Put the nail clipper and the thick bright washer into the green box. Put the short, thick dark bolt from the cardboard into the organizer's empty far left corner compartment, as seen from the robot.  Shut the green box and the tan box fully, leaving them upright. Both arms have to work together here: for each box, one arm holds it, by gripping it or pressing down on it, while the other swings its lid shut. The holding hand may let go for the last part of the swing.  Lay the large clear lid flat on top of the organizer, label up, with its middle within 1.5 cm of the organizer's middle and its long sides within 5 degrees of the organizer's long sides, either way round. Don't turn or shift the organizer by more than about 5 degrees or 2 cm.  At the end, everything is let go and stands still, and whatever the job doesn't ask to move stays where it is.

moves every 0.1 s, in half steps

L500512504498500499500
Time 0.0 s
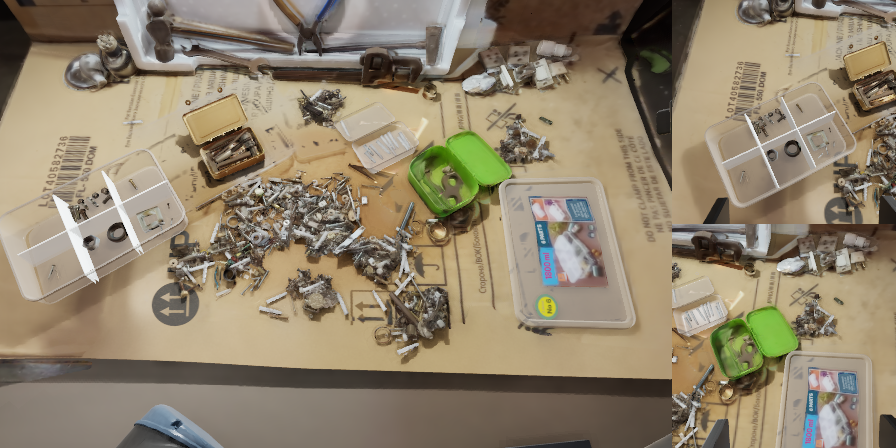C565 R586583318496588547599499510088 L402581301494588546599500512087

L498544517495496493500
L500596536487492486500
L509658556477486479500
L527718570468482475500
L553772572459478475500
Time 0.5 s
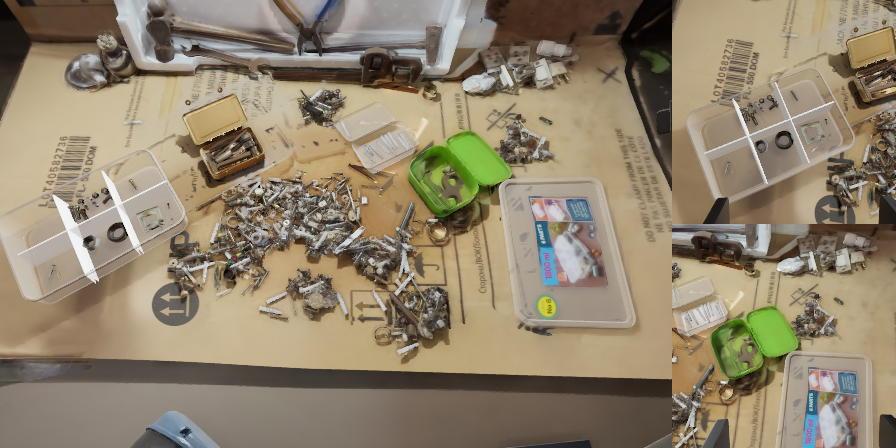C565 R586583318496588547599499510088 L402597307499592539598494517087

L550724555467482481500
L576750541463480485500
L600768520458478490500
L585714510467482494500
L605732488463480497500
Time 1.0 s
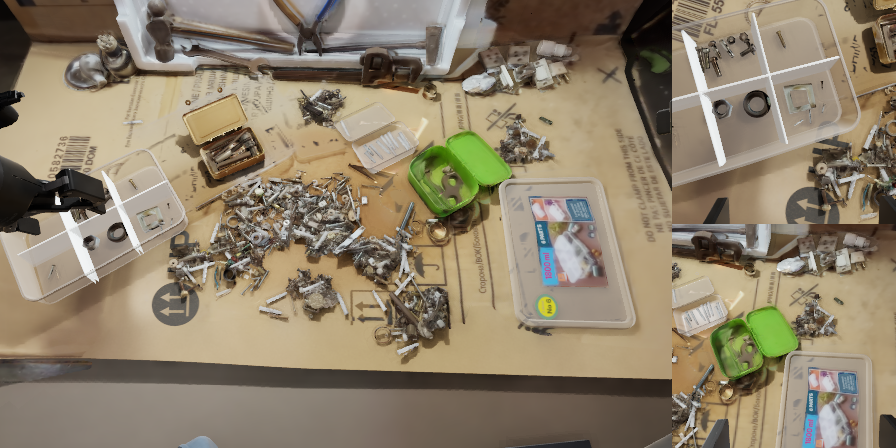C565 R586583318496588547599499510088 L413635313504598520595490529087

L611730467463482501500
L591680468472486502500
L592676453473486504500
L583652448477488506500
L568624451481490506500
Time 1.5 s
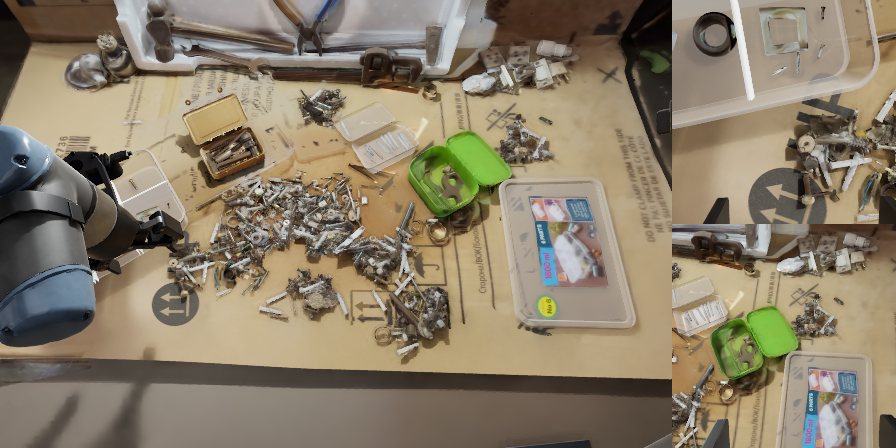C565 R586583318496588547599499510088 L428663308502600505592496538087

L549586462487492504500
L529552474491496504500
L514528485
L506514492
L504506497
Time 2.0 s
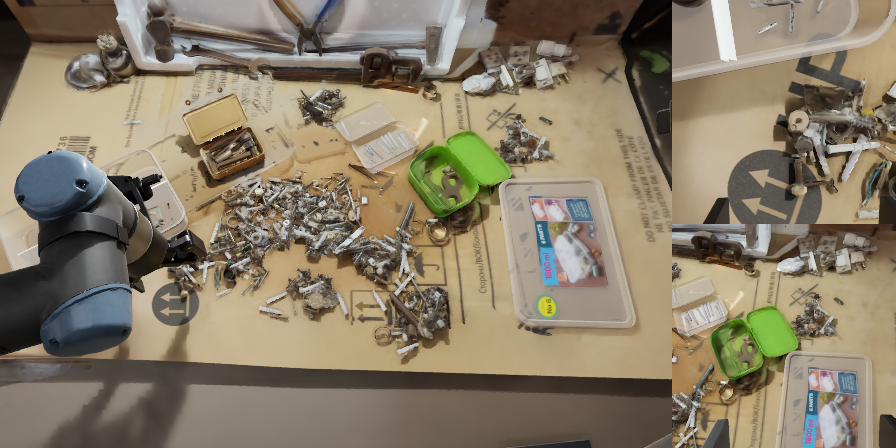C565 R586583318496588547599499510088 L432672304500600500592500540087

hold
hold
hold
hold
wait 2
L500508496493498496460
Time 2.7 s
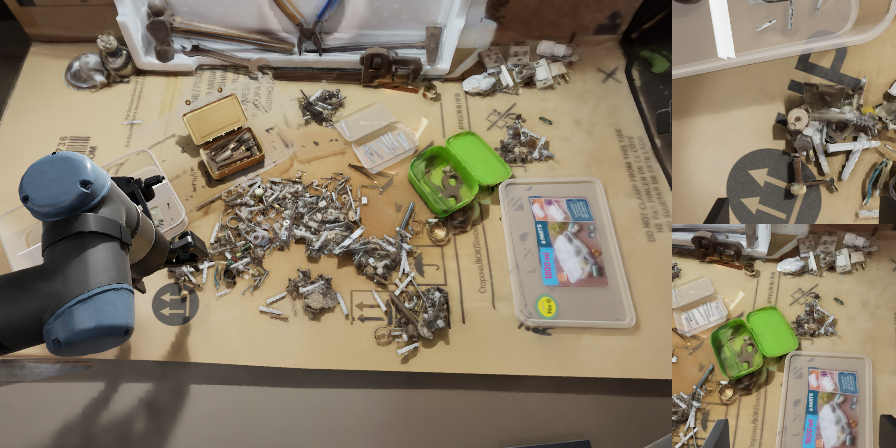C565 R586583318496588547599499510088 L433672304500600500592500540087

L503516490486496493460
L505522487480496490460
L506524485479496489490
L507524486477496488460
L507524486479496489460
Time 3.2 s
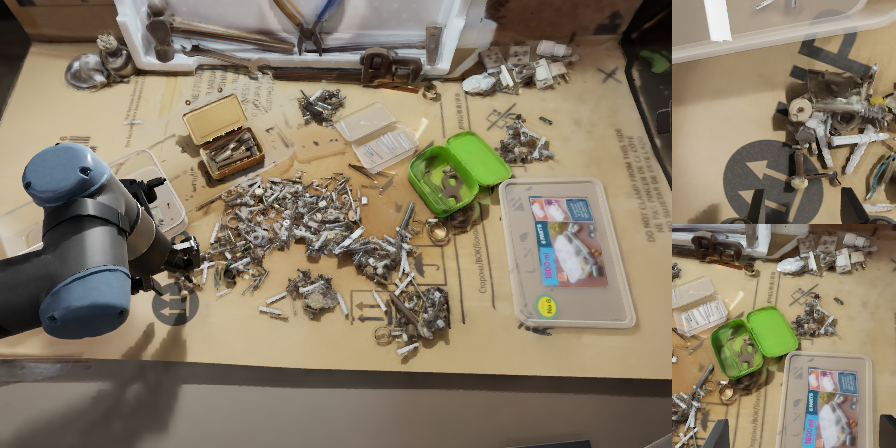C565 R586583318496588547599499510088 L433675302504599490591500542048

L506522488480496490473
L506520488482496491475
L504520488482496491482
L503518490484496492494
L502514492488496494500
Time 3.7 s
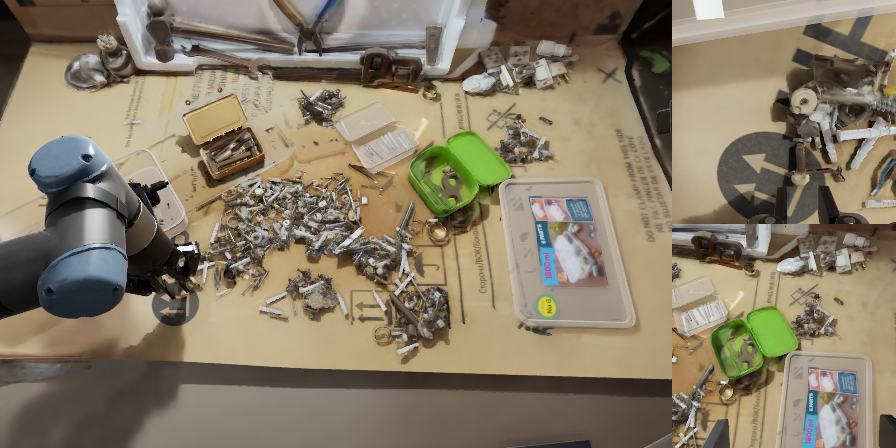C565 R586583318496588547599499510088 L434678300509598481590500543022

L503514495491498495500
L502512496493498496500
L502512496
L501512498
L501510498
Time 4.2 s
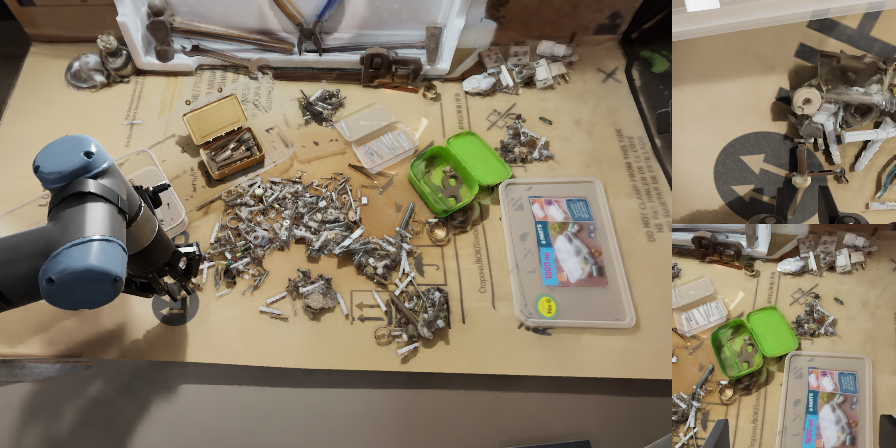C565 R586583318496588547599499510088 L434680300511597478590500544022

L501510498
L501508498
L501510498
L501510498
L501510498
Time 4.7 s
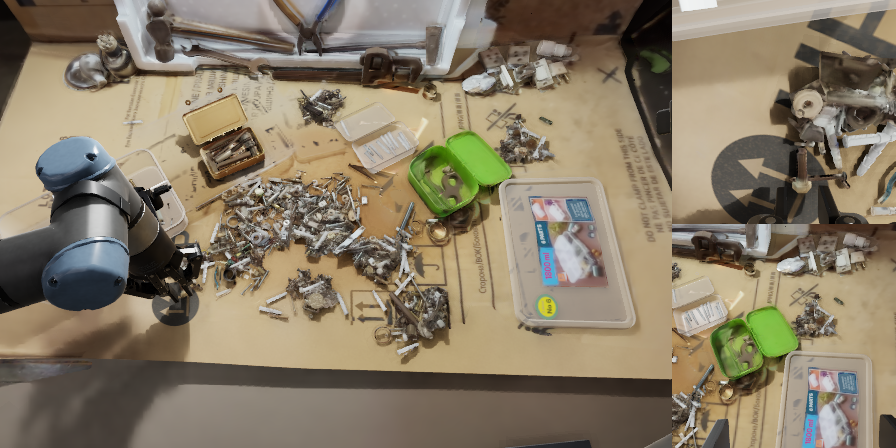C565 R586583318496588547599499510088 L434681300511597478590500544022

L501510498
L501508498
L501508498
L501508498
L502508496498498499500
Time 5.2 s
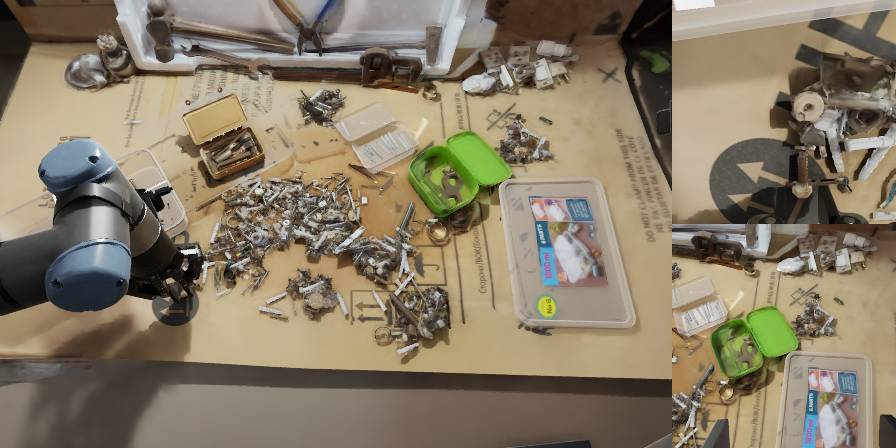C565 R586583318496588547599499510088 L434682300511597478590500544022

L501508498
L501506498
L501504498
hold
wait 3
L501500498
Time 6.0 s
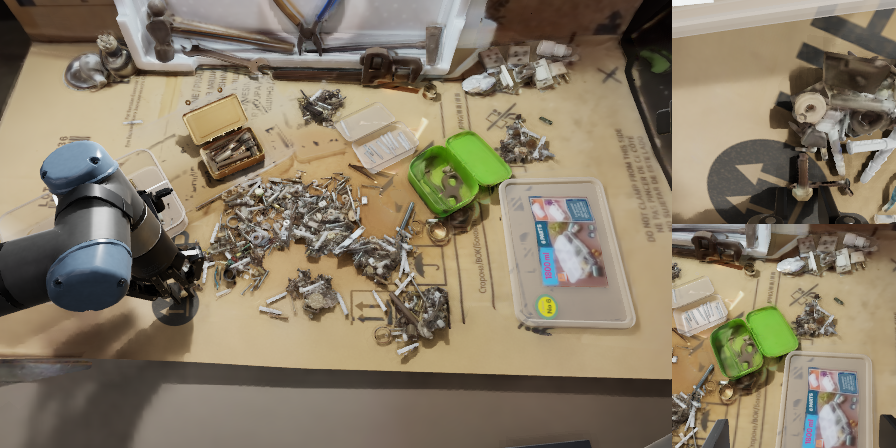C565 R586583318496588547599499510088 L435683299512597477589500545022

L501500498500500500478
L501500498500502500478
L501500498500502500478
hold
L500498500500500500488
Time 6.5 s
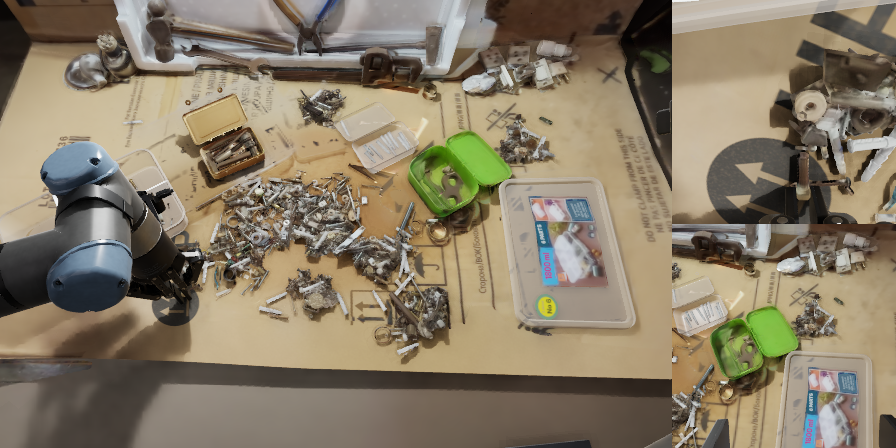C565 R586583318496588547599499510088 L435683299512597477589500545011

L500498500500500500489
L500498500500500500489
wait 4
L499466502
L499430502
L499398502
L500376500
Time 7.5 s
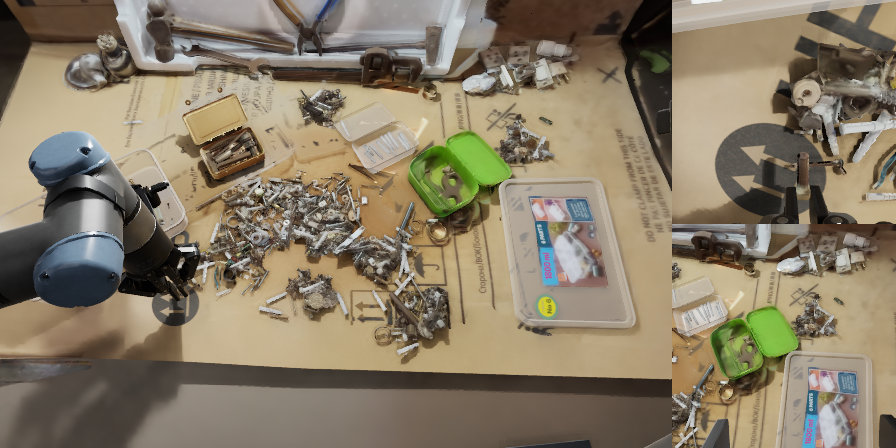C565 R586583318496588547599499510088 L435676299512597477590500545011

L500400500
L501430498
L501460498
L500480500
L500490500
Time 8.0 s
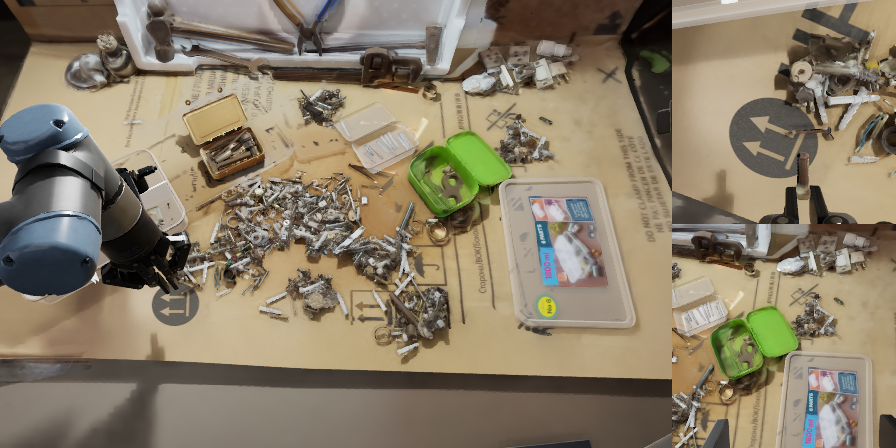C565 R586583318496588547599499510088 L435666299512597477590500545011

L500496500
hold
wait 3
L467500526504500500490
L382500586516500504490
L260500649529500508490
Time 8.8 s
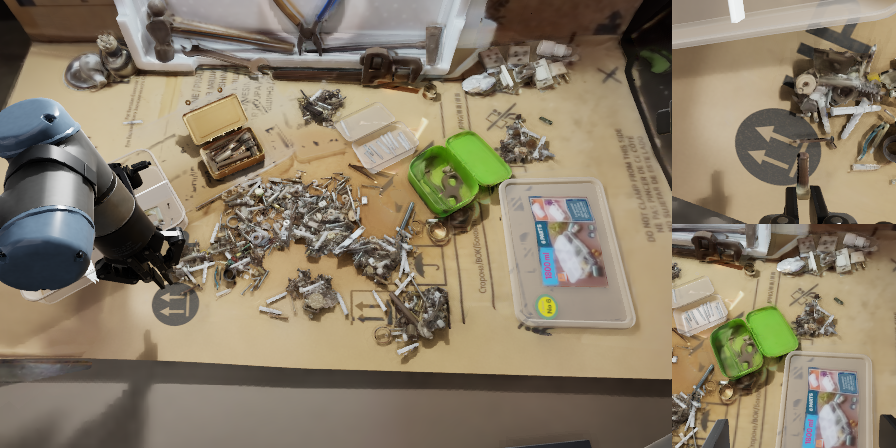C565 R586583318496588547599499510088 L430665303511597479590499544011

L275500637527500509490
L318500602521500506490
L250502603525500513490
L304502575520500510490
L233502579523500516490
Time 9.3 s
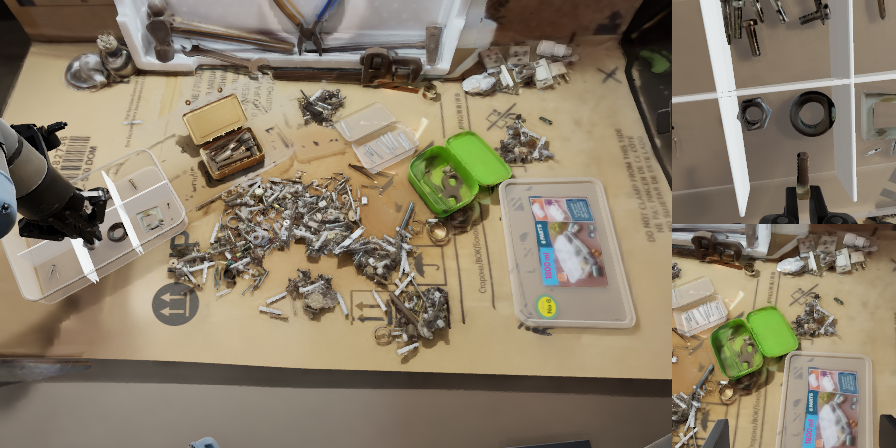C565 R586583318496588547599499510088 L397665321507599492590497544011

L290502554516500513490
L299502541513500514490
L360502523509498509490
L409502512506498505490
L448502505
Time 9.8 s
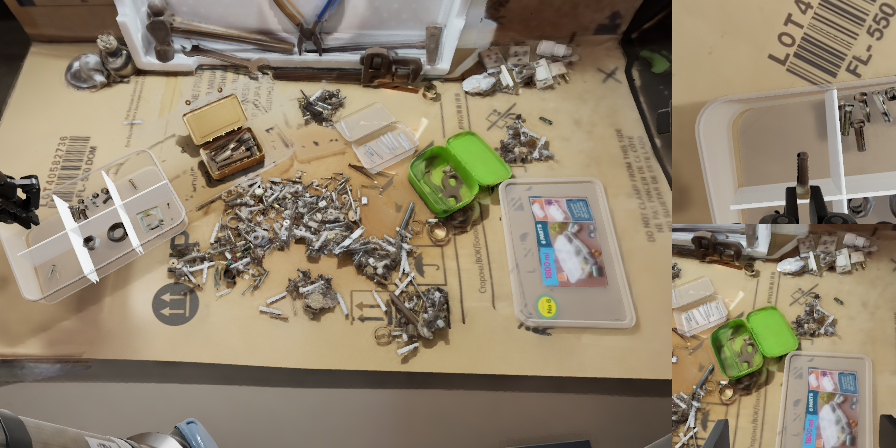C565 R586583318496588547599499510088 L371666327501600499590500544011

L474502502
L487502503
L495502502
hold
hold
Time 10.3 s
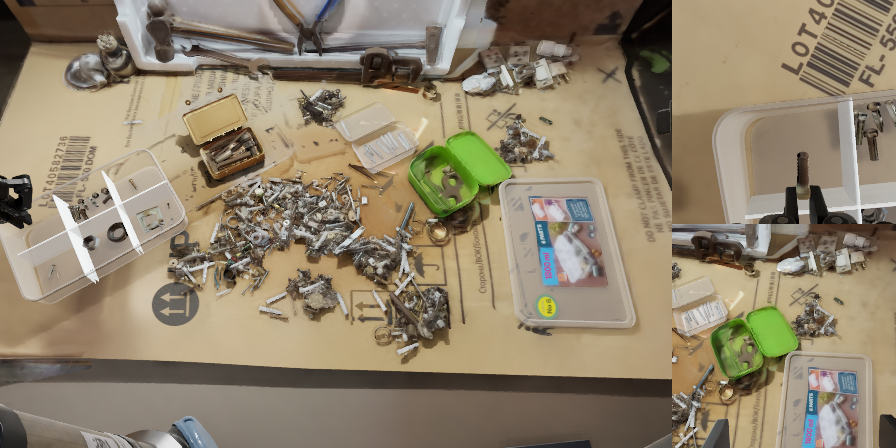C565 R586583318496588547599499510087 L368666327500600500589500545011

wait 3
L501512498
L501524498
L501528498
L501536498
L501540498
L501536498
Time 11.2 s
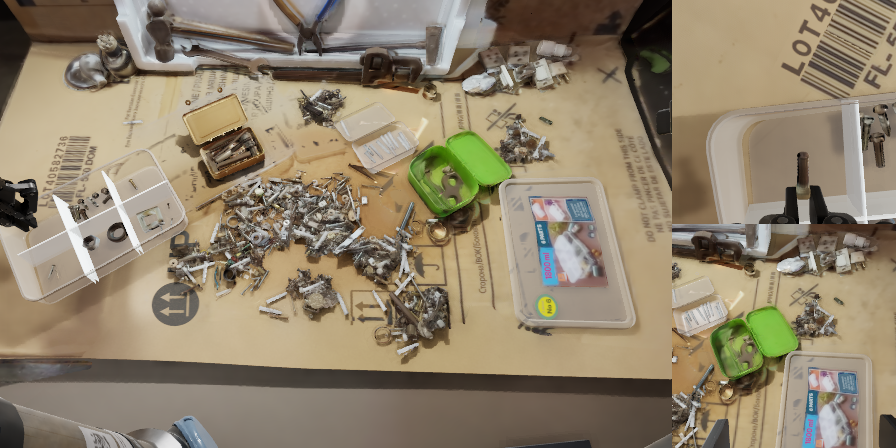C565 R586583318496588547599499510088 L368670327500600500589499545011

L501540498
L501542498
L501536498
L501540498
L502542496
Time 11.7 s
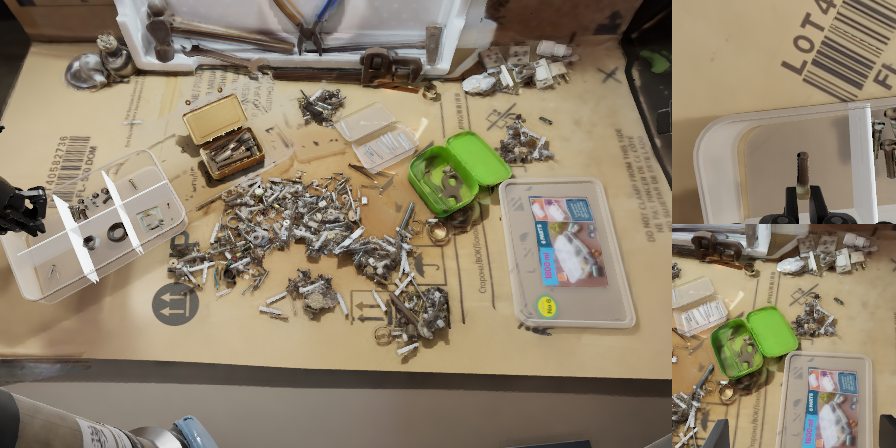C565 R586583318496588547599499510088 L368676327500600500589499545011

L502536496
L501534498
L501532498
L501526498
L501522498
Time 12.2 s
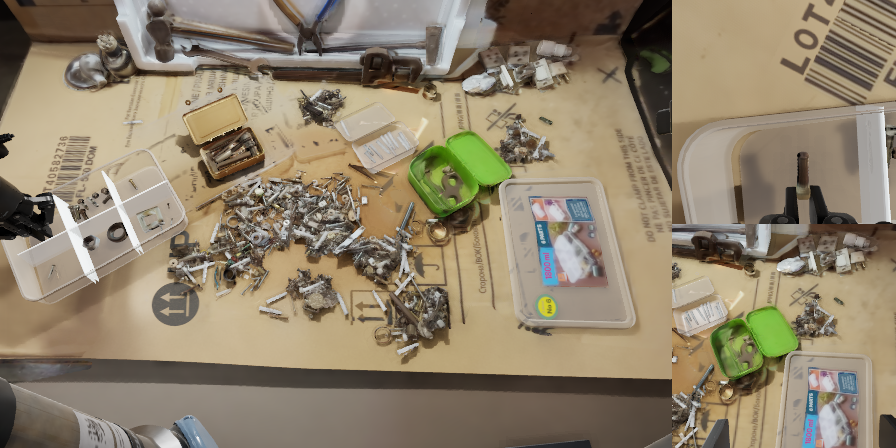C565 R586583318496588547599499510087 L368681327500600500589499545011

L501514498500500500517
L501510498500500500517
L501506498500500500517
L501504498500500500517
L501502498500500500512
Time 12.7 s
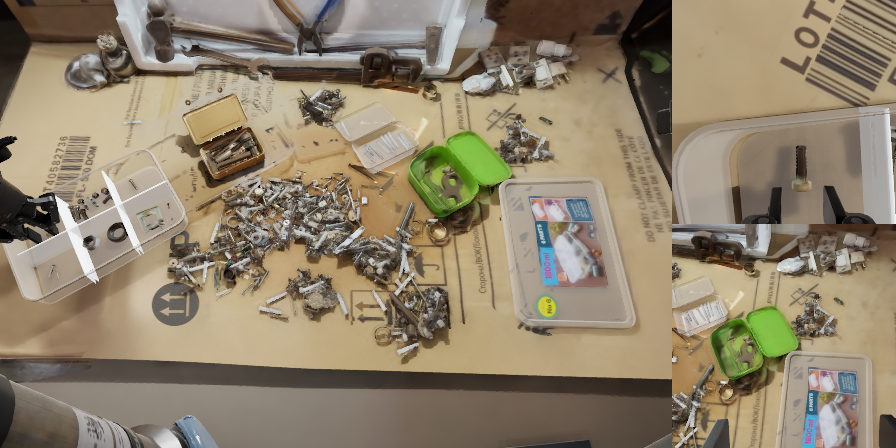C565 R586583318496588547599499510088 L368682327500600500589500545028

hold
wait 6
L500464500
L500430500
L499396502
L499372502
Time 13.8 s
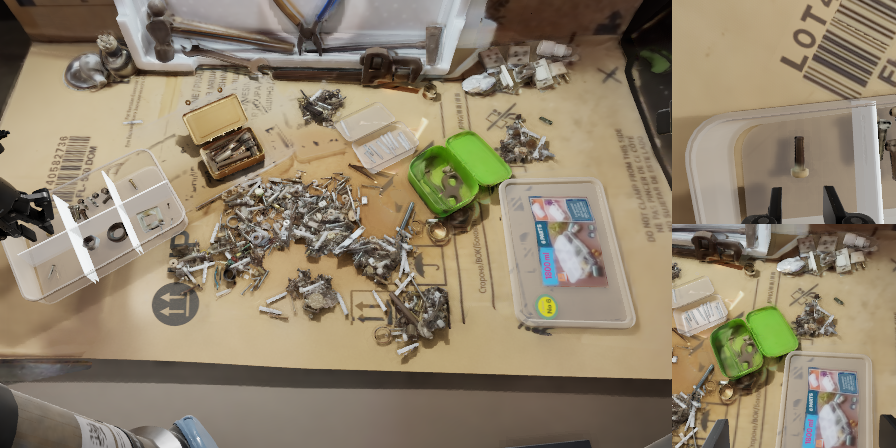C565 R586583318496588547599499510088 L368676327501600500589499545028

L499396502
L500426500
L500456500
L500478500
L499488502
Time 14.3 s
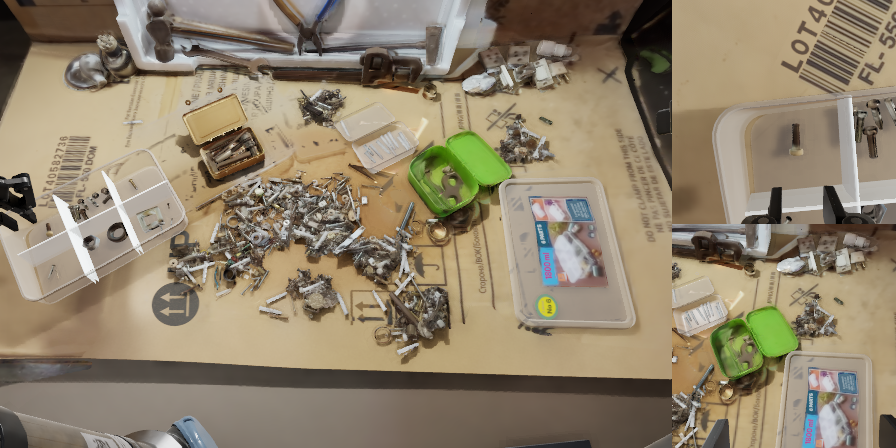C565 R586583318496588547599499510088 L368665327501600500589499545028

L499494502
L499496502
hold
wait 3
L502500505500504500500
L508500524501514498500
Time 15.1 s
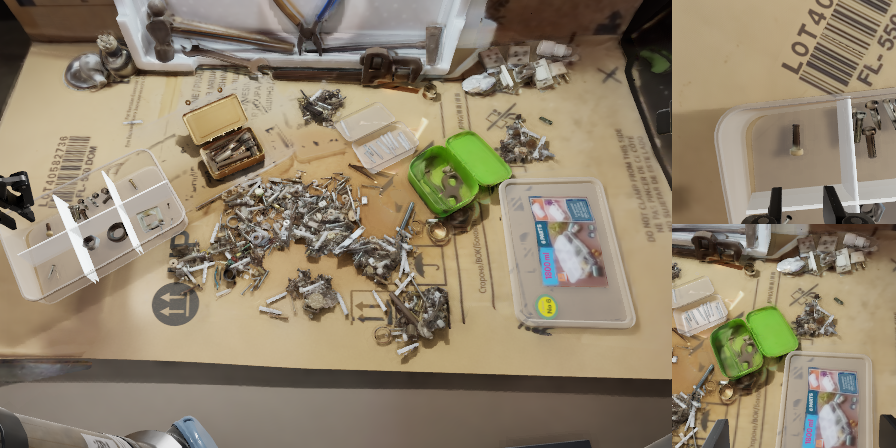C565 R586583318496588547599499510088 L368664327500600500590500544028

L518498552503528495500
L534496587505544491500
L550496622507562486500
L570494653509578482500
L591494677513592480500
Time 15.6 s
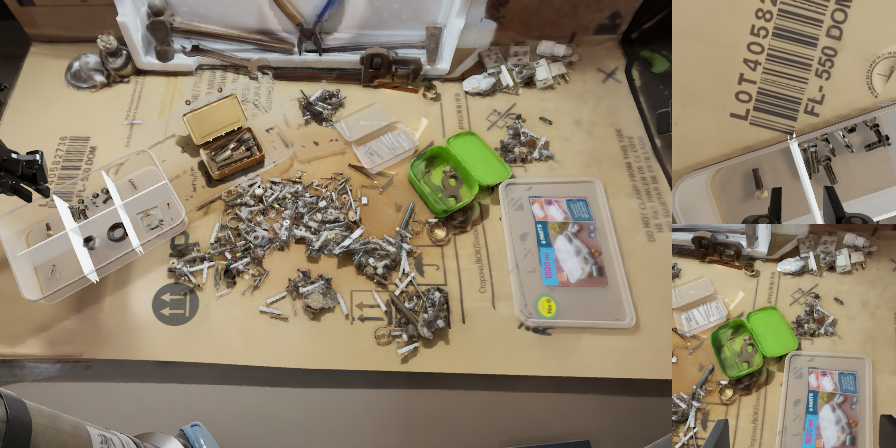C565 R586583318496588547599499510088 L373663341506600503598494521028

L614496695515604479500
L635498706518610478500
L654502709521616477500
L626504659516590481500
L637506653517590480500
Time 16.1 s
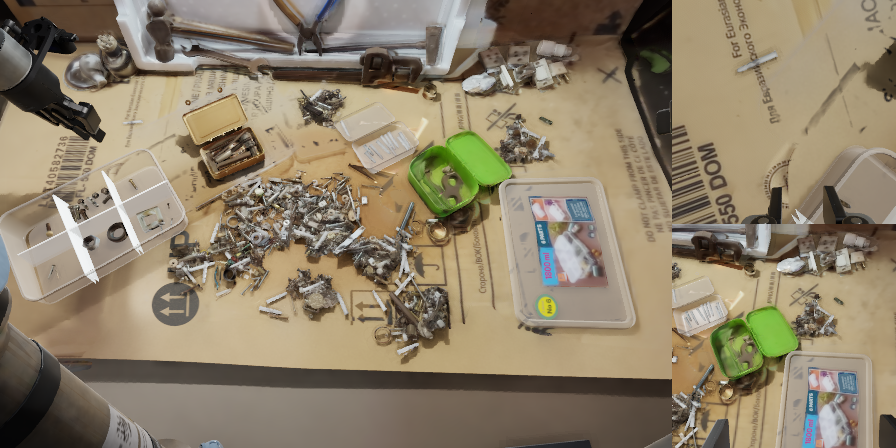C565 R586583318496588547599499510088 L392663371519598505593484466028

L648508645519590480500
L665508647520594479500
L677510642523596478500
L675512628522590480500
L663512608521580481500
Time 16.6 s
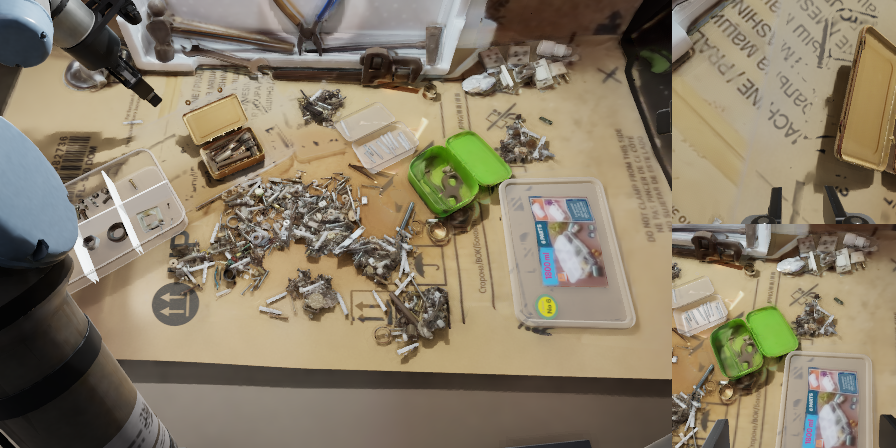C565 R586583318496588547599499510088 L416663392531595503564481426028

L639512584517566484500
L604510560514548487500
L569508537509532491500
L539508520505518496500
L522506509502510496500
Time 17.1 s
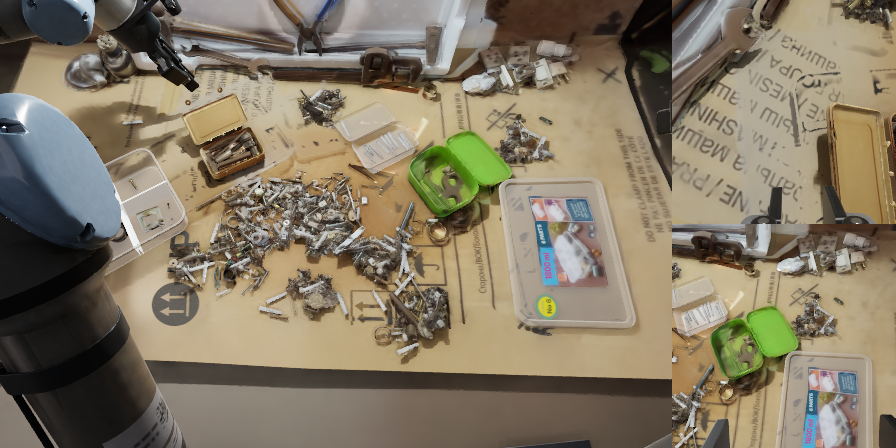C565 R586583318496588547599499510088 L430664401538593501544483412028

L512506504
L506504501
L503504499
L503504499
hold
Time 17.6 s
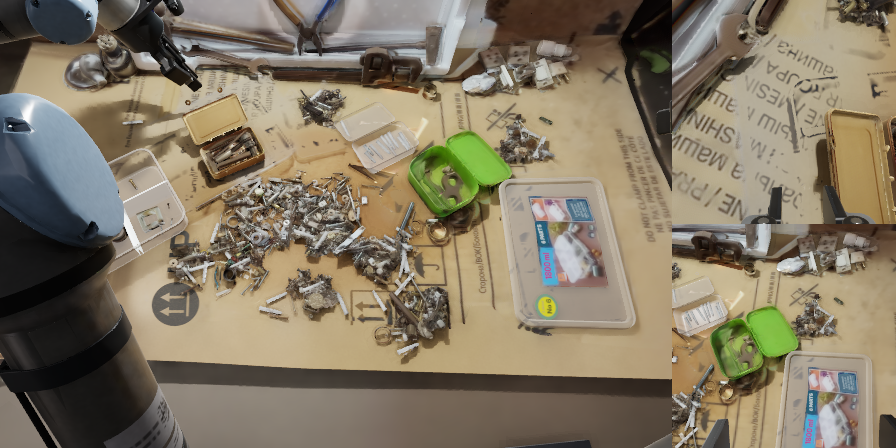C565 R586583318496588547599499510088 L431665402538592501542483411028

hold
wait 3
R494500504499500502500
R477502518496504507500
R450506537491508513500
R414512562485514524500
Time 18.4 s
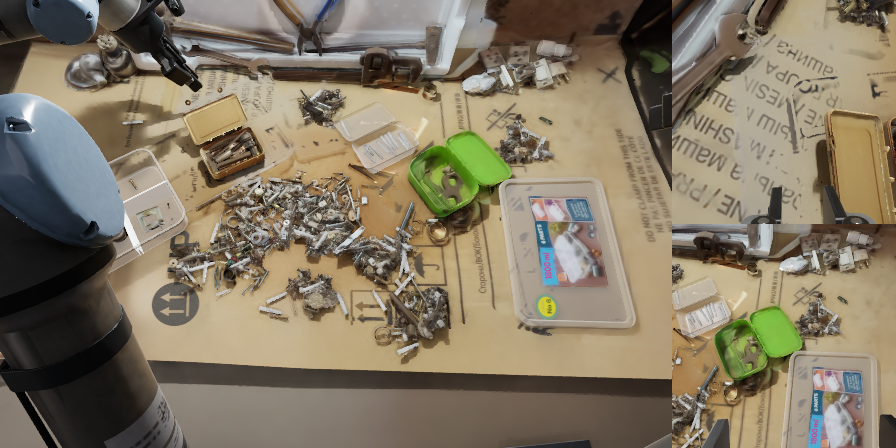C565 R584583320494589546600502509088 L431665402538592500542483411028

R377520587479520532500
R341532610471526539500
R307546628463534546500
R275566641457540550500
R319556612464532540500
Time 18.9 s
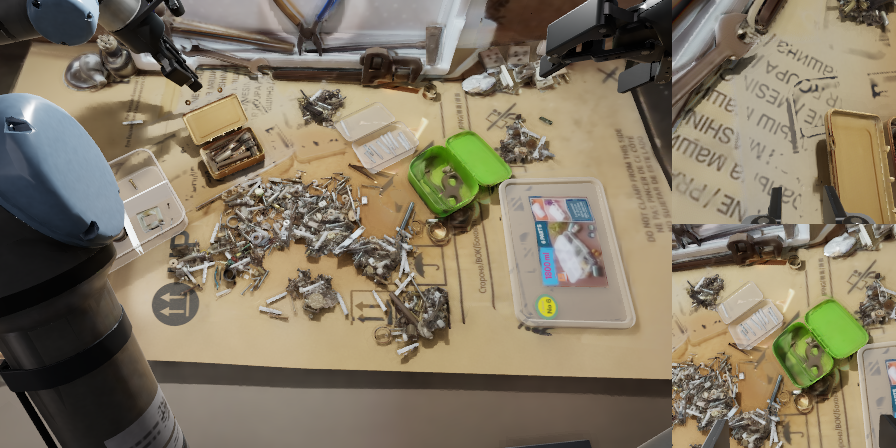C565 R560589336481592534597523492088 L431665402538592500542483411028

R300574615457536541500
R281596617450538540500
R323580591459532533500
R295606597451536534500
R276630599444542534500
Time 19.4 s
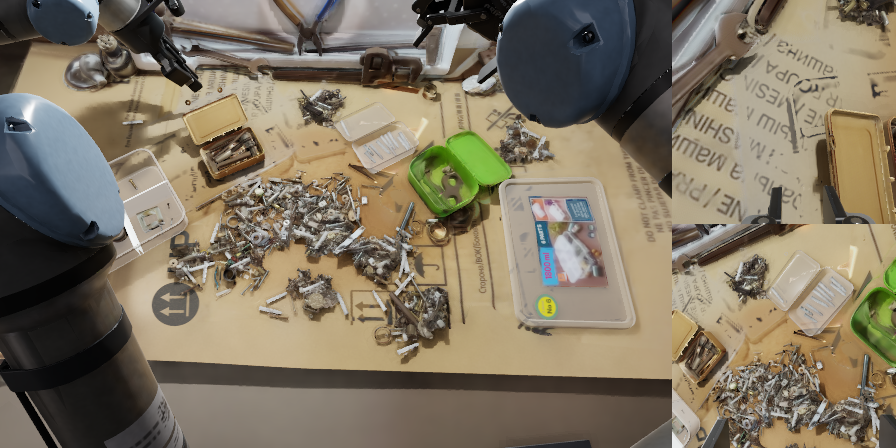C565 R530601353467593517588536468088 L431665402538592500542483411028

R319608578453534526500
R297636576443538527500
R285658570438542524500
R327632553450534519500
R314654548443538518500
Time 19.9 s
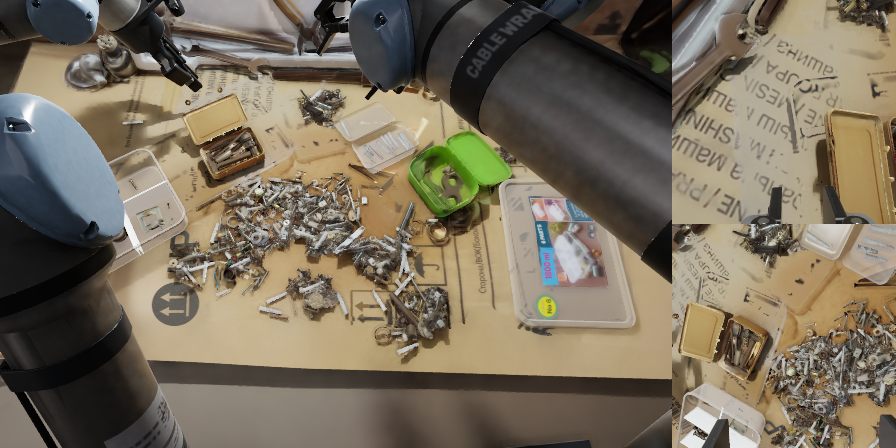C565 R500622364456590498573534441088 L431665402538592500542483411028

R312670539438538516500
R351638527451530513500
R346654520445532510500
R352660512446530508500
R354666504443532507500
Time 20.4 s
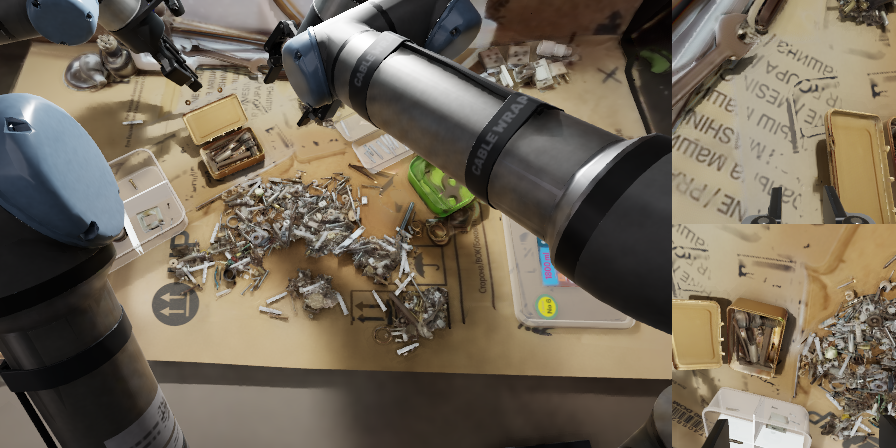C565 R476645368448584481559519422088 L431665402538592500542483411028

R367662497446528504500
R389640493453524503500
R419606492465518502500
R447570493478512500500
R469542495487506500500
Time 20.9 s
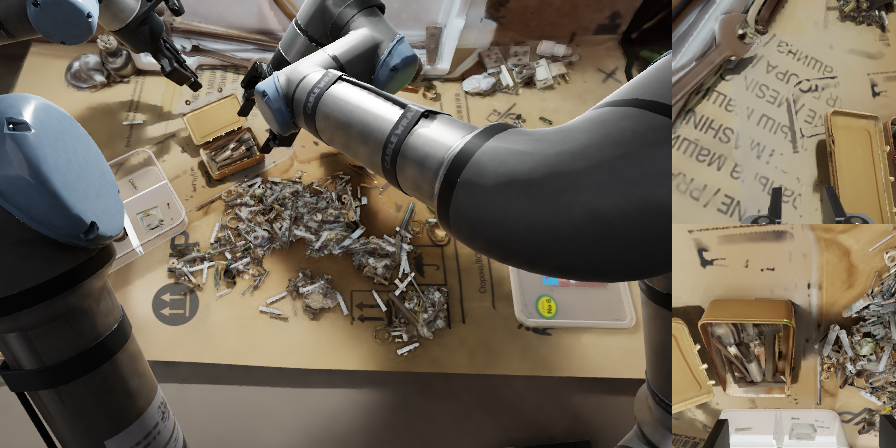C565 R461663368444577470549502413088 L431665402538592500542483411028

R483522498494504499500
R491510500
R496504500
R496502500
hold
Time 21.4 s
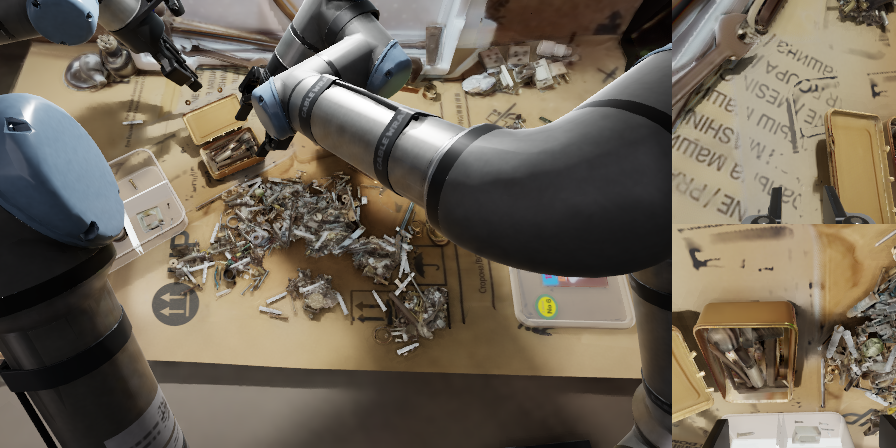C565 R459665368444577469548500412087 L431665402538592500542483411028

hold
hold
hold
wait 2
R504512502500500500460 L503506499500500500472
R506522505500500500460 L508514497500500500472
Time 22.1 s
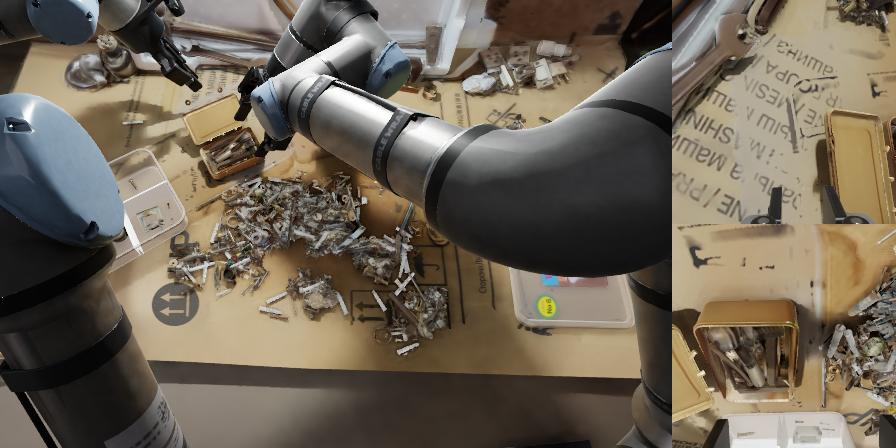C565 R459666368444577469548500412088 L431665402538592500542483411028

R508532506500500500460 L511520497500500500472
R508534506 L513522496
R509536505500502500460 L516526495500500500482
R507534504500502500460 L516528495
R505532503500502500468 L517530493
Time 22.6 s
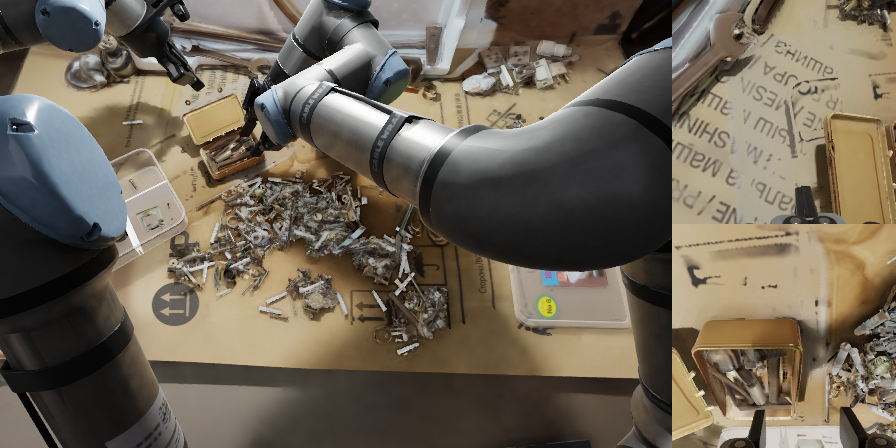C565 R459670368444577470548500412046 L433667401538592501542484411000

R504528502500500500471 L514528494
R504526500500500500474 L514528494
R504524500500500500485 L513528496
R504522500 L512526495
R504522500 L511526497
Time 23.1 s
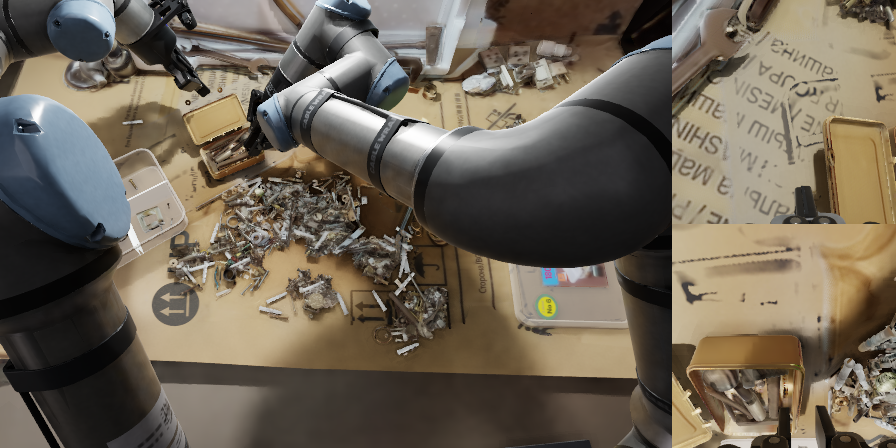C565 R460674369444577470548500412018 L435671401538592501542484411000

R503520499 L511524497
R503516499 L508520497
R502514501 L508520497
R502512501 L508518497
R502512501 L508518497
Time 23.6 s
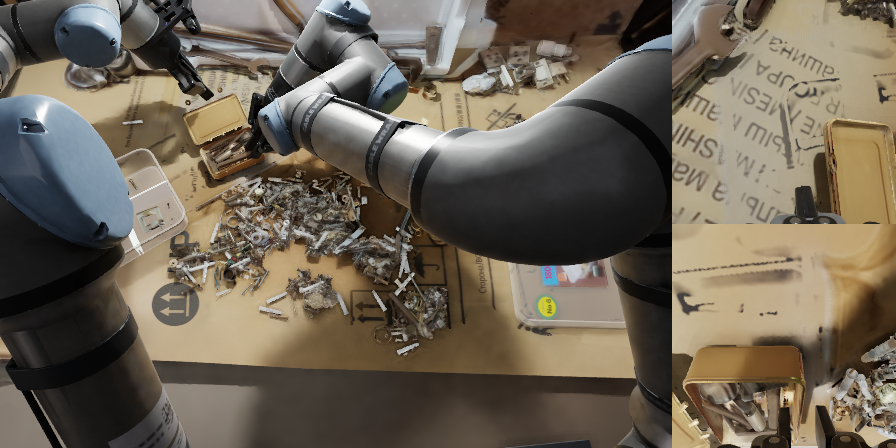C565 R460676369444577470548500412018 L436673400538592501542484411000

R503512499 L508518497
R503510499 L505516498
R503510499 L505516498
R503508499 L505516498
R503508499 L505514498
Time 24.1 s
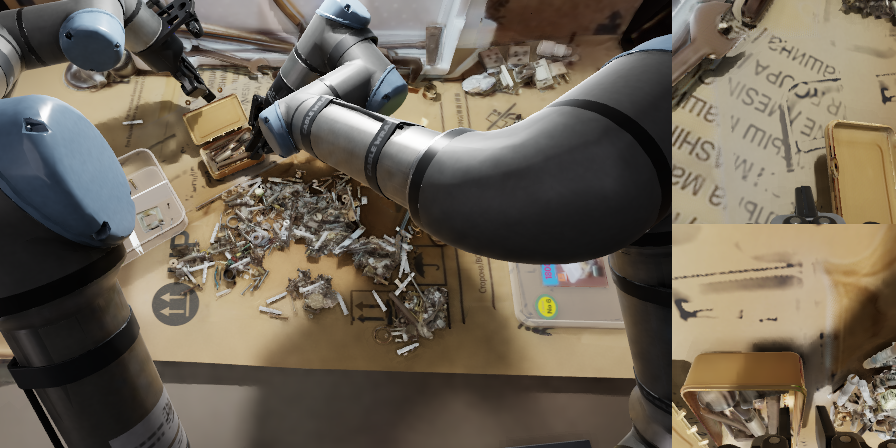C565 R460677369444577470548501412018 L437675400538592501542484411000

R503508499 L505514498
R503508499 L505514498
R503508499 L505514498
R503508499 L505512498
R503508499 L504510497
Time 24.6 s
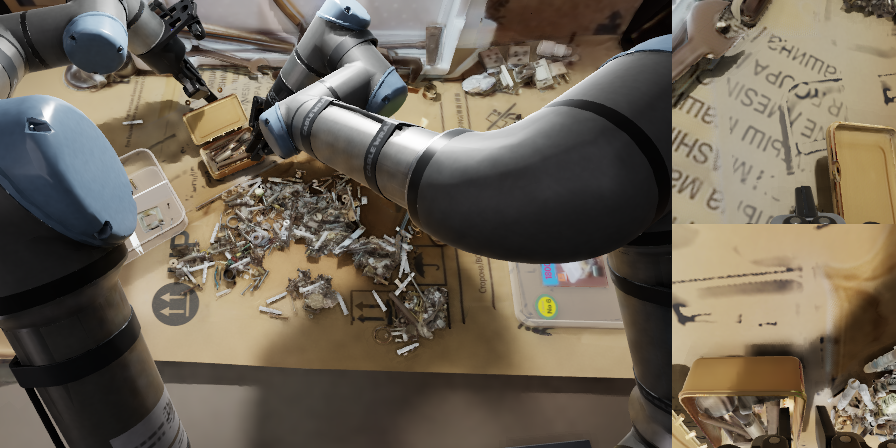C565 R460678369444577470548500412018 L437676400538592501542484411000

R502508501 L504508497
R502508501 L502508496
R502508501 L501506498
R502506501 L501504498
R502504501498500499482
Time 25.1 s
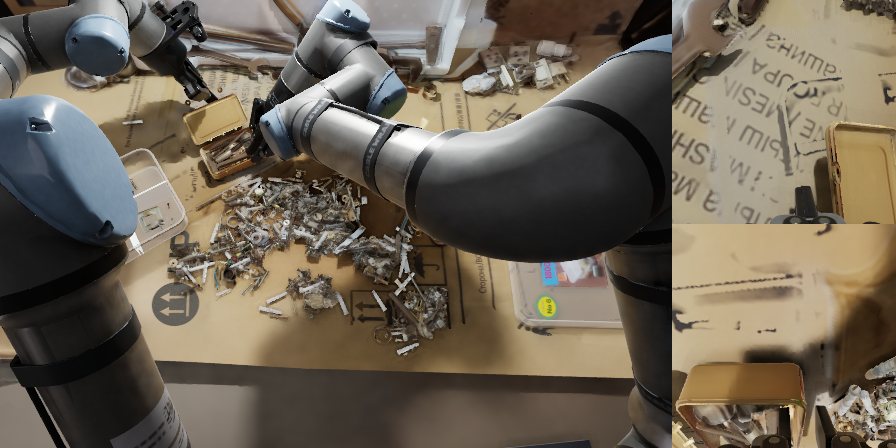C565 R460679369444577470548500412018 L437677400538592501542483411000

R502502501498500499482
R502500501498500499482
hold
R502500501500500500489
hold
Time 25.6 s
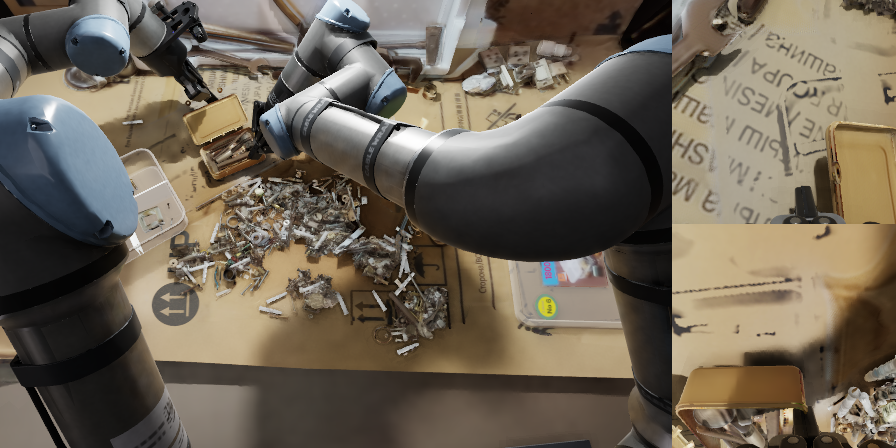C565 R460680369444577469548500412002 L438677400538592501542483411000

hold
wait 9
L502488496
L504478493
L505468489
L508462484
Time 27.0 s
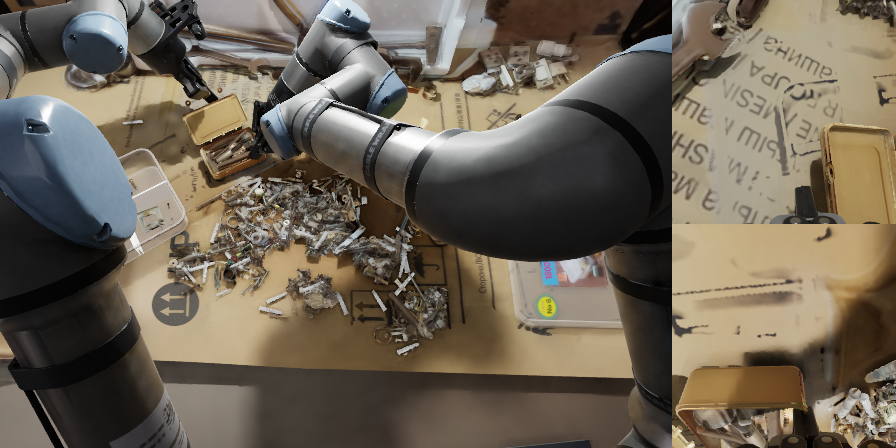C565 R460680369444577469548500412002 L438675399538592501542483411000

L512460481
L513458480
L514458478
L515460476
L515462474
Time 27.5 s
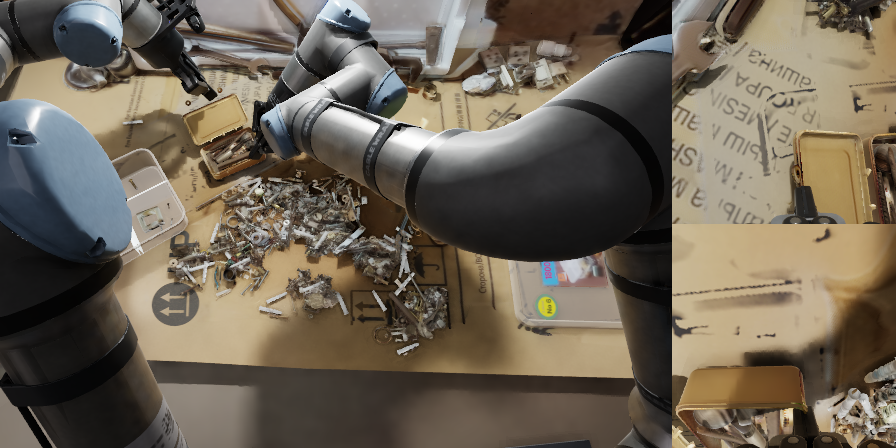C565 R460680369444577469548500412002 L439668397538592501542483411000

L517466471
L517468466
L517472466
L519476463
L522480462
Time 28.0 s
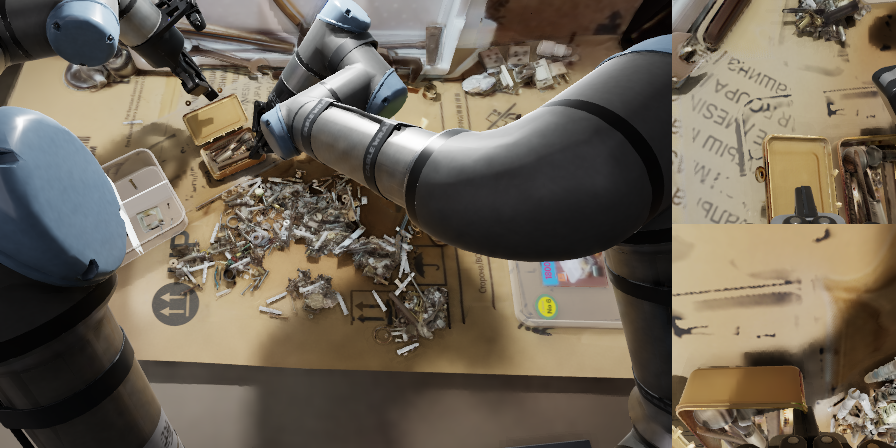C565 R460680369444577469548500412002 L442664392538592501542483411000

L521482464
L522488462
L523492460
L521496464
L522500462
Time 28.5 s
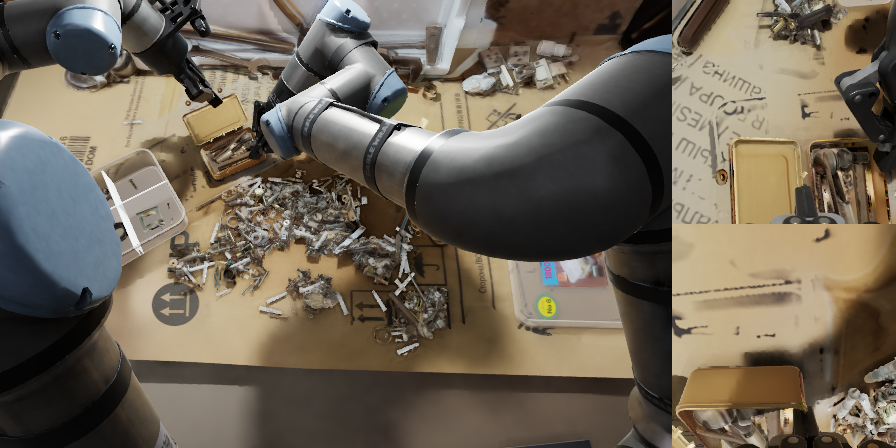C565 R460680369444577469548500412002 L445662386538592501542483411000

L523502460
L519504467
L517506471
L514506473
R500500500500500500514 L512506477
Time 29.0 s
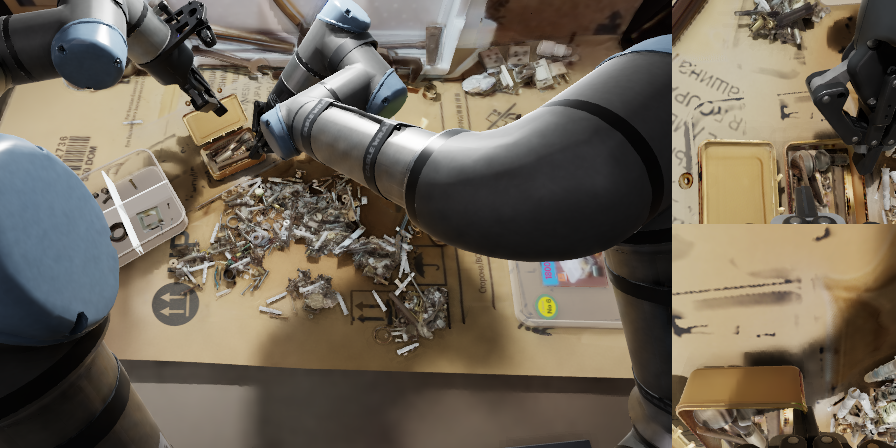C565 R460680369444577469548500412002 L448662382538592501542483411000

R500500500500500500514 L510506480
R507490504500500500514 L507504486
R514482507500500500514 L507504490
R521472511500500500509 L505502494
R526466515 L505502496
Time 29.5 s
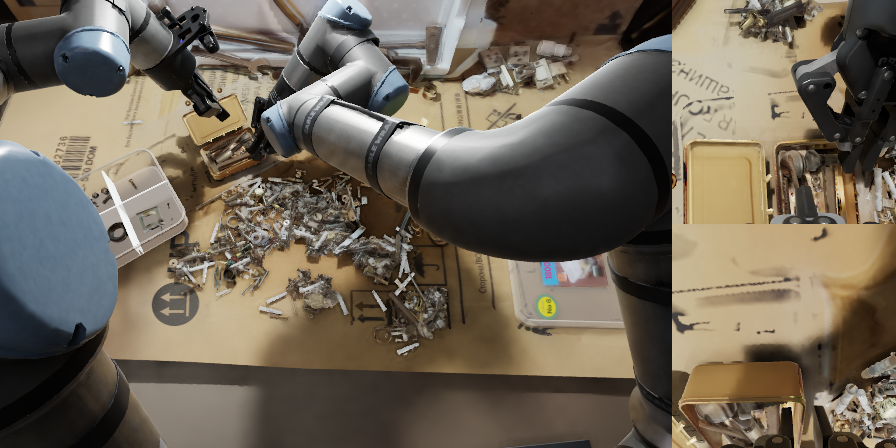C565 R461678369444577469548500412016 L449663380538592501542483411000

R529462517 L502502496
R531470505502500496500 L503504495
R535478493505498494500 L505504491
R536488482506496492500 L505506491
R539496473508496488500 L505506489
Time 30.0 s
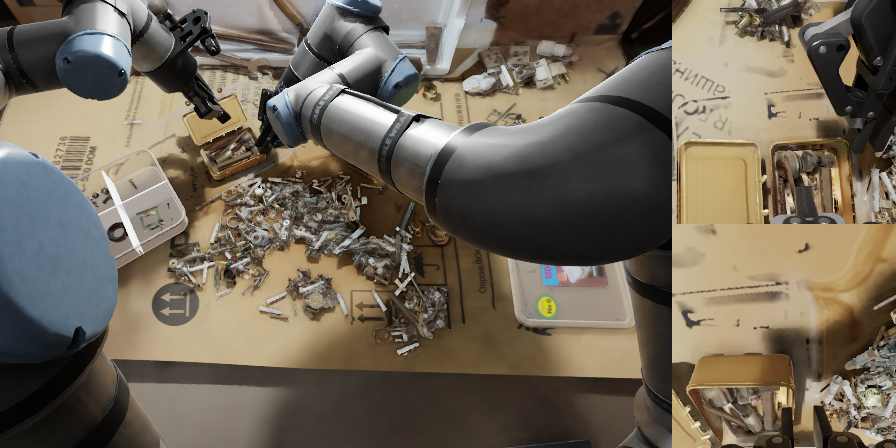C565 R465674369446578470549500413016 L449663379538592501542483411000

R539498468508494488500 L505506489
R537498467509494487500 L505506489
R536500465509494487500 L505508489
R536500465509494487500 L505508489
R536500465509494487500 L505508489
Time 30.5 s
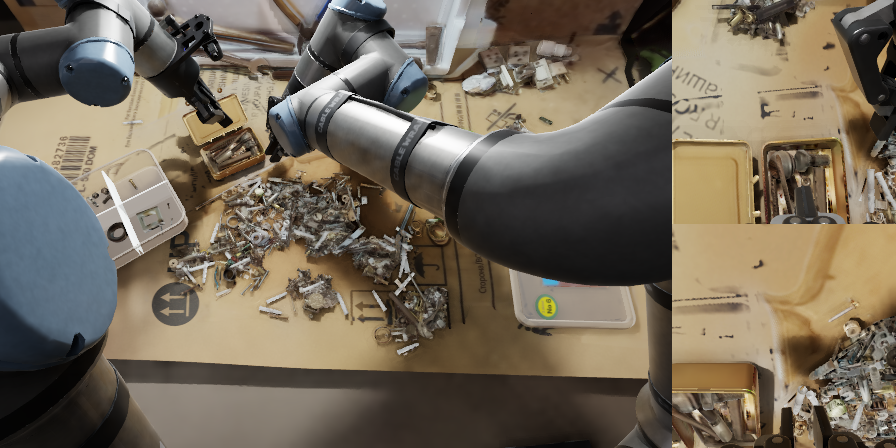C565 R471673364452583472551501414016 L450664377538592501542483411000

R536500465509494487500 L506508492
R538500465509494487500 L506508492
R537500467509494487500 L506508492
R537500467509494487500 L505508491
R536500465509494487500 L505510491
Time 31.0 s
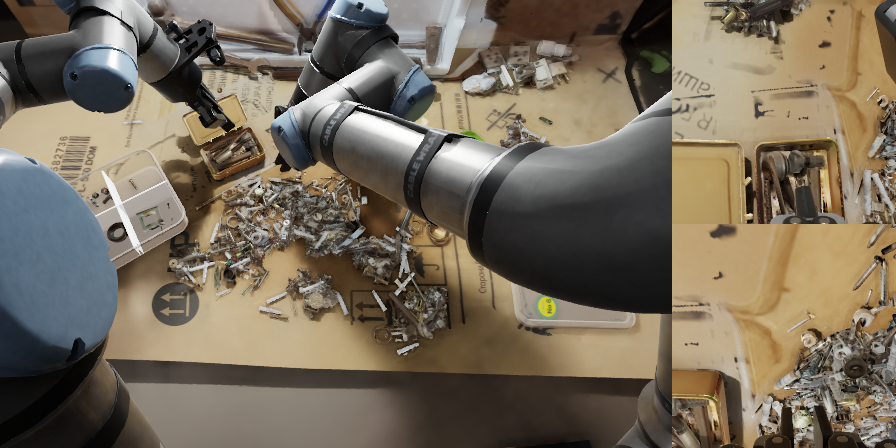C565 R476673359458587475554501416016 L451666376538592501542483411000

R536500465509496487500 L505510491
R536498465511496488500 L504510493
R536498465511494488500 L504510493
R537498467511494488500 L504510493
R537500467509494487500 L504510493
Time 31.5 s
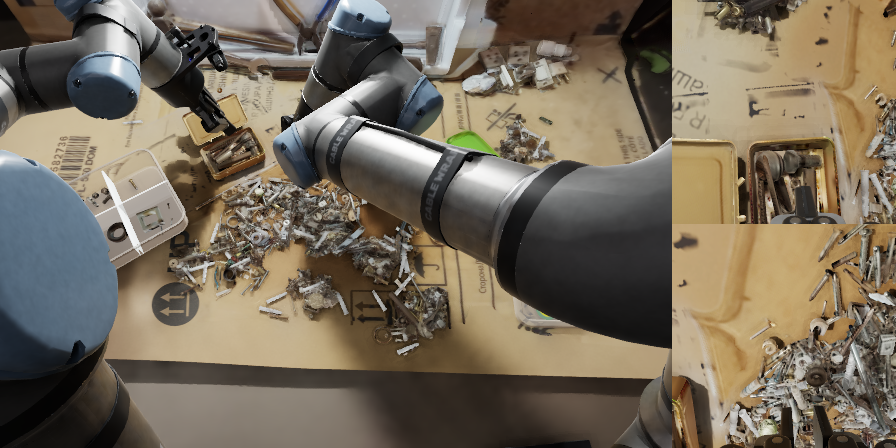C565 R481673354464591478556502417016 L451667375538592501542483411000

R538500465510494485500 L504510493
R535500466509494487500 L504510493
R536500465509494487500 L503510495
R536500465509494487500 L503510495
R538500465509494487500 L503510495
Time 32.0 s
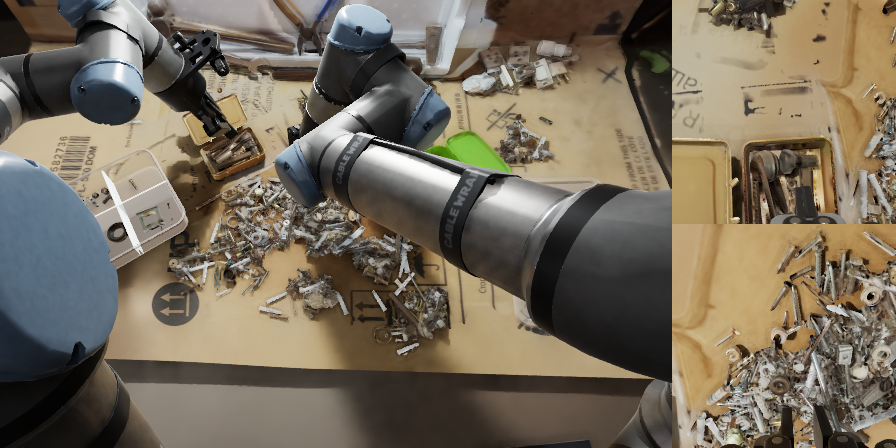C565 R486673349471594482559502419016 L452669374538592501542483411000

R538500465509494487500 L503512495
R538498465509494487500 L503512495
R537498467509494487500 L503512495
R537498467509494487500 L503512495
R538500465510494485500 L502512496
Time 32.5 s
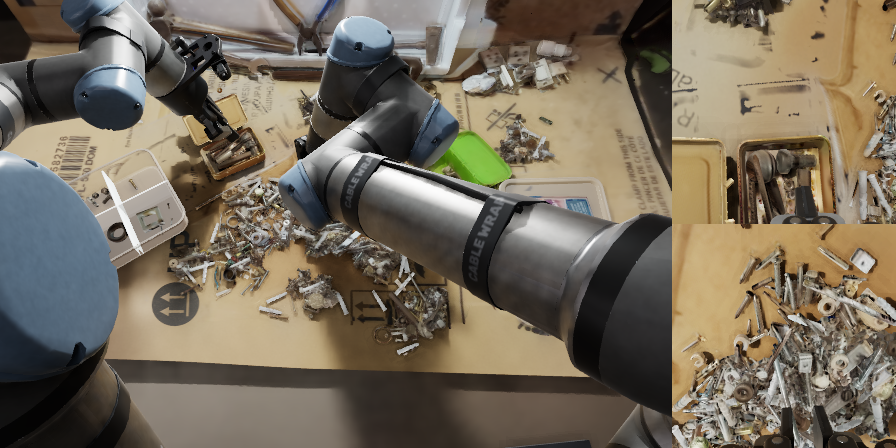C565 R491672344478597485562502421016 L452670373538592501542483411000

R536500465509494487500 L502512496
R536500465511494488500 L502514496
R536500465511496488500 L502514496
R537498467511496488500 L502514496
R537498467509496487500 L502514496
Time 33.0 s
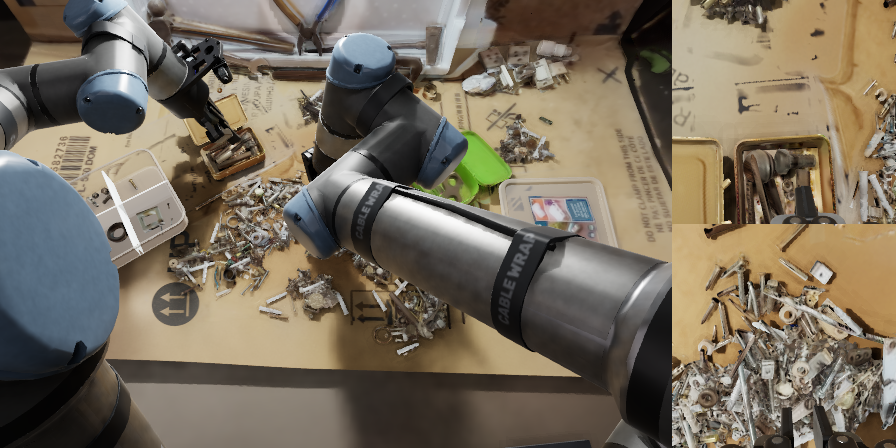C565 R496672338485598490564502423016 L452671372538592501542484411000

R534498468509496487500 L502514496
R532500472508496488500 L501512498
R530500473508496488500 L501512498
R528500476505496489500 L501510498
R524500479505496491500 L501510498
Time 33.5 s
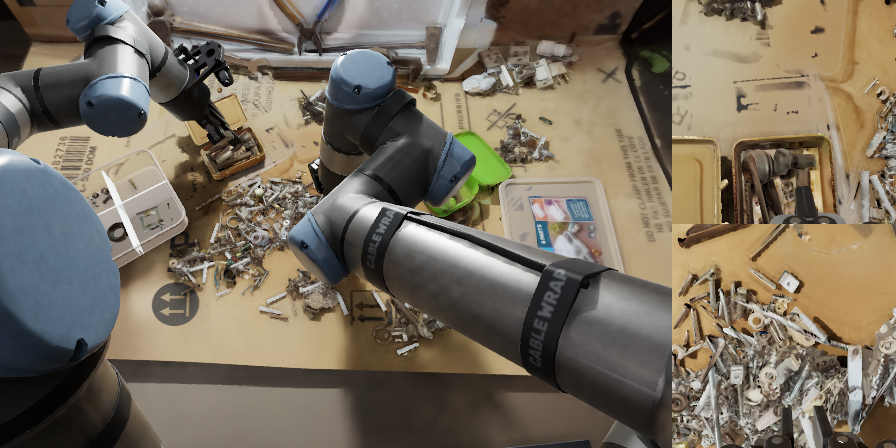C565 R501672334491599494566501425016 L453672372538592501542484411000

R523500481505496491500 L501508498
R521500481505496491500 L501508498
R520500483504498493500 L501508498
R517500484505498494500 L501508498
R516500486503498495500 L500506500
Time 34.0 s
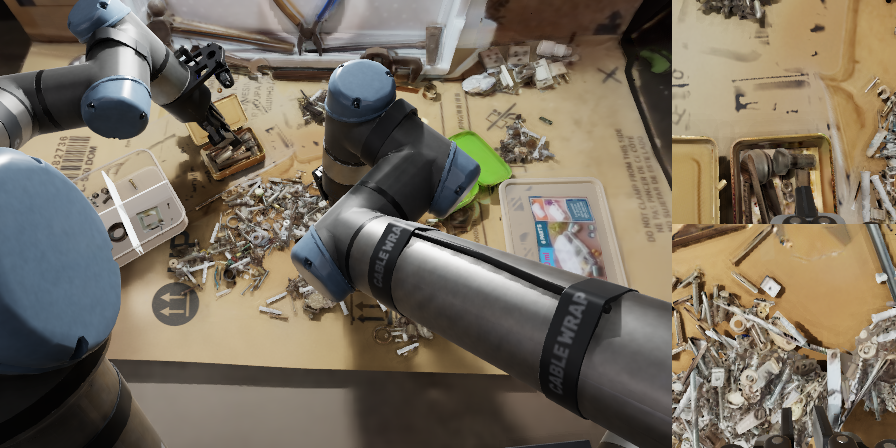C565 R503672331495600496567501426016 L453673372538592501542483411000

R515502488503498495500 L500504500
R513500488
R512502490503498495500
R512502490
R511502492
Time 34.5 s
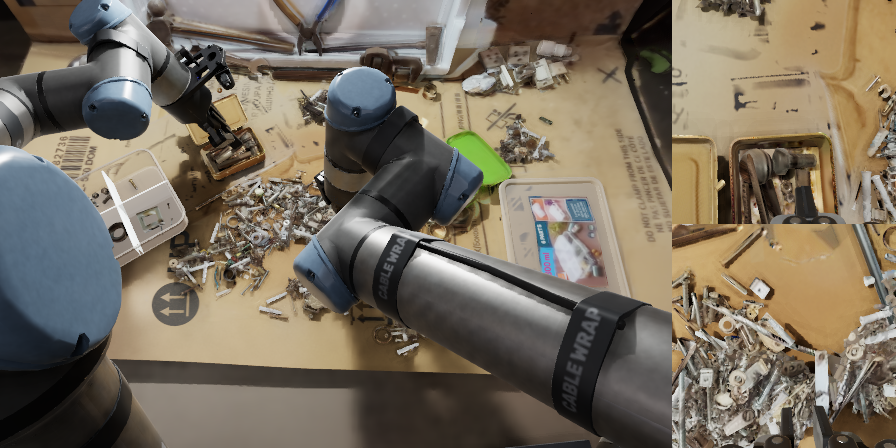C565 R505672330497600497568500426016 L453674372538592501542483411000

R511500492
R511500492502500496500
R511500492
R510500494
R510502494502498496500
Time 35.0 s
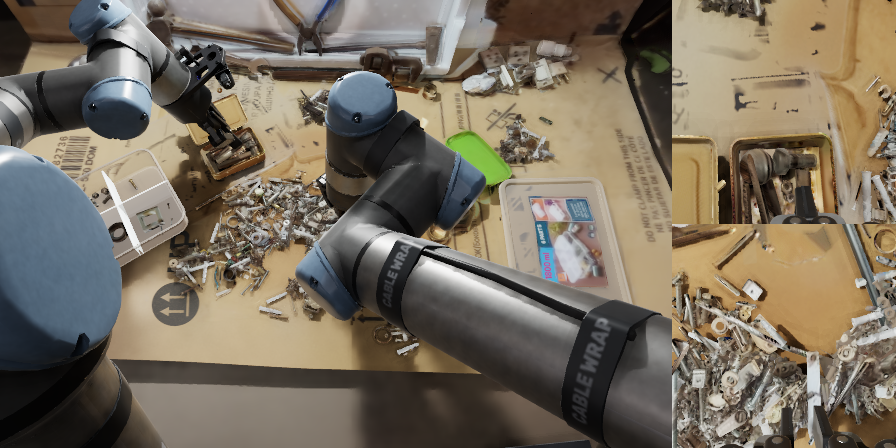C565 R506672329498600498568500427016 L453674372538592501542483411000

R510502494
R510502494
R510500494502498496500
R510500494
R510500494
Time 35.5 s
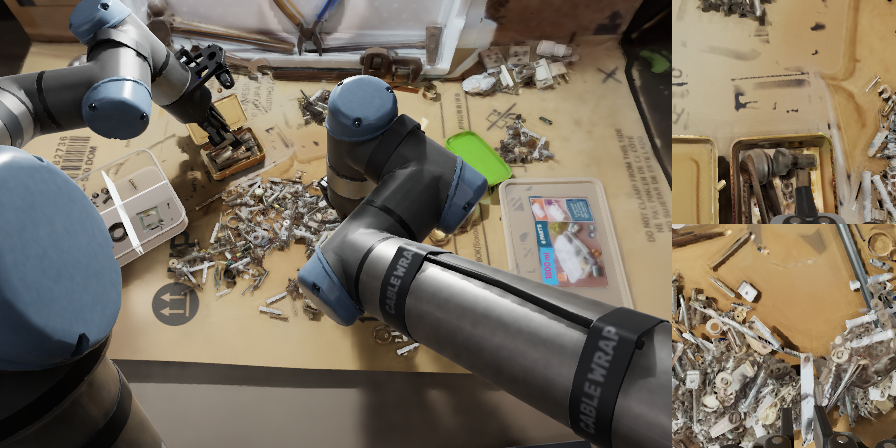C565 R507672328499600499569500427016 L453674372538592501542483411000

R507502495
R506502496
R506502496
R505500498
R503500499
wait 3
R495500504 L495492504
R491500509499502502500 L492482512
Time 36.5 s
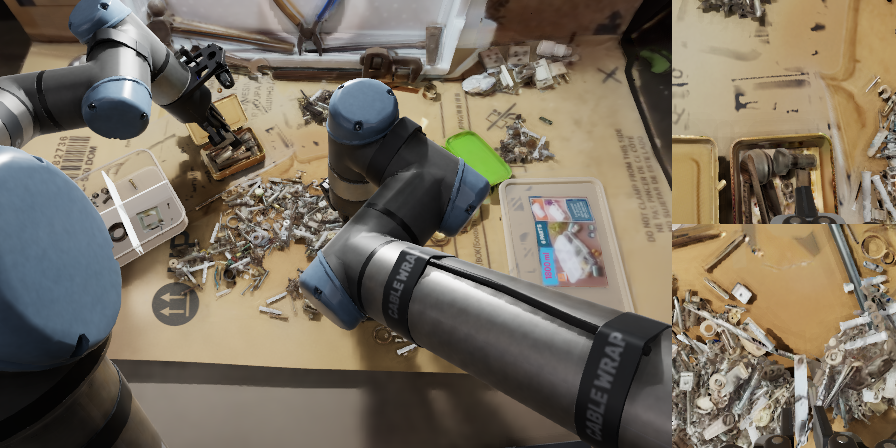C565 R507672327500600499569500427016 L453673372538592501542483411000

R486500513498502504500 L486474518
R482500518497504505500 L482466522
R481502520496504507500 L479464523
R485500517496502507500 L483470520
R480500521494504508500 L481476524497500501500
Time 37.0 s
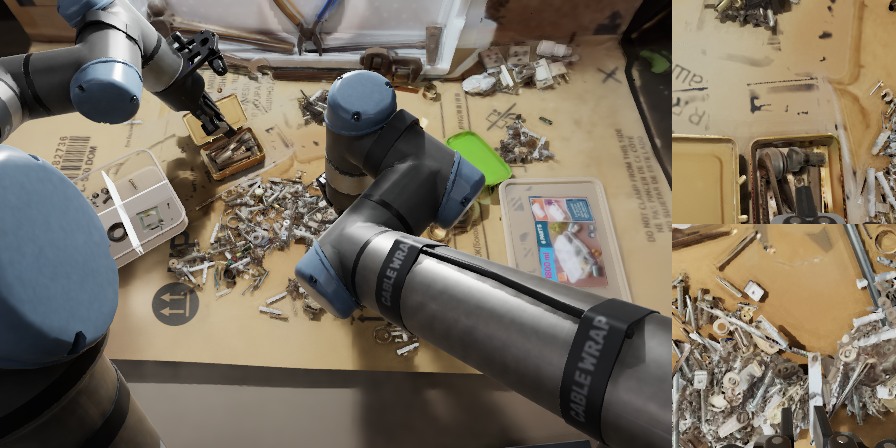C565 R505672329498600498568500426016 L451669375538592501542483411000

R476500526493504510500 L477480527493500501500
R472500528492504512500 L476486530491500500500
R468500531492504512500 L474494534489500499500
R468500533492506512500 L472498537487500498500
R467500535491506513500 L472502537487498498500
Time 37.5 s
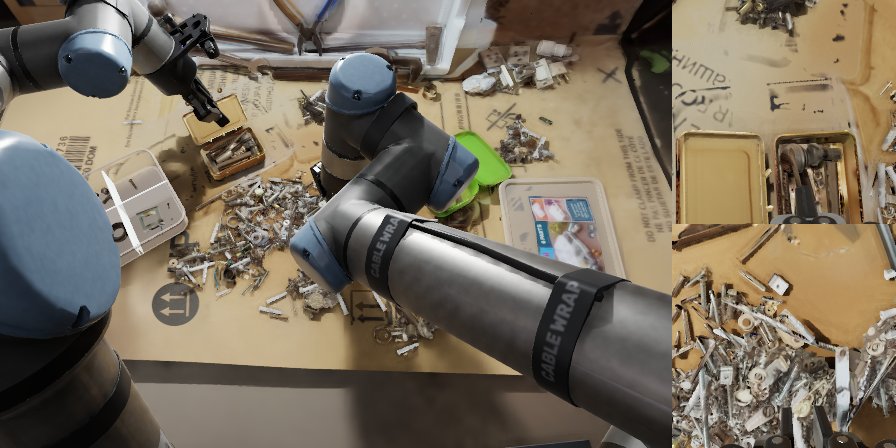C565 R501671333492600494566501425016 L447666380539592497542479412000

R466500536491506513500 L469504538487498498500
R466500536491506513500 L469506538487498498500
R466500536491506513500 L469506538487498498500
R466500536491506513500 L469506538487500498500
R467500535491506513500 L471506539487500498500
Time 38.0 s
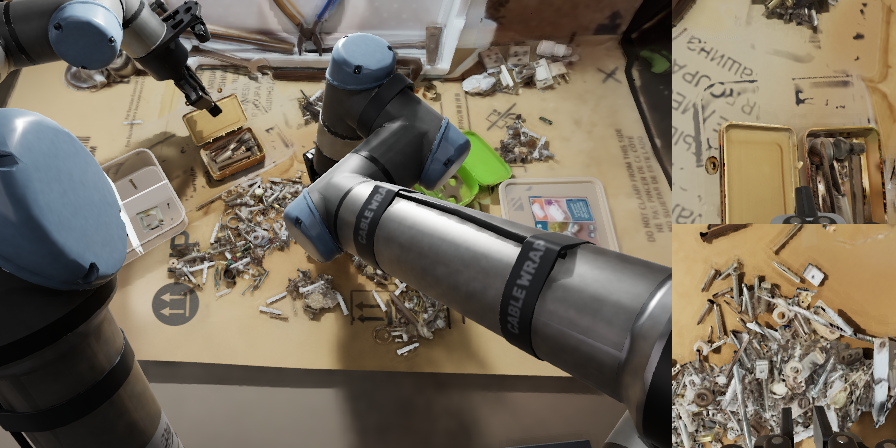C565 R496671339485598490563502423016 L443667386540591491542474413000

R467500535491504513500 L471506539487500498500
R467500535491504513500 L471508539487498498500
R467500535491504513500 L471508539487498500500
R466500536491506513500 L469508538487498500500
R466500536491506513500 L469506538485498499500
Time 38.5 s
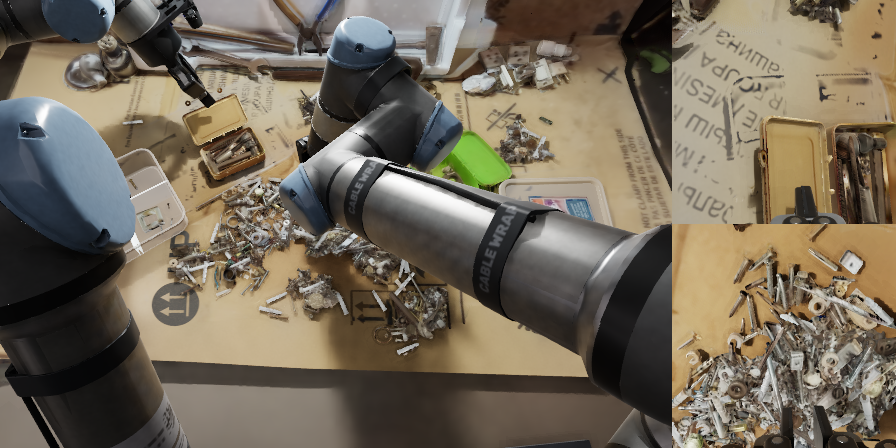C565 R491671343478597486561502421016 L439667392540590486543468415000

R466500536489506512500 L469506538486498497500
R467500535490506511500 L469506538486500497500
R467500535489506512500 L472510537486500497500
R466500536491506513500 L472514537486500497500
R467500535491506513500 L475516536485498499500
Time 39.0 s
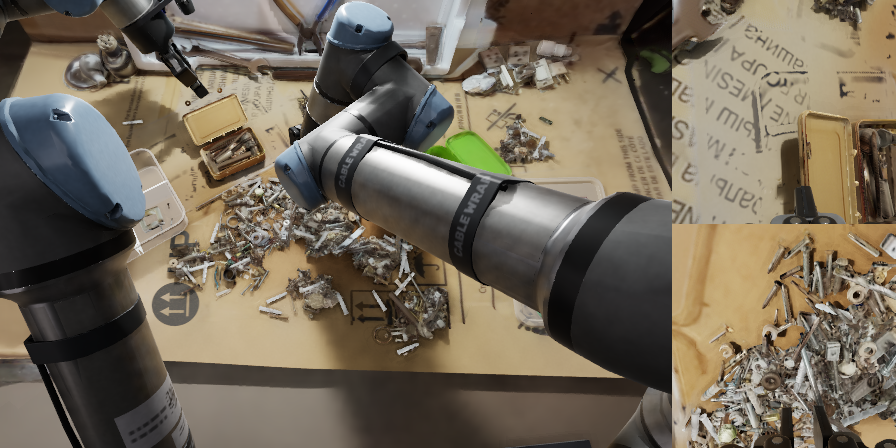C565 R486671348472594482559502419016 L435668398542589480542461418000

R466500536491506513500 L485526526487498498500
R466500536491506513500 L494534515491498500500
R467500535492506512500 L504540506
R467500535492506512500 L511544497
R467500535491506513500 L515546492
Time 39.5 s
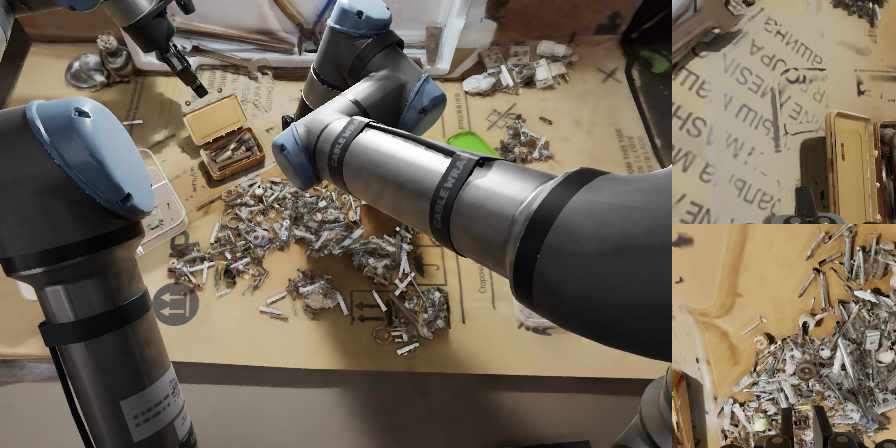C565 R481671353465591479556502417016 L434672400542588476543458420000

R467500535491506513500 L520548488
R466500536491506513500 L521548486
R466500536491506513500 L522548484
R466500536489506512500 L523546485
R466500536489506512500 L517532489
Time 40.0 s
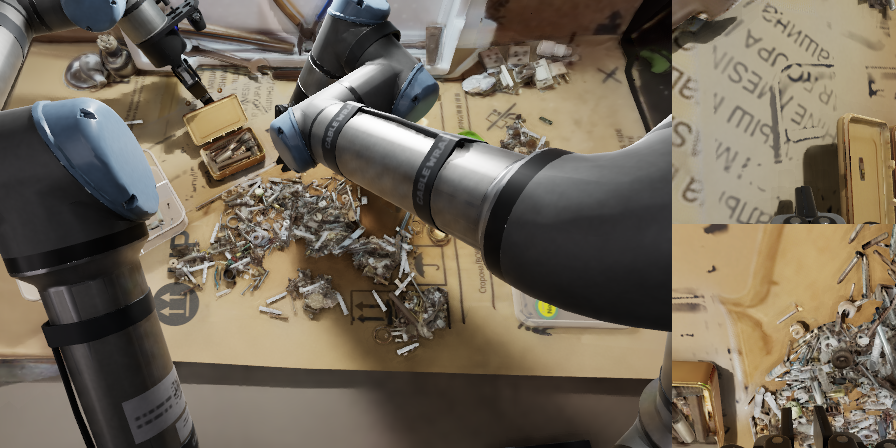C565 R476670358458588476554502416016 L437679398542588476543457420000

R466500536489506512500 L513520493
R468500535491506513500 L507512495
R468500535491506513500 L504506497
R467502537491506513500
R468502535491504513500
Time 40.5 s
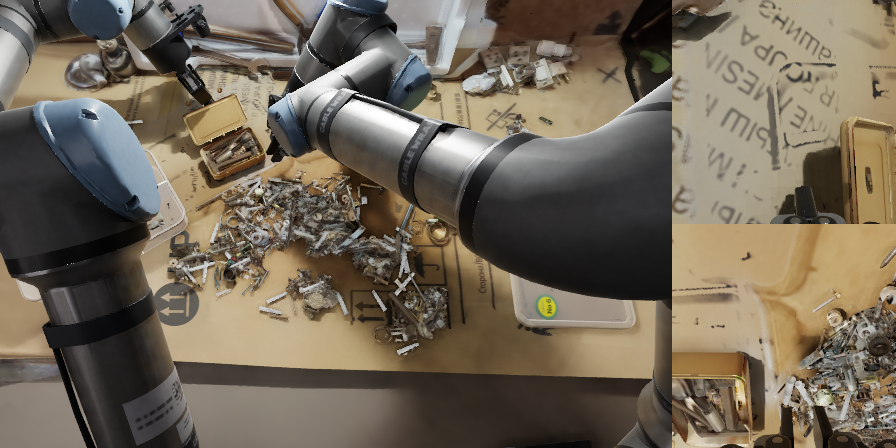C565 R471670363452583473551501414016 L438681397542588476543457420000

R466502536491506513500
R466502536491506513500
R467502535491506513500
R466510527492504512500
R465518520493504510500
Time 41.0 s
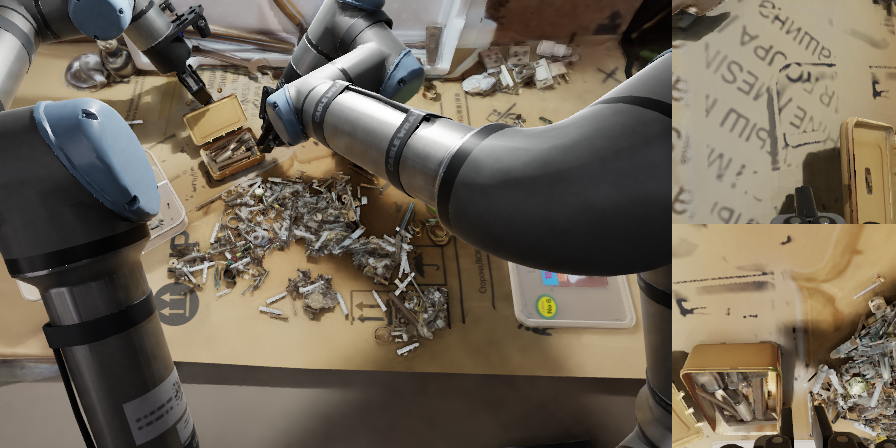C565 R466671368446579470549500413016 L438681397542588476543457420000

R468522515495504506500
R470528507497502505500
R470534501
R471536494
R478536495
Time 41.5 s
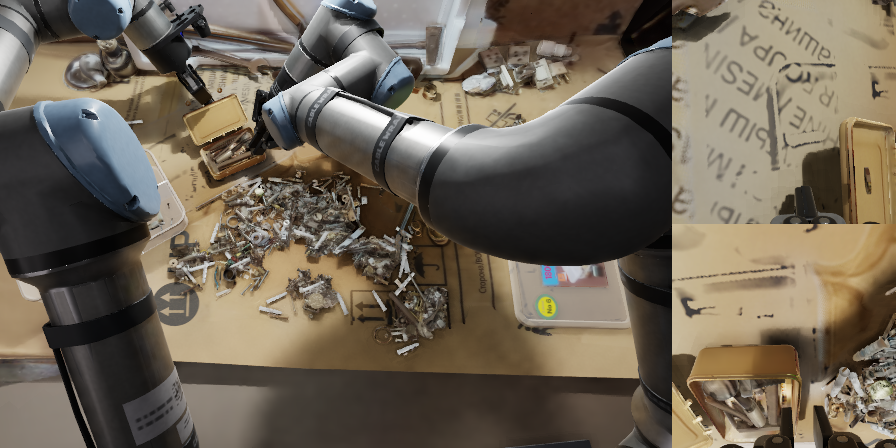C565 R461674369444577470548500412016 L438681397542588476543457420000

R486536497
R492532498
R496530498
R498522499498500499485
R498514499498500499485
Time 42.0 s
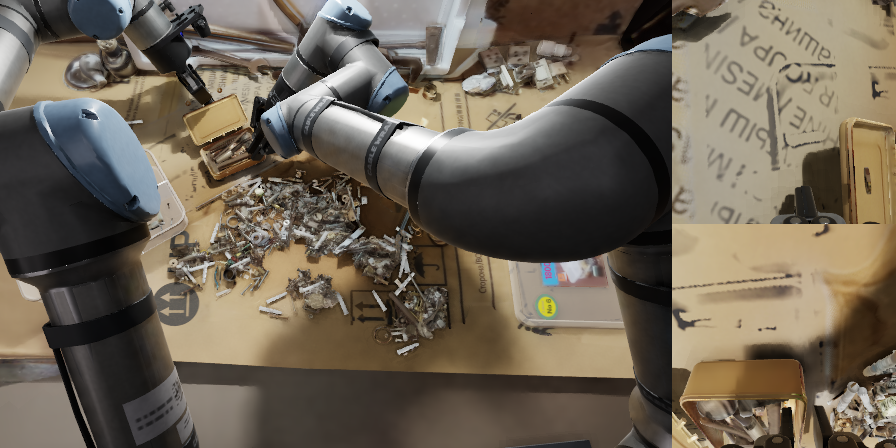C565 R460679369444577470548500412016 L438681397542588476543457420000

R498510499500500500485
R498506499
R500504500500500500491
hold
hold
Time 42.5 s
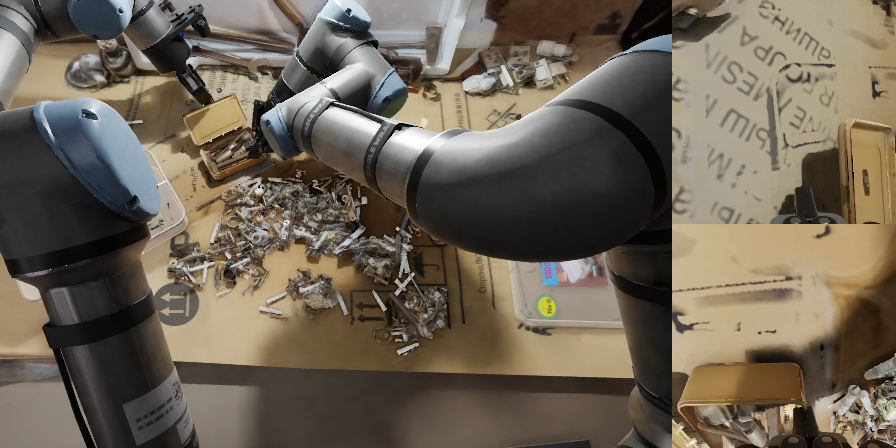C565 R460679369444577470548500412002 L438681397542588476543457420000

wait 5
L502496496
L505494491
L505482491
L504468493
L504472497
L505466494
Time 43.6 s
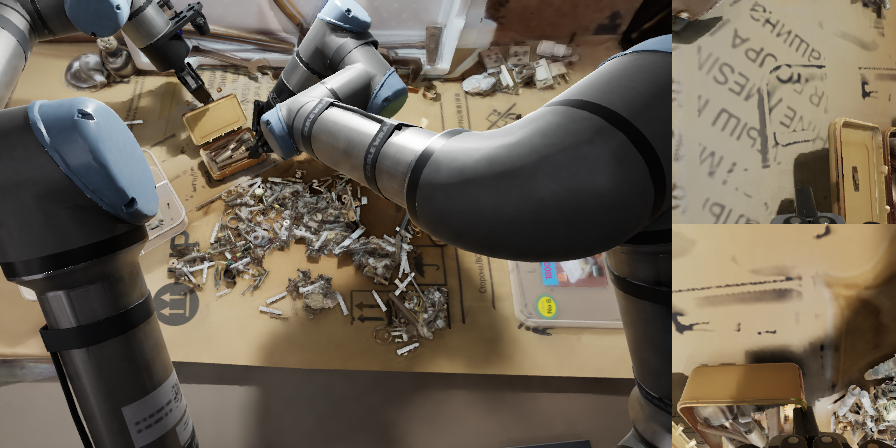C565 R460679369444577470548500412002 L438679396542588476543457420000

L507464490
L508460488
L510460485
L511462483
L511464483
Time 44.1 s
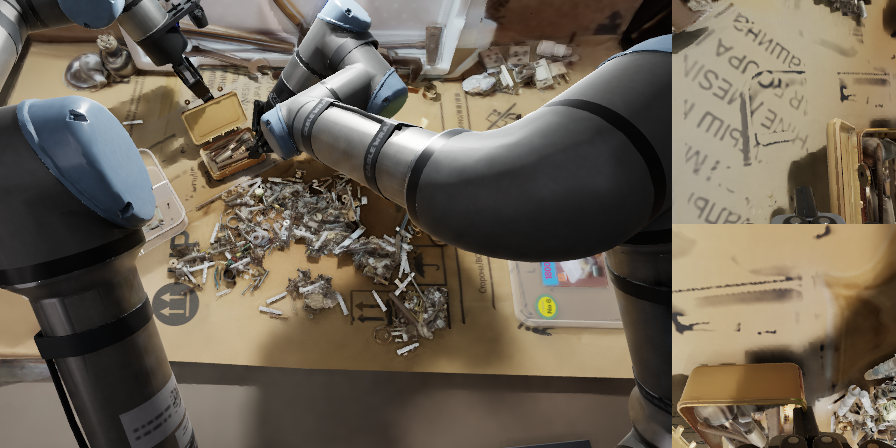C565 R460679369444577470548500412002 L439673395542588476543458420000

L511466483
L509474487
L510478485
L510480485
L510482485
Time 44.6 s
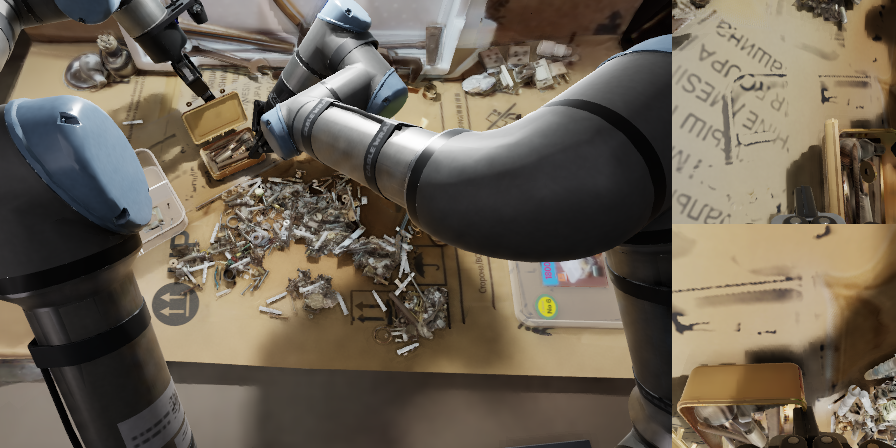C565 R460679369444577470548500412002 L440670392542588476543457420000

L510484485
L509484487
L508486488
L508486488
L507488490
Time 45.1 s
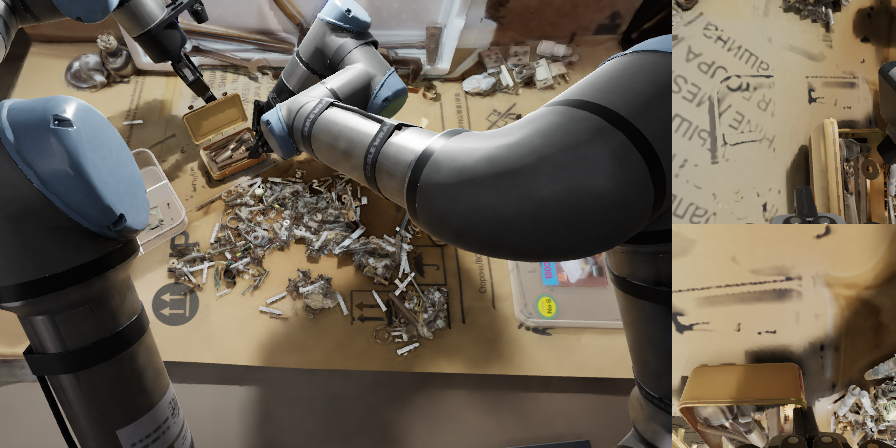C565 R460679369444577470548500412002 L441668390542588476543457420000

L507490490
L506490492
L506492492
L506492492
L506494492
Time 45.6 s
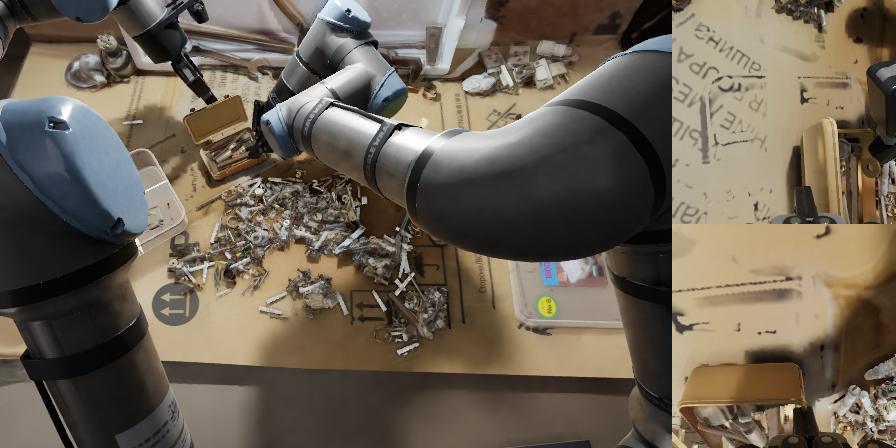C565 R460679369444577470548500412002 L442666389542588476543457420000

L505494494
L505494494
L505494494
L505494494
L505494494
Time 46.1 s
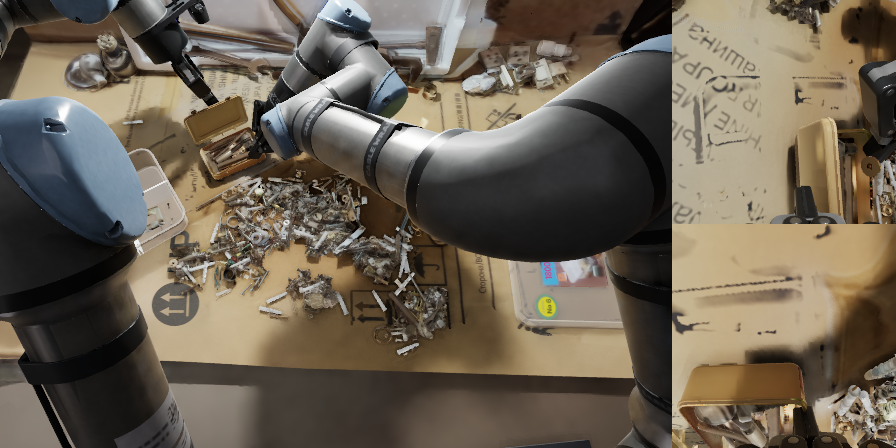C565 R460679369444577470548500412002 L443666388542588476543457420000

L505494494
L505494494
L505494494
L505496496
L505496496
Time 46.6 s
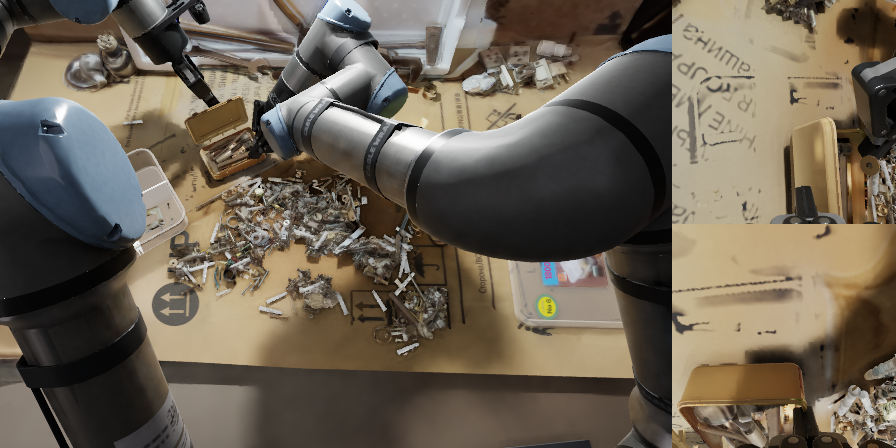C565 R460679369444577470548500412002 L443665387542588476543457420000

L504498497
hold
hold
hold
L507496490
L513492480
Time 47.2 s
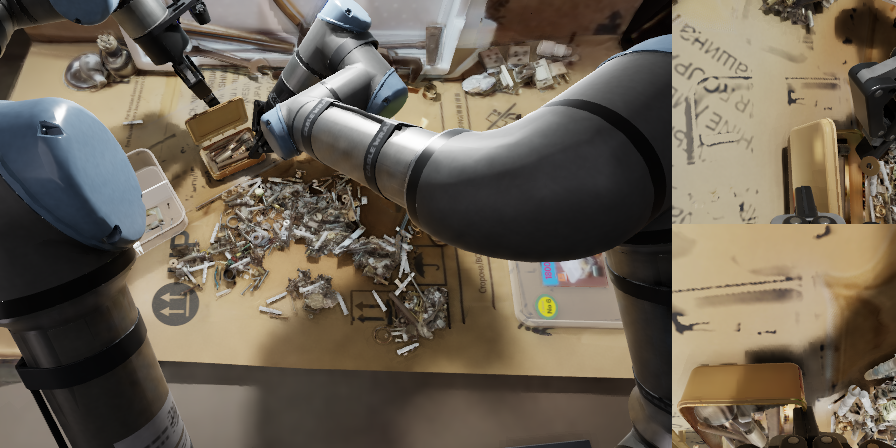C565 R460679369444577470548500412002 L444665387542588476543457420000

L517492471
L518494464
L518498464
L517502466
L515504472
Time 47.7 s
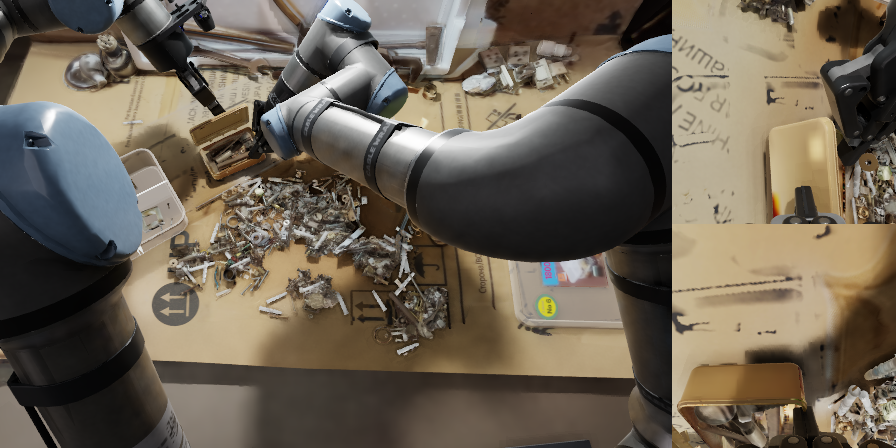C565 R460679369444577470548500412002 L446664382542588476543457420000

L512506477
R500502500500500500514 L509504482
R500502500500500500514 L506504488
R507494504500500500514 L504502493
R514484507500500500514 L503502495
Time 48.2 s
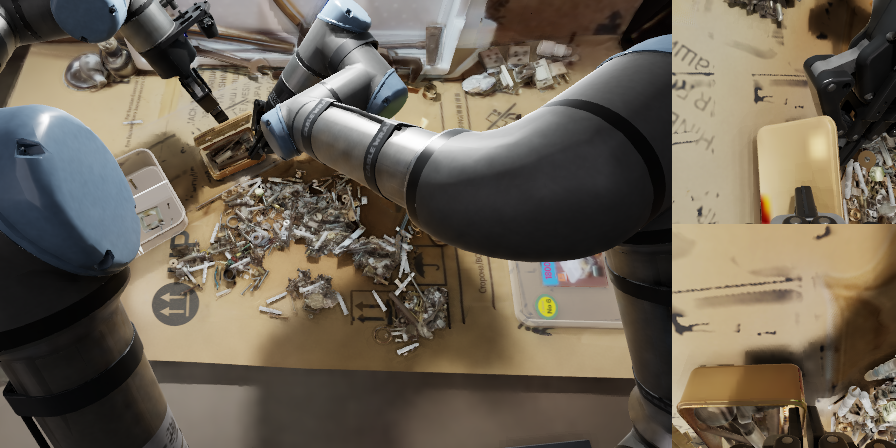C565 R460679369444577469548500412012 L448665379542588476543457420000

R521474511500500500509
R526464515
R528456516
R529464504504498497500 L502502496
R533472492505498496500 L504502493
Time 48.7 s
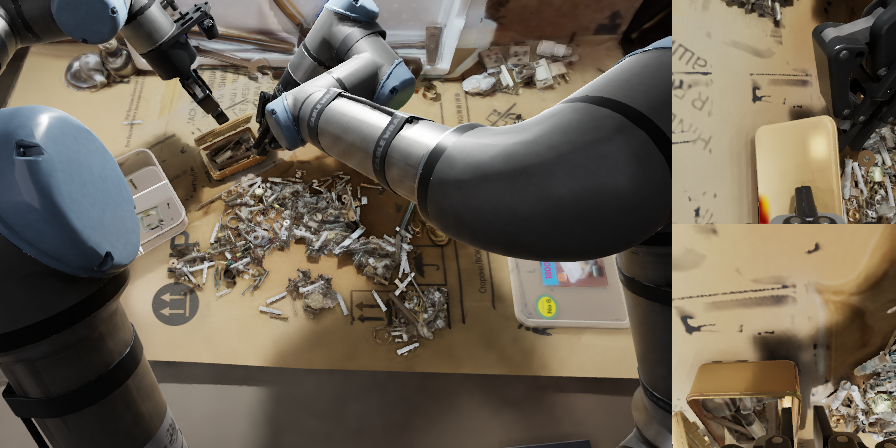C565 R463676370444577469548500412016 L448665379542588476543457420000

R534480482506496492500 L505504491
R536488473508496488500 L505504489
R536490469508494488500 L505506489
R534492468509494487500 L505506491
R533494465509494487500 L505506491
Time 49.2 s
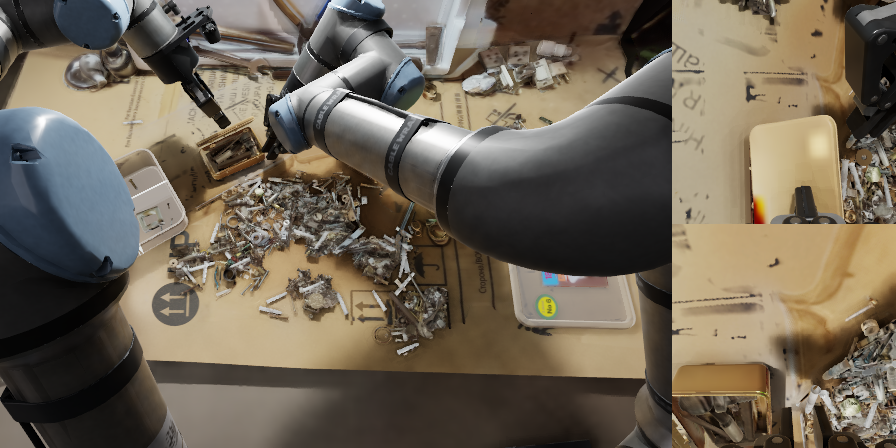C565 R469674366449581471550500413016 L449666377542588476543457420000

R535494466511494488500 L505506491
R533494465511494488500 L504506493
R536494465511494488500 L504506493
R534492464511494488500 L504508493
R533492465510494489500 L504508493
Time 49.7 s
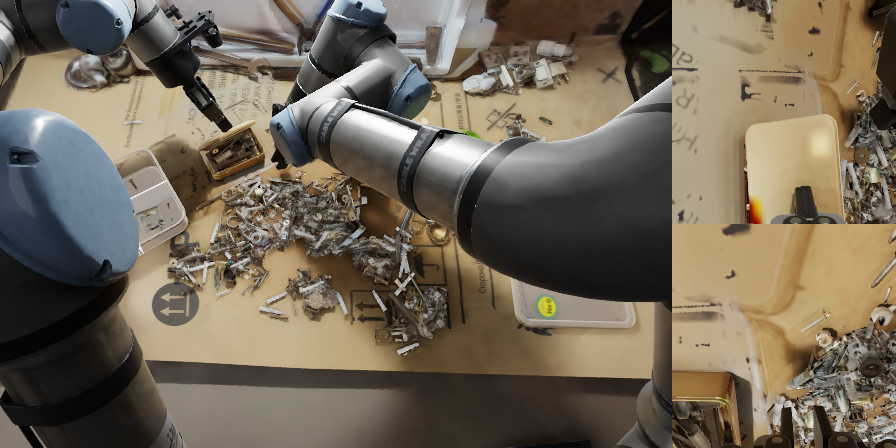C565 R474674361456586474553501415016 L449667376542588476543457420000

R533492465510494489500 L504508493
R535492466510494489500 L504508493
R535494466509494487500 L504508493
R535494466509494487500 L504508493
R534494464509494487500 L503508495
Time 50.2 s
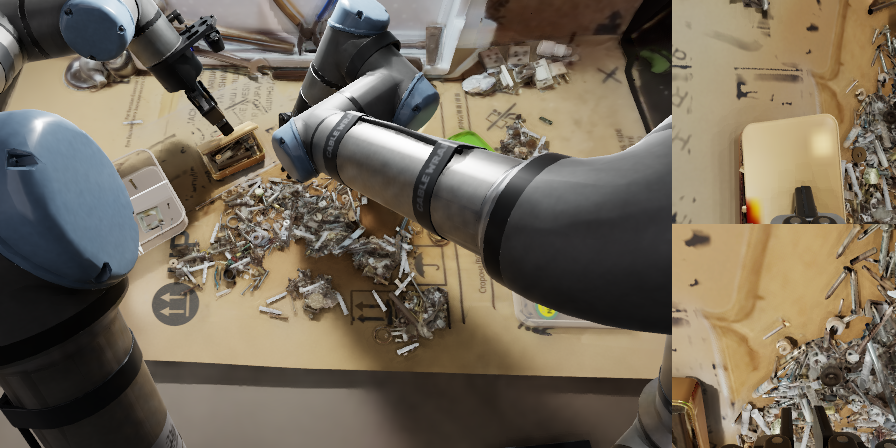C565 R479674356462590477555502417016 L450668375542588476543457420000

R534494464509494487500 L505508496
R534494464511494488500 L505508496
R536494465511494488500 L503508495
R535494466511494488500 L503508495
R535494466511494488500 L502508496
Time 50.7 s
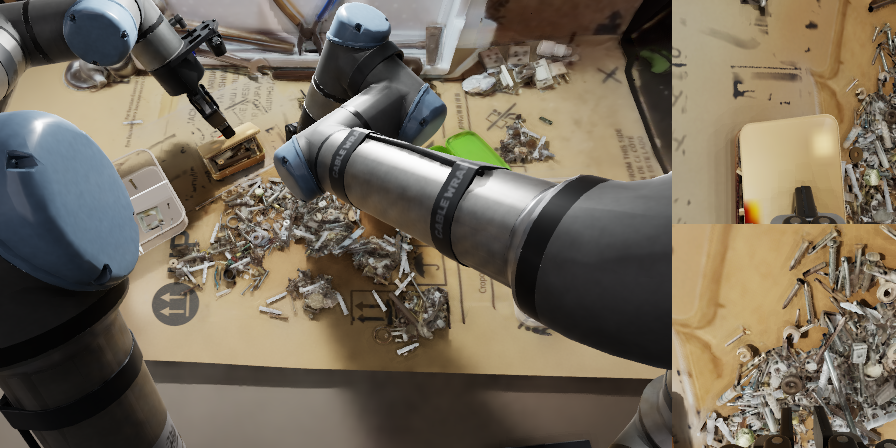C565 R484674350469593480558502418016 L450669374542588476543457420000

R533494465511494488500 L502508496
R533494465510494489500 L502506496
R533494465510494489500 L502506496
R533494465508494488500 L502506496
R533494465509494487500 L502506496
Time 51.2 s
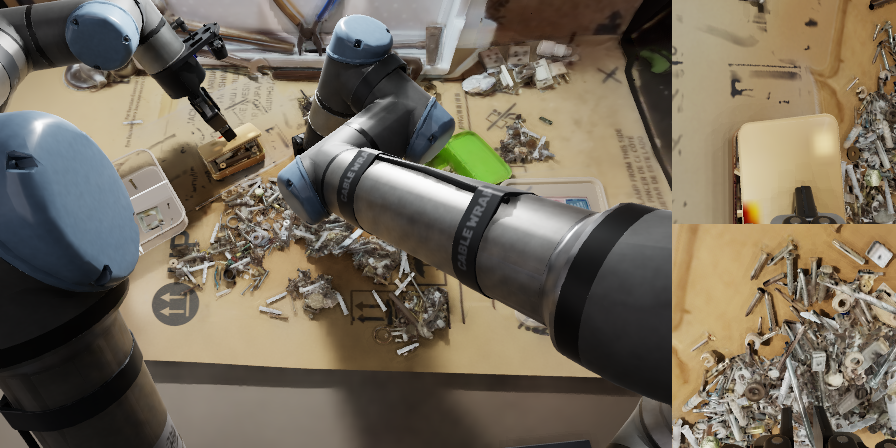C565 R489673345476596484560502420016 L451670373542588476543457420000

R535494466509494487500 L502508496
R536494465509494487500 L502508496
R536494465511494488500 L501506498
R536494465511494488500 L501506498
R536494465511494488500 L501508498
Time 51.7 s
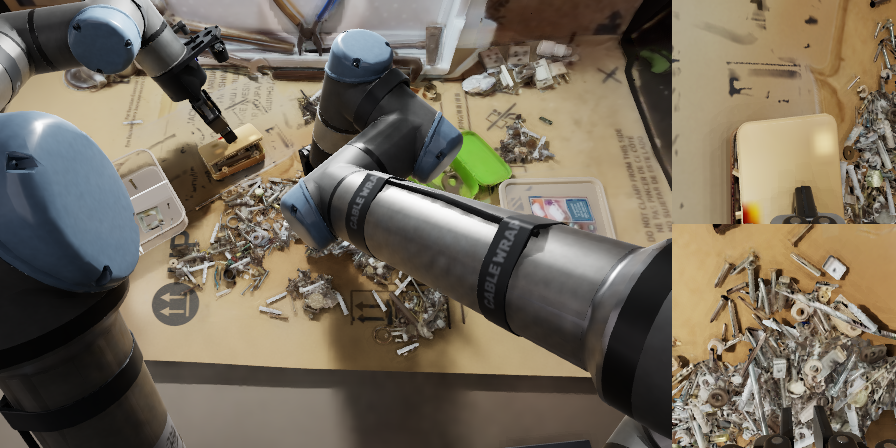C565 R494673340483598488563501422016 L451671373542588476543458420000

R533494465511494488500 L501508498
R532494467508494488500 L501508498
R532494469508494488500 L501508498
R529494470507496490500 L501508498
R528494472507496490500 L501508498
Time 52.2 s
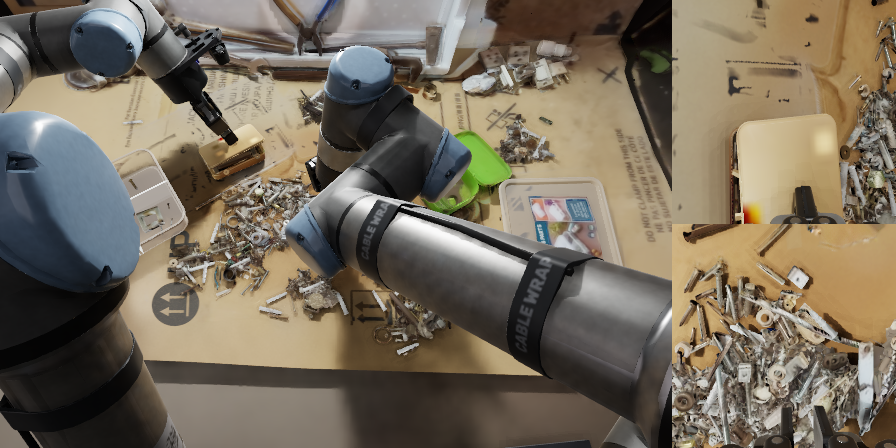C565 R499673335490599492565501424016 L451672372542588476543458420000

R524494474506496492500 L501508498
R523496478506496492500 L501508498
R522496480506496492500 L501508498
R519496480505498494500 L500506500
R518496482505498494500 L500506500
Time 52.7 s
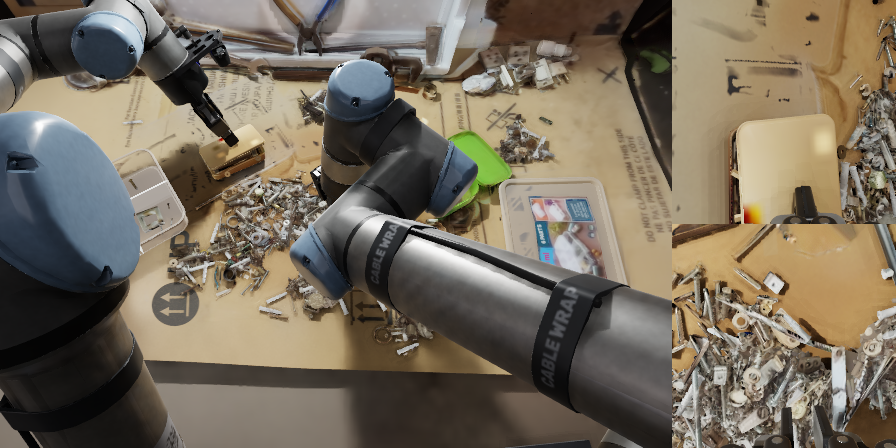C565 R502672332494600495567501426016 L451673372542588476543458420000

R517496484505498496500 L500506500
R514496487 L500506500
R512496490504498497500 L500506500
R510496489502498496500 L500504500
R509496491
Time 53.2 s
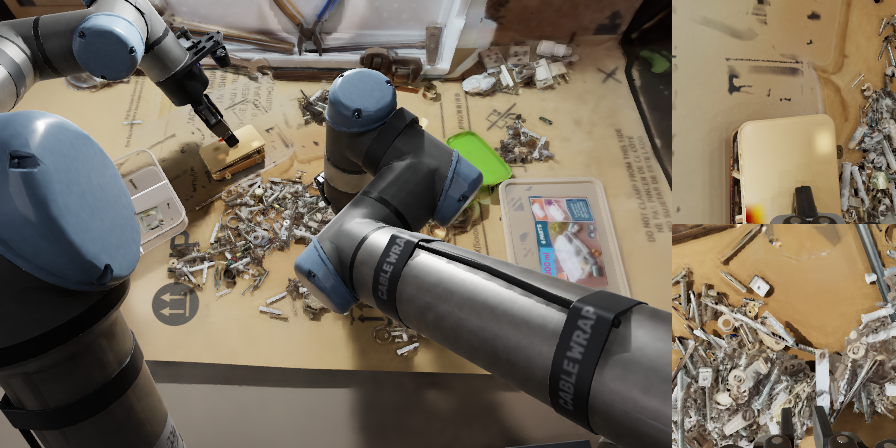C565 R504672330496600497568500426016 L451674372542588476543458420000

R509496491502498496500
R509496491
R508496493504498497500
R508496493
R508496493
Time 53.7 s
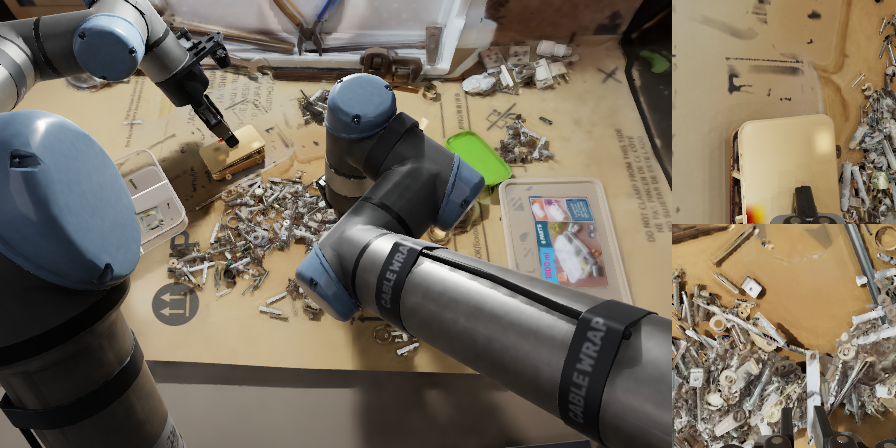C565 R505672328498600498568500427016 L451674372542588476543457420000

R507496495504500497500
R505496494
R505496494
R505496494
R507496495501498498500
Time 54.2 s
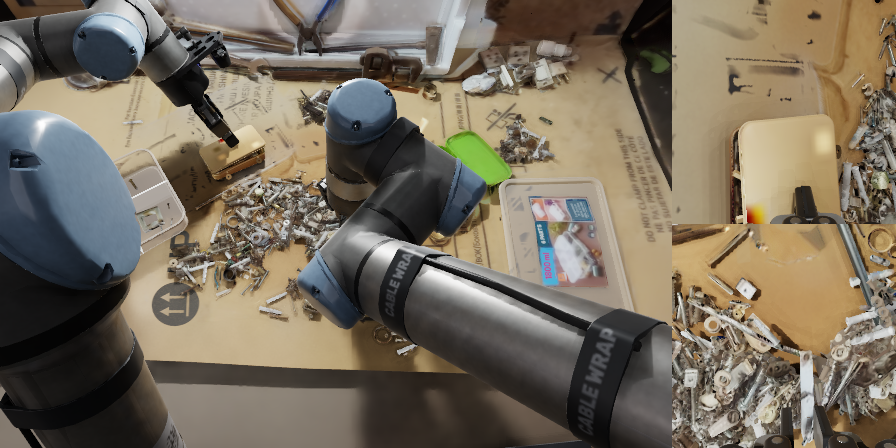C565 R506672328499600499568500427016 L451674372542588476543457420000

R507496495
R508498493502498496500
R505498494
R505498496
R504496497
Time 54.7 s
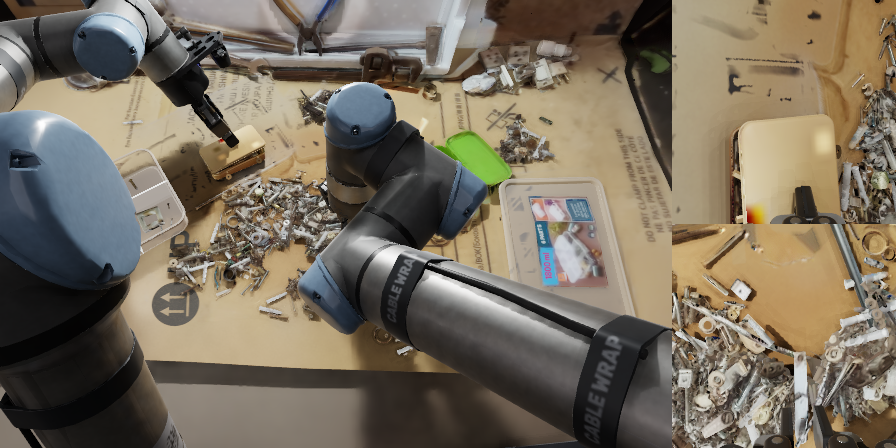C565 R507672327500600500569500428016 L451674372542588476543457420000

R503496499
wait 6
L500502500
L500504500
L500504500
L500506500
L501506498
L501508498
L501508498
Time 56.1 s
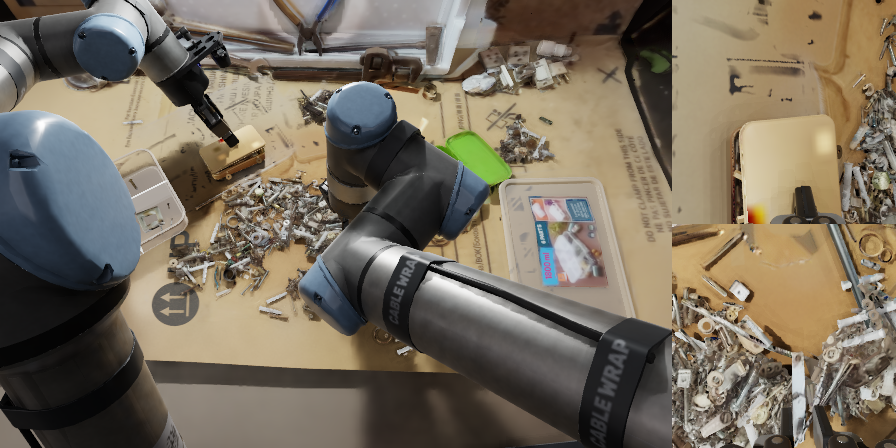C565 R507672327501600500569500428016 L451674372542588476543458420000

L501508498
L501510498
L501510498
L501510498
L501508498
L501510498
L500500500
hold
L500498500
L498496499
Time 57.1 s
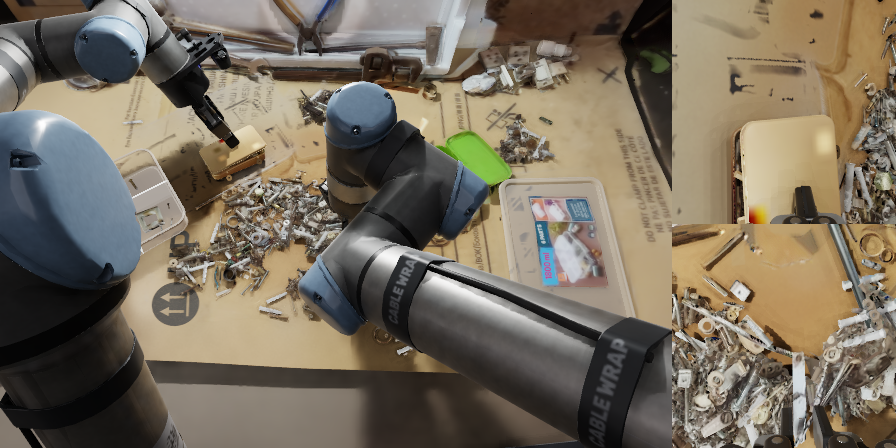C565 R507672327501600500569500428016 L451674372542588476543458420000

hold
L498480499
L500462500
L500436500500500500528
L499414502502500501528
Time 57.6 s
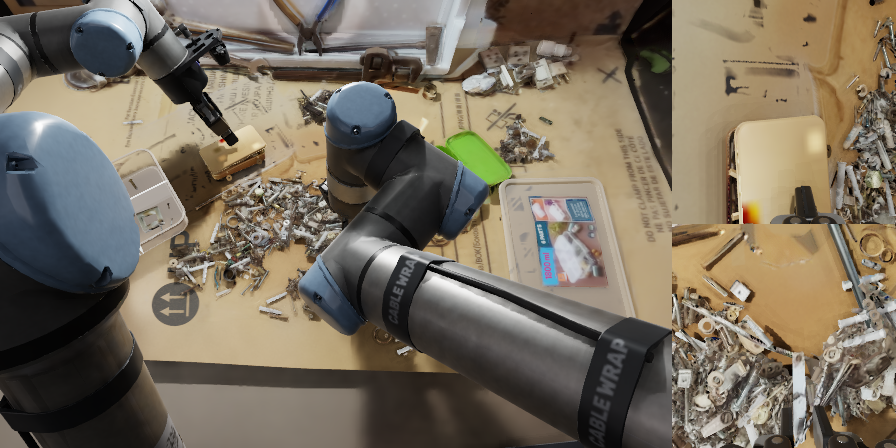C565 R507672327501600500569500428016 L451671372542587476543457420000

L499426502502500501528
L499446502502500501528
L500466500500500500517
L500482500
L500490500
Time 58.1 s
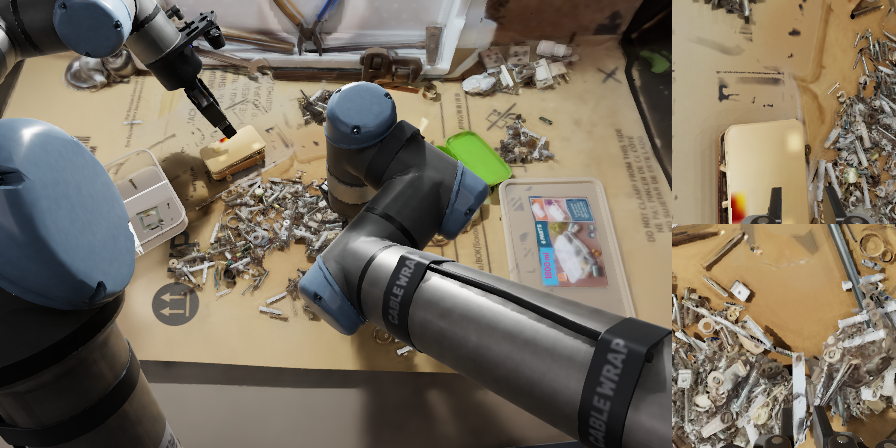C565 R507672327501600500569500428016 L451663372542588476543458420028

L500494500
L500496500
hold
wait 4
R500510500
R500516500
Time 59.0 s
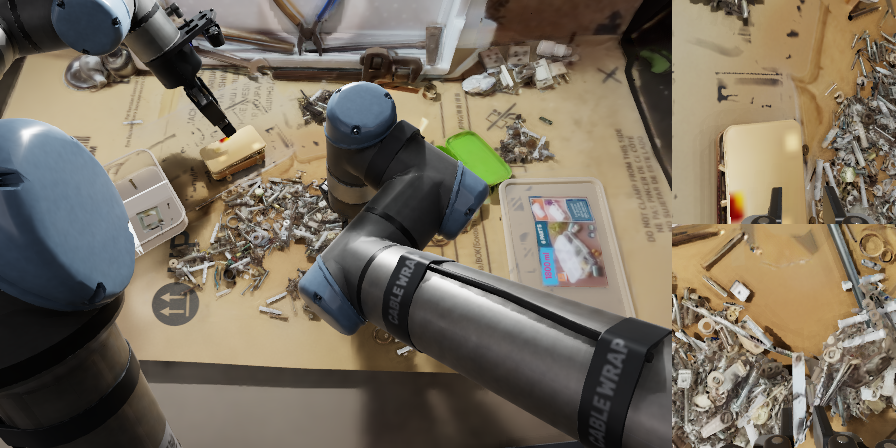C565 R507672327501600500569500428016 L451663372542588476543458420028

R500524500
R501528498
R501528498
R501526498
R500524500
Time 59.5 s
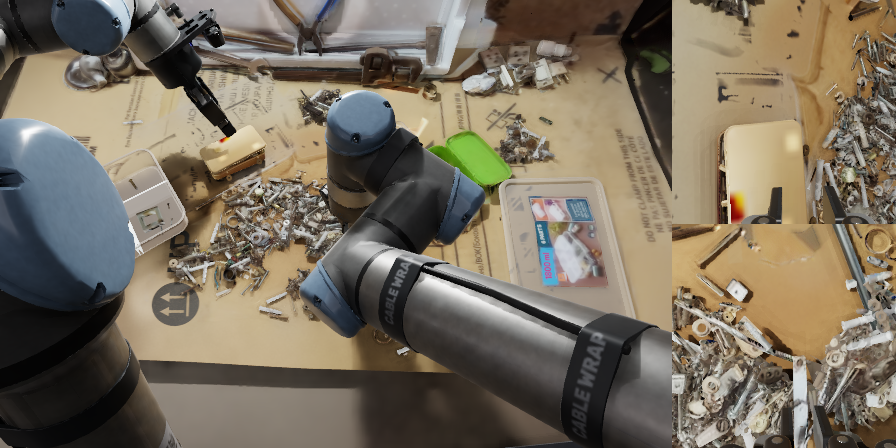C565 R507675327500600500569500428016 L451663372542588476543458420028

R500522500
R500522500
R500520500
R502516501
R502516501
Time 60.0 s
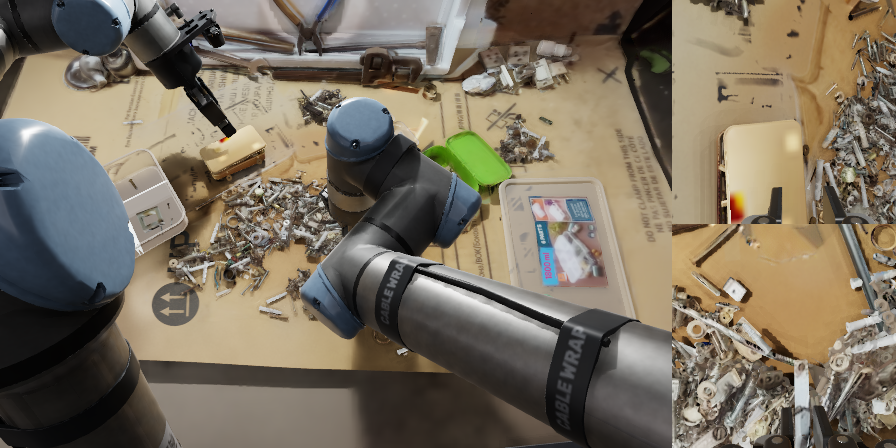C565 R507678327500600500569500428016 L451663372542588476543458420028

R502514501
R503514499
R503512499
R503512499
R500510500
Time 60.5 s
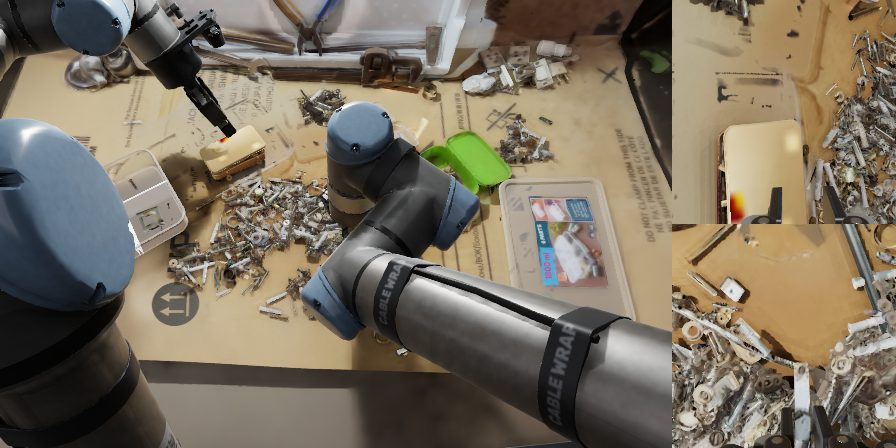C565 R507680327500600500569500428016 L451663372542588476543458420028

R500510500
R500510500
R500510500
R502512501
R502512501
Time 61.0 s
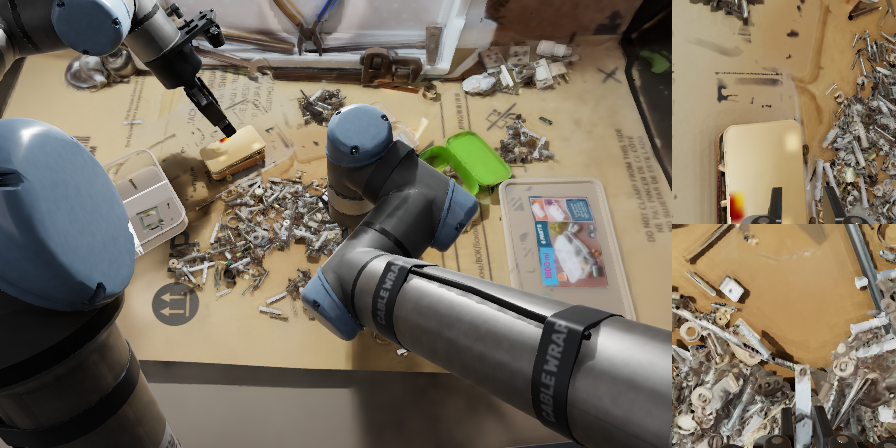C565 R507681327500600500569500428016 L451663372542588476543458420028

R502512501
R503510499
R503508499
R501506498
R500506500
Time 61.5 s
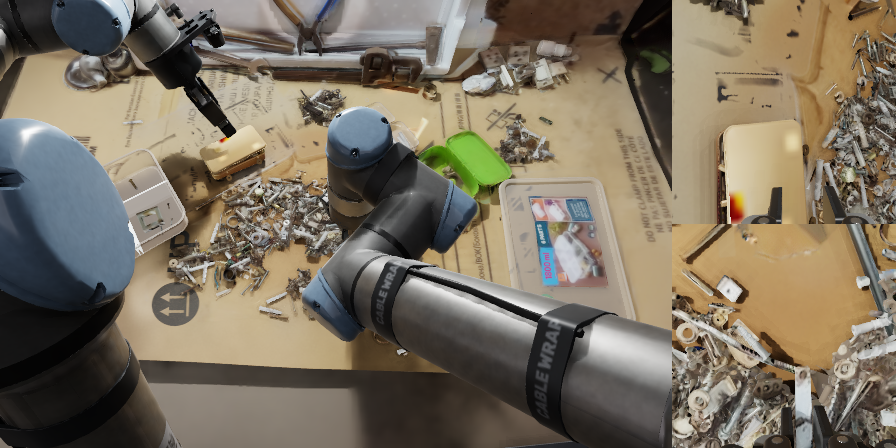C565 R507682327500600500569500428016 L451663372542588476543458420028

R500504500
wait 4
R500502500
R500504500
hold
hold
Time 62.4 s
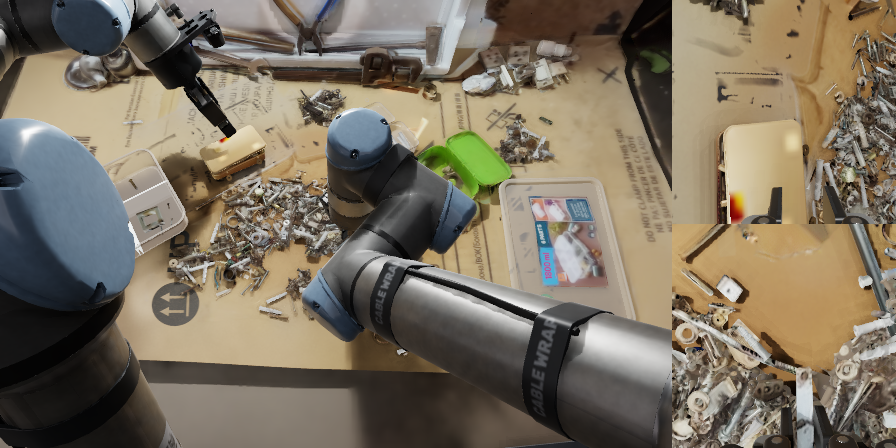C565 R507682327500600500569500428016 L451663372542588476543457420028

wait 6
R503500499
R503496499
R503496499500498500484
R503498499500498500484
R503498499500500500484
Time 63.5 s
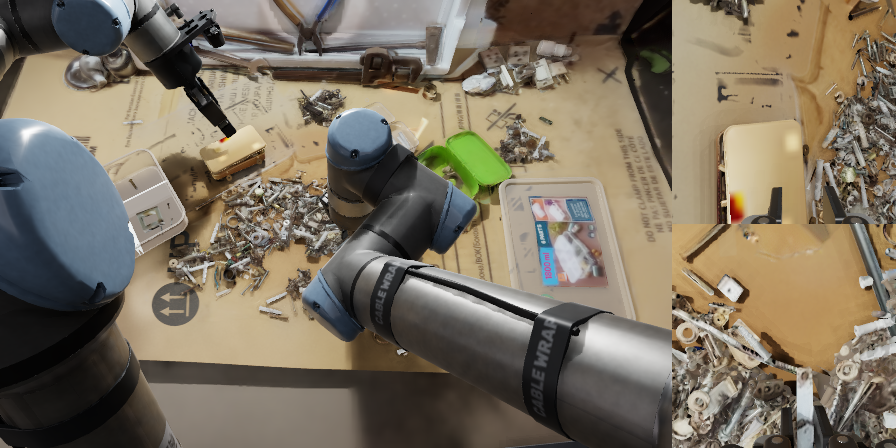C565 R507682327500600500569500428013 L451663372542588476543458420028

hold
R501494498500500500491
R501492498500500500492
R501494498500500500492
R501494498
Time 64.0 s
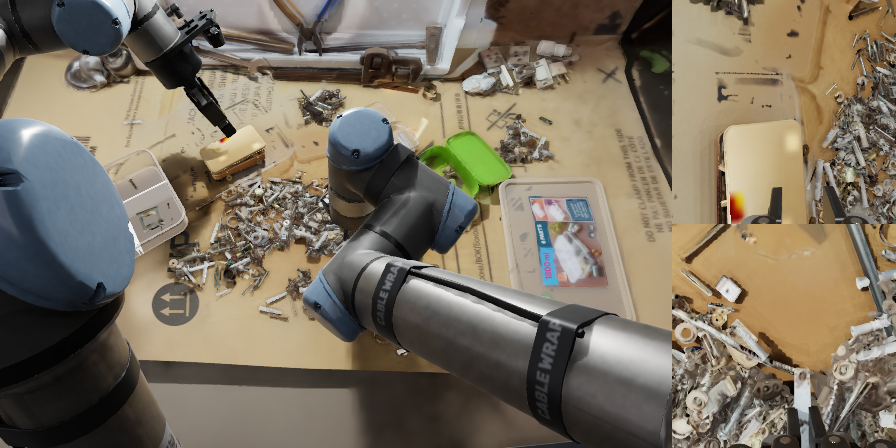C565 R508682327500600500569500428009 L451663372542588476543458420028

R500496500
hold
hold
R500460500
R500420500
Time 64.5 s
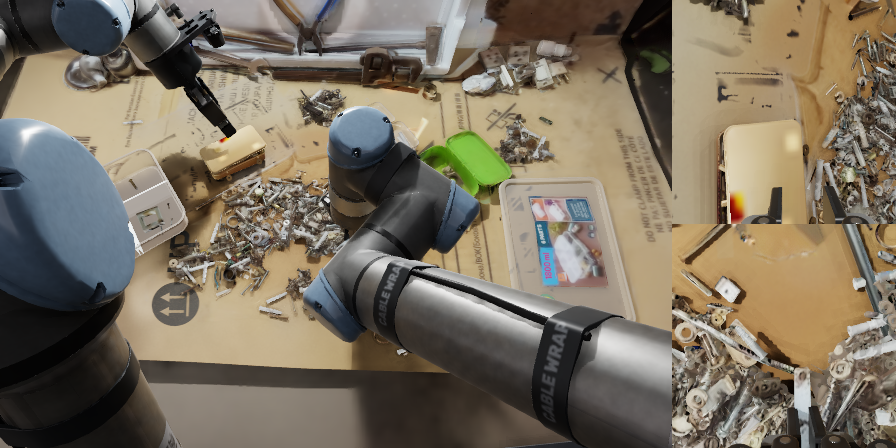C565 R508680326501600500569500428009 L451663372542588476543458420028

R499422502
R499438502
R499462502
R499480502
R499490502
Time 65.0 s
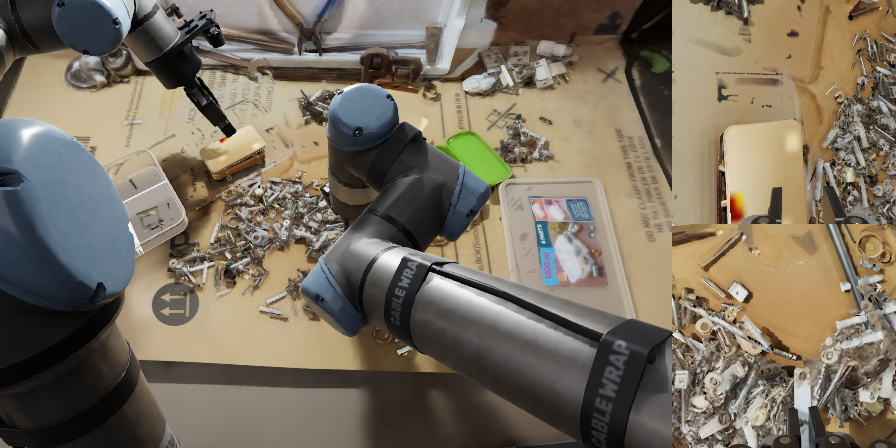C565 R508672327500600500569500428009 L451663372542588476543458420028

hold
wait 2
R500504500
R500504500
R500504500
R501504498
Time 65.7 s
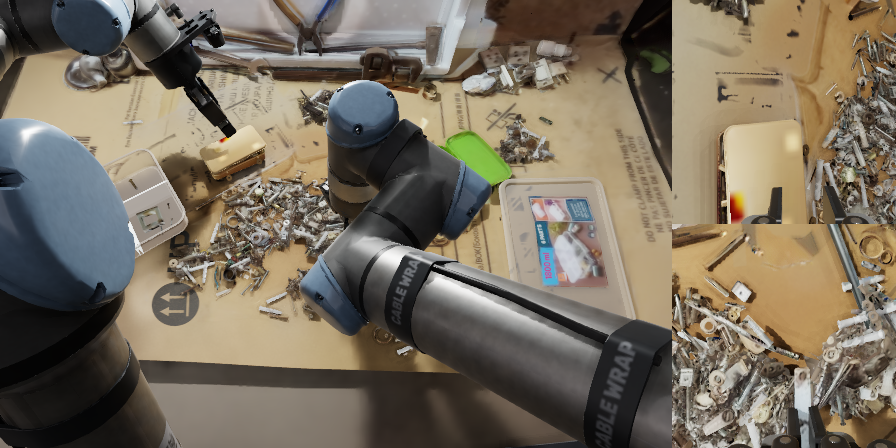C565 R507671327500600500569500428009 L451663372542588476543458420028

R501504498
R501504498
hold
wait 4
R504498505500506500492
R518498518500518500492
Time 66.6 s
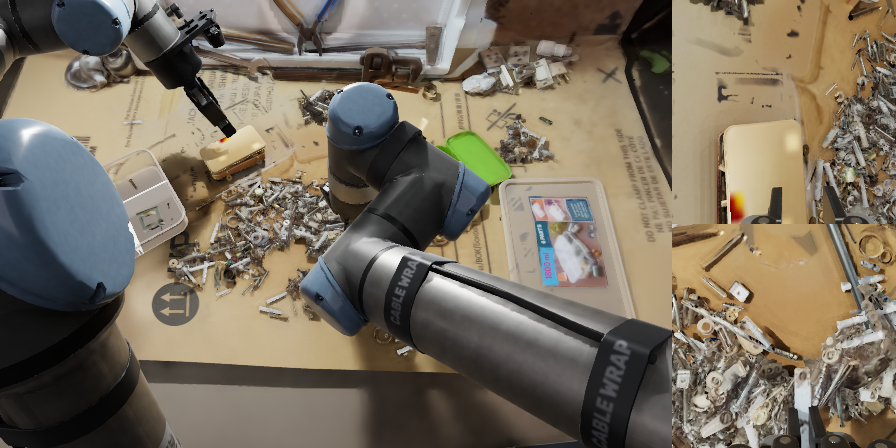C565 R508672327500600500569500427009 L451663372542588476543458420028

R539496538500538500492
R565496562500562500492
R590494584500586500492
R615494599500606500492
R635494609500620500492
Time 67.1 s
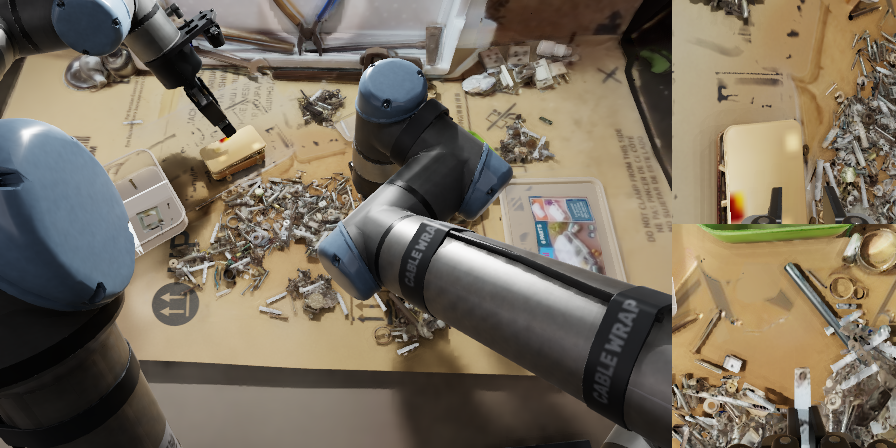C565 R518671336500600500540500409009 L451663372542588476543458420028

R652494611500628500492
R658494608500630500492
R658494599500626500492
R650496585500614500492
R629496568500596500492
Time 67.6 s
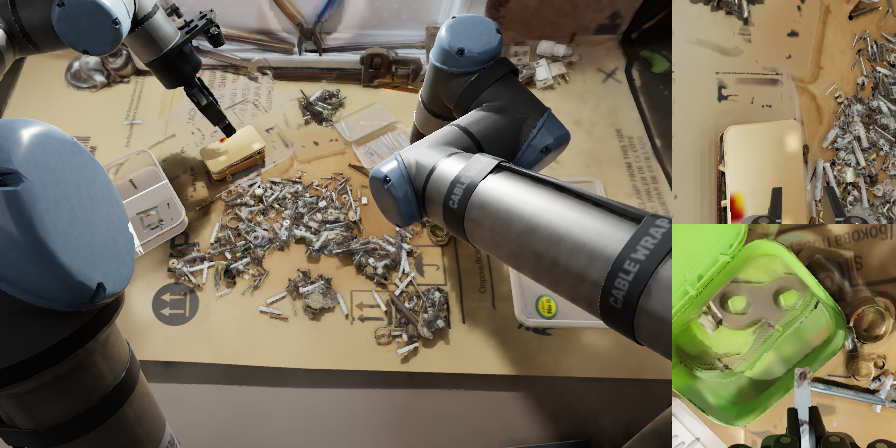C565 R541670351500600500476500403009 L451663372542588476543458420028

R599498548500572500492
R565498531500548500492
R538498517500528500492
R521498511500514500492
R511498505500506500492
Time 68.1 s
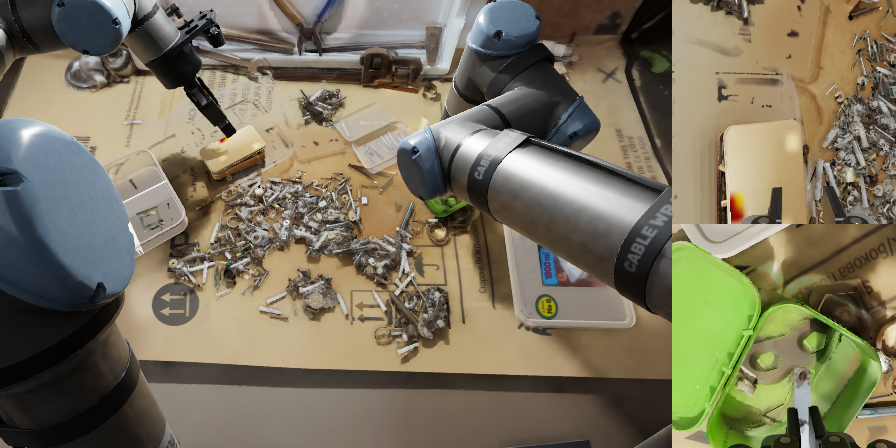C565 R550670356500600499453500412009 L451663372542588476543458420028

R505498503
hold
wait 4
R500512500
R501524498
R502528496
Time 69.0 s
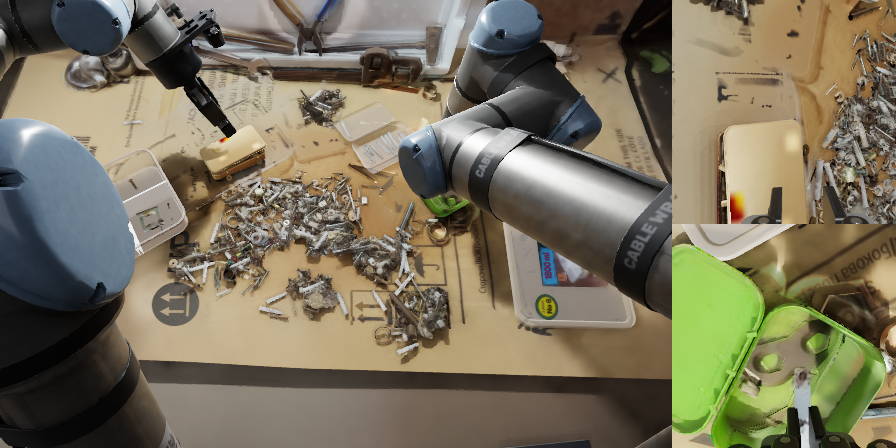C565 R551671357500600500452500412009 L451663372542588476543458420028

R503536495
R504540493
R501536494
R501540494
R501542494
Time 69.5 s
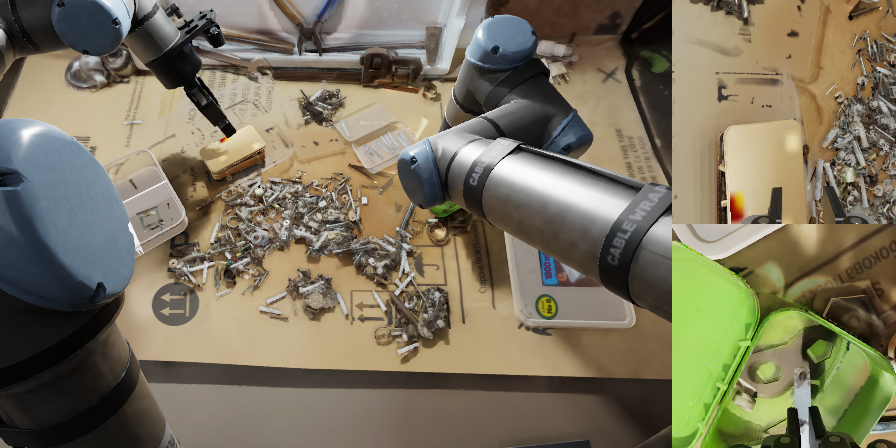C565 R551676356500600500452500412009 L451663372542588476543458420028

R500538496
R500536496
R499534497
R499528497
R499522497
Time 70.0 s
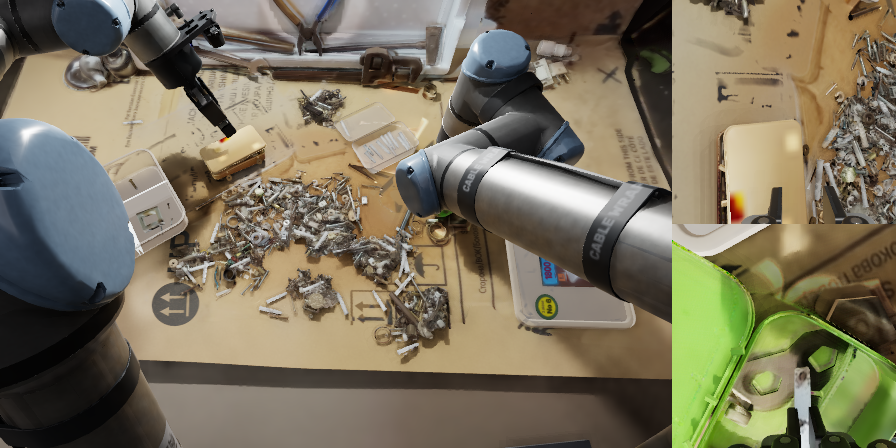C565 R551681356500600500452500412009 L451663372542588476543458420028

R499516497500500500514
R499510497500500500513
R499506497500500500513
R501504498500500500513
R501504498500500500512
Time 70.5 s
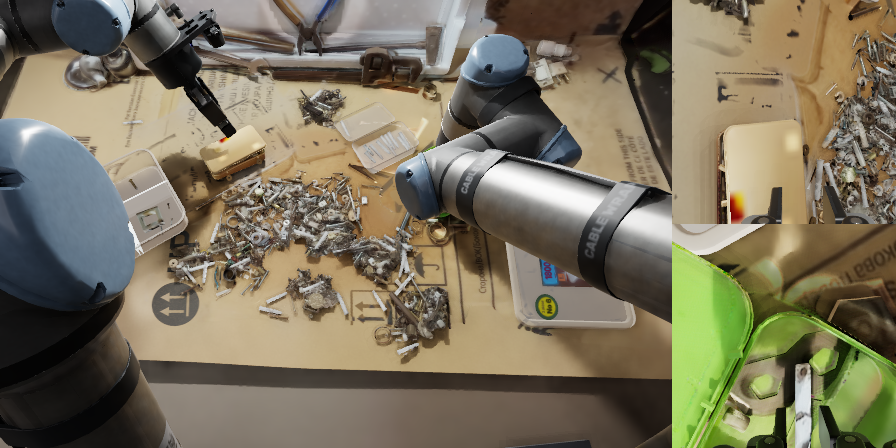C565 R551682355500600500452500412022 L451663372542588476543458420028

R501502498
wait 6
R499470502
R499440502
R499410502
R499390502
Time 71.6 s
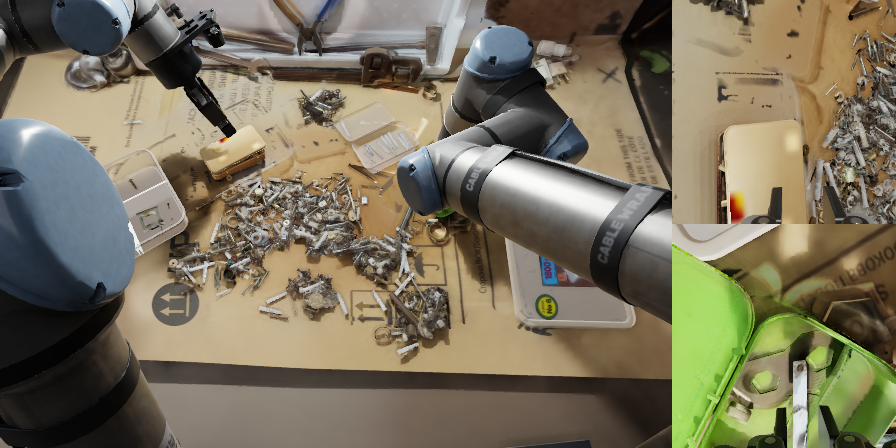C565 R552677355500600499452500412022 L451663372542588476543458420028

R499410502
R500436500
R500462500
R499478502
R499488502
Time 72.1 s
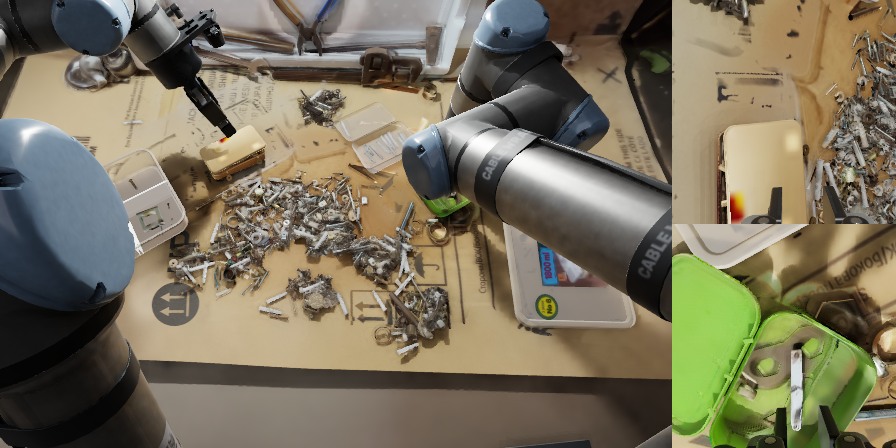C565 R552668355500600499452500412022 L451663372542588476543458420028

R499492502
R499496502
hold
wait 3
R504502505496504503500
R520506519487510507500
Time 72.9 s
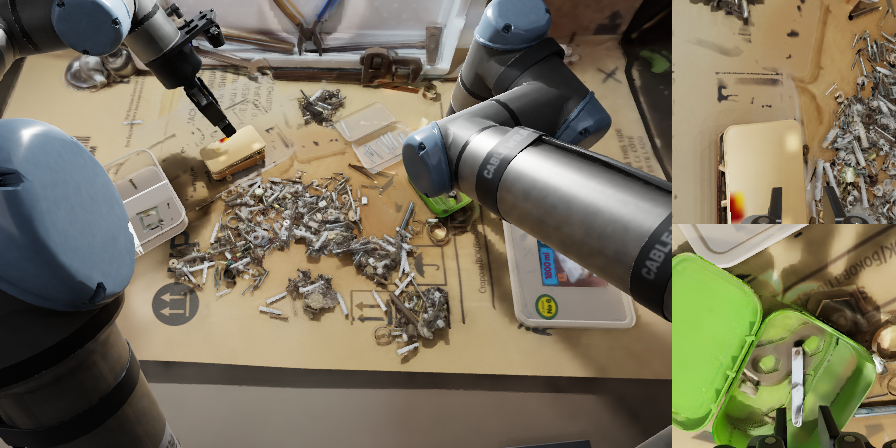C565 R552667356500600499452499412022 L451663372542588476543458420028

R544508541474522516500
R575512563460536526500
R607512584448548536500
R637508597442560547500
R658502603441566553500
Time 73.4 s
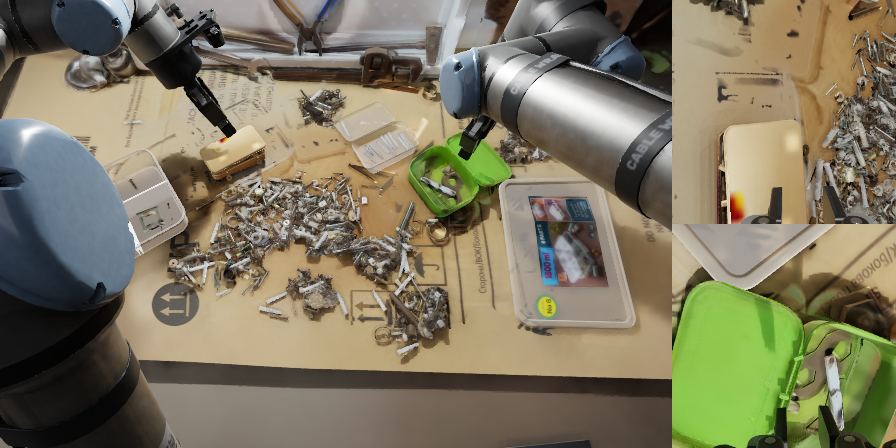C565 R563669365484597480438474426022 L451663372542588476543458420028

R667498599447568556500
R660494586456562551500
R633494566467550542500
R593496543479534528500
R557500525487520516500
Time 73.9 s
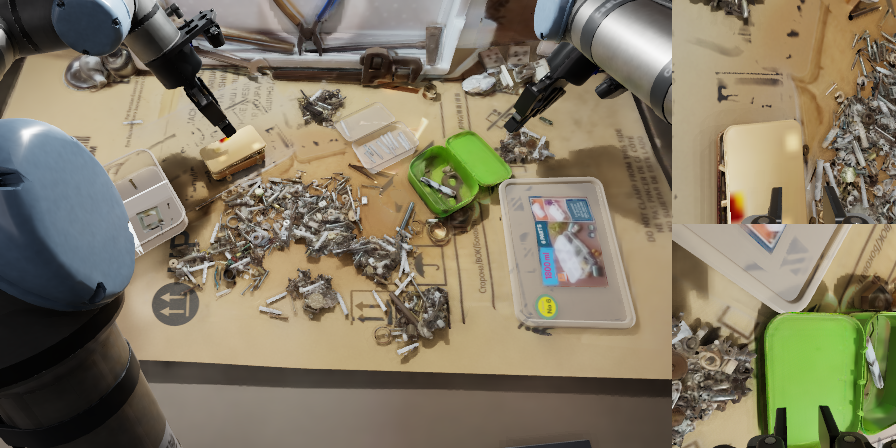C565 R584668377455584470430445453022 L451663372542588476543458420028

R530502511494510508500
R515502506495506504500
R508504502
R504504500
hold
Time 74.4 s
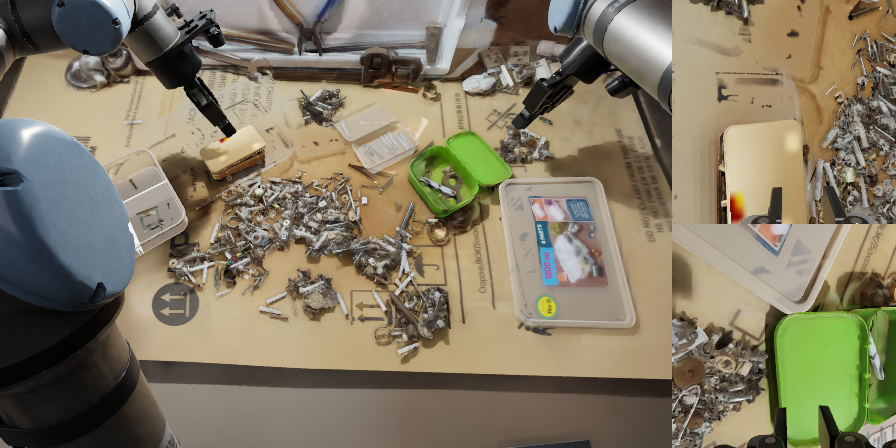C565 R587668379451582470430442457022 L451663372542588476543458420028

hold
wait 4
L502500496504504502500
L509506482510512503500
L522512462520526508500
L535518437531544514500
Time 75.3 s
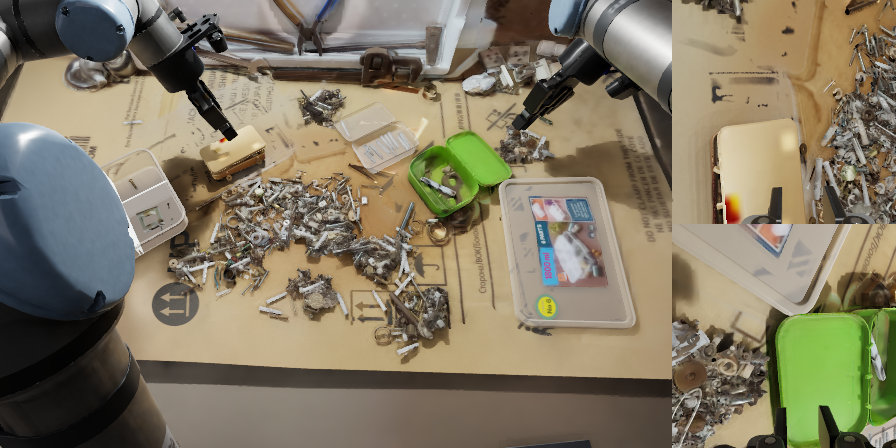C565 R587668378451582469430442458022 L452664370540589477540461417028

L545524408542560519500
L551530382551572524500
L553532361555582528500
L551532347558586532500
L545530337557586534500
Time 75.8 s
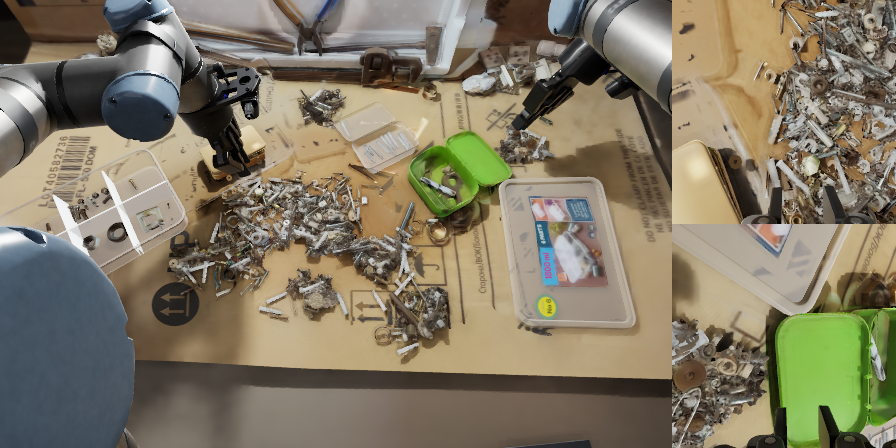C565 R587668378451582469430442458022 L460668353522597490508488401028

L537526335552582534500
L528520344547574531500
L520516364540562527500
L513510396529548522500
L508506432520530514500
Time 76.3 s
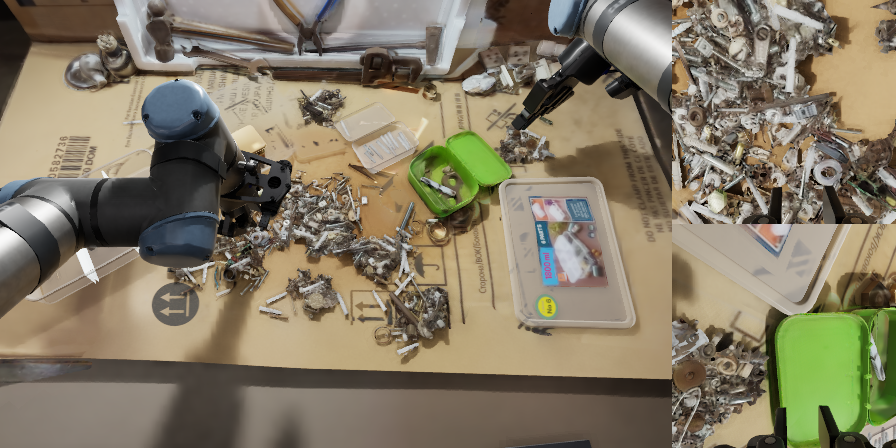C565 R587668378451582469430442458022 L464672331506599508473509404028

L504502462512518508500
L501500480507510504500
L500500491504504502500
L500500496
hold
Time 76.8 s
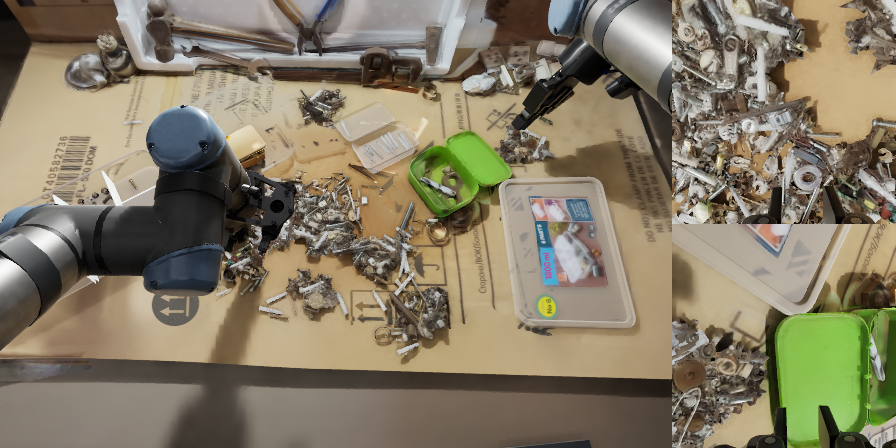C565 R587668378451582469430442458022 L464672328504599511467512406028

hold
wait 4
L500508500
L500518500
L501524498
L502530496
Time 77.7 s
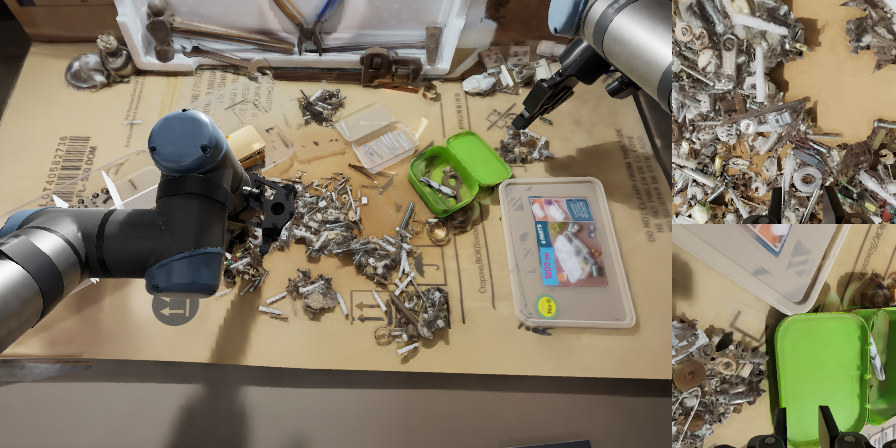C565 R587668378451582469430442458022 L464673328504599512467512406028

L502530496
L502528496
L501528498
L501526498
L501524498
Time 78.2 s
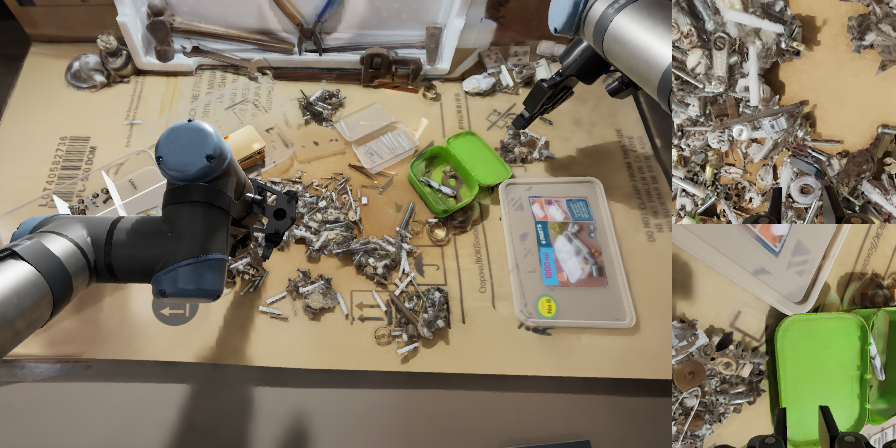C565 R587668378451582469430442458022 L465677327504599512467512406028

L501522498
L501518498
L501516498
L501514498
L501514498
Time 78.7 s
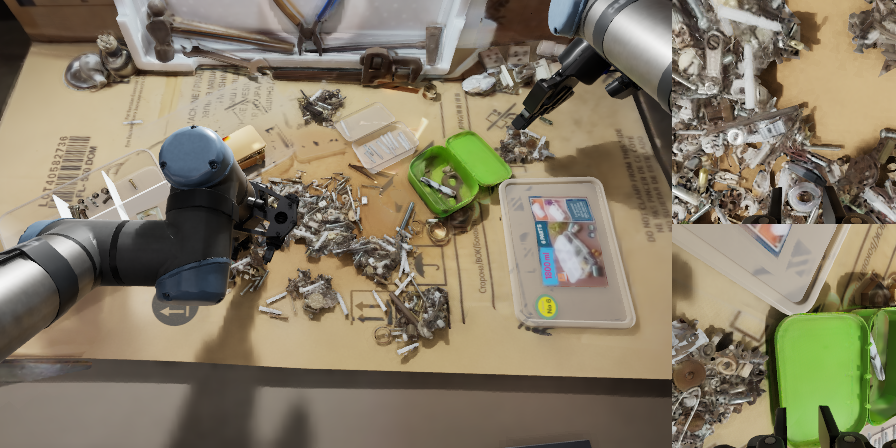C565 R587668378451582469430442458022 L465679327504599512467512406028

L501514498
L500514500
L500512500
L500512500
L500510500
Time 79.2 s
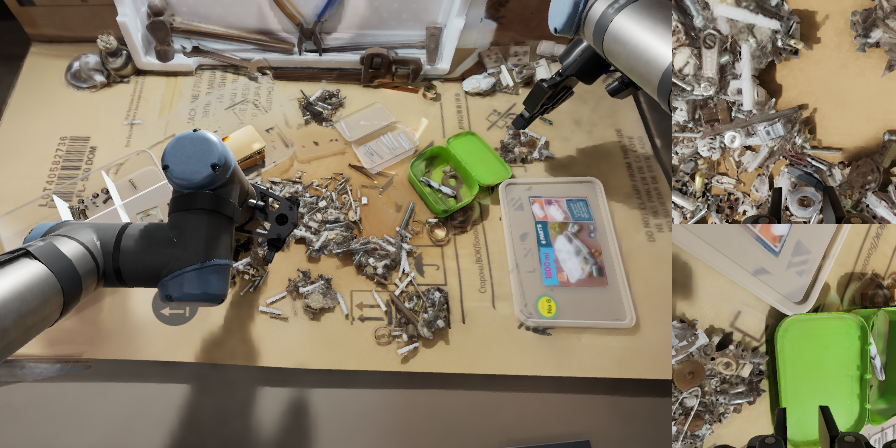C565 R587668378451582469430442458022 L465681327504599512467512406028

L501510498
L501510498
L499510497
L499512497
L498512499
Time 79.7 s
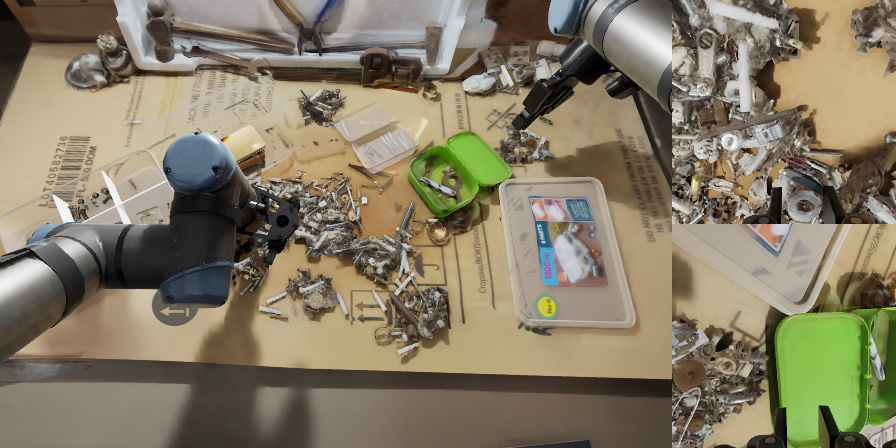C565 R587668378451582469430442458022 L465682327504599512467512406028

L500512500
L500510500
L500508500
L500506500
L499504497
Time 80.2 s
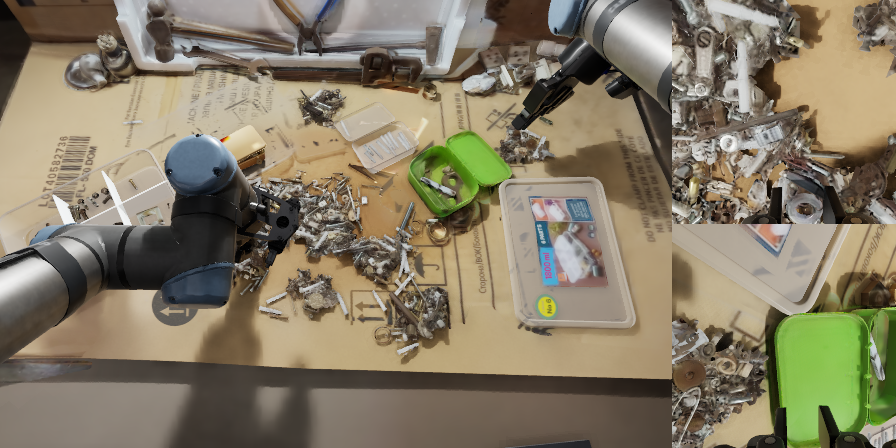C565 R587668378451582469430442458022 L465683327504599512467513406028

L499504497
hold
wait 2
L499500497
L499498497
L499498497500500500472
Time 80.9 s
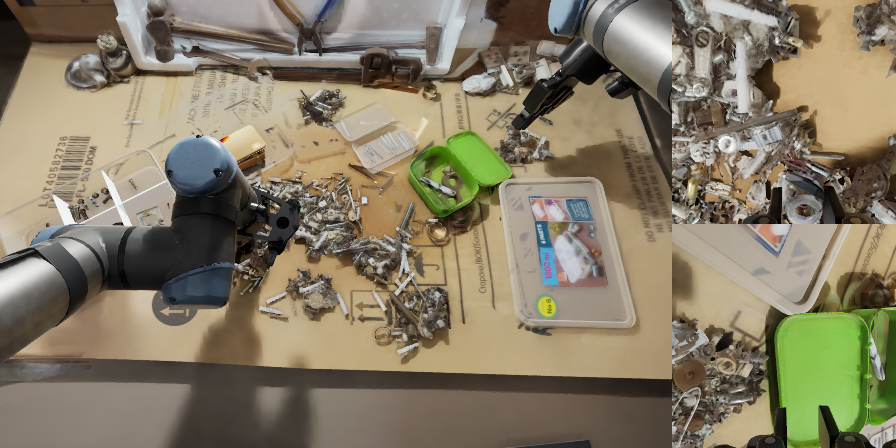C565 R587668378451582469430442458022 L465683327504599512467513406027

L501498498500500500472
L501498498500500500472
hold
L500498500500500500479
L500498500500500500479
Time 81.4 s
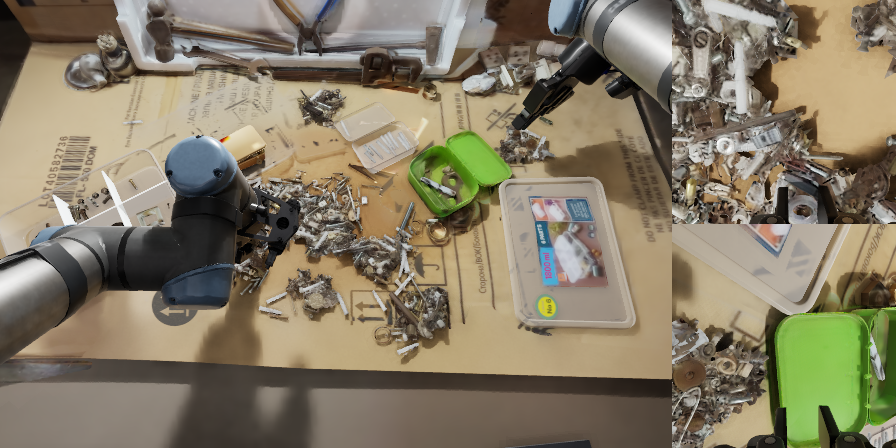C565 R587668378451582469430442458022 L465684327504599512467512406021

L500498500500500500479
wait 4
L500474500
L500448500
L499424502
L500406504
L500422504
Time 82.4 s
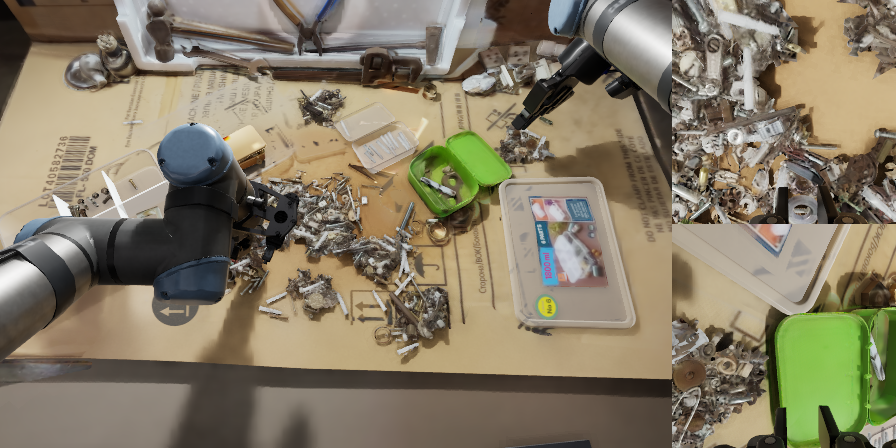C565 R587668378451582469430442458022 L465677327504599511467512406021

L501444503
L499464502
L499480502
L499488502
L500492504
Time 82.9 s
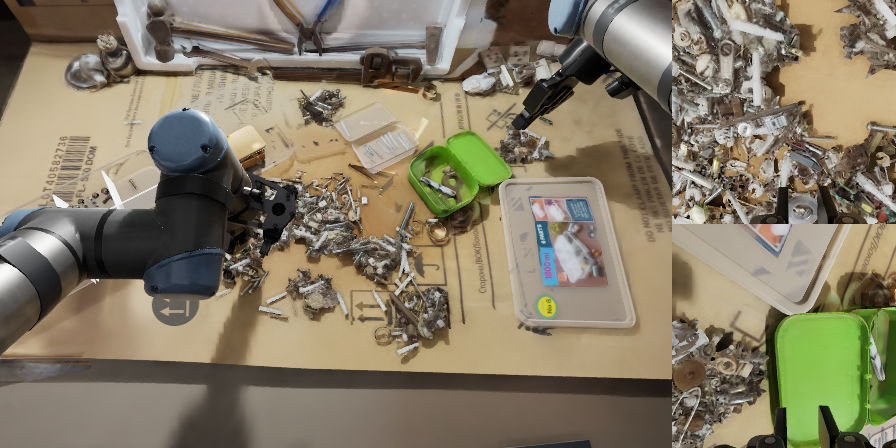C565 R587668378451582469430442458022 L465671327504599511467512406021

L500494504
L501496503
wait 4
L504502502
L512500511501496498490
L529500522504490493490
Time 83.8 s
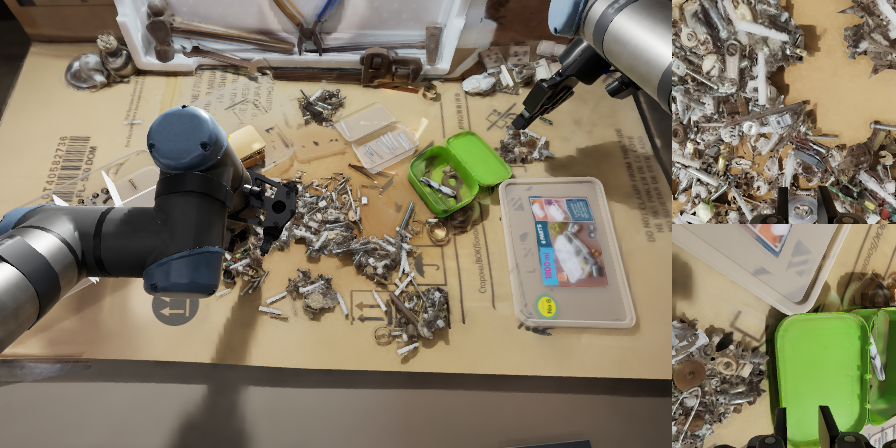C565 R587668378451582469430442458022 L465671327504599512467513406021

L551498537507482490490
L575498552510474485490
L597496565511468479490
L619496574514462473490
L641494581512458468490
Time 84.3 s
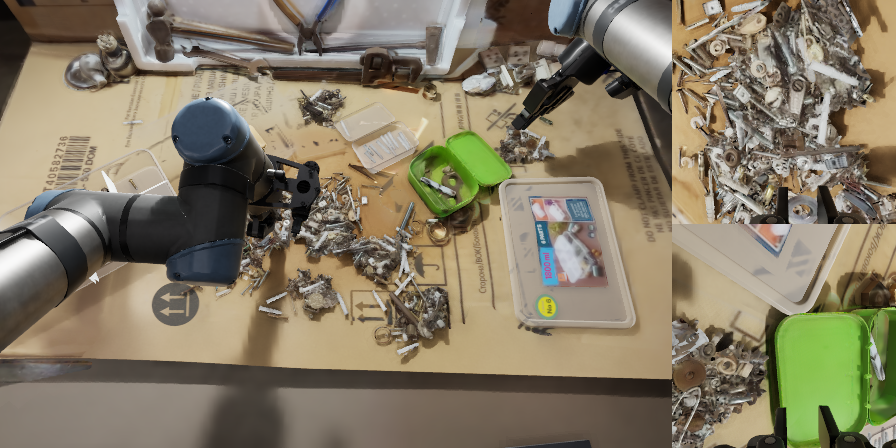C565 R587668378451582469430442458022 L477670336511598518482520404021

L660494582512454463490
L677492579510452458490
L692492573508450454490
L701492564505450451490
L708492555501452449490
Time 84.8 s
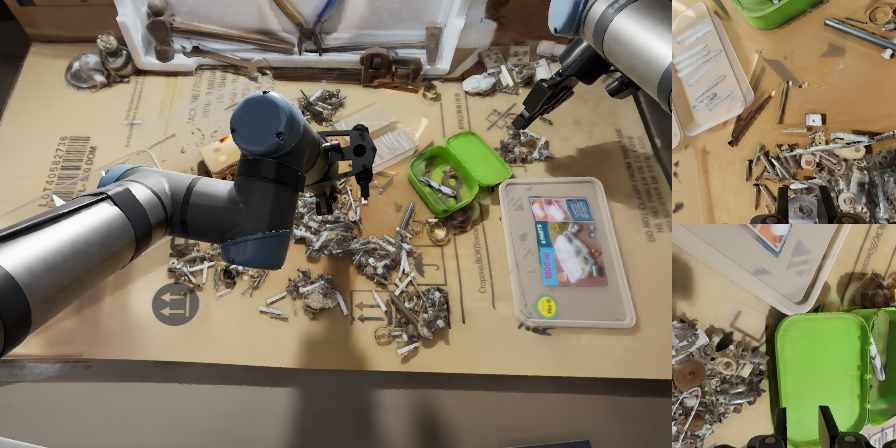C565 R587668378451582469430442458022 L503669347525593528512526404021

L712492543498454447490
L709494530493456447490
L704494519489460447490
L693496509488464449490
L678496499486470452490
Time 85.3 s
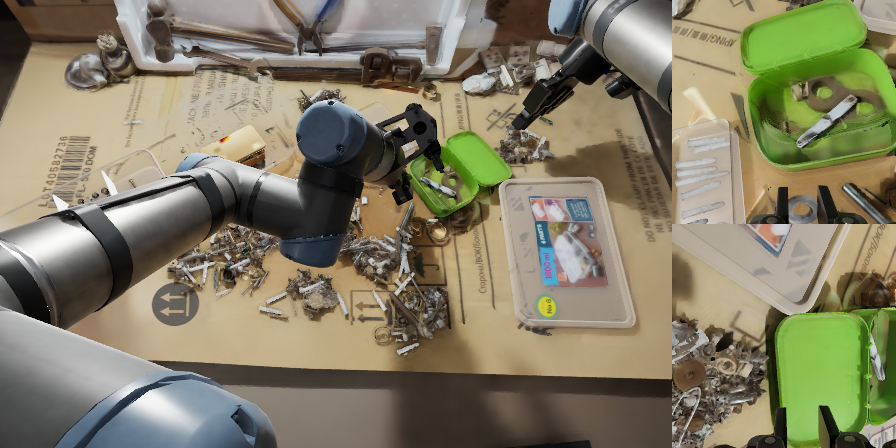C565 R587668378451582469430442458022 L534667352543584533539516409021

L659498492485474459490
L637498487485478463490
L610500487488484471490
L581500487490488479490
L552502491494494486490
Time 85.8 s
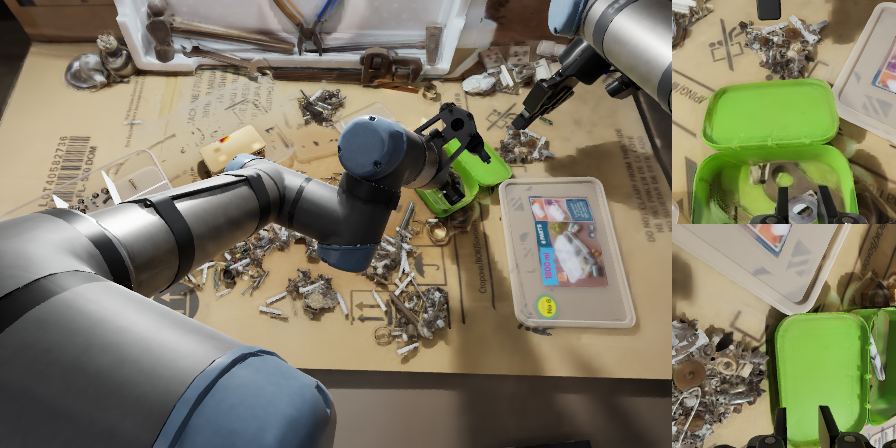C565 R587668378451582469430442458022 L553667351554578533550502414021

L530502495496496491490
L515502497
L508502497
L505502498
L503502499
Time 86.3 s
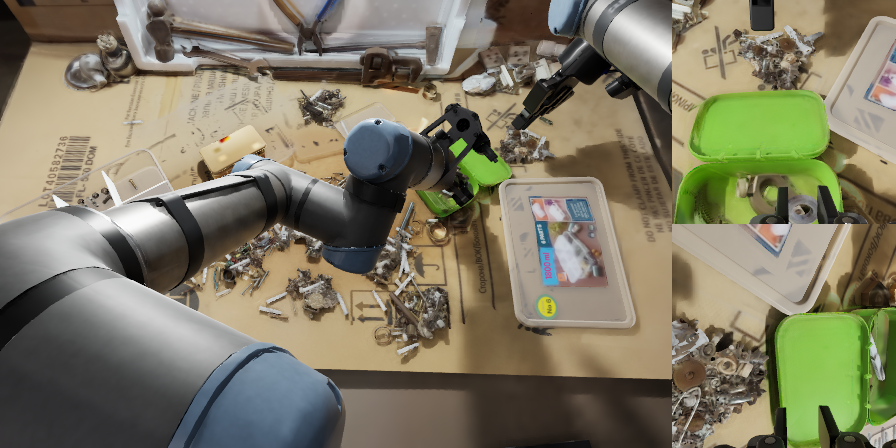C565 R587668378451582469430442458022 L556667350555576533551500414021

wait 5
L499512502
L496524503
L496526503
L495532504
L495538504
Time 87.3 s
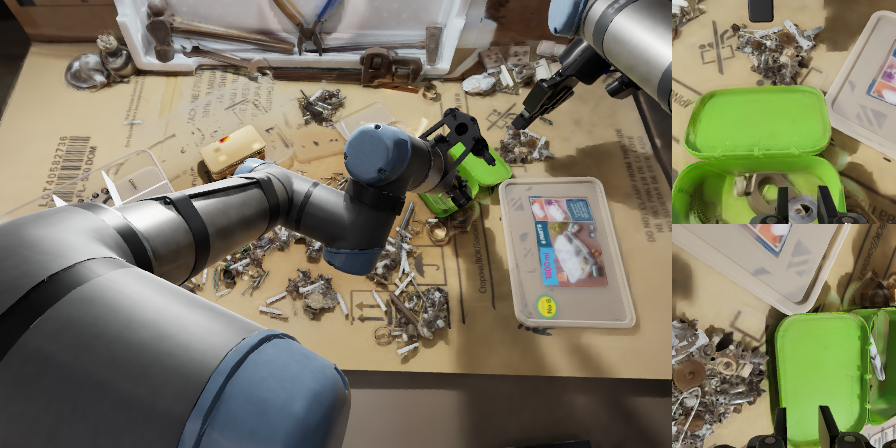C565 R587668378451582469430442458022 L556670351556576533551500414021

L495534504
L495536504
L495536504
L496534503
L496534503
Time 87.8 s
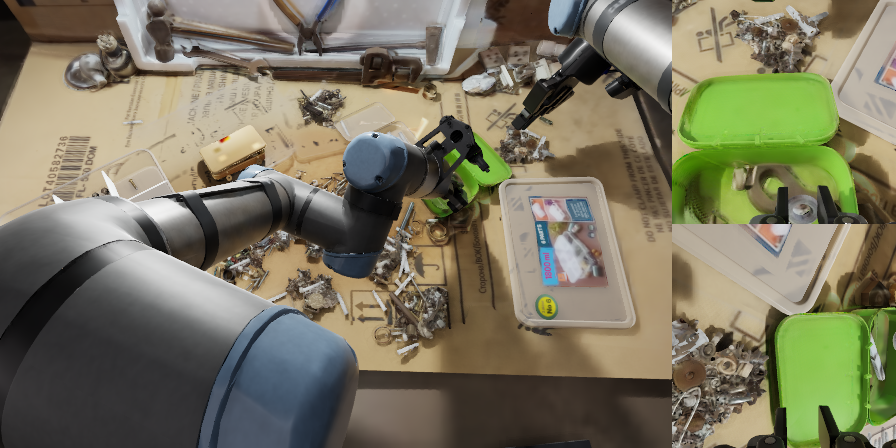C565 R587668378451582469430442458022 L556675351556576533551500414021

L497532501
L497524501
L497520501
L497514501
L496510500499498502514
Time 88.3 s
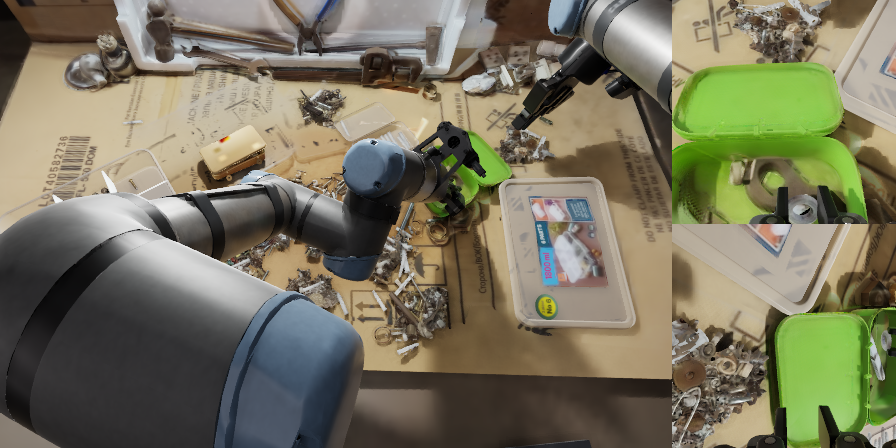C565 R587668378451582469430442458022 L556678351556576533551499414021

L496506500499498502509
L497504501499498502509
L498504499500498500509
L498502499500500500508
hold
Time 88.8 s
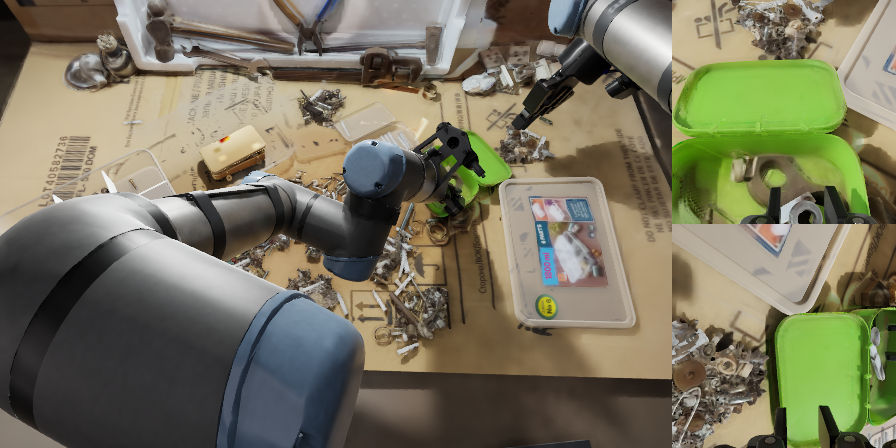C565 R587668378451582469430442458022 L556679352555577533552500415029

hold
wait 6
L504470493
L505442487
L505442487
L505452487
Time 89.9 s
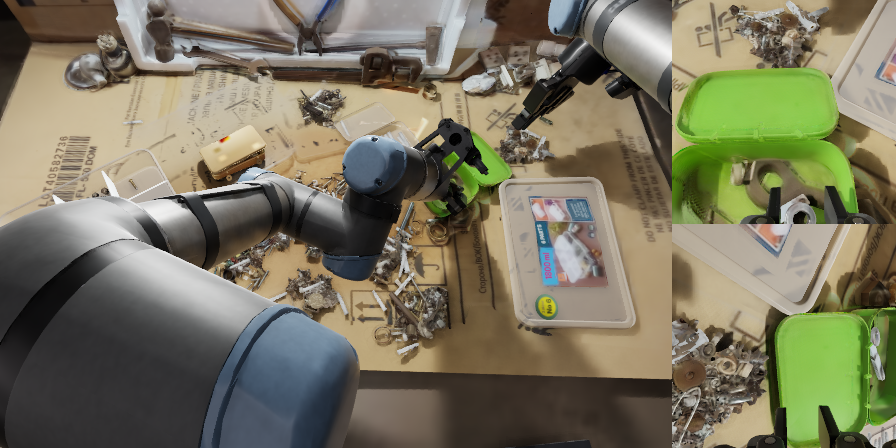C565 R587668378451582469430442458022 L556675351555577533552500414029

L503470490
L503484495
L502492496
L501494498
hold
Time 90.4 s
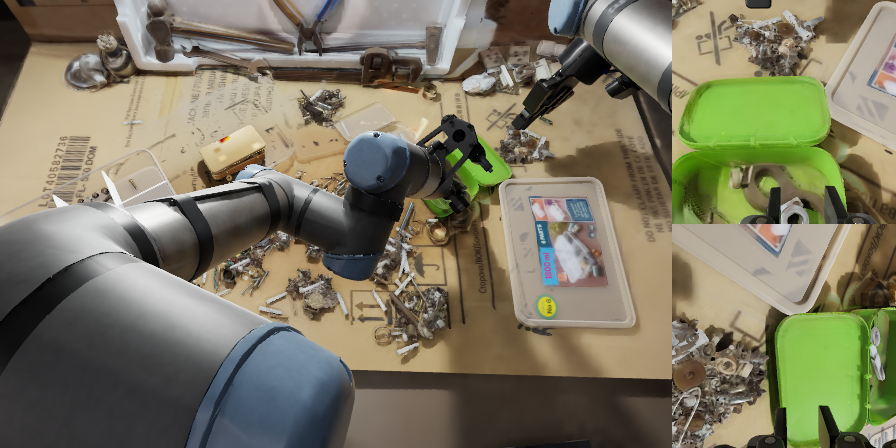C565 R587668378451582469430442458022 L556672350555577533552500414029

hold
hold
hold
hold
hold
R496510498500500500478 L504502488
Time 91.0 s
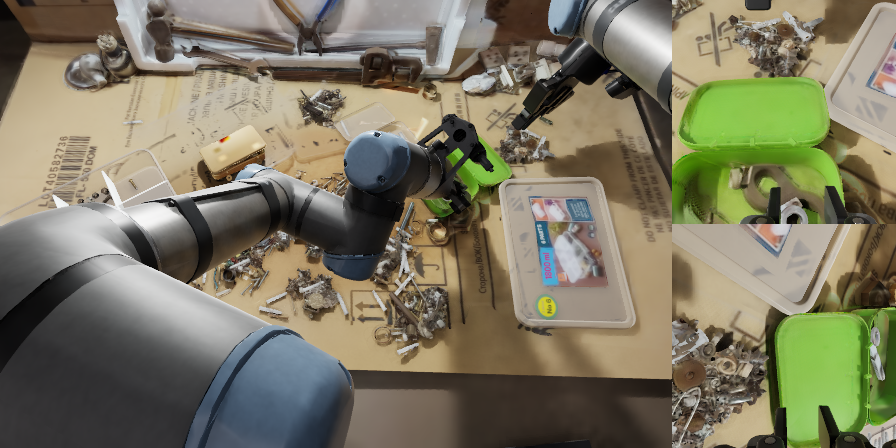C565 R587668378451582469430442458022 L556671350555577533552500414029

R494522499500500500478 L507502477
R492528498500500500478 L507502472
R490534497 L509504469
R487536498500500500486 L509506469
R488536496 L509508469
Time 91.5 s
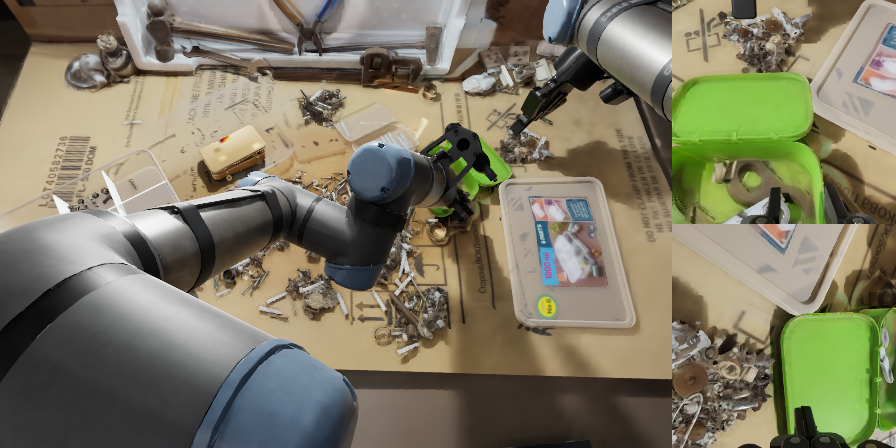C565 R586672378451582470430442458000 L557672346555577533552499414029

R490530497 L508508475
R490528497 L505512482
R492528498 L504516488
R492526498 L501520494
R492526498 L500524496
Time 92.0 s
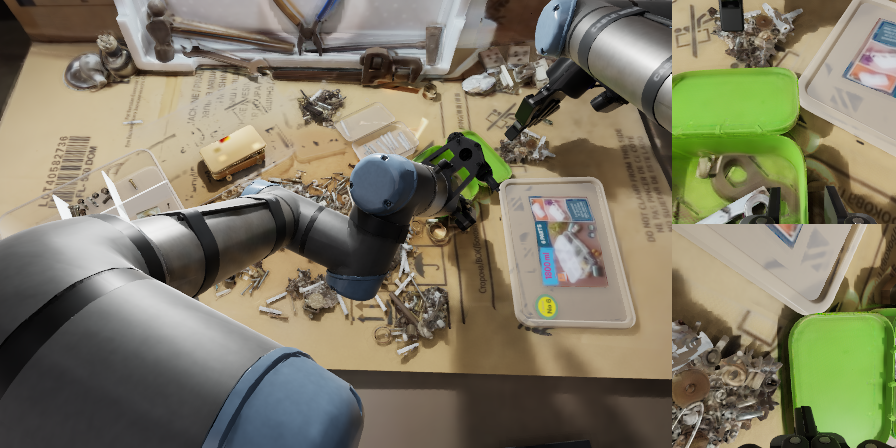C565 R585676378451582470430442458000 L558674343555577533552500414029

R492524498 L500526496
R494518499 L501520498
R496512500 L501518498
R496508500 L501516498
R497504501 L500514500500500500470
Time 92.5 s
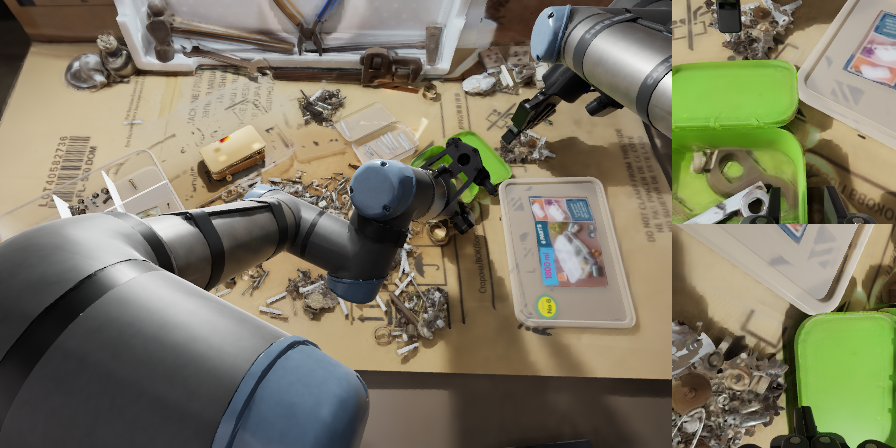C565 R584678378451582470430442458000 L558676343555577533552500414029

L500510500500500500470
L500508500500500500470
L500506500
L500504500500500500481
L500504500500500500495
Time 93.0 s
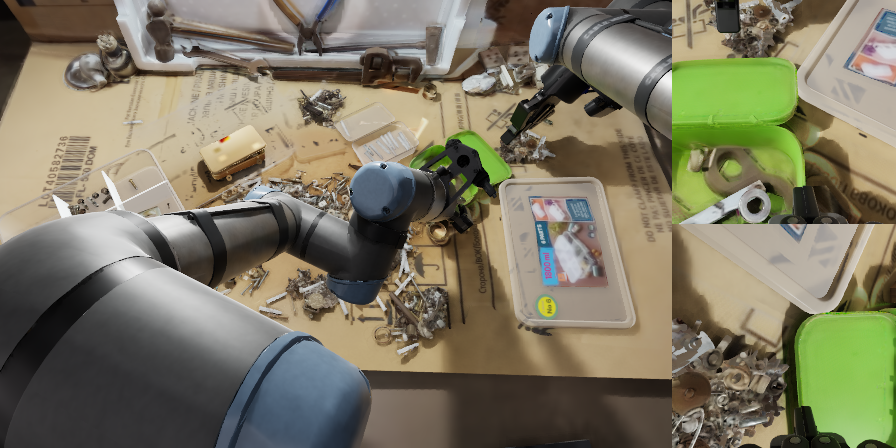C565 R584679378451582470430442458000 L558677343555576533552500414002

hold
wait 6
L497498496501500498498
L497496496504500493498
L496492495505500491498
L495490497506500488498
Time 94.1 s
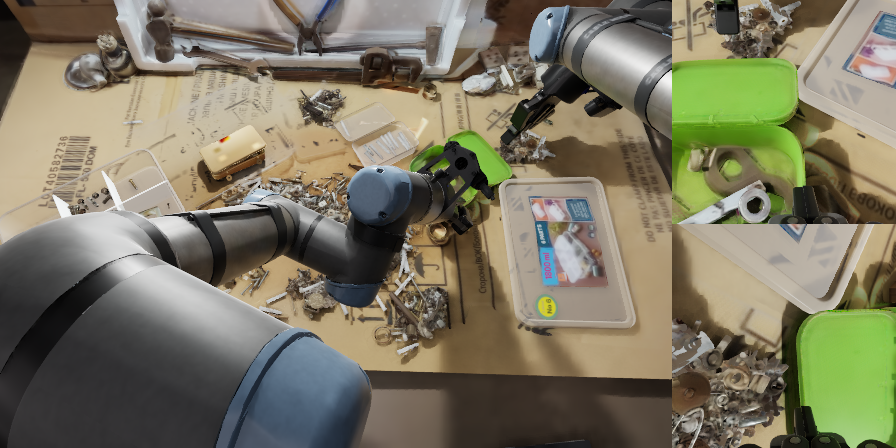C565 R584679378451582469430442458000 L558677342557575534552500414002

L496490498506500488498
L496488500506500488498
L496490500505500489498
L496490500505500491498
L496490500506500492498
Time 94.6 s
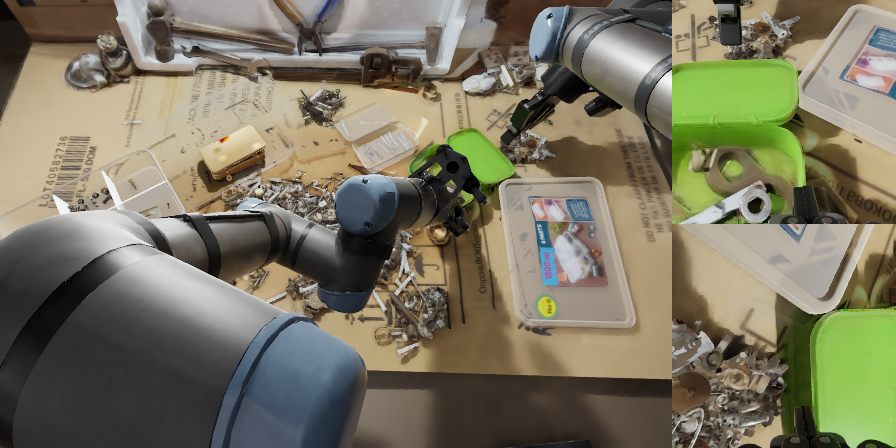C565 R584679378451582469430442458000 L557676342561570536552500414002

L496492500507500490498
L496492498508500488498
L496492498509500487498
L495492497507500486498
L494492499507500486498
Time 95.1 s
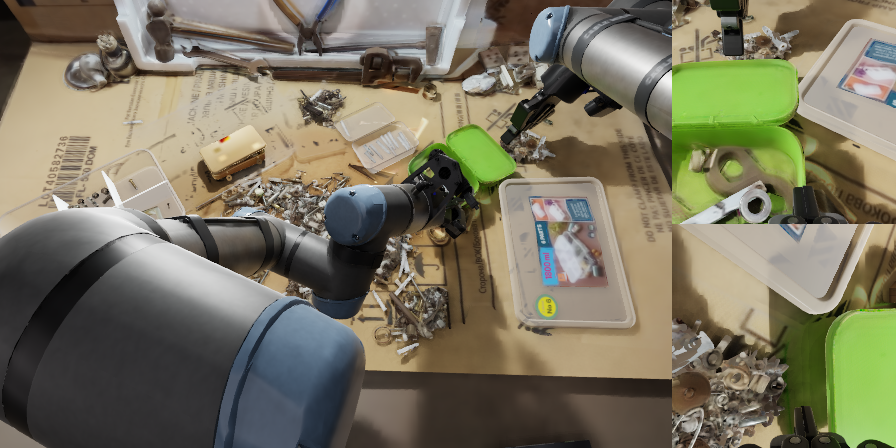C565 R584679378451582469430442458000 L557675342565565539552500414002

L494492499507500486498
L494492499509500487498
L496492500507500490498
L496494500505500494498
L498496499
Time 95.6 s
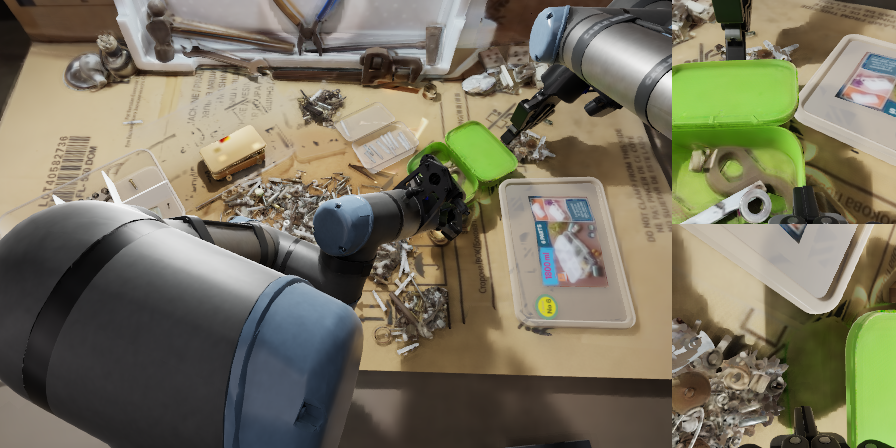C565 R584679378451582470430442458000 L556674341569560541552500414002

hold
hold
hold
hold
R493510496
R487518491
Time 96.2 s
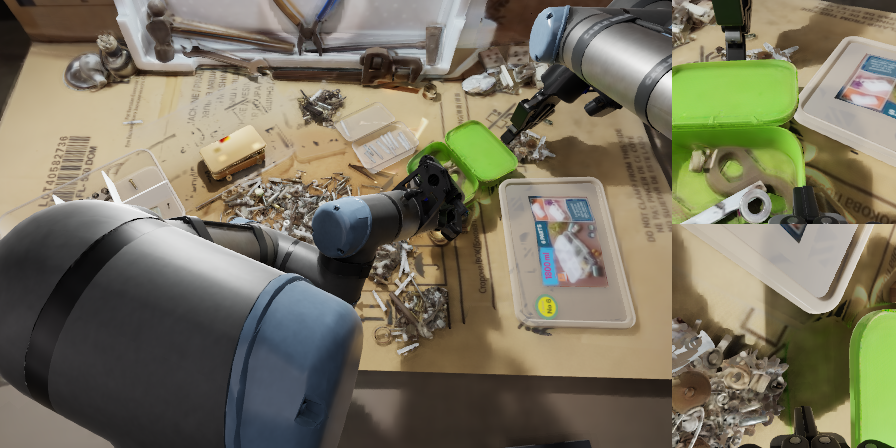C565 R584679378451582470430442458000 L556674341569559542552500414002

R487518491
R478516486
R472512484
R472508484
R473506486
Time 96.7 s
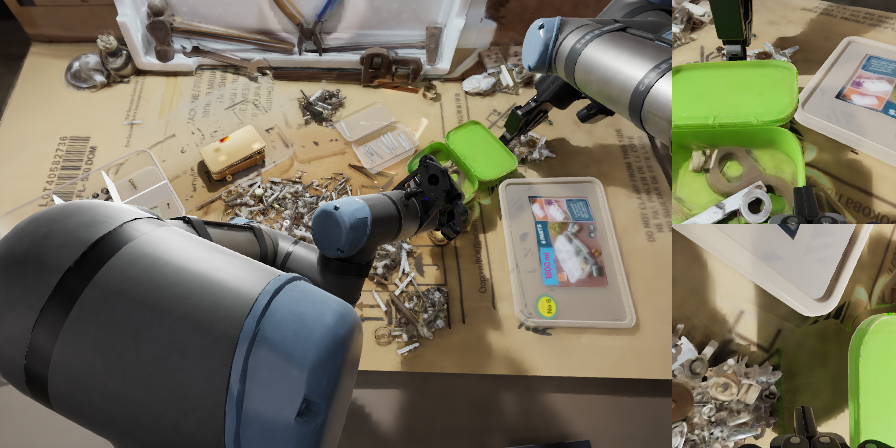C565 R581681376451582470430442458000 L556674341569559542552500414002

R479492489
R484478492
R489466495
R491458495
R493464496
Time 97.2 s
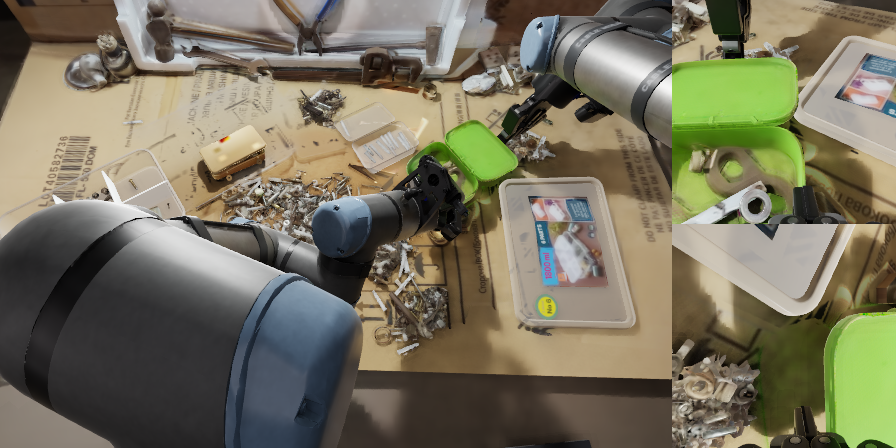C565 R579678375451582470430442458000 L556674341569559542552500414002

R493462496
R493460496
R493456496
R493454496
R490452497 L501500503495500504498
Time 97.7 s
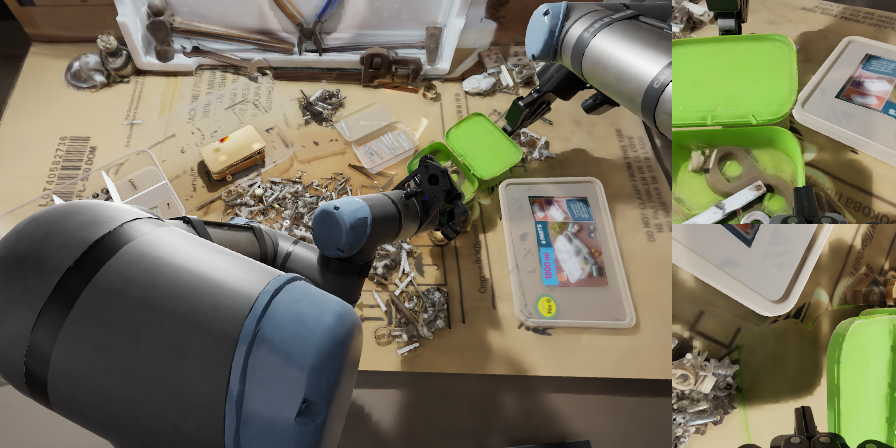C565 R579672374451582470430442458000 L556674341569559542552500414002

R487452495 L503502504493500510498
R485454494 L504504505491500513498
R480458490 L507508504488500519498
R475460487 L510512503486500522498
R475468487 L508514502487500520498
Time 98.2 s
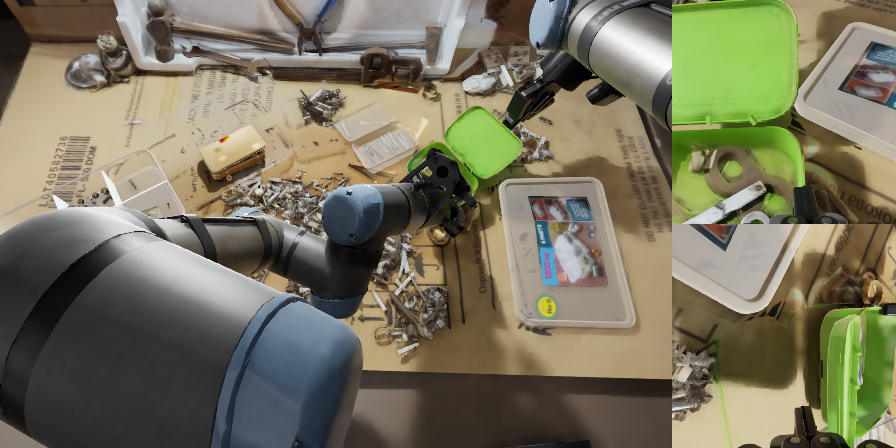C565 R577665373451582470430443458000 L557674342564566539552500414002

R471474483 L508516502487500520498
R468478479 L508516502487500520498
R468482479 L505516503488500519498
R464484479 L505514503490500515498
R462486478 L504512502494500512498
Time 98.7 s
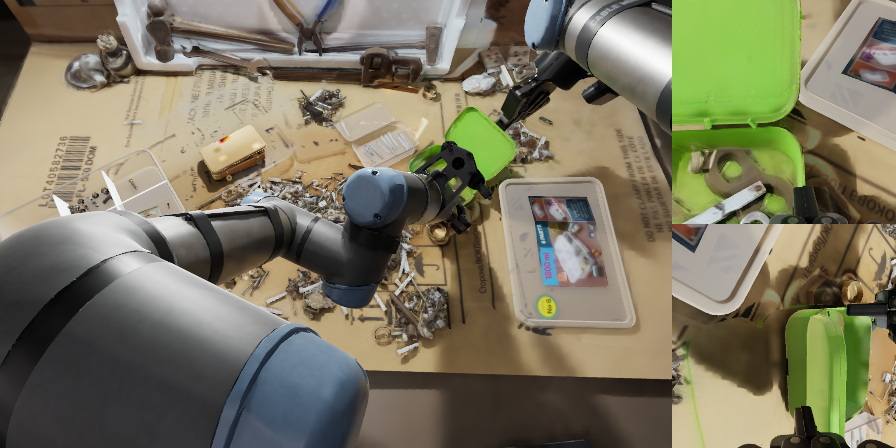C565 R572662370451582470430442458000 L558676343557574535552500415002

R462488478 L503510499495500509498
R460488477 L501508498497500505498
R459490475 L501506498
R457490474 L501504498
R456494473 L501504498
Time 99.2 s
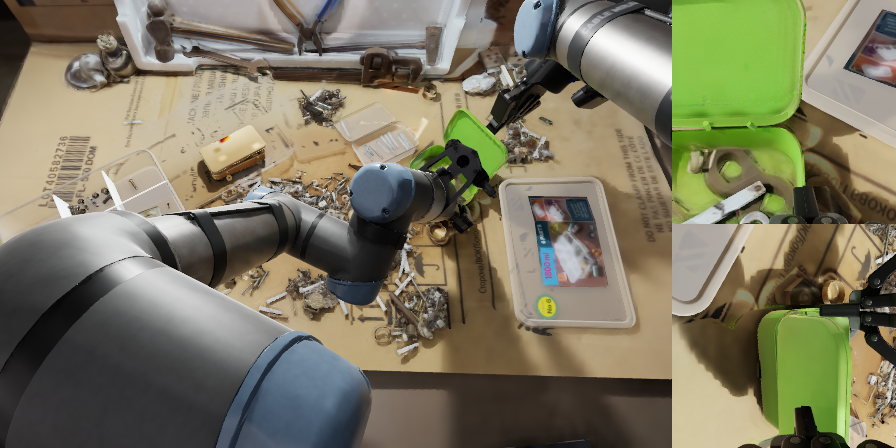C565 R567660367451582470430442458000 L558677343555576534552500415002

R456498473 L499504497
R458500476 L499504497
R458506476 L499504497
R458510476 L499504497
R462512478 L499504497
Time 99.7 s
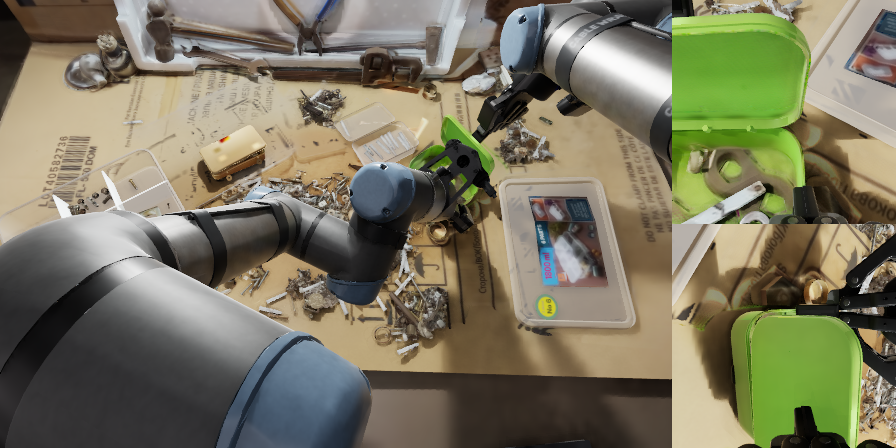C565 R561660363451582470430442458000 L558677343555576534552500415002

R464514477 L499504497
R466516478 L499504497
R471516483 L498504499499500502518
R474514485 L500504500499500502518
R481510488 L494494495499500502518
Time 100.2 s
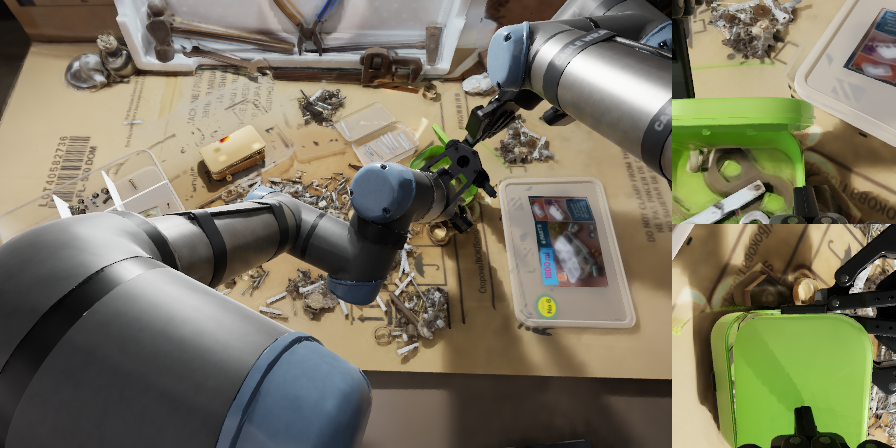C565 R556663361451582470430442458000 L558677343555577533552500415006

R486508493 L487484491499500502518
R489506495 L481472488500500500509
R493504496 L476466485
R495502497 L473464486
R495502497 L473462486
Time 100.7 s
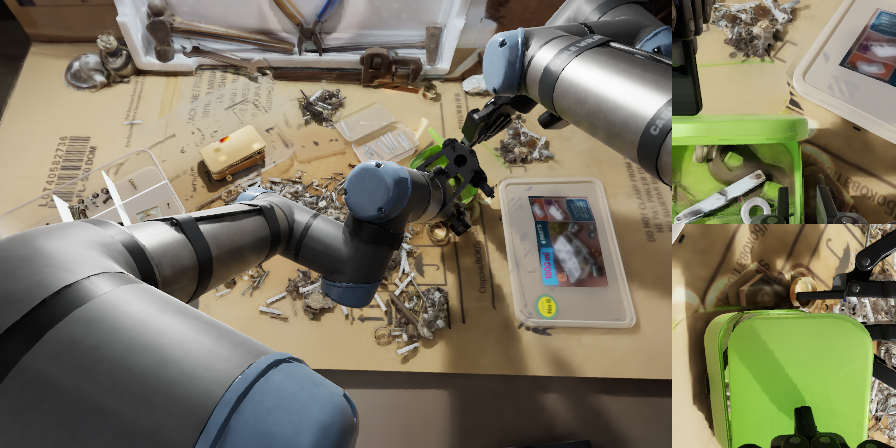C565 R555663360451582470430442458000 L555674341555577533552500415020

R495502497 L475464487
R495502497 L473464486
R496502498 L473464486
R496502498 L474462485
L472462484
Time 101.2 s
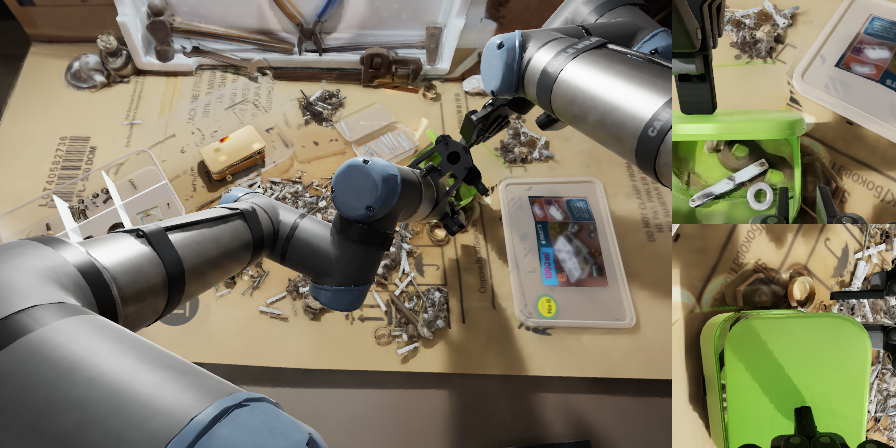C565 R554664360451582470430442458000 L551668338555577533552500415020

R498502499 L472460484
R498502499 L472460484
L472460485
R498502499 L475466487
R496506495 L476478481
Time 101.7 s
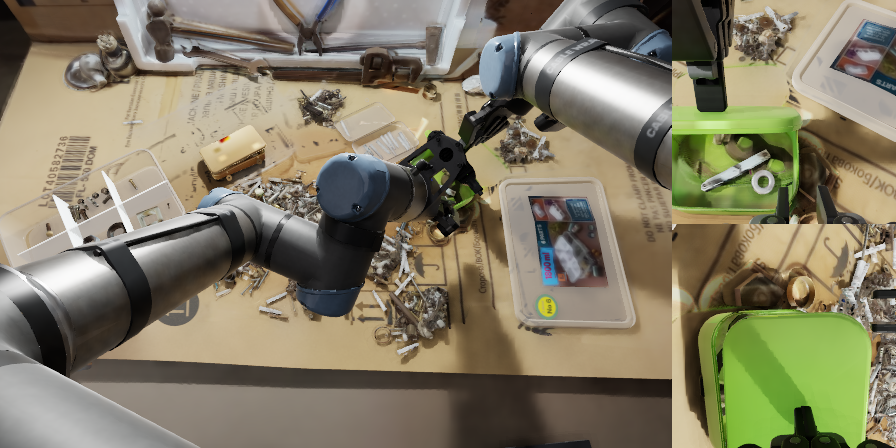C565 R554664359451582470430442458000 L547663336555577533552500415020

R490512493 L474488476
R487516491 L474498471
R485518490 L472504468
R485518490 L473506466
R485518490 L473508466
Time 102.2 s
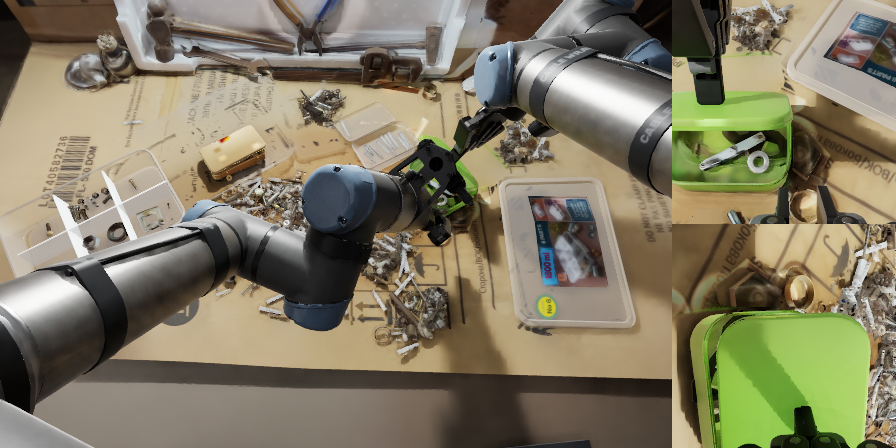C565 R552666358451582470430442458000 L543662332555577533552500415020

R487518491 L473508466
R488518494 L474506467
R489516495 L475506469
R491516495 L478506473
R494516495 L481506477
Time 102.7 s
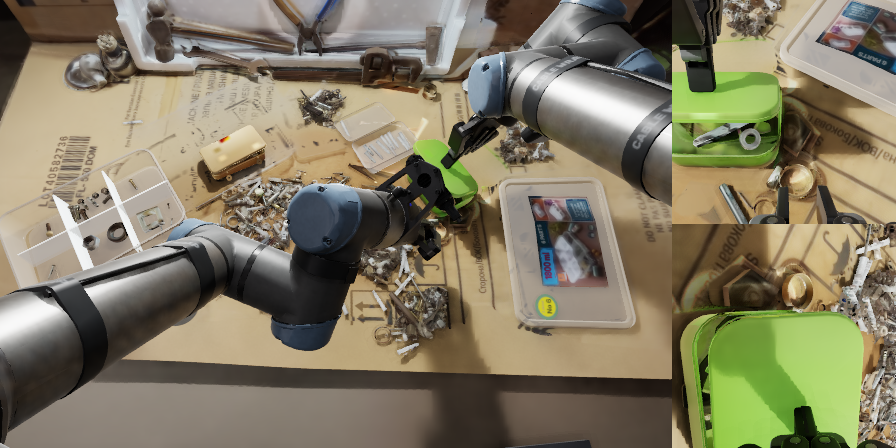C565 R550668357451582470430442457000 L540664327555577533552500415020

R496516495 L482504477
R496514495 L483504480
R496514495 L485504481
R496512498 L488502485
R496512498 L489502486
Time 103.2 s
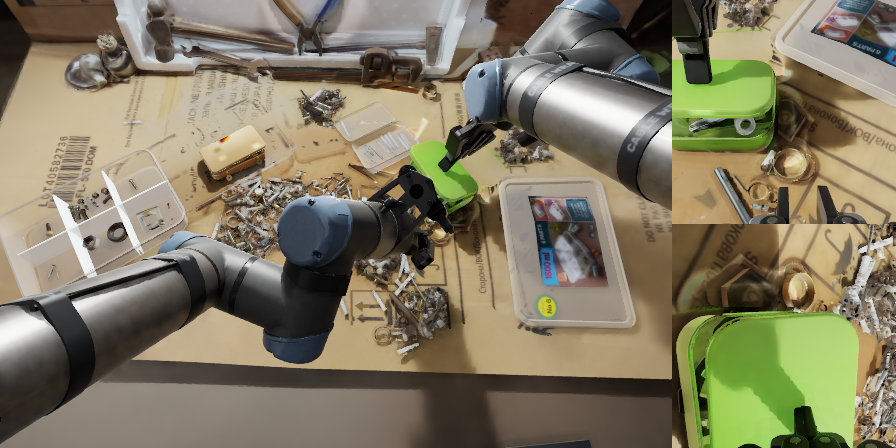C565 R549670357451582470430442457000 L537665323555577533552500415020

R496510498 L490502488
R496512498 L493500492
R497514496 L496500495
R497514496
R499514497
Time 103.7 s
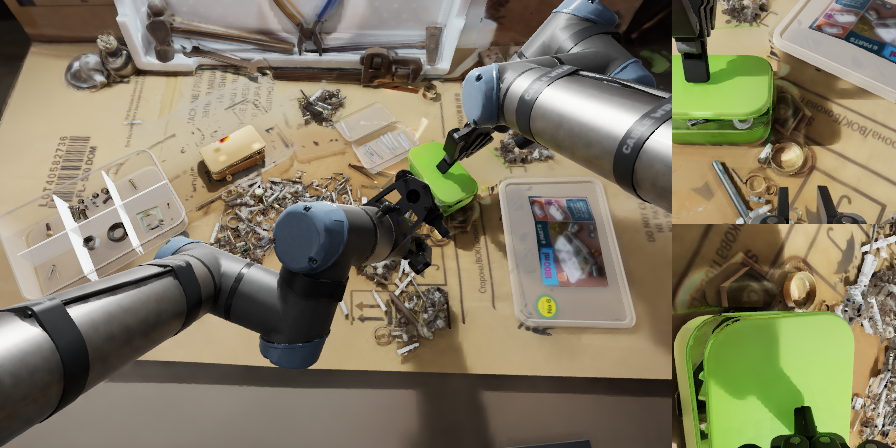C565 R549671356451582470430442457000 L536665322555577533552500415020

R499514497
R498512499
R498512499
R498512499
R498512499
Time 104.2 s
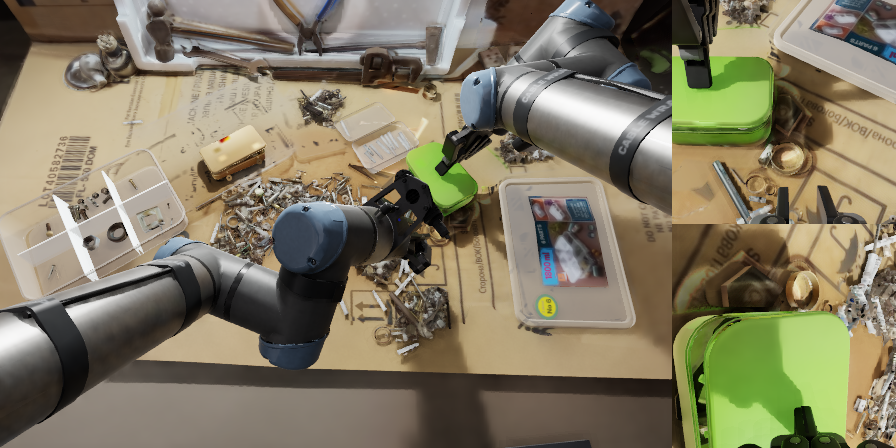C565 R548672356451582470430442457000 L536665322555577533552500415020

R499512497
R499512497
R499510497
R498510499
R498510499
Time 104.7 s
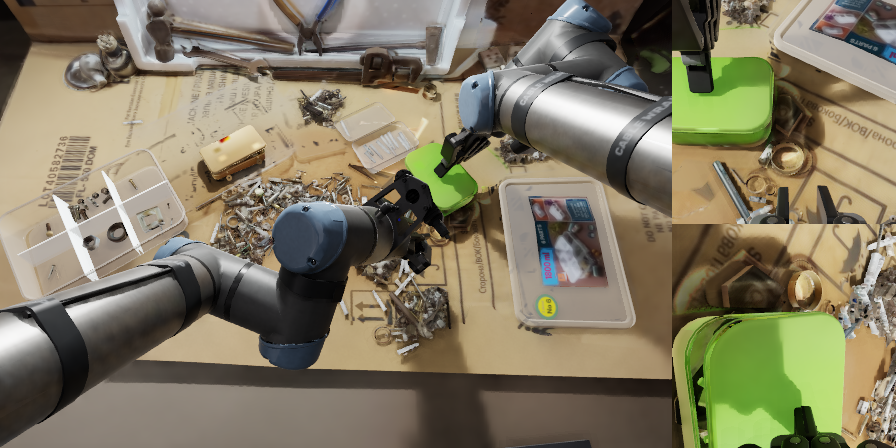C565 R548674356451582470430442457000 L536665322555577533552500415020

R500512500
R500510500
R500508500
R501506498
R501506498
R501506498
R501506498
R501504498
R501504498
R501484498
R501464498
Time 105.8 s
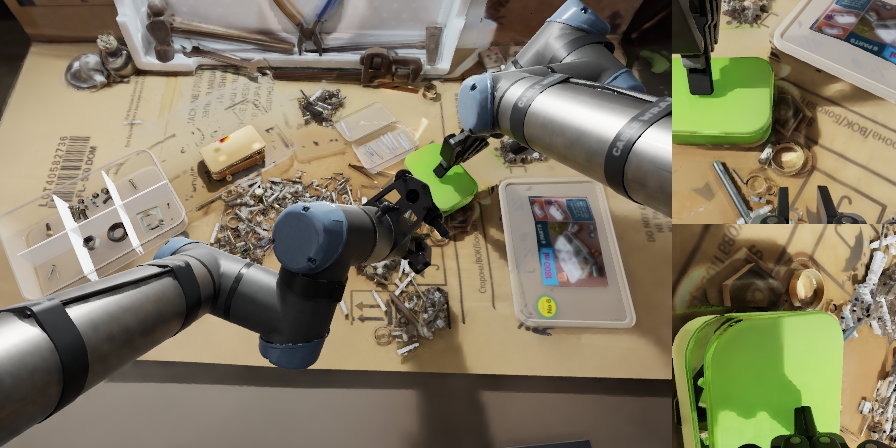C565 R548674356451582470430442458000 L536665322555577533552500415020

R501436498500500500540
R501408503500500500540
R501422503500500500540
R501442503500500500540
R502466501500500500532
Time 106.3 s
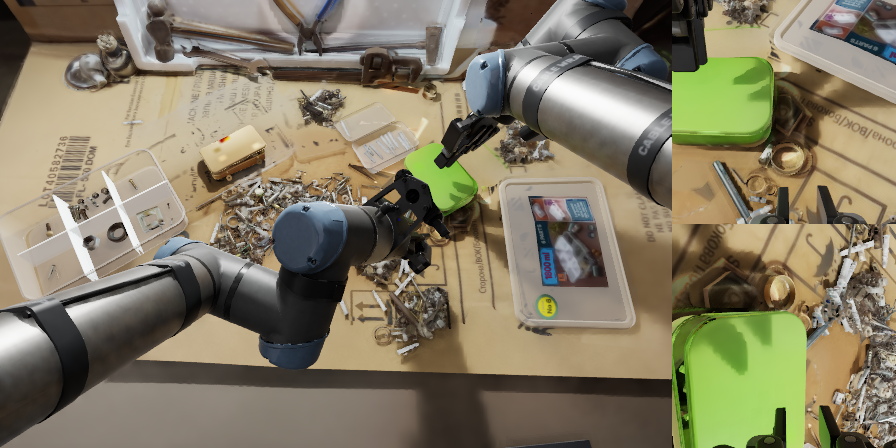C565 R548664356451582470430442458030 L536665322555577533552500415020

R502482501500500500517
R502492501
hold
R502504501
R502506501
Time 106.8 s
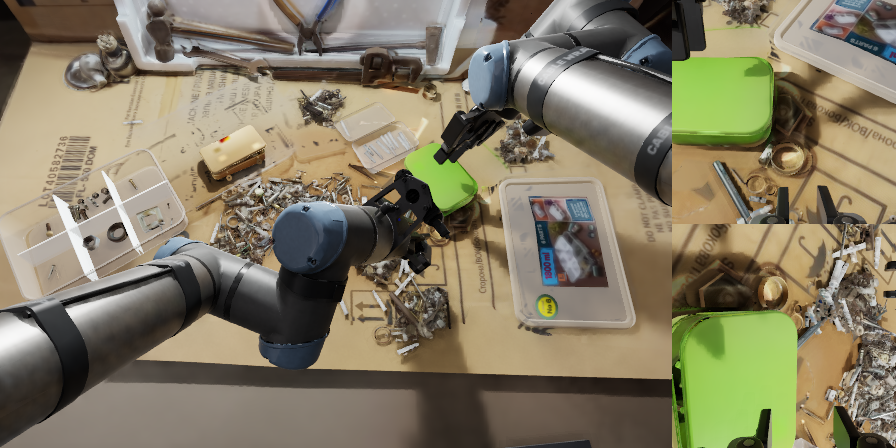C565 R548662356451582470430442458040 L536665322555577533552500415020

R500508500
R500506500
R500506500
R499506497
R501504498
hold
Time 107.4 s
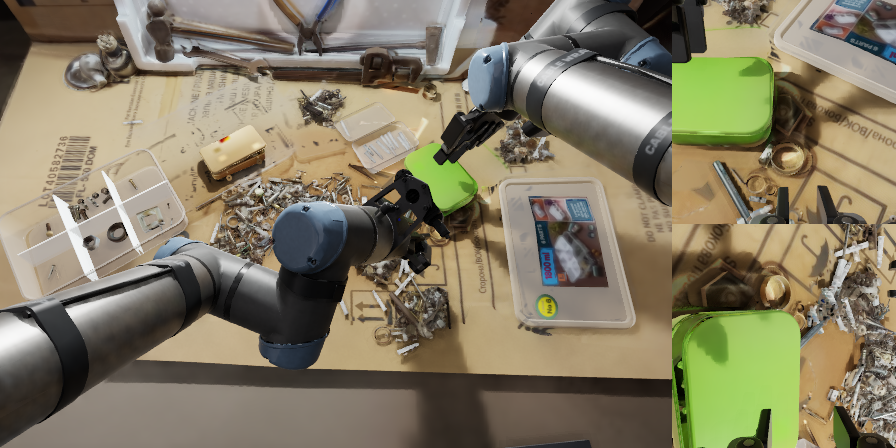C565 R548662356451582470430442458040 L536665322555577533552500415020

hold
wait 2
R539508495495508493500
R639532479480524474500
R771556441457546451500
R751552444460542455500
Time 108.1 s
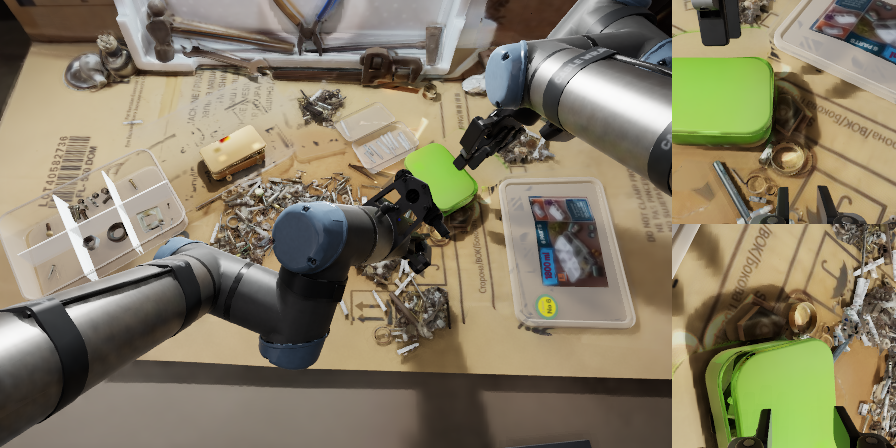C565 R562666353456584467422446468040 L536665322555577533552500415020

R698538451468534466500
R758538407456542455500
R699526422465532467500
R778526366448544453500
R715518387457534465500
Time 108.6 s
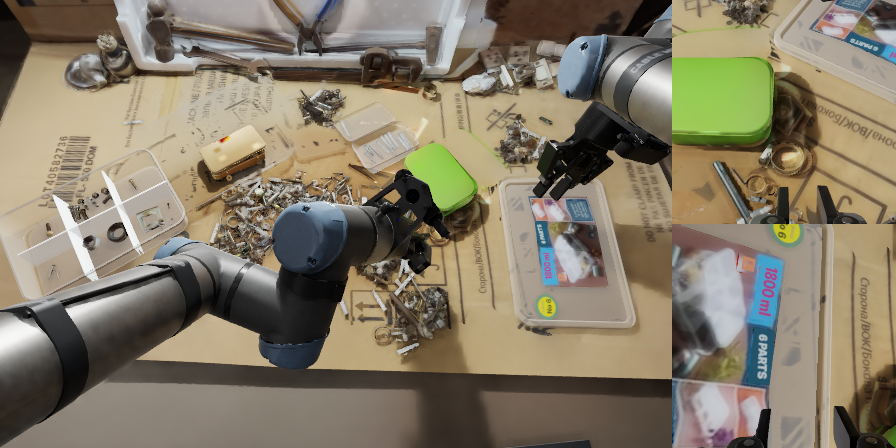C565 R598672341467584457408461496040 L536665322555577533552500415020

R741510354450538461500
R675504385463528472500
R652500391465524476500
R601498426477516484500
R562498453485510490500
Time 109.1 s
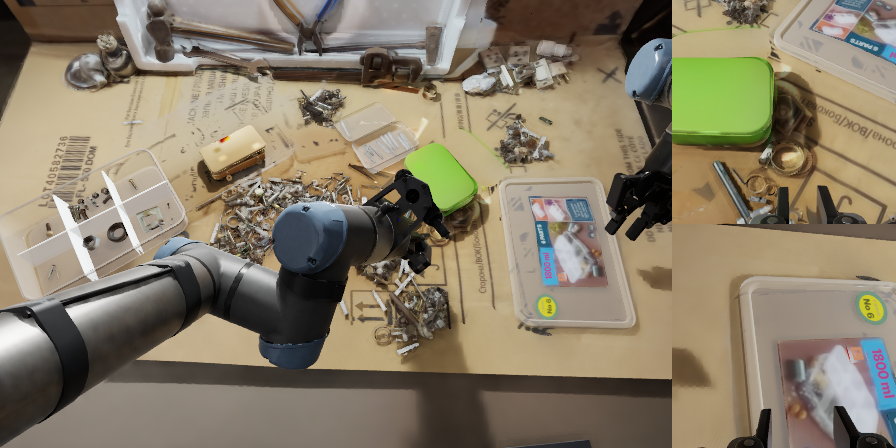C565 R625673324472579445404477516040 L536665322555577533552500415020

R533498474492506494500
R517498489
R509498496
R504500500
hold
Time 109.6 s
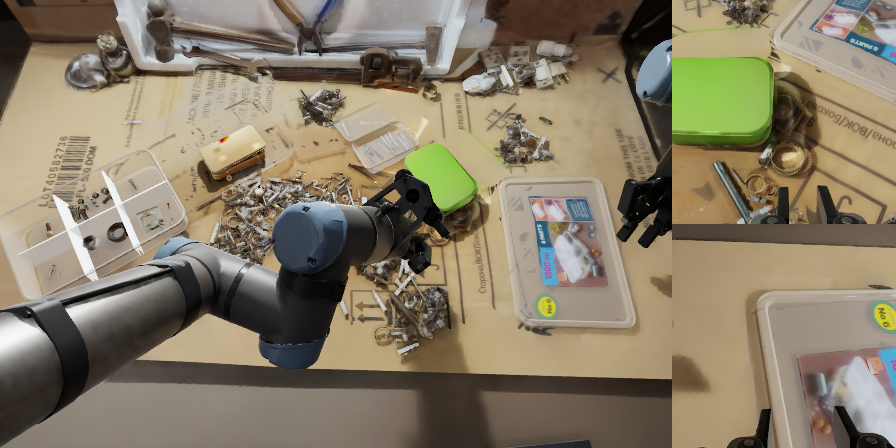C565 R628673321472578444404479519040 L536665322555577533552500415020

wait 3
L502502501498500499500
L511504505492496498500
L523508512485490499500
L541512521474482498500
L558518527465474498500
L574522531457466501500
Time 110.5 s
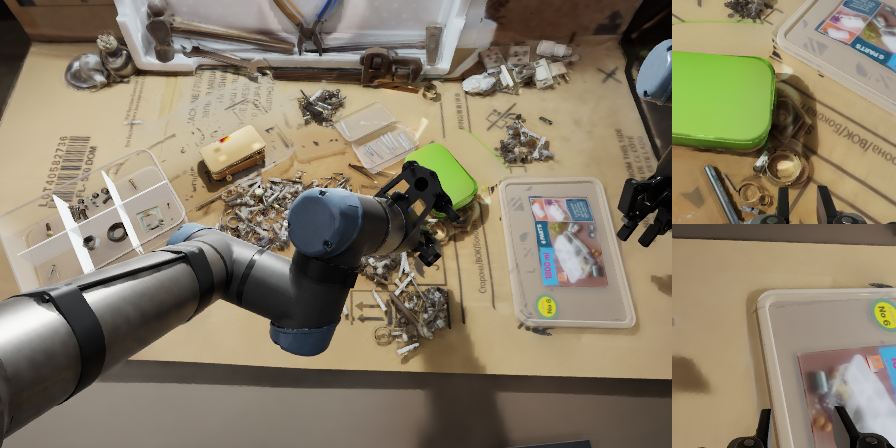C565 R628673322472578444404479519040 L541666324554579529557491419020

L587524531450458501500
L599526530445452503500
L610524527441448506500
L616524519442444508500
L621522510442440513500
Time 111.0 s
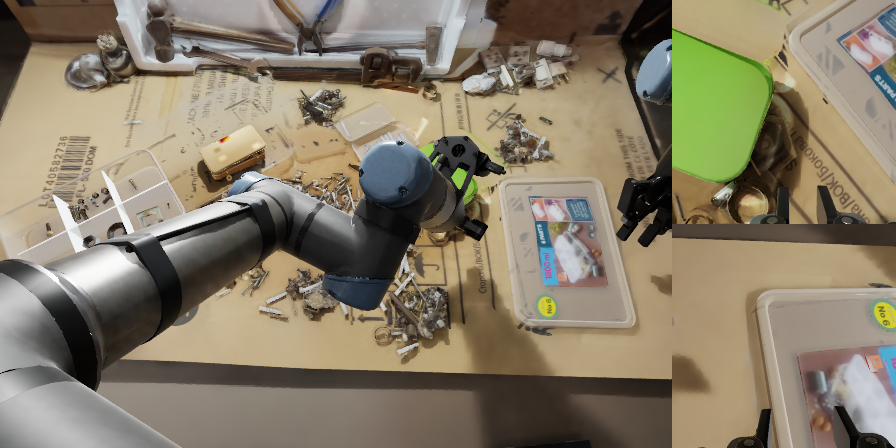C565 R628673322472578444404479519040 L556670329546587518575472441020

L621518501443438516500
L618516493446438517500
L611512485452440520500
L603510479458444521500
L591506475463450519500
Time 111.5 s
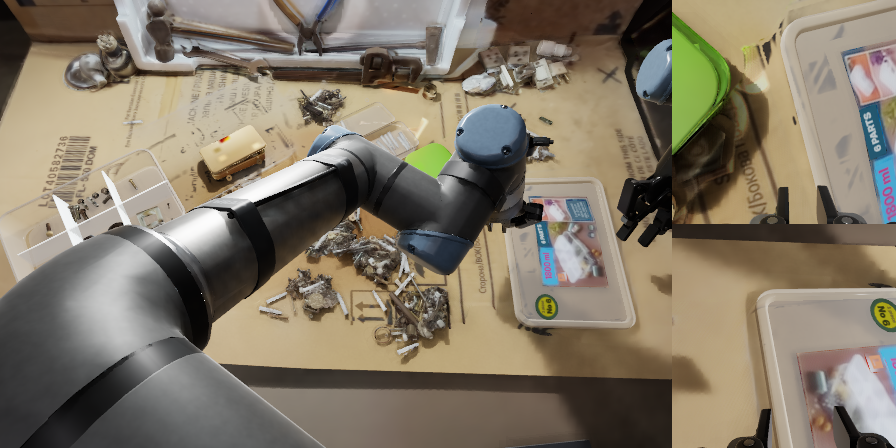C565 R628673322472578444404479519040 L573672328534594506592468476020

L576504474470456519500
L561502477477464515500
L543502482483474511500
L529502488489484508500
L515502492493490505500
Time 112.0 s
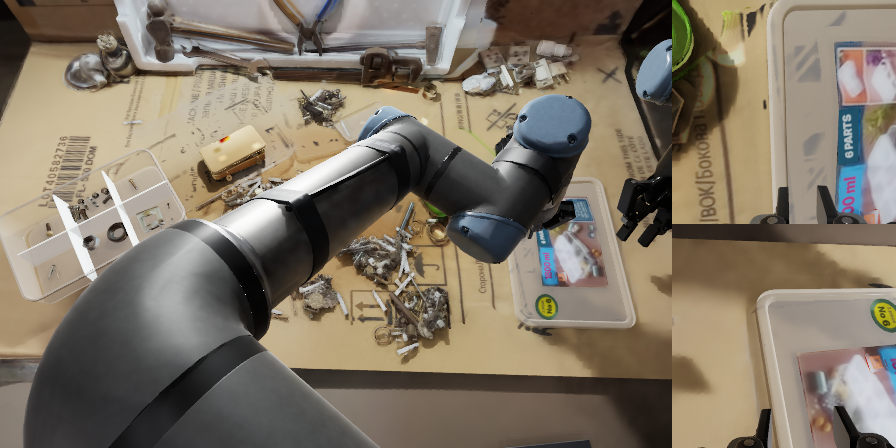C565 R628673322472578444404479519040 L582672325527596500596473496020

L509502496496496503500
L504502497
hold
hold
hold
hold
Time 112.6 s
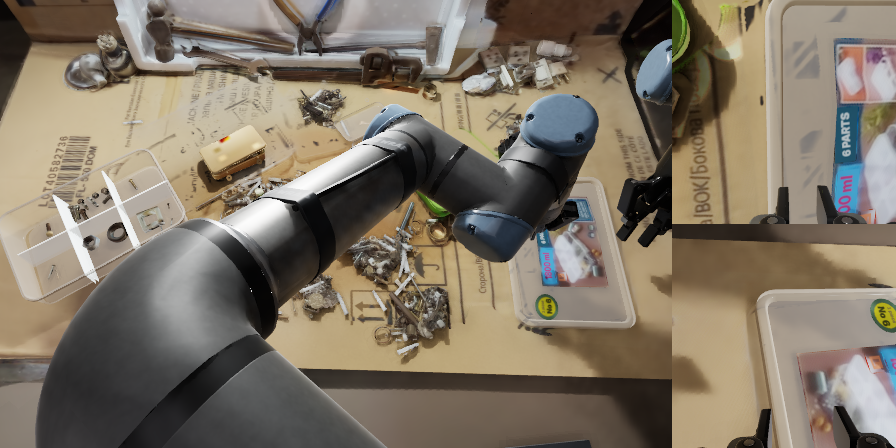C565 R628673322472578444404479519040 L582672324526597499597474497020

R498510499 L501512503500500500520
R496518500 L501522503500500500520
R496524500 L501528503500500500520
R494528499 L503532504500500500520
R494530499 L501532503500500500509
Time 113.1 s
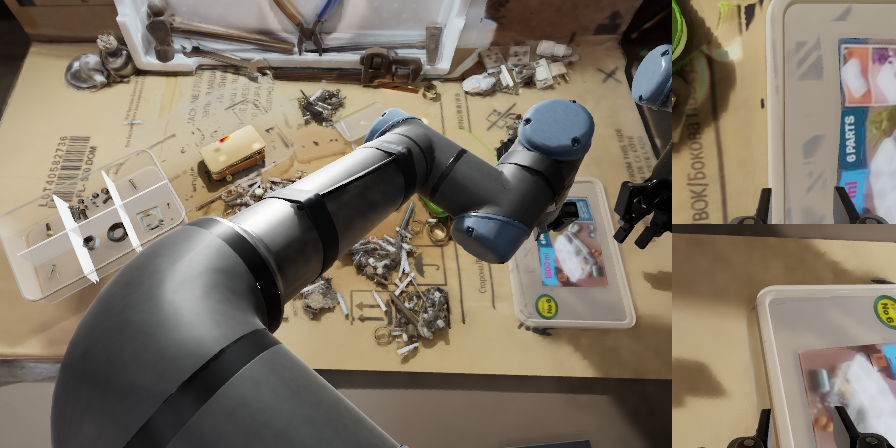C565 R628675322472578444404479519040 L583675324526597499597474497040

R494530499 L501532503
R495528502 L501530503
R496520500 L499524502
R497518501 L499522502
R497518501 L499520502
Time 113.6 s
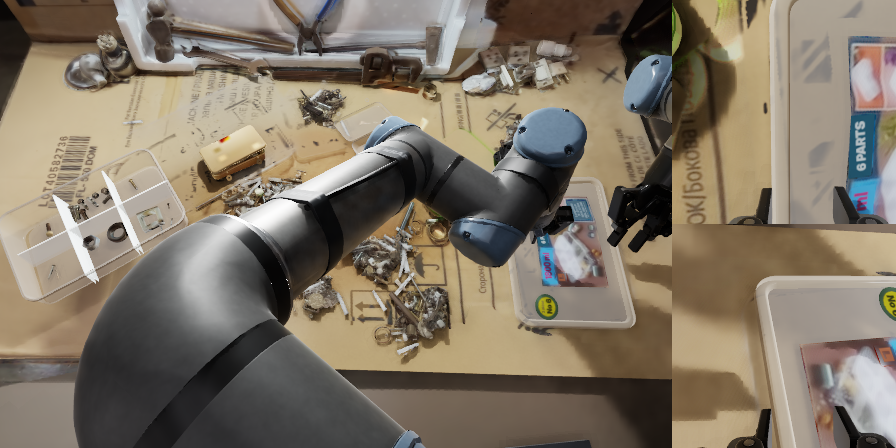C565 R627679321472578444404479519040 L583679325526597499597474497040

R497518501 L499520502
R497518501 L498520499
R497518501 L498518499
R497516501 L498516499
R497514501 L497516501
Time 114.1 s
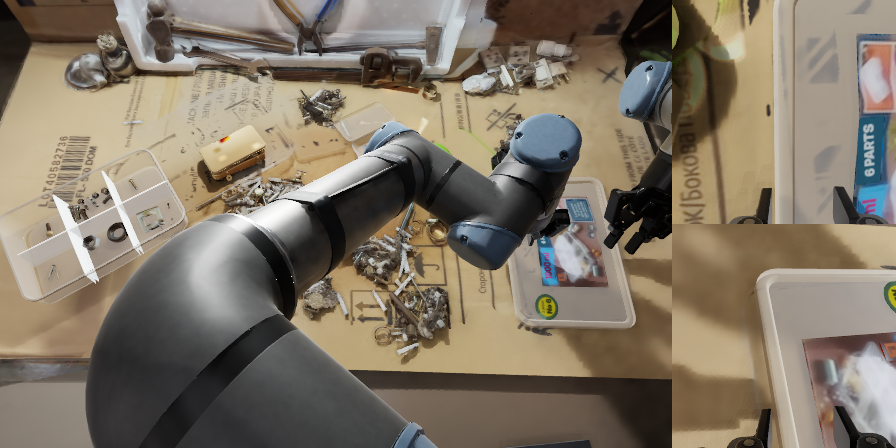C565 R627681321472578444404479519040 L583682325526597499597474497040

R497510501 L499512502
R499510502 L499512502
R499510502 L499510502
R499510502 L500510500
R499510502 L498510499
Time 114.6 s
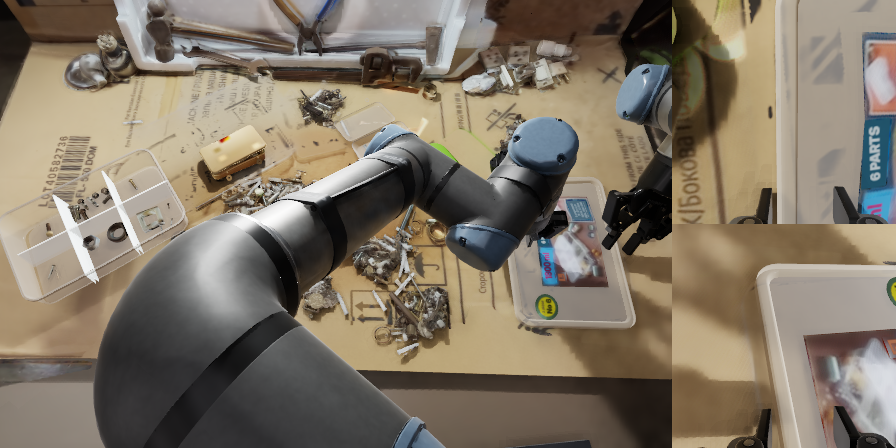C565 R627682321472578444404479519040 L583684325526597499597474497040

R499510502 L498508499
R497506501 L500506500
R496504500 L503504499
R493504501 L504502500
R491502500 L506502501
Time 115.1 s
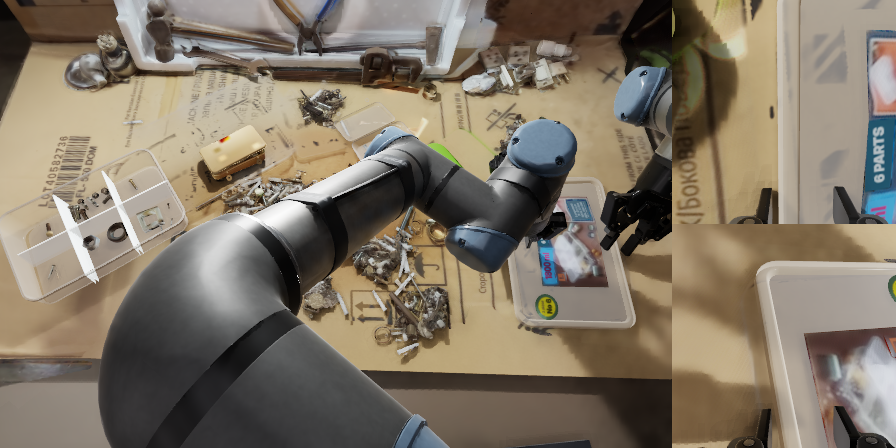C565 R627683321472578444404479519040 L583685325526597499597474497040

R490502502 L508500502
R490500502 L509500500
R490500502 L509498500
R490500502 L509498500
R492500503 L506498501
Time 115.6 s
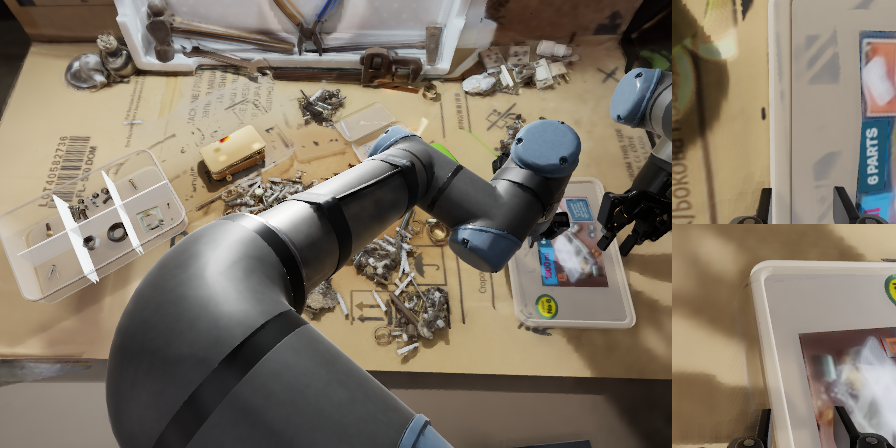C565 R626684321472578444404479519040 L584685325526597499597474497040

R495498502 L504498500
R496498503
R496498503
R496498503
R496498503
R496498503
R496498503
R496498503
R495488502 L504488500
R495476502 L505476498
R495448502 L505448498
R495424502 L505420498
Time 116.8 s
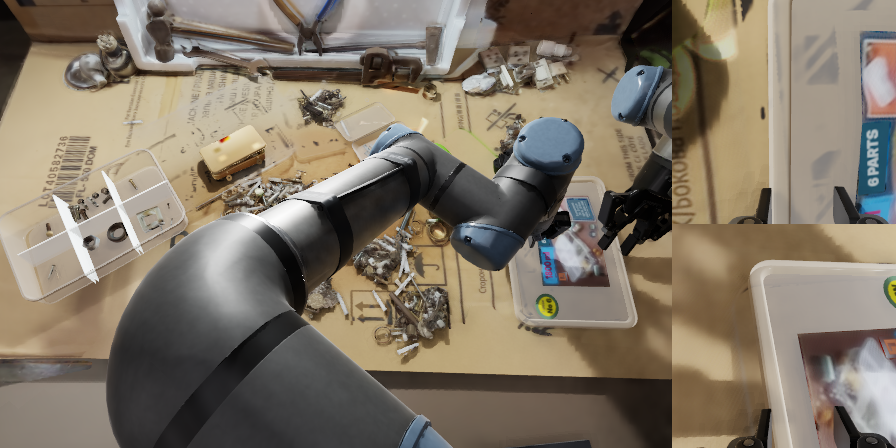C565 R625681321472578444404480519040 L584683325525597498597475497040

R495398504 L506392501
R495382504 L507376499
R495404504 L507398499
R495432502 L505426498
R495460502 L505452498
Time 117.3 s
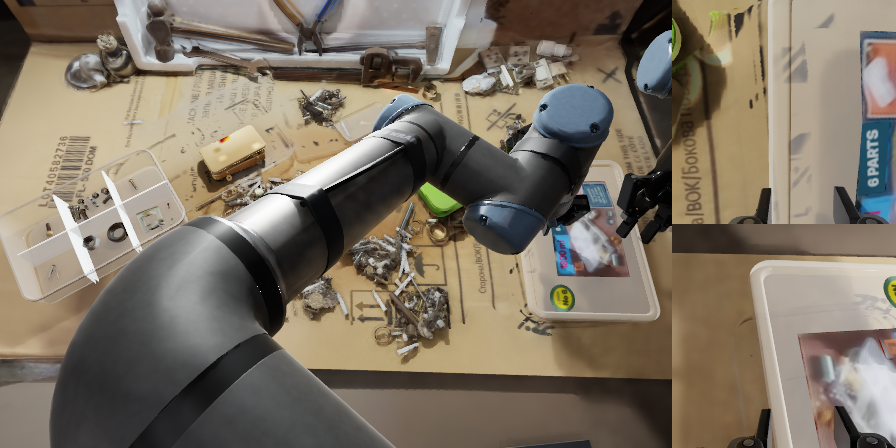C565 R625668321473578444404480519041 L584670325525597498597475497040

R495478502 L505472498
R495488502 L505482498
R496494503 L505486498
R496496503 L505488498
R495496504 L505488498
R495496504 L505490498
R483496503 L495490502
R472496502502502501500 L483490503501502498500
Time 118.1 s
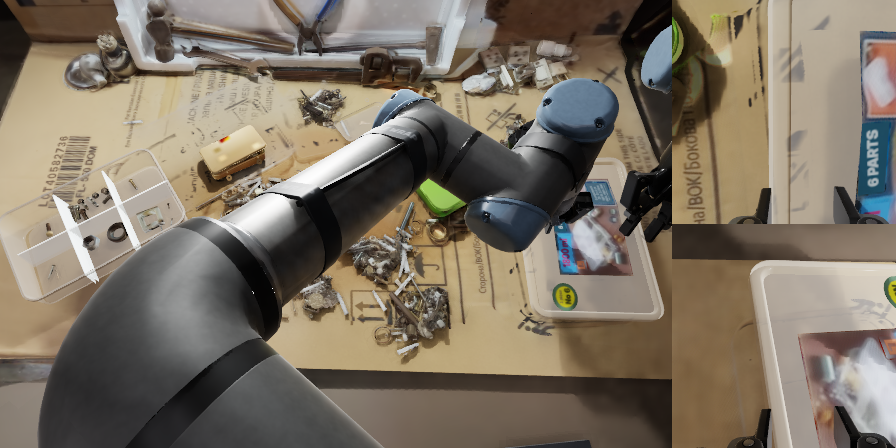C565 R625666321473578444404480519041 L584668325525597498597475497040

R459498501 L471490503501504498500
R451498500501506503500 L463492506501506498500
R451498500501506503500 L463492506501506498500
R450498501499506502500 L461492505501506498500
R448498500500506500500 L461490505501506498500
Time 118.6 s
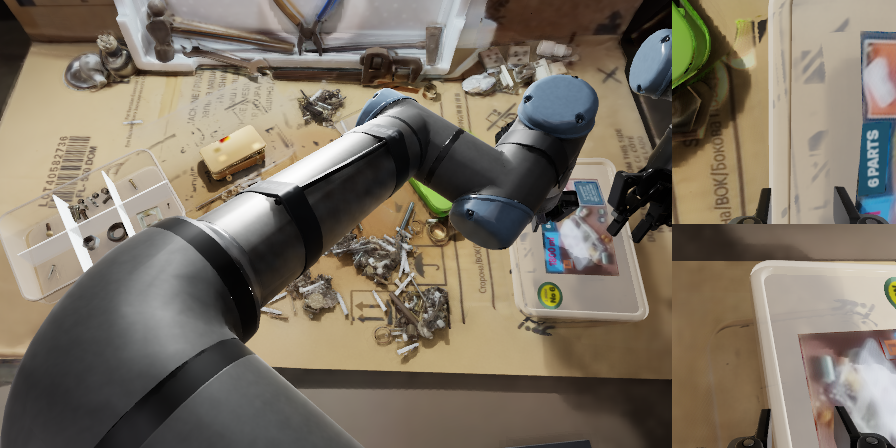C565 R619666321471578444404479521041 L578668326525597498597475495040

R446498500500506500500 L459490506501506498500
R445498501502506501500 L457490505502508496500
R448498500502506501500 L461492505502506496500
R448498500502506501500 L461492505502506496500
R448498500502508501500 L461492505501506498500
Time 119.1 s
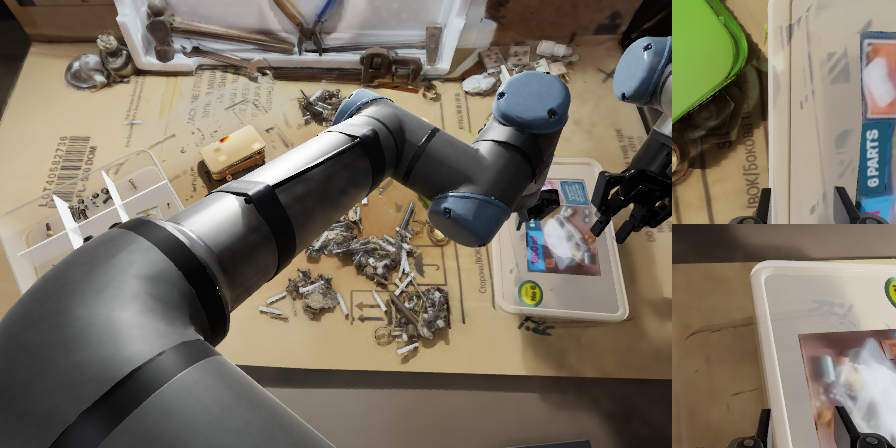C565 R612666321470578445405480523041 L572668327525597497597475492040

R446498500501508503500 L460492504501506498500
R446498500501508503500 L457492505501508498500
R448498500501506503500 L461492505501506498500
R448498500502506501500 L461492505499508497500
R448498500 L460492504499506497500
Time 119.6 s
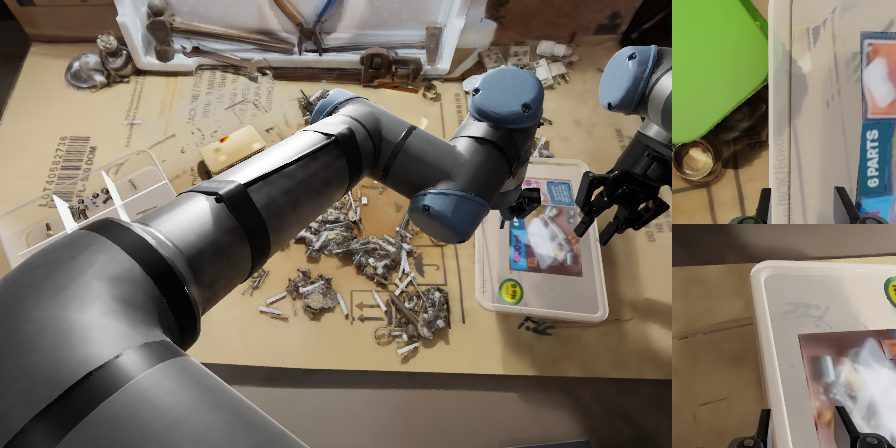C565 R605666320468578446406479527041 L565668328524597497596475489040

R446498500500506500500 L460492504499506497500
R445498501500506500500 L458492503501506498500
R450498501499506502500 L461492502501506498500
R448496500501506503500 L460492504501506498500
R448496500501506503500 L460492504501508498500
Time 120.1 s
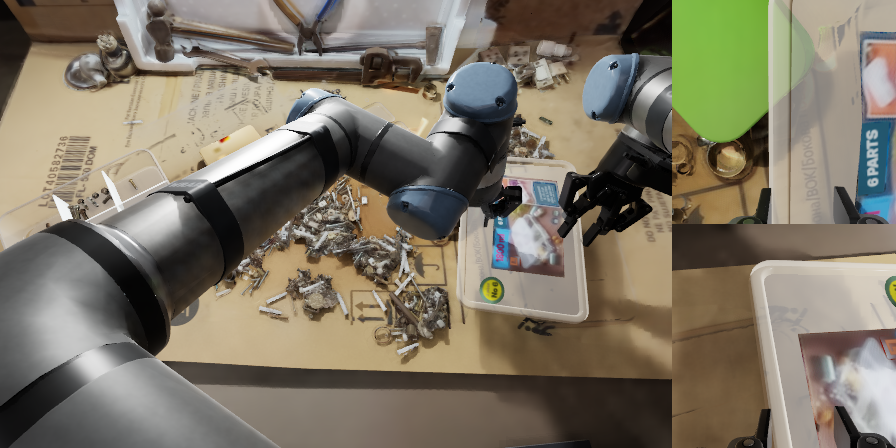C565 R598666320466578447407480529041 L558667328524597496596475486040

R445496501502508501500 L460492504501508498500
R445498501502508501500 L457494505501508498500
R448498500502506501500 L461494505499506497500
R448498500502506501500 L461494502499506497500
R448498500502506501500 L461494502499506497500
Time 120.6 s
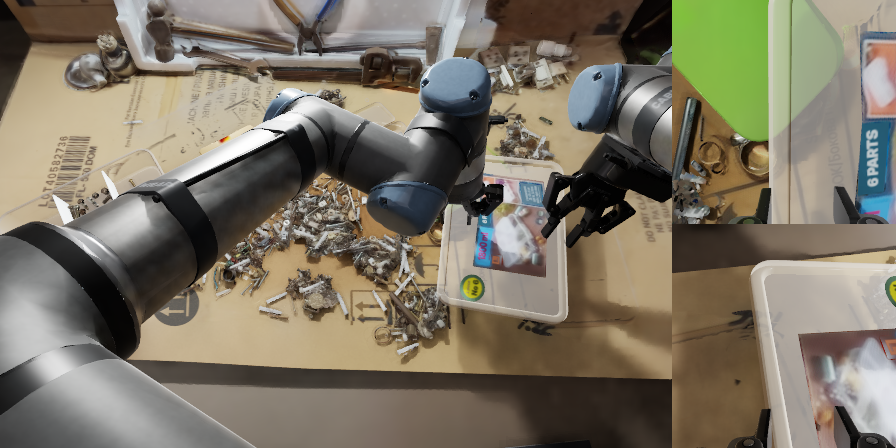C565 R591666320465578448408480533041 L551667329524597495595475483040

R447498502502506501500 L460494504501506498500
R445498501502506501500 L458494503501506498500
R450496501501506503500 L462494503501506498500
R448496500501506503500 L460494504501506498500
R448496500501506503500 L460494504499506497500
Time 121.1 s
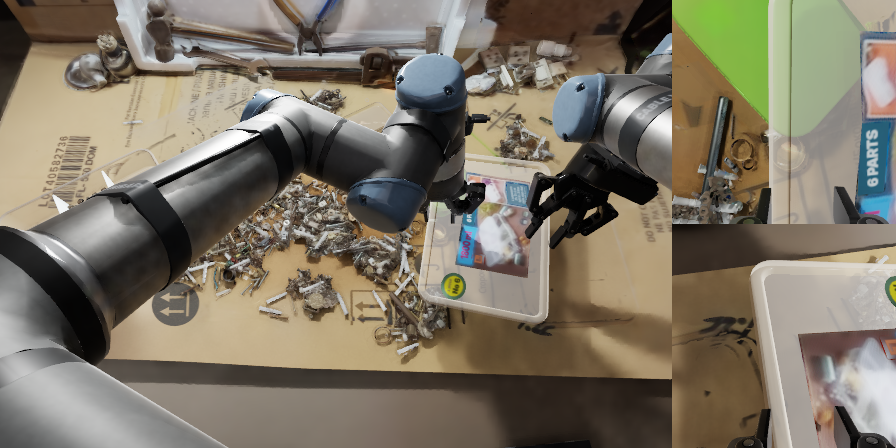C565 R584666319463578449409480535041 L545667330524597494595475480040

R445496501502506501500 L460494504499506497500
R445498501502508501500 L458494503499508497500
R448498500500506500500 L461494502501506498500
R448498500500506500500 L461494502501506498500
R447496502502506501500 L461494502501506498500
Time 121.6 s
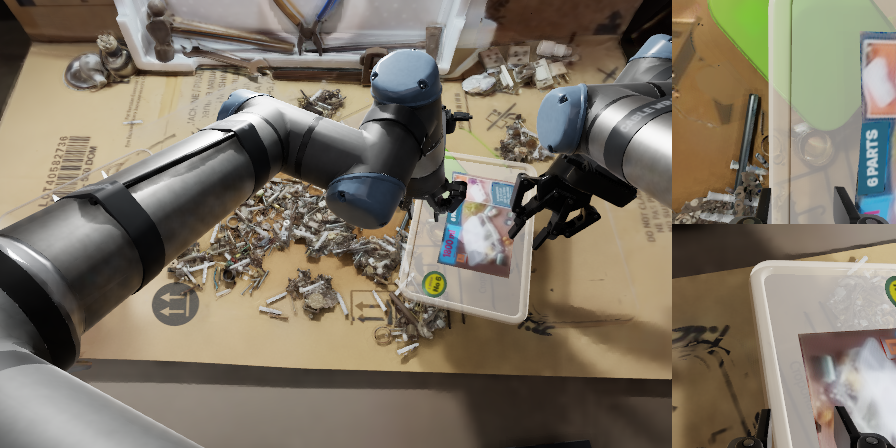C565 R577666319462578451410480538041 L538667331524597494594475477040

R447496502501506503500 L460494504501506498500
R445496501501506503500 L458494503501508498500
R448496500501506503500 L461494502499506497500
R448496500502506501500 L461494502499506497500
R448498500502506501500 L461496502499506497500
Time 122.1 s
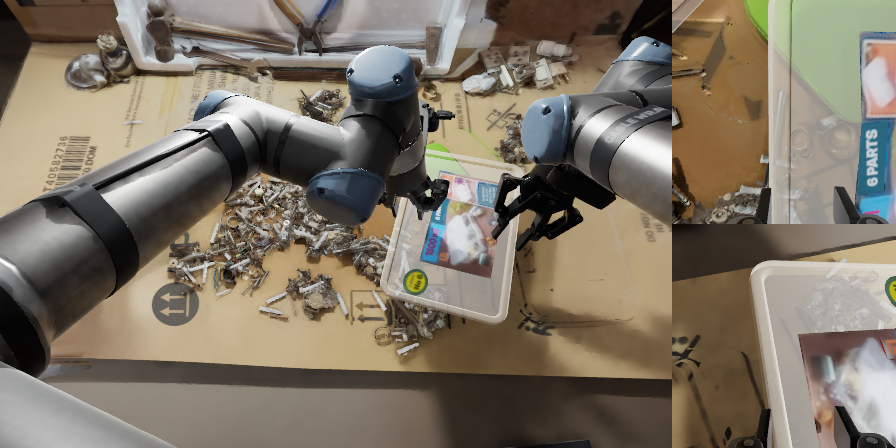C565 R570666319460578452411480541041 L531667332524597493593475474040

R447498502502506501500 L460496504501506498500
R445498501502508501500 L458496503501508498500
R447496502502506501500 L461494502501506498500
R447496502501506503500 L461494502501506498500
R447496502501506503500 L460494504501506498500
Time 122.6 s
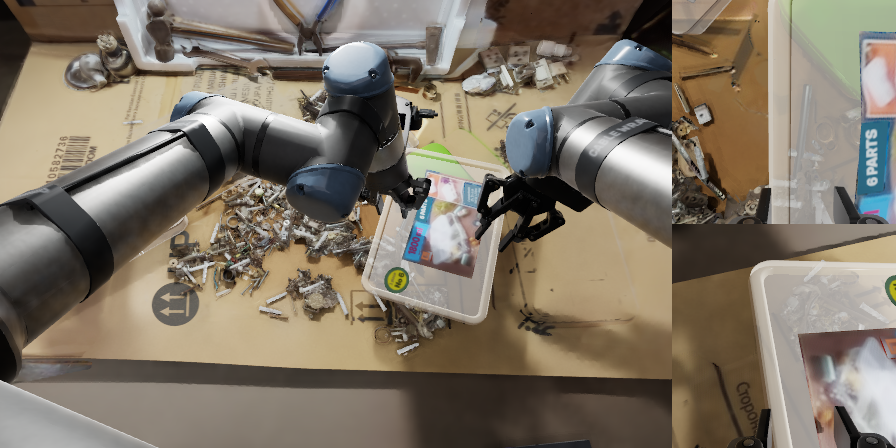C565 R563666318459578453412480544041 L525667333524597492592475471040

R445496501501506503500 L460496504498506499500
R445496501502506501500 L458496503498508499500
R448496500502506501500 L461496502498506499500
R448496500502506501500 L461496502501506498500
R447496502502506501500 L461496502501506498500
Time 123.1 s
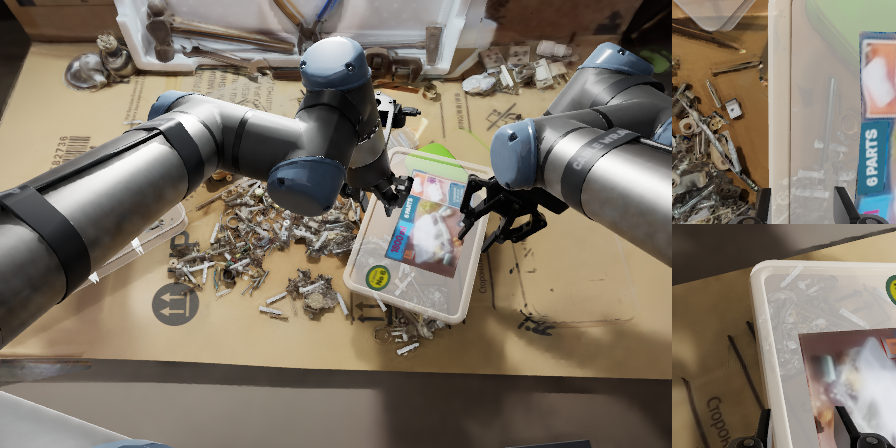C565 R556666318457578454414480546041 L518667334524597491591475469040

R445496501501506503500 L458496503501506498500
R445496501501506503500 L458496503501506498500
R447496502501506503500 L461496502501506498500
R447496502502506501500 L461496502500506500500
R447496502502506501500 L461496502500506500500
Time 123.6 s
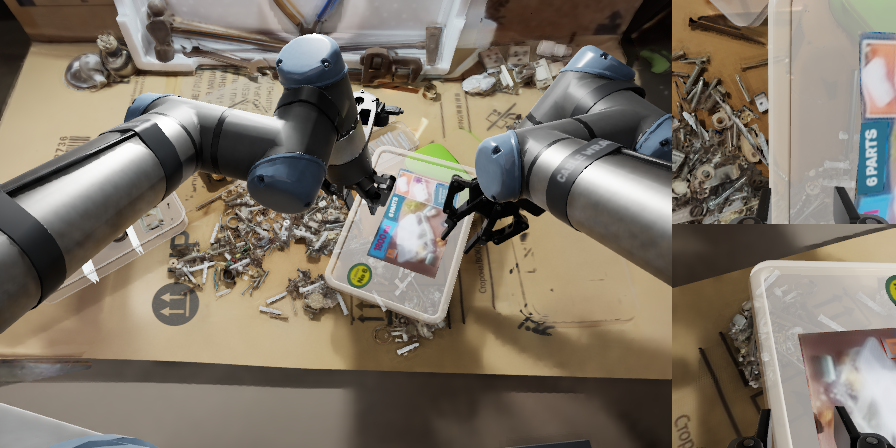C565 R549666318456578456415480549041 L512667335524597491590475466040

R445496501502506501500 L458496503498508499500
R445494501501506503500 L458496503499508497500
R448494500501506503500 L461496502499506497500
R448494500501506503500 L461496502499506497500
R448496500502506501500 L461496502501506498500
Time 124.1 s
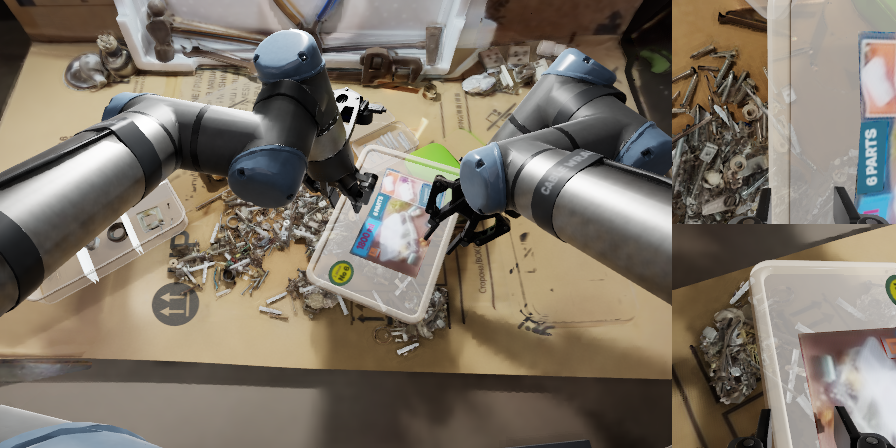C565 R541666318455578457417480552041 L505667335523597490589474463040

R445496501502506501500 L459496501501506498500
R445496501502506501500 L459496501500506500500
R447496502502506501500 L459496501500506500500
R447496502501506503500 L459498501500506500500
R445494501501506503500 L459498501500506500500
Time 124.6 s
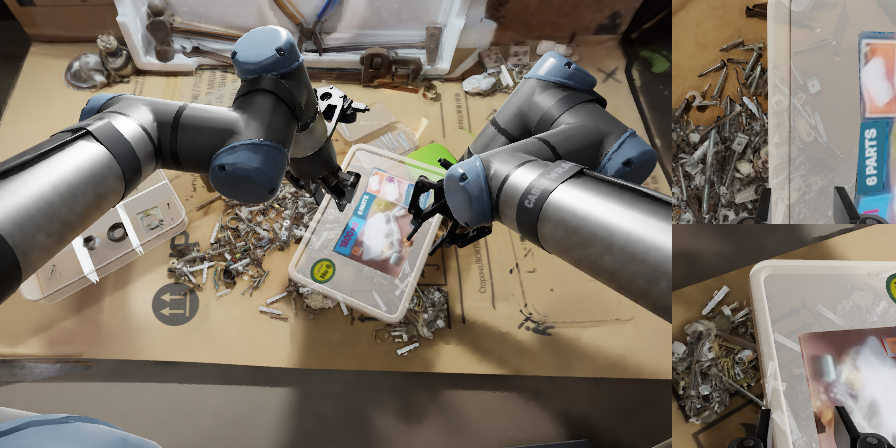C565 R534666317453578459418480554041 L498667336523597489588475460040

R445496501501506503500 L459498501499506497500
R445496501501506503500 L459498501499506497500
R448496500502506501500 L461498502499506497500
R448496500502506501500 L461496502499506497500
R448498500502506501500 L461496502500506500500
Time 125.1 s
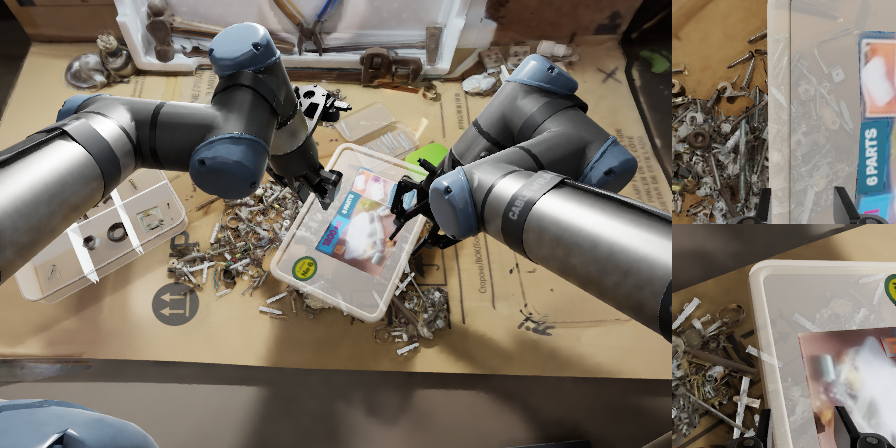C565 R527666317452578460420480557041 L492667337523597488587474457040

R446498500502506501500 L461496502500508500500
R446498500501506503500 L459498501500508500500
R448498500501506503500 L462498501500506500500
R448496500501506503500 L460498500499506497500
R446496500501506503500 L459498501499506497500
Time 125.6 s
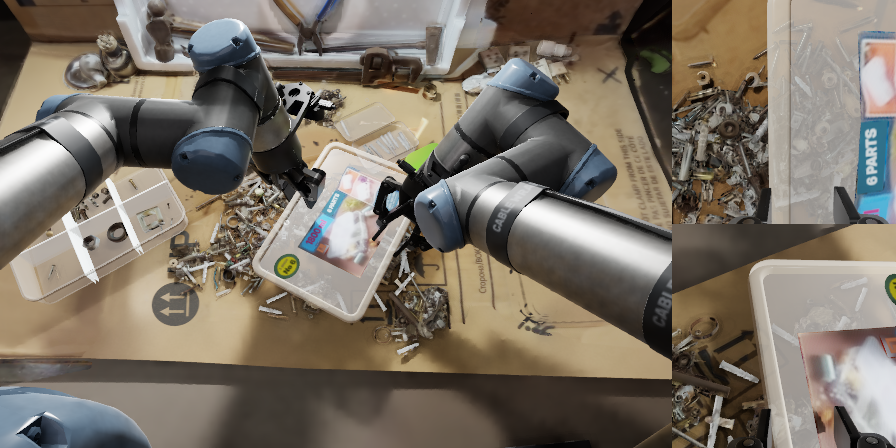C565 R520666317451578462422480559041 L485667338522597488585475455040

R445496501501506503500 L459498501499506497500
R445496501502506501500 L459498501498506499500
R448498500 L461498502500506500500
R446498500502506501500 L462498501500506500500
R446498500 L461496502500506500500
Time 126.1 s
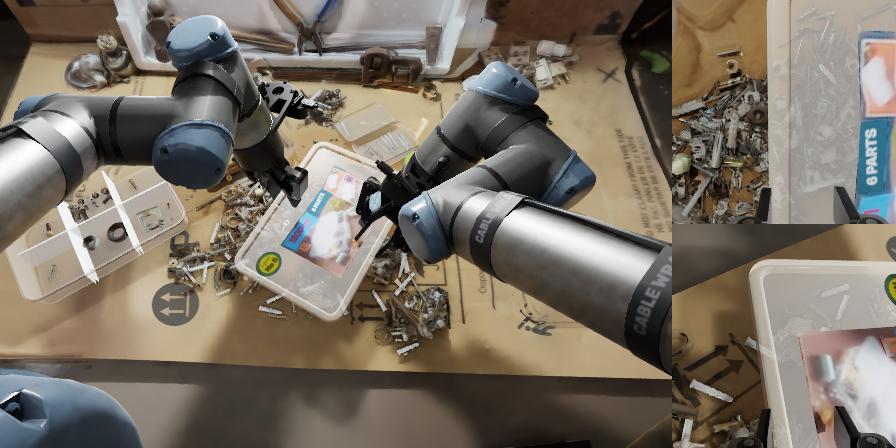C565 R513666317450578464424480562041 L479667339522597487584475452040

R446496500501506503500 L459496501501506498500
R445496501501506503500 L459498501499506497500
R448496500501506503500 L460498500499506497500
R448496500499506502500 L460498500498506499500
R448498500 L460498500500506500500
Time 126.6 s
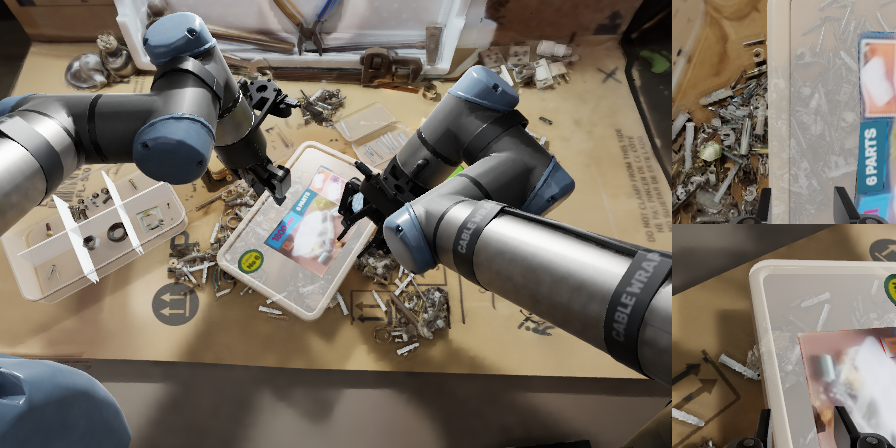C565 R505666316448578465426480564041 L472667339522597486582474450040

R445498501500506500500 L459498501500506500500
R445496501502506501500 L458498503500508500500
R447496502502506501500 L461498502500506500500
R447496502502506501500 L461498502500506500500
R447496502502506501500 L461498502498506499500
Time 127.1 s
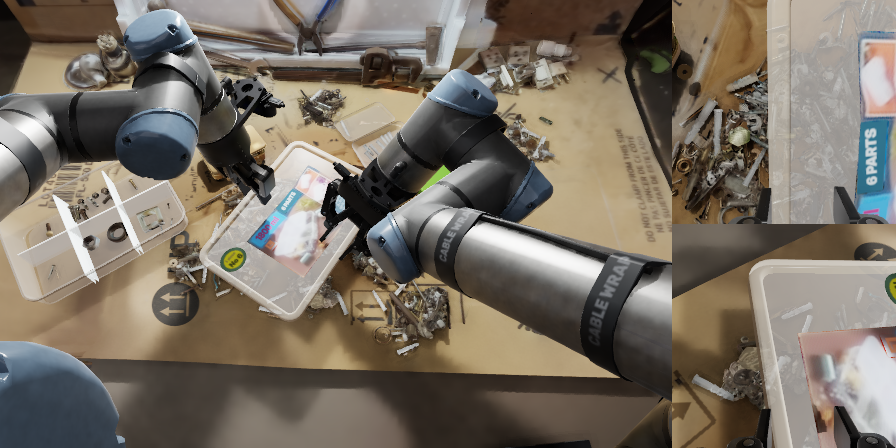C565 R498666316447578466428480567041 L466667340521597486581475447040

R446496504502506501500 L459498501499506497500
R445496503502506501500 L459498501499506497500
R447496502502506501500 L459498501499506497500
R447496502501506503500 L459498501500506500500
R447496502501506503500 L459498501500506500500
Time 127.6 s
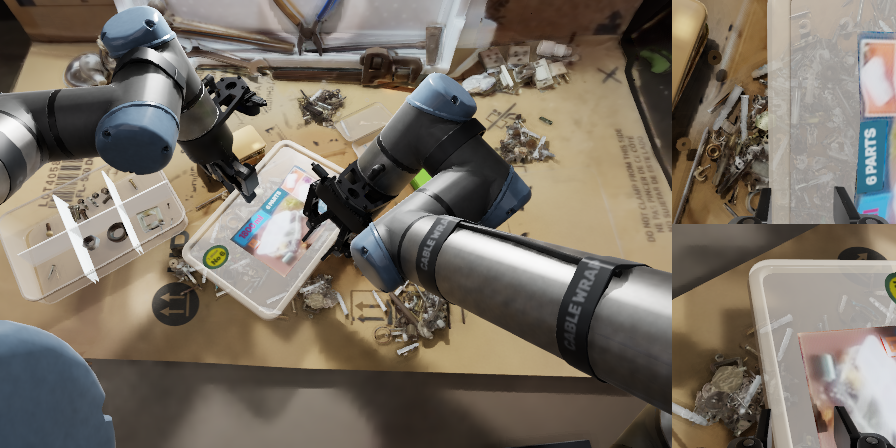C565 R491666316446578468430480569041 L459667341521597485579474444040

R447496502501506503500 L459498501500506500500
R445496503502506501500 L459498501500506500500
R447496502 L461498502498506499500
R447496502502506501500 L461500502498506499500
R447496502 L461500502498506499500
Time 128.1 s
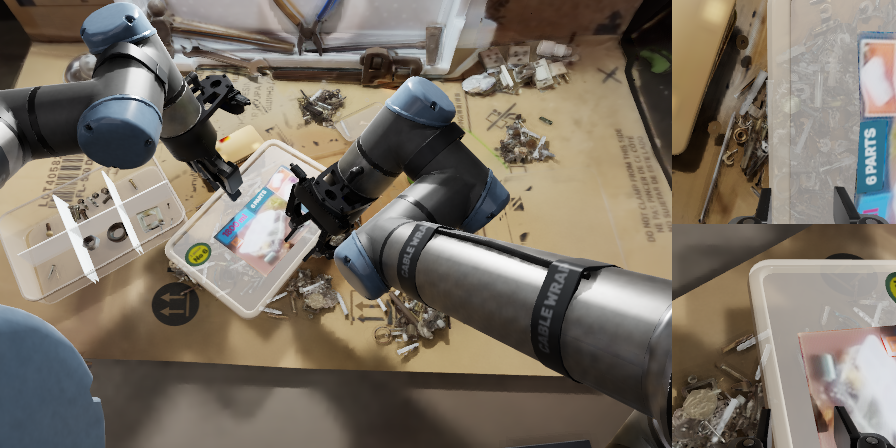C565 R484666316445578470432480571041 L453666342520597485577475442040

R446496504502506501500 L459500501498506499500
R445494503502506501500 L459500501498506499500
R447494502502506501500 L459500501500506500500
R447496502502506501500 L459500501500506500500
R447496502501506503500 L460500500500506500500
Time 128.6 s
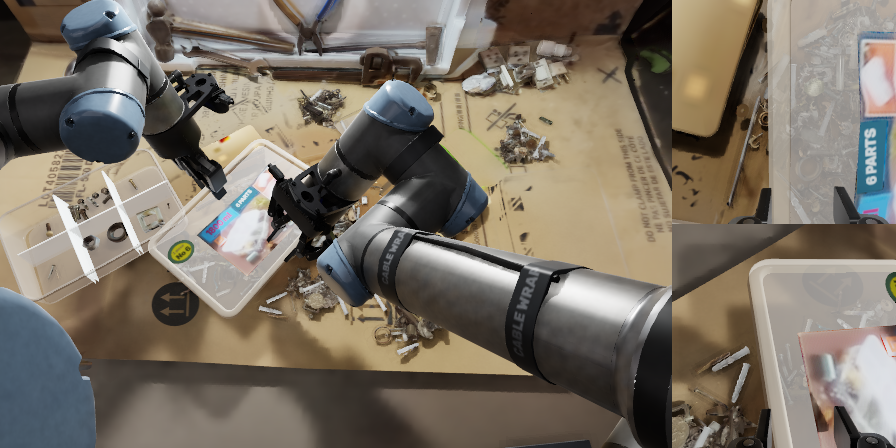C565 R476666315445578472435480573041 L446666342520597484576475440040

R447496502501506503500 L459500501499508497500
R445496503501506503500 L459500501499508497500
R447496502502506501500 L461500502499506497500
R447496502502506501500 L459500501498506499500
R447496502502506501500 L460502500
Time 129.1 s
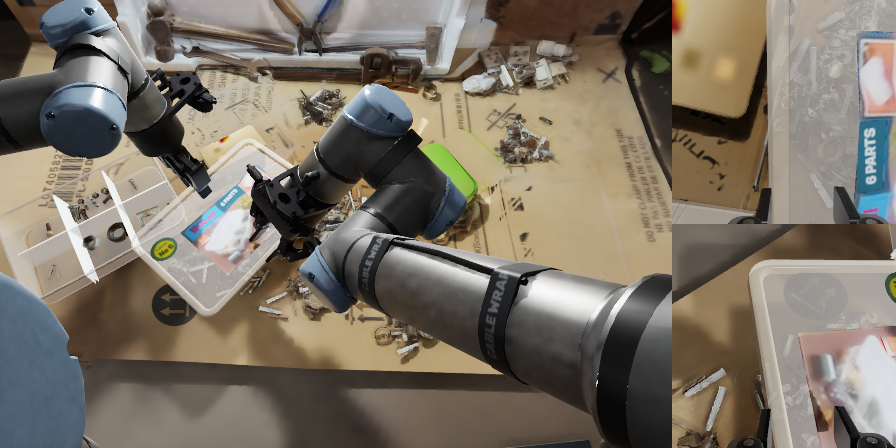C565 R469666315444578473437480575041 L440666343519597483573474437040

R447496502502506501500 L460502500498506499500
R446496504502506501500 L459500501498506499500
R447496502502506501500 L460500500498506499500
R446496504502506501500 L460500500500506500500
R447496502502506501500 L460500500500506500500
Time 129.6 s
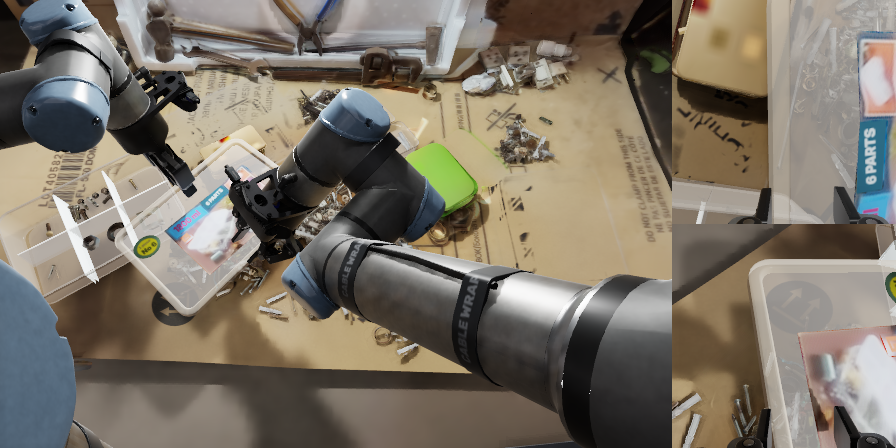C565 R462666315443578475439480577041 L433666344519597483572474435040

R446496504502506501500 L459500501500506500500
R446496504502506501500 L459502501498506499500
R447496502501506503500 L460502500498506499500
R447496502501506503500 L460502500498506499500
R447496502501506503500 L460500500498506499500
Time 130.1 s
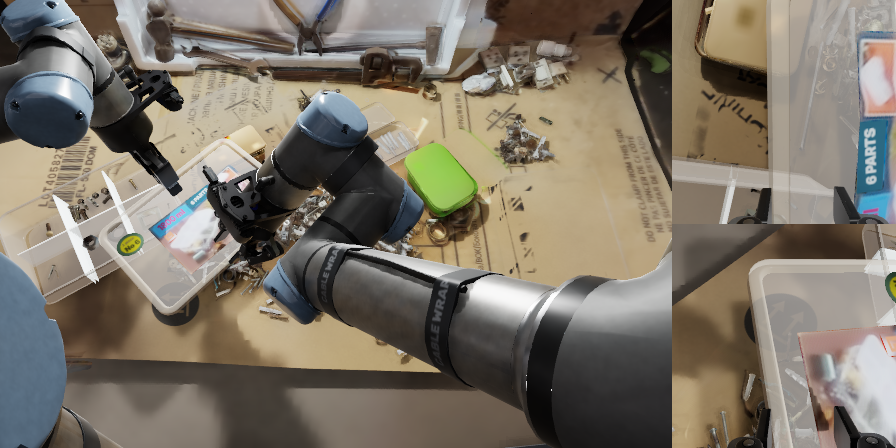C565 R454666315442578477442480579041 L427666345518597482570475433040

R446496504502506501500 L460500500498506499500
R446496504502506501500 L459500501498506499500
R446496504502506501500 L462500501498506499500
R447496502502506501500 L460500500498506499500
R447496502502506501500 L460500500498506499500
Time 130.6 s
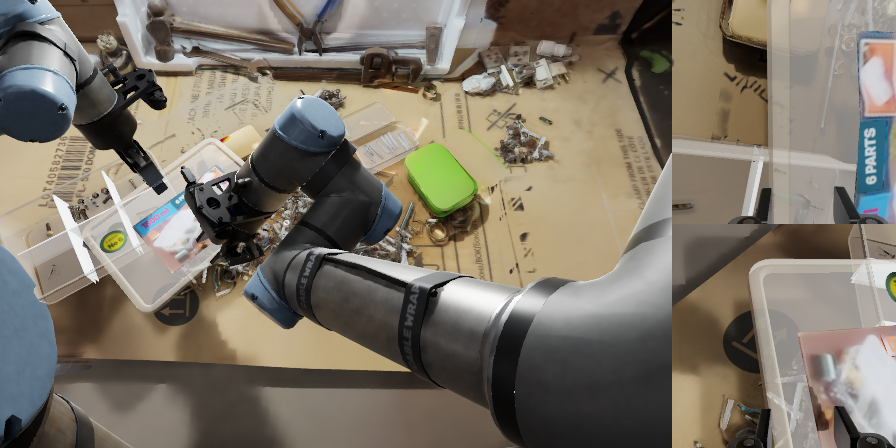C565 R447666315442578479444480581041 L420666345517597482567475431040

R447496502502506501500 L460502500498506499500
R446496504502506501500 L460502500498506499500
R446496504502506501500 L460502500499506497500
R446496504502506501500 L460500500499506497500
R446496504502506501500 L460500500499506497500
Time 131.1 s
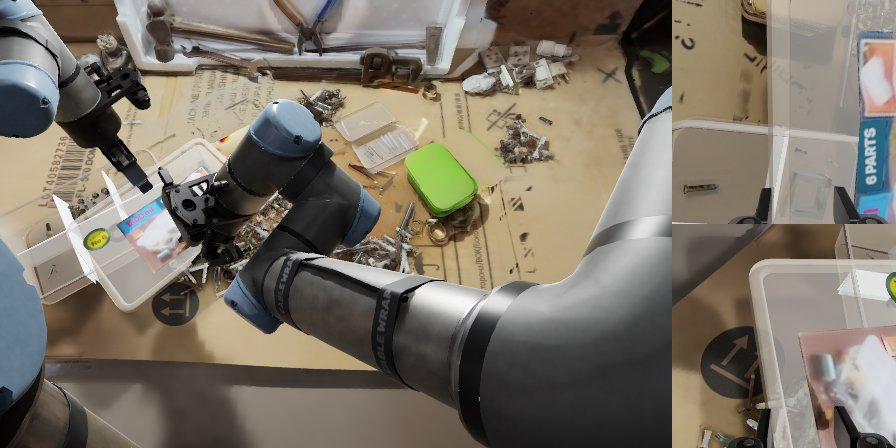C565 R440666315441578480446480582041 L414666346517597481565474429040

R446496504502506501500 L460500500498506499500
R446496504501506503500 L460500500500506500500
R449496503501506503500 L462502501500506500500
R449496503501506503500 L460502500498506499500
R449494503502506501500 L460502500498506499500
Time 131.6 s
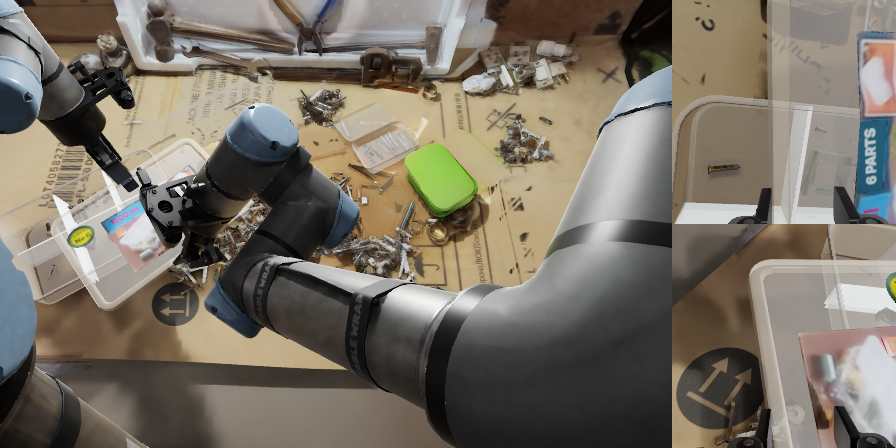C565 R432666315440578482449480584041 L408666347517597481563475427040

R446494504502506501500 L460500500498506499500
R446496504502506501500 L460500500498508499500
R446496504502506501500 L460500500498506499500
R447496502502506501500 L460500500498506499500
R448496505502508501500 L460500500498506499500
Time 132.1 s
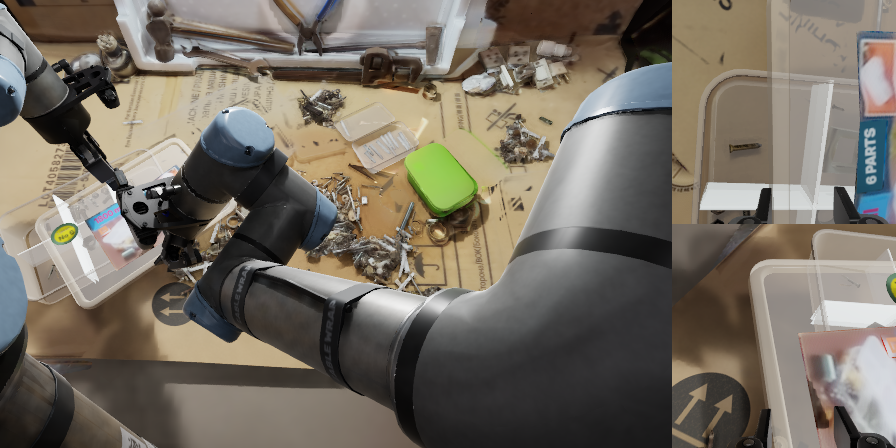C565 R425666315440578484451480585041 L401666347516597480560474425040

R446496504502508501500 L460502500498506499500
R446496504502508501500 L460502500498506499500
R448496505502506501500 L460502500498506499500
R449496503502506501500 L460502500498506499500
R449496503502506501500 L461500498498506499500
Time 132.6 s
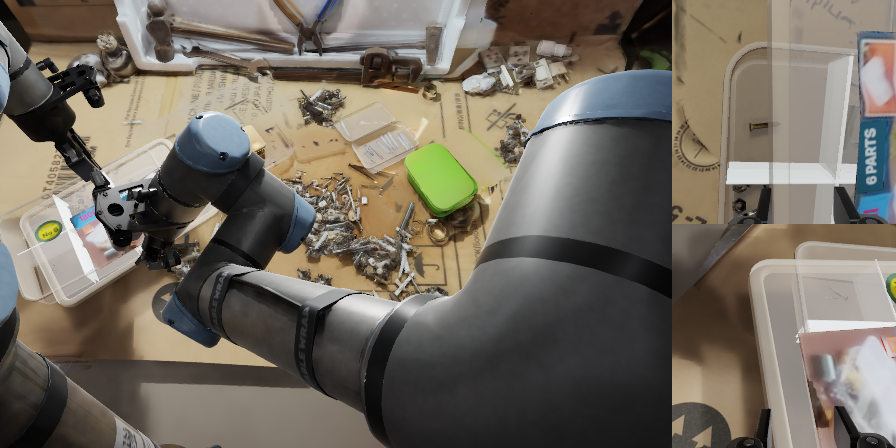C565 R417666315440578486454480587041 L395666348515597479558474423040

R451498504502506501500 L462500499498506499500
R455498504502506501500 L465500498
R460498504 L470500498500506500500
R462498503 L472502497
R469498504502504501500 L477502497
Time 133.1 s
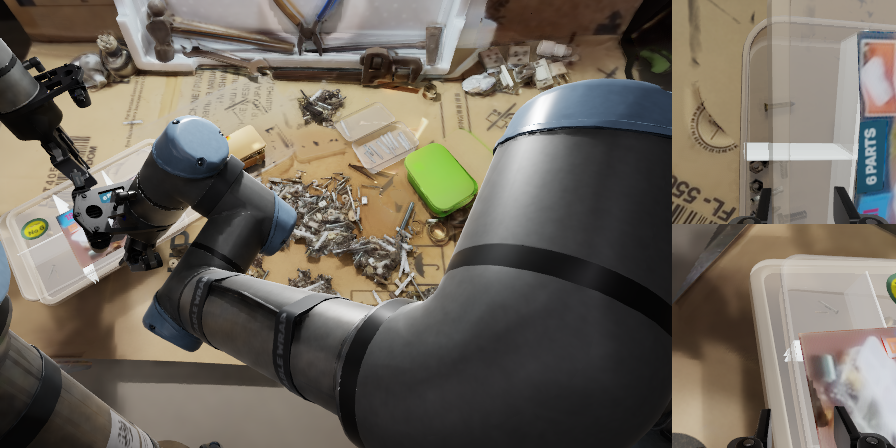C565 R411666314439578488456480588041 L390666349514597479556475421040

R470498505 L479502498
R473496504 L481502497498502499500
R475496505502504501500 L481500497
R478496504 L484500496498504499500
R478498504 L484500496
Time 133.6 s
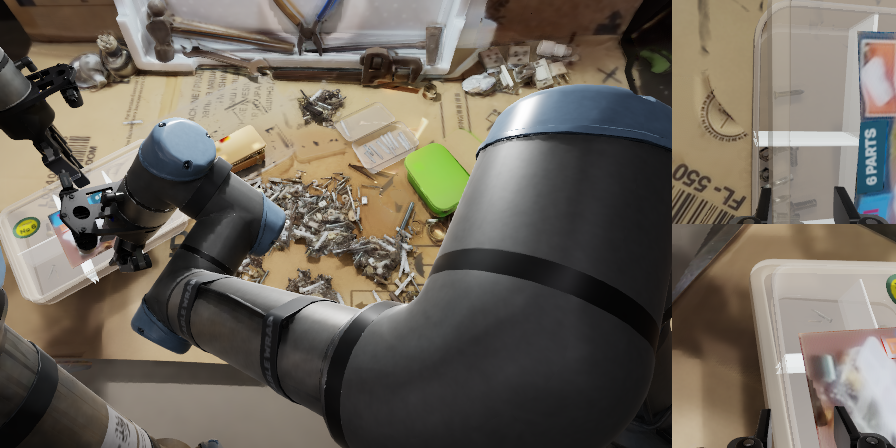C565 R407666314439578489458479588041 L387666349514597479555475420040

R479498505 L487500495
R482498504500504500500 L488502496
R484498505 L488502496
R486498506 L491502495
R487498504 L491500495
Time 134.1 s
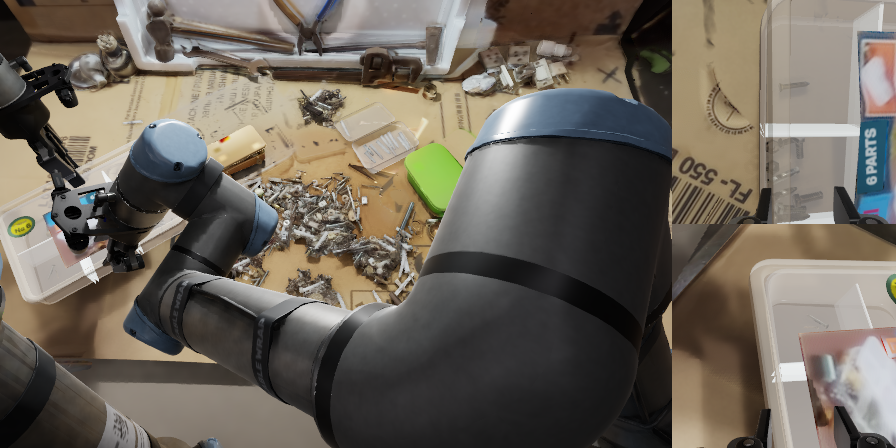C565 R405666314439578489459480589041 L385666349514597479554475420040

R487498504 L493500496
R488498505 L493500496498502499500
R488498505 L494500495
R488498505 L494502495
R489498503 L494502495
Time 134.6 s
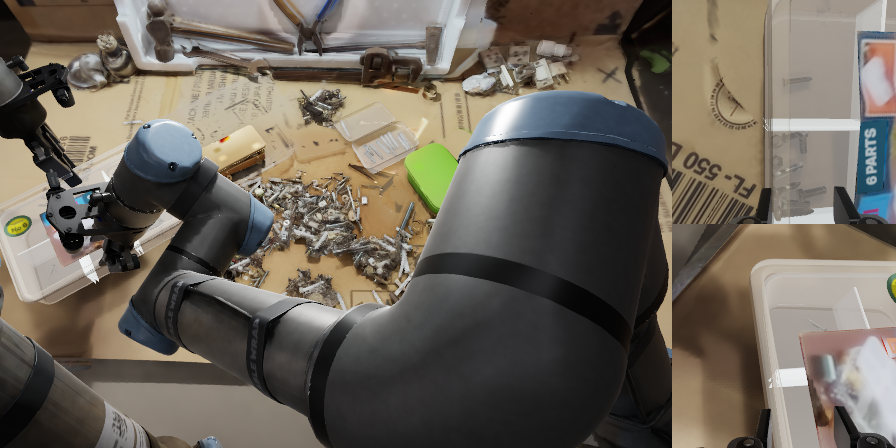C565 R403666314439578489459480589041 L383666349514597479554475419040

R491498504502502501500 L496502495
R491498504 L496502495
R490498506 L496500495
R488496505 L493500496
R488496505 L493500496499502497500
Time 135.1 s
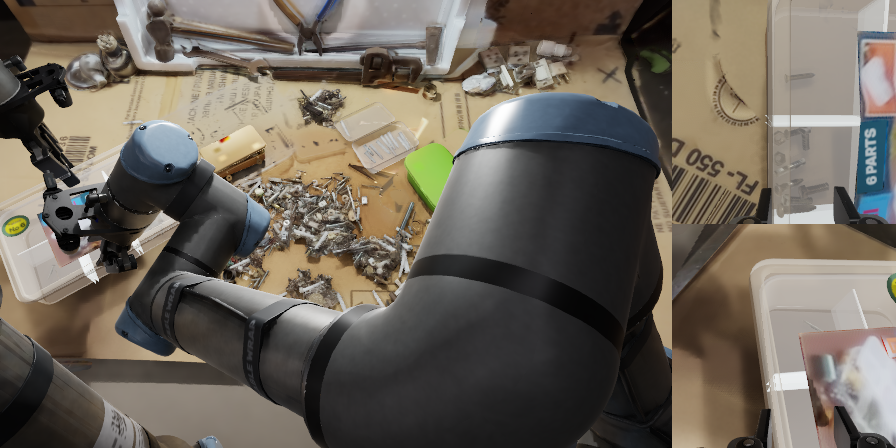C565 R402666314439578490459480589041 L382666349514597479553475419040

R490496506 L496500495
R493496505 L497502496
R495498504 L500502496
R495498504 L500502496
R497498505 L501500494
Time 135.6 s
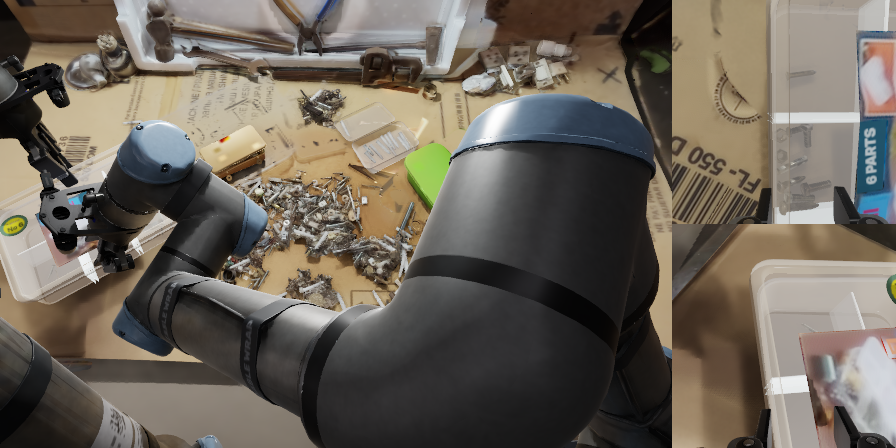C565 R401666314439578490459480589041 L381666349514597479553475419040

R497498505 L501500494
R497498505 L503500495
R498498504 L503500495
R498498504 L503500495
R500506504502504501500 L505510496
R500516504 L506518496
R502522505 L506524496
R502526505 L506528496
R500522504 L506526496
R500518504 L505522496
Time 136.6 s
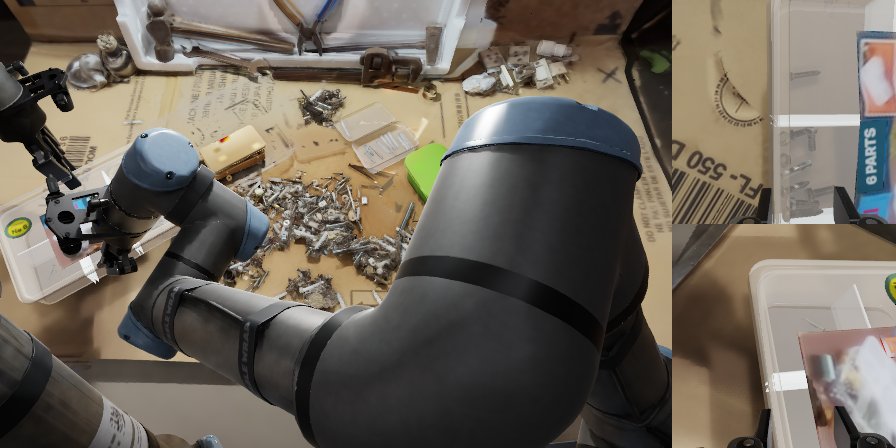C565 R402669314439578491461479590041 L382669349514597479553475419040

R501512503 L505516496
R501508503 L504510497
R503504499 L500506500
R505502496 L498504504
R507502490 L495502509
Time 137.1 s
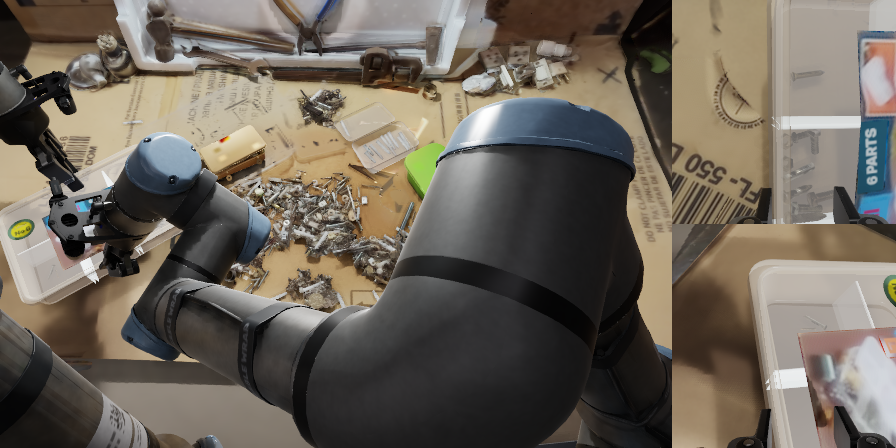C565 R402670314438578491461479590040 L382671349514597478553474419040

R509502487 L493500514
R526482489 L486480522
R541464494 L483460529
R563442501499500502540 L476434537500502500540
R581426508499500502540 L471416544500502500540
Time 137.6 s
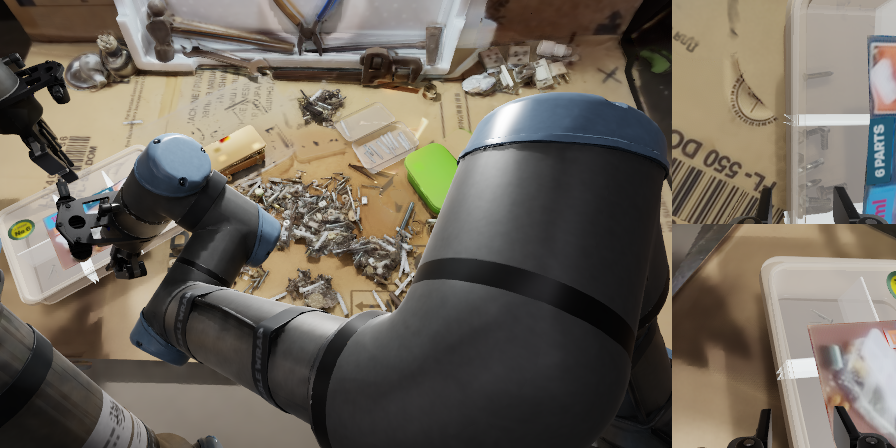C565 R407667313438578492461479590040 L380667353514597478552474419040

R593418512499500502540 L469402547500500500540
R599414513500500500540 L467396551500500500540
R576432510500500500540 L476418539500500500537
R553452507500500500525 L483444525500500500523
R529472504500500500511 L491468513500500500509
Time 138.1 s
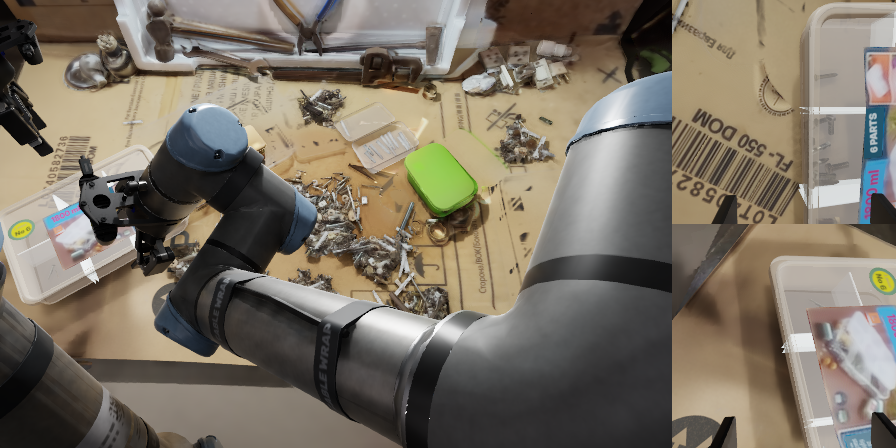C565 R419657315438578491461479590082 L376654359514596478552474419082

R515484501500500500507 L495484506500500500508
R506492501 L496492503
R503494499 L497496501
hold
hold
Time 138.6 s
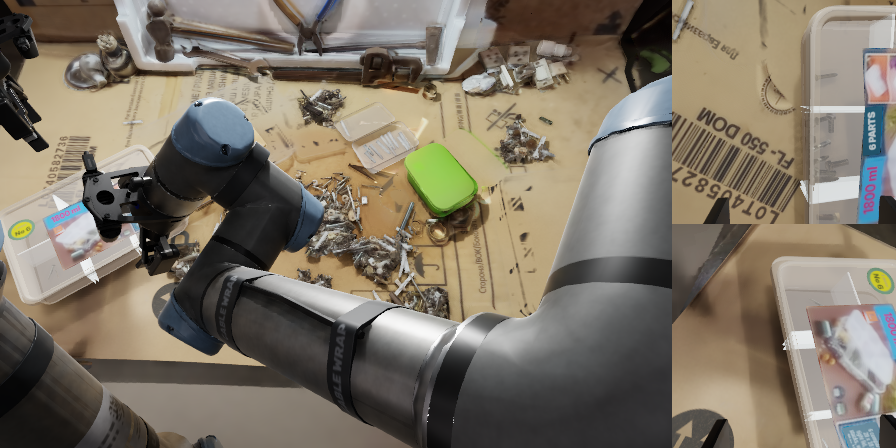C565 R420655315438578491461479590088 L375653360514596478552474419087

hold
hold
hold
hold
hold
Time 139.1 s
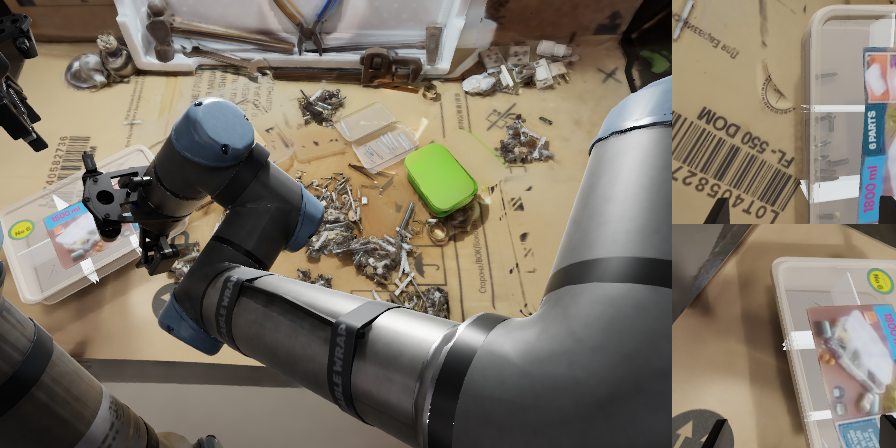C565 R420655315438578491461479590088 L375653360514596478552474419087

hold
hold
hold
hold
hold
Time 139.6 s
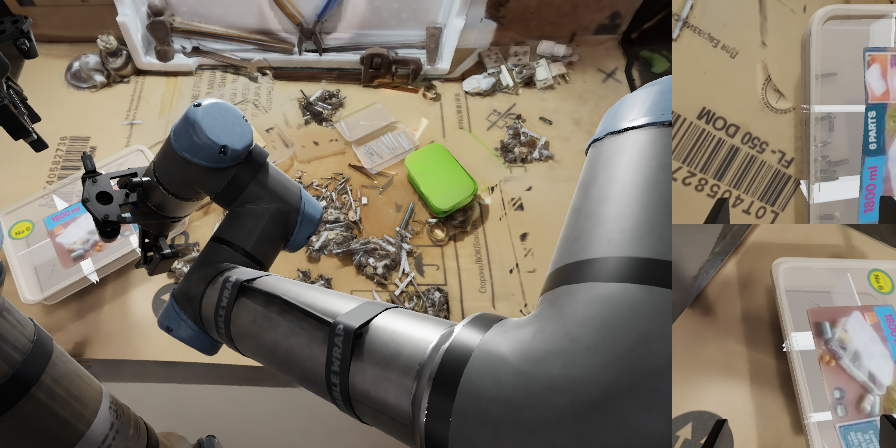C565 R420655315438578491461479590088 L375653360514596478552474419087

hold
hold
hold
hold
hold
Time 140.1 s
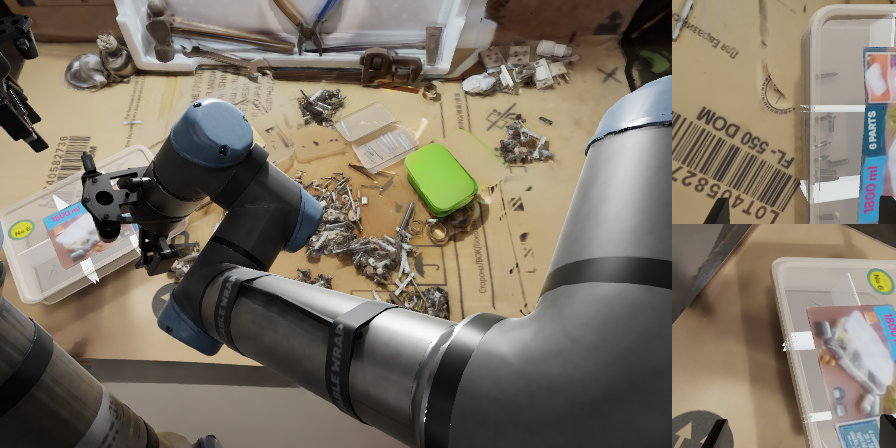C565 R420655315438578491461479590088 L375653360514596478552474419087

done
